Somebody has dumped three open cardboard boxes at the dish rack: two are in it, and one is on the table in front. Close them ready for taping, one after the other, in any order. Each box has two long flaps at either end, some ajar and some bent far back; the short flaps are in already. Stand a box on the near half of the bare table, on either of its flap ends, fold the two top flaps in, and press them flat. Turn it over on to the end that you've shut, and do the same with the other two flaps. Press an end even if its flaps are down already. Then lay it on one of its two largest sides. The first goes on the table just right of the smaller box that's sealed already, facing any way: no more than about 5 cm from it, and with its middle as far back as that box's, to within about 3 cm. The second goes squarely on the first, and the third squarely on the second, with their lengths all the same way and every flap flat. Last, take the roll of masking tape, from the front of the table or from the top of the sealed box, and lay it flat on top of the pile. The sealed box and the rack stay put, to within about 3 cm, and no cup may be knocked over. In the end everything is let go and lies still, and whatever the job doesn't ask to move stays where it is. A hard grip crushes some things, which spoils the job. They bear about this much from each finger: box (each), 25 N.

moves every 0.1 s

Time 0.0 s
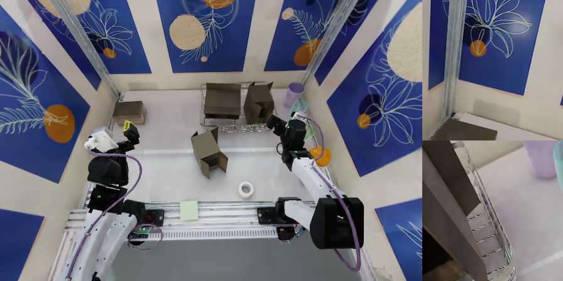C559 R579668378515536592591531473093 L411629343470488595595484527093

R491498491502497493491 L504506501497507503460
R483497482504495486491 L509512501494514506460
R477493475506493479495 L514517502492520508460
R476484474509492475500 L522520502491525510460
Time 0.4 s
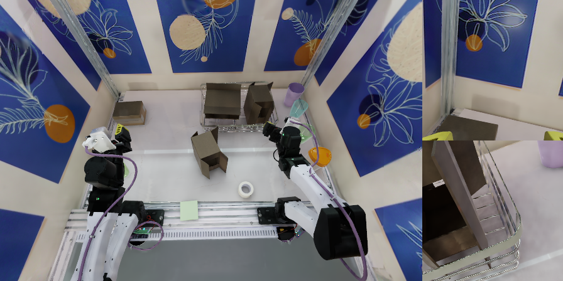C559 R572671371512535593596520480085 L410631343477491597597489522035

R480478476512493474500 L529522503489529511462
R482479476512494473500 L532524502489531511481
R482480476512495473500 L533524501489532511500
R482479476512495473500 L533523501489532511500
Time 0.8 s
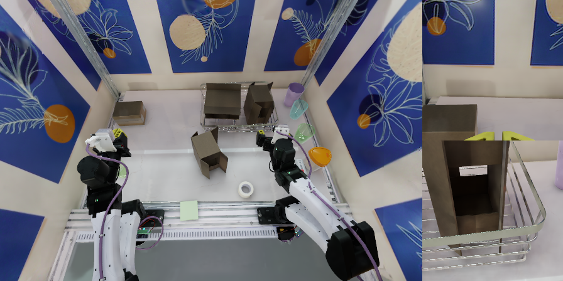C559 R563669363507526596600497494085 L414637344499500600600499501002

R482479476512496474500 L533524501489532511500
R484480475512496474500 L532522500490532511500
R484482475512497474500 L531516497492532511500
R485483475512497474500 L530511496493531512500
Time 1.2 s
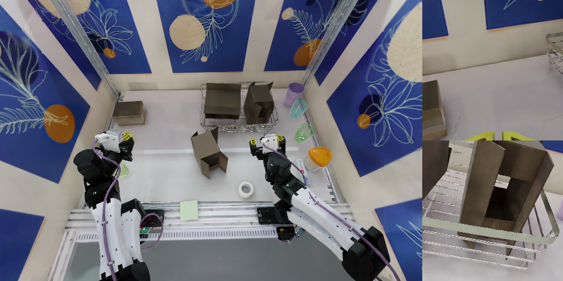C559 R553667354500516599596472505085 L419647346524516596597505475002

R485484475511498475500 L529507495494530512500
R486483475511498475500 L527506494495530512500
R487484475511498476500 L524509493495528512500
R487485475511499476500 L523511492494528511500
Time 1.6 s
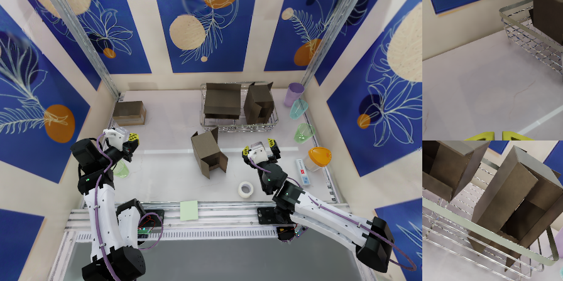C559 R544664346491508599585448512085 L424651347545528585586511450002

R487486475511499476500 L523512492494528511500
R486485474511499477500 L523512491494528510500
R488485475510499477500 L523513490494528510500
R487487475510499477500 L525513488493528509500
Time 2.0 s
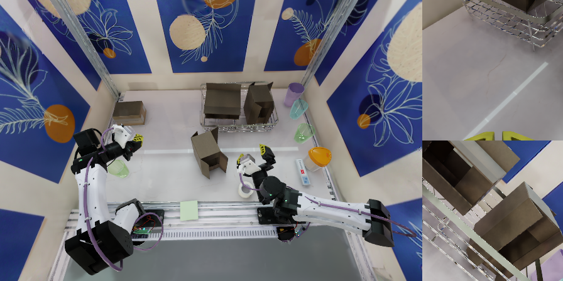C559 R536661336482501598568428513085 L427658348559542569571514431002

R486490476509499477500 L525512487493528508500
R485492477509499477500 L524511487493528508500
R483495479508498477500 L523513487492527508500
R481498481508498478500 L522514487491526508500
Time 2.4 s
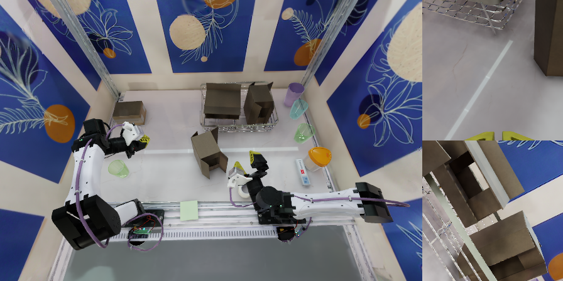C559 R527661328474499597546412511085 L433663349570552548549514414002

R478504484508497479500 L520515487490525508500
R474510486508496480500 L518515487490524509500
R473514490507496482500 L516513486490523508500
R475512492506495487500 L514511485490521507500
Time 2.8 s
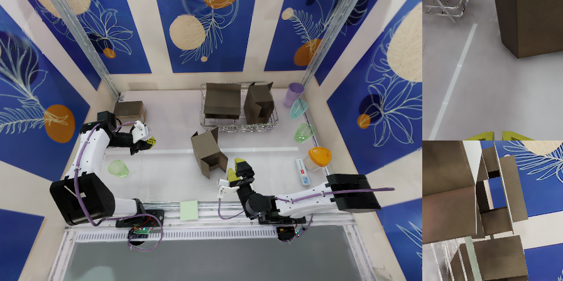C559 R518669324468500595516402506085 L437668349573563527526511404002

R478508494505495491500 L512508486490518506500
R485498495503496499500 L509504486491512503500
R485498495502495499500 L508502486492510502500
R484498495502495500500 L508501486492508501500
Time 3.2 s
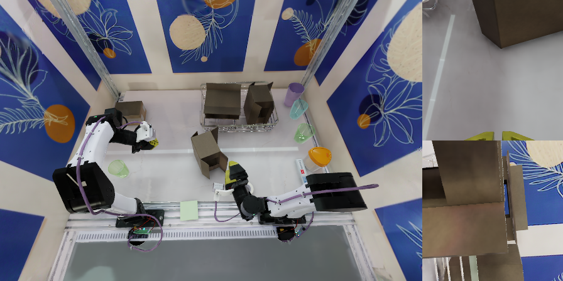C559 R514672323467501594507400503085 L439671348572568516514509401002

R481501495502495498500 L509500487492509501500
R481501495502495498500 L509500488492508501500
R482496495502495500500 L507499488492507500500
R483493495501495502500 L507499488492506500500
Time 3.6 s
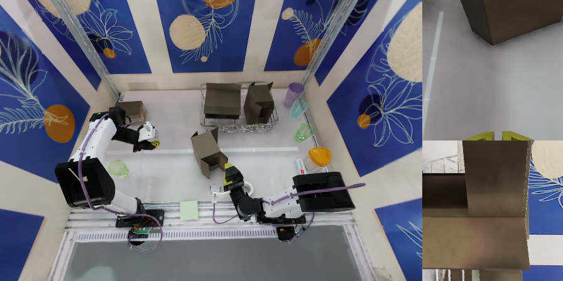C559 R511676323465502594499400502085 L440673348570570511507508401002

R483494495501495502500 L507498488491505499500
R483495495501495501500 L507498488492506499500
R483497495501496500500 L507498488492505499500
R486494496501496502500 L507497488492504499500
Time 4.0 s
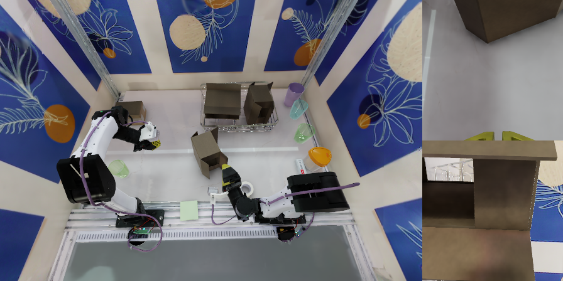C559 R509677323463502593496400501085 L440674348569572507504506400002

R488492496501497503500 L506496487492503499500
R490491496500497504500 L506495488493503498500
R491492496500497504500 L505495488493502498500
R491492496500497504500 L505495488493502498500
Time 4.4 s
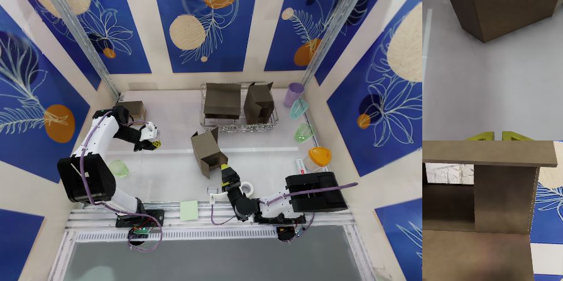C559 R508677322463502593496400501085 L441674348569572505502505400002

R491492497500497504500 L505495489494501498500
R492493497500498504500 L504496490494501498500
R495495498 L503497493495501498500
R498498499 L502498496497500499500
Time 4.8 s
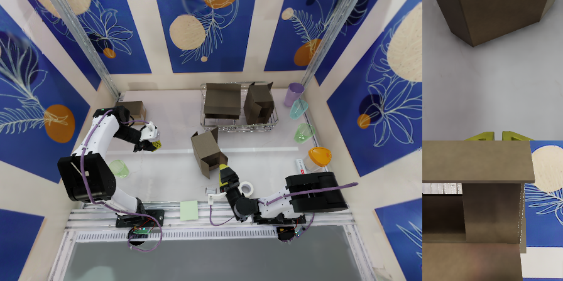C559 R506675322461501592500400501085 L441673346570572501501500400002

L502499498
L501499499
hold
hold
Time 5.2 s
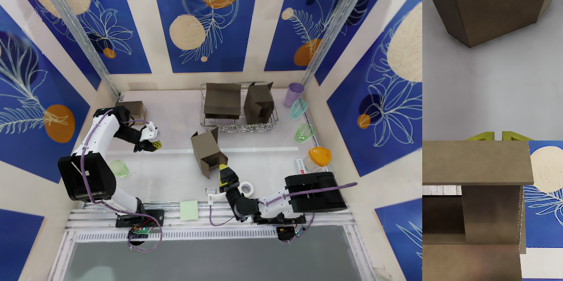C559 R506675322460501592500400501085 L442673346570571500501499400002

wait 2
R496499507
R492498514
R488498520
R488500523
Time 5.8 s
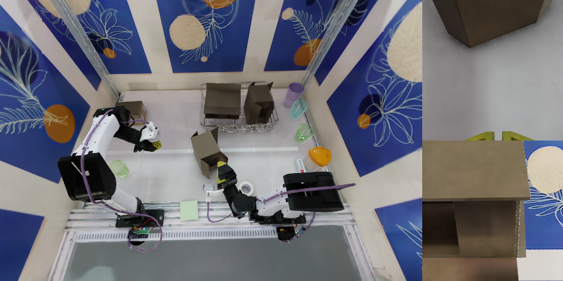C559 R504674325461500592501400501085 L442673346570571500501499400002

R488502522
R488502522
R489501521
R490501519
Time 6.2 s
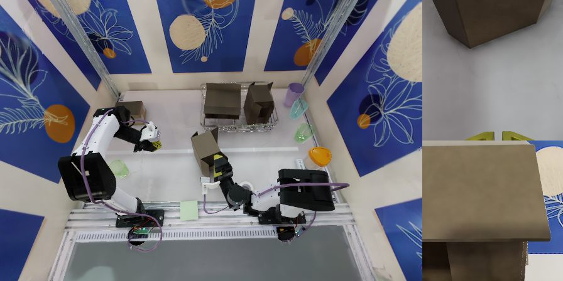C559 R501674332461500592501400501085 L442673346570571500501499400002

R491501515
R494502510
R495503509
R496505509
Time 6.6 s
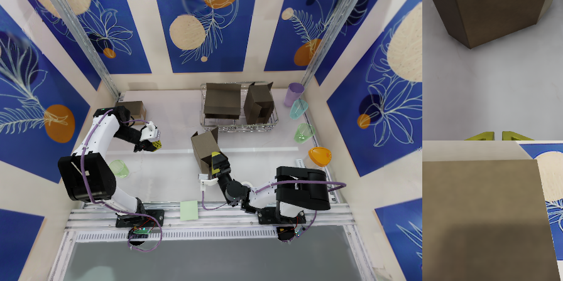C559 R498674335460500592501400501085 L442673346570571500501499400002

R496505511
R497504511
R497502511
R498501510
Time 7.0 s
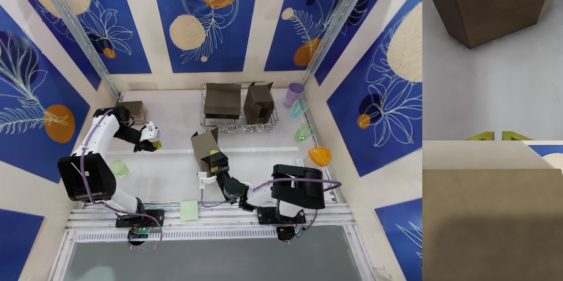C559 R497675338460501591500400501085 L442673345570571500501499400002

R499501507
R500501505
R501501504
R501501504
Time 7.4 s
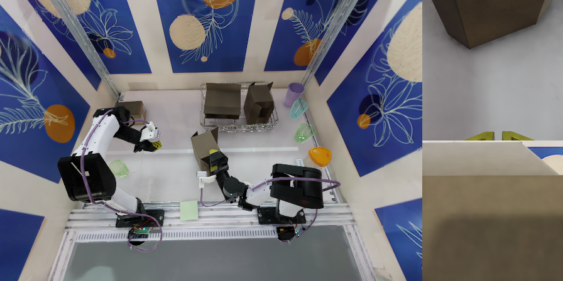C559 R497676338459501591499400501085 L442673345570571500501499400002

R502501504
R502500504
R501500502
hold
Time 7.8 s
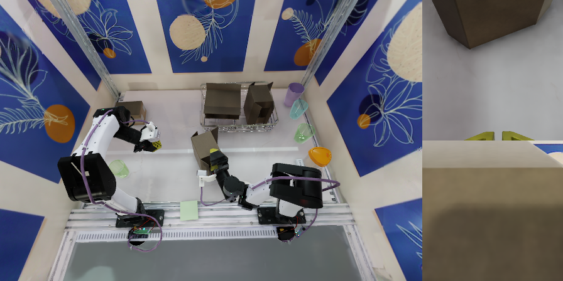C559 R497676339460501592499400501085 L442673345570571500501499400002

hold
R500501500500500500460
R500501500500500500460
R500500500500500500480
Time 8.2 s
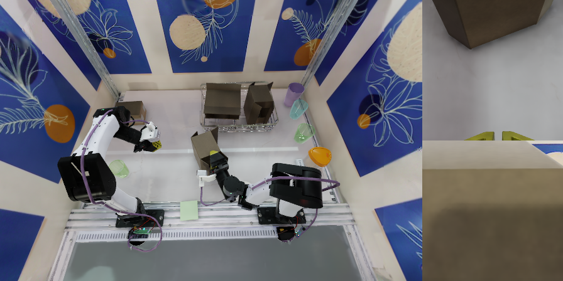C559 R497675339460501592500400501048 L442673345570571500501499400002

hold
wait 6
R500487500
R500472500
R502463500499501501500
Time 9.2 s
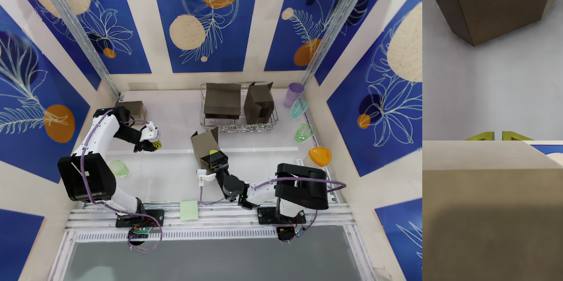C559 R497672339460501592499400501047 L442673345570571500501499400002

R503458500498503503500
R505470501492507505500
R507483501486511506500
R512490502483515508500
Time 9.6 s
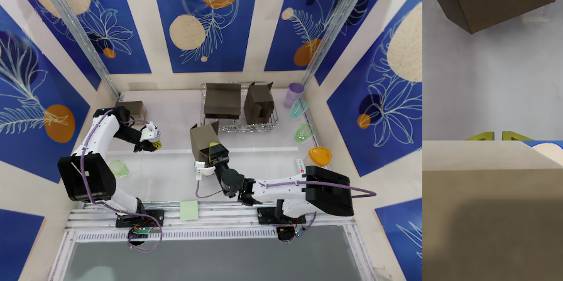C559 R497661341464505593506400507047 L442673345570571500501499400002

R516493500481517510500
R518495499481519511500
R521494499481520511500
R523495499482520511500
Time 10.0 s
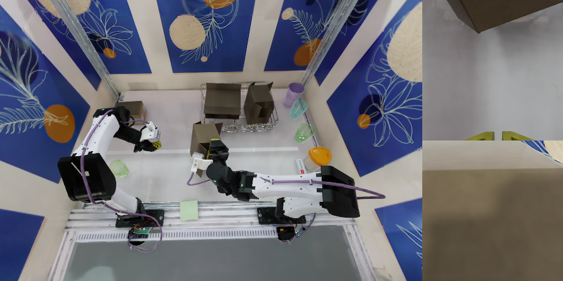C559 R497657342476519595520405524047 L442673345570571500501499400002

R525495498482520511500
R526499497482521511500
R526502498482521509500
R526507498482521508500
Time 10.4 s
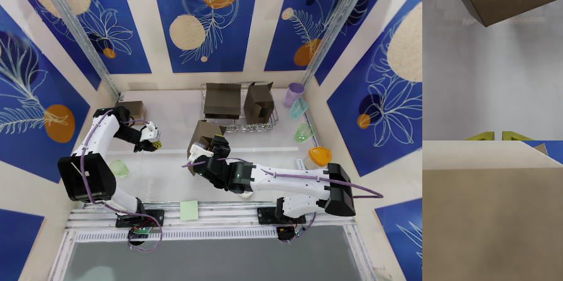C559 R499653341487535593538415537047 L442673345570571500501499400002

R526509497482520507500
R526509498482520508500
R525508498482520508500
R524509497482520509500
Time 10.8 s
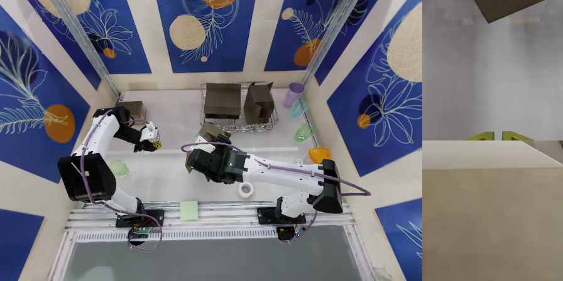C559 R502655342498551586554428544047 L442673345570571500501499400002

R523510496482519509500
R522512496482519508500
R521513496482519508500
R518514496482519508500
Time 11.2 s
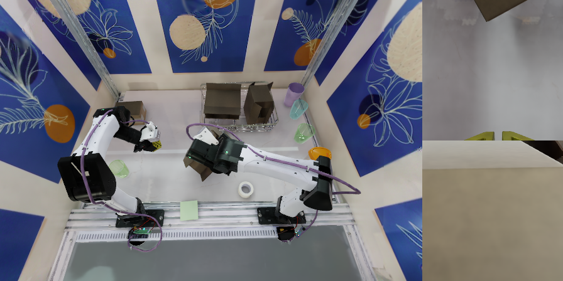C559 R505658342505567574569444546047 L442673345570571500501499400002

R518515495482518508500
R517515494482518508500
R516515494482517509500
R515514494482517509500
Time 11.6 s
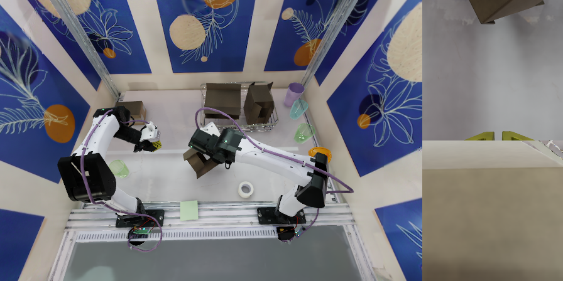C559 R508662342507580560583462541047 L442673345570571500501499400002

R514515494482517509500
R513514493482517508500
R512515492481517508500
R512515492481517508500
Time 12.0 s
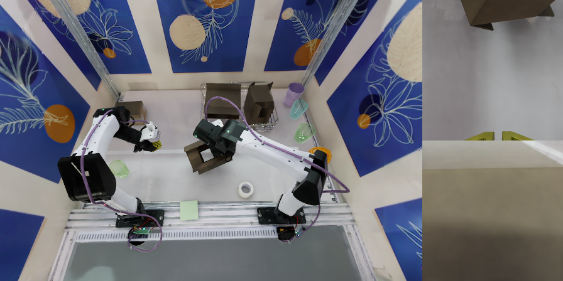C559 R509667343505590544593479532047 L442673345570571500501499400002

R512515492481516509500
R511514491480516509500
R510514491480516509500
R510515490479516509500
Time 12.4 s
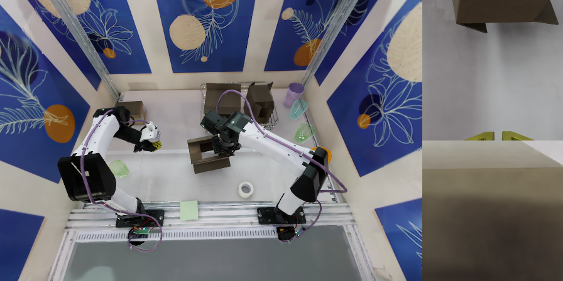C559 R511671343499596528598496518047 L442673345570571500501499400002

R509515489479516509500
R507519490479514505500
R504524491478511500500
R501528491481507495500
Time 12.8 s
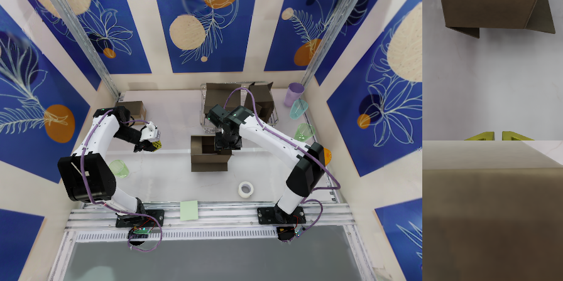C559 R512677345494599511600505505047 L442673345570571500501499400002

R501524492485504494500
R503516491489502494500
R505508492492502494500
R507506492495502495500
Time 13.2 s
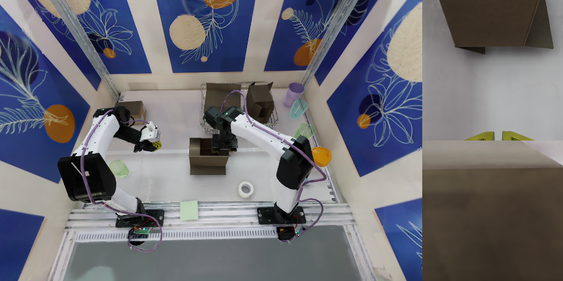C559 R510683345497600503600503503047 L442673345570571500501499400002

R509507491495502495500
R510509490496502495500
R510512490496501495500
R510514490496501495500
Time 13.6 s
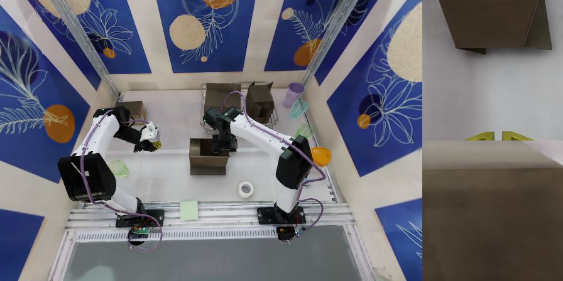C559 R510684345497600503600502502047 L442673345570571500501499400002

R509514491496501496500
R508510492496501496500
R508508492497501496500
R508506493497501496500
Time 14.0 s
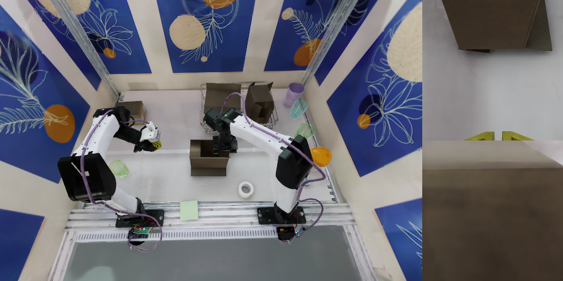C559 R510686344498600502600502502047 L442673345570571500501499400002

R508506492497501496500
R509506492496501496500
R509506492496501496500
R508505493497501496500
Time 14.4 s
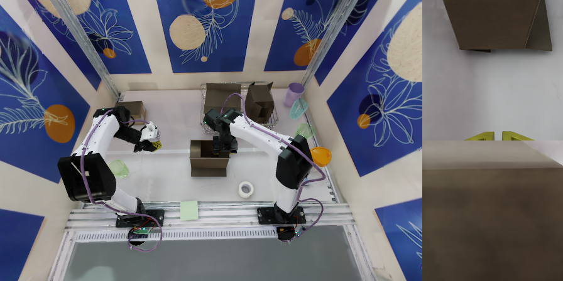C559 R511686344498600502600501502047 L442673345570571500501499400002

R507504494497501497500
R506503495498501497500
R505501496498500498500
R504501496
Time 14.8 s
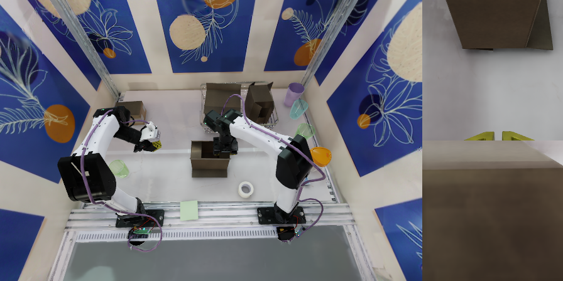C559 R511687343500600500600500501047 L442673345570571500501499400002

R503500497
R503500498
R502500499
hold
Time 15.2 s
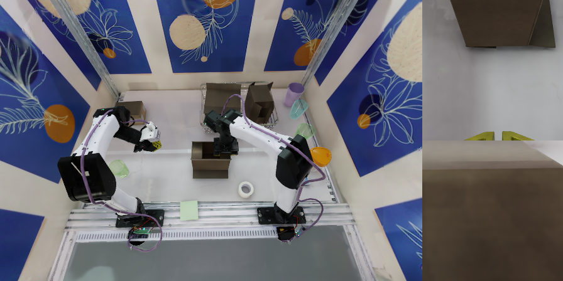C559 R512687343501600499600499501047 L442673345570571500501499400002

hold
hold
hold
R500500500500500500515
R500500500500500500515
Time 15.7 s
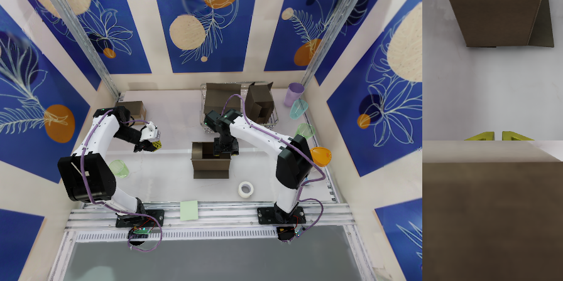C559 R512687343501600499600499501057 L442673345570571500501499400002

R500485500502500502509
R501470500504500503500
R500468500504500504500
R498455502506500506500
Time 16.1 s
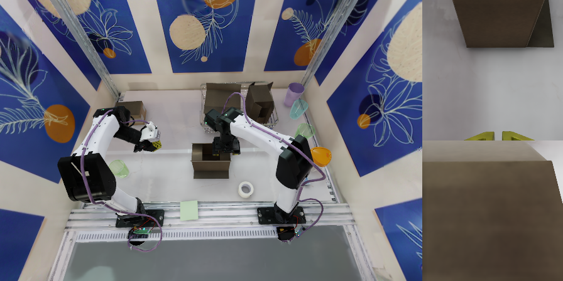C559 R513684342501600499600499501062 L442673345570571500501499400002

R499447501508500508500
R499451501507500507500
R503459496510494510460 L512498503497500500500
R506469491512489511460 L524495507495500501500
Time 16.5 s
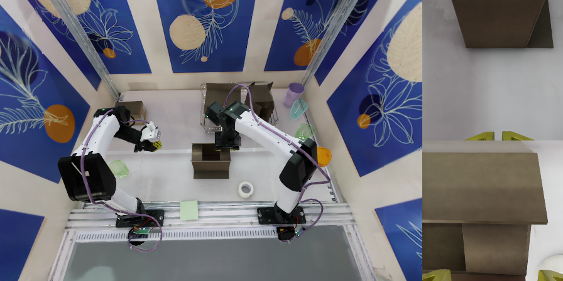C559 R513674342496600504600504503033 L443673345570571499501498400002

R507474489514484513465 L535493512493500501500
R502474493517481516484 L538490518492499502500
R496475498519479519493 L536492521491497502500
R494477500519479519500 L535494521490496503500
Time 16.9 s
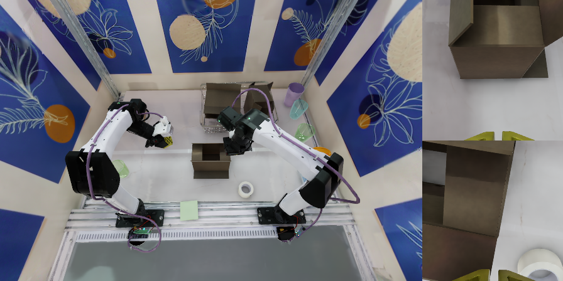C559 R519670336486599510598511519003 L456670348569572492498491400002

R492478501520478520500 L536495519490496503500
R491477502520478520500 L536495519490497503500
R490479502521477520500 L537498518491497503500
R489479502522477521500 L537500515492497503500
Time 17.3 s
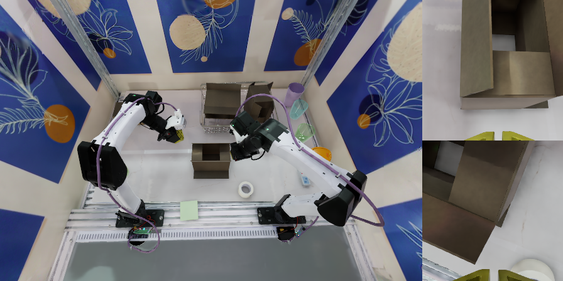C559 R522669332471594517590521538003 L468667352568572486498482402002

R488481502522477521500 L538502511494497503500
R487481503522477521500 L540503511497497502500
R486482504523476522500 L541504512500497502500
R485484503523476522500 L541505514501496501500
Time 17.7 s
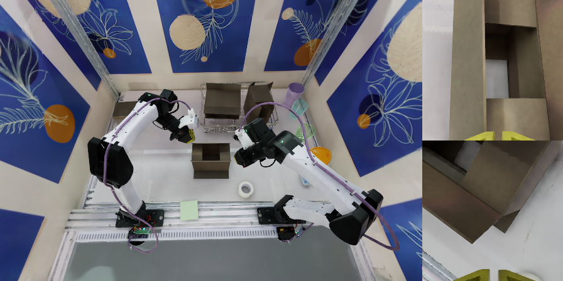C559 R524671329456587520579527555003 L480667351567572482498477403002

R485486503524476522500 L529505515502496501500
R484485503525475522500 L516505517502496502500
R485486503526475522500 L507504517503497502500
R485486503526475523500 L504504516503498502500
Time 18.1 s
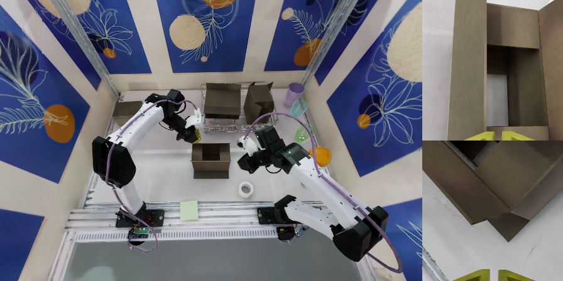C559 R525675327441578519564531571003 L485668351567572482500475403002

R485486502527474523500 L503504514503499502500
R485485502527474523500 L503504513503499502500
R486484501528473523500 L503504510503499501500
R487484499529473522500 L502503506
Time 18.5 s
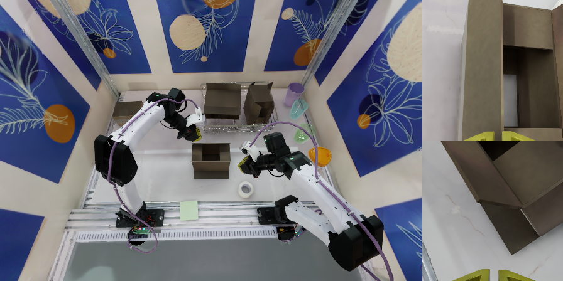C559 R525680325426566515545531584003 L485668354567573484502477403002

R488485498529473522500 L502501503
R489485496530473522500
R490487496529474522500
R492490496528474522500
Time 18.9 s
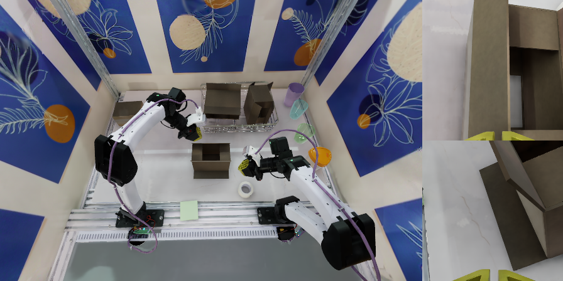C559 R525683323415552508524524594003 L485669354567573485502479402002

R486491496527475520500
R480490496527477520500
R473486498524483516500
R470483500519488513500
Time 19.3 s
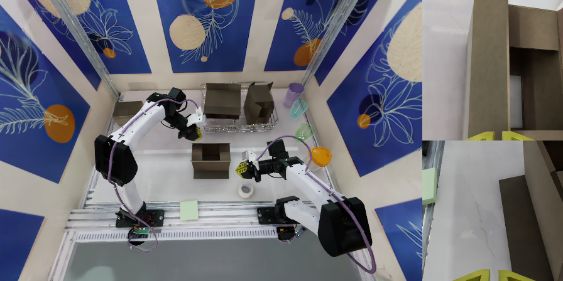C559 R521686321409541499505513599003 L485669354567573485502479402002

R471480503516492510500
R475480507512496509500
R480483508509498507500
R483486508508500505500
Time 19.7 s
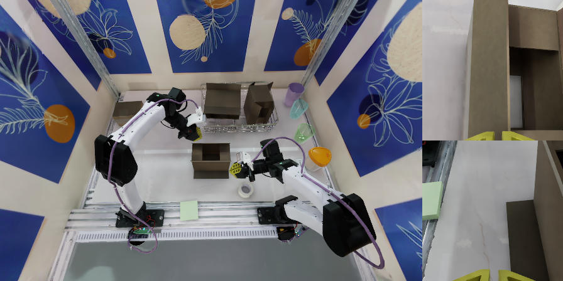C559 R515684321407537497500508600003 L485669354567573485502479402002

R484488507507500504500
R485489506507500504500
R485489506507500504500
R487489506507500504500
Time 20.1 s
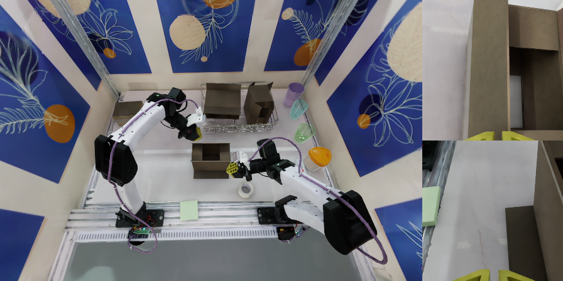C559 R512684321407537497500508600003 L485669354567573485502479402002

R489488506508500505500
R492488506508500505500
R493488505508499505500
R494488504507499504500
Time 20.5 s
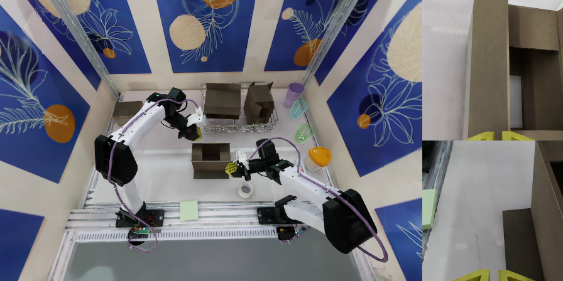C559 R511684322407537498501508600003 L485669354567573485502479402002

R494488503507499504500
R494488503507499504500
R494488503507499504500
R496490504506499504500
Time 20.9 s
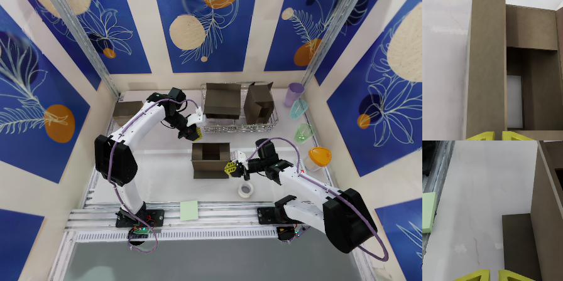C559 R510683322407536498500506600003 L485669354567573485502479402002

R498492503505500503500
R499494502504500502500
R500497500
hold
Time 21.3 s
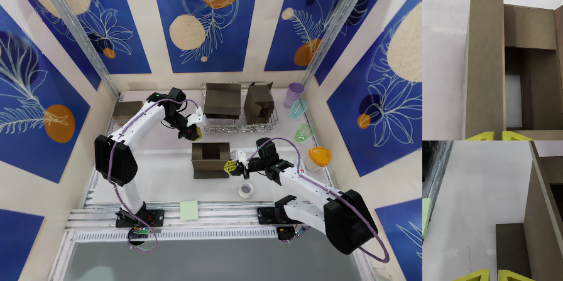C559 R510681323406533500500501600003 L485669354567573485502479402002

hold
hold
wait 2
L501514498
L503527497
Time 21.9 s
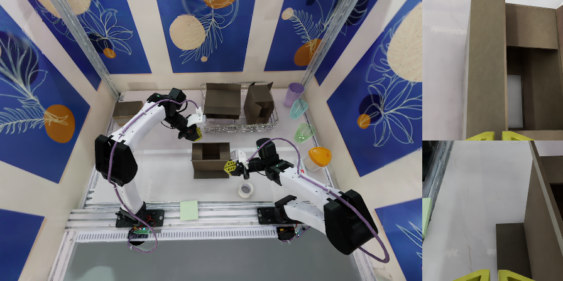C559 R510681323406533500500501600003 L485671354566573484502478402002

L504539496
L506539498
L505527502503499499500
L504516506504498499500
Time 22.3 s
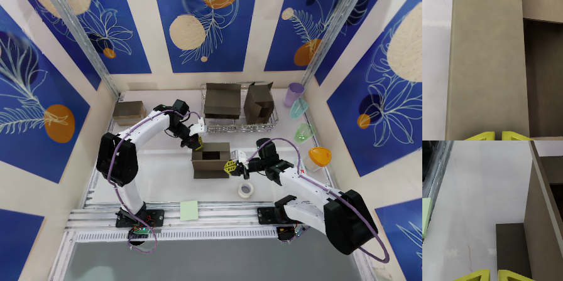C559 R510681323406533500500501600003 L487682351566573482501475403002

L501509507504498501500
L498511504502498503500
L495514501500499505500
L493517500500499507500
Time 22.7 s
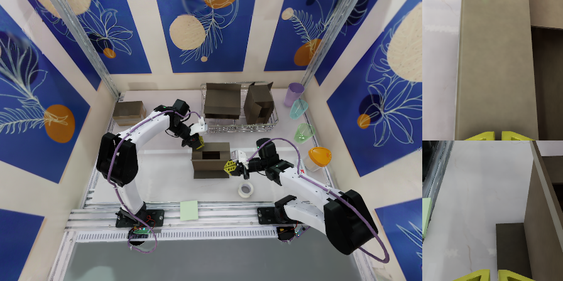C559 R510681323406533500500501600003 L487682352567572484501477403002

L493517500499499507500
L493517500500499507500
R500494509499499496500 L493517500500499507500
R500488517499499492500 L493517500499499507500
R500483527500499486500 L493517500500499507500
R500483531501500482500 L493517499499499507500
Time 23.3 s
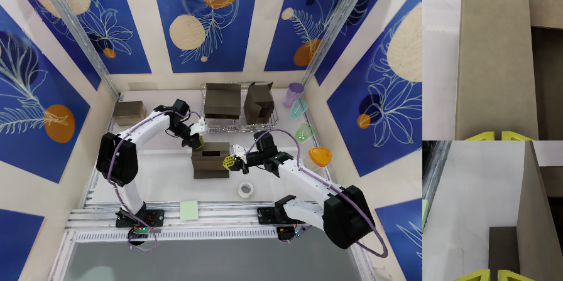C559 R508676328408539498498500600003 L487682353568572484501477403002

R504495531499501477500 L493516499499499506500
R507505529498501474500 L493516498499499506500
R508517526497501472500 L493516498499499507500
R509524524497500471500 L492517499499499507500
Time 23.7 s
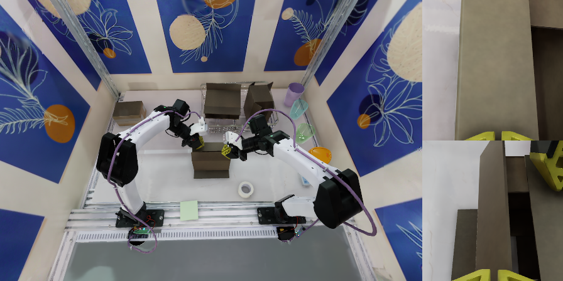C559 R508674339418558500500499600003 L487682353568572484501477403002

R509531516497500477500 L492517499499499507500
R507533508497500483500 L493516498499499507500
R506528501498500489500 L493516498499499506500
R505523499497500491500 L492518498499499507500
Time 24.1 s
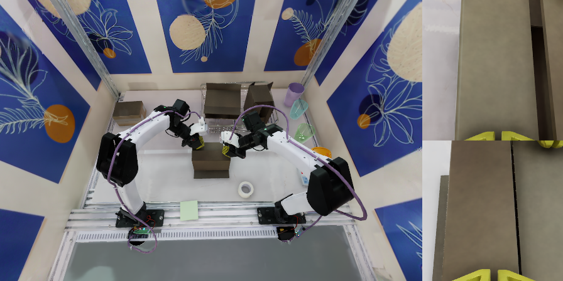C559 R509680342428569500500500600003 L487682353568572484501477403002

R506522497496500492500 L491519498498498508500
R507522496495500492500 L491521498498498508500
R508522495494500492500 L490521498498498508500
R508521494494500493500 L490522497498499509500
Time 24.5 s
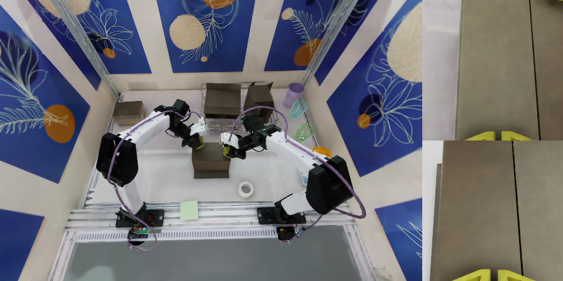C559 R510683342431572500501501600003 L487682352568572484501477403002

R508521493494500493500 L490523497498499509505
R509523492493500492500 L489524497498498510505
R510524492493500491500 L489524497498498510500
R509524492493500491500 L489524498498498510500
R509523493493500492500 L489524498498499510500
R509523493493500492500 L489524498498499510500
R509523493493500492500 L489524498498499510500
R509523493493500492500 L489524498498499510500
R509523493493500492500 L489524498498499510500
R509523493493500492500 L489524498498499510500
R509523493493500492500 L489524498498499510500
R505500497496499496500 L492501500500499505500
R501476501499497501500 L495477502502499501500
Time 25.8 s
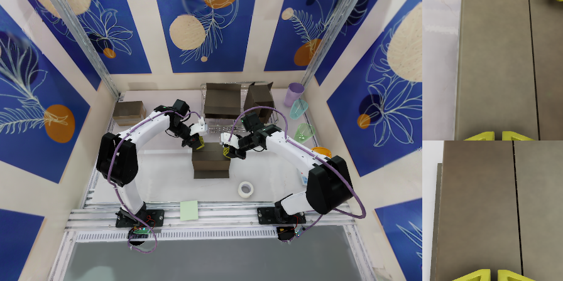C559 R511683342431572499501501600003 L487682352568572484502477403003

R510475504505496503531 L485477498510500498531
R518478509512496506531 L475478494517501495530
R525487508516495508516 L468480488523502492516
R527491506518494509500 L464479491528502490500
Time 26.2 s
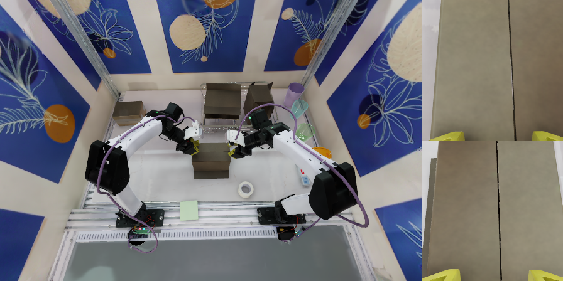C559 R517678344429570506500491600033 L480681347569572490501485401033

R521496505519492510500 L469482497532503489500
R515498508521491511500 L475483500534505488500
R509503508523491512500 L481488502534506487500
R505506508524492512500 L486490503535506486500
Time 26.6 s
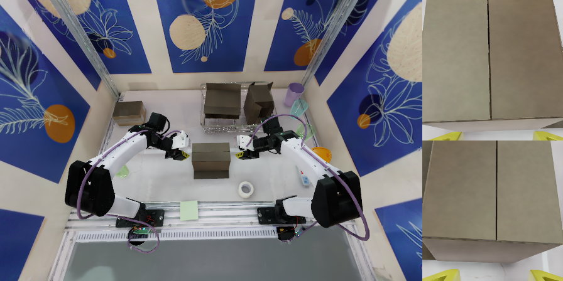C559 R524682344424564513496476597033 L471683344573568505499509400033

R500510507526492512500 L491496505535506486500
R497510509527492513500 L495498507536506486500
R496511511528493513500 L499501512537506485500
R496510513529494513500 L502503515538506485500
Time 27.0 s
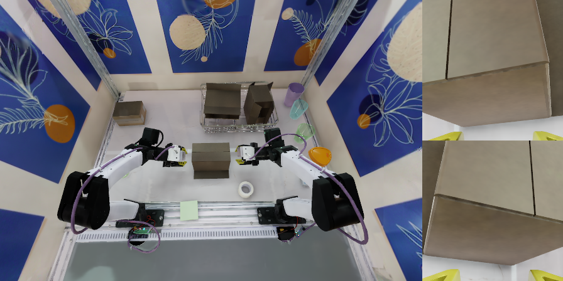C559 R524691343418554520494458591033 L468692341580558516497531405033

R495508514528494512500 L503500517538506486500
R495506514525494511500 L504495519536505487500
R496503514523495510500 L504492520533504488500
R497496512518496508500 L503486518526503491500
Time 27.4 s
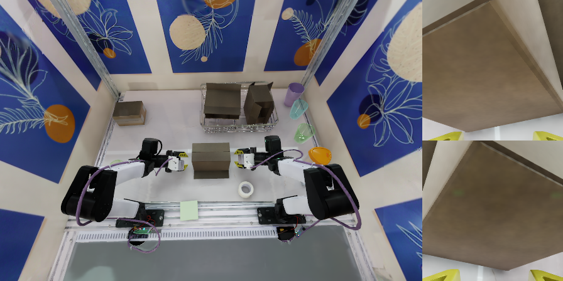C559 R524698344414544525495443582033 L468699341585547525497551414033

R497494511516496507500 L502484516524503492500
R498495509514496507500 L501484514522502492500
R499501506512497506500 L500491510519502493500
R500503504510497505500 L500492508517502494500
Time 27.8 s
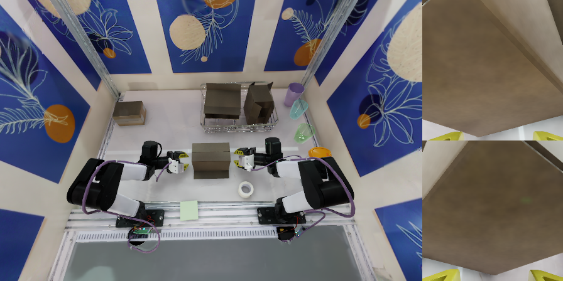C559 R523699346411537528496435576033 L469701343587540529498561421033

R500501504510497505500 L500489510517502494500
R500500505510498505500 L499488510517502494500
R500501504509498504500 L499490508516502494500
R500499503508498503500 L499487507514501495500
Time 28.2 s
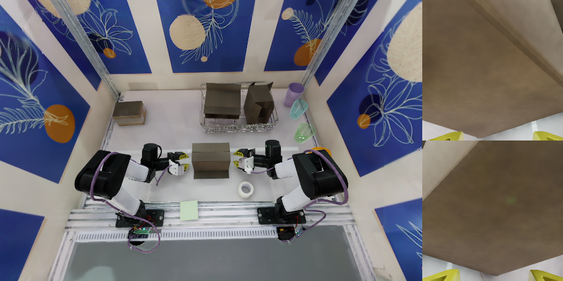C559 R523701346410533529497430572033 L469703343588535531499566425033

R500496504506498503500 L499485507512501496500
R501496503505498503500 L499482507511501496500
R501499502502499502500 L498485506508501497500
L498487505507500497500
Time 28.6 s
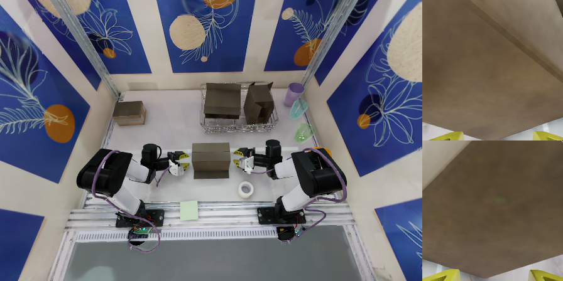C559 R523699347410531530498427569033 L470702344589532532500570429033

L497489505506500498500
L498490504505500498500
L499493502503500499500
L500495501
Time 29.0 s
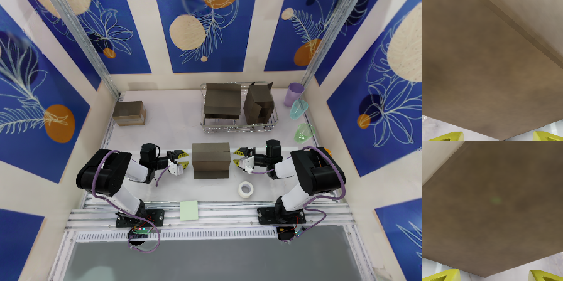C559 R523700347409530529498427569033 L469700345590530533501573431033

L500496501
L500497501
L500497500
hold
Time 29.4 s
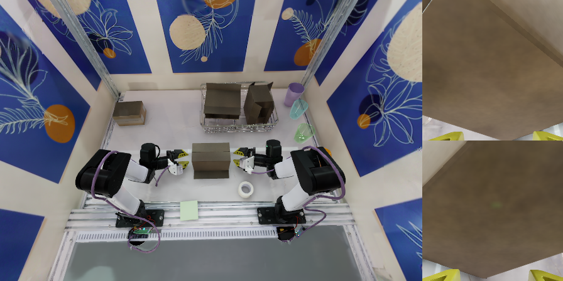C559 R523699347409529529498427569033 L469699345590529533501574432033

hold
hold
L500502500
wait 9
R492500499 L508501500
R483500499 L517501501499501500500
R480496497501498501500 L521497498500504499500
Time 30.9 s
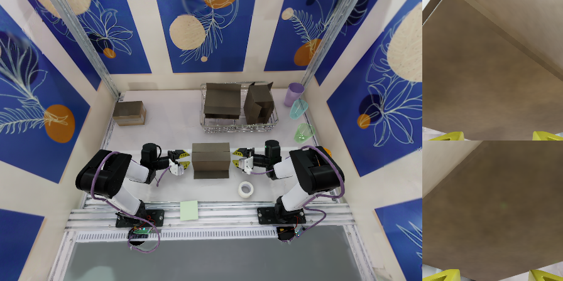C559 R521700346409530527497427569033 L472699344590529531500573432033

R478491495502496503500 L522493497502506497500
R487478500501493507500 L513479503502508493500
R492467502500490511500 L508467506502512489500
R492455502499485515500 L507455506501517485500
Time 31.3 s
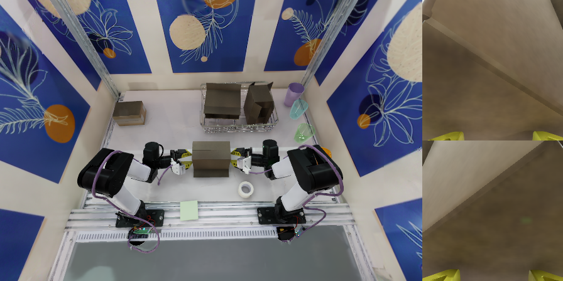C559 R519697347407526525498427569033 L474696345593525527500573431033

R491447500497481517500 L506450503498520483500
R491446496494480517500 L505449498495520483500
R492447493491480517500 L505449496492520484500
R492446492489481516500 L505449494490519484500
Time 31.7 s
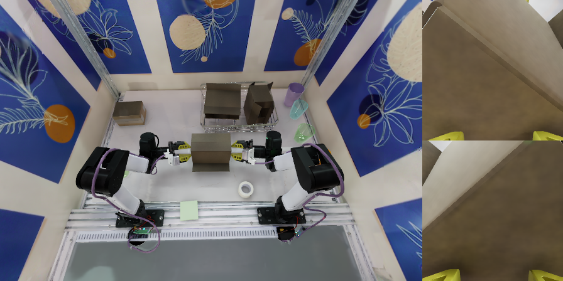C559 R518685349402512513501431573033 L474684348598512514502569428033

R493444494489482516500 L505447496490518485500
R492456495469486512500 L505461496470513488500
R493470495449490507500 L505475496449509492500
R493478495434493504500 L505485496433506496500
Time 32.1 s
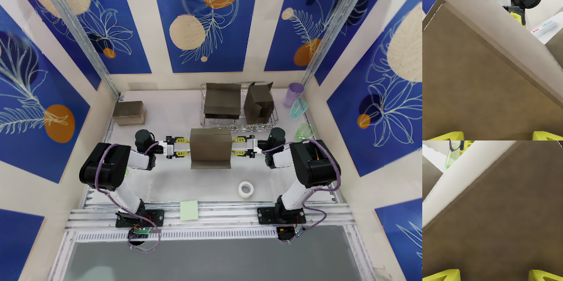C559 R518676348400502501500460592033 L474674347600501502502542409033

R493483498425496502500 L505490499425503498500
R493487501421498500500 L505493501420502500500
R493489502418499499500 L505495501418502500500
R493490503417499499500 L505495501416502500500
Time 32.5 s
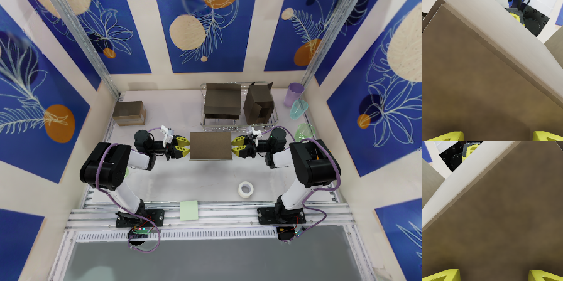C559 R518675346400501498499535594033 L474674346600501502502467406033

R493490504416500499500 L505495501415502500500
R493490505416500499500 L505495501415502500500
R493490506417500499500 L505495502416502500500
R493491506417501499500 L505496502416502500500
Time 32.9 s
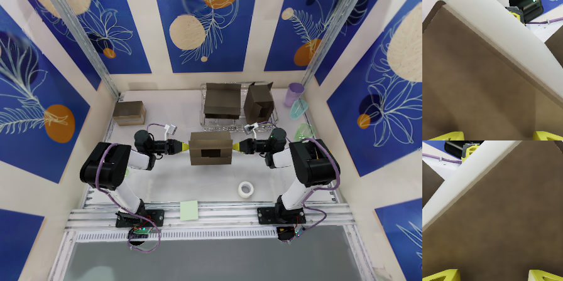C559 R518674346400501497499593536033 L474673346600501502501407462033

R493491506417501498500 L505496502416502500500
R493494505437505499500 L505499501436498500500
R493497505456509498500 L505501500456494501500
R493504504470513497500 L505508499471490502500
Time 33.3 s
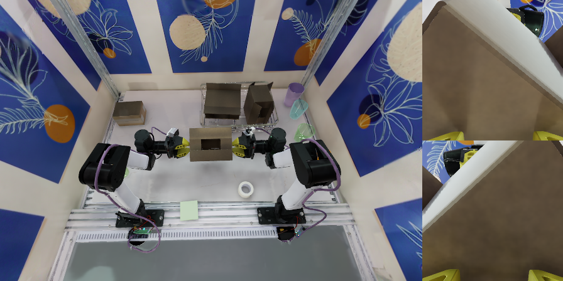C559 R518675346400501500501597478034 L474673346600502503501402522033

R493510502478515496500 L505515497479488504500
R493520501481517494500 L506525498481486505500
R493525501483517493500 L506530500483484507500
R492527501485517492500 L507532500485484508500
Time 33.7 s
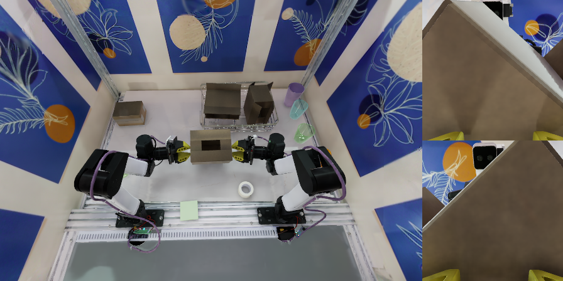C559 R518682346402509515502591457034 L474681344598508517500409542033

R492526500488516492500 L507530500488484508500
R492516500492512494500 L507521500493489506500
R491511499494510494500 L508518499494490506500
R490507499496508495500 L508513500495491506500
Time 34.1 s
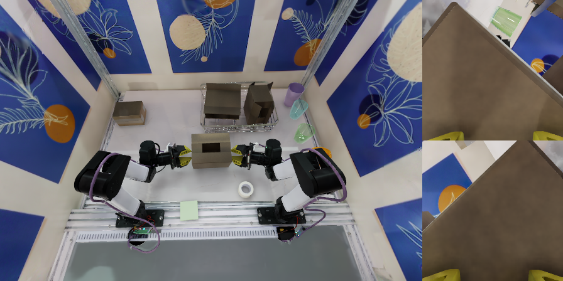C559 R518691346406520529501584446034 L474689345594518530500415553033

R490507497496507495500 L508513498495492506500
R490503496497504497500 L508508496497496505500
R489500496498504497500 L509505496497496504500
R488497496499503497500 L510503495498496504500
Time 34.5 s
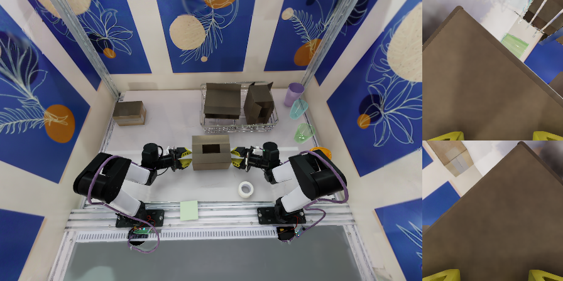C559 R518696347411528536501581441034 L473694345589527538500419558033

R488497495498504497500 L510504495497496505500
R487498494497503497500 L511503494497496505500
R486498494494506494500 L512503493494494507500
R486499493490509491500 L514503492491492509500
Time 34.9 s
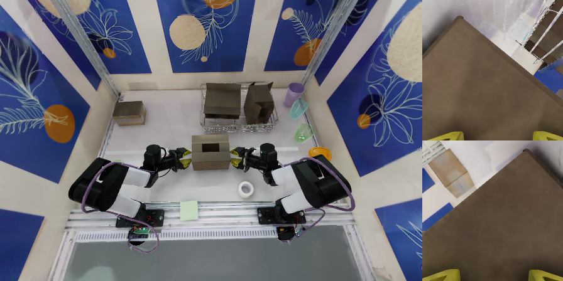C559 R518697348418535545501579439034 L473696347580536548498421562033

R486499492491506493500 L515501490492497507500
R486498492493501497500 L515500489494502503500
R486496494495497501500 L516497491497506500500
R486493495497496502500 L516494492499508498500
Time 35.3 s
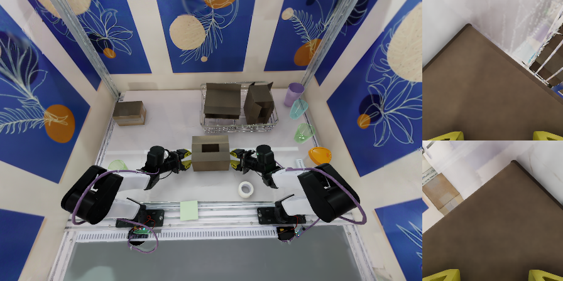C559 R518699346424543548501575434034 L473698346575543551498425566034

R485490496499496503500 L516493492500508498500
R485489496499495503500 L516493492500508498500
R485489496500495503500 L516493492500508498500
R485489496500495503500 L516493492500508498500
R497494499499498500500 L504498493499502500500
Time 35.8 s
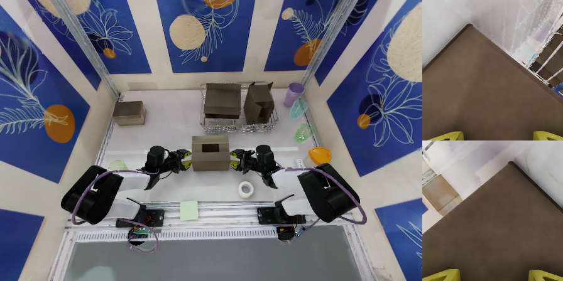C559 R518700346424544548501575433034 L473698346575543551498425566034

R509499502497501498500 L492503494497497503500
R524481498498501498500 L477486489497497503500
R537458496 L462468486498497503500
R526457496522488489473 L468472489517509514473
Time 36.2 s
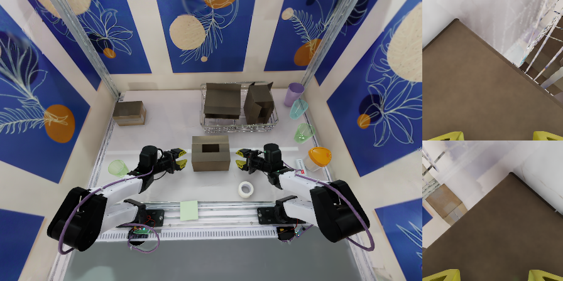C559 R527694346426545551500575434026 L465690344572542556495423563027

R509474494537474476473 L485491489532523528473
R497499491546465464488 L500507490542533540487
R496503493553463460500 L503506495551537544500
R496494499562461460500 L503495500560539544500
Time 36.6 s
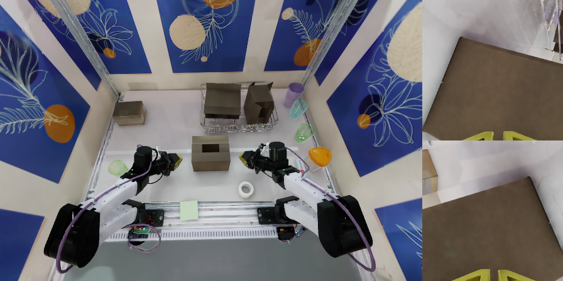C559 R529693344426548547539588472003 L462693341571548552537412530003

R497488503567460460500 L503491504564541544500
R497487504569459460500 L503489505566542544500
R497487504569459459500 L503489505567542545500
R496486505570459459500 L504488505567542545500
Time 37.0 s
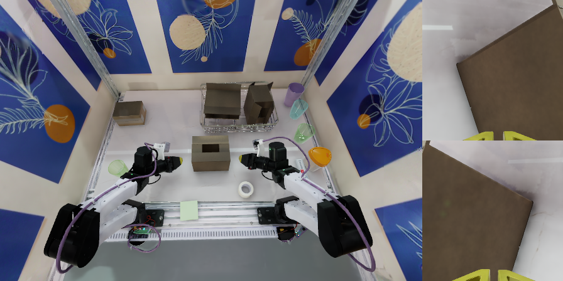C559 R529694343426549546566562542003 L462693340571548551569438462003

R496486505570459459500 L504488506567542545500
R495479506555463468500 L505489513552535530500
R493473505538468474500 L507490520536529517500
R491468505525471480500 L510490525523525506500
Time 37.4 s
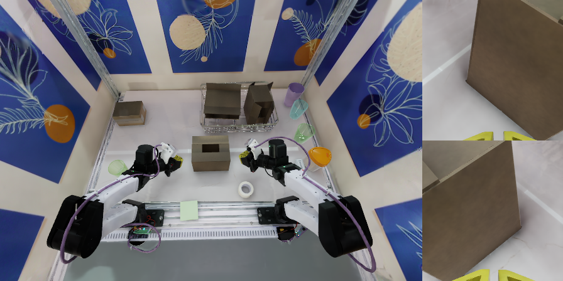C559 R528690345425550543556512582003 L463696342573550545561480424003

R491471501517473482500 L511485529520523500500
R492481493510474483500 L514479529520523496500
R492485488507475483500 L514480529518523494500
R491485484506475483500 L513483527516522494500
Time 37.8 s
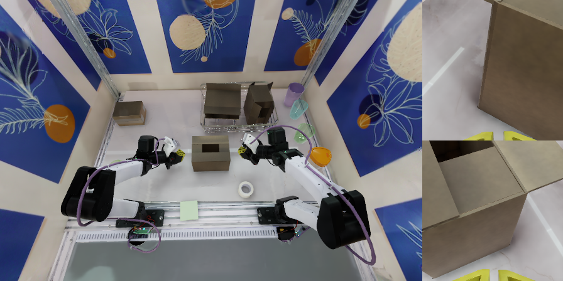C559 R527684346425558533536494593003 L465696349582546535545486412003

R490484482506475484500 L512486525514522494500
R490485480506476483500 L511489522512522494500
R492488480506477483500 L510493519509522494500
R484491481505480484500 L509497516507521495500
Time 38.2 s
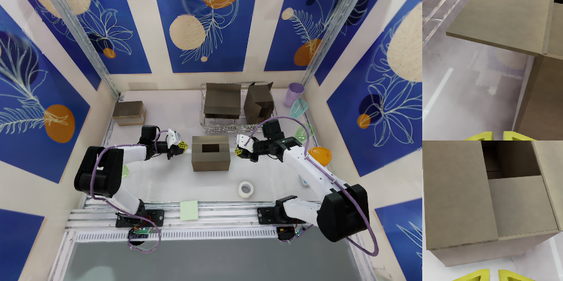C559 R522679342428566519511484598003 L468695359589539523528495404003

R477494484504484485500 L508500513505520495500
R482496488503490489500 L505499505503515495500
R484496495502496493500 L503500501501512496500
R486496500502500495500 L502499498500510496500
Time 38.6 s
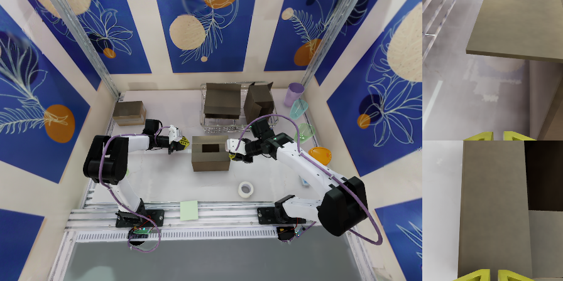C559 R516680338432573511497483598003 L469695363592537513515499401003

R482494502502500497500 L503499501499509496500
R481492503 L502499502499508496500
R483489507503503500500 L501499500498506496500
R484486509504503501500 L501500499498505497500
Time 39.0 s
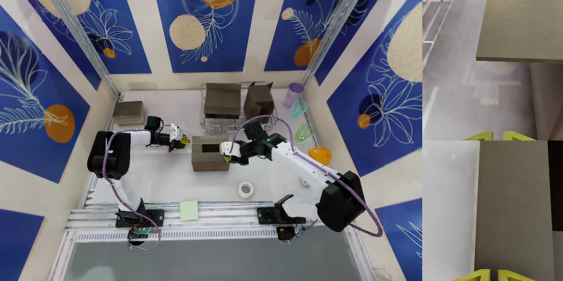C559 R512682336435575508494485599003 L470695364593536509509501400003

R484485510505503501500 L501499499498505497500
R484485511505503502500 L501499501498505497500
R484486510505503502500 L501498502498504496500
R484486510505503502500 L501499500497504496500
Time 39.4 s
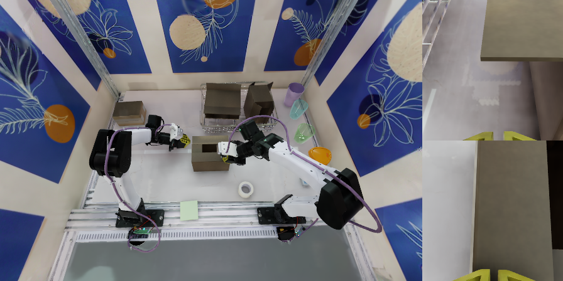C559 R509682336435576508495485599003 L470696365593536506506502400003

R487485510505502502500 L501499499497503496500
R489484510505502502500 L500498499497503497500
R492484510505502502500 L500498499497502497500
R492484509505502502500 L500497500497502497500
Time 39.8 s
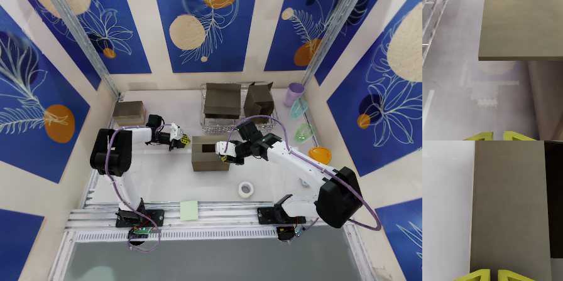C559 R508682336435576508495485599003 L470696365593535505504502400003

R492485508505502502500 L500498500497501497500
R492485508505502502500 L500498499497501497500
R494487507504501502500 L500499499498501498500
R497492505503501501500
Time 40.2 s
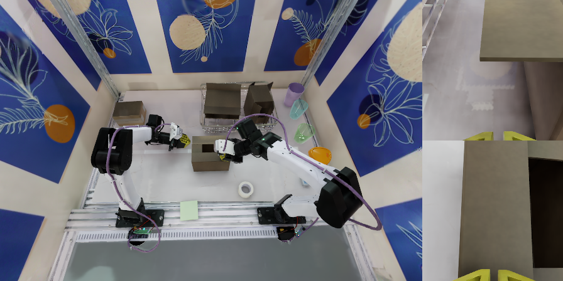C559 R507679338434574511496482598003 L470695365594533503503499400003

R499496503
hold
hold
hold
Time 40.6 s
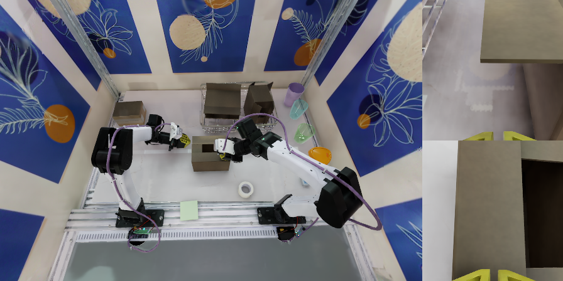C559 R506679339435575513497481598003 L470695365594533502503499400003

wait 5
R497505499 L512500500
R494512498 L524501500
R496516498 L534501500
R500521497498500499500 L541503497501499501500
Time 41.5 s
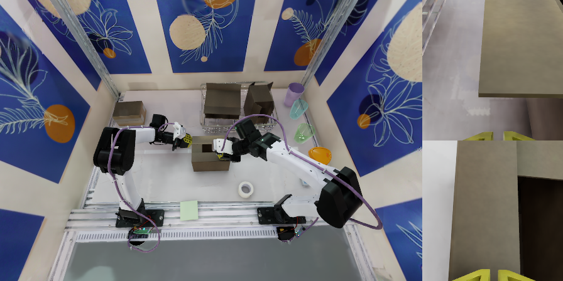C559 R504678339432572514496478597003 L476695364595532500501497400003

R506526495495501496500 L528502500501497501500
R509528494493501494500 L514500504502496501500
R511530492492502493500 L505498507503496501500
R514532490491502491500 L502499505504496502500
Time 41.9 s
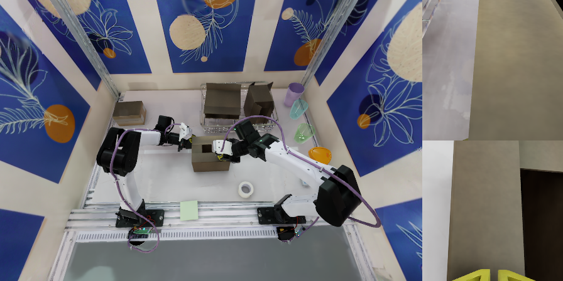C559 R504681339434574513496479598003 L482695364595531500502496400003

R513529490492502492500 L501489504503497502500
R512526491492502493500 L499478504503497502500
R511524490493501494500 L498466504503498502500
R511524490493501494500 L499456503504499501500
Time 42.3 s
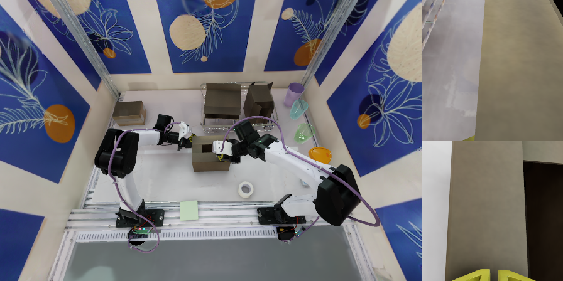C559 R505682339435574513497479598003 L482692364595532502503495400003

R511523491493501494500 L500453500504499504500
R511522492493501494500 L500456494503499506500
R511523493493501494500 L500459484502500511500
R511522495494502493500 L501460477502501515500
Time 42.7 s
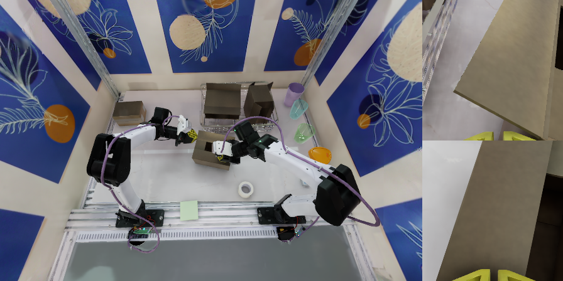C559 R504682338434574512496481598003 L480682365592540505507496400003

R511522496494502493500 L503469468502502520500
R511521496494502493500 L505480459501503523500
R511521496494501493500 L502498459499502526500
R511521495494501493500 L496510464499500528500
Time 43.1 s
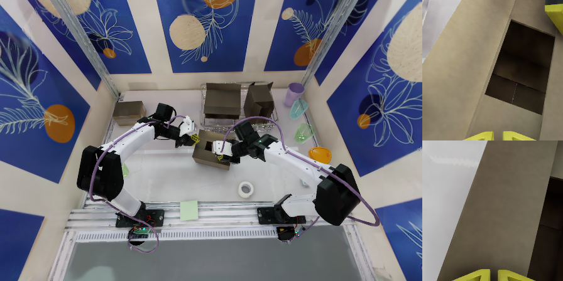C559 R504682338434574512496480598003 L483676354582557502504497400003

R511521495494501493500 L495519475500499523500
R511521495494501493500 L495520485502499517500
R511521495494501493500 L495517492503499511500
R512523494493501492500 L493517493501499510500
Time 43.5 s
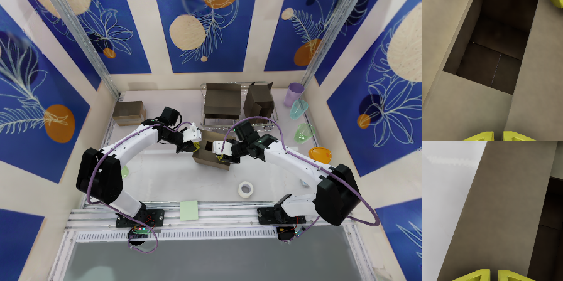C559 R504682339434574512496480598003 L483681350573568501504497400003

R512524493493501492500 L493515493500499508500
R513525493493501491500 L492518493499499509500
R513526492492501491500 L490521492498498510500
R514527492492501491500 L489523491497498511500
R514528492492502490500 L489525491497498512500
R515529491491502490500 L488527490496498512500
R515529491491502490500 L487528490496498513500
R515529491491502490500 L487528490496498513500
R515529491491502490500 L487528490496498513500
R515529490491502490500 L487528490496498513500
R515529490491501490500 L487528490496498512500
R515529490491502490500 L487528490496498512500
R515529490491502490500 L487528490496498512500
R515529491491502490500 L487528490496498512500
R515529490491502490500 L487528490495498513500
R513518492489507493500 L490517491497504511500
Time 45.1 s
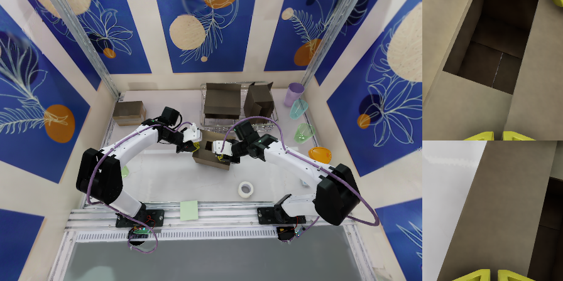C559 R504682339434574512497480598003 L482681350573568501504497400003

R510508494486512496500 L492507492498510509500
R508497495484516499500 L494496493499515508500
R506486498485518502500 L496487495500518505500
R503476500486519504500 L500477495502521501500
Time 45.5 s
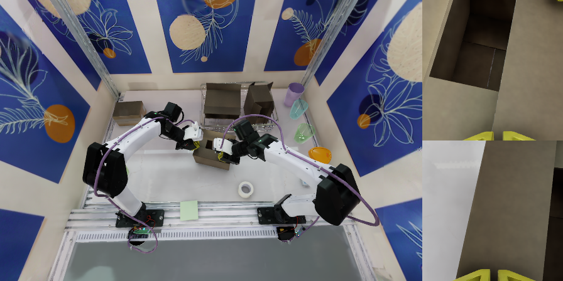C559 R505683338435575512510493599003 L483679351569572493492498400003

R500465502488520507500 L501471494502522499500
R498465504494515507500 L500480491500517498500
R499472503498510506500 L498490487497511499500
R500482501499505504500 L496499485496506500500
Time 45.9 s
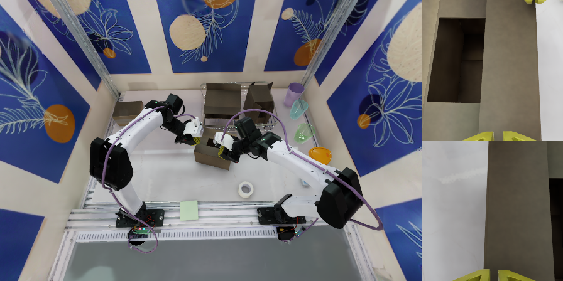C559 R505677339434573516524501597003 L483673351568572486477502403003

R500487500500502502500 L497500490496503500500
R500487500 L499499494497502499500
R500487500 L499499495497502499500
R500487500 L499499496
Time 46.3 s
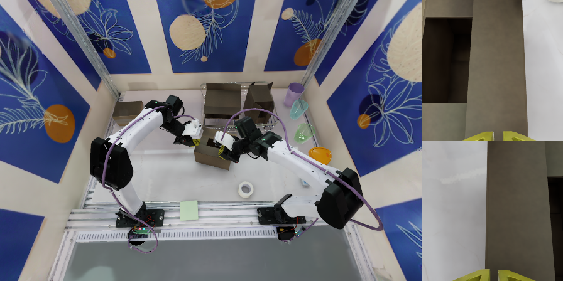C559 R505676339434573516525502597003 L483674350568571482475500403003

R500489501 L500498498
R500494500 L500498499
L501498500
hold
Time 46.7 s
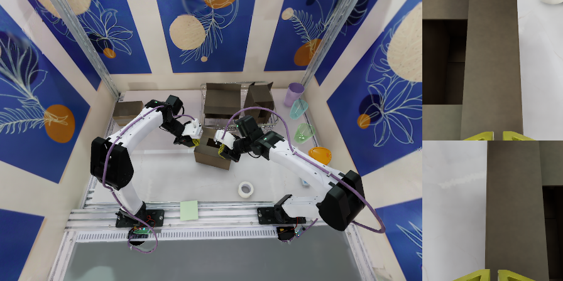C559 R505674339433572517525501597003 L483673349568571481475499403003

hold
R512503499503500498500 L491497512500500497500
R524506497507501496500 L481495524499500493500
R533509495509501495500 L475494531498500491500
R539517494511501492500 L477499531496501489500
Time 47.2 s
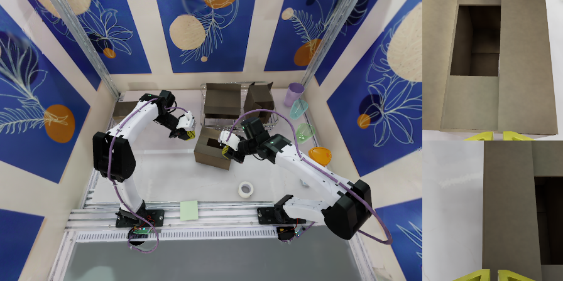C559 R510672338433571523527494596003 L476672359573566484478501403003

R540523495512500489500 L483501528495503487500
R531523496510499490500 L492501518496504488500
R515521500507499491500 L503507517496504488500
R502519503504499493500 L513510515495504488500
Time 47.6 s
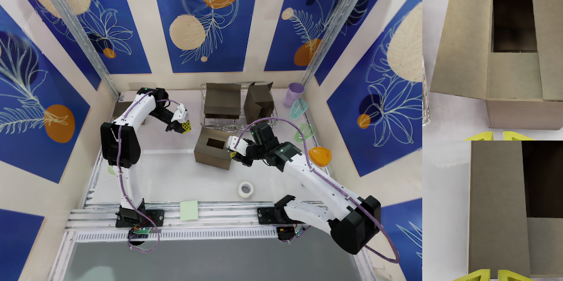C559 R518674337438572531527483595003 L473674369580557481476501403003

R495519505502499494500 L517512518495503488500
R488518506501499496500 L517514515495502490500
R484516508501499497500 L516511510496502492500
R483512510 L515507507497501493500
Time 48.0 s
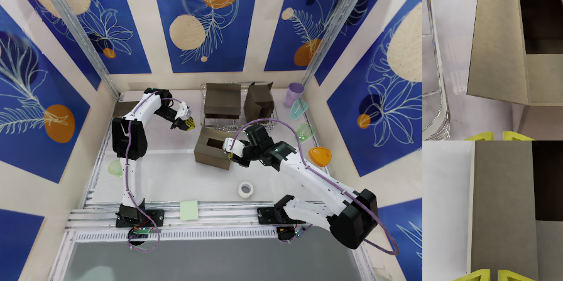C559 R516677337441575529525483595003 L477679376585549479475500403003

R484508511 L514506506497501494500
R485504512503502501500 L513507504497501495500
R485501512503502501500 L513508504497501496500
R486499512503502502500 L513508502498502497500
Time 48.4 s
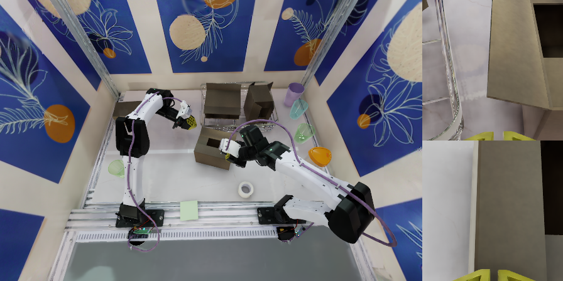C559 R513679338442576529525483595003 L478680378587544478476500403003

R486499512503501502500 L513507503498502497500
R486498512504501502500 L513507503498502497500
R486499511504501502500 L512507501498502497500
R489498510503501502500 L510506498497502498500
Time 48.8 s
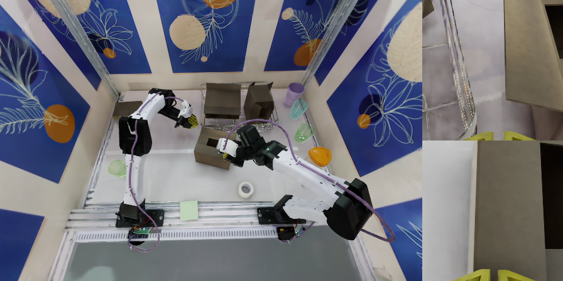C559 R511680338442576529525482595003 L480681381588542478475501403003

R491498510503501502500 L509505496
R492498510503501501500 L508504495
R493499509503501501500 L507504494
R493500509503501501500 L507504494
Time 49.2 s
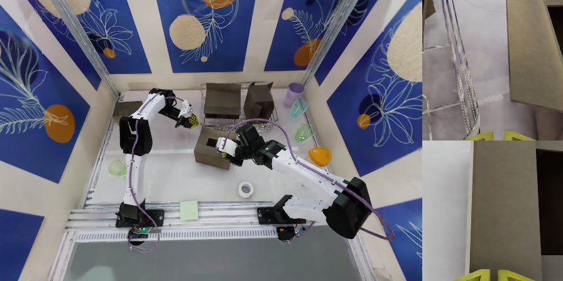C559 R510679339442576530525482595003 L481681381588541478475501403003

R495500507 L507504494
R496499505 L506504494
R498499503 L504503496
L501501498
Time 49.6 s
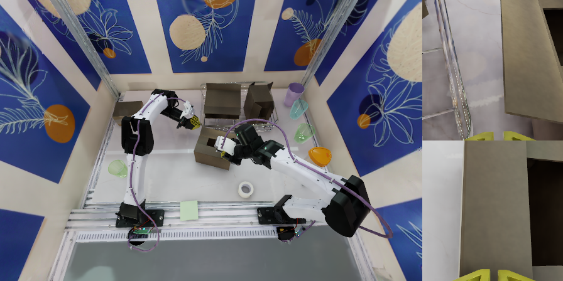C559 R509679341441574532526480594003 L482682380588541476474500404003

hold
hold
hold
hold
R515496499500499503500 L496491492503499504500
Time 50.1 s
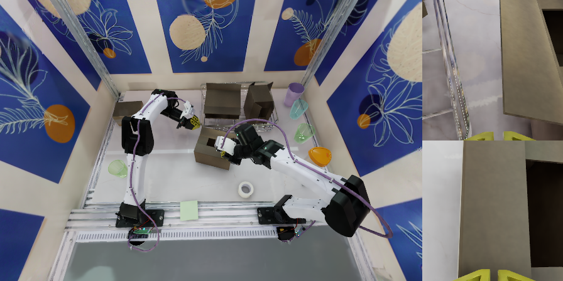C559 R509679341441574532526480594003 L482682379588541475474499404003

R529491499501498506500 L493481483506499507500
R539488497501497509500 L491471477509498509500
R544489490501495510500 L491458478516498511500
R541494483499491509500 L492455479519499511500
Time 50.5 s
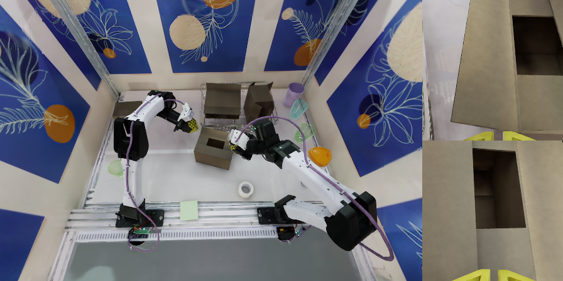C559 R521672346436566540533477591003 L480676371585546476474498403003

R538499479497489509500 L492463480518499512500
R534507482497488511500 L489481476518498515500
R531513485497486513500 L486495471518497517500
R516525492498486514500 L486509470519497518500
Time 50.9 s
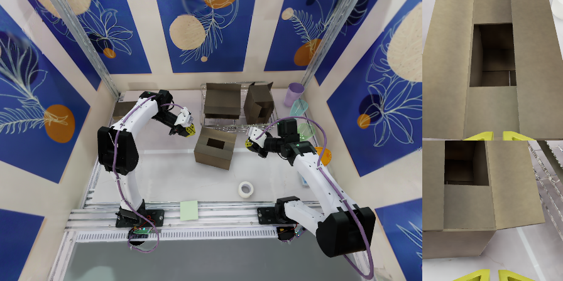C559 R535671349430559541535478591003 L478671359579558481474504404003

R501532500498486515500 L488515475521497516500
R491532501499487514500 L490516487520497513500
R490527509503489515500 L499514495518496511500
R491522516506491515500 L508509501517496508500
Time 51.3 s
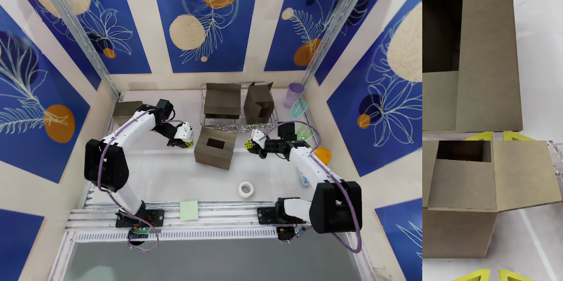C559 R534683353421552533530486594003 L476677349571569485472509404003

R492523518506493514500 L514506500516496506500
R493516511506494512500 L510500504514496504500
R495510508506495511500 L512495509513495502500
R496508506504496511500 L513493511512495501500
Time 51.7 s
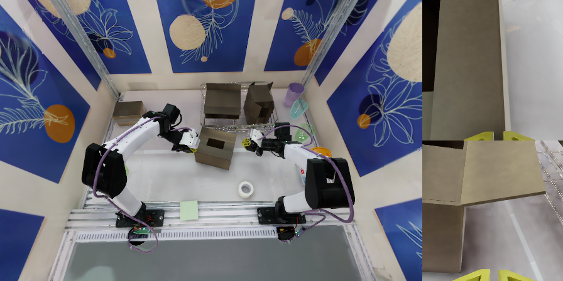C559 R532689360416544533527482594003 L481680345568572487471510405003

R496511505501496510500 L515493509512496501500
R497513501499497509500 L514492508511496500500
R498510498499497508500 L511491509511495500500
R499508496498497508500 L509490510511495499500
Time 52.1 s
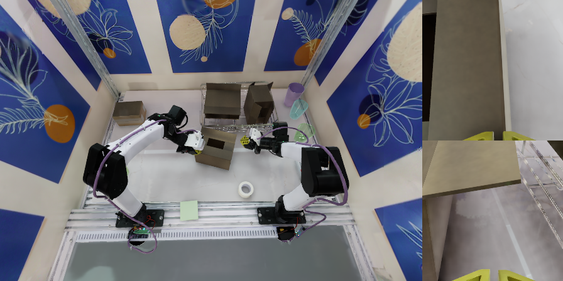C559 R531692365414539533527480594003 L485681344567573487471510405003

R499508494497497507500 L508490510511496499500
R499509494496497507500 L508489511511496499500
R499509494496497507500 L508489510511496499500
R499509493497497506500 L508490510511496499500
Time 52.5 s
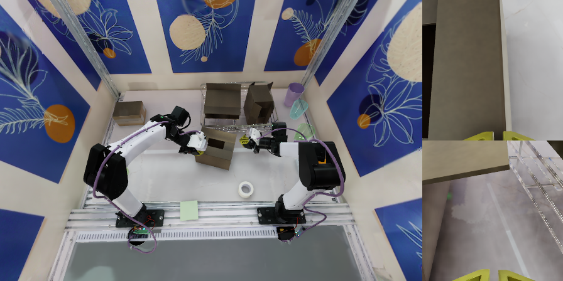C559 R531695366413536533527481594003 L488681344567573488471510405003

R500506492497497506500 L505490511511496499500
R501503490497498505500 L502490512511496499500
R501503489496498504500 L501489512510496499500
R501504488495498504500 L500489512510497499500
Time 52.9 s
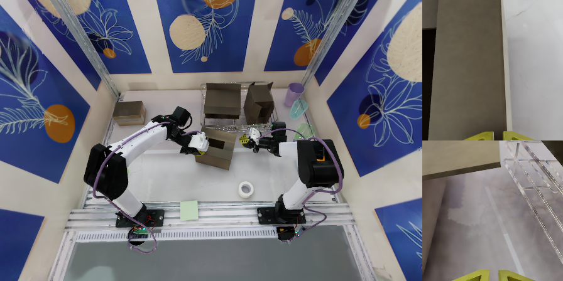C559 R531695367412535533527479594003 L489681344567573489472511405003

R501505487495498504500 L501489511510497499500
R501505487495498504500 L501490510510498498500
R501505488495498503500 L502492509508498498500
R500503492496498502500 L502496507505499499500
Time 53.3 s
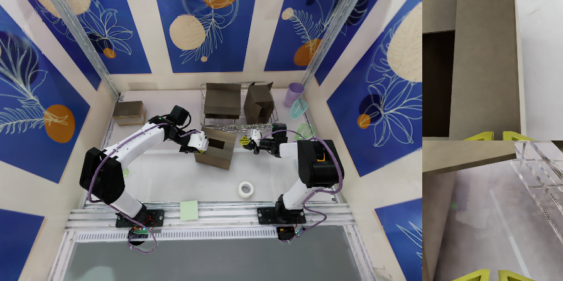C559 R531695365411533531527482595003 L488679346568573496474518405003

R500502495497499501500 L502499504
R500503496 L501501502
R500504496
R500504497
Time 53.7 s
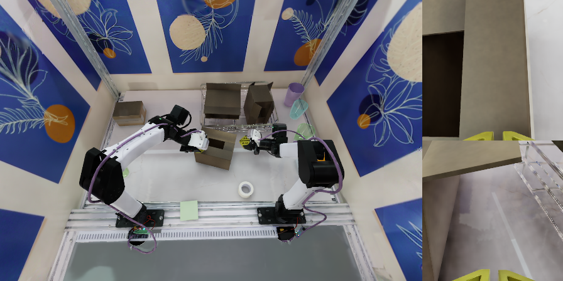C559 R531695365410533530526483595003 L489678347568573497475520405003

R500503498
R500502499
hold
hold
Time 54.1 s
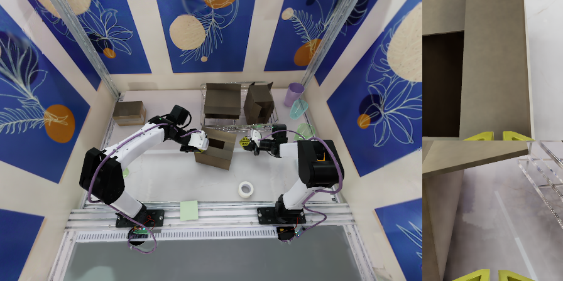C559 R531696364410533530526485595003 L489678347568573498475520405003

hold
hold
R487499505 L503507502
R474497509 L506513504
R466495513 L505517503
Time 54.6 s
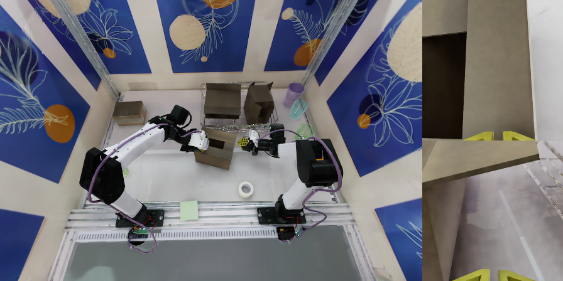C559 R527697363410534527525489596003 L489679347568573498474521406003

R465492517504501500500 L503519502498500501500
R473489522506503500500 L501517501497499502500
R484487523507504500500 L499516500497499503500
R491485522508504500500 L496518499496499505500
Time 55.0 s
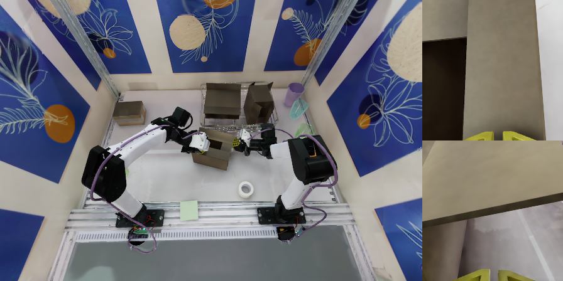C559 R520698364410536525524492597003 L489682347568574497474520405003

R495485519508504500500 L495519498496499506500
R496486517508503500500 L495520497495498506500
R495486516509502500500 L493523497494498507500
R495486516509502500500 L492526496494498508500
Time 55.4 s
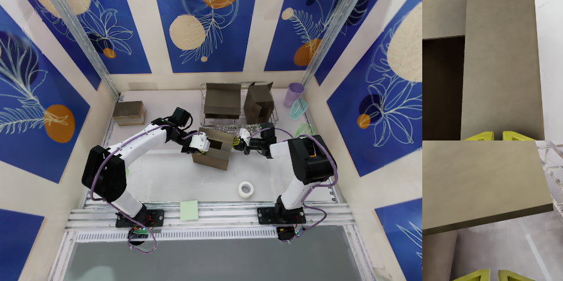C559 R519697366411535528526490596003 L489682347567574497474520405003

R496487513508501500500 L491528495493498509500
R498492509505501500500 L489531495493498510500
R499496504 L489532494492498511500
R499499501 L489532494492498511500
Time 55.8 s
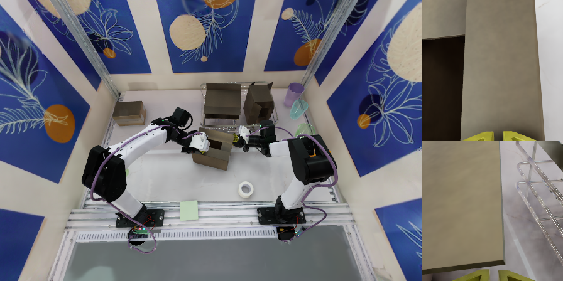C559 R519695368411534530527485595003 L489682347567574497474520405003

R499499500 L489531494492498511500
L489531494492498510500
L490531494493498510500
L490531495493498510500
L489531494492498510500
L489531494492498510500
L489531494492498510500
R496496500 L489531494492498510500
R491492501500499500500 L489531494492498510500
R492484501 L489531494492498510500
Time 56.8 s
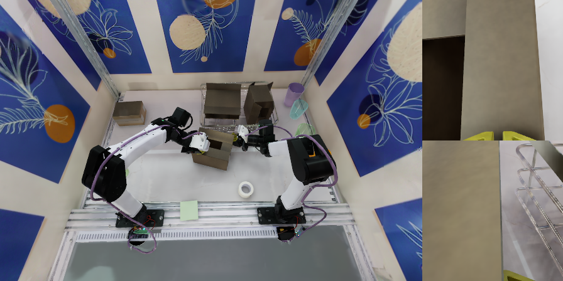C559 R517693369411533530526483595003 L489682347567574497474520405003

R496479500 L489531494492498510500
R501474497 L489531494492498511500
R501468495 L489531495492498511500
R499465492499500500500 L489531495493498510500
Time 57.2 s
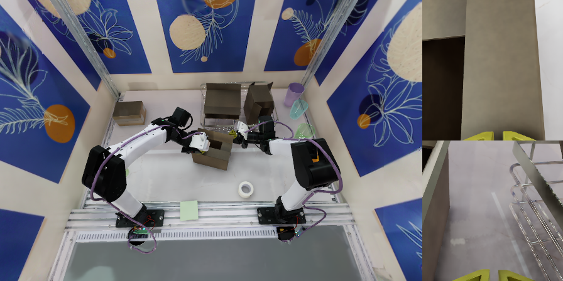C559 R516686370411533531526482595003 L489682347568574497474520405003

R498468488497500499500 L490531496493498510500
R498478481491501493500 L490531496493498510500
R498484477486502487500 L490531496492498510500
R498491473484503483500 L490531496492498510500
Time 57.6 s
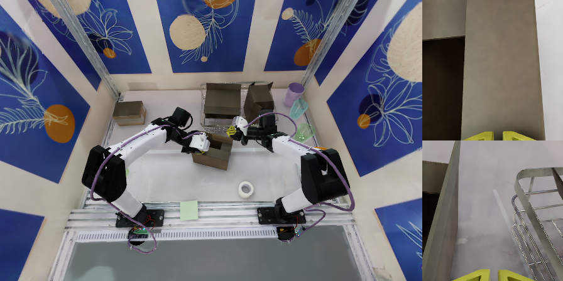C559 R514675367413538530526484595003 L489682347568574497474520405003

R499498469483503481500 L490531496492498510500
R502511465482503479500 L490531497492498510500
R504517464481503478500 L490531497492498510500
R507522466482502478500 L490531498492498510500
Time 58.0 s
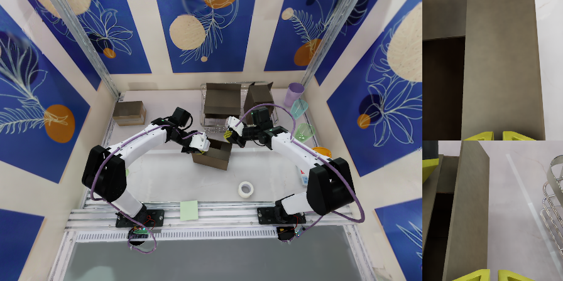C559 R511674359421556524525494597003 L490682347568574497474520405003

R509523468483502478500 L490531498493498510500
R510527475487502483500 L490531498493498511500
R510531481491502488500 L490531498493498510500
R510526487494501492500 L490531498493498510500
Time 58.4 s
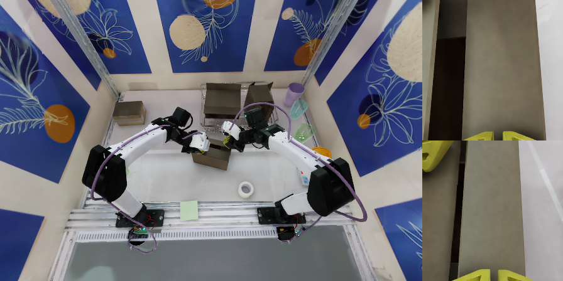C559 R511679354430568520526498597003 L490682347568573497474520405003

R512527487493501493500 L490531498493498510500
R512527486492501493500 L489531497493498510500
R512528485491501492500 L489531497493498511500
R512529484490501492500 L489531497492498511500
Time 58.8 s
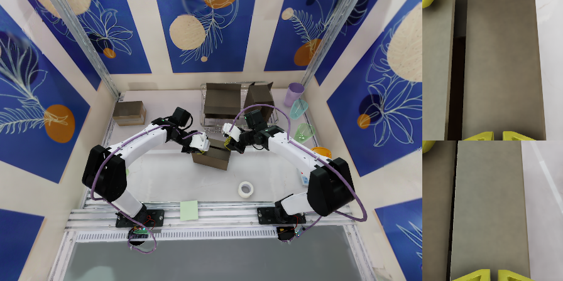C559 R512681353432571520527499596003 L490682347568573497474520405003

R512529484490501492500 L489531497492498511500
R512529483489501492500 L490531498493498510500
R513530482489501492500 L489531497493498510500
R512529482489501492500 L489531497493498511500
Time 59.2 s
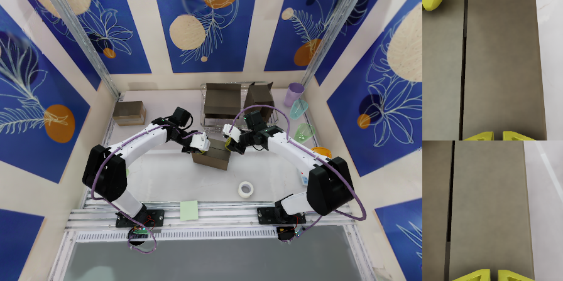C559 R513683353434572519528500596003 L490682347568573497474519405003

R512529482489501493500 L489531497493498511500
R512529482489501493500 L489531497493498511500
R512529482489501493500 L489531498493498510500
R512529482489501493500 L489531497493498510500
R512529482489501493500 L489531497493498510500
R512528482489501493500 L489531497493498511500
R512528482489501493500 L489531497493498511500
R512528482489501493500 L489531497493498511500
R512528482490500493500 L489531498493497510500
R509515486492500495500 L489517498495498507500
R506502488494499497500 L489504498497498505500
R502490492497498499500 L488491499499499502500
R499477495499498502500 L489478499501499499500
R510478492495499506531 L475478504496499499530
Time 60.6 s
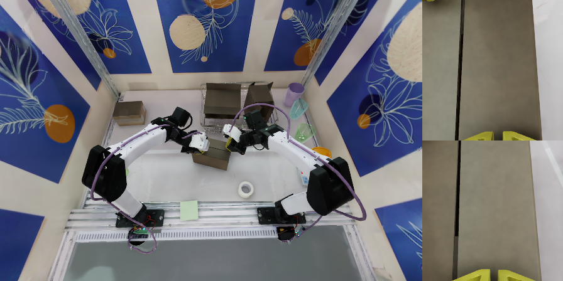C559 R513682352435574517528503596010 L488682347567574496475518405010

R520481490492500511531 L463479510492500497530
R519484489492499511516 L470483509493501497516
R522487486491499513500 L470492503488503497500
R521490480489497515500 L469500498483504497500
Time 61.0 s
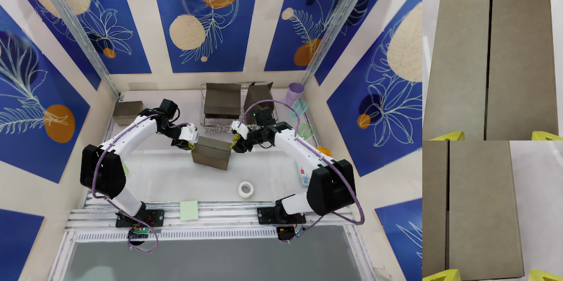C559 R520680352430570514532513594033 L478677353568573496478515404032

R519497478486497518500 L469504502480504496500
R518503478484497519500 L469507505480503495500
R506511478484496520500 L484513502480504494500
R499516481484496519500 L496516498480504494500
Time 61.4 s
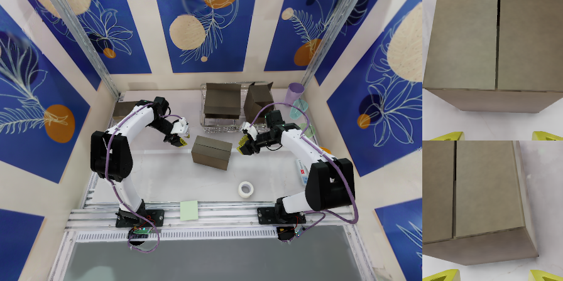C559 R526683349421561506531531590033 L469683358569570484477501403032

R495516484486497516500 L501513497483503494500
R494509491491498515500 L503509498486501495500
R495504496496499514500 L503505499488500495500
R496502498497500513500 L503504500489500495500
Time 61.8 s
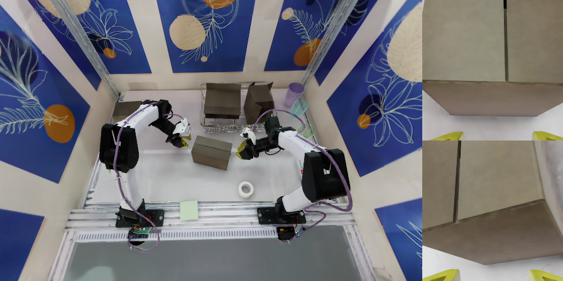C559 R525689346416555499527543586033 L470688359570567477475493403032

R496502498496500511500 L503504499489499495500
R497501499496500510500 L502503498489499496500
R497501498496500510500 L502502498490499496500
R498501497496501509500 L502502499490499497500
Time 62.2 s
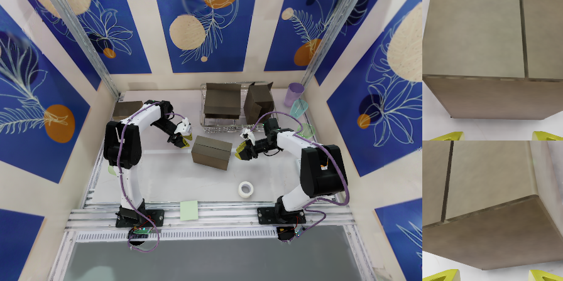C559 R525691346414551498525546585033 L471691361571565474475490404032

R498501497495501509500 L502503498490499497500
R499499498496501508500 L502501497490499497500
R499498498497500508500 L501499495491499497500
R500496497498500507500 L501496494492499497500
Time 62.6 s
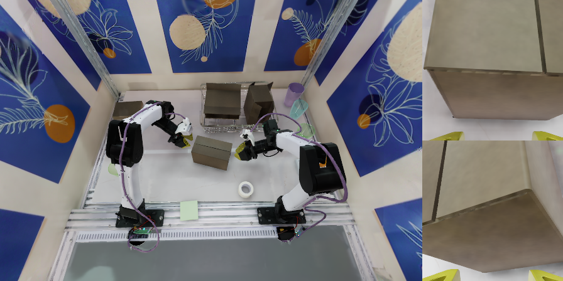C559 R524692347413549497525548584033 L472693362571565473475488404032

R500496497498500507500 L501495494492499497500
R500496497498500506500 L500495494492499497500
R500496496498500506500 L500496494492500497500
R500497497498500505500 L500497494493500498500
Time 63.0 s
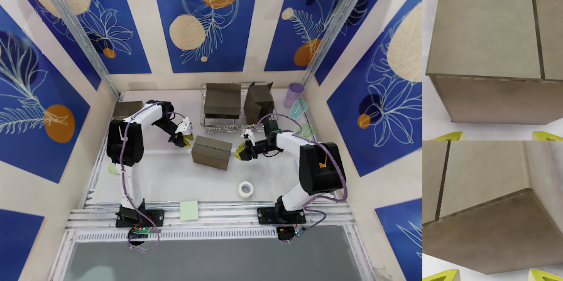C559 R524692346412547497524550583033 L472692361572563471475486404032

R499497497499500504500 L499498495494500499500
R499498499 L498498496496499499500
L498498498
hold
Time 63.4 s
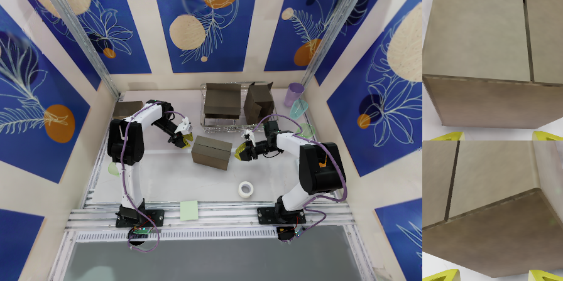C559 R524691346410544497522552583033 L472691360574560469475482405032

hold
hold
hold
R492499502 L508500498
R484498504 L516499496500501501500
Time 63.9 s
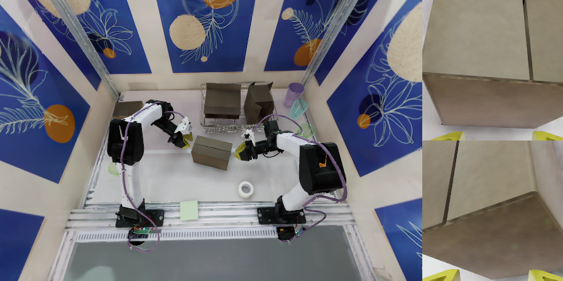C559 R524691346410543497522552583033 L472691360574560469475481405032

R480494506502499501500 L525495493499502497500
R478490506505498503500 L532490490499502493500
R480467506504497500500 L520467494501502496500
R479445505503496497500 L506446498503501500500
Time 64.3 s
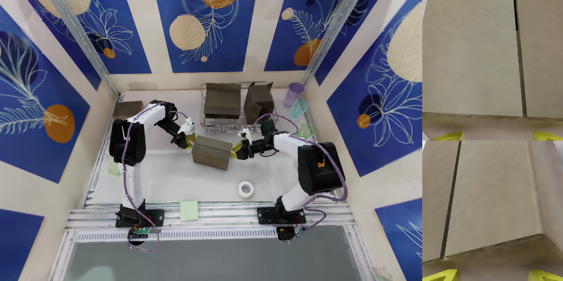C559 R520689347410544496522553582033 L475689359573560467474479406032

R467430507510492493500 L495431498510500500500
R459422506517490491500 L486425494515499498500
R452440502518489492500 L481438489517499497500
R451459502517490492500 L482452492518499496500
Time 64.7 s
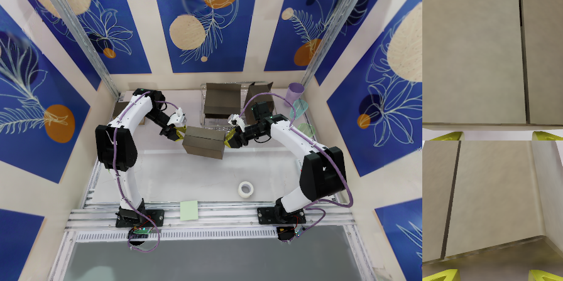C559 R510671352415553497521538590033 L465673361570568479479491403032

R450474505517492492500 L483466496518500495500
R448479509517492492500 L482475499518500494500
R459484508513494496500 L493482498514501494500
R458484511515494497500 L493482500515501494500
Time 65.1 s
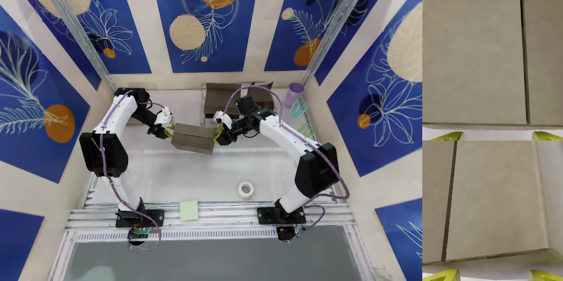C559 R500669354422562497518527595033 L454670361569571490483503402033

R454482513517495497500 L491482503518501494500
R457480513517495498500 L494482503517501494500
R452480515519495498500 L491481505519501495500
R450479517521495498500 L490481506521501495500
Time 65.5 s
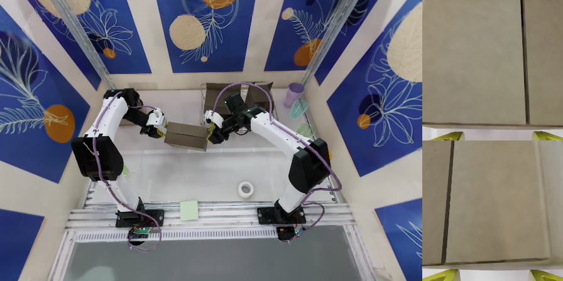C559 R491669356427568500516517597033 L445669363569573500485514402033

R443477520523494498500 L484482508523499495500
R439477523526493497500 L483482510525498496500
R440478525527494497500 L485482513526499497500
R445478523526494498500 L492483513524500496500
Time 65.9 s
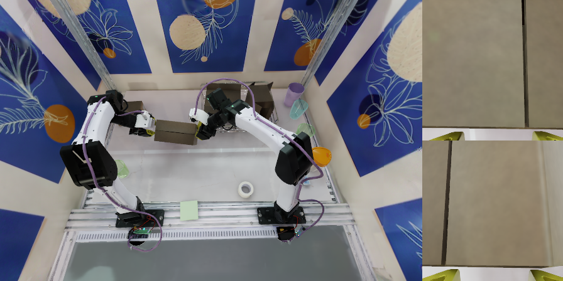C559 R479668362434575507512501599033 L433668367566573519491532406033

R446479525527494499500 L494484516525500496500
R445479527529494499500 L495485518526499496500
R444479531531494499500 L495484523528498496500
R443479533531494498500 L497482527530498496500
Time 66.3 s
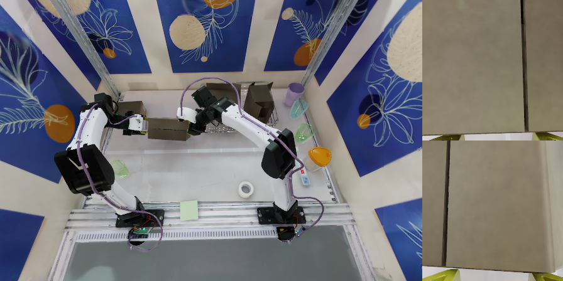C559 R470670369441578518507482598033 L423671372560571536495549413033

R446480535532495499500 L501481530531499497500
R448479535532495500500 L504480533531499496500
R450479535532495501500 L509479534532499496500
R448476536533495502500 L509478537533499497500
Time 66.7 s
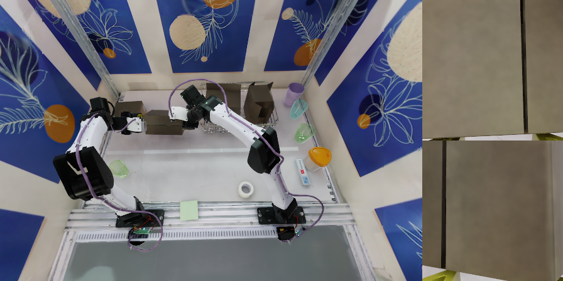C559 R463674381450580533501463593033 L416674380553564556499566425033

R448475535533494503500 L510477538533499498500
R447473533534494504500 L511476540533499499500
R445472532534494505500 L511475541534498499500
R444471532535494506500 L511474543535498501500
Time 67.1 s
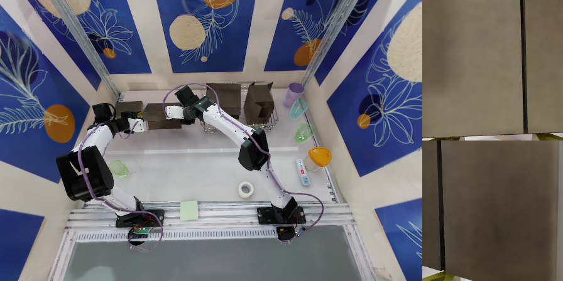C559 R460677393457576549496444583033 L413676389546552572503580440033

R443474530536492508500 L511477545537497502500
R443479527537491508500 L513481546538498502500
R446488520538489509500 L516488538539499502500
R448496515538488511500 L519491530541501503500
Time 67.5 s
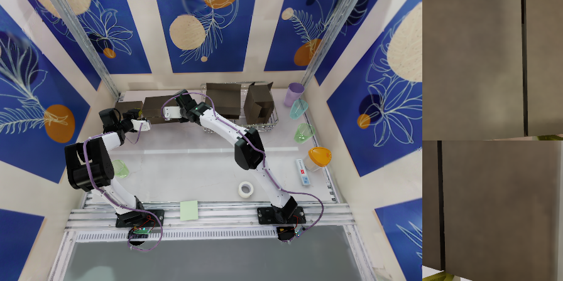C559 R456683404457564564491426567033 L408684399536538585505591458033

R451497505533488512500 L522491520537503503500
R455484498528489513500 L526479517535505503500
R456474495524490513500 L527467514533507504500
R457470491520490513500 L528460510528508504500
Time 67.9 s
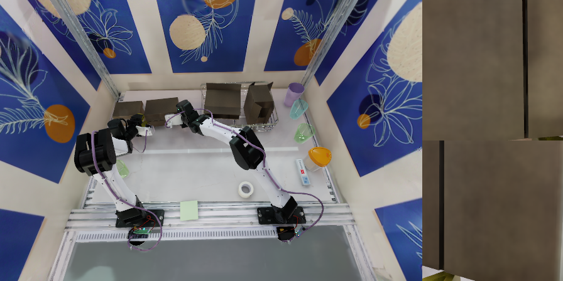C559 R454690408454552572489417554033 L407693402532525591505596472033

R459474488516490512500 L530465506523508503500
R460481485512490511500 L531473503519509502500
R462486483510490509500 L533480501516510501500
R462489483508490508500 L533483500514510501500
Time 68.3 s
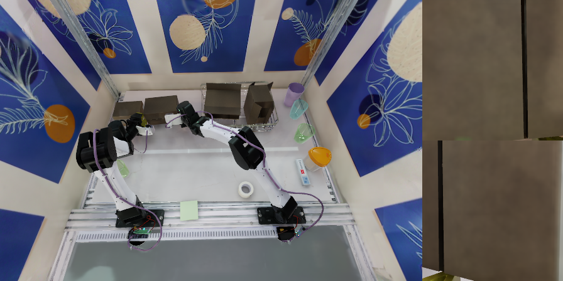C559 R453690409453547574491414550033 L406693403530520593504598478033

R463491482508491508500 L534483499513510501500
R463492482508491508500 L534483499513510501500
R463492482508491508500 L534484499513510501500
R463490482508491508500 L534482499512510501500
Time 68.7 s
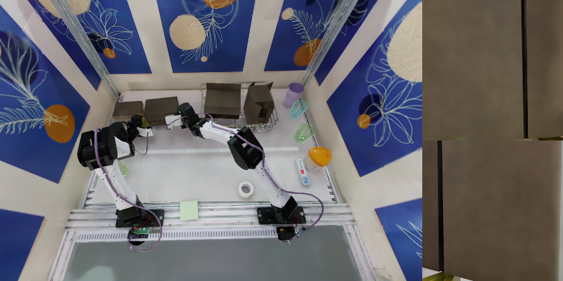C559 R453693409453547574491413549033 L406695403530519593504598479033

R463487482508491508500 L534479499512510501500
R463484482508491508500 L534476500512510501500
R463483481508490508500 L534475500513510501500
R463483481507490508500 L534476500512511501500
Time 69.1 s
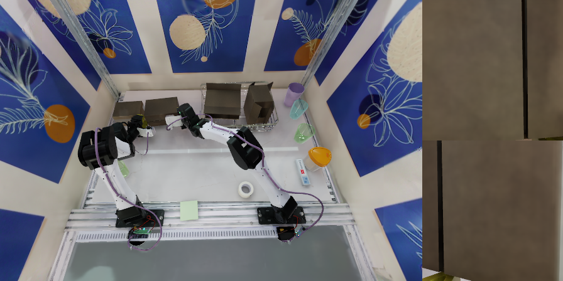C559 R453693409452547575492413549033 L406696403530519594504598479033

R464483481507491508500 L534476499512511501500
R464483481507491507500 L534477499512511501500
R464483481507490507500 L534477499512511501500
R464483481507490507500 L534477499512511501500
R465492479507491508500 L535486498512511501500
R466499478507492508500 L536493497512512501500
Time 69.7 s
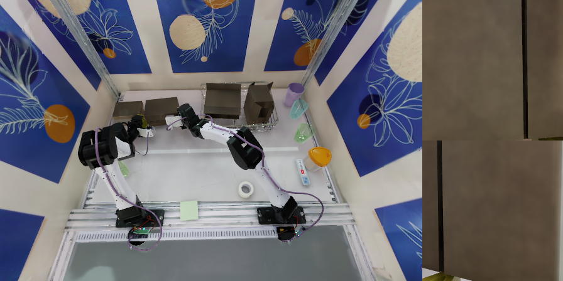C559 R453694409452546575492413549033 L406697403530519594503598479033

R466501477507492508500 L536496496511512501500
R465499479507492508500 L535493496512512501500
R463494480508492508500 L534488497513511501500
R463496480507492508500 L533491497511511501500
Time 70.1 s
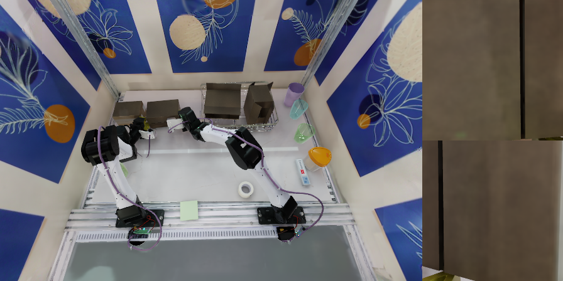C559 R454698409453545576493412548033 L407700403530516594503598482033

R463498479506491507500 L533493496510511500500
R463499478506491507500 L533496496508511500500
R463502477505490506500 L533498496507511500500
R463504476505490506500 L533501496505511499500
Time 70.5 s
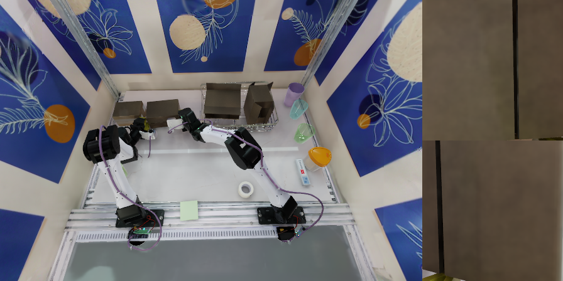C559 R454698410453543577494411546033 L407701403530513594501599486033

R463506476504490506500 L533502495504511499500
R463505475503490506500 L533501496504511499500
R463504475503490505500 L533498496504511499500
R464502474503490505500 L533496496504511499500
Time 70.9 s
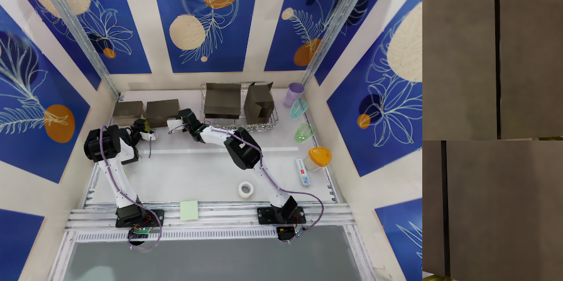C559 R454699410453542578494411545033 L407702403530513594501599486033

R463502474503490505500 L533495496504511499500
R464502474503490505500 L533495496504511499500
R464502474502490505500 L533495496504511499500
R464502474502490505500 L533495496504511499500
R464502474502490505500 L533495496504511499500
R477501482502493504500 L521496497504507500500
R490500489502496502500 L510496498504503500500
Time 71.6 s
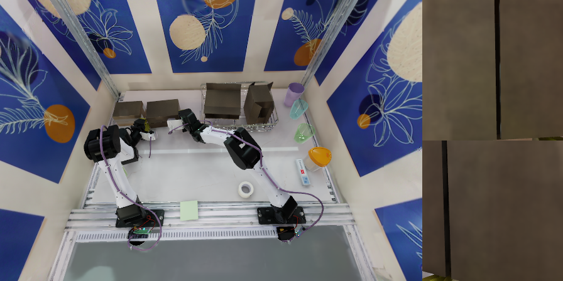C559 R454700410453542577494411545033 L407702403530513594502599486033

R490499489502496502500 L510496498504503500500
R501494497502499500500 L498496499505498500500
R513484508504503500500 L486494500505494501500
R512482509504503500500 L486493501505494501500
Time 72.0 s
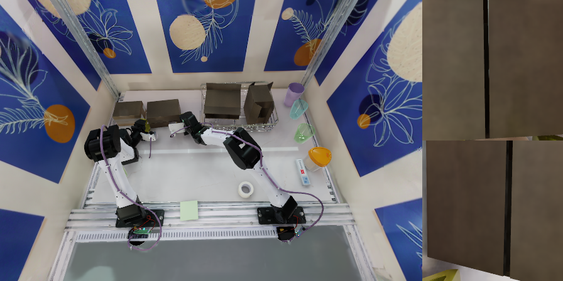C559 R455705408452546575491413548033 L407703403531513594502599485033

R507475506505503501500 L492491501505494501500
R504469507506504502500 L496490501505494501500
R503461493506504502500 L493484488505495501500
R504454480506504502500 L490478475505495501500
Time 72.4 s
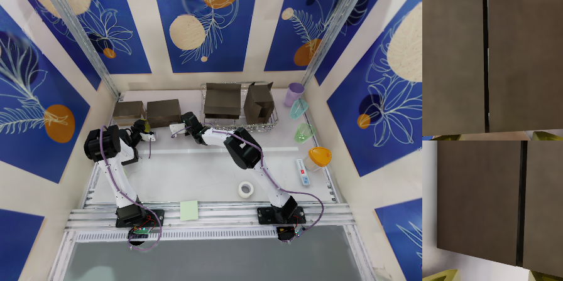C559 R457706406452548574489413549033 L407703401531514594502599485033

R504453481506504502500 L490477474505495501500
R500445480507504504500 L488469475506495501500
R497440479508505504500 L489461477508496502500
R501440476507506504500 L490453474508497502500
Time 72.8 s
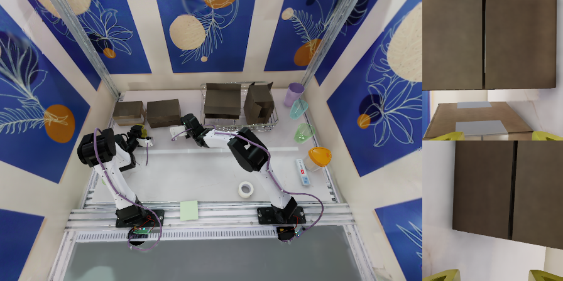C559 R457700399451548573487414549033 L404702392529517594504598481033

R503439476507507504500 L489448474510497503500
R511442474508508504536 L497454479505499502474
R519447472508510504536 L505465482499501501474
R524451469509511504518 L511473485494502499487
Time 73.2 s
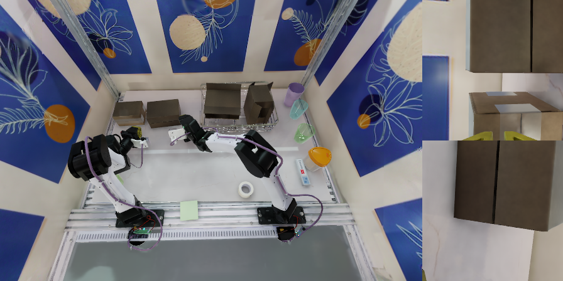C559 R460692388452548574486413548069 L403692385530518594504598480004

R517455481509511505500 L509482488495501499500
R519452484510511506500 L511489487492501498500
R524449485511512507500 L513492485489502498500
R530449481511512507500 L515488484488502498500
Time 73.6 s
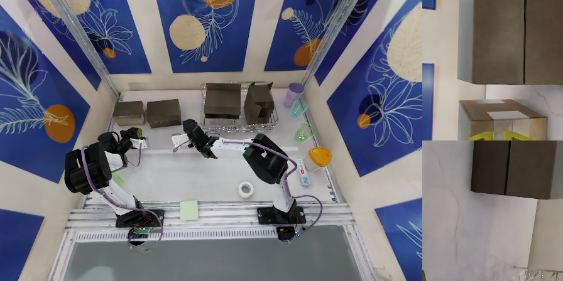C559 R467689379457549576484413547069 L406690381533528590508594468003

R534446487513512509500 L516484484488503498500
R537447495513512510500 L517486485487504497500
R541452501513512509500 L517485488487504497500
R544455506513512508500 L517483489488504498500
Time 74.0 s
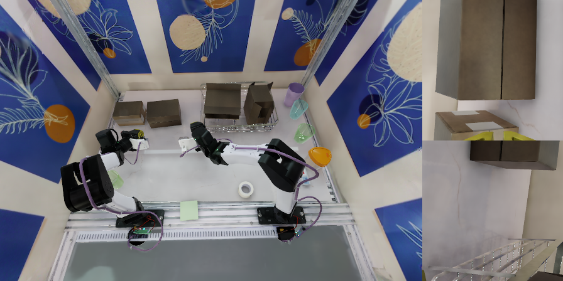C559 R477684373459546579486412545069 L411689375538541583511587452003

R548457509513512508500 L518483488489504498500
R551457513513512507500 L517483488489504498500
R537459512513510507500 L513485492493503499500
R535459510513509506500 L513484492493503500500
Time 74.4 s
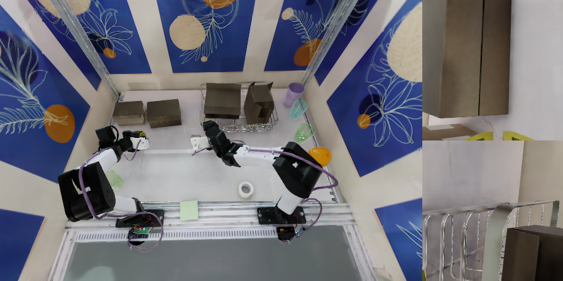C559 R491681374464543583490410543069 L415688371544552574513577438003

R537461508513508506500 L514482491493504499500
R546462508513509505500 L515479491492504499500
R535462509512508506500 L511479495496503501500
R533461508513507506500 L513481493495504500500
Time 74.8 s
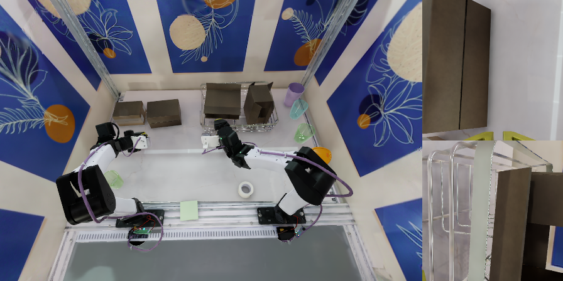C559 R504679375469540586493409540069 L419686367549559565514568428003

R534463506512506506500 L514482491493504500500
R543465505512506505500 L515480491492504499500
R534464507512506505500 L512481494495503500500
R531464506512505505500 L512484492494503500500
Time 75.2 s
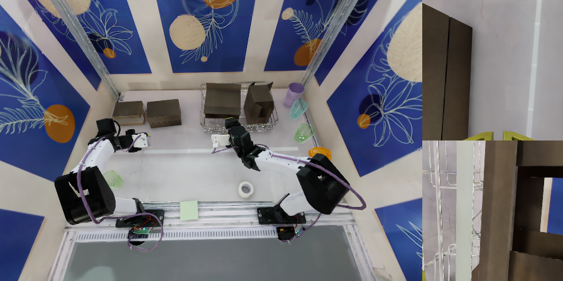C559 R516677376472538588495407538069 L423684364553564556513558420003

R533466505512505504500 L513485490492504500500
R542468504512506503500 L515484490491504499500
R534467505512505503500 L511487493494503500500
R531466505512504504500 L511491491492503499500
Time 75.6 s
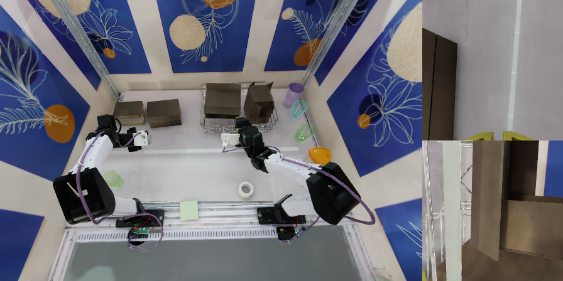C559 R527675376476535590496407536069 L426680360557567547512549414003

R533467505512504503500 L513492490489504499500
R542468504512505503500 L515490490488505499500
R532469504512505502500 L512492492492504500500
R531469503512504502500 L512494489491503499500
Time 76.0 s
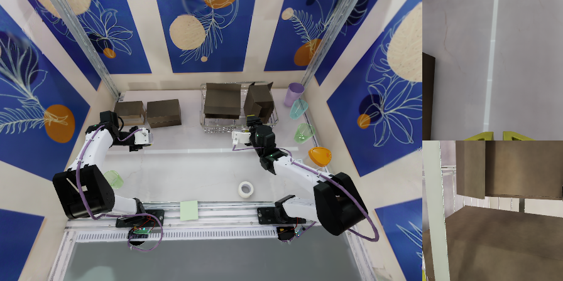C559 R539673377479533592498406533069 L430678357561570536511538408003

R533470503512503502500 L513494488489504499500
R542470503513504501500 L515491488488505498500
R532469503513504501500 L511492492491504499500
R529469503513503501500 L512493489490504499500
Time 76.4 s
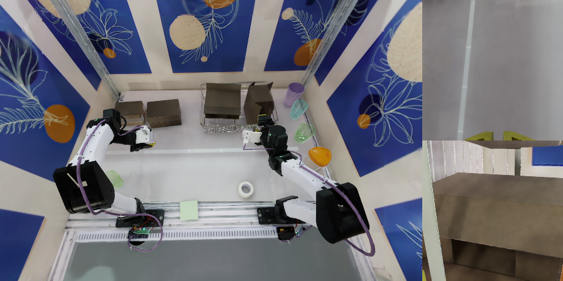C559 R551672377483531594500405531069 L433677353565572525508525404003

R530469504513503500500 L514493487489504498500
R535469504513504500500 L515492487489504498500
R530469504513504500500 L513493489491504498500
R515472510512502500500 L512493490491503498500
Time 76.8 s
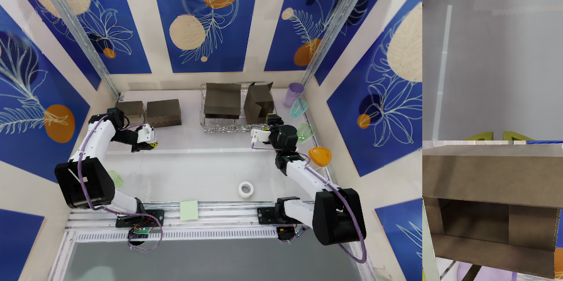C559 R561670378486528595502404529069 L437675350567573514506514401003

R506474515512501499500 L511493491492503498500
R504476519512502499500 L511493492493503498500
R505476521511504499500 L510493493494503499500
R506469520513504499500 L509494495495502499500
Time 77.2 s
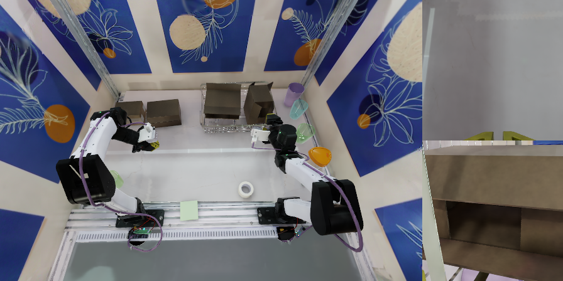C559 R561674381485530594502405530069 L439674347569572506504505400003

R507463520514505499500 L508495496496502499500
R507461521515505499500 L507495496497502499500
R508462521514505499500 L507495496497502499500
R508465520514506499500 L508495497497502499500
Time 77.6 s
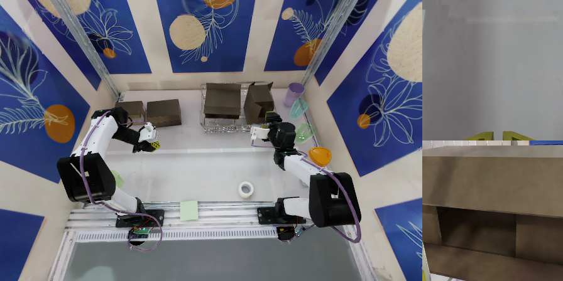C559 R561674384485528595502404529069 L440674346570571502503501400003

R509465517513506499500 L507496498
R508465514513505499500 L506496499
R508464512513505499500 L504496500
R508465512512505499500 L504497501
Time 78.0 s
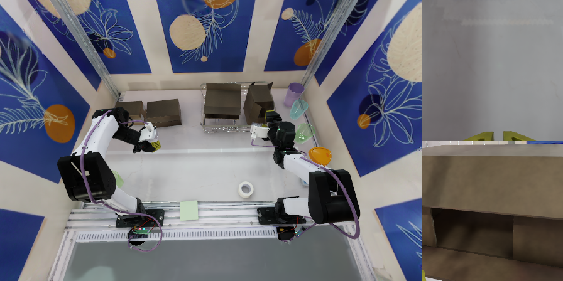C559 R561673385485527595502404527069 L441674345571571500502499400003

R508466511512505499500 L504497501
R508467511512505499500 L504497501
R507471509510505499500 L503497501
R506481506507504499500 L501498501
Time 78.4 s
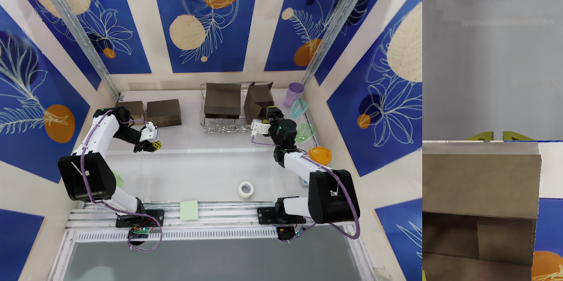C559 R562667388487519597502402519069 L442673345571571500501499400003

R505490503503503499500
R503497501
hold
hold
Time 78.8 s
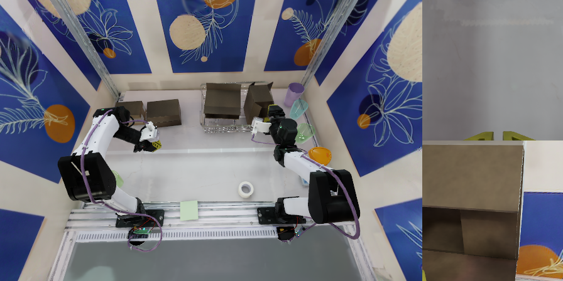C559 R563665388489517598502402517069 L442673345571571500501499400003

hold
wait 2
R499500509
R498499518
R497502526
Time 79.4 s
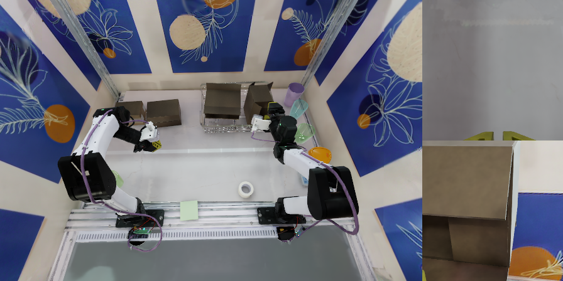C559 R562664392489516598502401517069 L442673345571571500501499400003

R497507527
R497509525
R498506522
R498503518
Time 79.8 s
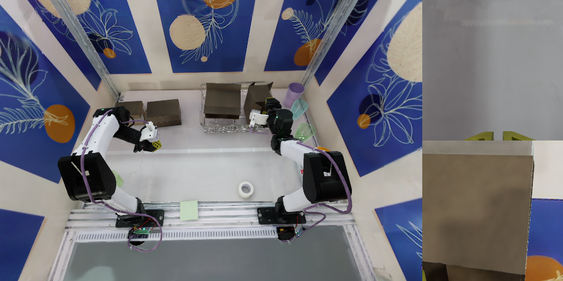C559 R562666400489519598502402519069 L442673345571571500501499400003

R498501514502500500500
R498503512
R498505510
R498505509
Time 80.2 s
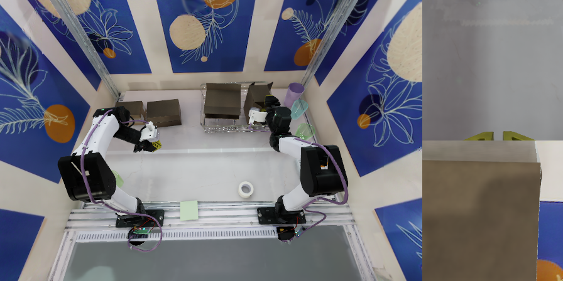C559 R561667404489518598502402518069 L442673345571571500501499400003

R498504509
R498504509
R498504508
R499503505509501501500
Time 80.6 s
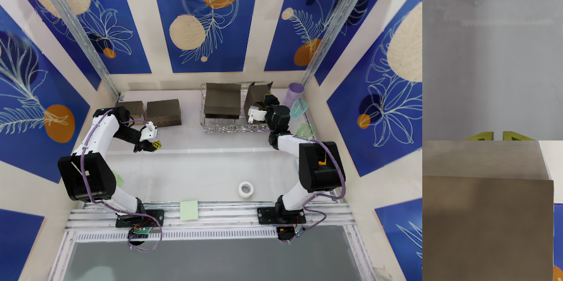C559 R561667407489516598502401517069 L442673345571571500501499400003

R499501502517501501500
R499502500515501501500
R498504495509500501500
R498499494505500501500
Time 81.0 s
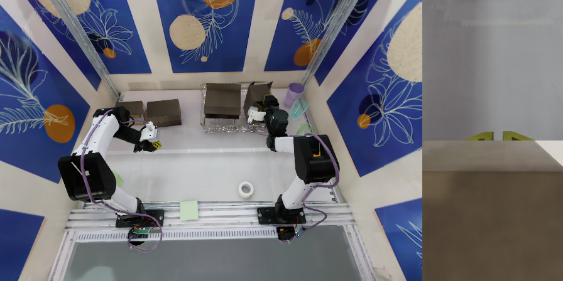C559 R562667408490504599503400505069 L442673345571571500501499400003

R498500494503499500500
R498506494
R497509494
R497509495
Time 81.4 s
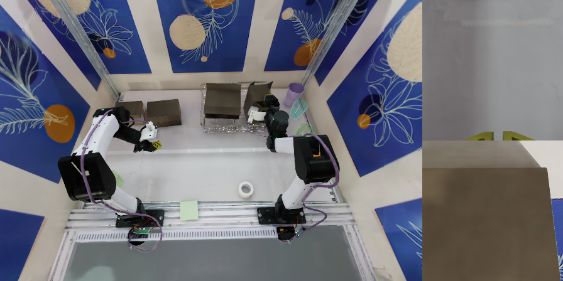C559 R562666408491502600503400502069 L442673345571571500501499400003

R498507497
R499505499
R499504500
R498504500
R499504500
R499504500
R500503500
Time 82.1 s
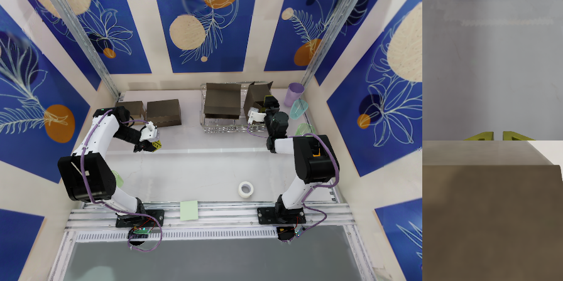C559 R562667407491502600503400503069 L442673345571571500501499400003

R500502500
hold
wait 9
R499501500500500500476
R499501500500500500476
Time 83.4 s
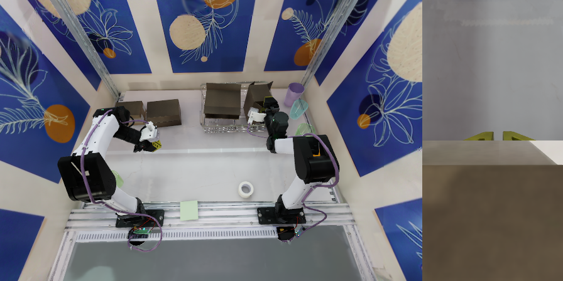C559 R562668407491502600503400503053 L442673345571571500501499400003

R500501500500500500487
hold
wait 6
R500477500
R500453500
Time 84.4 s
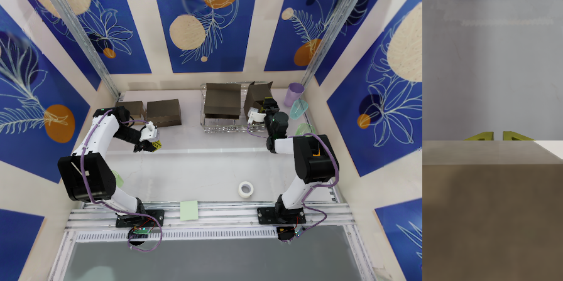C559 R562667407491503599502400504047 L442673345571571500501499400003

R500430500
R500411500
R500425500503500501500
R500431498
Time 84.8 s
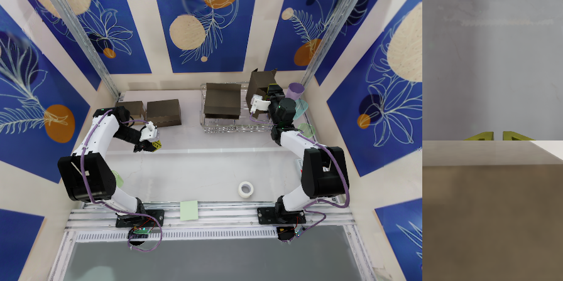C559 R562647408491501600503400501047 L442673345571571500501499400003

R500438497
R499435490496502503500
R498427479497504505500
R495439463495507510500
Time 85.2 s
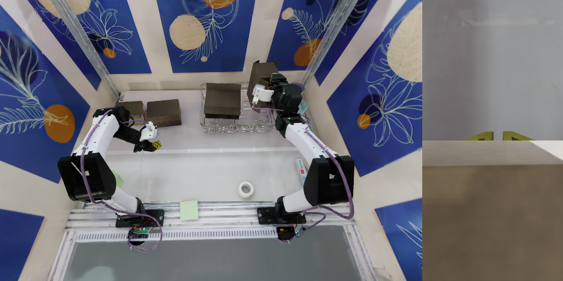C559 R561633407491507599503400507047 L442673345571571500501499400003

R493455454490511515500
R497473462491510513500
R501479461489512515500
R505481458488515516500
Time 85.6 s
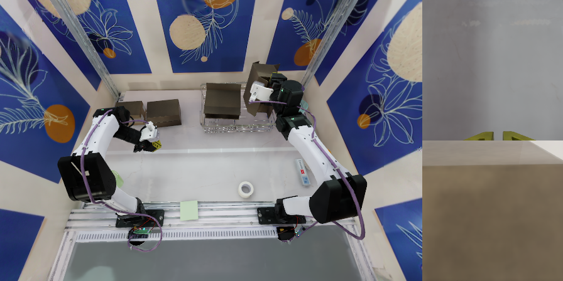C559 R557629397497518598514403519047 L442673345571571500501499400003

R504478462491513514500
R503470456493514516500
R506469452492516517500
R506472458494514515500
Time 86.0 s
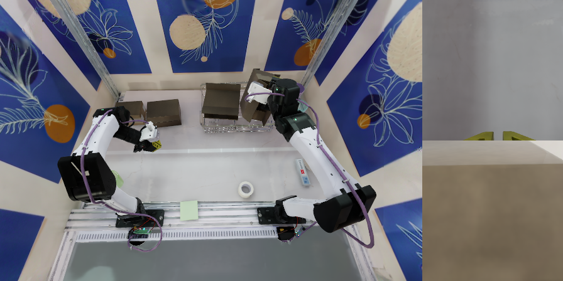C559 R554626388503530595526408529047 L442673345571571500501499400003

R505473454493514516500
R507476450491516517500
R507478456493514514500
R508478453492515515500
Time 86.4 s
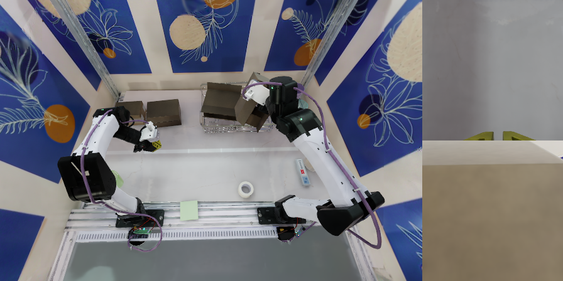C559 R551622378507540591539415535047 L442673345571571500501499400003

R510482449490517516500
R510483455492515513500
R508489456490516514500
R507501456486518514500
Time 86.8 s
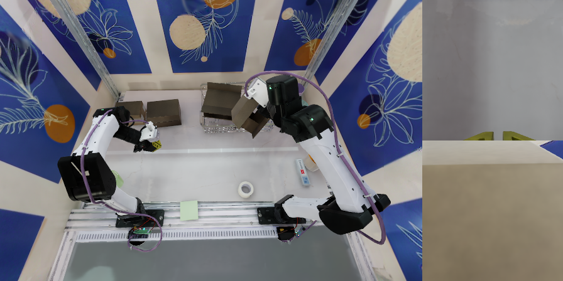C559 R549618366509550586554425538047 L442673345571571500501499400003

R501509457484519516500
R499516458483520517500
R500526464483521516500
R498532469484521516500
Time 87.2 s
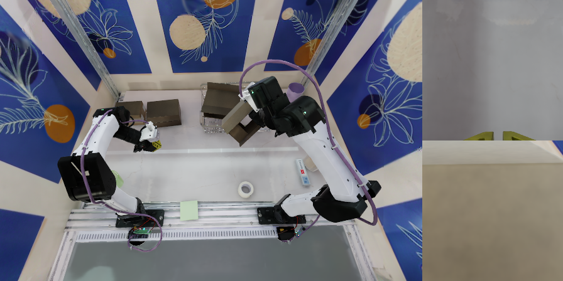C559 R543625358511566574569441542047 L442673345571571500501499400003

R503522476489517512500
R499522478489516513500
R494527478488515515500
R494523481489512512500
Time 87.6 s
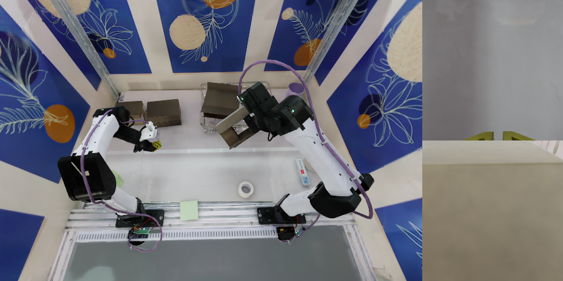C559 R540633354511575565581455537047 L442673345571571500501499400003

R490529480487512512500
R488531480486513513500
R491526480488511511500
R490528480487512512500
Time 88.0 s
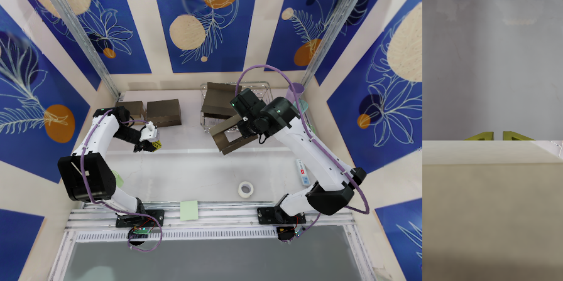C559 R535642351508583555589469534047 L442673345571571500501499400003

R487529480487513513500
R490523482489511511500
R485525483488511513500
R482526484488512515500
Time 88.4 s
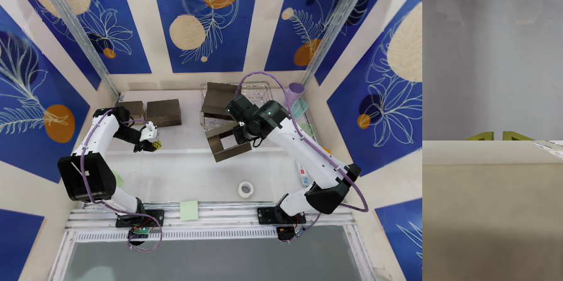C559 R531652347504590543594483528047 L442673345571571500501499400003

R485520487491511513500
R482523487490511514500
R478525487489512515500
R482520488490510513500
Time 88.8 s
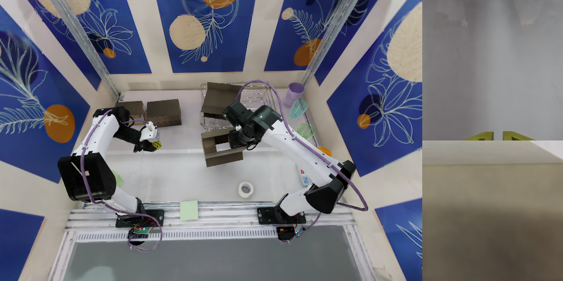C559 R526661344497595533598496520047 L442673345571571500501499400003

R480522487489511514500
R477524487488513516500
R483519488490511513500
R482519492489510509500
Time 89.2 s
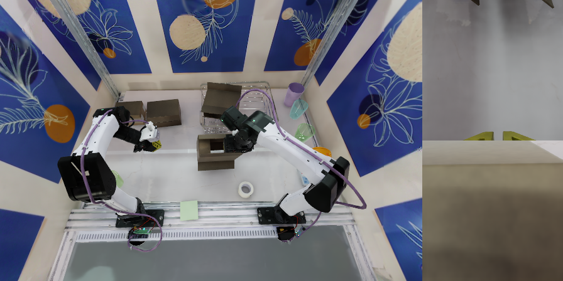C559 R520670341489597523599509510047 L442673345571571500501499400003

R481520496487509506500
R481524501484508498500
R484524503482506491500
R490510502487504492500
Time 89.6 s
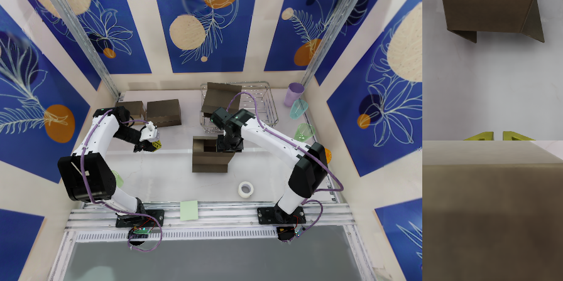C559 R513681345493599510600507503047 L442673345571571500501499400003

R498503497490503493500
R506500490491503493500
R507501490491502492500
R507501490491502493500
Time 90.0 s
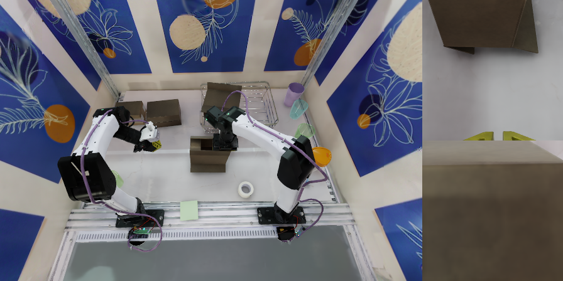C559 R510684347496600505600504502047 L442673345571571500501499400003

R509501488492502494500
R510499487494502495500
R510499487495502496500
R510501487495502496500
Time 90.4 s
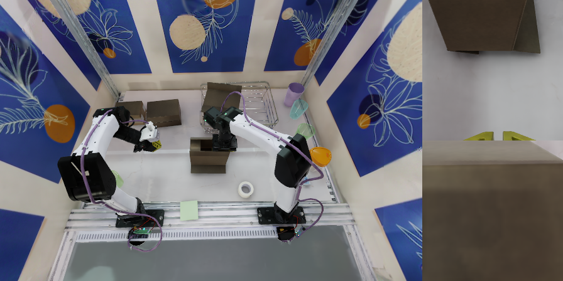C559 R510686347498600503600502502047 L442673345571571500501499400003

R510504488495502496500
R509505488495502496500
R508503490496502497500
R507501491496502497500
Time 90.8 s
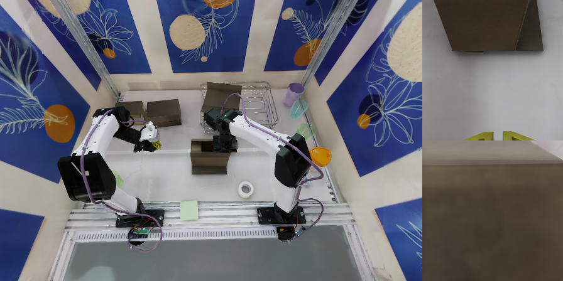C559 R511688346499600502600501502047 L442673345571571500501499400003

R507499491496502497500
R507498491496502497500
R507498491496502497500
R507498491497502497500
R507498491497502497500
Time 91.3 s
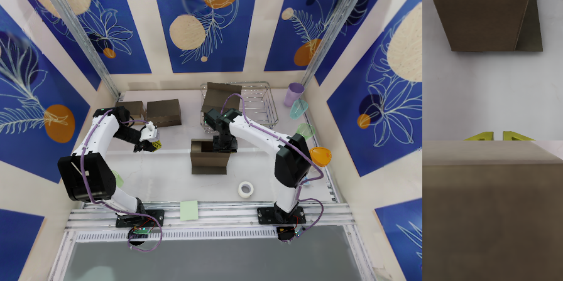C559 R511688346499600502600501501047 L442673345571571500501499400003

R507498491497501497500
R506498492497501498500
R505498493
R503498496
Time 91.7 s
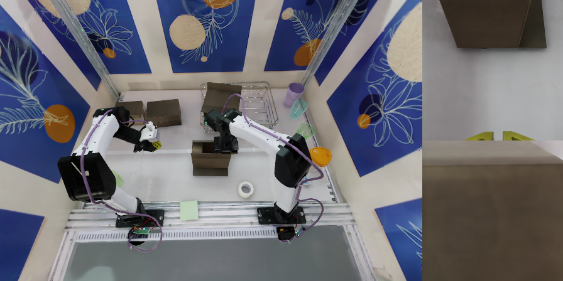C559 R512688344501600500600499500047 L442673345571571500501499400003

R502498498
R501498499
hold
hold
R500498500
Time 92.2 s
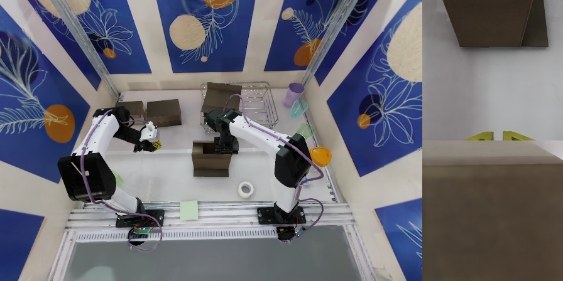C559 R513688344502600499600498500047 L442673345571571500501499400003

R499498500
R499497500
R499497501
R499497501
R499497501
R499497501
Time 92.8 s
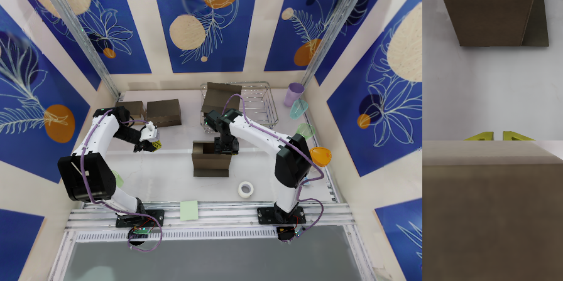C559 R513688344501600499600499500047 L442673345571571500501499400003

R499498501
hold
hold
hold
R500500500500500500515
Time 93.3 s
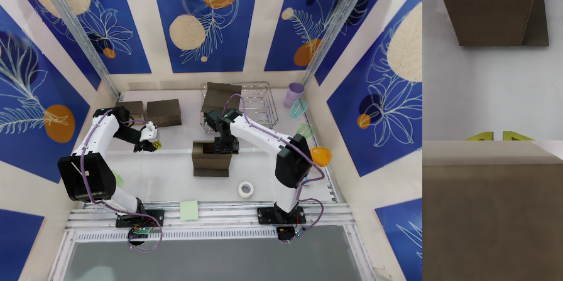C559 R513688344501600499600499500050 L442673345571571500501499400003

R501500500500500500515
R501485500502500502509
R501470500504500503500
R501469500503500503500
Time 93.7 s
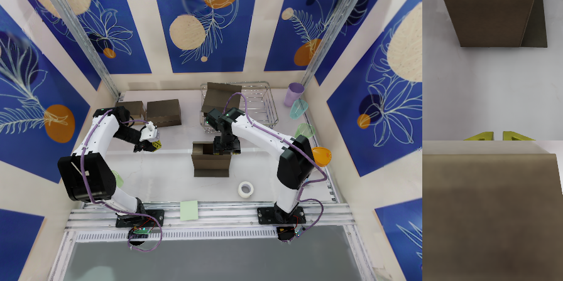C559 R513684344499600501600501500061 L442673345571571500501499400003

R501462500504500504500
R502460499504500503500
R503468499502500502500
R502474499505494505460 L513498505498500501500
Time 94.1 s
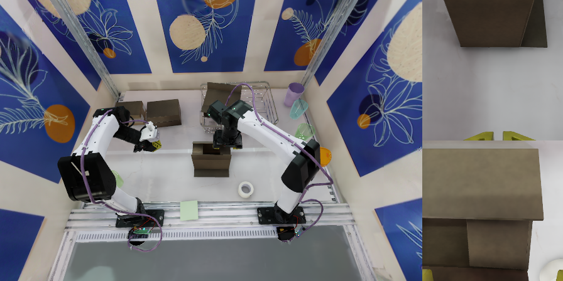C559 R512673344494600506600506500052 L442673345571571500501499400003

R503481498508488507460 L525496509495500502500
R502482498511483509465 L534495514493500502500
R500483502513479511485 L535497518491498503500
R495486507515478512494 L533502520488496503500
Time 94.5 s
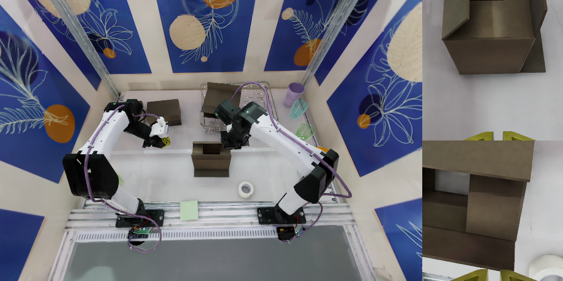C559 R515666340485598512598514515005 L454669348570572494496496400003

R492489510516477513500 L533505520487496503500
R493493511516477513500 L533505520487496504500
R493494511517477515500 L534504519488496504500
R492496510518477515500 L535505516489496504500
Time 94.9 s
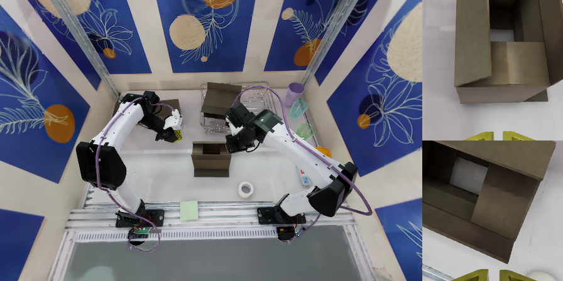C559 R517665338471594518591521536005 L466667353568572487496486401003

R492497509519476516500 L535507513490496504500
R491499508520476517500 L536509511492496503500
R491500508520476517500 L537511511495495502500
R491500507521476518500 L538512511497495502500
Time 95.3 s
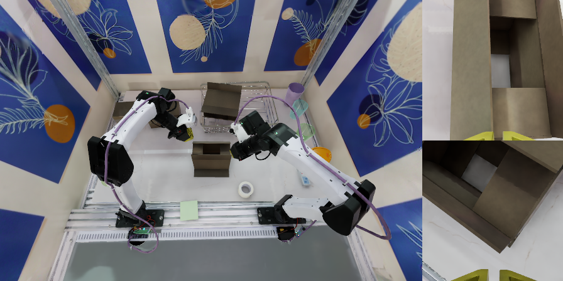C559 R520668335455587521579527556005 L478667353567572483496480402003

R490499508521475518500 L540512512498496502500
R491499507522475518500 L528512514499496502500
R491498506522475518500 L515511515499496501500
R491497504523474519500 L504511515500495501500
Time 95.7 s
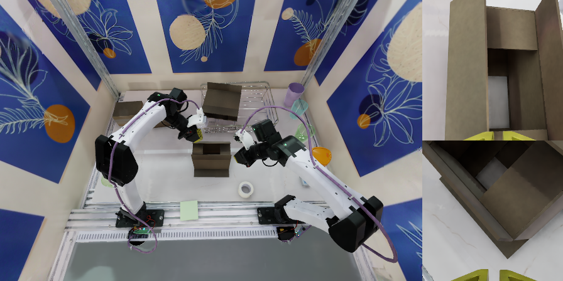C559 R522672332440577521562529573005 L486667352567572482497478402003

R492496503523474519500 L501510514500496501500
R492495502523474519500 L501510512
R493495501524474519500 L500510511
R494495499524473519500 L500509510
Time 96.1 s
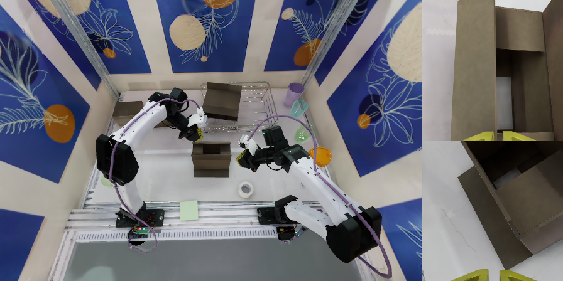C559 R523675330426565516542526587005 L487669354567573483499478403003

R496495498524473519500 L500507507
R497495496524473519500 L499504505
R498497495524473519500 L499500503
R492500494522474518500 L498500501
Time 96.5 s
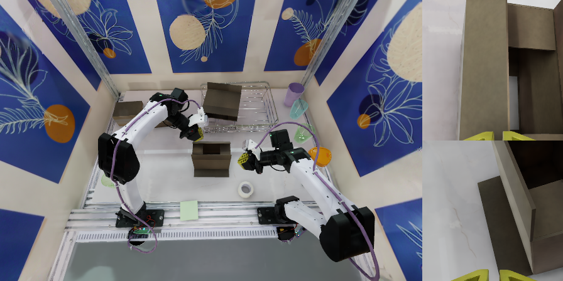C559 R524677328415551509520516597005 L487670355566573484500478402003

R487502494520476517500
R479499496516482513500
R475496501513489510500
R474494504510493508500
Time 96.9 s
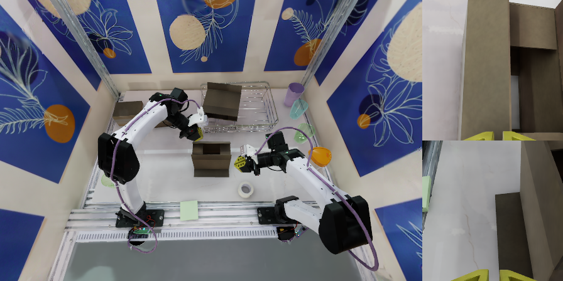C559 R520678326410543500503506600005 L487670355566573484500478402003

R477494506506497506500
R482494509504499505500
R485496510503501504500
R487499510503501503500
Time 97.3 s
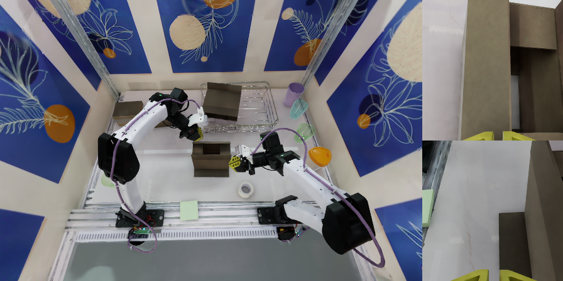C559 R514677325408540498500504600005 L487670355566573484500478402003

R488501509502501502500
R488501509
R489502509
R491503509
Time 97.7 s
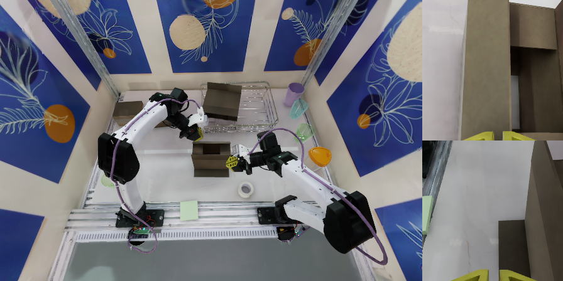C559 R512676325408539498499503600005 L487670355566573484500478402003

R494504509
R496504508
R497504508
R497504507
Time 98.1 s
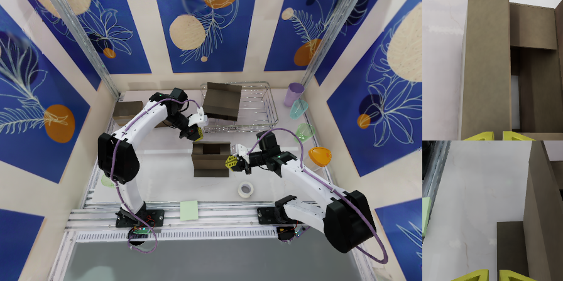C559 R511676326408539499500504600005 L487670355566573484500478402003

R497504507
R497503506
R498500504
R498498503
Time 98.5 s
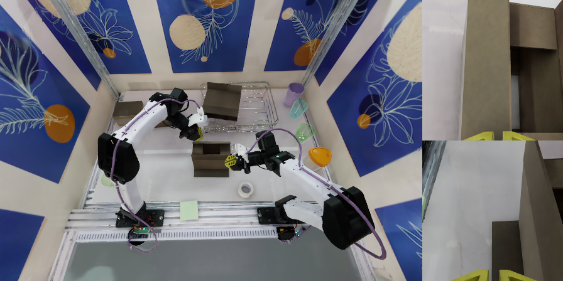C559 R511677327408539499501503600005 L487670355566573484500478402003

R499499501
hold
hold
hold
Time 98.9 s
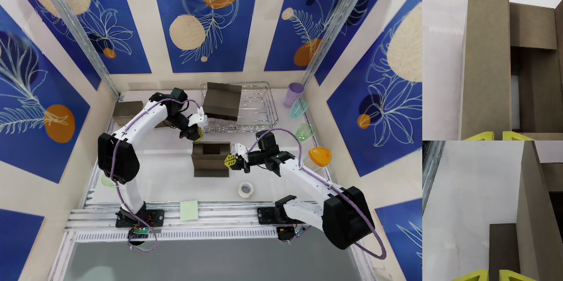C559 R510677328408538500500502600005 L487670355566573484500478402003

hold
L502511498
L503523496
L505532494
L507531495502501499500
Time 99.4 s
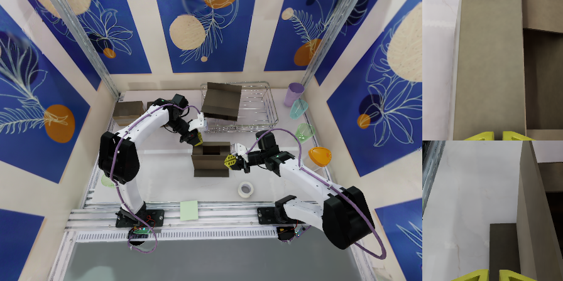C559 R510677328408538500500502600004 L486679353565573481501474403003

L507520499504501499500
L507510501504501499500
L505507500503501501500
L502510497501501503500
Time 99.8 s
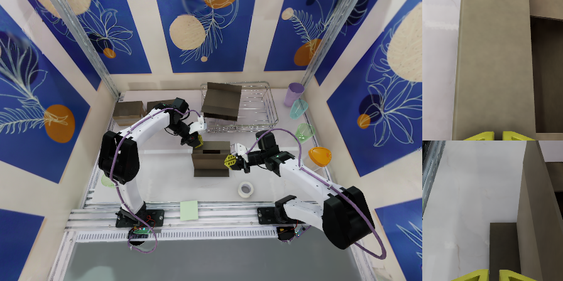C559 R510677328408538500500502600004 L486682354566573483501476403003

L500513495500500505500
L498517495499500507500
L498517495499500507500
L498517495499500507500
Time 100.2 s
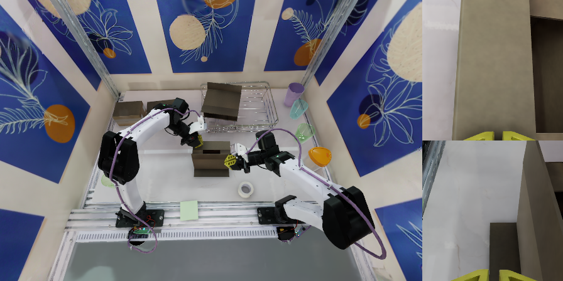C559 R510677328408538500500502600004 L486682354566573483501477403003

R500498510500501492500 L498517495499500507500
R499494520500501485500 L498517495499500507500
R499492530501501480500 L498517495499500507500
R501491533503500477500 L498517494498500507500
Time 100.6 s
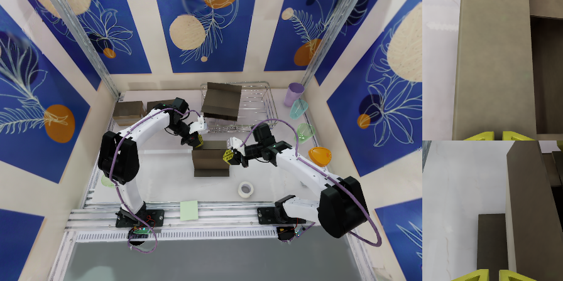C559 R509675335413549500502504600004 L486682355567573484501478402003

R505504529503499475500 L498517494498500507500
R507514523501499474500 L498517493497500507500
R508524513500498479500 L498517493498500507500
R507525507500499485500 L498517493498500507500
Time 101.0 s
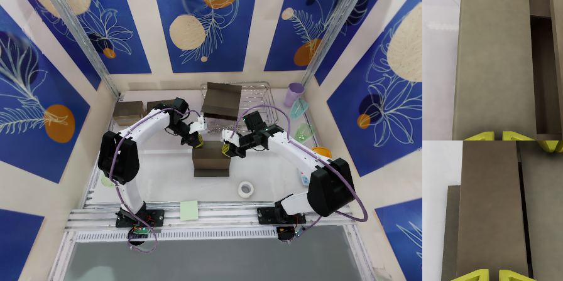C559 R509680342426567500503503600004 L486682355567573484501478403003

R506520503501499490500 L498517493498500507500
R506514500500499493500 L497518493497500507500
R506512498499499494500 L497519493497500508500
R508514497498499493500 L497520493497500508500
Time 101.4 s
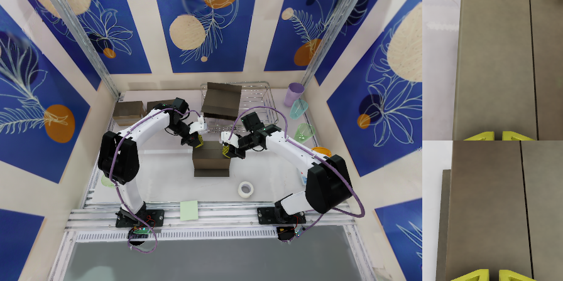C559 R510683343429570500503503600004 L486682354567573484501478403003

R509517496497500492500 L496520493497500508500
R510519495496500491500 L496521493497500508500
R511521495496501490500 L496521493497500508500
R512523495495501489500 L495522493497500509500
R512524494495501489500 L495522493497500509500
R512523495495501490500 L496522493497500509500
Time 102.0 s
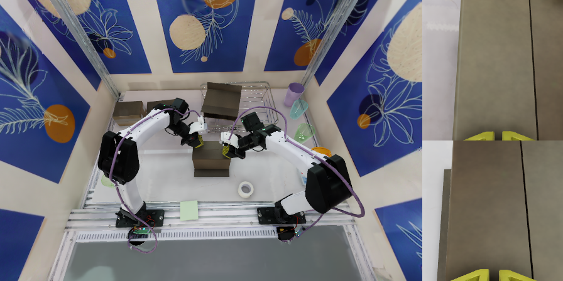C559 R510683343429570500502503600004 L486682354567573484501477403002

R512523495495501490500 L496521493497500508500
R512523495495501490500 L496521493497500508500
R512523495495501490500 L496521493497500508500
R512523495495501490500 L496521493497500509500
R512523495495501490500 L496521493497500509500
R512523495495501490500 L496521494497500509500
R512523495495501490500 L496521494497500508500
R509499500498499494500 L499499497499500504500
R505475505502498499500 L503476499501500499500
R514475508508497501530 L492476497509501497531
R521477510514496505530 L482477493516502494531
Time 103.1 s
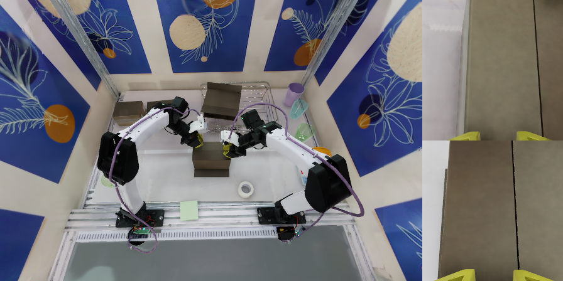C559 R511680344430572500501501600026 L485680354567573485501480402025

R529483510518495507516 L473482487522503492516
R530485507521494509500 L470484489526504490500
R523489504522492510500 L476488496530505489500
R516491505524491512500 L481491498531507488500
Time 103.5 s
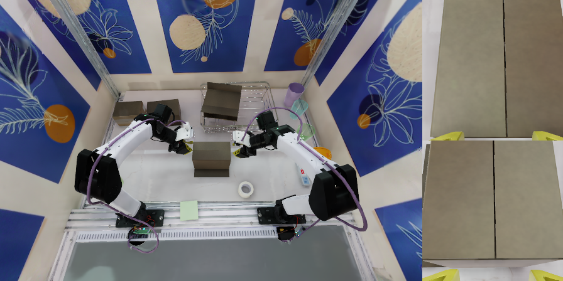C559 R522681346428568510501487599034 L474679348571571499500499400033

R509495506526491512500 L487496499531508487500
R505498507528491513500 L491498501532508486500
R501502508529491513500 L496503504532508486500
R498504510530492513500 L500505506533507486500
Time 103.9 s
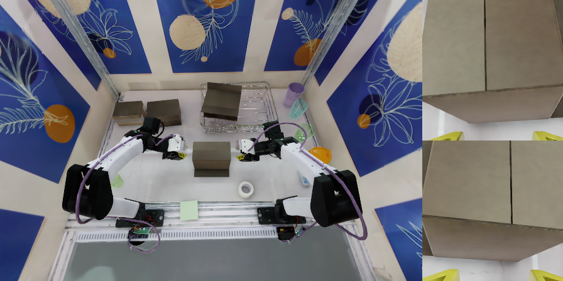C559 R525688345422560516497471596034 L468685345577563511497522402033

R496504511531492513500 L504508509534507486500
R495503512532493513500 L506509511535507486500
R496501514532493513500 L507506513535507486500
R496500515529494512500 L508502515534506487500
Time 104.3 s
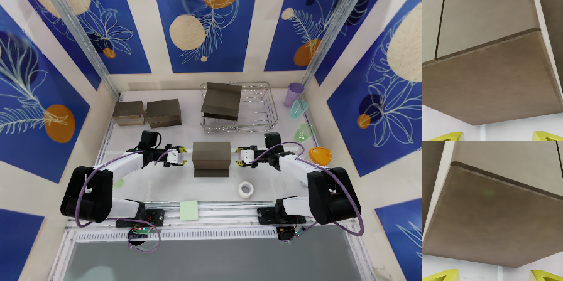C559 R525696345416549523497453588034 L468694344583551522496544410033

R496497515527495510500 L508500515530505489500
R497489514522495508500 L507494513523504492500
R497487512521496507500 L506491512521504492500
R498488511518496507500 L505491510519504493500
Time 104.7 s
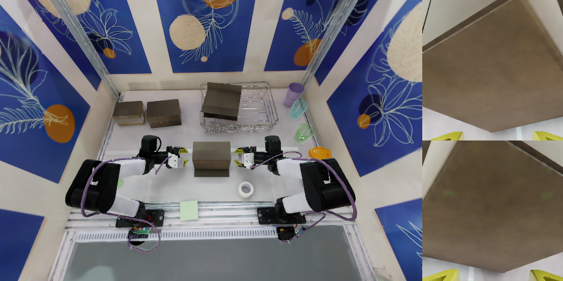C559 R524699347413541528498440580034 L469697347587541528498560420033

R499494506515496506500 L504498505515504494500
R500495506513497506500 L504499503514503494500
R500494506514497505500 L503497504514503495500
R500495505514497505500 L503497503514503495500
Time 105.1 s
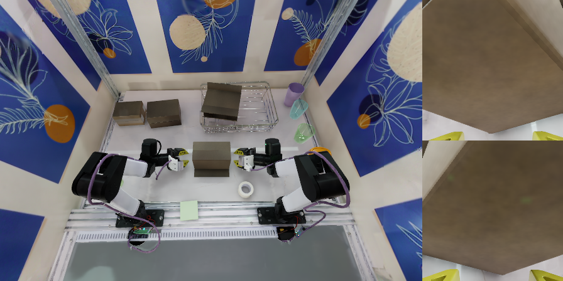C559 R523701347412536529498435576034 L469700347588536530499566425033

R500494505513497505500 L503496504513503495500
R501492505511497504500 L503494503510503496500
R501489505510498503500 L503492502508502496500
R501488505508498503500 L502491502507502497500
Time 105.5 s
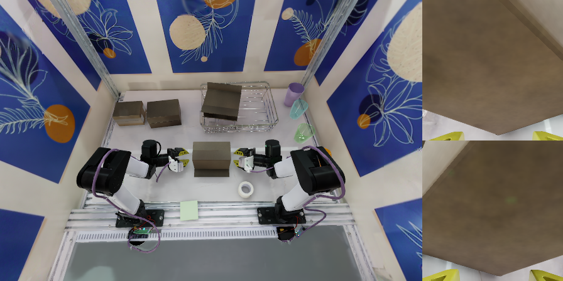C559 R523702348411533530499431572034 L469700348589532531499571430033

R501491503507498502500 L502493500505502498500
R501492502505498502500 L502496499503501498500
R501494502504498502500 L502496499502501498500
R500496501503499501500 L501497499
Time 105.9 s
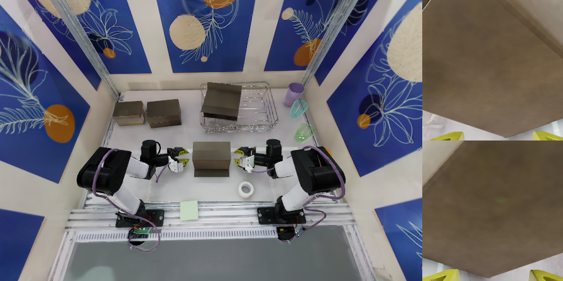C559 R523700348410530531499428569034 L469699348590530532500574432033

R500498501 L501498499
hold
hold
hold
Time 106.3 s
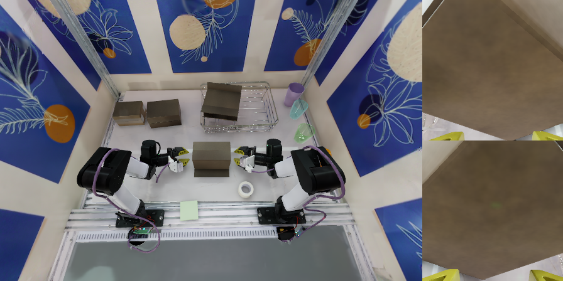C559 R523699348409529531499427568034 L470699348590529532500574433033

hold
hold
R492501499 L509501500
R484501499 L518501500
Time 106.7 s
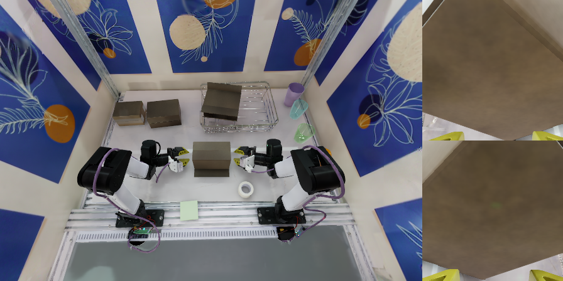C559 R523699348409529530499426568034 L470699348591529531500573432033

R480498496500498501500 L522498496501504499500
R479495494500496502500 L522493495503506498500
R488482498499494506500 L512480499503507494500
R492471498498489510500 L508468500502511491500
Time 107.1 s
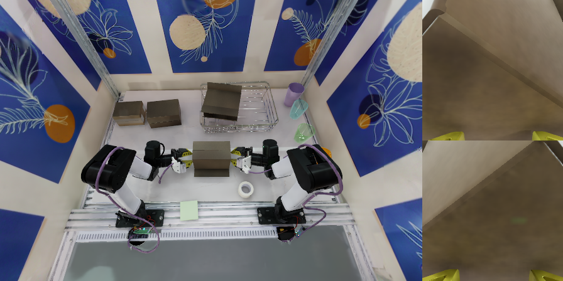C559 R519699347408528528498426568034 L474699346592527527499571430033

R491459498497484514500 L507456500501516487500
R491450497495481516500 L506447501500518484500
R491448494492480517500 L505444497497519484500
R492449490489480516500 L505446492494519484500
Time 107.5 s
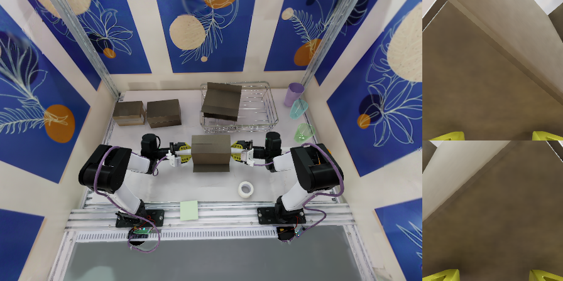C559 R518688350402515516500428569034 L474688348598515516501570429033

R492449490487481515500 L505446492492518485500
R492446492487482515500 L504444494492517485500
R493458493468488512500 L505456496472512489500
R494473494447492507500 L505471497452507493500
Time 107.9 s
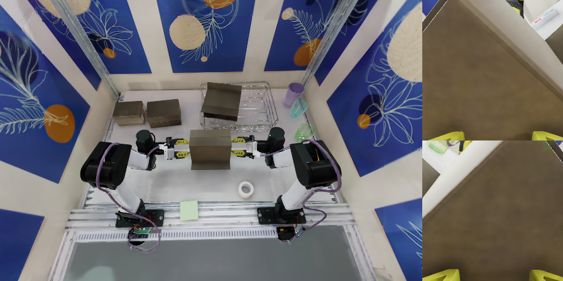C559 R518676348400502502500444583034 L474677347600502503501554416033

R494482496431495503500 L506480498435504497500
R495487499422497500500 L506486501426502499500
R495491501417498499500 L506490502421502500500
R495492502416499499500 L506492503419501500500
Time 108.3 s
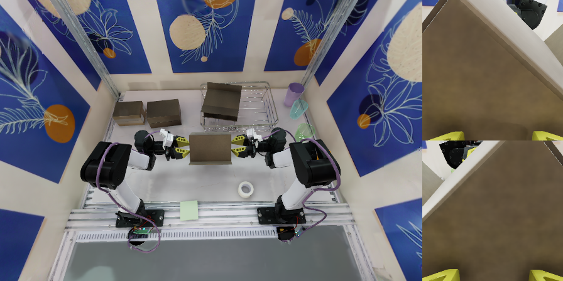C559 R518674347400501499499514599034 L474674346600501500501484401033

R494492503415499499500 L506492504418501500500
R494493503415500499500 L506492504418501500500
R494493503415500498500 L506493504418501500500
R494492503415500498500 L506493504418501500500
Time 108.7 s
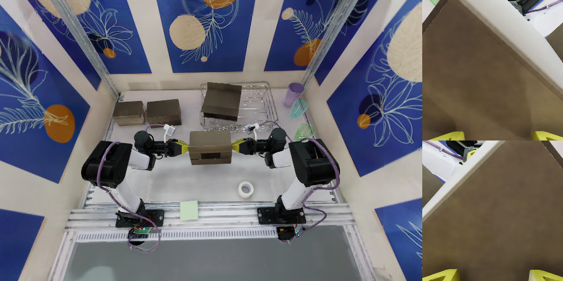C559 R518674347400501498499583556034 L474674345600500500500417445033

R494492503414500498500 L506493505418500501500
R494491504414500499500 L506493505418500501500
R494494504434504499500 L506496505437496501500
R494497503455508499500 L506498504456492501500
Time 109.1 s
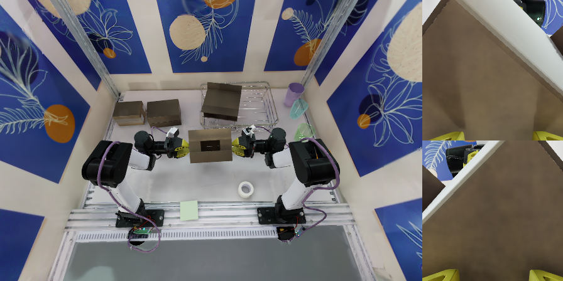C559 R518675346400501498501599486034 L473674345600501500501401514033

R494504502470512497500 L506505503470488503500
R494510500477515496500 L507513501478485504500
R494519501480518494500 L507522502481483506500
R494526503482519493500 L507529502483482507500
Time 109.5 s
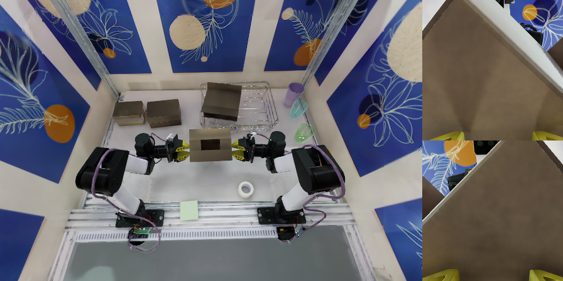C559 R518679345401505510501593463034 L473678344599505511500407537033

R493529503484519492500 L507532502485482509500
R493528502486518491500 L508530501488483509500
R493518502491513493500 L508520501493488508500
R492513501493511494500 L508516501495489508500
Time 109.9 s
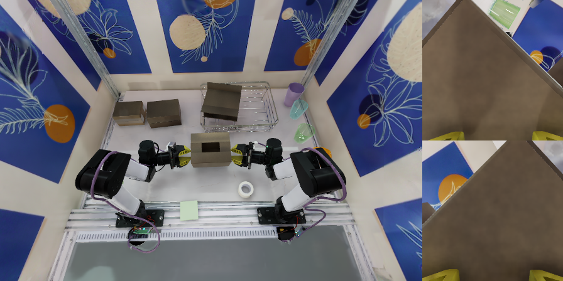C559 R518689346405517525502586449034 L473688344595516527500414552033

R491510500495510494500 L509513500496491507500
R491509497495509495500 L509513498496492507500
R491505496496505496500 L509508497497495506500
R490501496497505497500 L510504497498496506500
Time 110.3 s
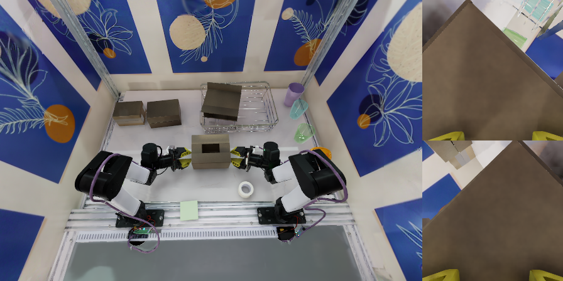C559 R518695346410526534501582443034 L473694345590524536499419558033

R490499496497504497500 L511502496499496506500
R489499494496505496500 L511503495498496506500
R488500494496504496500 L511504494497496506500
R486498494494507494500 L512502495495493508500
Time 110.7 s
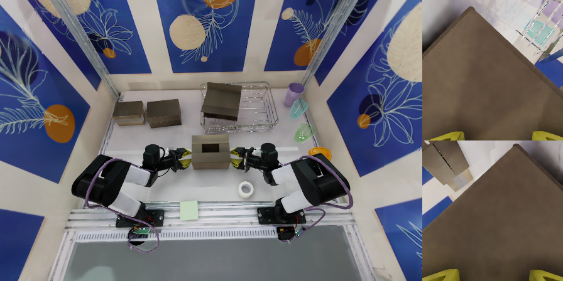C559 R518697347415533542501580440034 L473696346584532544498421562033

R486499493490510492500 L515501493492492510500
R487499492491506494500 L515499491494496508500
R487498491492501497500 L515498490496501504500
R486497492494497501500 L515497490497505501500
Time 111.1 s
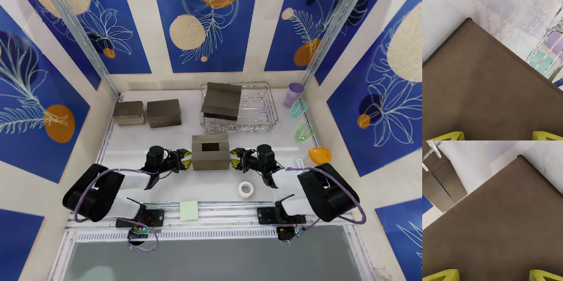C559 R518698348424541549500577436034 L473698346576541551497424565033

R485495491496495502500 L516494491499507500500
R485494491497495502500 L516494491499507500500
R485494491497494502500 L516493491500507500500
R485493491497494502500 L516492492500508499500
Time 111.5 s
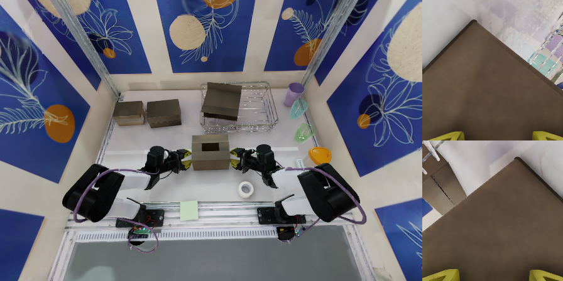C559 R518698348424542550500576435034 L473698346575542551497425566033

R485493491497494502500 L516492492500508499500
R485493491497494502500 L516492492500508499500
R497498497496497500500 L504497495499502502500
R509504503495499497500 L492503498498496504500
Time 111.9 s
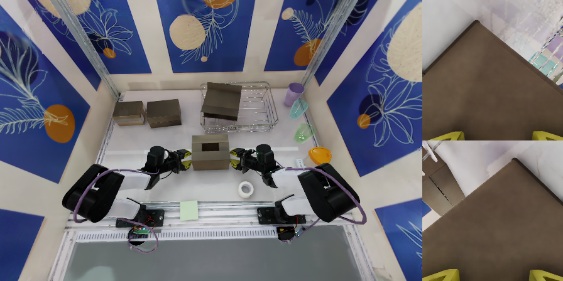C559 R518699347424544548501575434034 L473699346575543551497426567033

R524486498495499498500 L477484493498496504500
R538464496 L462465489500497503500
R528461495520488488473 L468468491519509515473
R510476492537475476473 L484488490533522530473
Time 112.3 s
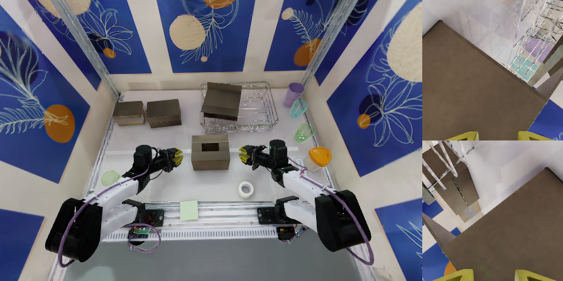C559 R529689348425542552505581442012 L463689345572540557499419559011

R499502489545467464487 L500505491543532542488
R498508491552465460500 L501504496553536546500
R498501497560463459500 L502494501561539546500
R498497500564461459500 L502490504565540546500
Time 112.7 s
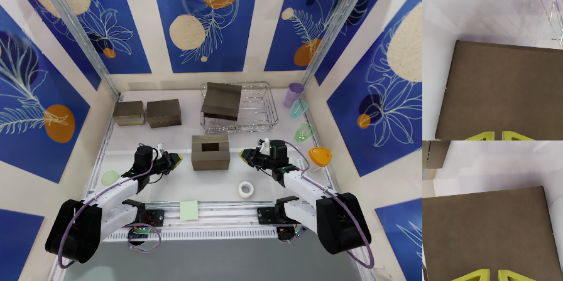C559 R529692346424546547548587492004 L463693341572547551547413514002

R498496501566461458500 L502489506567541546500
R498495502567461458500 L502488506568541546500
R498493503567461458500 L502488507568541546500
R498493503567461458500 L502487507568541546500
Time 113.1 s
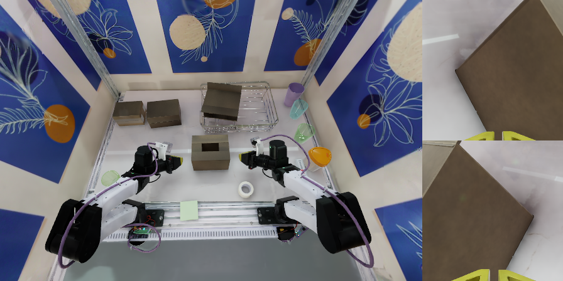C559 R529693345424546546565548559004 L463694341572547551569451447002

R497488502552464466500 L504488514553535532500
R495481503536469473500 L506490521537529519500
R493476502523472479500 L507490527525524508500
R493479498514474481500 L509485530521522502500
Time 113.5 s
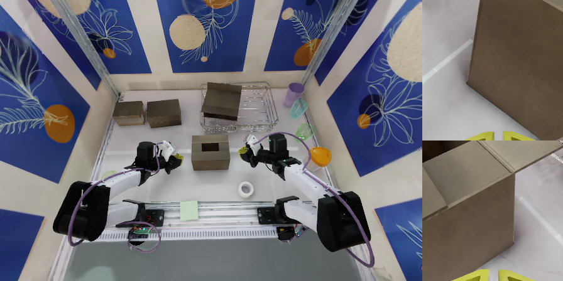C559 R528687348424550541549504587004 L463697345576549542557479421002

R494485492508476482500 L511480531521522498500
R494489487505476482500 L512480531519522497500
R493490483504476482500 L511483529517522496500
R491490481503476482500 L510485527516521496500
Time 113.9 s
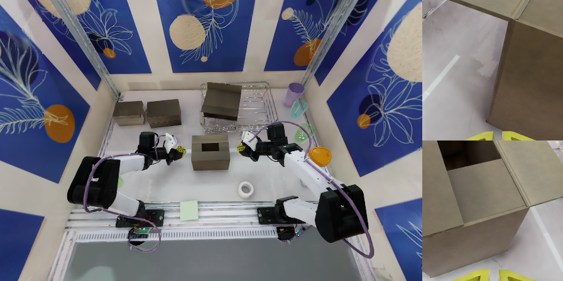C559 R525681348424559529528489595004 L466696354585542532541487410002

R492491479503477482500 L509490523513521496500
R493492479503478481500 L508494519510521497500
R487496481503482482500 L507496517508521497500
R480498482502485484500 L507497515506520497500
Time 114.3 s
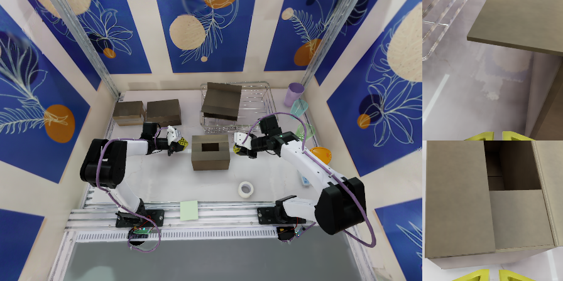C559 R520678344428567516505482598004 L468696363591537520523495403002

R485501486501490488500 L505498507504515497500
R486502492500496491500 L503498501502512498500
R488501497500500493500 L502498497500510498500
R484499498500501495500 L502497501500508498500
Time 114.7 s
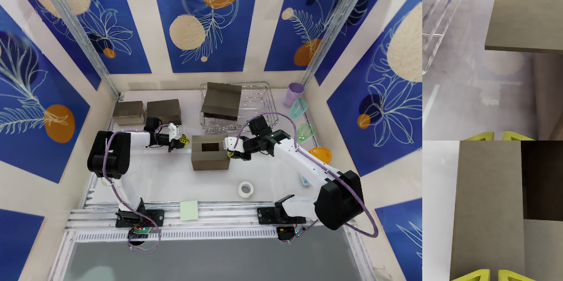C559 R514680340432572509494482598004 L469696366593535511513499401002

R484496501500503497500 L501497502500507498500
R486493505501504498500 L501497500500506499500
R487491507502504499500 L501496500500505499500
R488490508503504499500 L501496500499505499500
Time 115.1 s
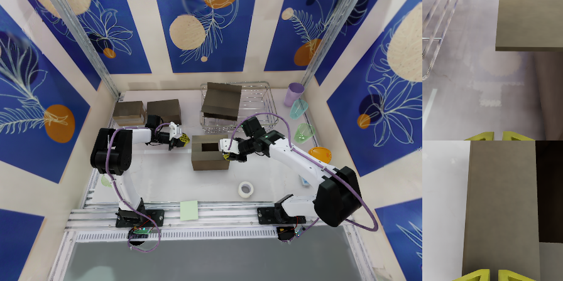C559 R510681339433574508494484598004 L469697367594534508508500400002

R488491508503503500500 L501496500499504498500
R488491508503503500500 L501497501499504498500
R488491508503503500500 L500497500499504498500
R491489507503503500500 L500496500499504499500
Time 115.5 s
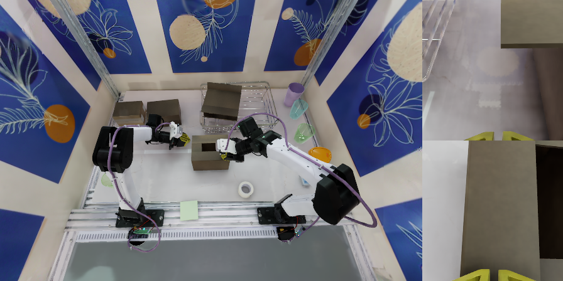C559 R508682339434574508494484599004 L470697368594534506506501400002

R493489507504503500500 L500495499499503499500
R495489507503503500500 L500494498498502499500
R496489507503503500500 L500495498498502499500
R496489507503503500500 L500495498
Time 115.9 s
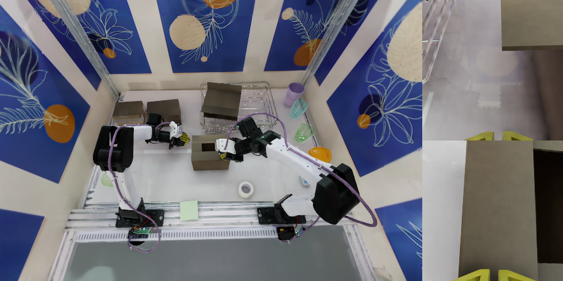C559 R507681339434574509495484598004 L470697368594534505504501400002

R496490506503503500500 L500496498
R497492505503502500500 L500499497
R499495503 L500500497
R500497502
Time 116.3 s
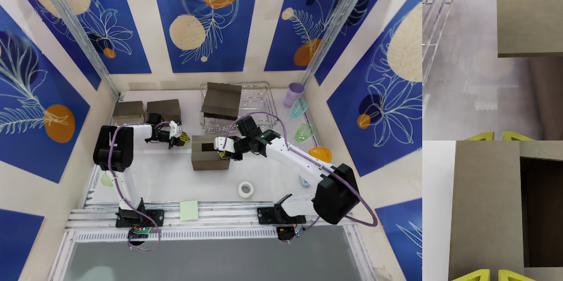C559 R506680341434574511496482598004 L470696368594533503503500400002

R500497501
hold
R499498500
R499498499
R499498500
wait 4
R497505500
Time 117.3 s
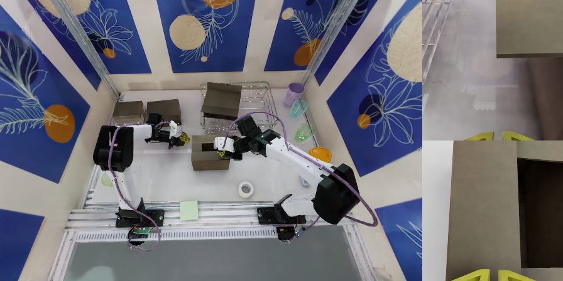C559 R506679341434574512497481598004 L470696368594533503503499400002

R494512500
R496516498499500499500
R500522497497500498500
R508532493493501494500 L512500501
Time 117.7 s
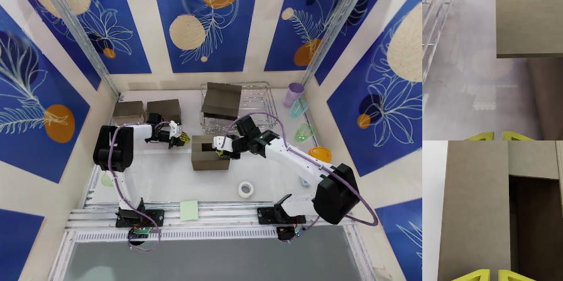C559 R504678342432572514496478597004 L470696368594533503503499400002

R512539489491502491500 L524500502
R516544487488502488500 L535501501500499500500
R519546485487503486500 L542504498
R517540485488502488500 L529505499
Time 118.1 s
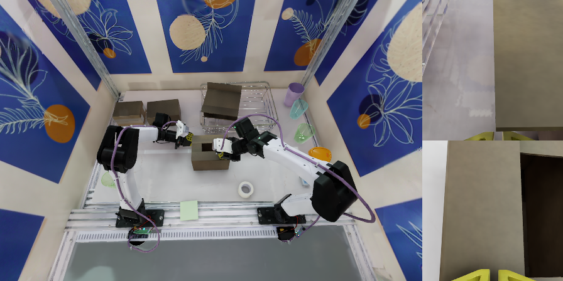C559 R505683341435575513497480598004 L479696367595532500501497400002

R516536485489502489500 L514502504502497502500
R516536485489502489500 L503494503502496502500
R516536485489502489500 L499487499501497502500
R516536485489502489500 L499479497502497502500
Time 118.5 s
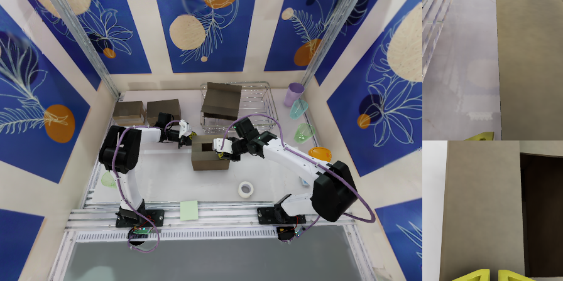C559 R505683341435575513497481598003 L481695368595531501502496400002

R516536485489502489500 L498471496503498502500
R516536486489502489500 L498466495502498502500
R517536486489502489500 L499462495
R516536486489501489500 L501462493502499504500
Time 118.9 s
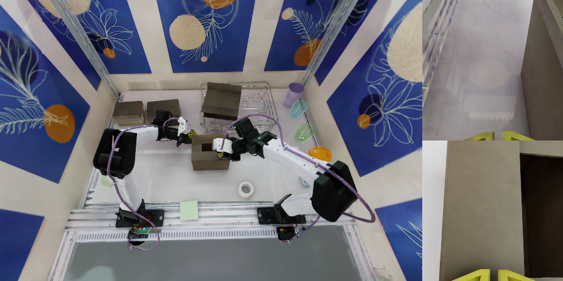C559 R505683342435575513497481598003 L481688367595532502503497400002

R516535487489501489500 L501462491502499507500
R516536487489501489500 L501468484502499512500
R516535488489501489500 L500475480501499516500
R516536488489501489500 L502483473501500520500
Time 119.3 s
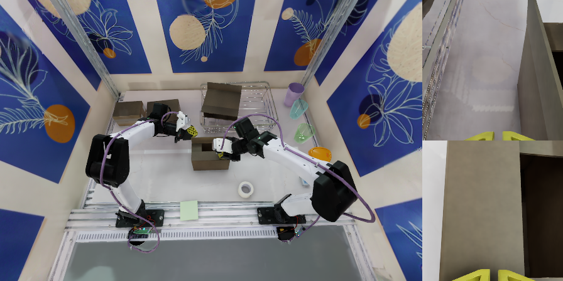C559 R505683342435575513497481598003 L481678365592539504505498400002

R516535489489501489500 L502489469500500522500
R516535489489501489500 L500496467500500523500
R516535489489501489500 L498501466501500524500
R516535489490501489500 L497508470501500525500
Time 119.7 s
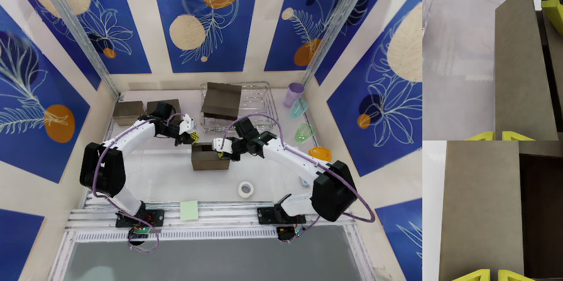C559 R505683342435575513497481598003 L482676356583556501504496400002

R516535489490501489500 L496513473502499525500
R516535489490501489500 L496518481503499520500
R516535488489501489500 L495519488504499514500
R516535488489501489500 L495518491502499509500
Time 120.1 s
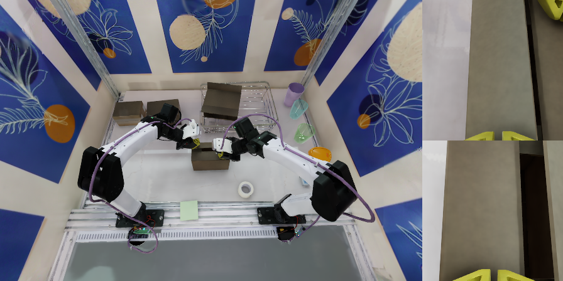C559 R505683341435575512497481598003 L483679353575566502503499400002

R515534489490501490500 L492523490499498509500
R515533490491501490500 L490526488497498511500
R515532490491501490505 L489529488496498512500
R514531490491501491505 L488531487495498513500
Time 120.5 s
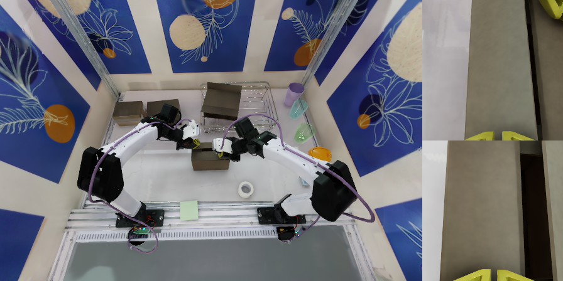C559 R505683341435575512497481598002 L483679353575566502504499400002

R514530491491501491505 L487533487495497514500
R513530491492501491505 L486536487494497514500
R513529491492501491505 L485538486493497515500
R513529491492501491505 L484539486493497516500
R513529492492501491505 L485539486493497516500
R513529492492501491505 L485539486493497515500
R513529492492501491505 L485538486493497515500
R513529492492501491505 L485539486494498515500
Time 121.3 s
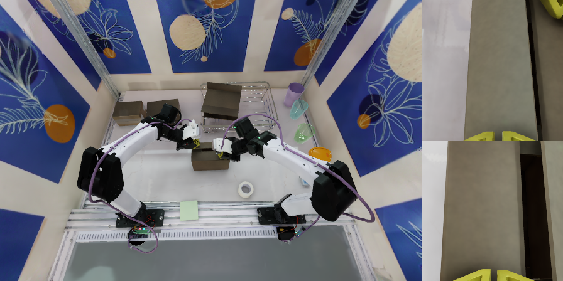C559 R505683341435575512497482598002 L483679353574567502504499400002

R514529492492501491505 L485538486494498515500
R514529492492501491500 L485536486494498515500
R514529492492501491500 L490525489496499511500
R513529492492501491500 L490524488496499510500
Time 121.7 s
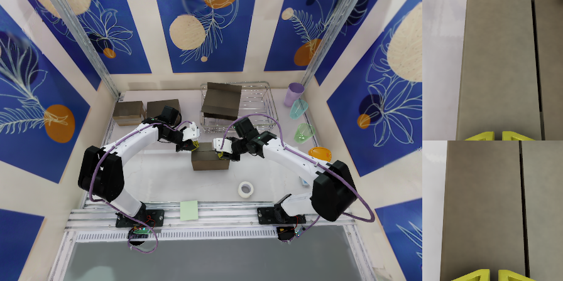C559 R505683341434575512497482598004 L481683352572570502506497400002

R515516494488500495500 L497512491491500509500
R517503498485499499500 L503500494487501508500
R518490499481498503500 L509488497483501507500
R518478500481497506500 L514477499483502505500
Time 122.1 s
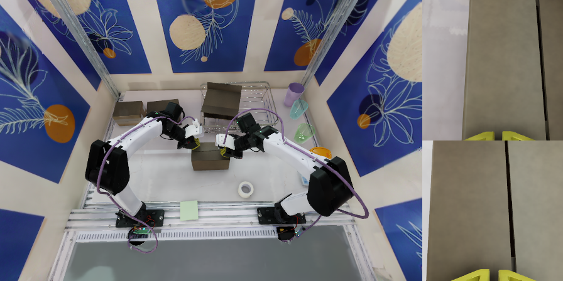C559 R509682344435575507500491600004 L483682354568573494505487401002

R519479498483495508530 L495478493487501500531
R523485496483494508530 L476484486490499495531
R530496495483495507516 L461493478491499493516
R522499492485495506500 L466493482495499493500
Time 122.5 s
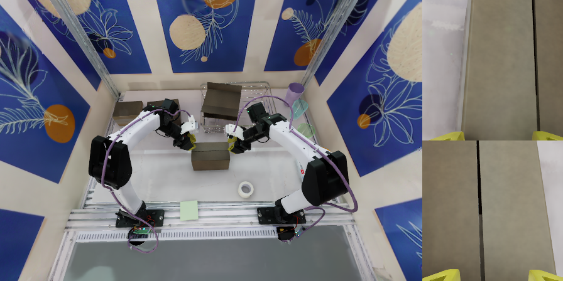C559 R517678349431573499502503600034 L476681353569571487508475404033

R519502491486494507500 L469488481498501490500
R517503492486494508500 L469487480500501488500
R517505494485495508500 L468489479499501487500
R512516494484497509500 L476503483499500486500
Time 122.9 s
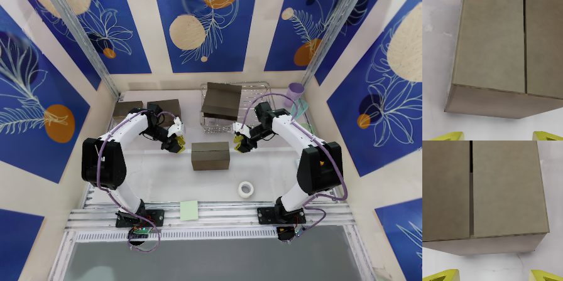C559 R523682351430571491500513599034 L465682350575565487509470405033

R504523491483497510500 L491513484499501485500
R499520489485497509500 L500514485499502487500
R497519488486498509500 L507515494502501488500
R497515487488499508500 L509515502503499490500
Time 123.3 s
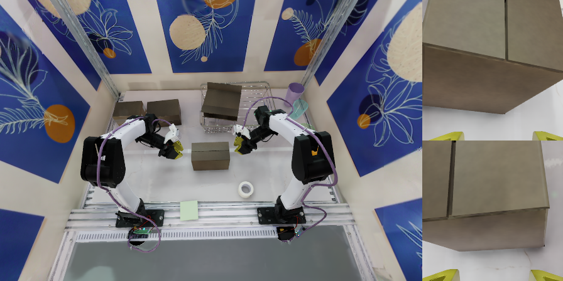C559 R524689351428567482498523597034 L464688345581556484506465407033

R497514487489500508500 L510516504503499491500
R497513490490500508500 L509514504503499492500
R497510492492500508500 L509511504502499493500
R497508493493500507500 L508508503501498494500
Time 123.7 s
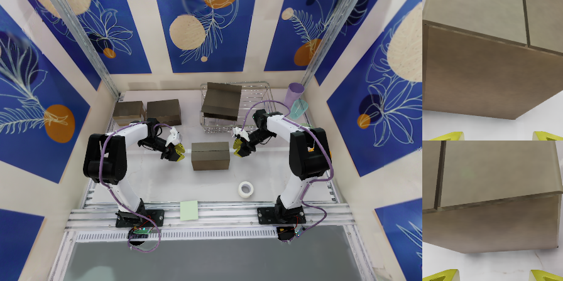C559 R523694350427565479497529596034 L465693346584553485505466406033

R498507493493501507500 L508507502501499494500
R498507493493501507500 L508506501501499495500
R498507492492501507500 L508507499500499495500
R499507492492501507500 L508506499500500495500
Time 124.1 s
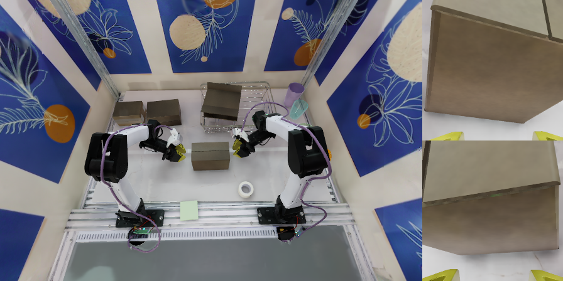C559 R523696350426564478497530595034 L466696347585551487506466406033

R499505492493501506500 L508504498500500495500
R500503492493501506500 L507502498500500496500
R500501492494500506500 L506499497500500497500
R500500492494500506500 L506498498500500497500
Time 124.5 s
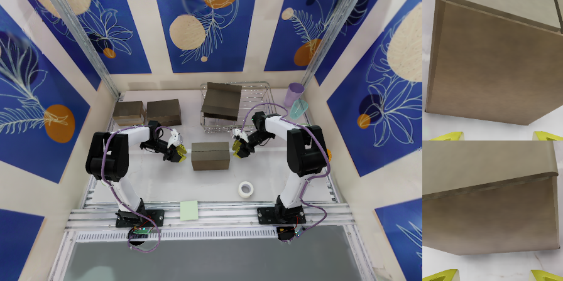C559 R523697350426563477497531595034 L466697347586550487506465406033

R500500492494501506500 L506498497500501497500
R500499492494501506500 L506498497500501497500
R500499492494501505500 L504498497
R499499493496500503500 L502498498
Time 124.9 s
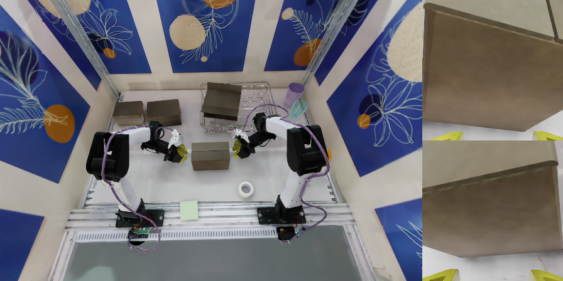C559 R523697350423560476497533594034 L468697346587548486505465406033

R499499493496500502500
R500499494497500500500
R500499496
R501499497
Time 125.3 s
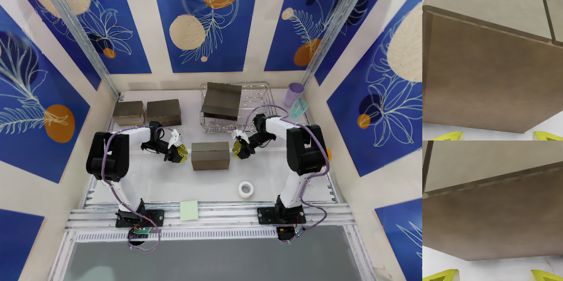C559 R522697348423558475496535594034 L468697346587547486504465406033

hold
hold
hold
hold
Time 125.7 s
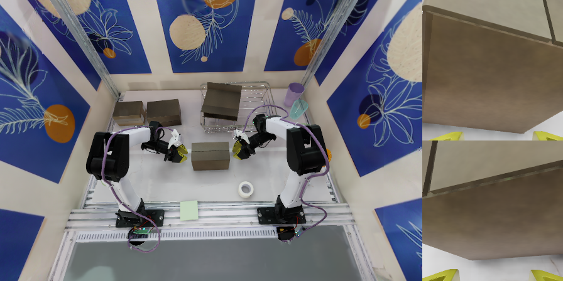C559 R522697348423558474496536593034 L468697346587547486504465406033

hold
R492500500 L509499501
R484499500 L518499501
R478495501502499504500 L523494501502501497500
R473489503504498508500 L522488503504501494500
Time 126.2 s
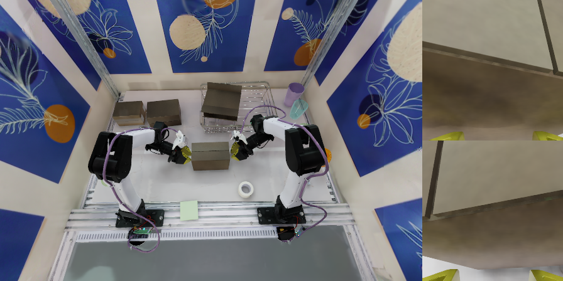C559 R520697346423558472495538592034 L473698344587547484502463407033

R475465506505498505500 L508462506504501497500
R477442507505498502500 L499438507504501501500
R470421508513496500500 L492419507511502503500
R472431505513497502500 L494432504511503501500
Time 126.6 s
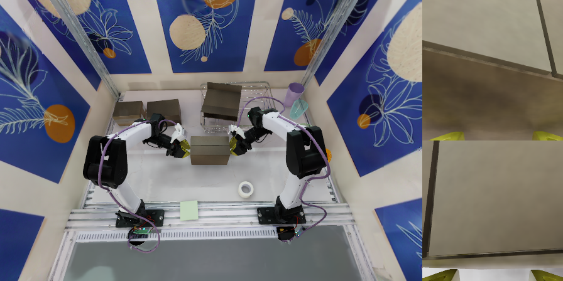C559 R517686349426563475496534594034 L471684348585551488505469405033

R469430499515496503500 L492436496512503502500
R459438501517496502500 L484447497514503504500
R447436509523495501500 L473445504520503506500
R453445509521496505500 L480455504517503503500
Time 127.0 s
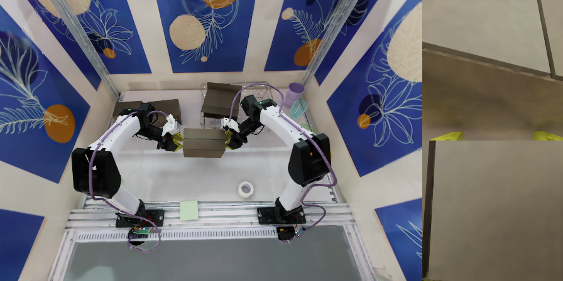C559 R510674350433572481495521598034 L464670349581558495507482402033

R452451510520496507500 L480465505517503503500
R449457512520496508500 L478475506516503503500
R440455518524495508500 L470475511518502504500
R448460517521495510500 L478477510516502503500
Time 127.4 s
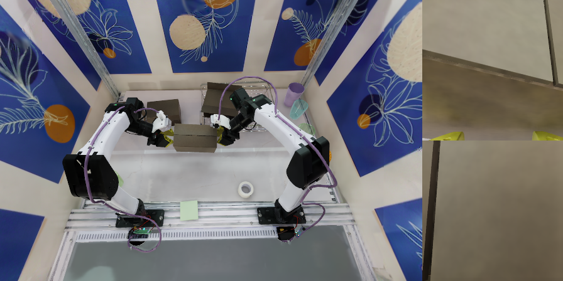C559 R502667352437577489494509599034 L455665352578563503508495400033

R445465520521495510500 L479476510517503504500
R441469522522496509500 L477476509517503504500
R432466526525495509500 L470473513520501505500
R429464528528495509500 L467473515521501505500
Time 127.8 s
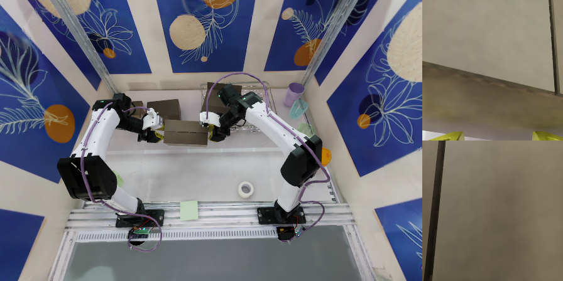C559 R493664355441581498492497600034 L446661356574567513509509401033

R442466524523496511500 L481477509516502503500
R441465524524496512500 L482476510517502503500
R442464524524496512500 L484477510516502503500
R433462530529496512500 L477476517520500505500
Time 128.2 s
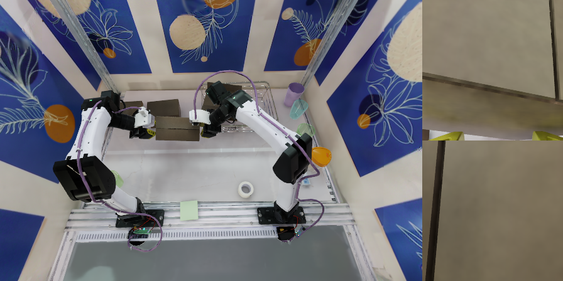C559 R485662360444583508490484598034 L438659360570568522509522403033

R441465525524496512500 L484478513517501504500
R439464527526496512500 L483479518520501505500
R442464525525495513500 L487478519519501504500
R437462530529495513500 L482477527524499506500
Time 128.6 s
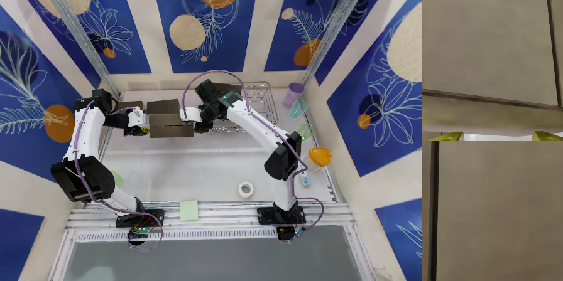C559 R478661366448583519490472595034 L431658363566569530510532406033

R433462534532494512500 L480476534528499507500
R439463529529494513500 L486477528524500505500
R446465520524493514500 L493479521519501504500
R446467521526493513500 L494482525521500504500
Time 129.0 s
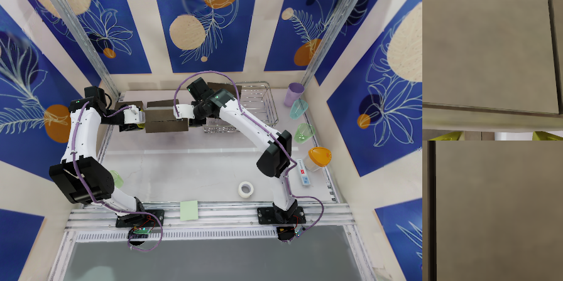C559 R472660374449580532490457590034 L425656370560568542510546412033

R439468529531493511500 L489483534525499506500
R441469526528493511500 L491483530523499505500
R439470530530493511500 L490482537525497506500
R440470532533494511500 L493481543528497506500
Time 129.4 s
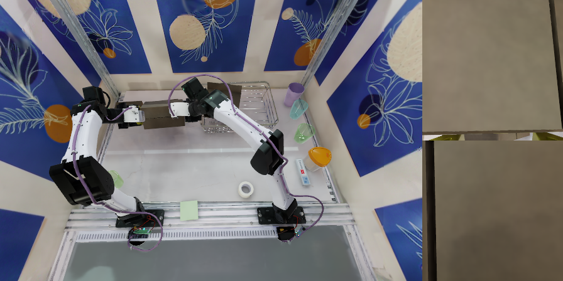C559 R467661384451575545489444582034 L420658378553565555509560420033

R444470526529493511500 L497480536525499504500
R443471529531494511500 L498478540528498505500
R442469533534494511500 L499475545531498506500
R446470525530494511500 L503474538527500505500
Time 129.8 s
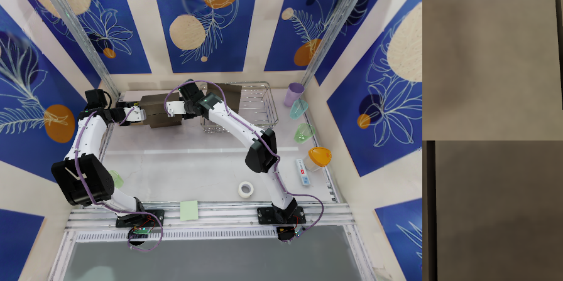C559 R462662394453567557487430571034 L415661387544559568510572431033

R445470528532494512500 L504472542529501505500
R446469531535494512500 L506471547532502505500
R444473535538493513500 L507476552535503504500
R445477535537491513500 L509480552535505503500
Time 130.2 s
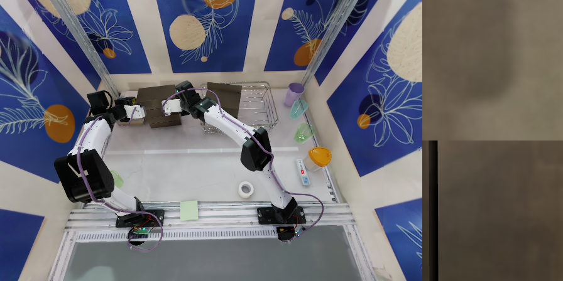C559 R457663405452552571488417554034 L409662398535547581509585448033

R450476523531491512500 L514476541530507502500
R453476516526490512500 L518474535526509502500
R455473509523490512500 L520472530524510502500
R456474505520490512500 L522473526521510501500
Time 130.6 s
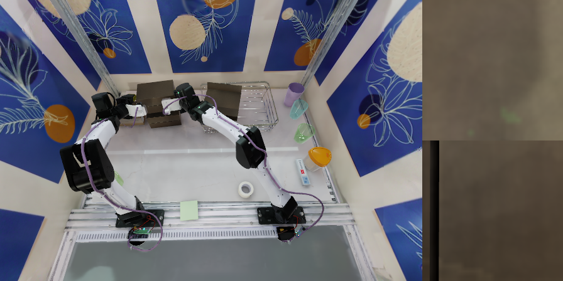C559 R454666415451541577488410541034 L406665407532536588507591460033

R459480497517491511500 L524479519518510501500
R461482491514491510500 L526482513515510501500
R462484487513491510500 L527483509513511500500
R463488486511491509500 L528487508512511501500
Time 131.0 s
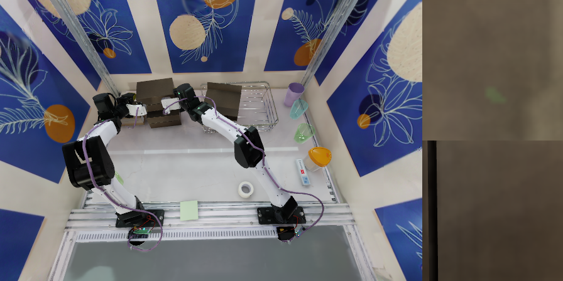C559 R453666417450536579490407537034 L406665409532532590507593465033

R464493485510491508500 L528491507510511501500
R464494485510490508500 L528492506510511500500
R464494485510490508500 L528492506510511500500
R464491484510490508500 L528490506510511500500
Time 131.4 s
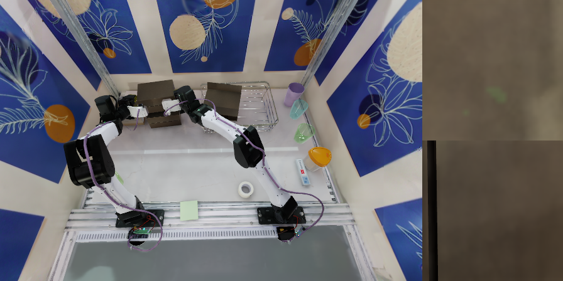C559 R453669417450536579490407536034 L405668409532531590507593465033

R464488484510490508500 L528486506510511501500
R464485484510490508500 L528483506510511501500
R464485484510491508500 L528482505509511501500
R464485484509491508500 L528483505509511501500
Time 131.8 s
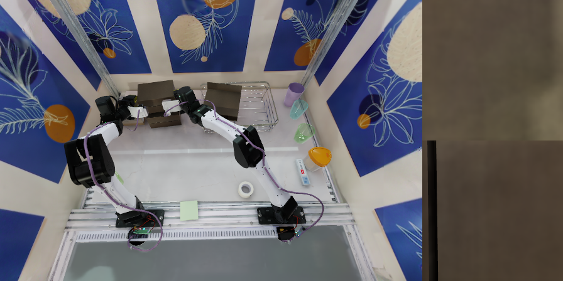C559 R452669417450536579490407536034 L405669409531531590507594465033

R464485484509491508500 L528483505509511500500
R464485484509491508500 L528483505509511500500
R464485484509490508500 L529483505509511501500
R464485484509490508500 L529483505509511501500
R465497481510492508500 L528496503509512500500
R465507479510492508500 L528506502509513500500
R466513477509493507500 L529513501509513500500
R466502477509493508500 L528504502510514500500
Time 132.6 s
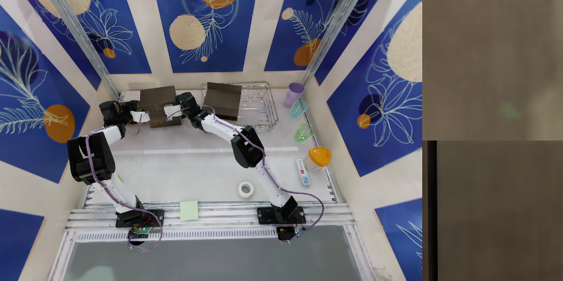C559 R453678417451537579489408537034 L406677408532533589507593463033

R464491479511493509500 L527492505513513501500
R463489479511492510500 L526494504511512501500
R463493478510492508500 L526498503510512500500
R463495477508492507500 L526501503508512500500
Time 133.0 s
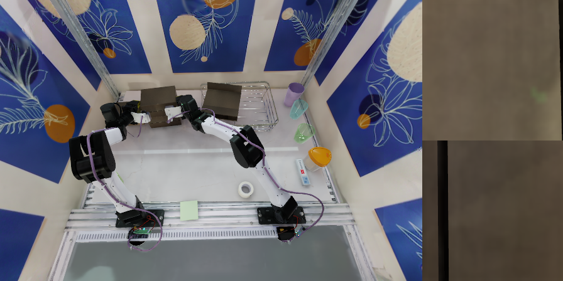C559 R453679417451533580492406534034 L406677409533528590506595468033

R463495477507492506500 L525502502506511500500
R463498476507491506500 L525504501505511499500
R463501476507491506500 L525507501504511499500
R462504476507491506500 L525510500503511499500
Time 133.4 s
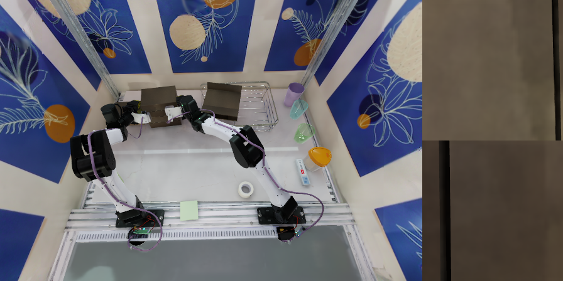C559 R453679418451531581493406532034 L407677410534525591505596471033

R463506476506491505500 L524513500502510499500
R463506476505491505500 L525512499501510499500
R463505475505491505500 L525512498500510499500
R462505475505491504500 L525512498500510498500
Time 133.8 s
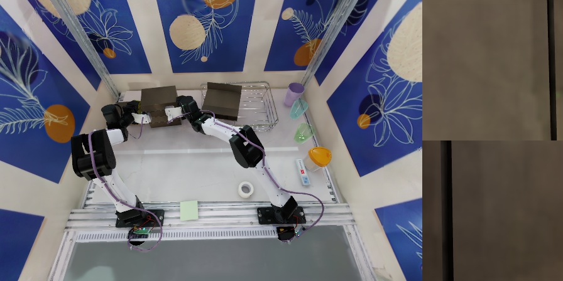C559 R453679418451530582494405532034 L407677410534524591504596473033

R463505475505491504500 L524512498499510498500
R463505475505491504500 L524512498499510498500
R463505475505490504500 L525512498499510498500
R463505475505490504500 L524512498499510498500
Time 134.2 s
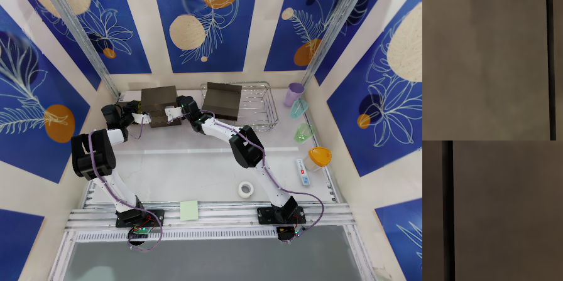C559 R453679418451530582494405531034 L407678410534524591504596474033

R463505475504490504500 L524512498499510498500
R463505475504490504500 L525512498499510498500
R462505475504490504500 L524512498499510498500
R476502482504493503500 L515507498499506499500
R490499488504496502500 L505503498499503500500
R489499488504496502500 L505503498
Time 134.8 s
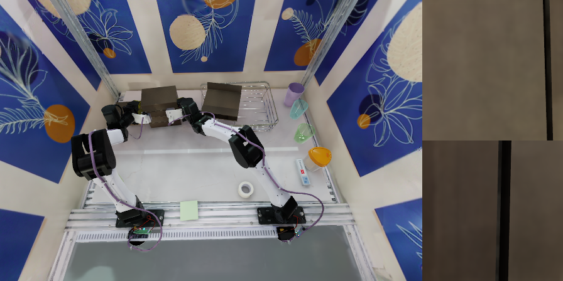C559 R454684417451533581491406534034 L407678410535524591504596473033

R500486496506499503500 L495499498499499501500
R511468506508502505500 L484493499500494502500
R510464507509502506500 L484492500500494502500
R506449509510503508500 L486486501502494502500
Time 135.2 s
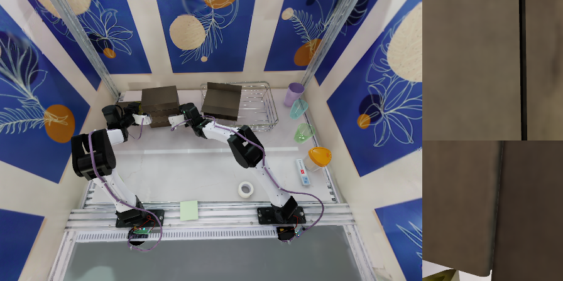C559 R456693414452540578485409538034 L407680409536527589505595469033

R501435510512503510500 L488479502503495503500
R506418502512503510500 L483462493504495503500
R506417502513503511500 L483461494505495504500
R505421504513503511500 L483464497506495504500
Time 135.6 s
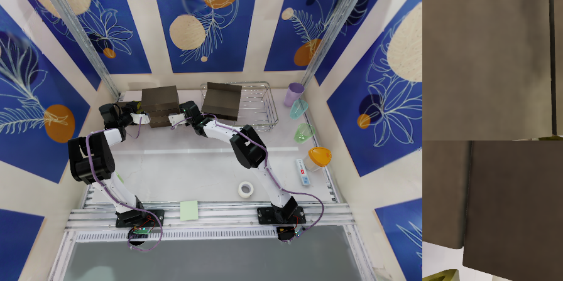C559 R457687413452540578485409537034 L407675407535527589506595469033

R508417498513503511500 L481462491505495504500
R510433484511507515540 L480470484498497502473
R512442471509510520540 L478469476494498501473
R510442474510512523521 L480472478494499500488
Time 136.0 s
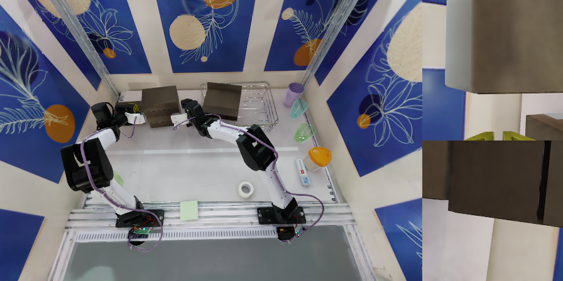C559 R462683406453541578487409540074 L404670401535531588507593464003

R503435472513514529500 L486479480492501500500
R503429470514516533500 L492484479489502499500
R504429482514514530500 L493486485493501500500
R503428497515512527500 L493484491497500502500
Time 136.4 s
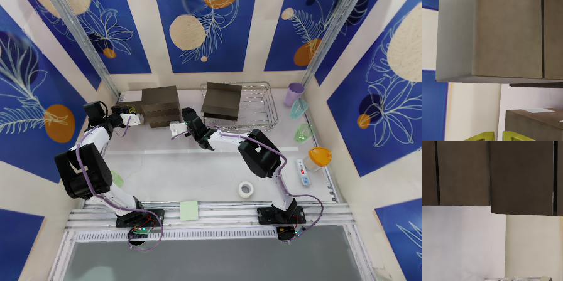C559 R462683394454537581498409541075 L404669395540540583509588453003

R505428502515512527500 L492484493499499502500
R512434489513515529500 L497484488495500501500
R516437475512518533500 L502482482492501501500
R511435476512516532500 L502480484494501501500
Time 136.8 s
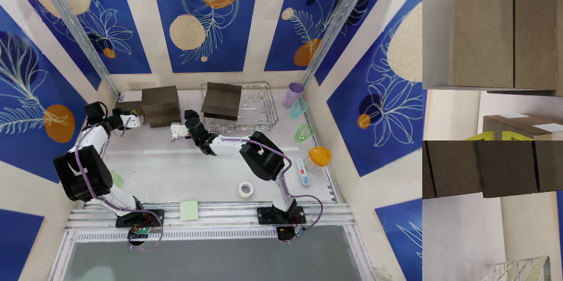C559 R465681389458532585510409540075 L406670391543547577511582444003

R513432476513517536500 L507483480492502500500
R522433478512519540500 L513489477488503499500
R535438481511522542500 L517491473485503498500
R539440482511523544500 L520491471484504498500
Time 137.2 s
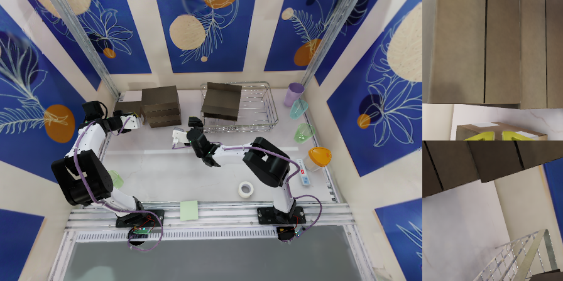C559 R470679379463525590529411536075 L410670384548555568512573433003

R542442487511523546500 L523492469483505498500
R546445490511523546500 L522494468482505498500
R548447492511522547500 L522495466481504498500
R549448492511522547500 L522496465481504498500
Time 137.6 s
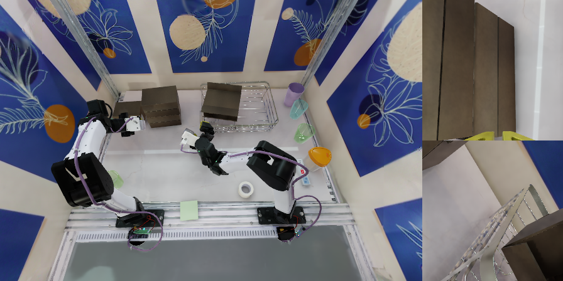C559 R482679375474517595554421529075 L419671375556563554512558419003

R549450491511522547500 L522496465481504498500
R549452490510522547500 L521496465481504499500
R549455493510521547500 L520496465481505499500
R549459495510521546500 L520497465480505499500
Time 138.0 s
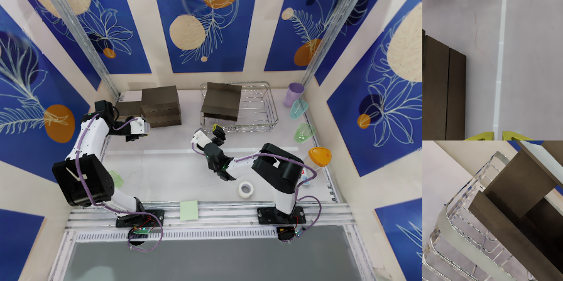C559 R495678372486511598575437518075 L427672365562569537510540409003

R549463500510521546500 L520498465480505499500
R551467505509521545500 L520500464479505498500
R550469510509521543500 L518502466479504499500
R547469513509520540500 L515501470481503499500
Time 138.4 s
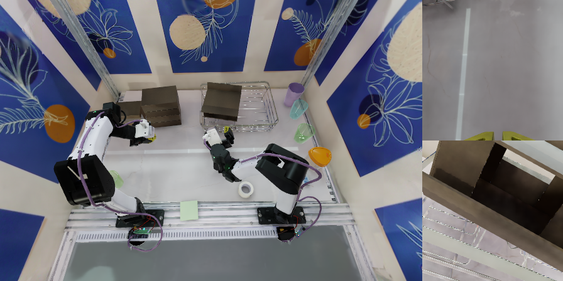C559 R506678373499510599591458506075 L435672356568571521505523403003

R539470511510518536500 L512501475483503499500
R528471506510514529500 L506500482487501500500
R525473504510512526500 L504501485488501500500
R524474504509511523500 L504501487489501500500
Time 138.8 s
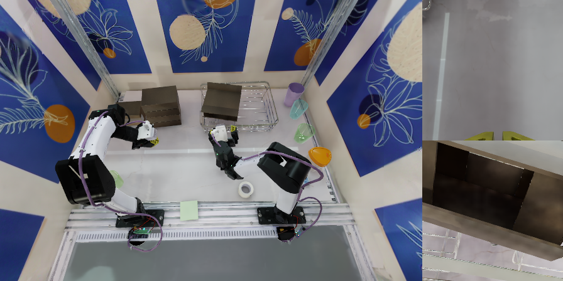C559 R512678376505510599596473497075 L438672351570571512503514401003

R525474505509512522500 L505501487489501500500
R523474505509511521500 L505500488490501500500
R521475504509511519500 L504500488490500500500
R521476503508510518500 L504500489490500500500
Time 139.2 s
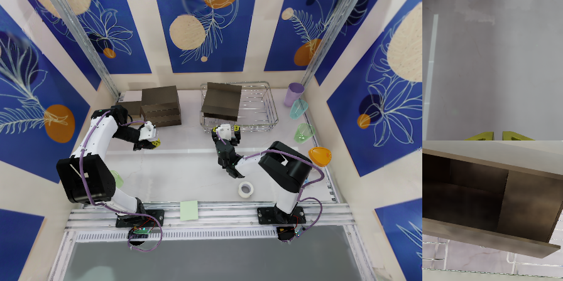C559 R515678378509510599598482493075 L440673349570571507502509400003

R521477503508510517500 L504501488490500500500
R520477503508510516500 L504501489490501500500
R517477502508509514500 L502501490491500500500
R514477500508508513500 L500501492492500500500
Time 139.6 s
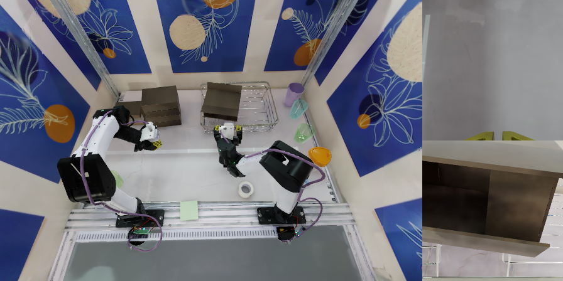C559 R517678379511511599599488490075 L442673347571571504501505400003

R513476499508508512500 L499500494494500500500
R512476499508508511500 L499500494494500501500
R513476499508508510500 L499500494494500501500
R512475499508508510500 L499500496496500501500
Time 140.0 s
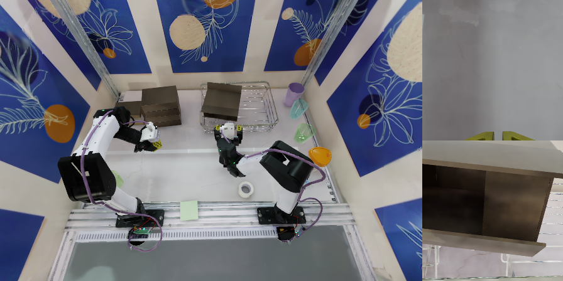C559 R518678379513510599599490488075 L442673346571570501501501400003

R511477500508507510500 L499499498
R508482500506505508500 L498499500
R505488501505503506500
R502492501503501504500
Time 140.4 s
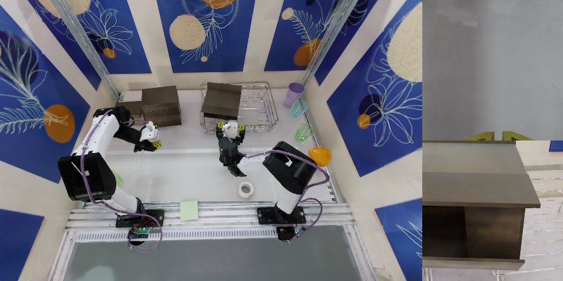C559 R521673378517506598598496483075 L442673346571570500501500400003

R500495501502500502500
R499497500
R498499500
hold
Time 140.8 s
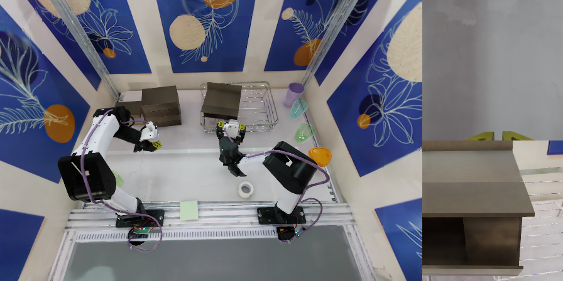C559 R521672379518505598598498482075 L442673346570571500501500400003

hold
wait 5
R501501509502499499500
R503502518504500499500
R504503527504500499500
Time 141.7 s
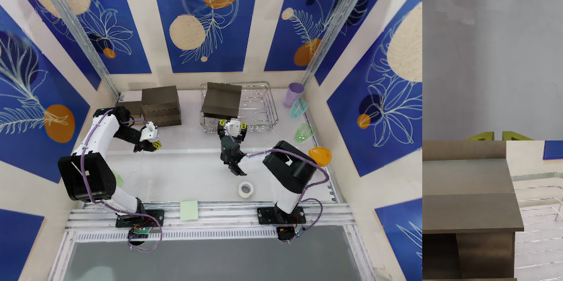C559 R523671381520503598598500480075 L442673346570571500501500400003

R501507532502499498500
R496505531501497498500
R494503527500496498500
R493505523500495498500
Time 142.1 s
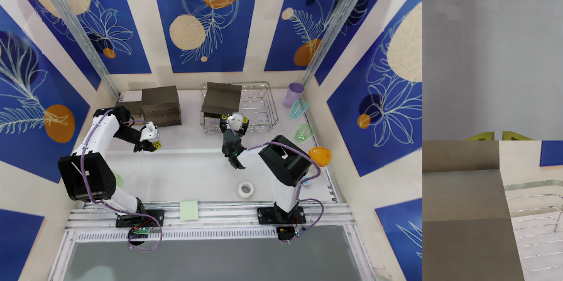C559 R525670389521501598598501479075 L442673346570571500501500400003

R493508517499496497500
R493511515498496496500
R493511514498497497500
R493510515498497497500
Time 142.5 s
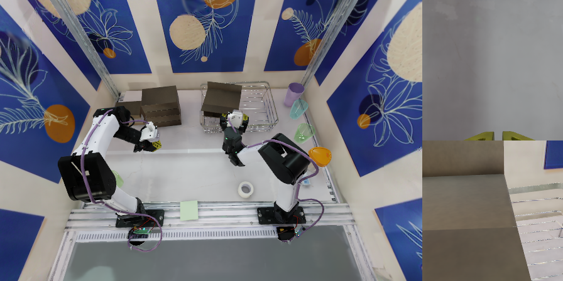C559 R525670392520500598598501480075 L442673346570571500501500400003

R494511516498497497500
R495513516498497497500
R495514515497497496500
R494513512497497496500
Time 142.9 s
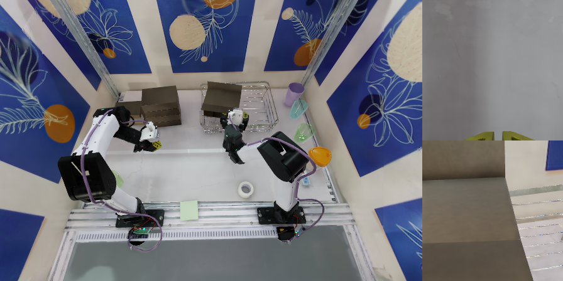C559 R526671395520500598598502480075 L442673346570571500501500400003

R493512510497497497500
R493512508497497497500
R494513507497498496500
R494514507497498496500
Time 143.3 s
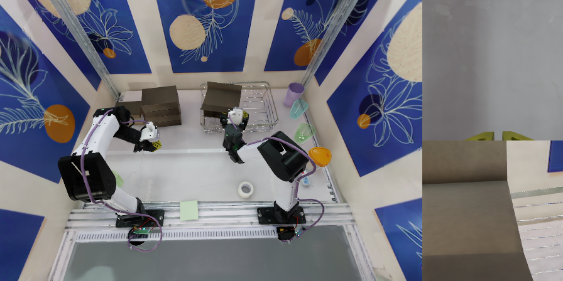C559 R526670396519499598598502481075 L442673346570571500501500400003

R494514507497498496500
R495512505497498497500
R497507503498499498500
R498503501
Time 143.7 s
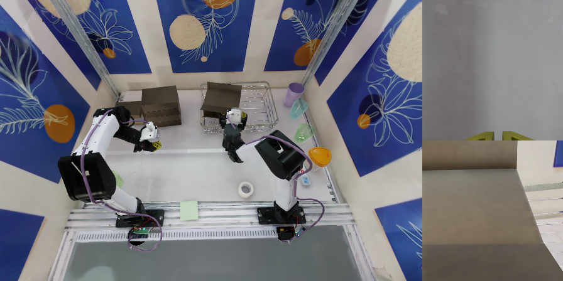C559 R524673397518501598598500482075 L442673346570571500501500400003

R499502501
R500503500
R500503500
hold
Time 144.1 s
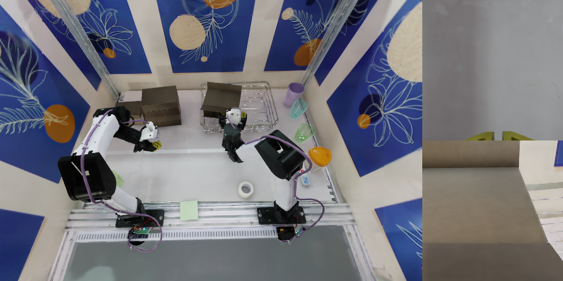C559 R524673397518501598598499482075 L442673346570571500501500400003

hold
hold
R500500500500500500470
R500500500500500500470
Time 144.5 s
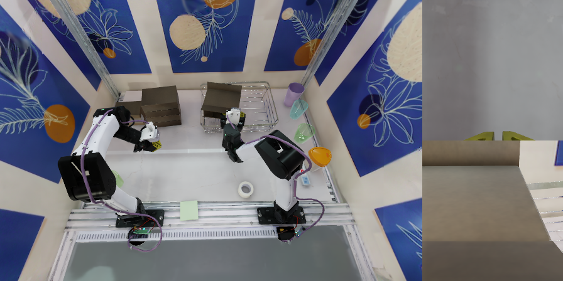C559 R524674397518502598598498482054 L442673346570571500501500400003

R500500500500500500484
hold
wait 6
R500492500
R501485500
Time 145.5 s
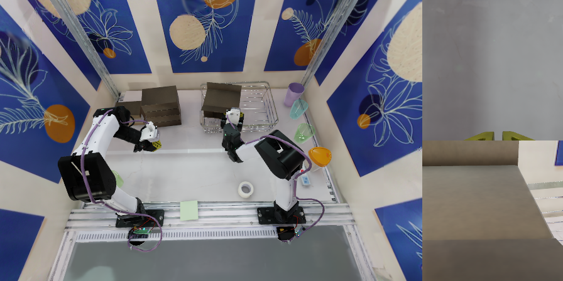C559 R524674397518502598598498482048 L442673346570571500501500400003

R501468499
R501451498
R502436497
R502426497503500503500
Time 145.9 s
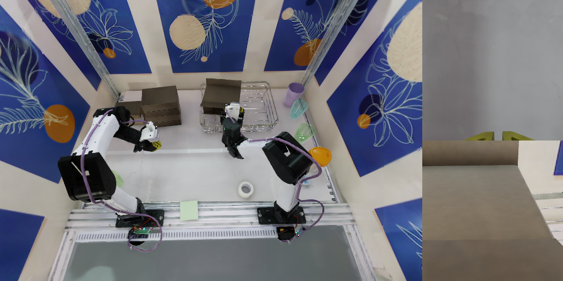C559 R524664398518504598598496482048 L442673346570571500501500400003

R502443497503500503500
R503467496
R503487495
R503492495
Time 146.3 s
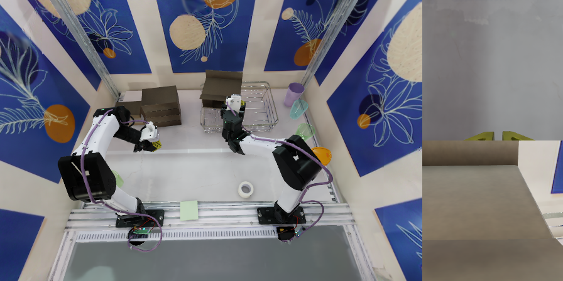C559 R523656398518504598598496482048 L442673346570571500501500400003

R503488496502500502500
R503486496503500503500
R503485496504500503500
R502486496504500503500
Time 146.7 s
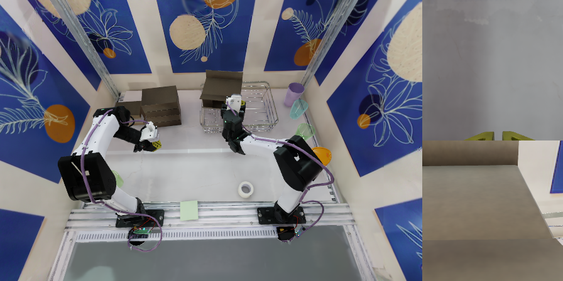C559 R524655398518503598598496482048 L442673346570571500501500400003

R502490497503500502500
R501495498
hold
hold
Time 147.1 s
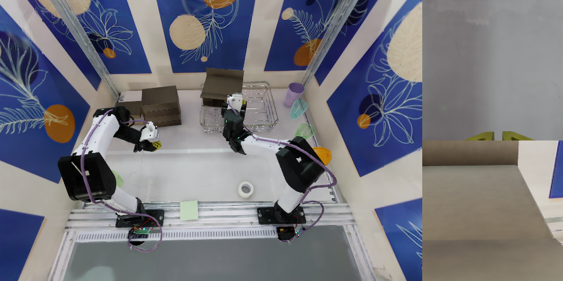C559 R524653398518502598598497482048 L442673346570571500501500400003

hold
hold
hold
hold
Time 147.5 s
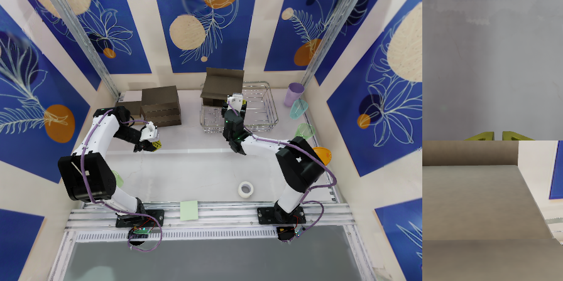C559 R524652397518502598598498482048 L442673346570571500501500400003

hold
hold
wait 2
R498492488493499501500
R497482476486498502500
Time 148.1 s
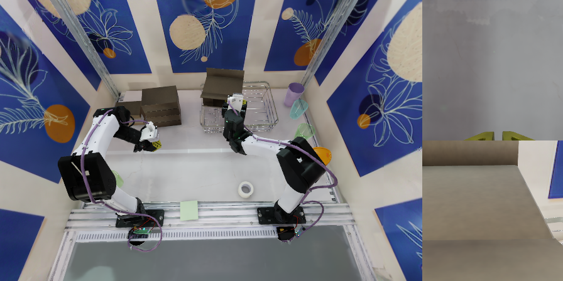C559 R525652396518504598598497482048 L442673346570571500501500400003

R497482465478497503500
R493485459475497505500
R493501457470497503500
R495521455466497500500
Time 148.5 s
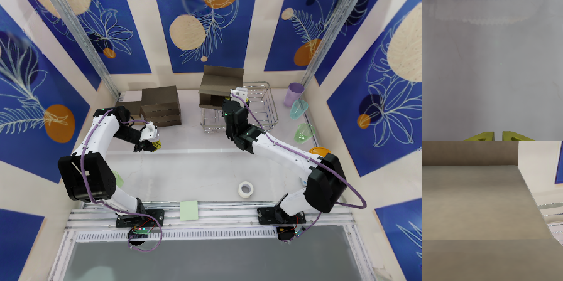C559 R522640385511521597599503488048 L442673346570571500501500400003

R498531453463497498500
R500530450463497498500
R502523447464498499500
R503518445465498500500
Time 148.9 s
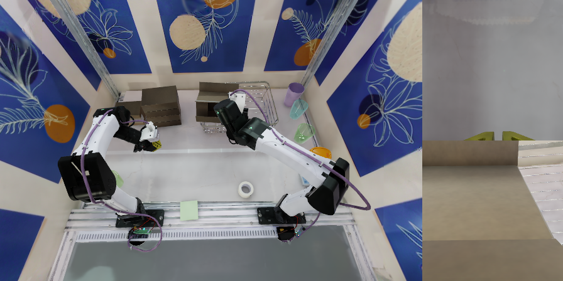C559 R519643373505549587600502493048 L442673346570571500501500400003

R504518444466499500500
R505521444465499498500
R504529448465499497500
R503535453464498496500
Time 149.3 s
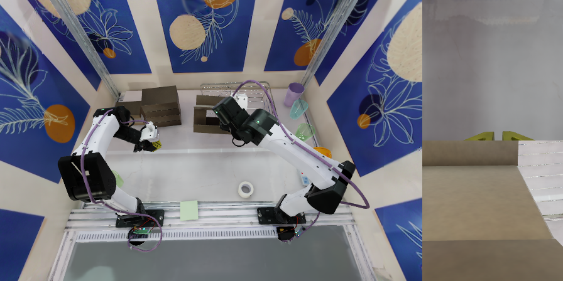C559 R518643359498570572600506497048 L442673346570571500501500400003

R502546461464498495500
R501549466464498496500
R501553474465498497500
R500554480466498498500
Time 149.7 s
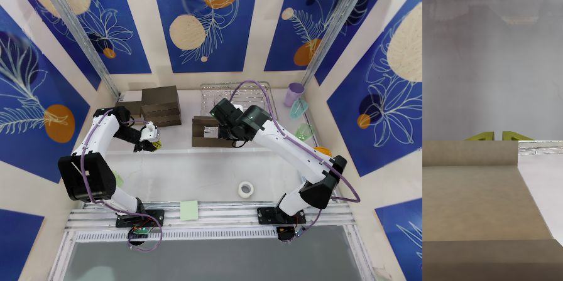C559 R515655352494588548600507500048 L442673346570571500501500400003

R500554484466498498500
R499556483466497498500
R498557484465496495500
R499553484467495493500
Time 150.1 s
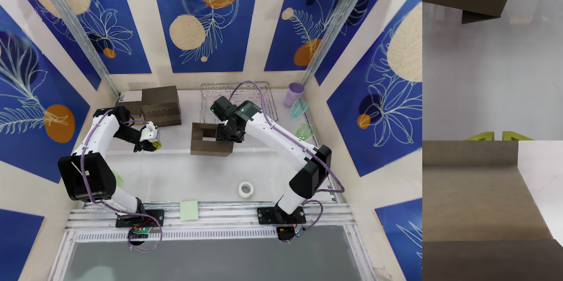C559 R513670352491597524600510499048 L442673346570571500501500400003

R501541484473496492500
R501530486479497492500
R503521488484498492500
R505520490486499491500
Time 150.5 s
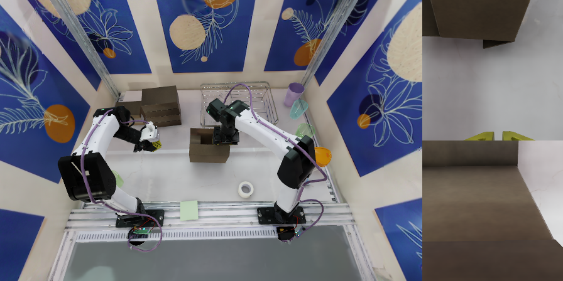C559 R510679352493599511600507501048 L442673346570571500501500400003

R508521490486500490500
R510520488487500491500
R511516488489500492500
R512515488490500493500
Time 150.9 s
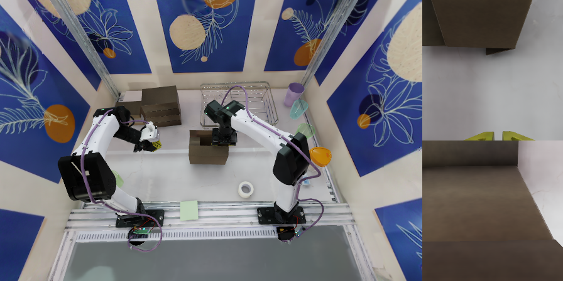C559 R509682353495600507600505501048 L442673346570571500501500400003

R512517488490500493500
R512520488490500493500
R512522487490500492500
R511520487491501493500
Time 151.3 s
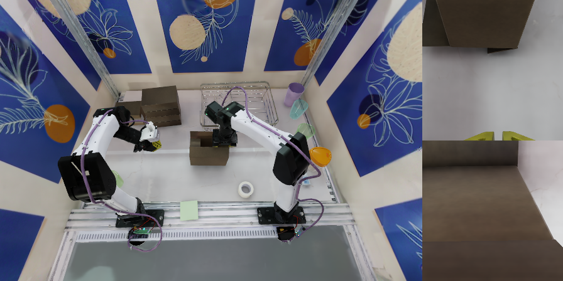C559 R510684352496600506600504501048 L442673346570571500501500400003

R511517489491501493500
R510515489491501493500
R510513489492501493500
R510513489492501493500
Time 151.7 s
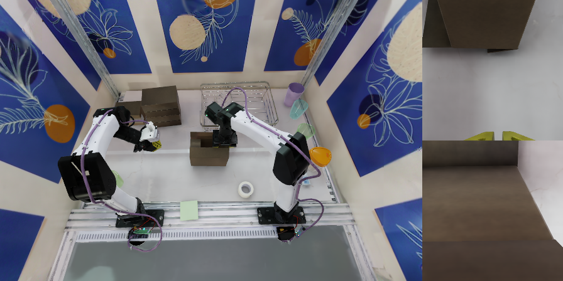C559 R510684352496600506600504501048 L442673346570571500501500400003

R510513489492501493500
R510512490492501494500
R509509491493501495500
R509504491494500496500
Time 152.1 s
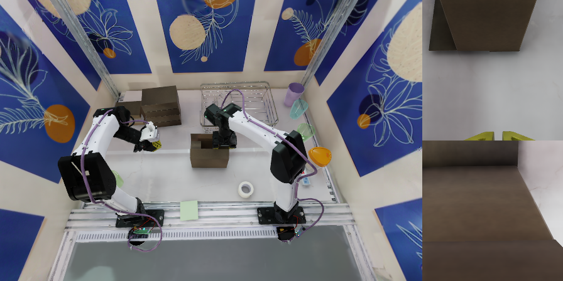C559 R511687351499600502600501501048 L442673346570571500501500400003

R507501492496500497500
R505500494497500498500
R503500497
hold
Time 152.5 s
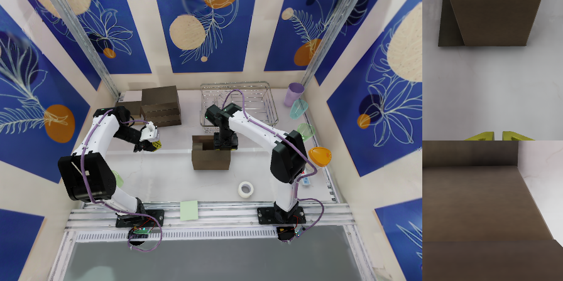C559 R512688349501600499600499501048 L442673346570571500501500400003

hold
hold
hold
hold
R500500500500500500515
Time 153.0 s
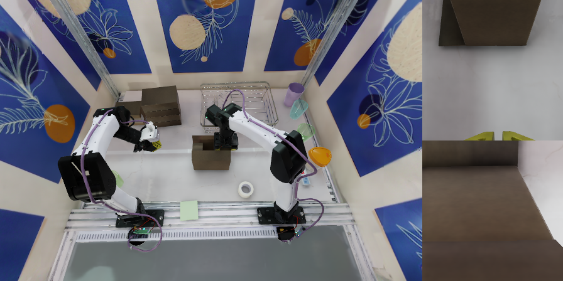C559 R512688349501600499600499501050 L442673346570571500501500400003

R501500500500500500515
R502485500502500502509
R502470499504500503500
R501468499504500503500
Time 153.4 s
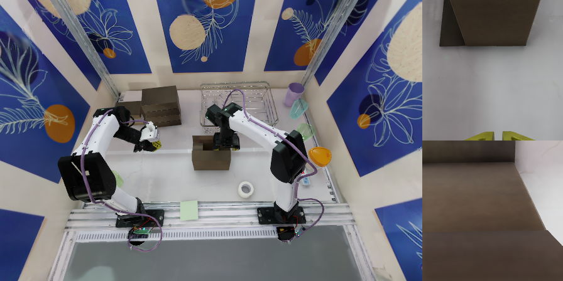C559 R513687349502600498600498500062 L442673346570571500501500400003

R499454501506500505500
R499444501508500507500
R500449500508500507500
R504461496510493507460 L510499510500500495500
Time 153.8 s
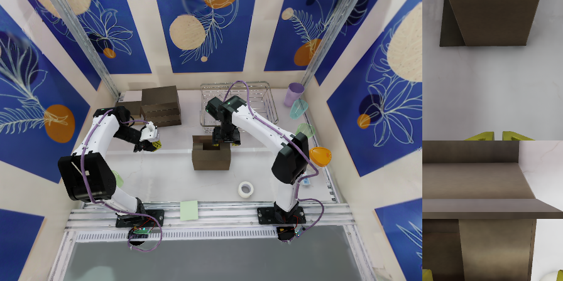C559 R512677350498600502600502501052 L442673346571571500501500400003

R506475494511486507460 L520499520500500491500
R506483494512479507464 L529498529500499487500
R502486499515476508484 L533494535502499486500
R497487505517475510494 L533490539504498485500
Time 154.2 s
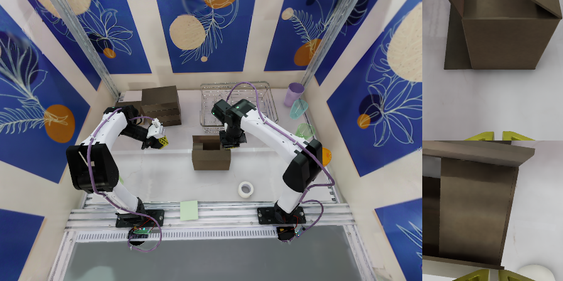C559 R517675345495600505598504518003 L449676352577563497500496400003

R495486508519474512500 L533488540504498484500
R494485509519474512500 L533489540504498483500
R493484509520473513500 L534489540503498483500
R492484509520473513500 L533491537504498483500
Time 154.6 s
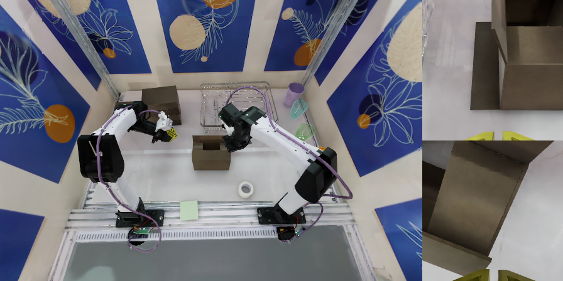C559 R519675343487598512591507541003 L458676362586551498500496400003

R492484509520473513500 L532494535504498483500
R491483510520473513500 L528503526504499483500
R491482510520472513500 L526512519504499483500
R490482509520472513500 L531513510503499487500
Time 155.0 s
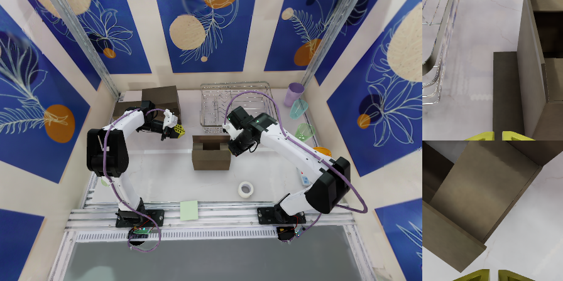C559 R521676342477596516578509562003 L466680367592539500501497400003

R490482508521472513500 L537508507502500491500
R490481507521472513500 L543498509504500494500
R490481507521471514500 L545491510505500496500
R490480507521471514500 L531489510505499497500
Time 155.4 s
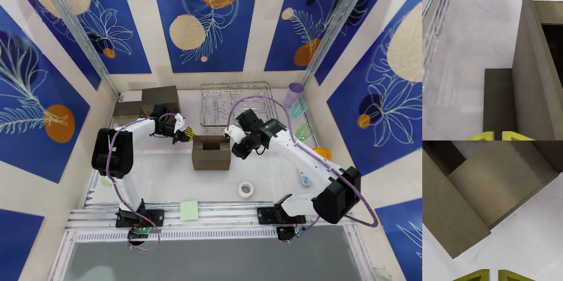C559 R523676341466592518560507580003 L479684366594535497499493400003

R489480507521471514500 L516486511506498497500
R489480506521471514500 L505488511506497498500
R489479505522471514500 L502490508505497499500
R490479504522471514500 L501490506505498500500
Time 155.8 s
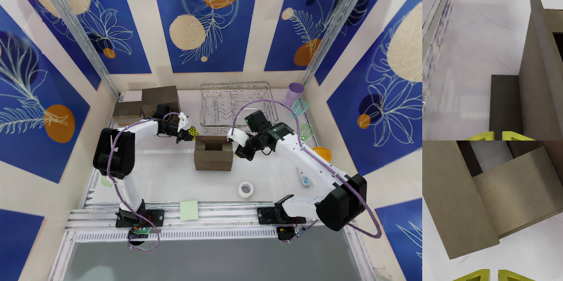C559 R524676340454588516539503592003 L482683367594533498500494400003

R490479503522470514500 L500490506506498500500
R490479503522470513500 L500490505506499500500
R490480502522470513500 L500492503505499500500
R480481502521473513500 L500495502503499500500
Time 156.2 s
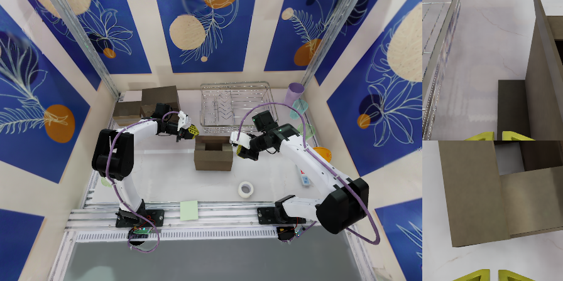C559 R525676339444582512516496599003 L482681369595533500501498400003

R471482502520476512500
R463483503517483511500
R462484504513488509500
R464487505510493508500
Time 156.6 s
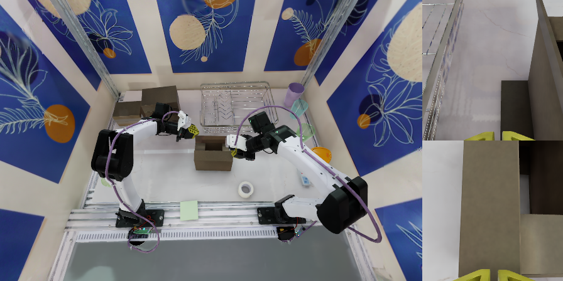C559 R518675338439578510500488599003 L482681369594533501502499400003

R469488508508496507500
R473487510507499506500
R477487511507500506500
R479486512508501506500
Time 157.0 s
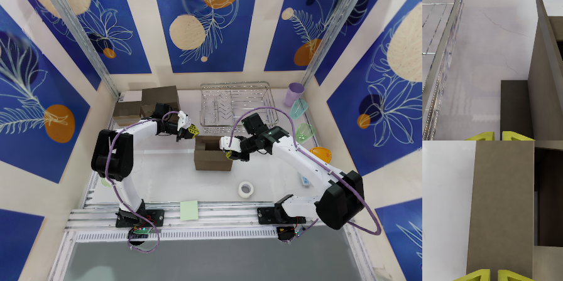C559 R513676337438578508497488599003 L482681369594533501502499400003

R479484513508502506500
R479484512508501506500
R479485512508501505500
R482484513508501505500
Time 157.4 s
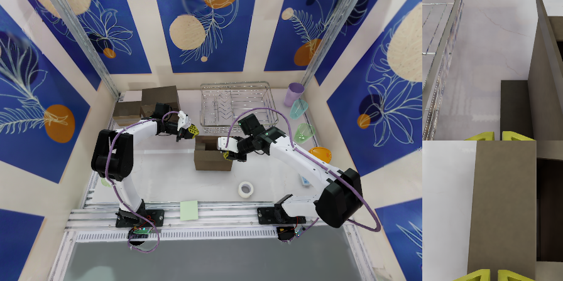C559 R510677337438578507497489599003 L482681369594533501502499400003

R485482513509501506500
R487480514509502506500
R487480513509501506500
R487480513509501506500
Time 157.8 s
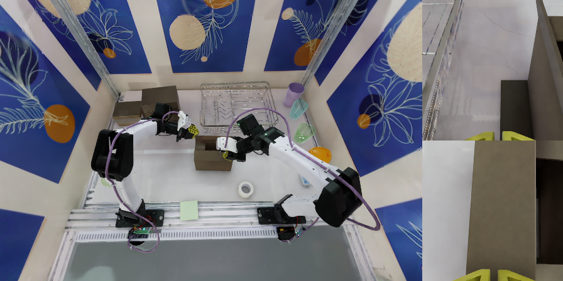C559 R510677337438578508498488599003 L482681369594533501502499400003

R487480512509501506500
R488481512508501506500
R491483510507500505500
R495488507505500504500
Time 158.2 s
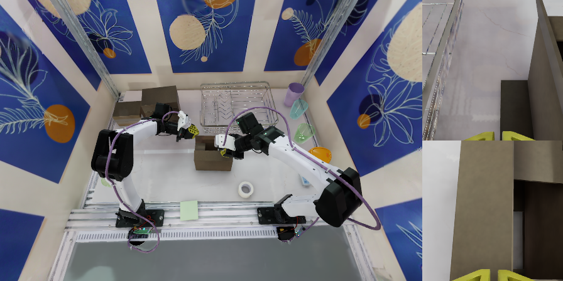C559 R507674340435575513499483598003 L482681369594533501502499400003

R497493503503500502500
R499497500
R500498499
R501498498
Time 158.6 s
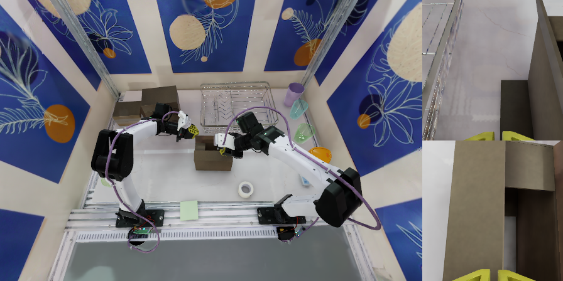C559 R506673341435574514499481598003 L482681369594533501502499400003

R501499499
hold
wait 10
R502511498499501500500 L507501500500502500500
R504521497 L515501499500504500500
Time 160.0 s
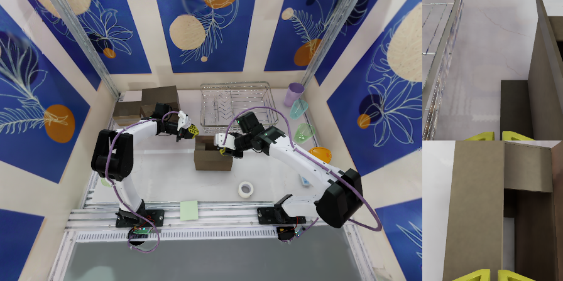C559 R507673341434574514500480598003 L482681369594533501501499400003

R506530496499503500500 L514501500500504500500
R506533496499504500500 L511501501500503500500
R504524500500504500500 L506501505
R502516502501503500500 L504502506
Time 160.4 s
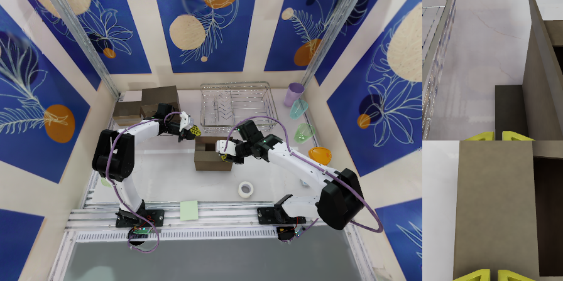C559 R509682338436575514501482598003 L484680367594533499499499400003

R503513501500502499500 L504502506
R506516498497502497500 L504502506
R509522494495502494500 L503502504
R513527491493503492500 L502501501
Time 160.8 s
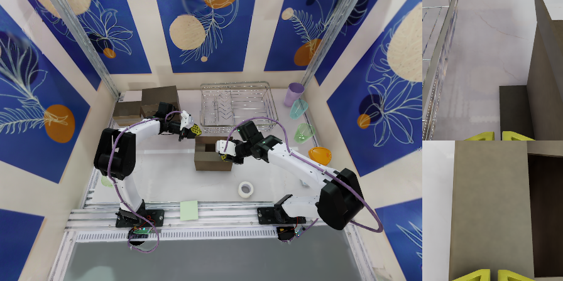C559 R508683339436575515502482598003 L485681369594533499499499400003

R512527491493503492500
R512527491493503492500
R512527491493503492500 L501495491499501505500
R512527491493502492500 L502490482499500509500
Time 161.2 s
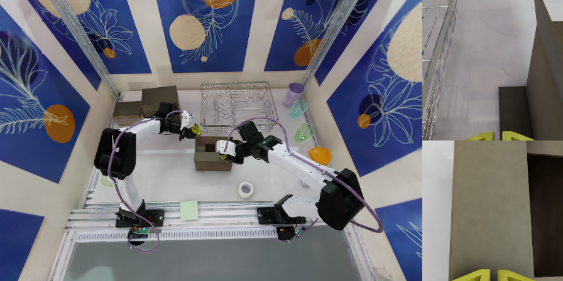C559 R509683339435575515502482598003 L486681368594534498498498400003

R512527491493502492500 L501486475500500515500
R512527491493502492500 L498480470503500519500
R512527492493502492500 L495480468505500522500
R512526491493502492500 L493485466504500524500
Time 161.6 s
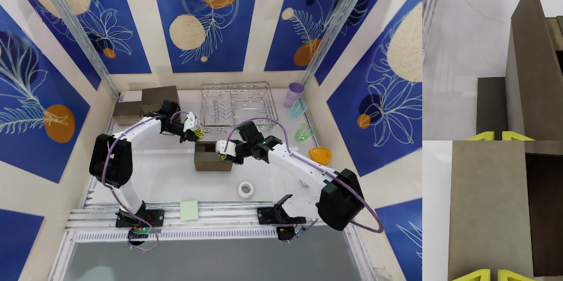C559 R508683339435575516502482598003 L488677361587549496497498400002

R512526492493502492500 L492500466503499525500
R512526492493502492500 L490510468502499526500
R512526492493502492500 L490519478502498520500
R512526492492502492500 L489523486502498515500
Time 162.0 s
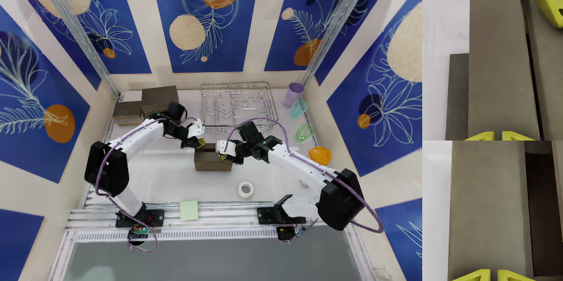C559 R508683339435575516502481598003 L488679352575566495496498400002

R512526492493502492500 L489521492502497510500
R512527491492502492500 L487518493500497508500
R512527491492502492500 L488515494500498507500
R512527491492502492500 L488514495500497507500
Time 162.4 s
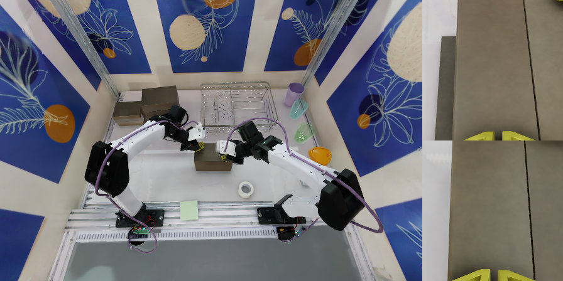C559 R508683339435575516502481598003 L487683351572570495496497400002

R513527491492502492500 L487517494499497508500
R513528491492502492500 L486520493498497509500
R513528490492502491500 L484522492497497510500
R513528490492502491500 L483524492497497511500
R513528490492502491500 L483525492497497511500
R513528490492502491500 L484525492497497510500
R513528490492502491500 L484525492497497510500
R513528490491502491500 L484525492497497510500
R513528490491502491500 L484525492497497510500
R513528490492502491500 L484525492497497510500
R513528490492502491500 L484525492497497510500
R513528490491502491500 L484525492497497510500
R513528490491502491500 L484525492497497510500
R515515494488501495500 L490513494492497510500
R517503498484499499500 L496501496488497509500
R517490501481498503500 L502489499484497508500
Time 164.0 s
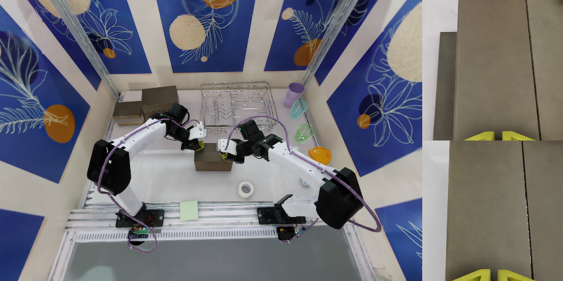C559 R510683340435575513504487599003 L488682352569572493498492400002

R516477503481496507500 L507478500482497505500
R516477499492493510531 L494481493494499500531
R518480497502490512531 L479489484504501497531
R522489495510489511516 L467497476512502494516
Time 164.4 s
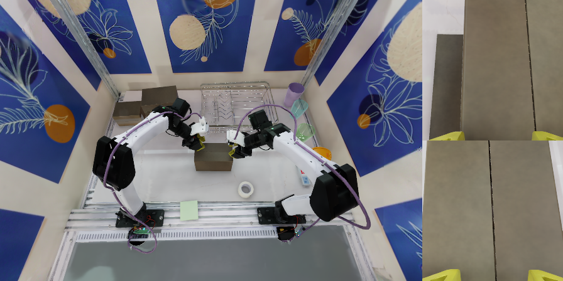C559 R518679345432573509505493600033 L487680350567573488499485401033

R523490495515489511500 L463490482521503490500
R519494494518489512500 L468486492528504487500
R514496498520489512500 L475488498532505486500
R508501500522489513500 L481497500532506486500
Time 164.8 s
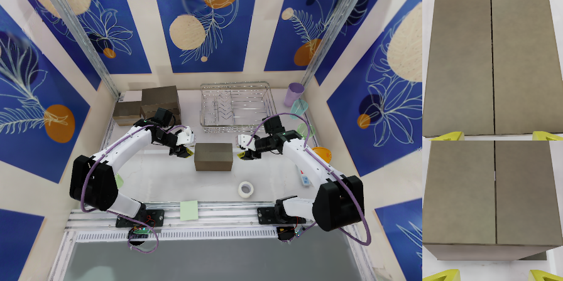C559 R526681344427567515501480598033 L476679344573569501497504400033

R503503503524489513500 L484502501532506486500
R499508503525490513500 L489507504533506486500
R496509505527490514500 L493509506535505486500
R494510506528491514500 L498511509536505486500
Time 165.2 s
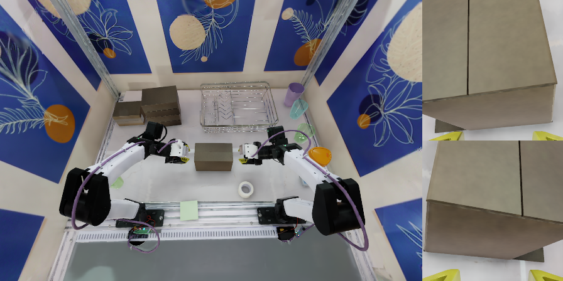C559 R528689343421558520498464593033 L471687342579560512495526403033

R494508508529491514500 L501512511537505486500
R493505509529492513500 L502509514537505486500
R494503510527493512500 L502505515535504487500
R495501509524493511500 L501502515531503489500
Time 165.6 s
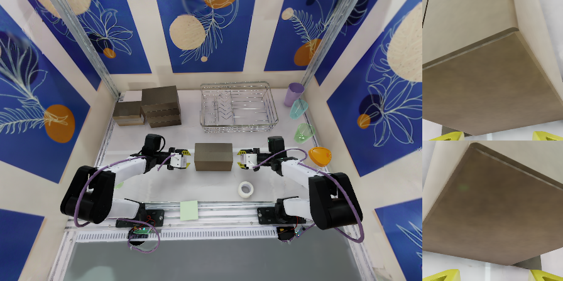C559 R527697343416547527498447585033 L472696342585548521495547412033

R496493508519494509500 L501495513525502491500
R496491507517494508500 L500492511523502492500
R496492505515494507500 L499493508521502493500
R498499501512495507500 L498499505518501494500
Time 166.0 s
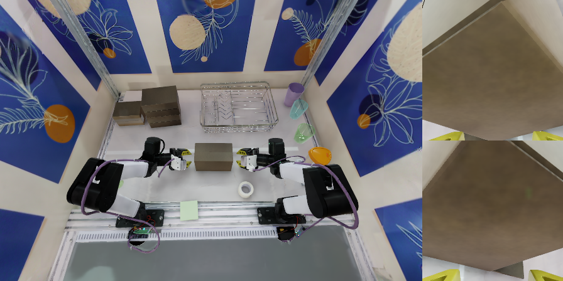C559 R526698345413539531499436577033 L473698344588540526497560420033

R498501499511495506500 L497500502516501495500
R499499500511495506500 L497498503516501495500
R498497501511495506500 L497497503516501495500
R499497500511495505500 L497497502515500495500
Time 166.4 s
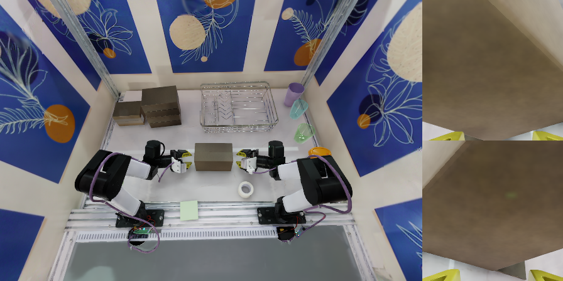C559 R526701345412535532500432573033 L473701345590535528497566425033

R499496499509496505500 L496495501513500496500
R499494498507496504500 L496491501511500497500
R499493498505496503500 L496489502509500498500
R499494497504496503500 L496491500507499498500
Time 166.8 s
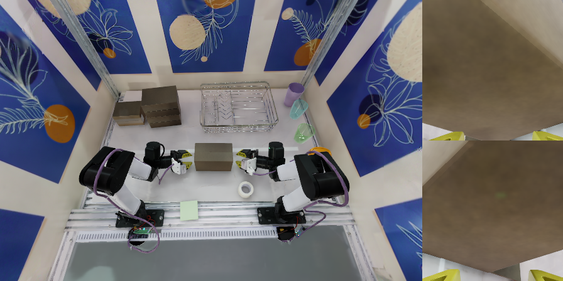C559 R526701346411533533500429570033 L473701345590532529498570428033

R500495497503496503500 L495493500506499498500
R500495497502497503500 L495493500506499499500
R500497497501497502500 L496494499505499499500
R499499497 L498495499504500499500
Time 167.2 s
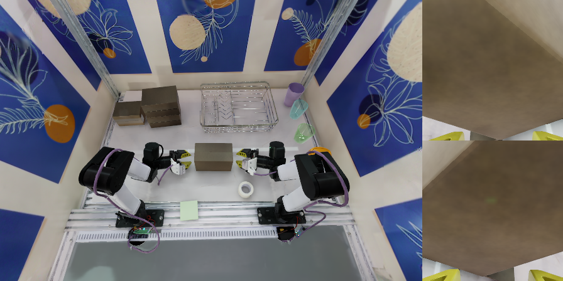C559 R526699345410530532500427569033 L472701345590530530499572430033

R499501498 L499495499503500499500
L500495501
L500497500
hold
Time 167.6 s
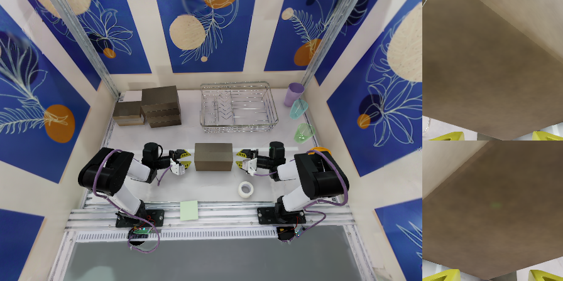C559 R526699345409530530499427569033 L472699345591529531500574432033

hold
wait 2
R492500502 L509501501
R484500503 L518501502
R481497500501498501500 L522497499500503499500
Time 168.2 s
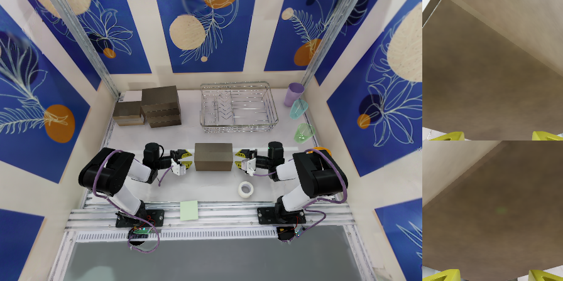C559 R524700344409529529498427569033 L474698344591528529499575433033

R480493497501496503500 L523496497500505498500
R487480501501494507500 L511486503499507495500
R489469503499490510500 L505475506498510491500
R488457504498485514500 L503463506496514487500
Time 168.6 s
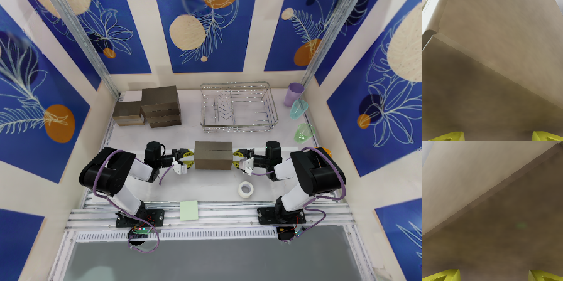C559 R521697346407525526499427568033 L476695345594523526499575434033

R488449503497481516500 L502458502494518485500
R489450498492480516500 L502456498491519485500
R489452494489480516500 L502457495488519485500
R489452493486481515500 L501458495484518486500
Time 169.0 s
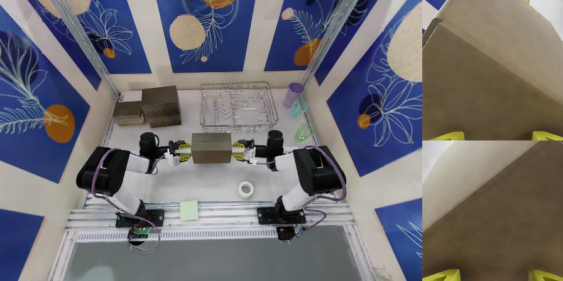C559 R519683348401511512500429570033 L474682347599510513502572431033

R489451495485483514500 L501456497484517487500
R491463497465488511500 L503468498465512490500
R493474497446492507500 L505482499444508494500
R494483497431495503500 L505492500427505498500
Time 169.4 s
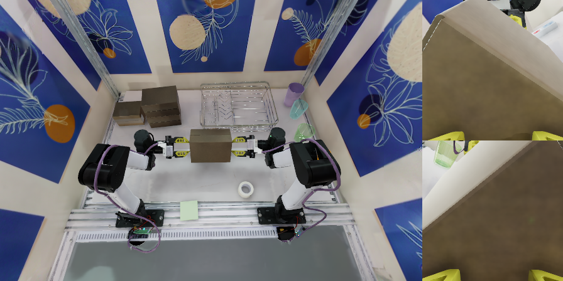C559 R518676347400501499499458591033 L474673346600501502501546411033

R495486500424498500500 L505497502419503499500
R495489502419499499500 L506500503415503500500
R495491503416500498500 L506502503412502500500
R495491505416501498500 L506502503412502501500
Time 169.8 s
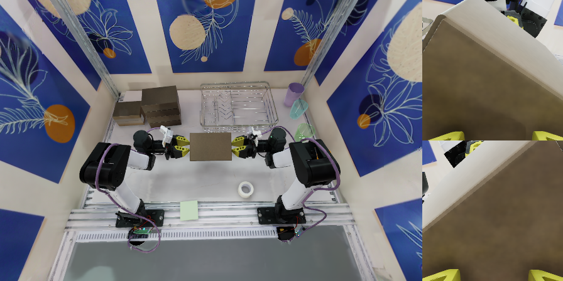C559 R518674346400501496497534594033 L474672346600500501501470405033

R495492506415501498500 L506502503411502501500
R494492507415502498500 L506502503411502501500
R494492508415502497500 L506502504410502501500
R494493508414503497500 L506502504410502501500
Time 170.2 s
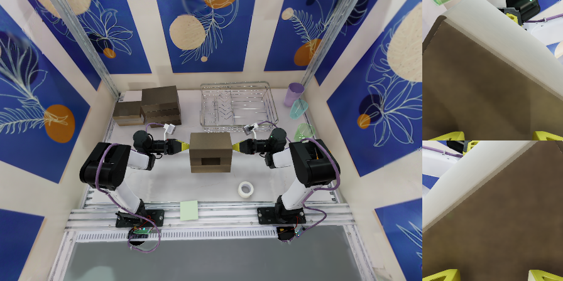C559 R518674345400500495498592540033 L473672346600500501501409458033

R494494509413503497500 L506502504411502501500
R494497508432507498500 L506505503431498500500
R494500507452511498500 L507508503450494501500
R494508506467515497500 L507515502466489503500
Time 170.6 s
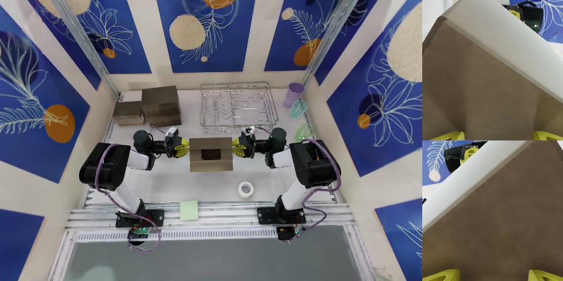C559 R518674346400501498501598480033 L473673345600501502500402518033

R494514503475517495500 L507520500473486504500
R494523502478518494500 L507528502477484506500
R494529502480519493500 L507535504479483507500
R493533502482519492500 L507539504481482508500
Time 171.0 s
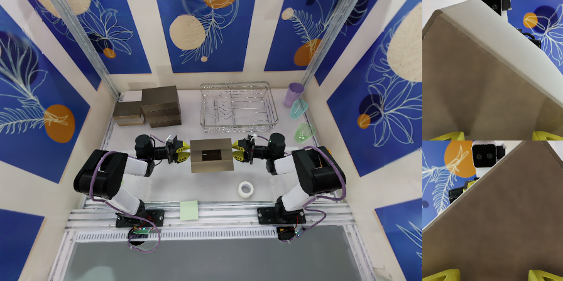C559 R518681345401508515501591459033 L474679344599507515500408539033

R493531500485518491500 L507538503483482509500
R492519500490512493500 L507527504489486508500
R492515499493511494500 L508523503490488508500
R491512498494509494500 L508520502491489507500
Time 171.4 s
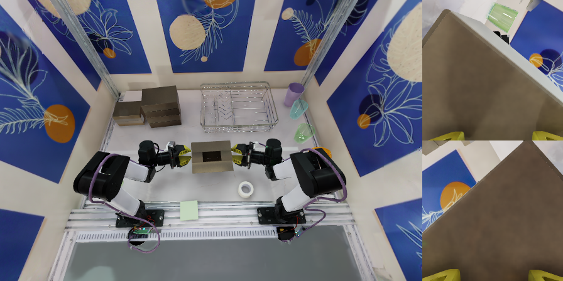C559 R518690347406518529501586448033 L474688344594516529500413549033

R491512494493508494500 L509521499491491507500
R490507494495504496500 L508516499493493505500
R490503494496504496500 L509512499494494505500
R489502493496504496500 L510511497493495506500
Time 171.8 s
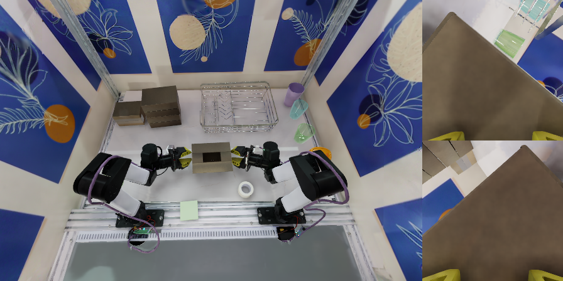C559 R518695347411527537501582442033 L473693345589524538499417555033

R489502492495504496500 L511510496493495506500
R488502492495504496500 L511511496492495506500
R486502491492506494500 L512511495490492508500
R485499491491508492500 L513509495488489510500
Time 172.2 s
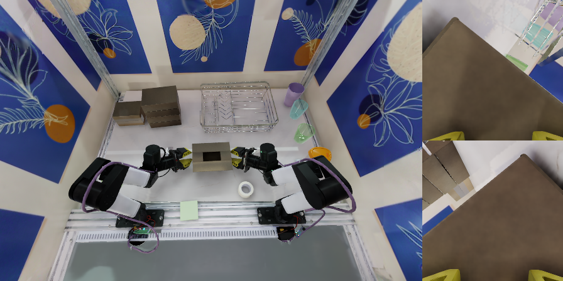C559 R519697348419536546501579439033 L473695346582533546499420560033

R485498489492505495500 L513506493490494508500
R485498489493500498500 L513505492492499504500
R485496490494496501500 L514504493494503501500
R485494491496495503500 L515500493496505500500
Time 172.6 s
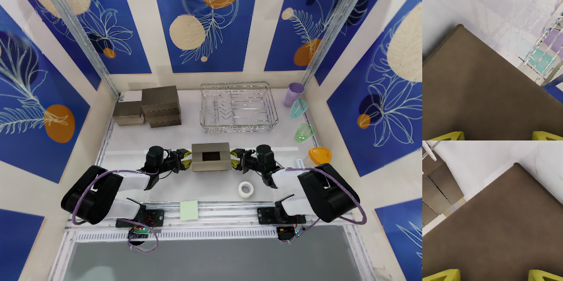C559 R518699347424543549501576435033 L473697346576541551498423564033

R485491492497495503500 L515499493497506499500
R485490493499494503500 L515498493497507499500
R486490493499494503500 L516497493498507499500
R486490493499494503500 L516497493498507499500
R497495497498496501500 L504502492497500502500
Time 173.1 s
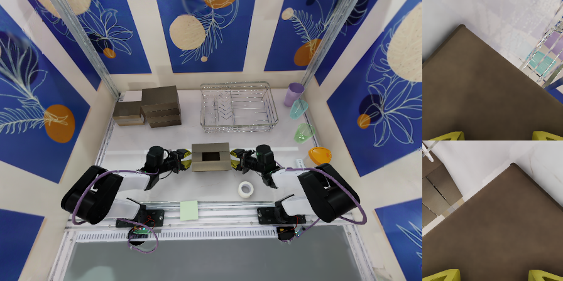C559 R518699347424544548501575434033 L473697346575541551497424565033

R509500500497497498500 L492507490495493504500
R524482496497497498500 L476490485496493504500
R536460494 L460475483495493504500
R525459494521487489473 L466481489513505517473
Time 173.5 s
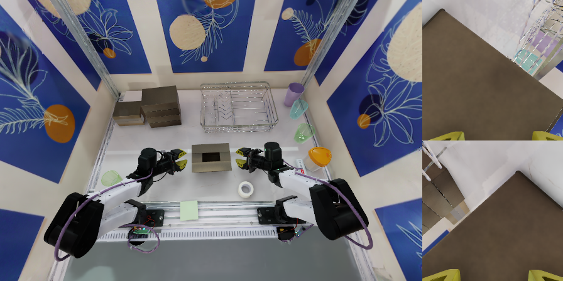C559 R527693347425544549501576435026 L466688343572537558493420560026

R510478491537474476474 L482501490527519531473
R498505487545466465489 L499517491537530543488
R498508491553464461500 L501514495546534547500
R498499497561462461500 L502503500555536547500
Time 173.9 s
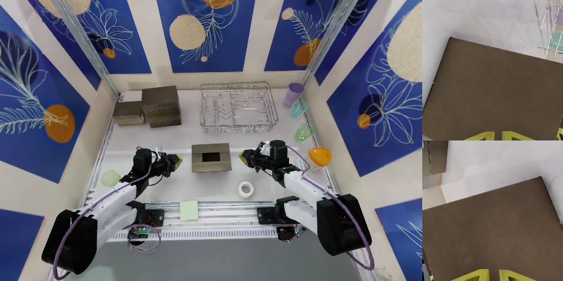C559 R528692344423546545539589476004 L463691339571545554536411527002

R498495500565462461500 L502497503560538547500
R498494502567461460500 L502495505562538548500
R498493503568461460500 L501495505562539548500
R499492503569460460500 L502494506563539548500
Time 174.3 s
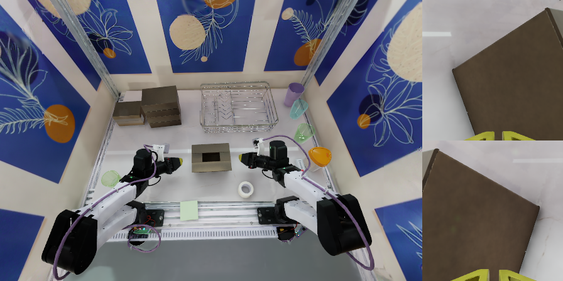C559 R529693343423547544564562545004 L463692339571546553569439461002

R498491504570460460500 L502494506563539548500
R497492498553466473500 L504486508544536536500
R495493492536472485500 L505479510525533526500
R493494487521476494500 L507475511509530518500
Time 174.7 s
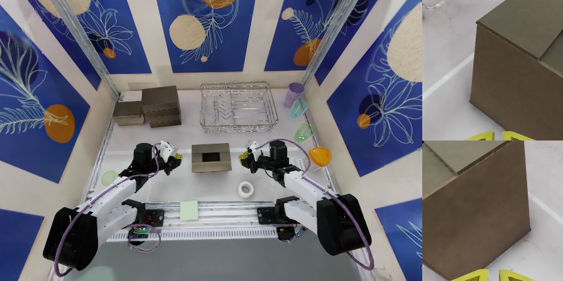C559 R528692342421546540552516584004 L464687342573548548561486422002

R493497483513479499500 L506480505499528515500
R493498481509480501500 L506488496491528514500
R492498479507480503500 L506491491487527514500
R492499478505480503500 L505492490486527513500
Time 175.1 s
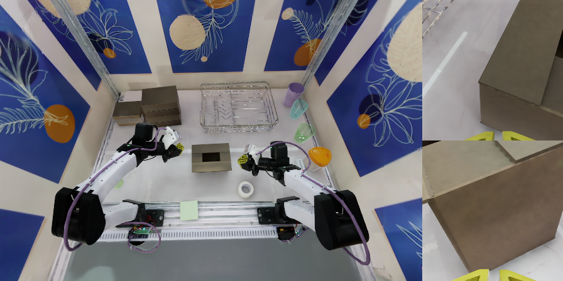C559 R526693337414542529535509593004 L466678348576558530541493409002

R492500477504480504500 L505493488485526512500
R493499477504480504500 L506499490484526512500
R493496478505481504500 L507503491483526512500
R493495479505481504500 L517507491484524511500
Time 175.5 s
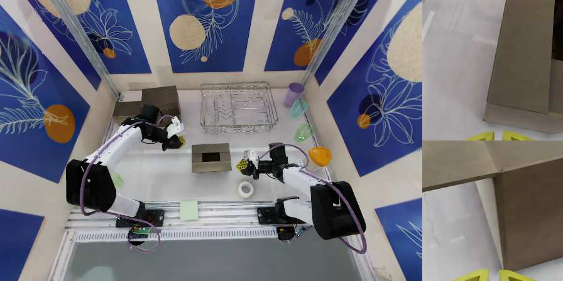C559 R525695331409539514518507598004 L468676353573568508521489403002

R493495479505481505500 L526509489485521510500
R495495484503486504500 L522508484487515508500
R496495486502488503500 L519508485490508507500
R497494488501491503500 L515508488492504506500
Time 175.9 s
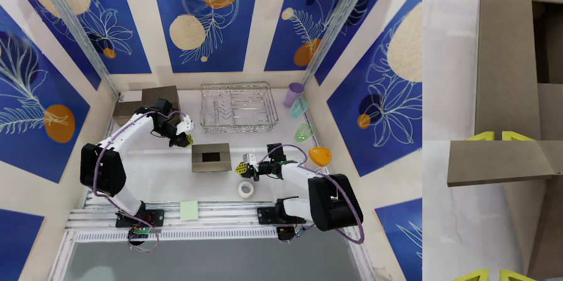C559 R524696327407536504505502600004 L476676352571570494506485401002

R497494490500492503500 L518508491493502505500
R497495490499493502500 L518508495493501505500
R497495491499494502500 L515507499494499505500
R497494493499495502500 L513507502495499504500
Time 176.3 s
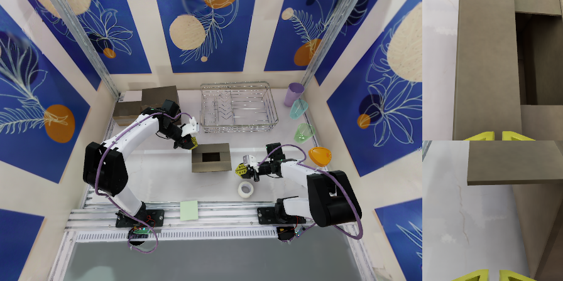C559 R523696325407536500500500600004 L481677349569571489504481402002

R497494493498495502500 L512506503496499504500
R497494494498495502500 L512506503497499503500
R497494494497496502500 L512506503497499503500
R498494493497496502500 L512506503497499503500
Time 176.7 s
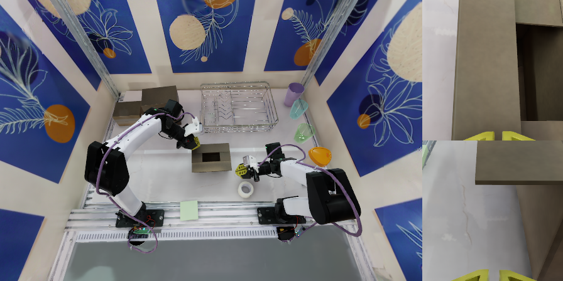C559 R523696325406535498498499600004 L483677349569571489505480402002

R498494494497496502500 L509506503497499504500
R498494495497497502500 L507506503497500504500
R498494496497498502500 L505505504498500504500
R498494495497498502500 L504505503498500503500
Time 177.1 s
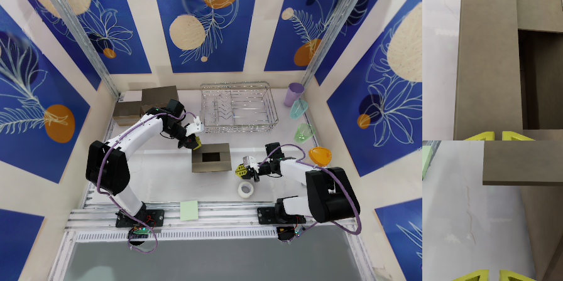C559 R523696324406534496496499600004 L485677350569571489505480402002

R498494497497498501500 L504506502497500503500
R499496497 L504506501497500503500
R499498497 L503506500497500503500
R499501497 L501504499498500503500
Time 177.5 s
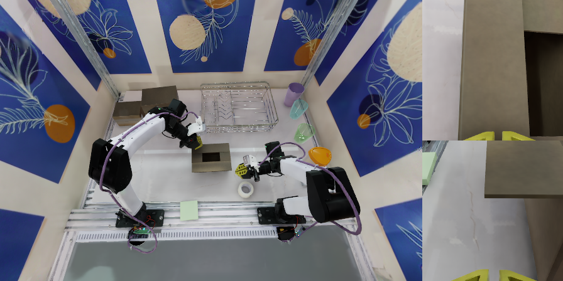C559 R523694324406533495495501600004 L486678351568572489505480402002

R499501498 L499501499
hold
L499501497
L498502496
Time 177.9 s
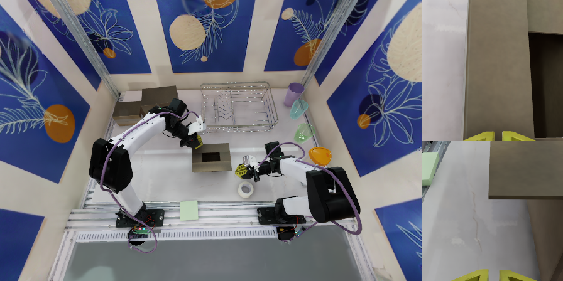C559 R523694323406533494494501600004 L486678351568573489506480402002

L499501497
L499501497
L499501498
hold
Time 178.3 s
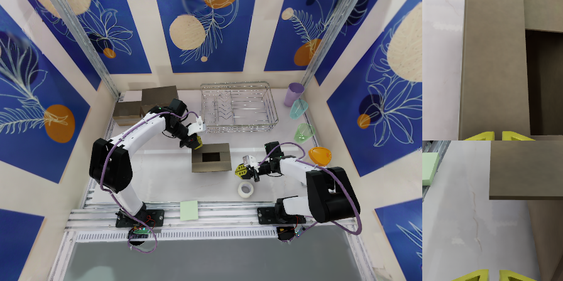C559 R523694323406533494494501600004 L486678351567573488506479402002

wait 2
L503508498
L506515497
L505519497
L502521499500499501500
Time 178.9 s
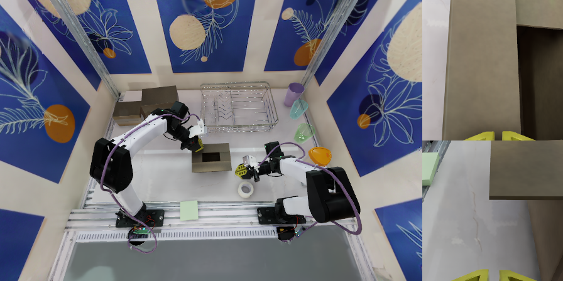C559 R523694323406533494494501600004 L486681348566574486505476403002

R488502498 L498520502500498502500
R475502497 L495520503500498504500
R466503497 L492525501499498506500
R464501505503505500500 L489531499497498509500
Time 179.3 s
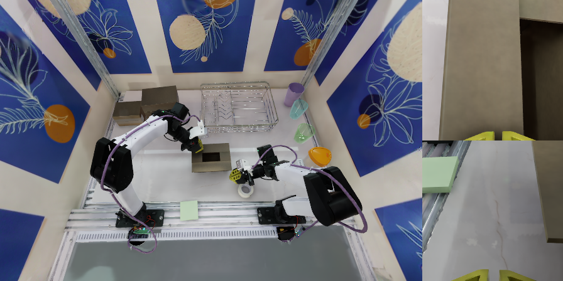C559 R515696317407533486487506599004 L486682348566574486506476403002

R476497515505508500500 L489531499497498509500
R488496519505509501500 L490530499497498509500
R498487521505509500500 L490530499497498508500
R502480517504507499500 L490530499497498508500
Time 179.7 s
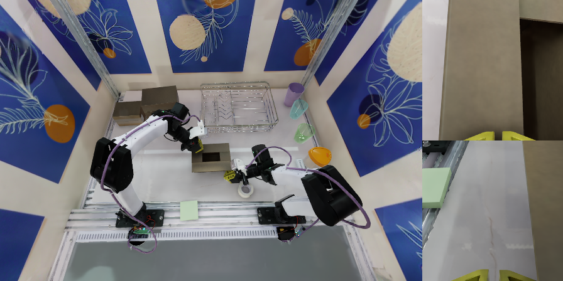C559 R510695318406533488489505599004 L486682348566574486506476403002

R503472515504506499500 L490530498497498508500
R502466515504505499500 L490530498497498508500
R502465515503505498500 L490530498497498508500
R503468514502505497500 L490530497497498508500
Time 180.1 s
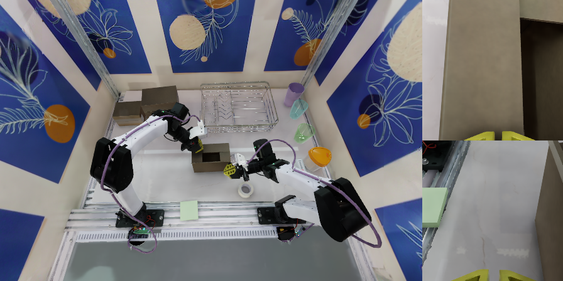C559 R509684321406532490490502600004 L486682348566574486506476403002

R504474516501505492500 L490530496497498509500
R505478520501505488500 L490530496497498509500
R505483526502504483500 L490530496497498508500
R506490529502504479500 L490530495498499508500
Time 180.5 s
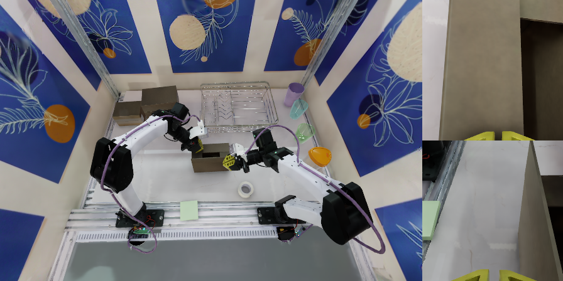C559 R508674327408539491491502600004 L486682348566574486507476403002

R507503530501504475500 L490530494498499509500
R509511529502503473500 L490530494498499509500
R510519527502503472500 L490530494497499509500
R510524525503502471500 L490530494497499509500
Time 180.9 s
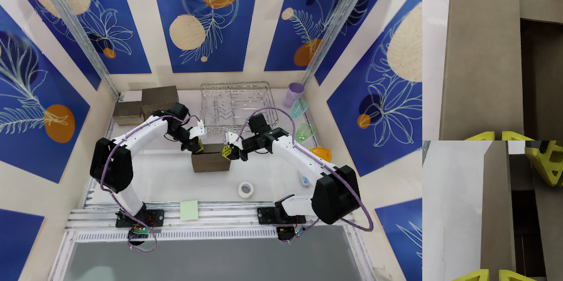C559 R508674337419558493494503600004 L486682348566574486507476403002

R509530516503501477500 L490530494497499509500
R509532510503501483500 L490530494497499509500
R509526506503501489500 L490530494497499509500
R510526504501502489500 L491529495498499508505
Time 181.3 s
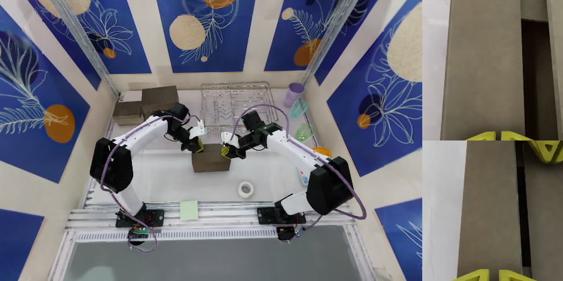C559 R508678339425566493493503600004 L486682348566574486507476403001

R513529501499503487500 L491528495498499508505
R514532500498503486500 L491527495498499508505
R515534499498503485500 L491526494497499508505
R516535498497503485500 L491526494497499507505
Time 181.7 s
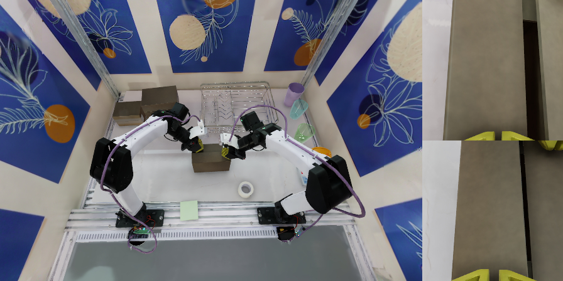C559 R509681339428569494494504600004 L487682349566574487507477403002

R516530497497503487500 L492525494498499507500
R514522497498502490500 L492525494498499507500
R514522497498502490500 L492524494498499507500
R514522497498502490500 L492524494497499507500
R514522497498502490500 L492525494497499507500
R514522497498502490500 L492524494497499507500
R514522497498502490500 L492524495498499507500
R514522497498502490500 L492525495498499507500
R514522497498502490500 L492524495498499507500
R514522497498502490500 L492525494497499507500
R514522497498502490500 L492525494497499507500
R510499502501501494500 L495501499500499503500
R506476507504500499500 L497478504502500498500
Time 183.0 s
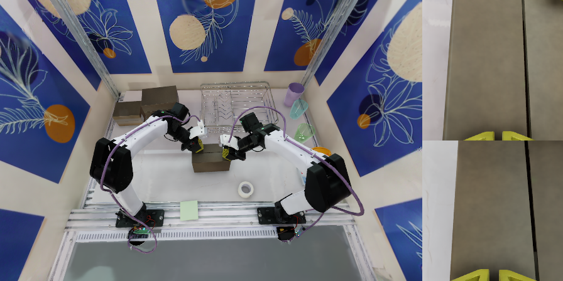C559 R510682339430571492495505600004 L487682349566574487507477403003

R516477511504500501530 L482476505503499496531
R526481517504500504530 L469476505503499492530
R535491516503500506515 L456481501503499490516
R528495509501499505500 L466482496503500490500
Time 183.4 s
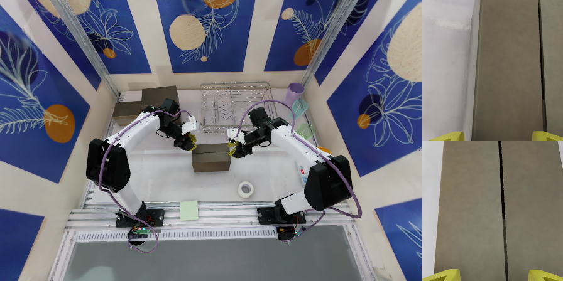C559 R517678344428569496497503600033 L477679353569572491510478403033

R523501507501497507500 L468488487504502488500
R523507508501496510500 L468494484504502486500
R519507507501496509500 L474496485503502487500
R513518504501497509500 L484506487504501486500
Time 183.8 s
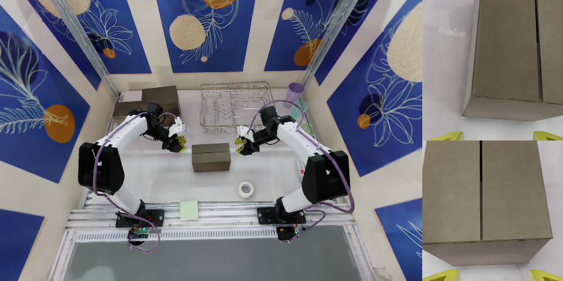C559 R524680348423563496497502600033 L467680351574566492511477403033

R504526497500497509500 L497516485506502485500
R501530496500497509500 L502521485506502485500
R500528501502498508500 L504518494509500486500
R500521507505500508500 L505510503512499487500
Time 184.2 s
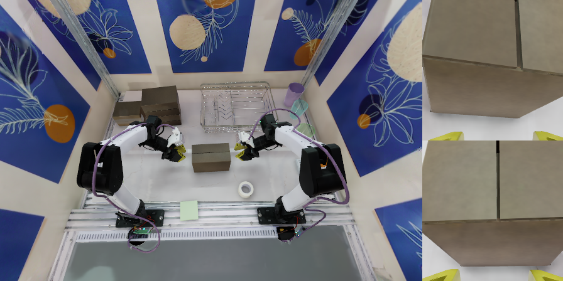C559 R524689345419558491493506600033 L467690343579560489507473404033

R499517507505500507500 L506508504512499488500
R500515505504500506500 L505505505510499489500
R500513505504501505500 L504503505509498490500
R501511504503501504500 L504501504507498491500
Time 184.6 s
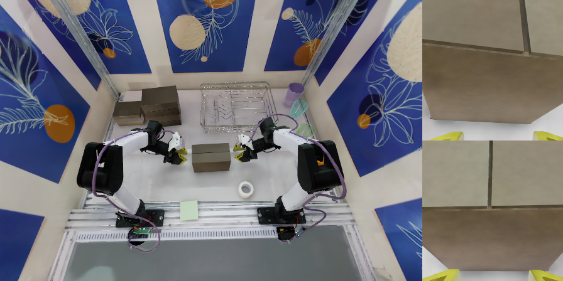C559 R523693346416554492493504600033 L468695343583556492506478403033

R502510504502501503500 L503502502505498492500
R502510504501501503500 L503501502505499493500
R502510503501501503500 L502502501504499493500
R503511501501501503500 L502504500503499493500
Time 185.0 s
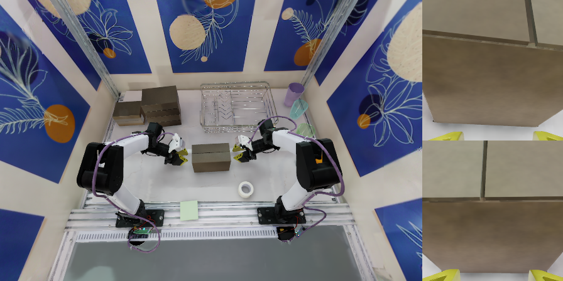C559 R522695346415553492492503600033 L468696343584554495506481402033

R503508501501501503500 L502503499502499494500
R503506501 L502501499501499494500
R503504502 L501499500501499495500
R504504502 L501498500501499495500
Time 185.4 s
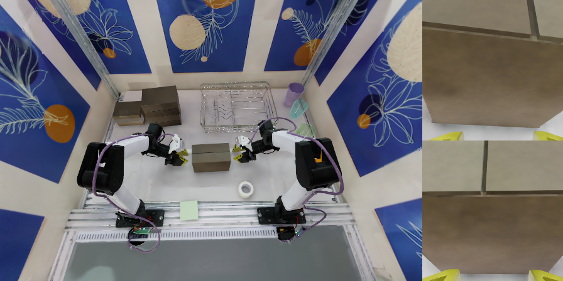C559 R522696346415552492492502600033 L469697343584553495506481402033

R504504501 L501499499501499495500
R504505501 L501499498501499495500
R503504500 L500498499501499496500
R502502500 L500497501
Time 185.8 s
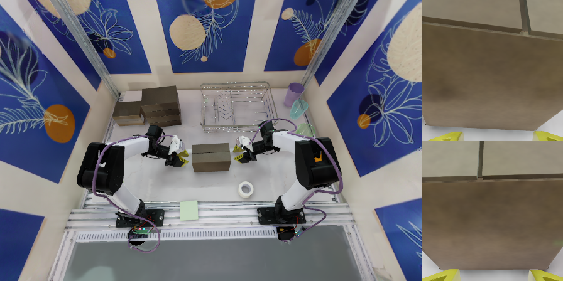C559 R523697346414551493493503600033 L469698343586551495506481402033

L499496503
L499498501
hold
hold
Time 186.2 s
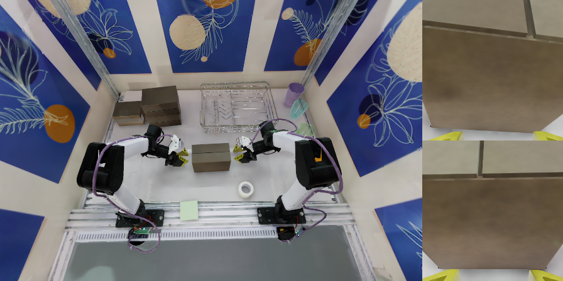C559 R523697346414551493493502600033 L469697343587549496506482402033

hold
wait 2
R491500500 L509498501
R483500500 L517498502
R478496498500499502500 L522493502502502498500
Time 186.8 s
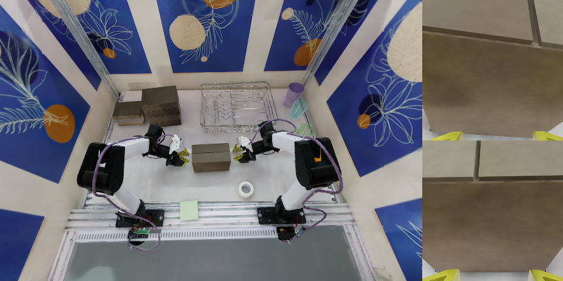C559 R521697346414550493493501600033 L471697343587549496507481402033

R475490496500497505500 L525489501504504495500
R480466498500498503500 L513467502503503497500
R484444499 L503446502502502500500
R481422499507498501500 L499425501508502501500
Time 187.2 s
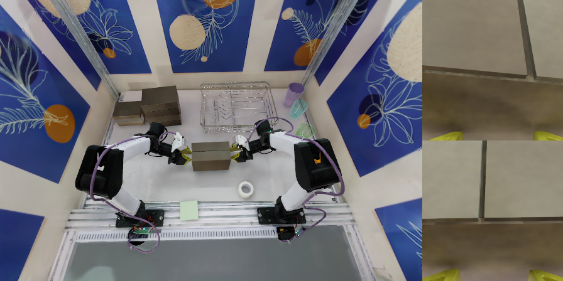C559 R518691347414550494493501600033 L473690344587549497507482402033

R479410498513497501500 L497416499514503502500
R474414495516496501500 L493422495517503503500
R471422493516496501500 L490432495517503504500
R464431498517496501500 L484441501517503504500
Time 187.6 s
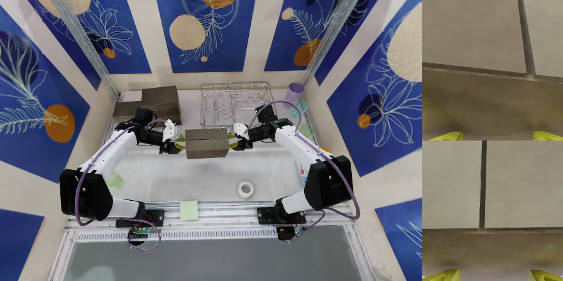C559 R513669350415552503492482598033 L468666346585552508510500400033

R460433502519496502500 L480445506519503504500
R454436508521496503500 L476449512521503505500
R449436512523496504500 L472451516522503505500
R445438517524496505500 L470454519523503506500
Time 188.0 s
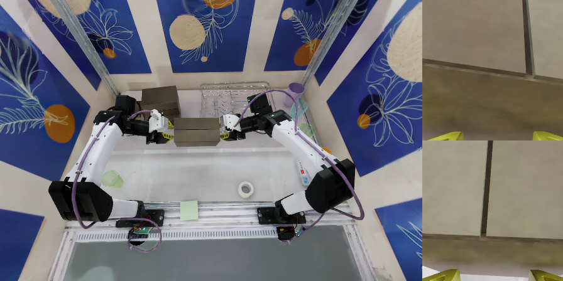C559 R503655355416553511490465593033 L457650352582553522512521403033

R442442521525496506500 L469458521523503506500
R442447523525496506500 L471466522521504505500
R442447522526496506500 L472469523520504505500
R444448522527496507500 L476473523520504505500
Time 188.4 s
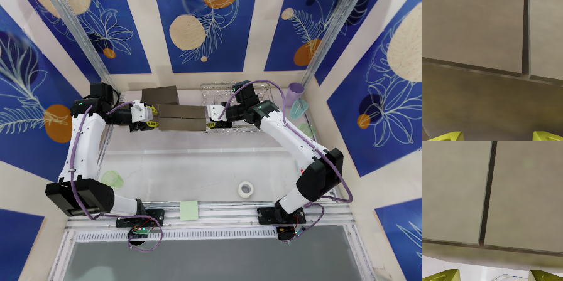C559 R490646364417552520489449585033 L444638360576553537513544411033

R447448521529496508500 L480474523520504504500
R456454514525495507500 L490481517515505502500
R456456515526495508500 L490482521516504501500
R454455518528495508500 L489481525517504501500
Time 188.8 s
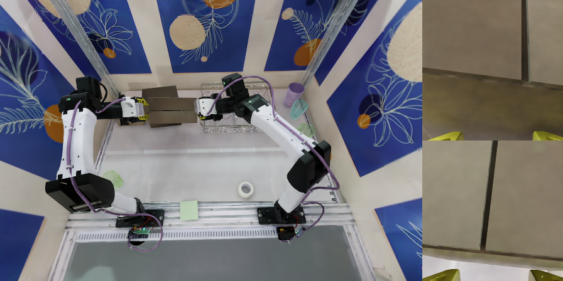C559 R481642372417548528488436576033 L436634366572552546511557418033

R458458513525495508500 L493482523516504500500
R456459516527495509500 L492480529520504501500
R455459517528494509500 L492480533522504502500
R459460511525494509500 L495482528519504501500
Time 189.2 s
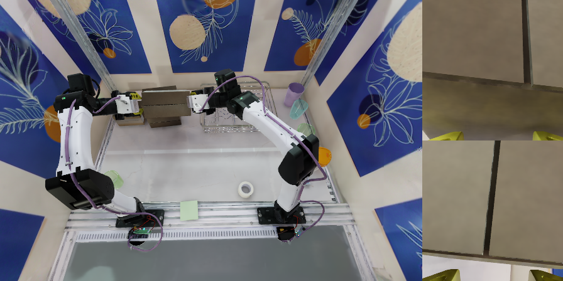C559 R475639381417543535488425565033 L429632372569548555511568427033

R457463513526494509500 L494483533521504501500
R455463514528494509500 L493484537523504502500
R450463521531494510500 L491487543526504502500
R448467523532494510500 L490494547526503502500
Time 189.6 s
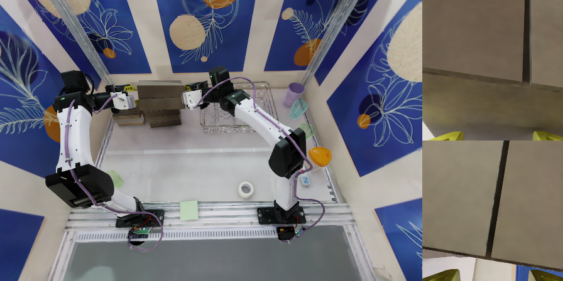C559 R468640392416535541489414551033 L423630382565540565509581442033

R456467509526494509500 L498496536520504501500
R456466507527493509500 L499494536520504501500
R455462508529493510500 L500491539523504502500
R450460514533492512500 L497494543525504502500
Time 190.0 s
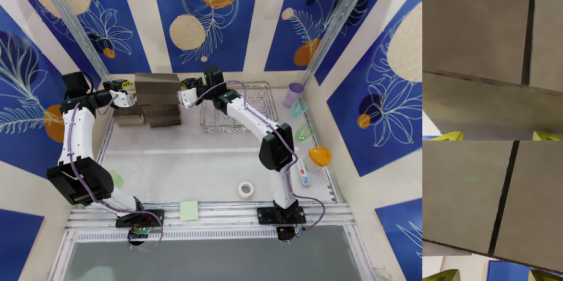C559 R463642403416528547489407536033 L417631392561530573506590457033

R448465515533491512500 L498498546525505501500
R449467513534489512500 L500498545526506501500
R451466508533489512500 L503494541526507502500
R457463494528489511500 L509489529522508502500
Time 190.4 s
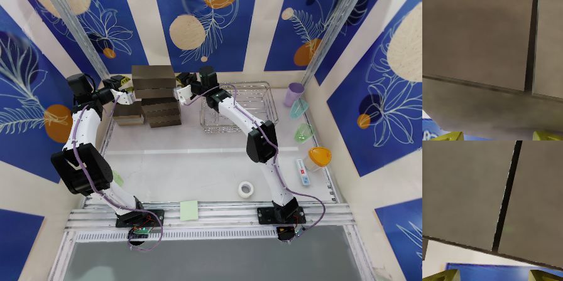C559 R456644417416515552492401515034 L410635404558518580504597475033

R459467485523488509500 L512492522518509502500
R461471480519488508500 L515497517514509501500
R462473478516488508500 L517502515511509500500
R465483474512488507500 L519510511506509499500
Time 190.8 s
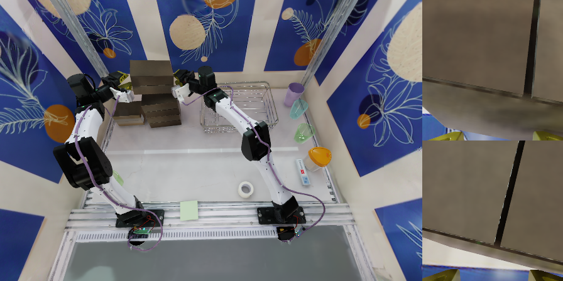C559 R453644422415507552494400504034 L408634409558510581502599487033

R467486470510488506500 L521512507504509499500
R467485468510488506500 L522510504503508499500
R468489468509488506500 L522509504503508499500
R468493468507488505500 L522510504502508499500
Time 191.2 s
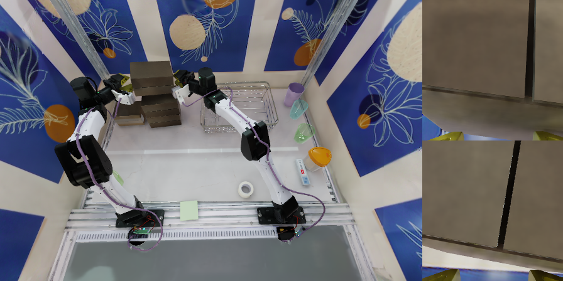C559 R453644422415504552495400501034 L407637410558509581502599488033

R468494467507489505500 L522510504502508499500
R468493467506489505500 L522510504502508499500
R469490467506489504500 L522507504502508499500
R469483466507489505500 L523504504502508499500
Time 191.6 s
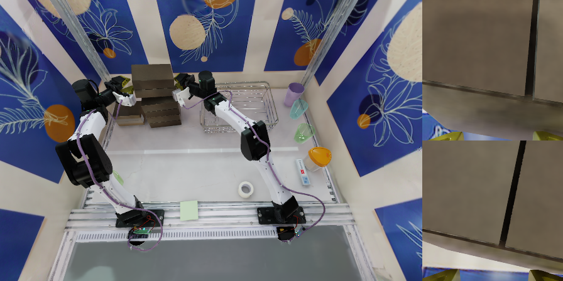C559 R453648422415505552495400501034 L407640410558509581502599488033

R469480466507489505500 L523502503502508499500
R469480466507489505500 L523503503502508499500
R469479466507489505500 L523503503502508499500
R469479466506489505500 L523503503502508499500
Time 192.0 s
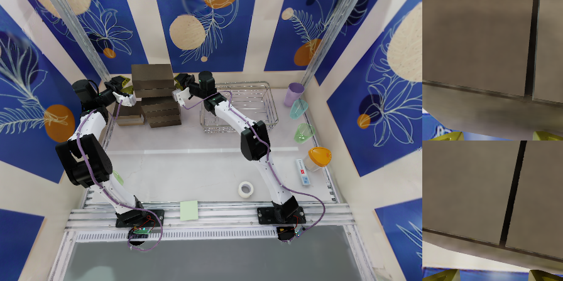C559 R453649422415505552495400501034 L407640410558508581501599489033

R469480466506489505500 L523503503501508499500
R469480466506489505500 L523503503501508499500
R469480466506489505500 L523503503501508499500
R470492461507493505500 L522516503501512499500
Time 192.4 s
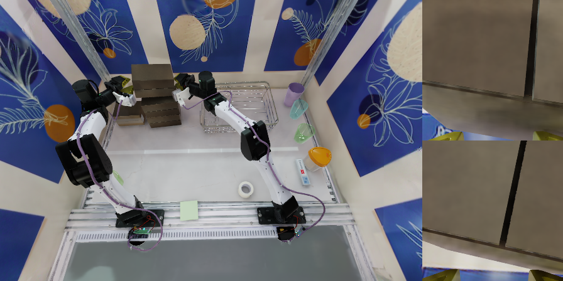C559 R453649422415504552495400501034 L407640410558508581501599489033

R470503458507496504500 L521526503501515499500
R470505456507498504500 L521533503501516499500
R471477459510499508500 L518531503500514499500
R474458464513498510500 L518528502500511499500
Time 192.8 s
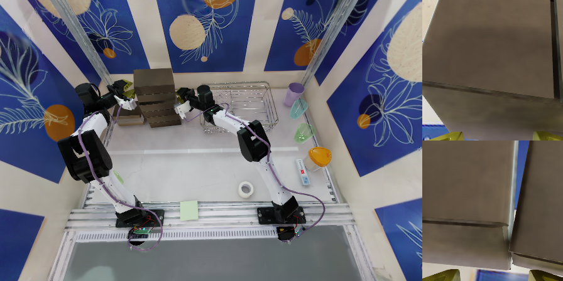C559 R452668419417512554490401506033 L407646410564507576501599490033

R474450467513496511500 L520526501500509500500
R474452468512495510500 L521527501500508500500
R473455468511495510500 L520527502499508499500
R473456468510494509500 L520524503498508499500
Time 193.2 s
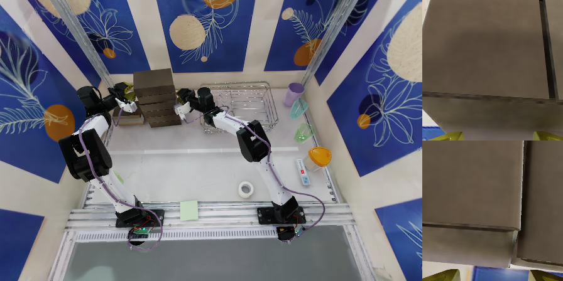C559 R453668418417509555492400503033 L407649410565506576501600492033

R473458468510494508500 L521524503498508499500
R472461468509494508500 L521524502498507499500
R472464468509493508500 L521525502498507499500
R472467468508493507500 L521526502498507499500
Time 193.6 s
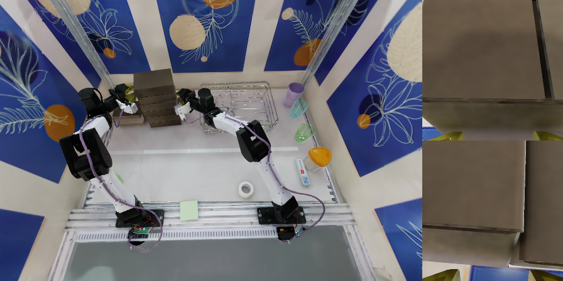C559 R453668418417507556493400502033 L407650410565505576500600493033

R472467468508493507500 L521525503497507498500
R471467468508493507500 L521525503496507498500
R471466468507493507500 L521524503495507498500
R471466468507493506500 L521523502495507498500
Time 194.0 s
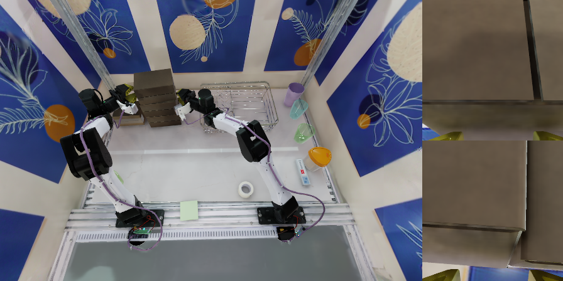C559 R453668418417506556493400501033 L407651410565505576499600494034

R471466468507493506500 L521522502495507498500
R471466468507493506500 L521523502495507498500
R473467469507493506500 L521523502495507498500
R474467470507493506500 L522523502495507498500
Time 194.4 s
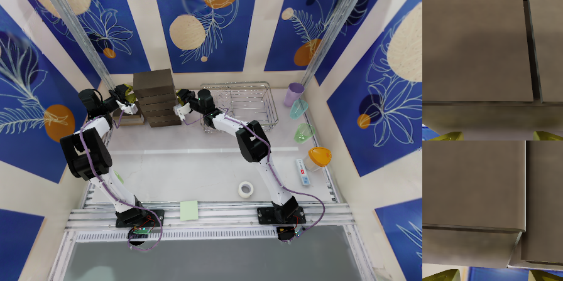C559 R452668418418506557493400501033 L407651410565505576500600494034

R474467470507493506500 L522522502495507498500
R474467470506493506500 L523522502495508498500
R474467470506493506500 L522522502495507498500
R484474478506493506500 L513515502495503498500
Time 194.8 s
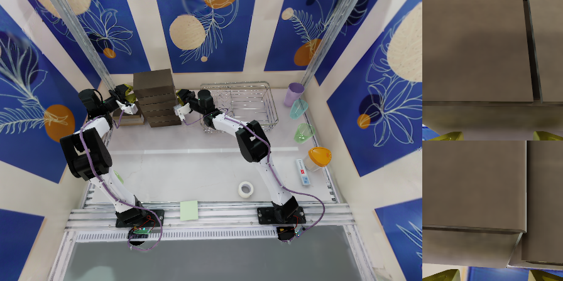C559 R452668418418505557494400500033 L407651410565505576500600494034

R495480486507493506500 L503509500495498498500
R505486493506494506500 L494502500495493498500
R515492501506495505500 L486494499495488498500
R514485504505497505500 L489486500497489499500
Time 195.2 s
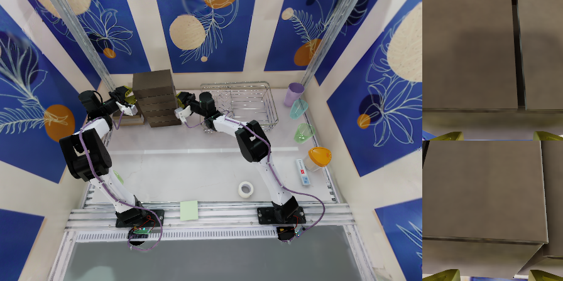C559 R452670415414503551495400498033 L406652409563506577501600491034

R512476507505500505500 L493481502499491500500
R519461504505503505500 L487472496499493500500
R529449500505504505500 L480464489499493500500
R542445499504507505500 L475467478496494499540
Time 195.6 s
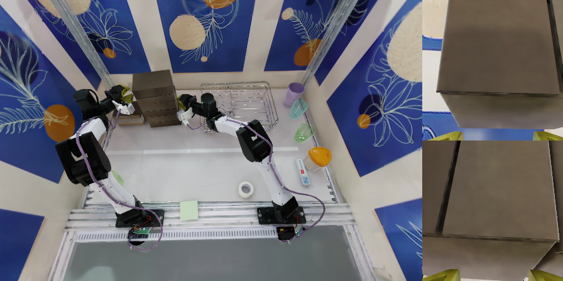C559 R454671412412506547494400501033 L403648405560508579503599488043

R551438503506511506500 L476471469494495499540
R543442509507511506500 L486481477494497500540
R538452511507511506500 L492491480493499500520
R538461510505512505500 L509503482491500499510
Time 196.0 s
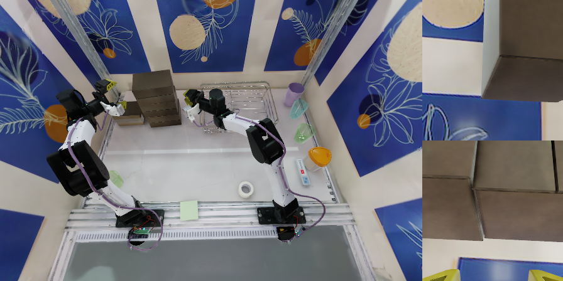C559 R464662410414504550495400500033 L398643397559512580505598482092

R544468507503513504500 L520507479490499498500
R550462509504514504500 L530508475490499499500
R542456512506513506500 L523507482492498499500
R543453513507514506500 L525512486491498500500
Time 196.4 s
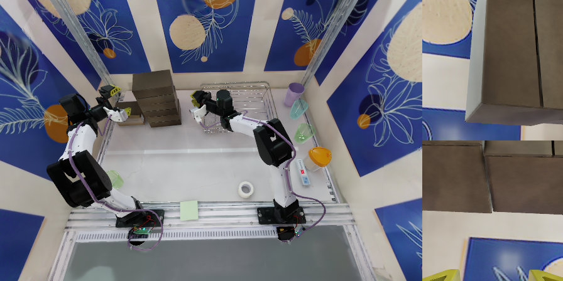C559 R473661409416507554493400502033 L405643389561516578508596474092

R544457511506514505500 L526518486489496500500
R549462510504515504500 L532522482487496499500
R543463512505515505500 L525515487490496500500
R544463513504515505500 L523513487490496500500
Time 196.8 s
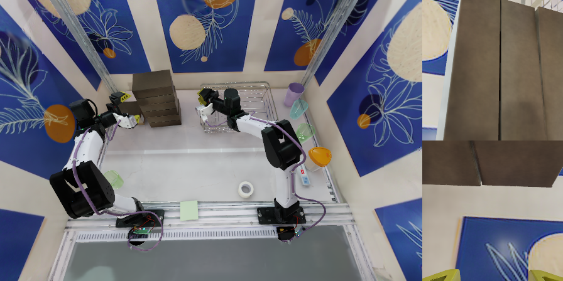C559 R481658408419507558493400502033 L415648382562521575509594466092

R546466512504515504500 L524516486488495499500
R550467511503516504500 L531521481486495498500
R545468512503515504500 L524516486488495499500
R545468512503515504500 L522515487488495499500
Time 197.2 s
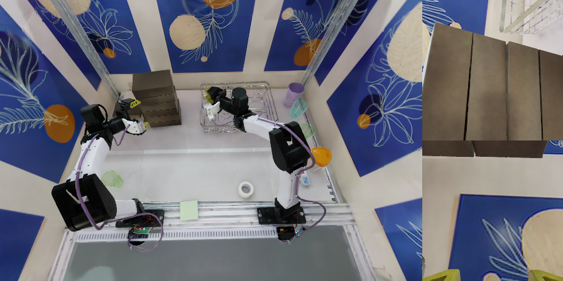C559 R490654408422507562493400502033 L425651376563527573511590457092

R546471511502515503500 L523517486488494499500
R551474510501516502500 L530522481486495498500
R545475511501515503500 L522517485488495499500
R546475510501515502500 L520514487488494499500
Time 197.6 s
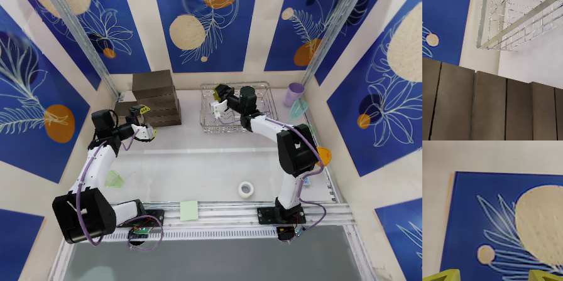C559 R499651409426506567494400502033 L434656370564532569513585449092

R546478509500515502500 L522516486488494499500
R551479509499516502500 L529521481486495499500
R545479509499515502500 L521517486489494499500
R545479509500514502500 L519516487489493500500
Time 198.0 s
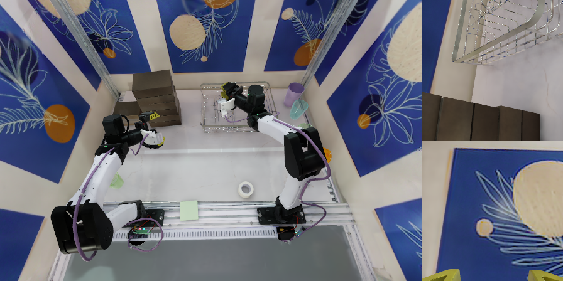C559 R508649410430507571493400504033 L444660363566537565514579440092

R546480507499514502500 L521517486488493500500
R551481507499515501500 L528518482487494499500
R545482506499514502500 L519514487490494500500
R533482505500512502500 L517515488489493500500
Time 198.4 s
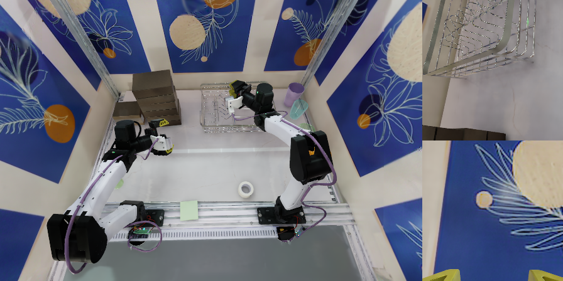C559 R518647410435509576493400506033 L453664356567543560515572432092

R522486504500510502500 L519516487489492500500
R518489505500509502500 L527518482488493499500
R517488505501509502500 L519514488491493500500
R517487505501508502500 L517513490491492500500
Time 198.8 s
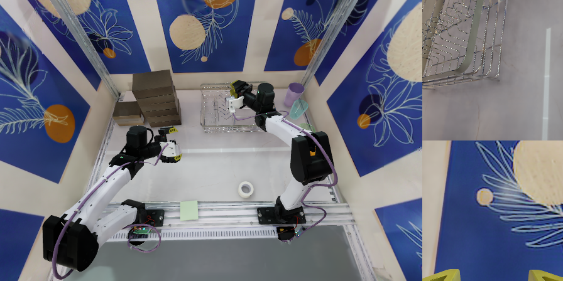C559 R519647410436509576493400506033 L463669349569548555516564425092

R517487505501508502500 L519513490491491500500
R516487504501508502500 L527515484490493499500
R513489504501507502500 L518510491493492499500
R508494503500504502500 L517508494494491499500
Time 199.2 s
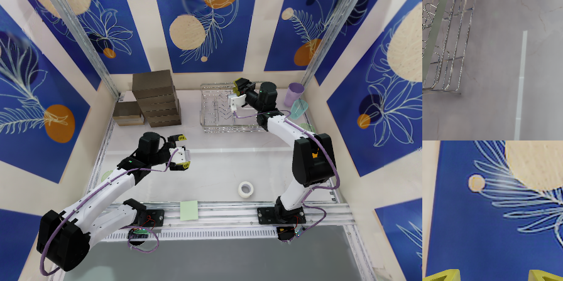C559 R522643411440507580495400505033 L471675342569554548516553417092

R504500503 L521507493494491499500
R501502502 L530509488493493498500
R500502501 L522506495496492498500
R498502501 L521507498496491498500
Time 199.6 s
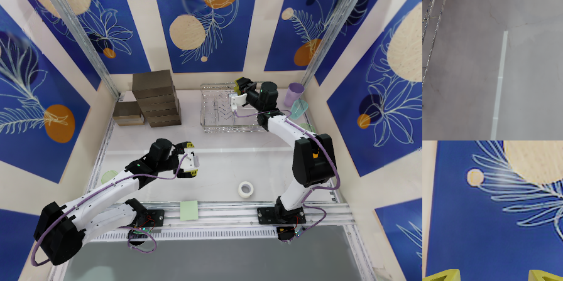C559 R523643411441507581496400506033 L480679334569559542516544412092

R498501500 L525507498496490497500
R498501500 L533507493495492496500
R498501500 L525504498497492496500
R498501500 L525503499497491495500
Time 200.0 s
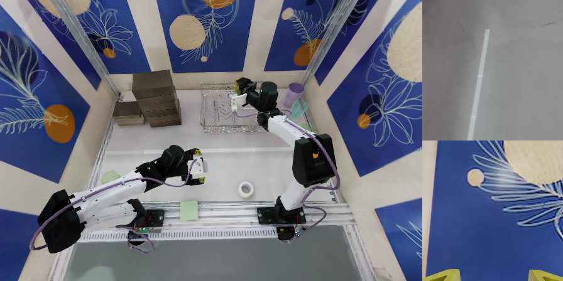C559 R523643411441507581496400506033 L488684328570562536517535408092

R498501500 L529502497497491495500
L536506491495492495500
L529501497497492495500
L530498499498491493500
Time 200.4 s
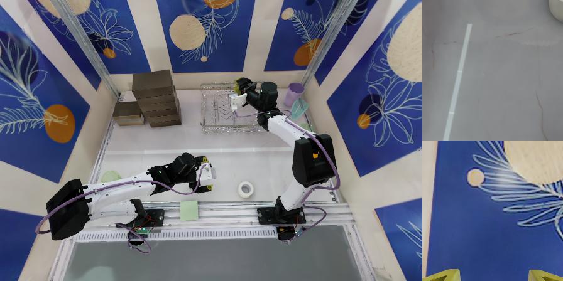C559 R523643411441507581496400506033 L496690321569566530517525405092

L535495499498491492500
L543497493497493491500
L537492498499493492500
L540487500499492490500
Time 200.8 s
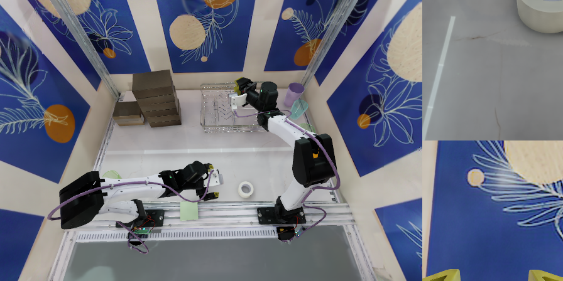C559 R523643411441507581496400506033 L503696314568569524519515403092

L545484499499492488500
L549488495498493489500
L542489498499494490500
L539487500499493490500
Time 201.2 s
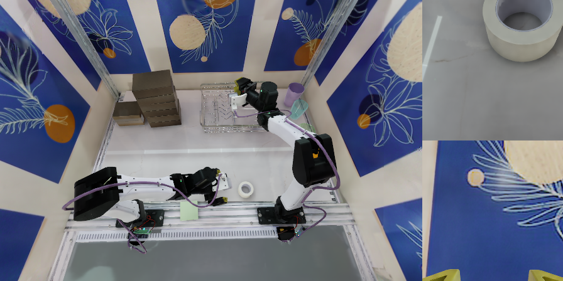C559 R523643411441507581496400506033 L511699309569570519520507402092

L537485502500493489500
L536486501501494490500
L533486502501494491500
L530486504502494491500
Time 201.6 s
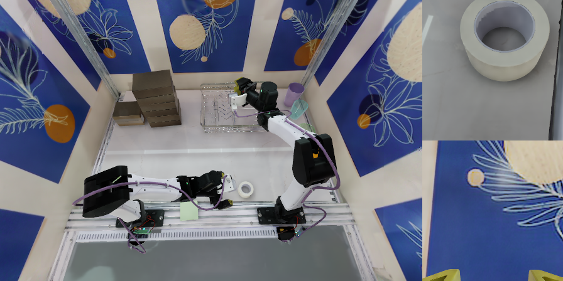C559 R523643411441507581496400506033 L517701306571569517522501402092

L528485505503495491500
L527485505503495492500
L526486505504495492500
L527485504504495492500
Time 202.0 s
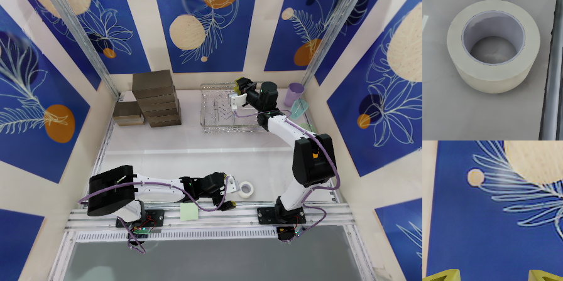C559 R523643411441507581496400506033 L520701305571568515523498403092

L526486504504496492500
L523486506504496493500
L521484508505496493500
L520484508505496493500
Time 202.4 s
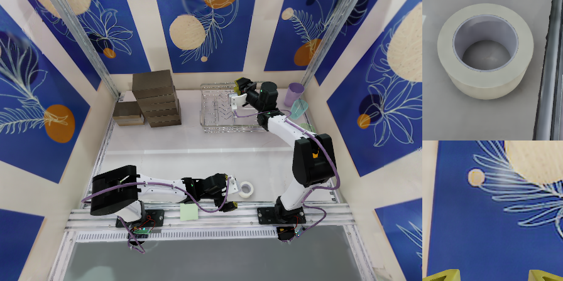C559 R523643411441507581496400506033 L521702304572568515523497403092

L519484508505496493500
L519485508505496493500
L519485508506496494500
L516486508505497494500
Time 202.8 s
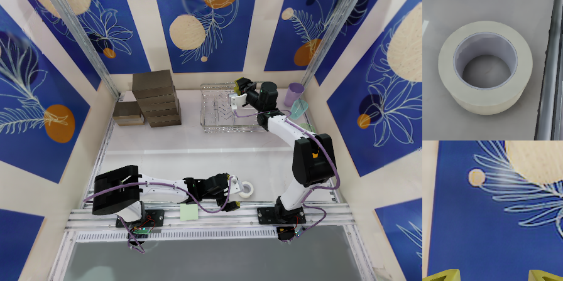C559 R523644411441508581496400506033 L524700304574566517524498403092

L509490507504497496500
L503496505502498498500
L500500502
hold
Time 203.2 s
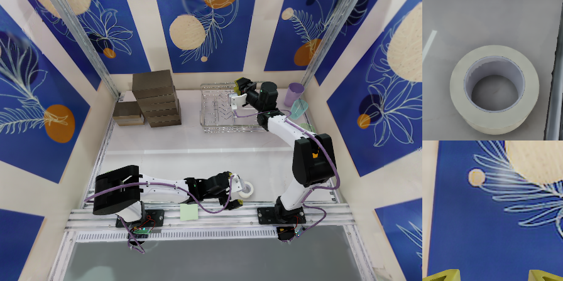C559 R523643411441508581496400506033 L526698306575563521527500404092

hold
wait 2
L506507501
L512513502
L517517504
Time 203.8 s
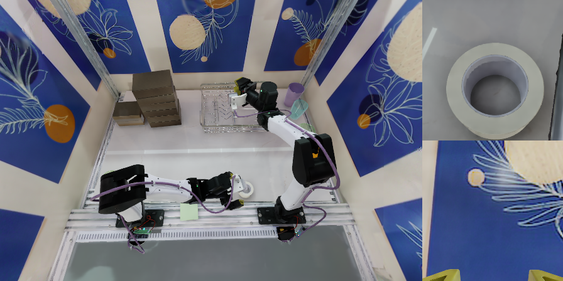C559 R523643411441507581496400506033 L528701307574564520527500404092

L518515505
L519510505
L517507505
L515505504
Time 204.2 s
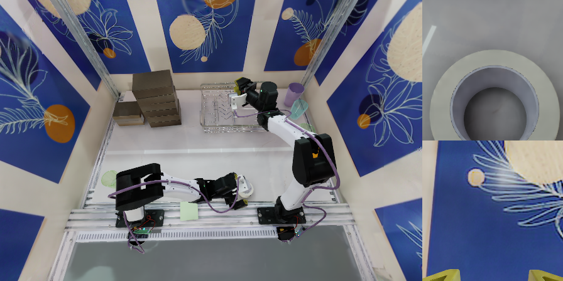C559 R523643411441507581496400506034 L533707308574565520527500404092

L509502503
L508502502
L507502502
L508504502
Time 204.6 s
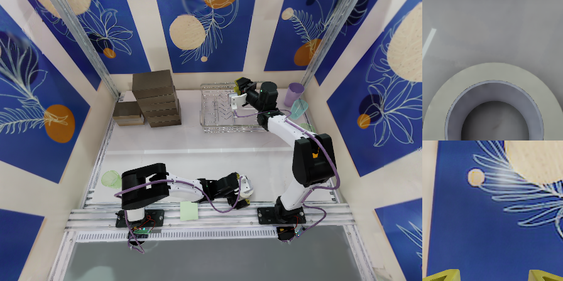C559 R523643411441507581496400506034 L535708309574564521527500404092

L507505502
L507505502
L506504502
L505502502
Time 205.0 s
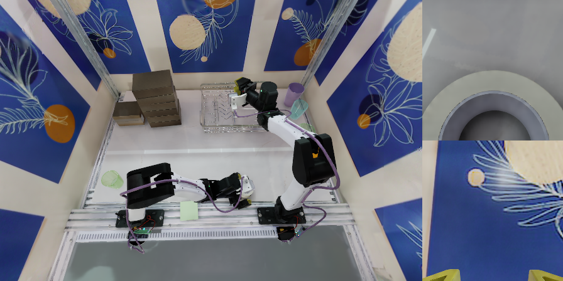C559 R523643411441507581496400506034 L537710309574564521527500404092

L502501501
hold
hold
L500500501500500500467
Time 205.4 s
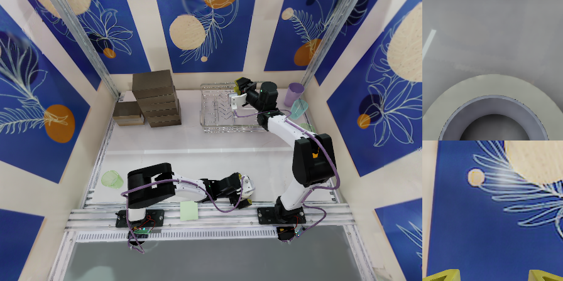C559 R523643411441507581496400506034 L538710309575563521527500404085

L500501501500500500467
L500501501500500500483
L500501500500500500493
L500501500500500500493
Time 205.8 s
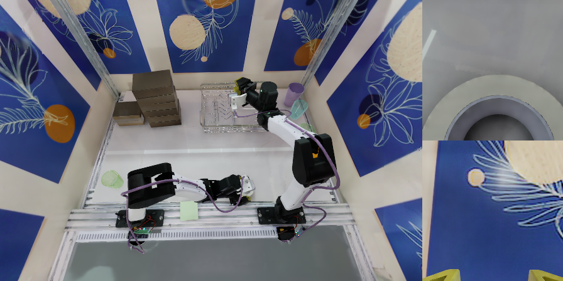C559 R523643411441507581496400506034 L538710309575563521527500404067

L500501500500500500493
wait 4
L499483500
L499466500
L489459509500497500490
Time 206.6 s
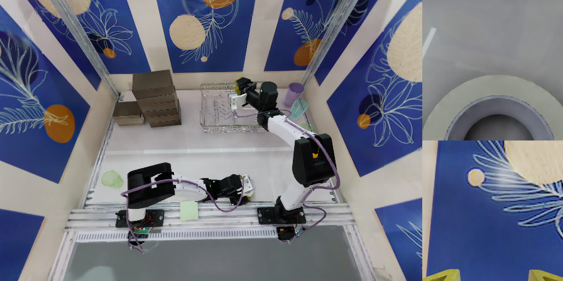C559 R523643411441507581496400506034 L538708309574564521527500404067

L479454518500493499490
L471457525501490499490
L472473522500490501504
L467483522500489503500
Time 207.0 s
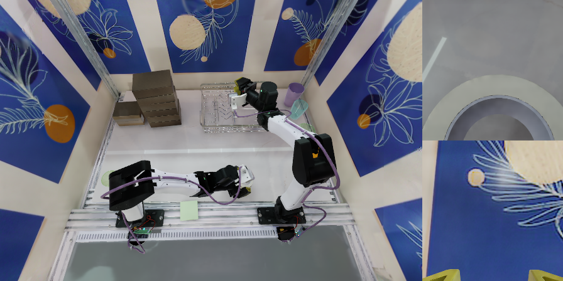C559 R523643411441507581496400506034 L535695316576560527533500406067

L461488521499488504490
L455484526499486504490
L463483522500489503490
L465481522500489502504
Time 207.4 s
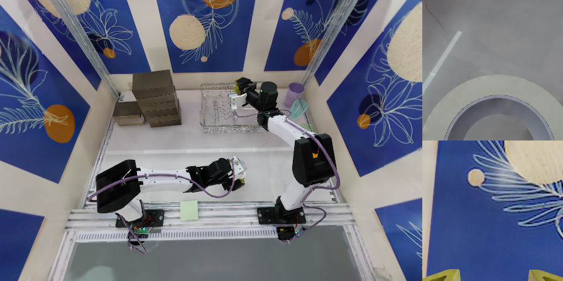C559 R523643411441507581496400506034 L527690323572560534543500410067

L463484521499488503500
L457483525499486503490
L463486519500489503490
L462486518500489503490
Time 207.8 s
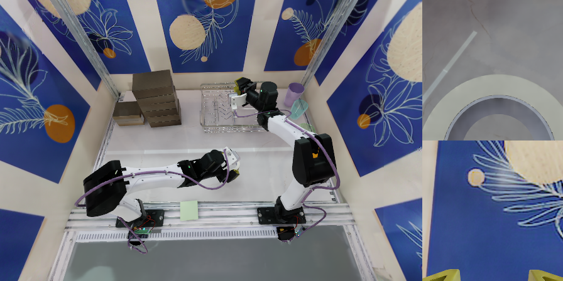C559 R523643411441507581496400506034 L520684331569560542552500415067

L460487519499488504504
L456484523499486504500
L463486518499489503490
L465483518500489502490
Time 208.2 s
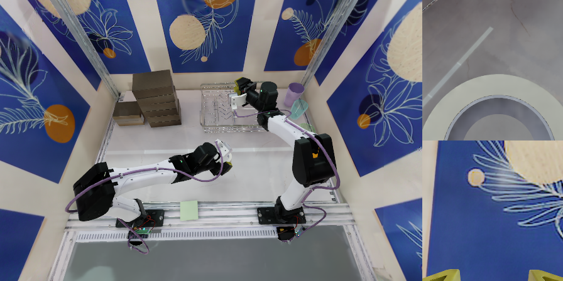C559 R523643411441507581496400506034 L511680337563561548561500421067

L464480519500489502490
L460474524500487501504
L468474519501489500500
L470470519501489499490
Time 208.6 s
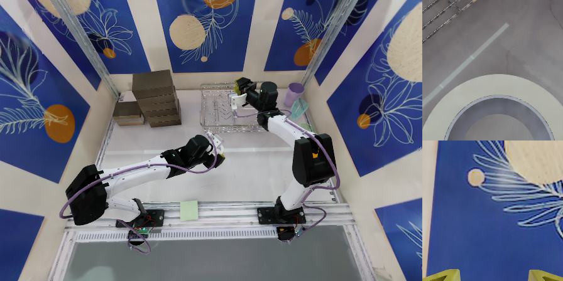C559 R523643411441507581496400506034 L502677344556562554569500428067

L469470520501489500490
L462468525501487500490
L469472518502489500504
L469472516502489500500
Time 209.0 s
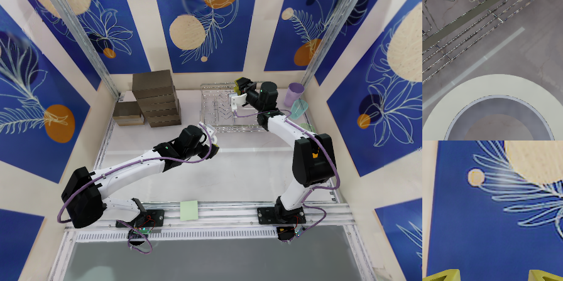C559 R523643411441507581496400506034 L495671352550562560576501435067

L467472516501489500490
L461468522501487500490
L467471517501489499490
L463465520502487499504
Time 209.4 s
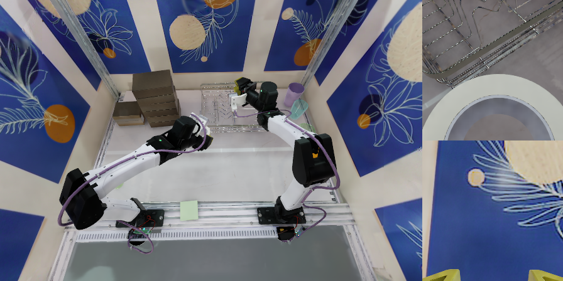C559 R523643411441507581496400506034 L487665360544562565583501444067

L456461525501485500500
L446453534501481500490
L443451537501480500490
L444459534499480502490
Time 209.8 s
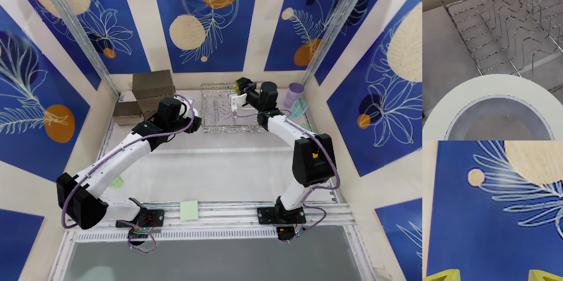C559 R523643411441507581496400506034 L473649373533557576592500460067

L445470533496480503504
L445474532495480503500
L444473531495480503490
L449475525496482502490
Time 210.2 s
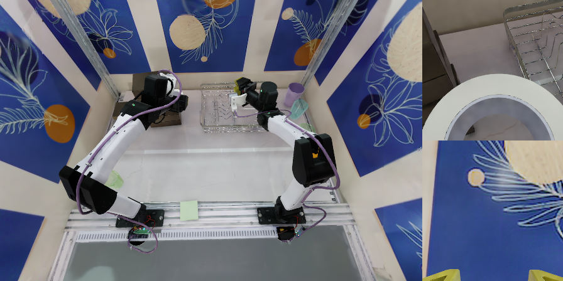C559 R523643411441507581496400506034 L458638388517557580598499479067

L455480520496484502490
L459485516496485502504
L471493507495489502500
L470492508496489502490
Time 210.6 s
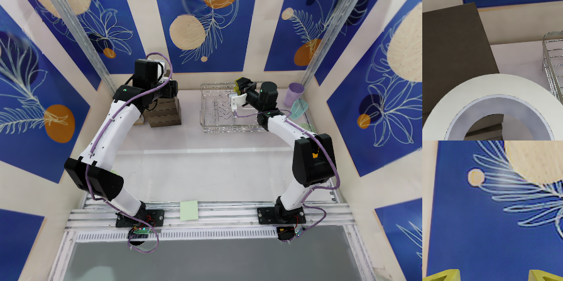C559 R523643411441507581496400506034 L448632396507557582600499492067

L467489510496488502490
L461484516497486502490
L468489509497488502504
L469494509496488502500
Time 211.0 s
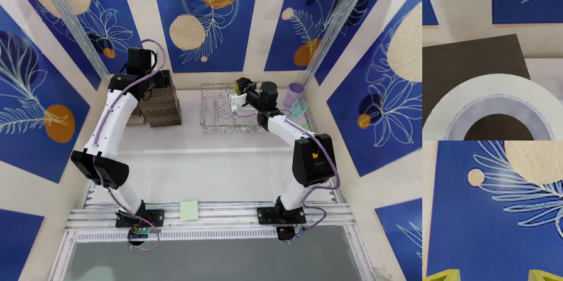C559 R523643411441507581496400506034 L440627403499557582600499502067

L469497511496487501490
L465495517497486501490
L470499508496488501490
L477507504495490502504
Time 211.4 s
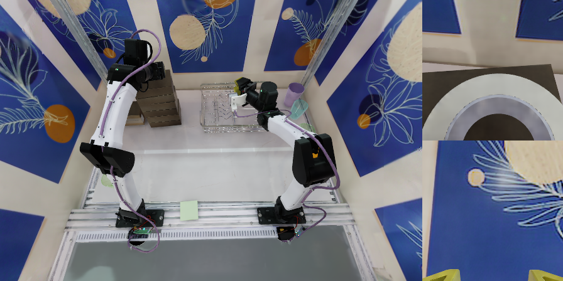C559 R523643411441507581496400506034 L433625411491557582599499512067

L484512502496491502500
L486514505496491501490
L486513507497491501490
L486509506498492501490
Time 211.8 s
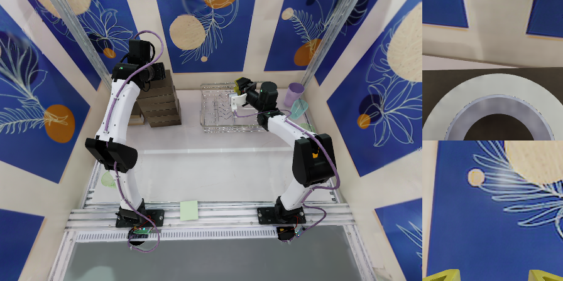C559 R523643411441507581496400506034 L432630414486559580598499517067

L486505503499493501490
L486501501500493501504
L486499501500493501500
L487499503501493501490
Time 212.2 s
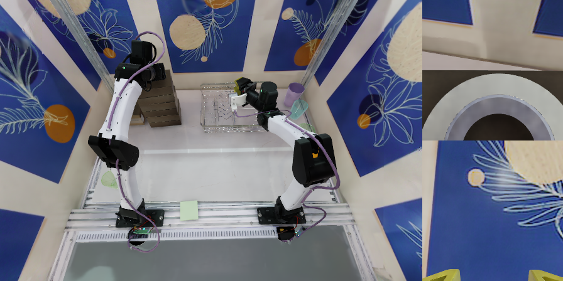C559 R523643411441507581496400506034 L431632416484559579598499521067

L487501503500494502490
L487501500500494502490
L488498499500495501504
L489495498501496501500
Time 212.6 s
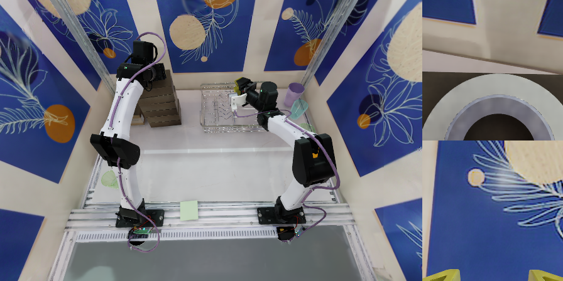C559 R523643411441507581496400506034 L431633418482560578597500523067

L489495497501496501490
L490496497500496501490
L490496497500496501490
L491496497500497501504
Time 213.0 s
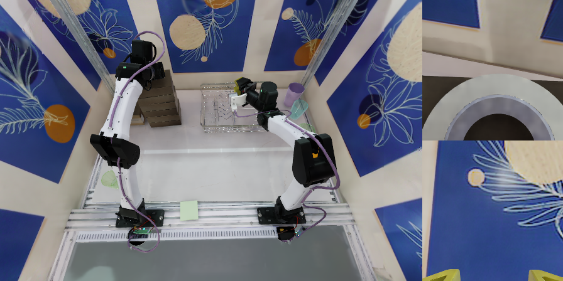C559 R523643411441507581496400506034 L429632418480559579597499525067

L494499496
L497501496499499501490
L499502496
L500501497
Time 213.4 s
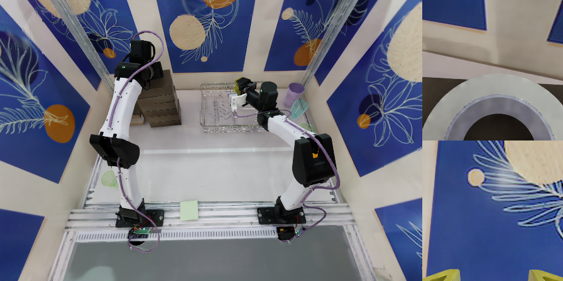C559 R523643411441507581496400506034 L428632418479558578596500526067

L501501497499500500504
L501501497
L501501497499501500490
L501501498
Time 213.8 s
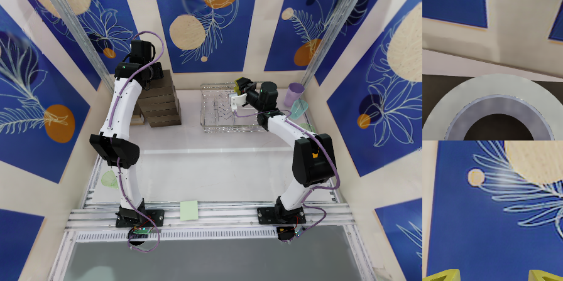C559 R523643411441507581496400506034 L428632417478559578596501526067

L501499498
L501497498500501500504
L501495498
L501495499501501500490
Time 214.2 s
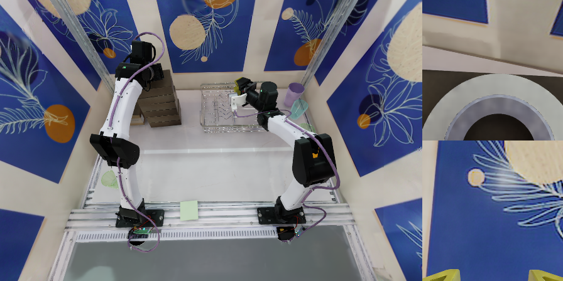C559 R523643411441507581496400506034 L428633417478560577596501526067

L501494499
L501494499
L501494499502501500504
L501494499
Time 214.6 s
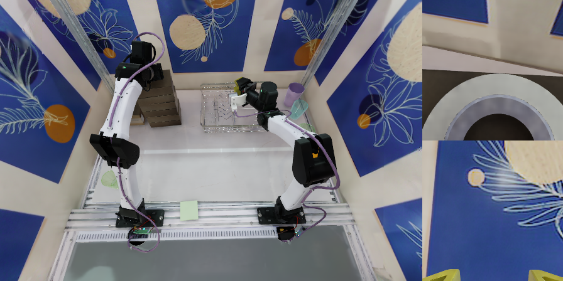C559 R523643411441507581496400506034 L428633417478560577596501526067

L501495500501500500490
L501497501
L501499502
L501499501500500500504
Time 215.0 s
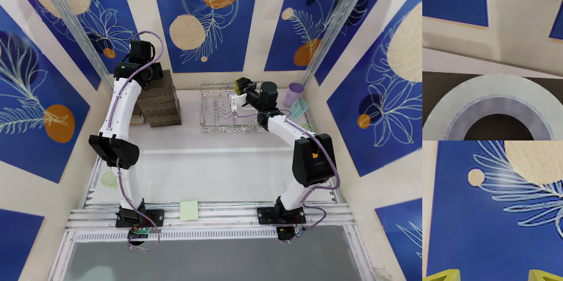C559 R523643411441507581496400506034 L427631417478559578596501526067

L501501501500500500490
L501503501499500500493
L501504501499500500493
L500503501499500500493
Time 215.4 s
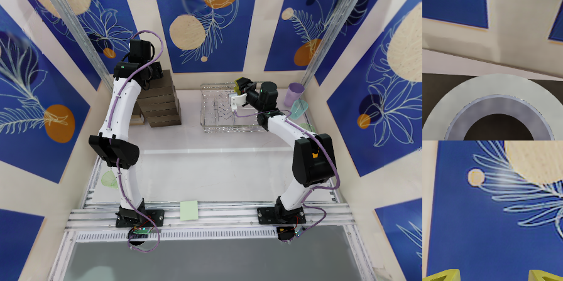C559 R523643411441507581496400506034 L427631417478559578596500526067

L500504502
L500504502
L501505502
L501506502
L501506502
L500512503
L500517503497500500490
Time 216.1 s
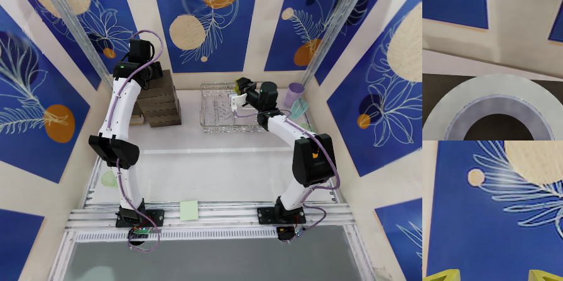C559 R523643411441507581496400506034 L427632416478559578596501526067

L500520503496500499490
L501512503
L501513504499500499504
L501515504498501499500
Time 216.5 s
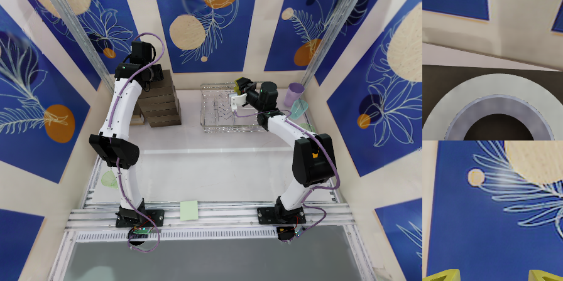C559 R523643411441507581496400506034 L427635416478562576596502526067

L501517504498501498490
L501512505
L500512505500500498490
L499506505501500498504
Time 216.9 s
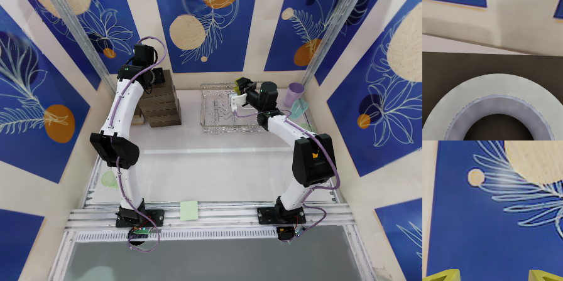C559 R523643411441507581496400506034 L428639417479564574597502526067

L499503504
L499503504501500498490
L499503504
L499503504
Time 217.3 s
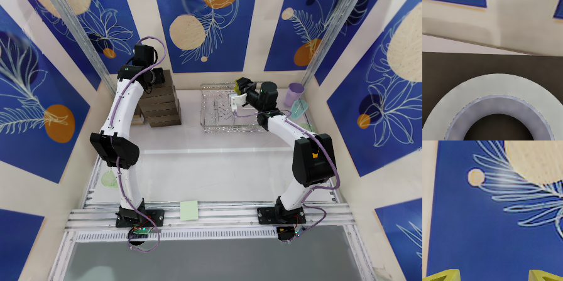C559 R523643411441507581496400506034 L428639417479564574597502525067

L499503504501500498504
L499503503
L499503503501499499490
L499503501
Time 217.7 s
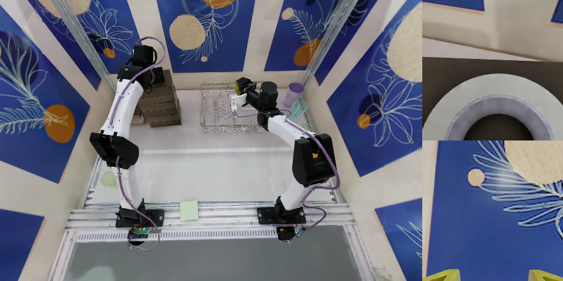C559 R523643411441507581496400506034 L428639418480563575597501525067

L499503499
L499503498499499500504
L499503497
L499504497498500500490
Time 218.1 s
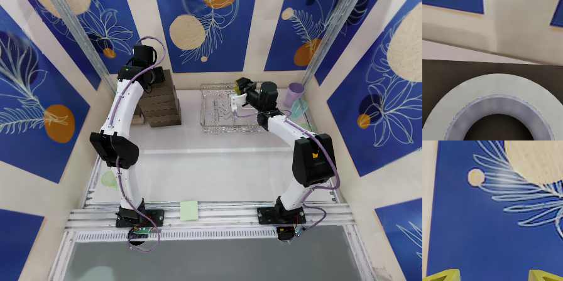C559 R523643411441507581496400506034 L428639418480562576597500526067

L499503497
L499503497
L499503497498500501504
L499503497
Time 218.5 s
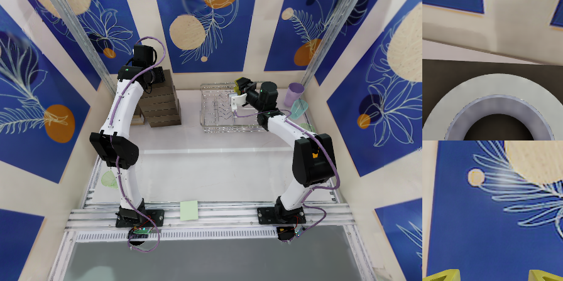C559 R523643411441507581496400506034 L428639418480562576597500526067

L500503497498500501490
L499503497
L500503497
L499503497
L499503497
L500503498499500500504
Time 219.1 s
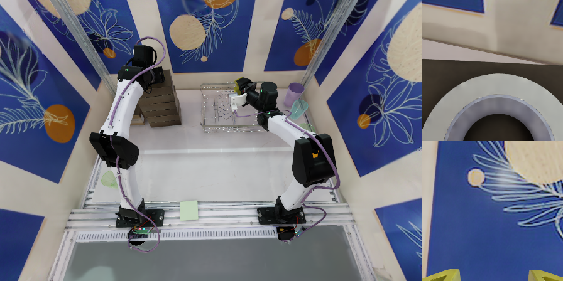C559 R523643411441507581496400506034 L428639418480562576597500526067

L499503498
L500502498499500500490
L500502499
L500503499
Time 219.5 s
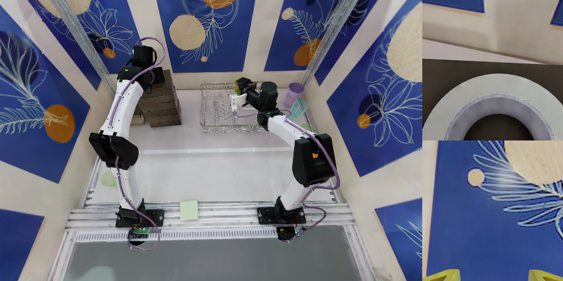C559 R523643411441507581496400506034 L428639418480562576597500526067

L500502499499500501504
L500502499499500500527
L500502499499500500527
L500498501501500500516
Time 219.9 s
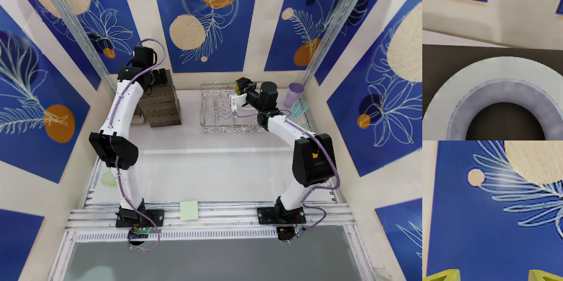C559 R523643411441507581496400506034 L427641417479565573596501526092

L501494504
L501494504
L502494504
L504481494
L506468485
L509458475
L510451468504500500500
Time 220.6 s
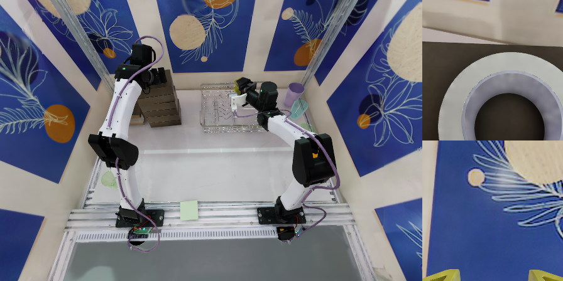C559 R523643411441507581496400506034 L428637413480566573597502526092

L513460461504500500500
L512468457504499500500
L508473459504498499500
L504477474505497499500
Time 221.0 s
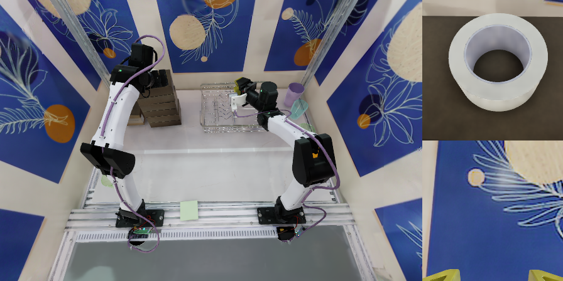C559 R523643411441507581496400506034 L432631402481566573597502524092

L503483481505497499500
L504489484504498500500
L505489483504498500500
L505482485506498499500
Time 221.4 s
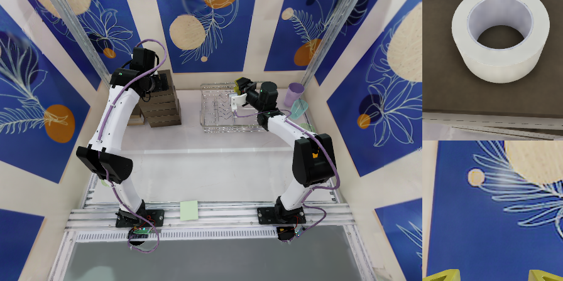C559 R523643411441507581496400506034 L433633398479568571597504525092

L504478486508498498500
L503479487508498498500
L503480488507498499500
L504480490508498499500
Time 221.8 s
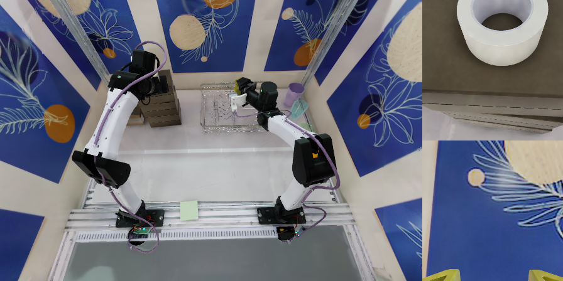C559 R523643411441507581496400506034 L433632394479568571597503525092

L504481492507499499500
L502481494507499499500
L502480497508498498500
L501480498508498498500
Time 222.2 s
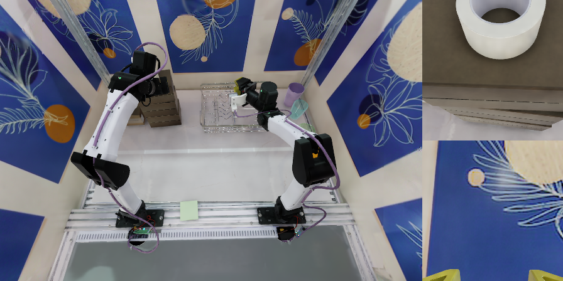C559 R523643411441507581496400506034 L434632393479568571597504525092

L501480498508498498500
L502480498508499499500
L502482499507499499500
L501487501506499499500
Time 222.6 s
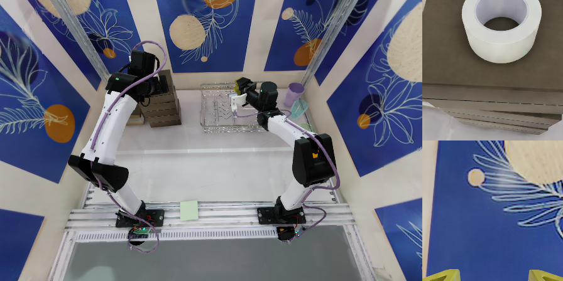C559 R523643411441507581496400506034 L434628391479565573597502526092

L501494503503499499500
L500499503
L501501502
L501501502
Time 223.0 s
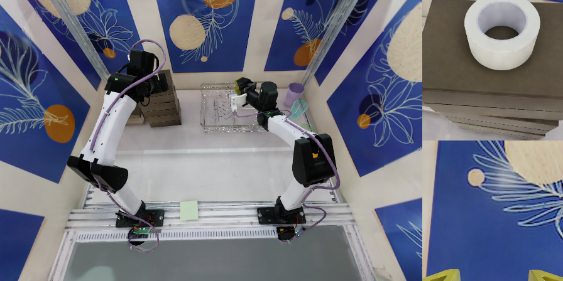C559 R523643411441507581496400506034 L434627392479563575596501527092

L501501502
L501501502
L501501502
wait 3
L501502501
L500503501
L500504501
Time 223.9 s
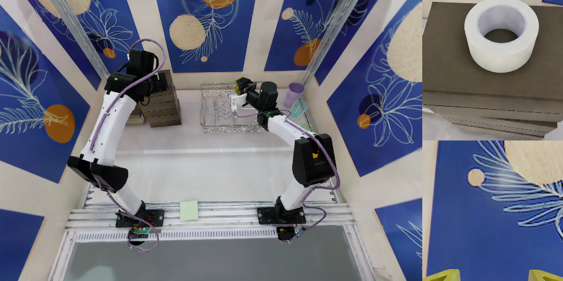C559 R523643411441507581496400506034 L434626392479563575596500527092

L500504501
L500502500
hold
hold
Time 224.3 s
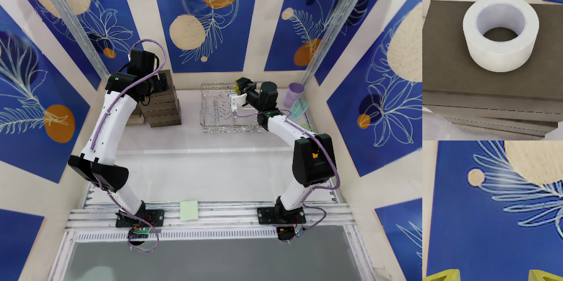C559 R523643411441507581496400506034 L434627392479563575596501527092

hold
hold
hold
hold
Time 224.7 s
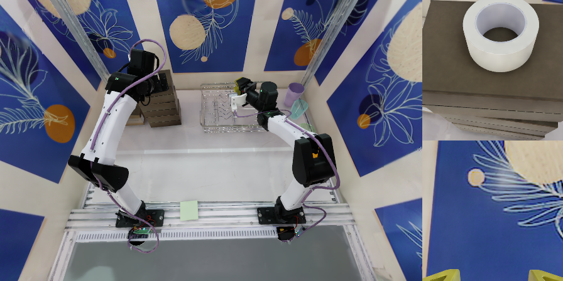C559 R523643411441507581496400506034 L434627392479563575596501527092

hold
hold
hold
hold
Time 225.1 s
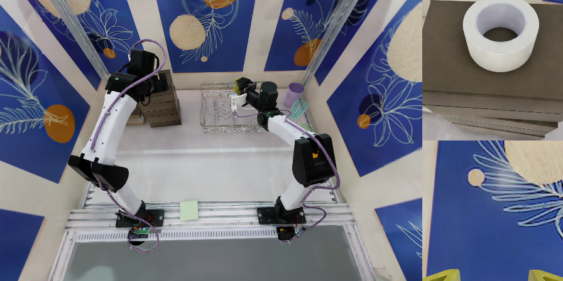C559 R523643411441507581496400506034 L434627392479563575596501527092

hold
hold
hold
hold
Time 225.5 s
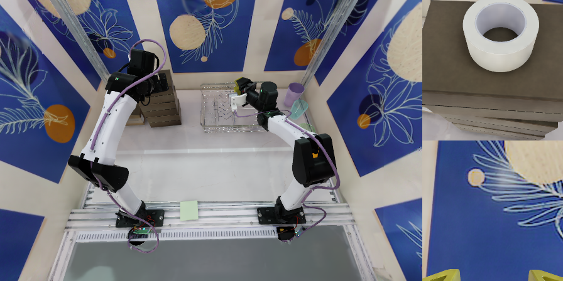C559 R523643411441507581496400506034 L434627392479563575596501527092

done
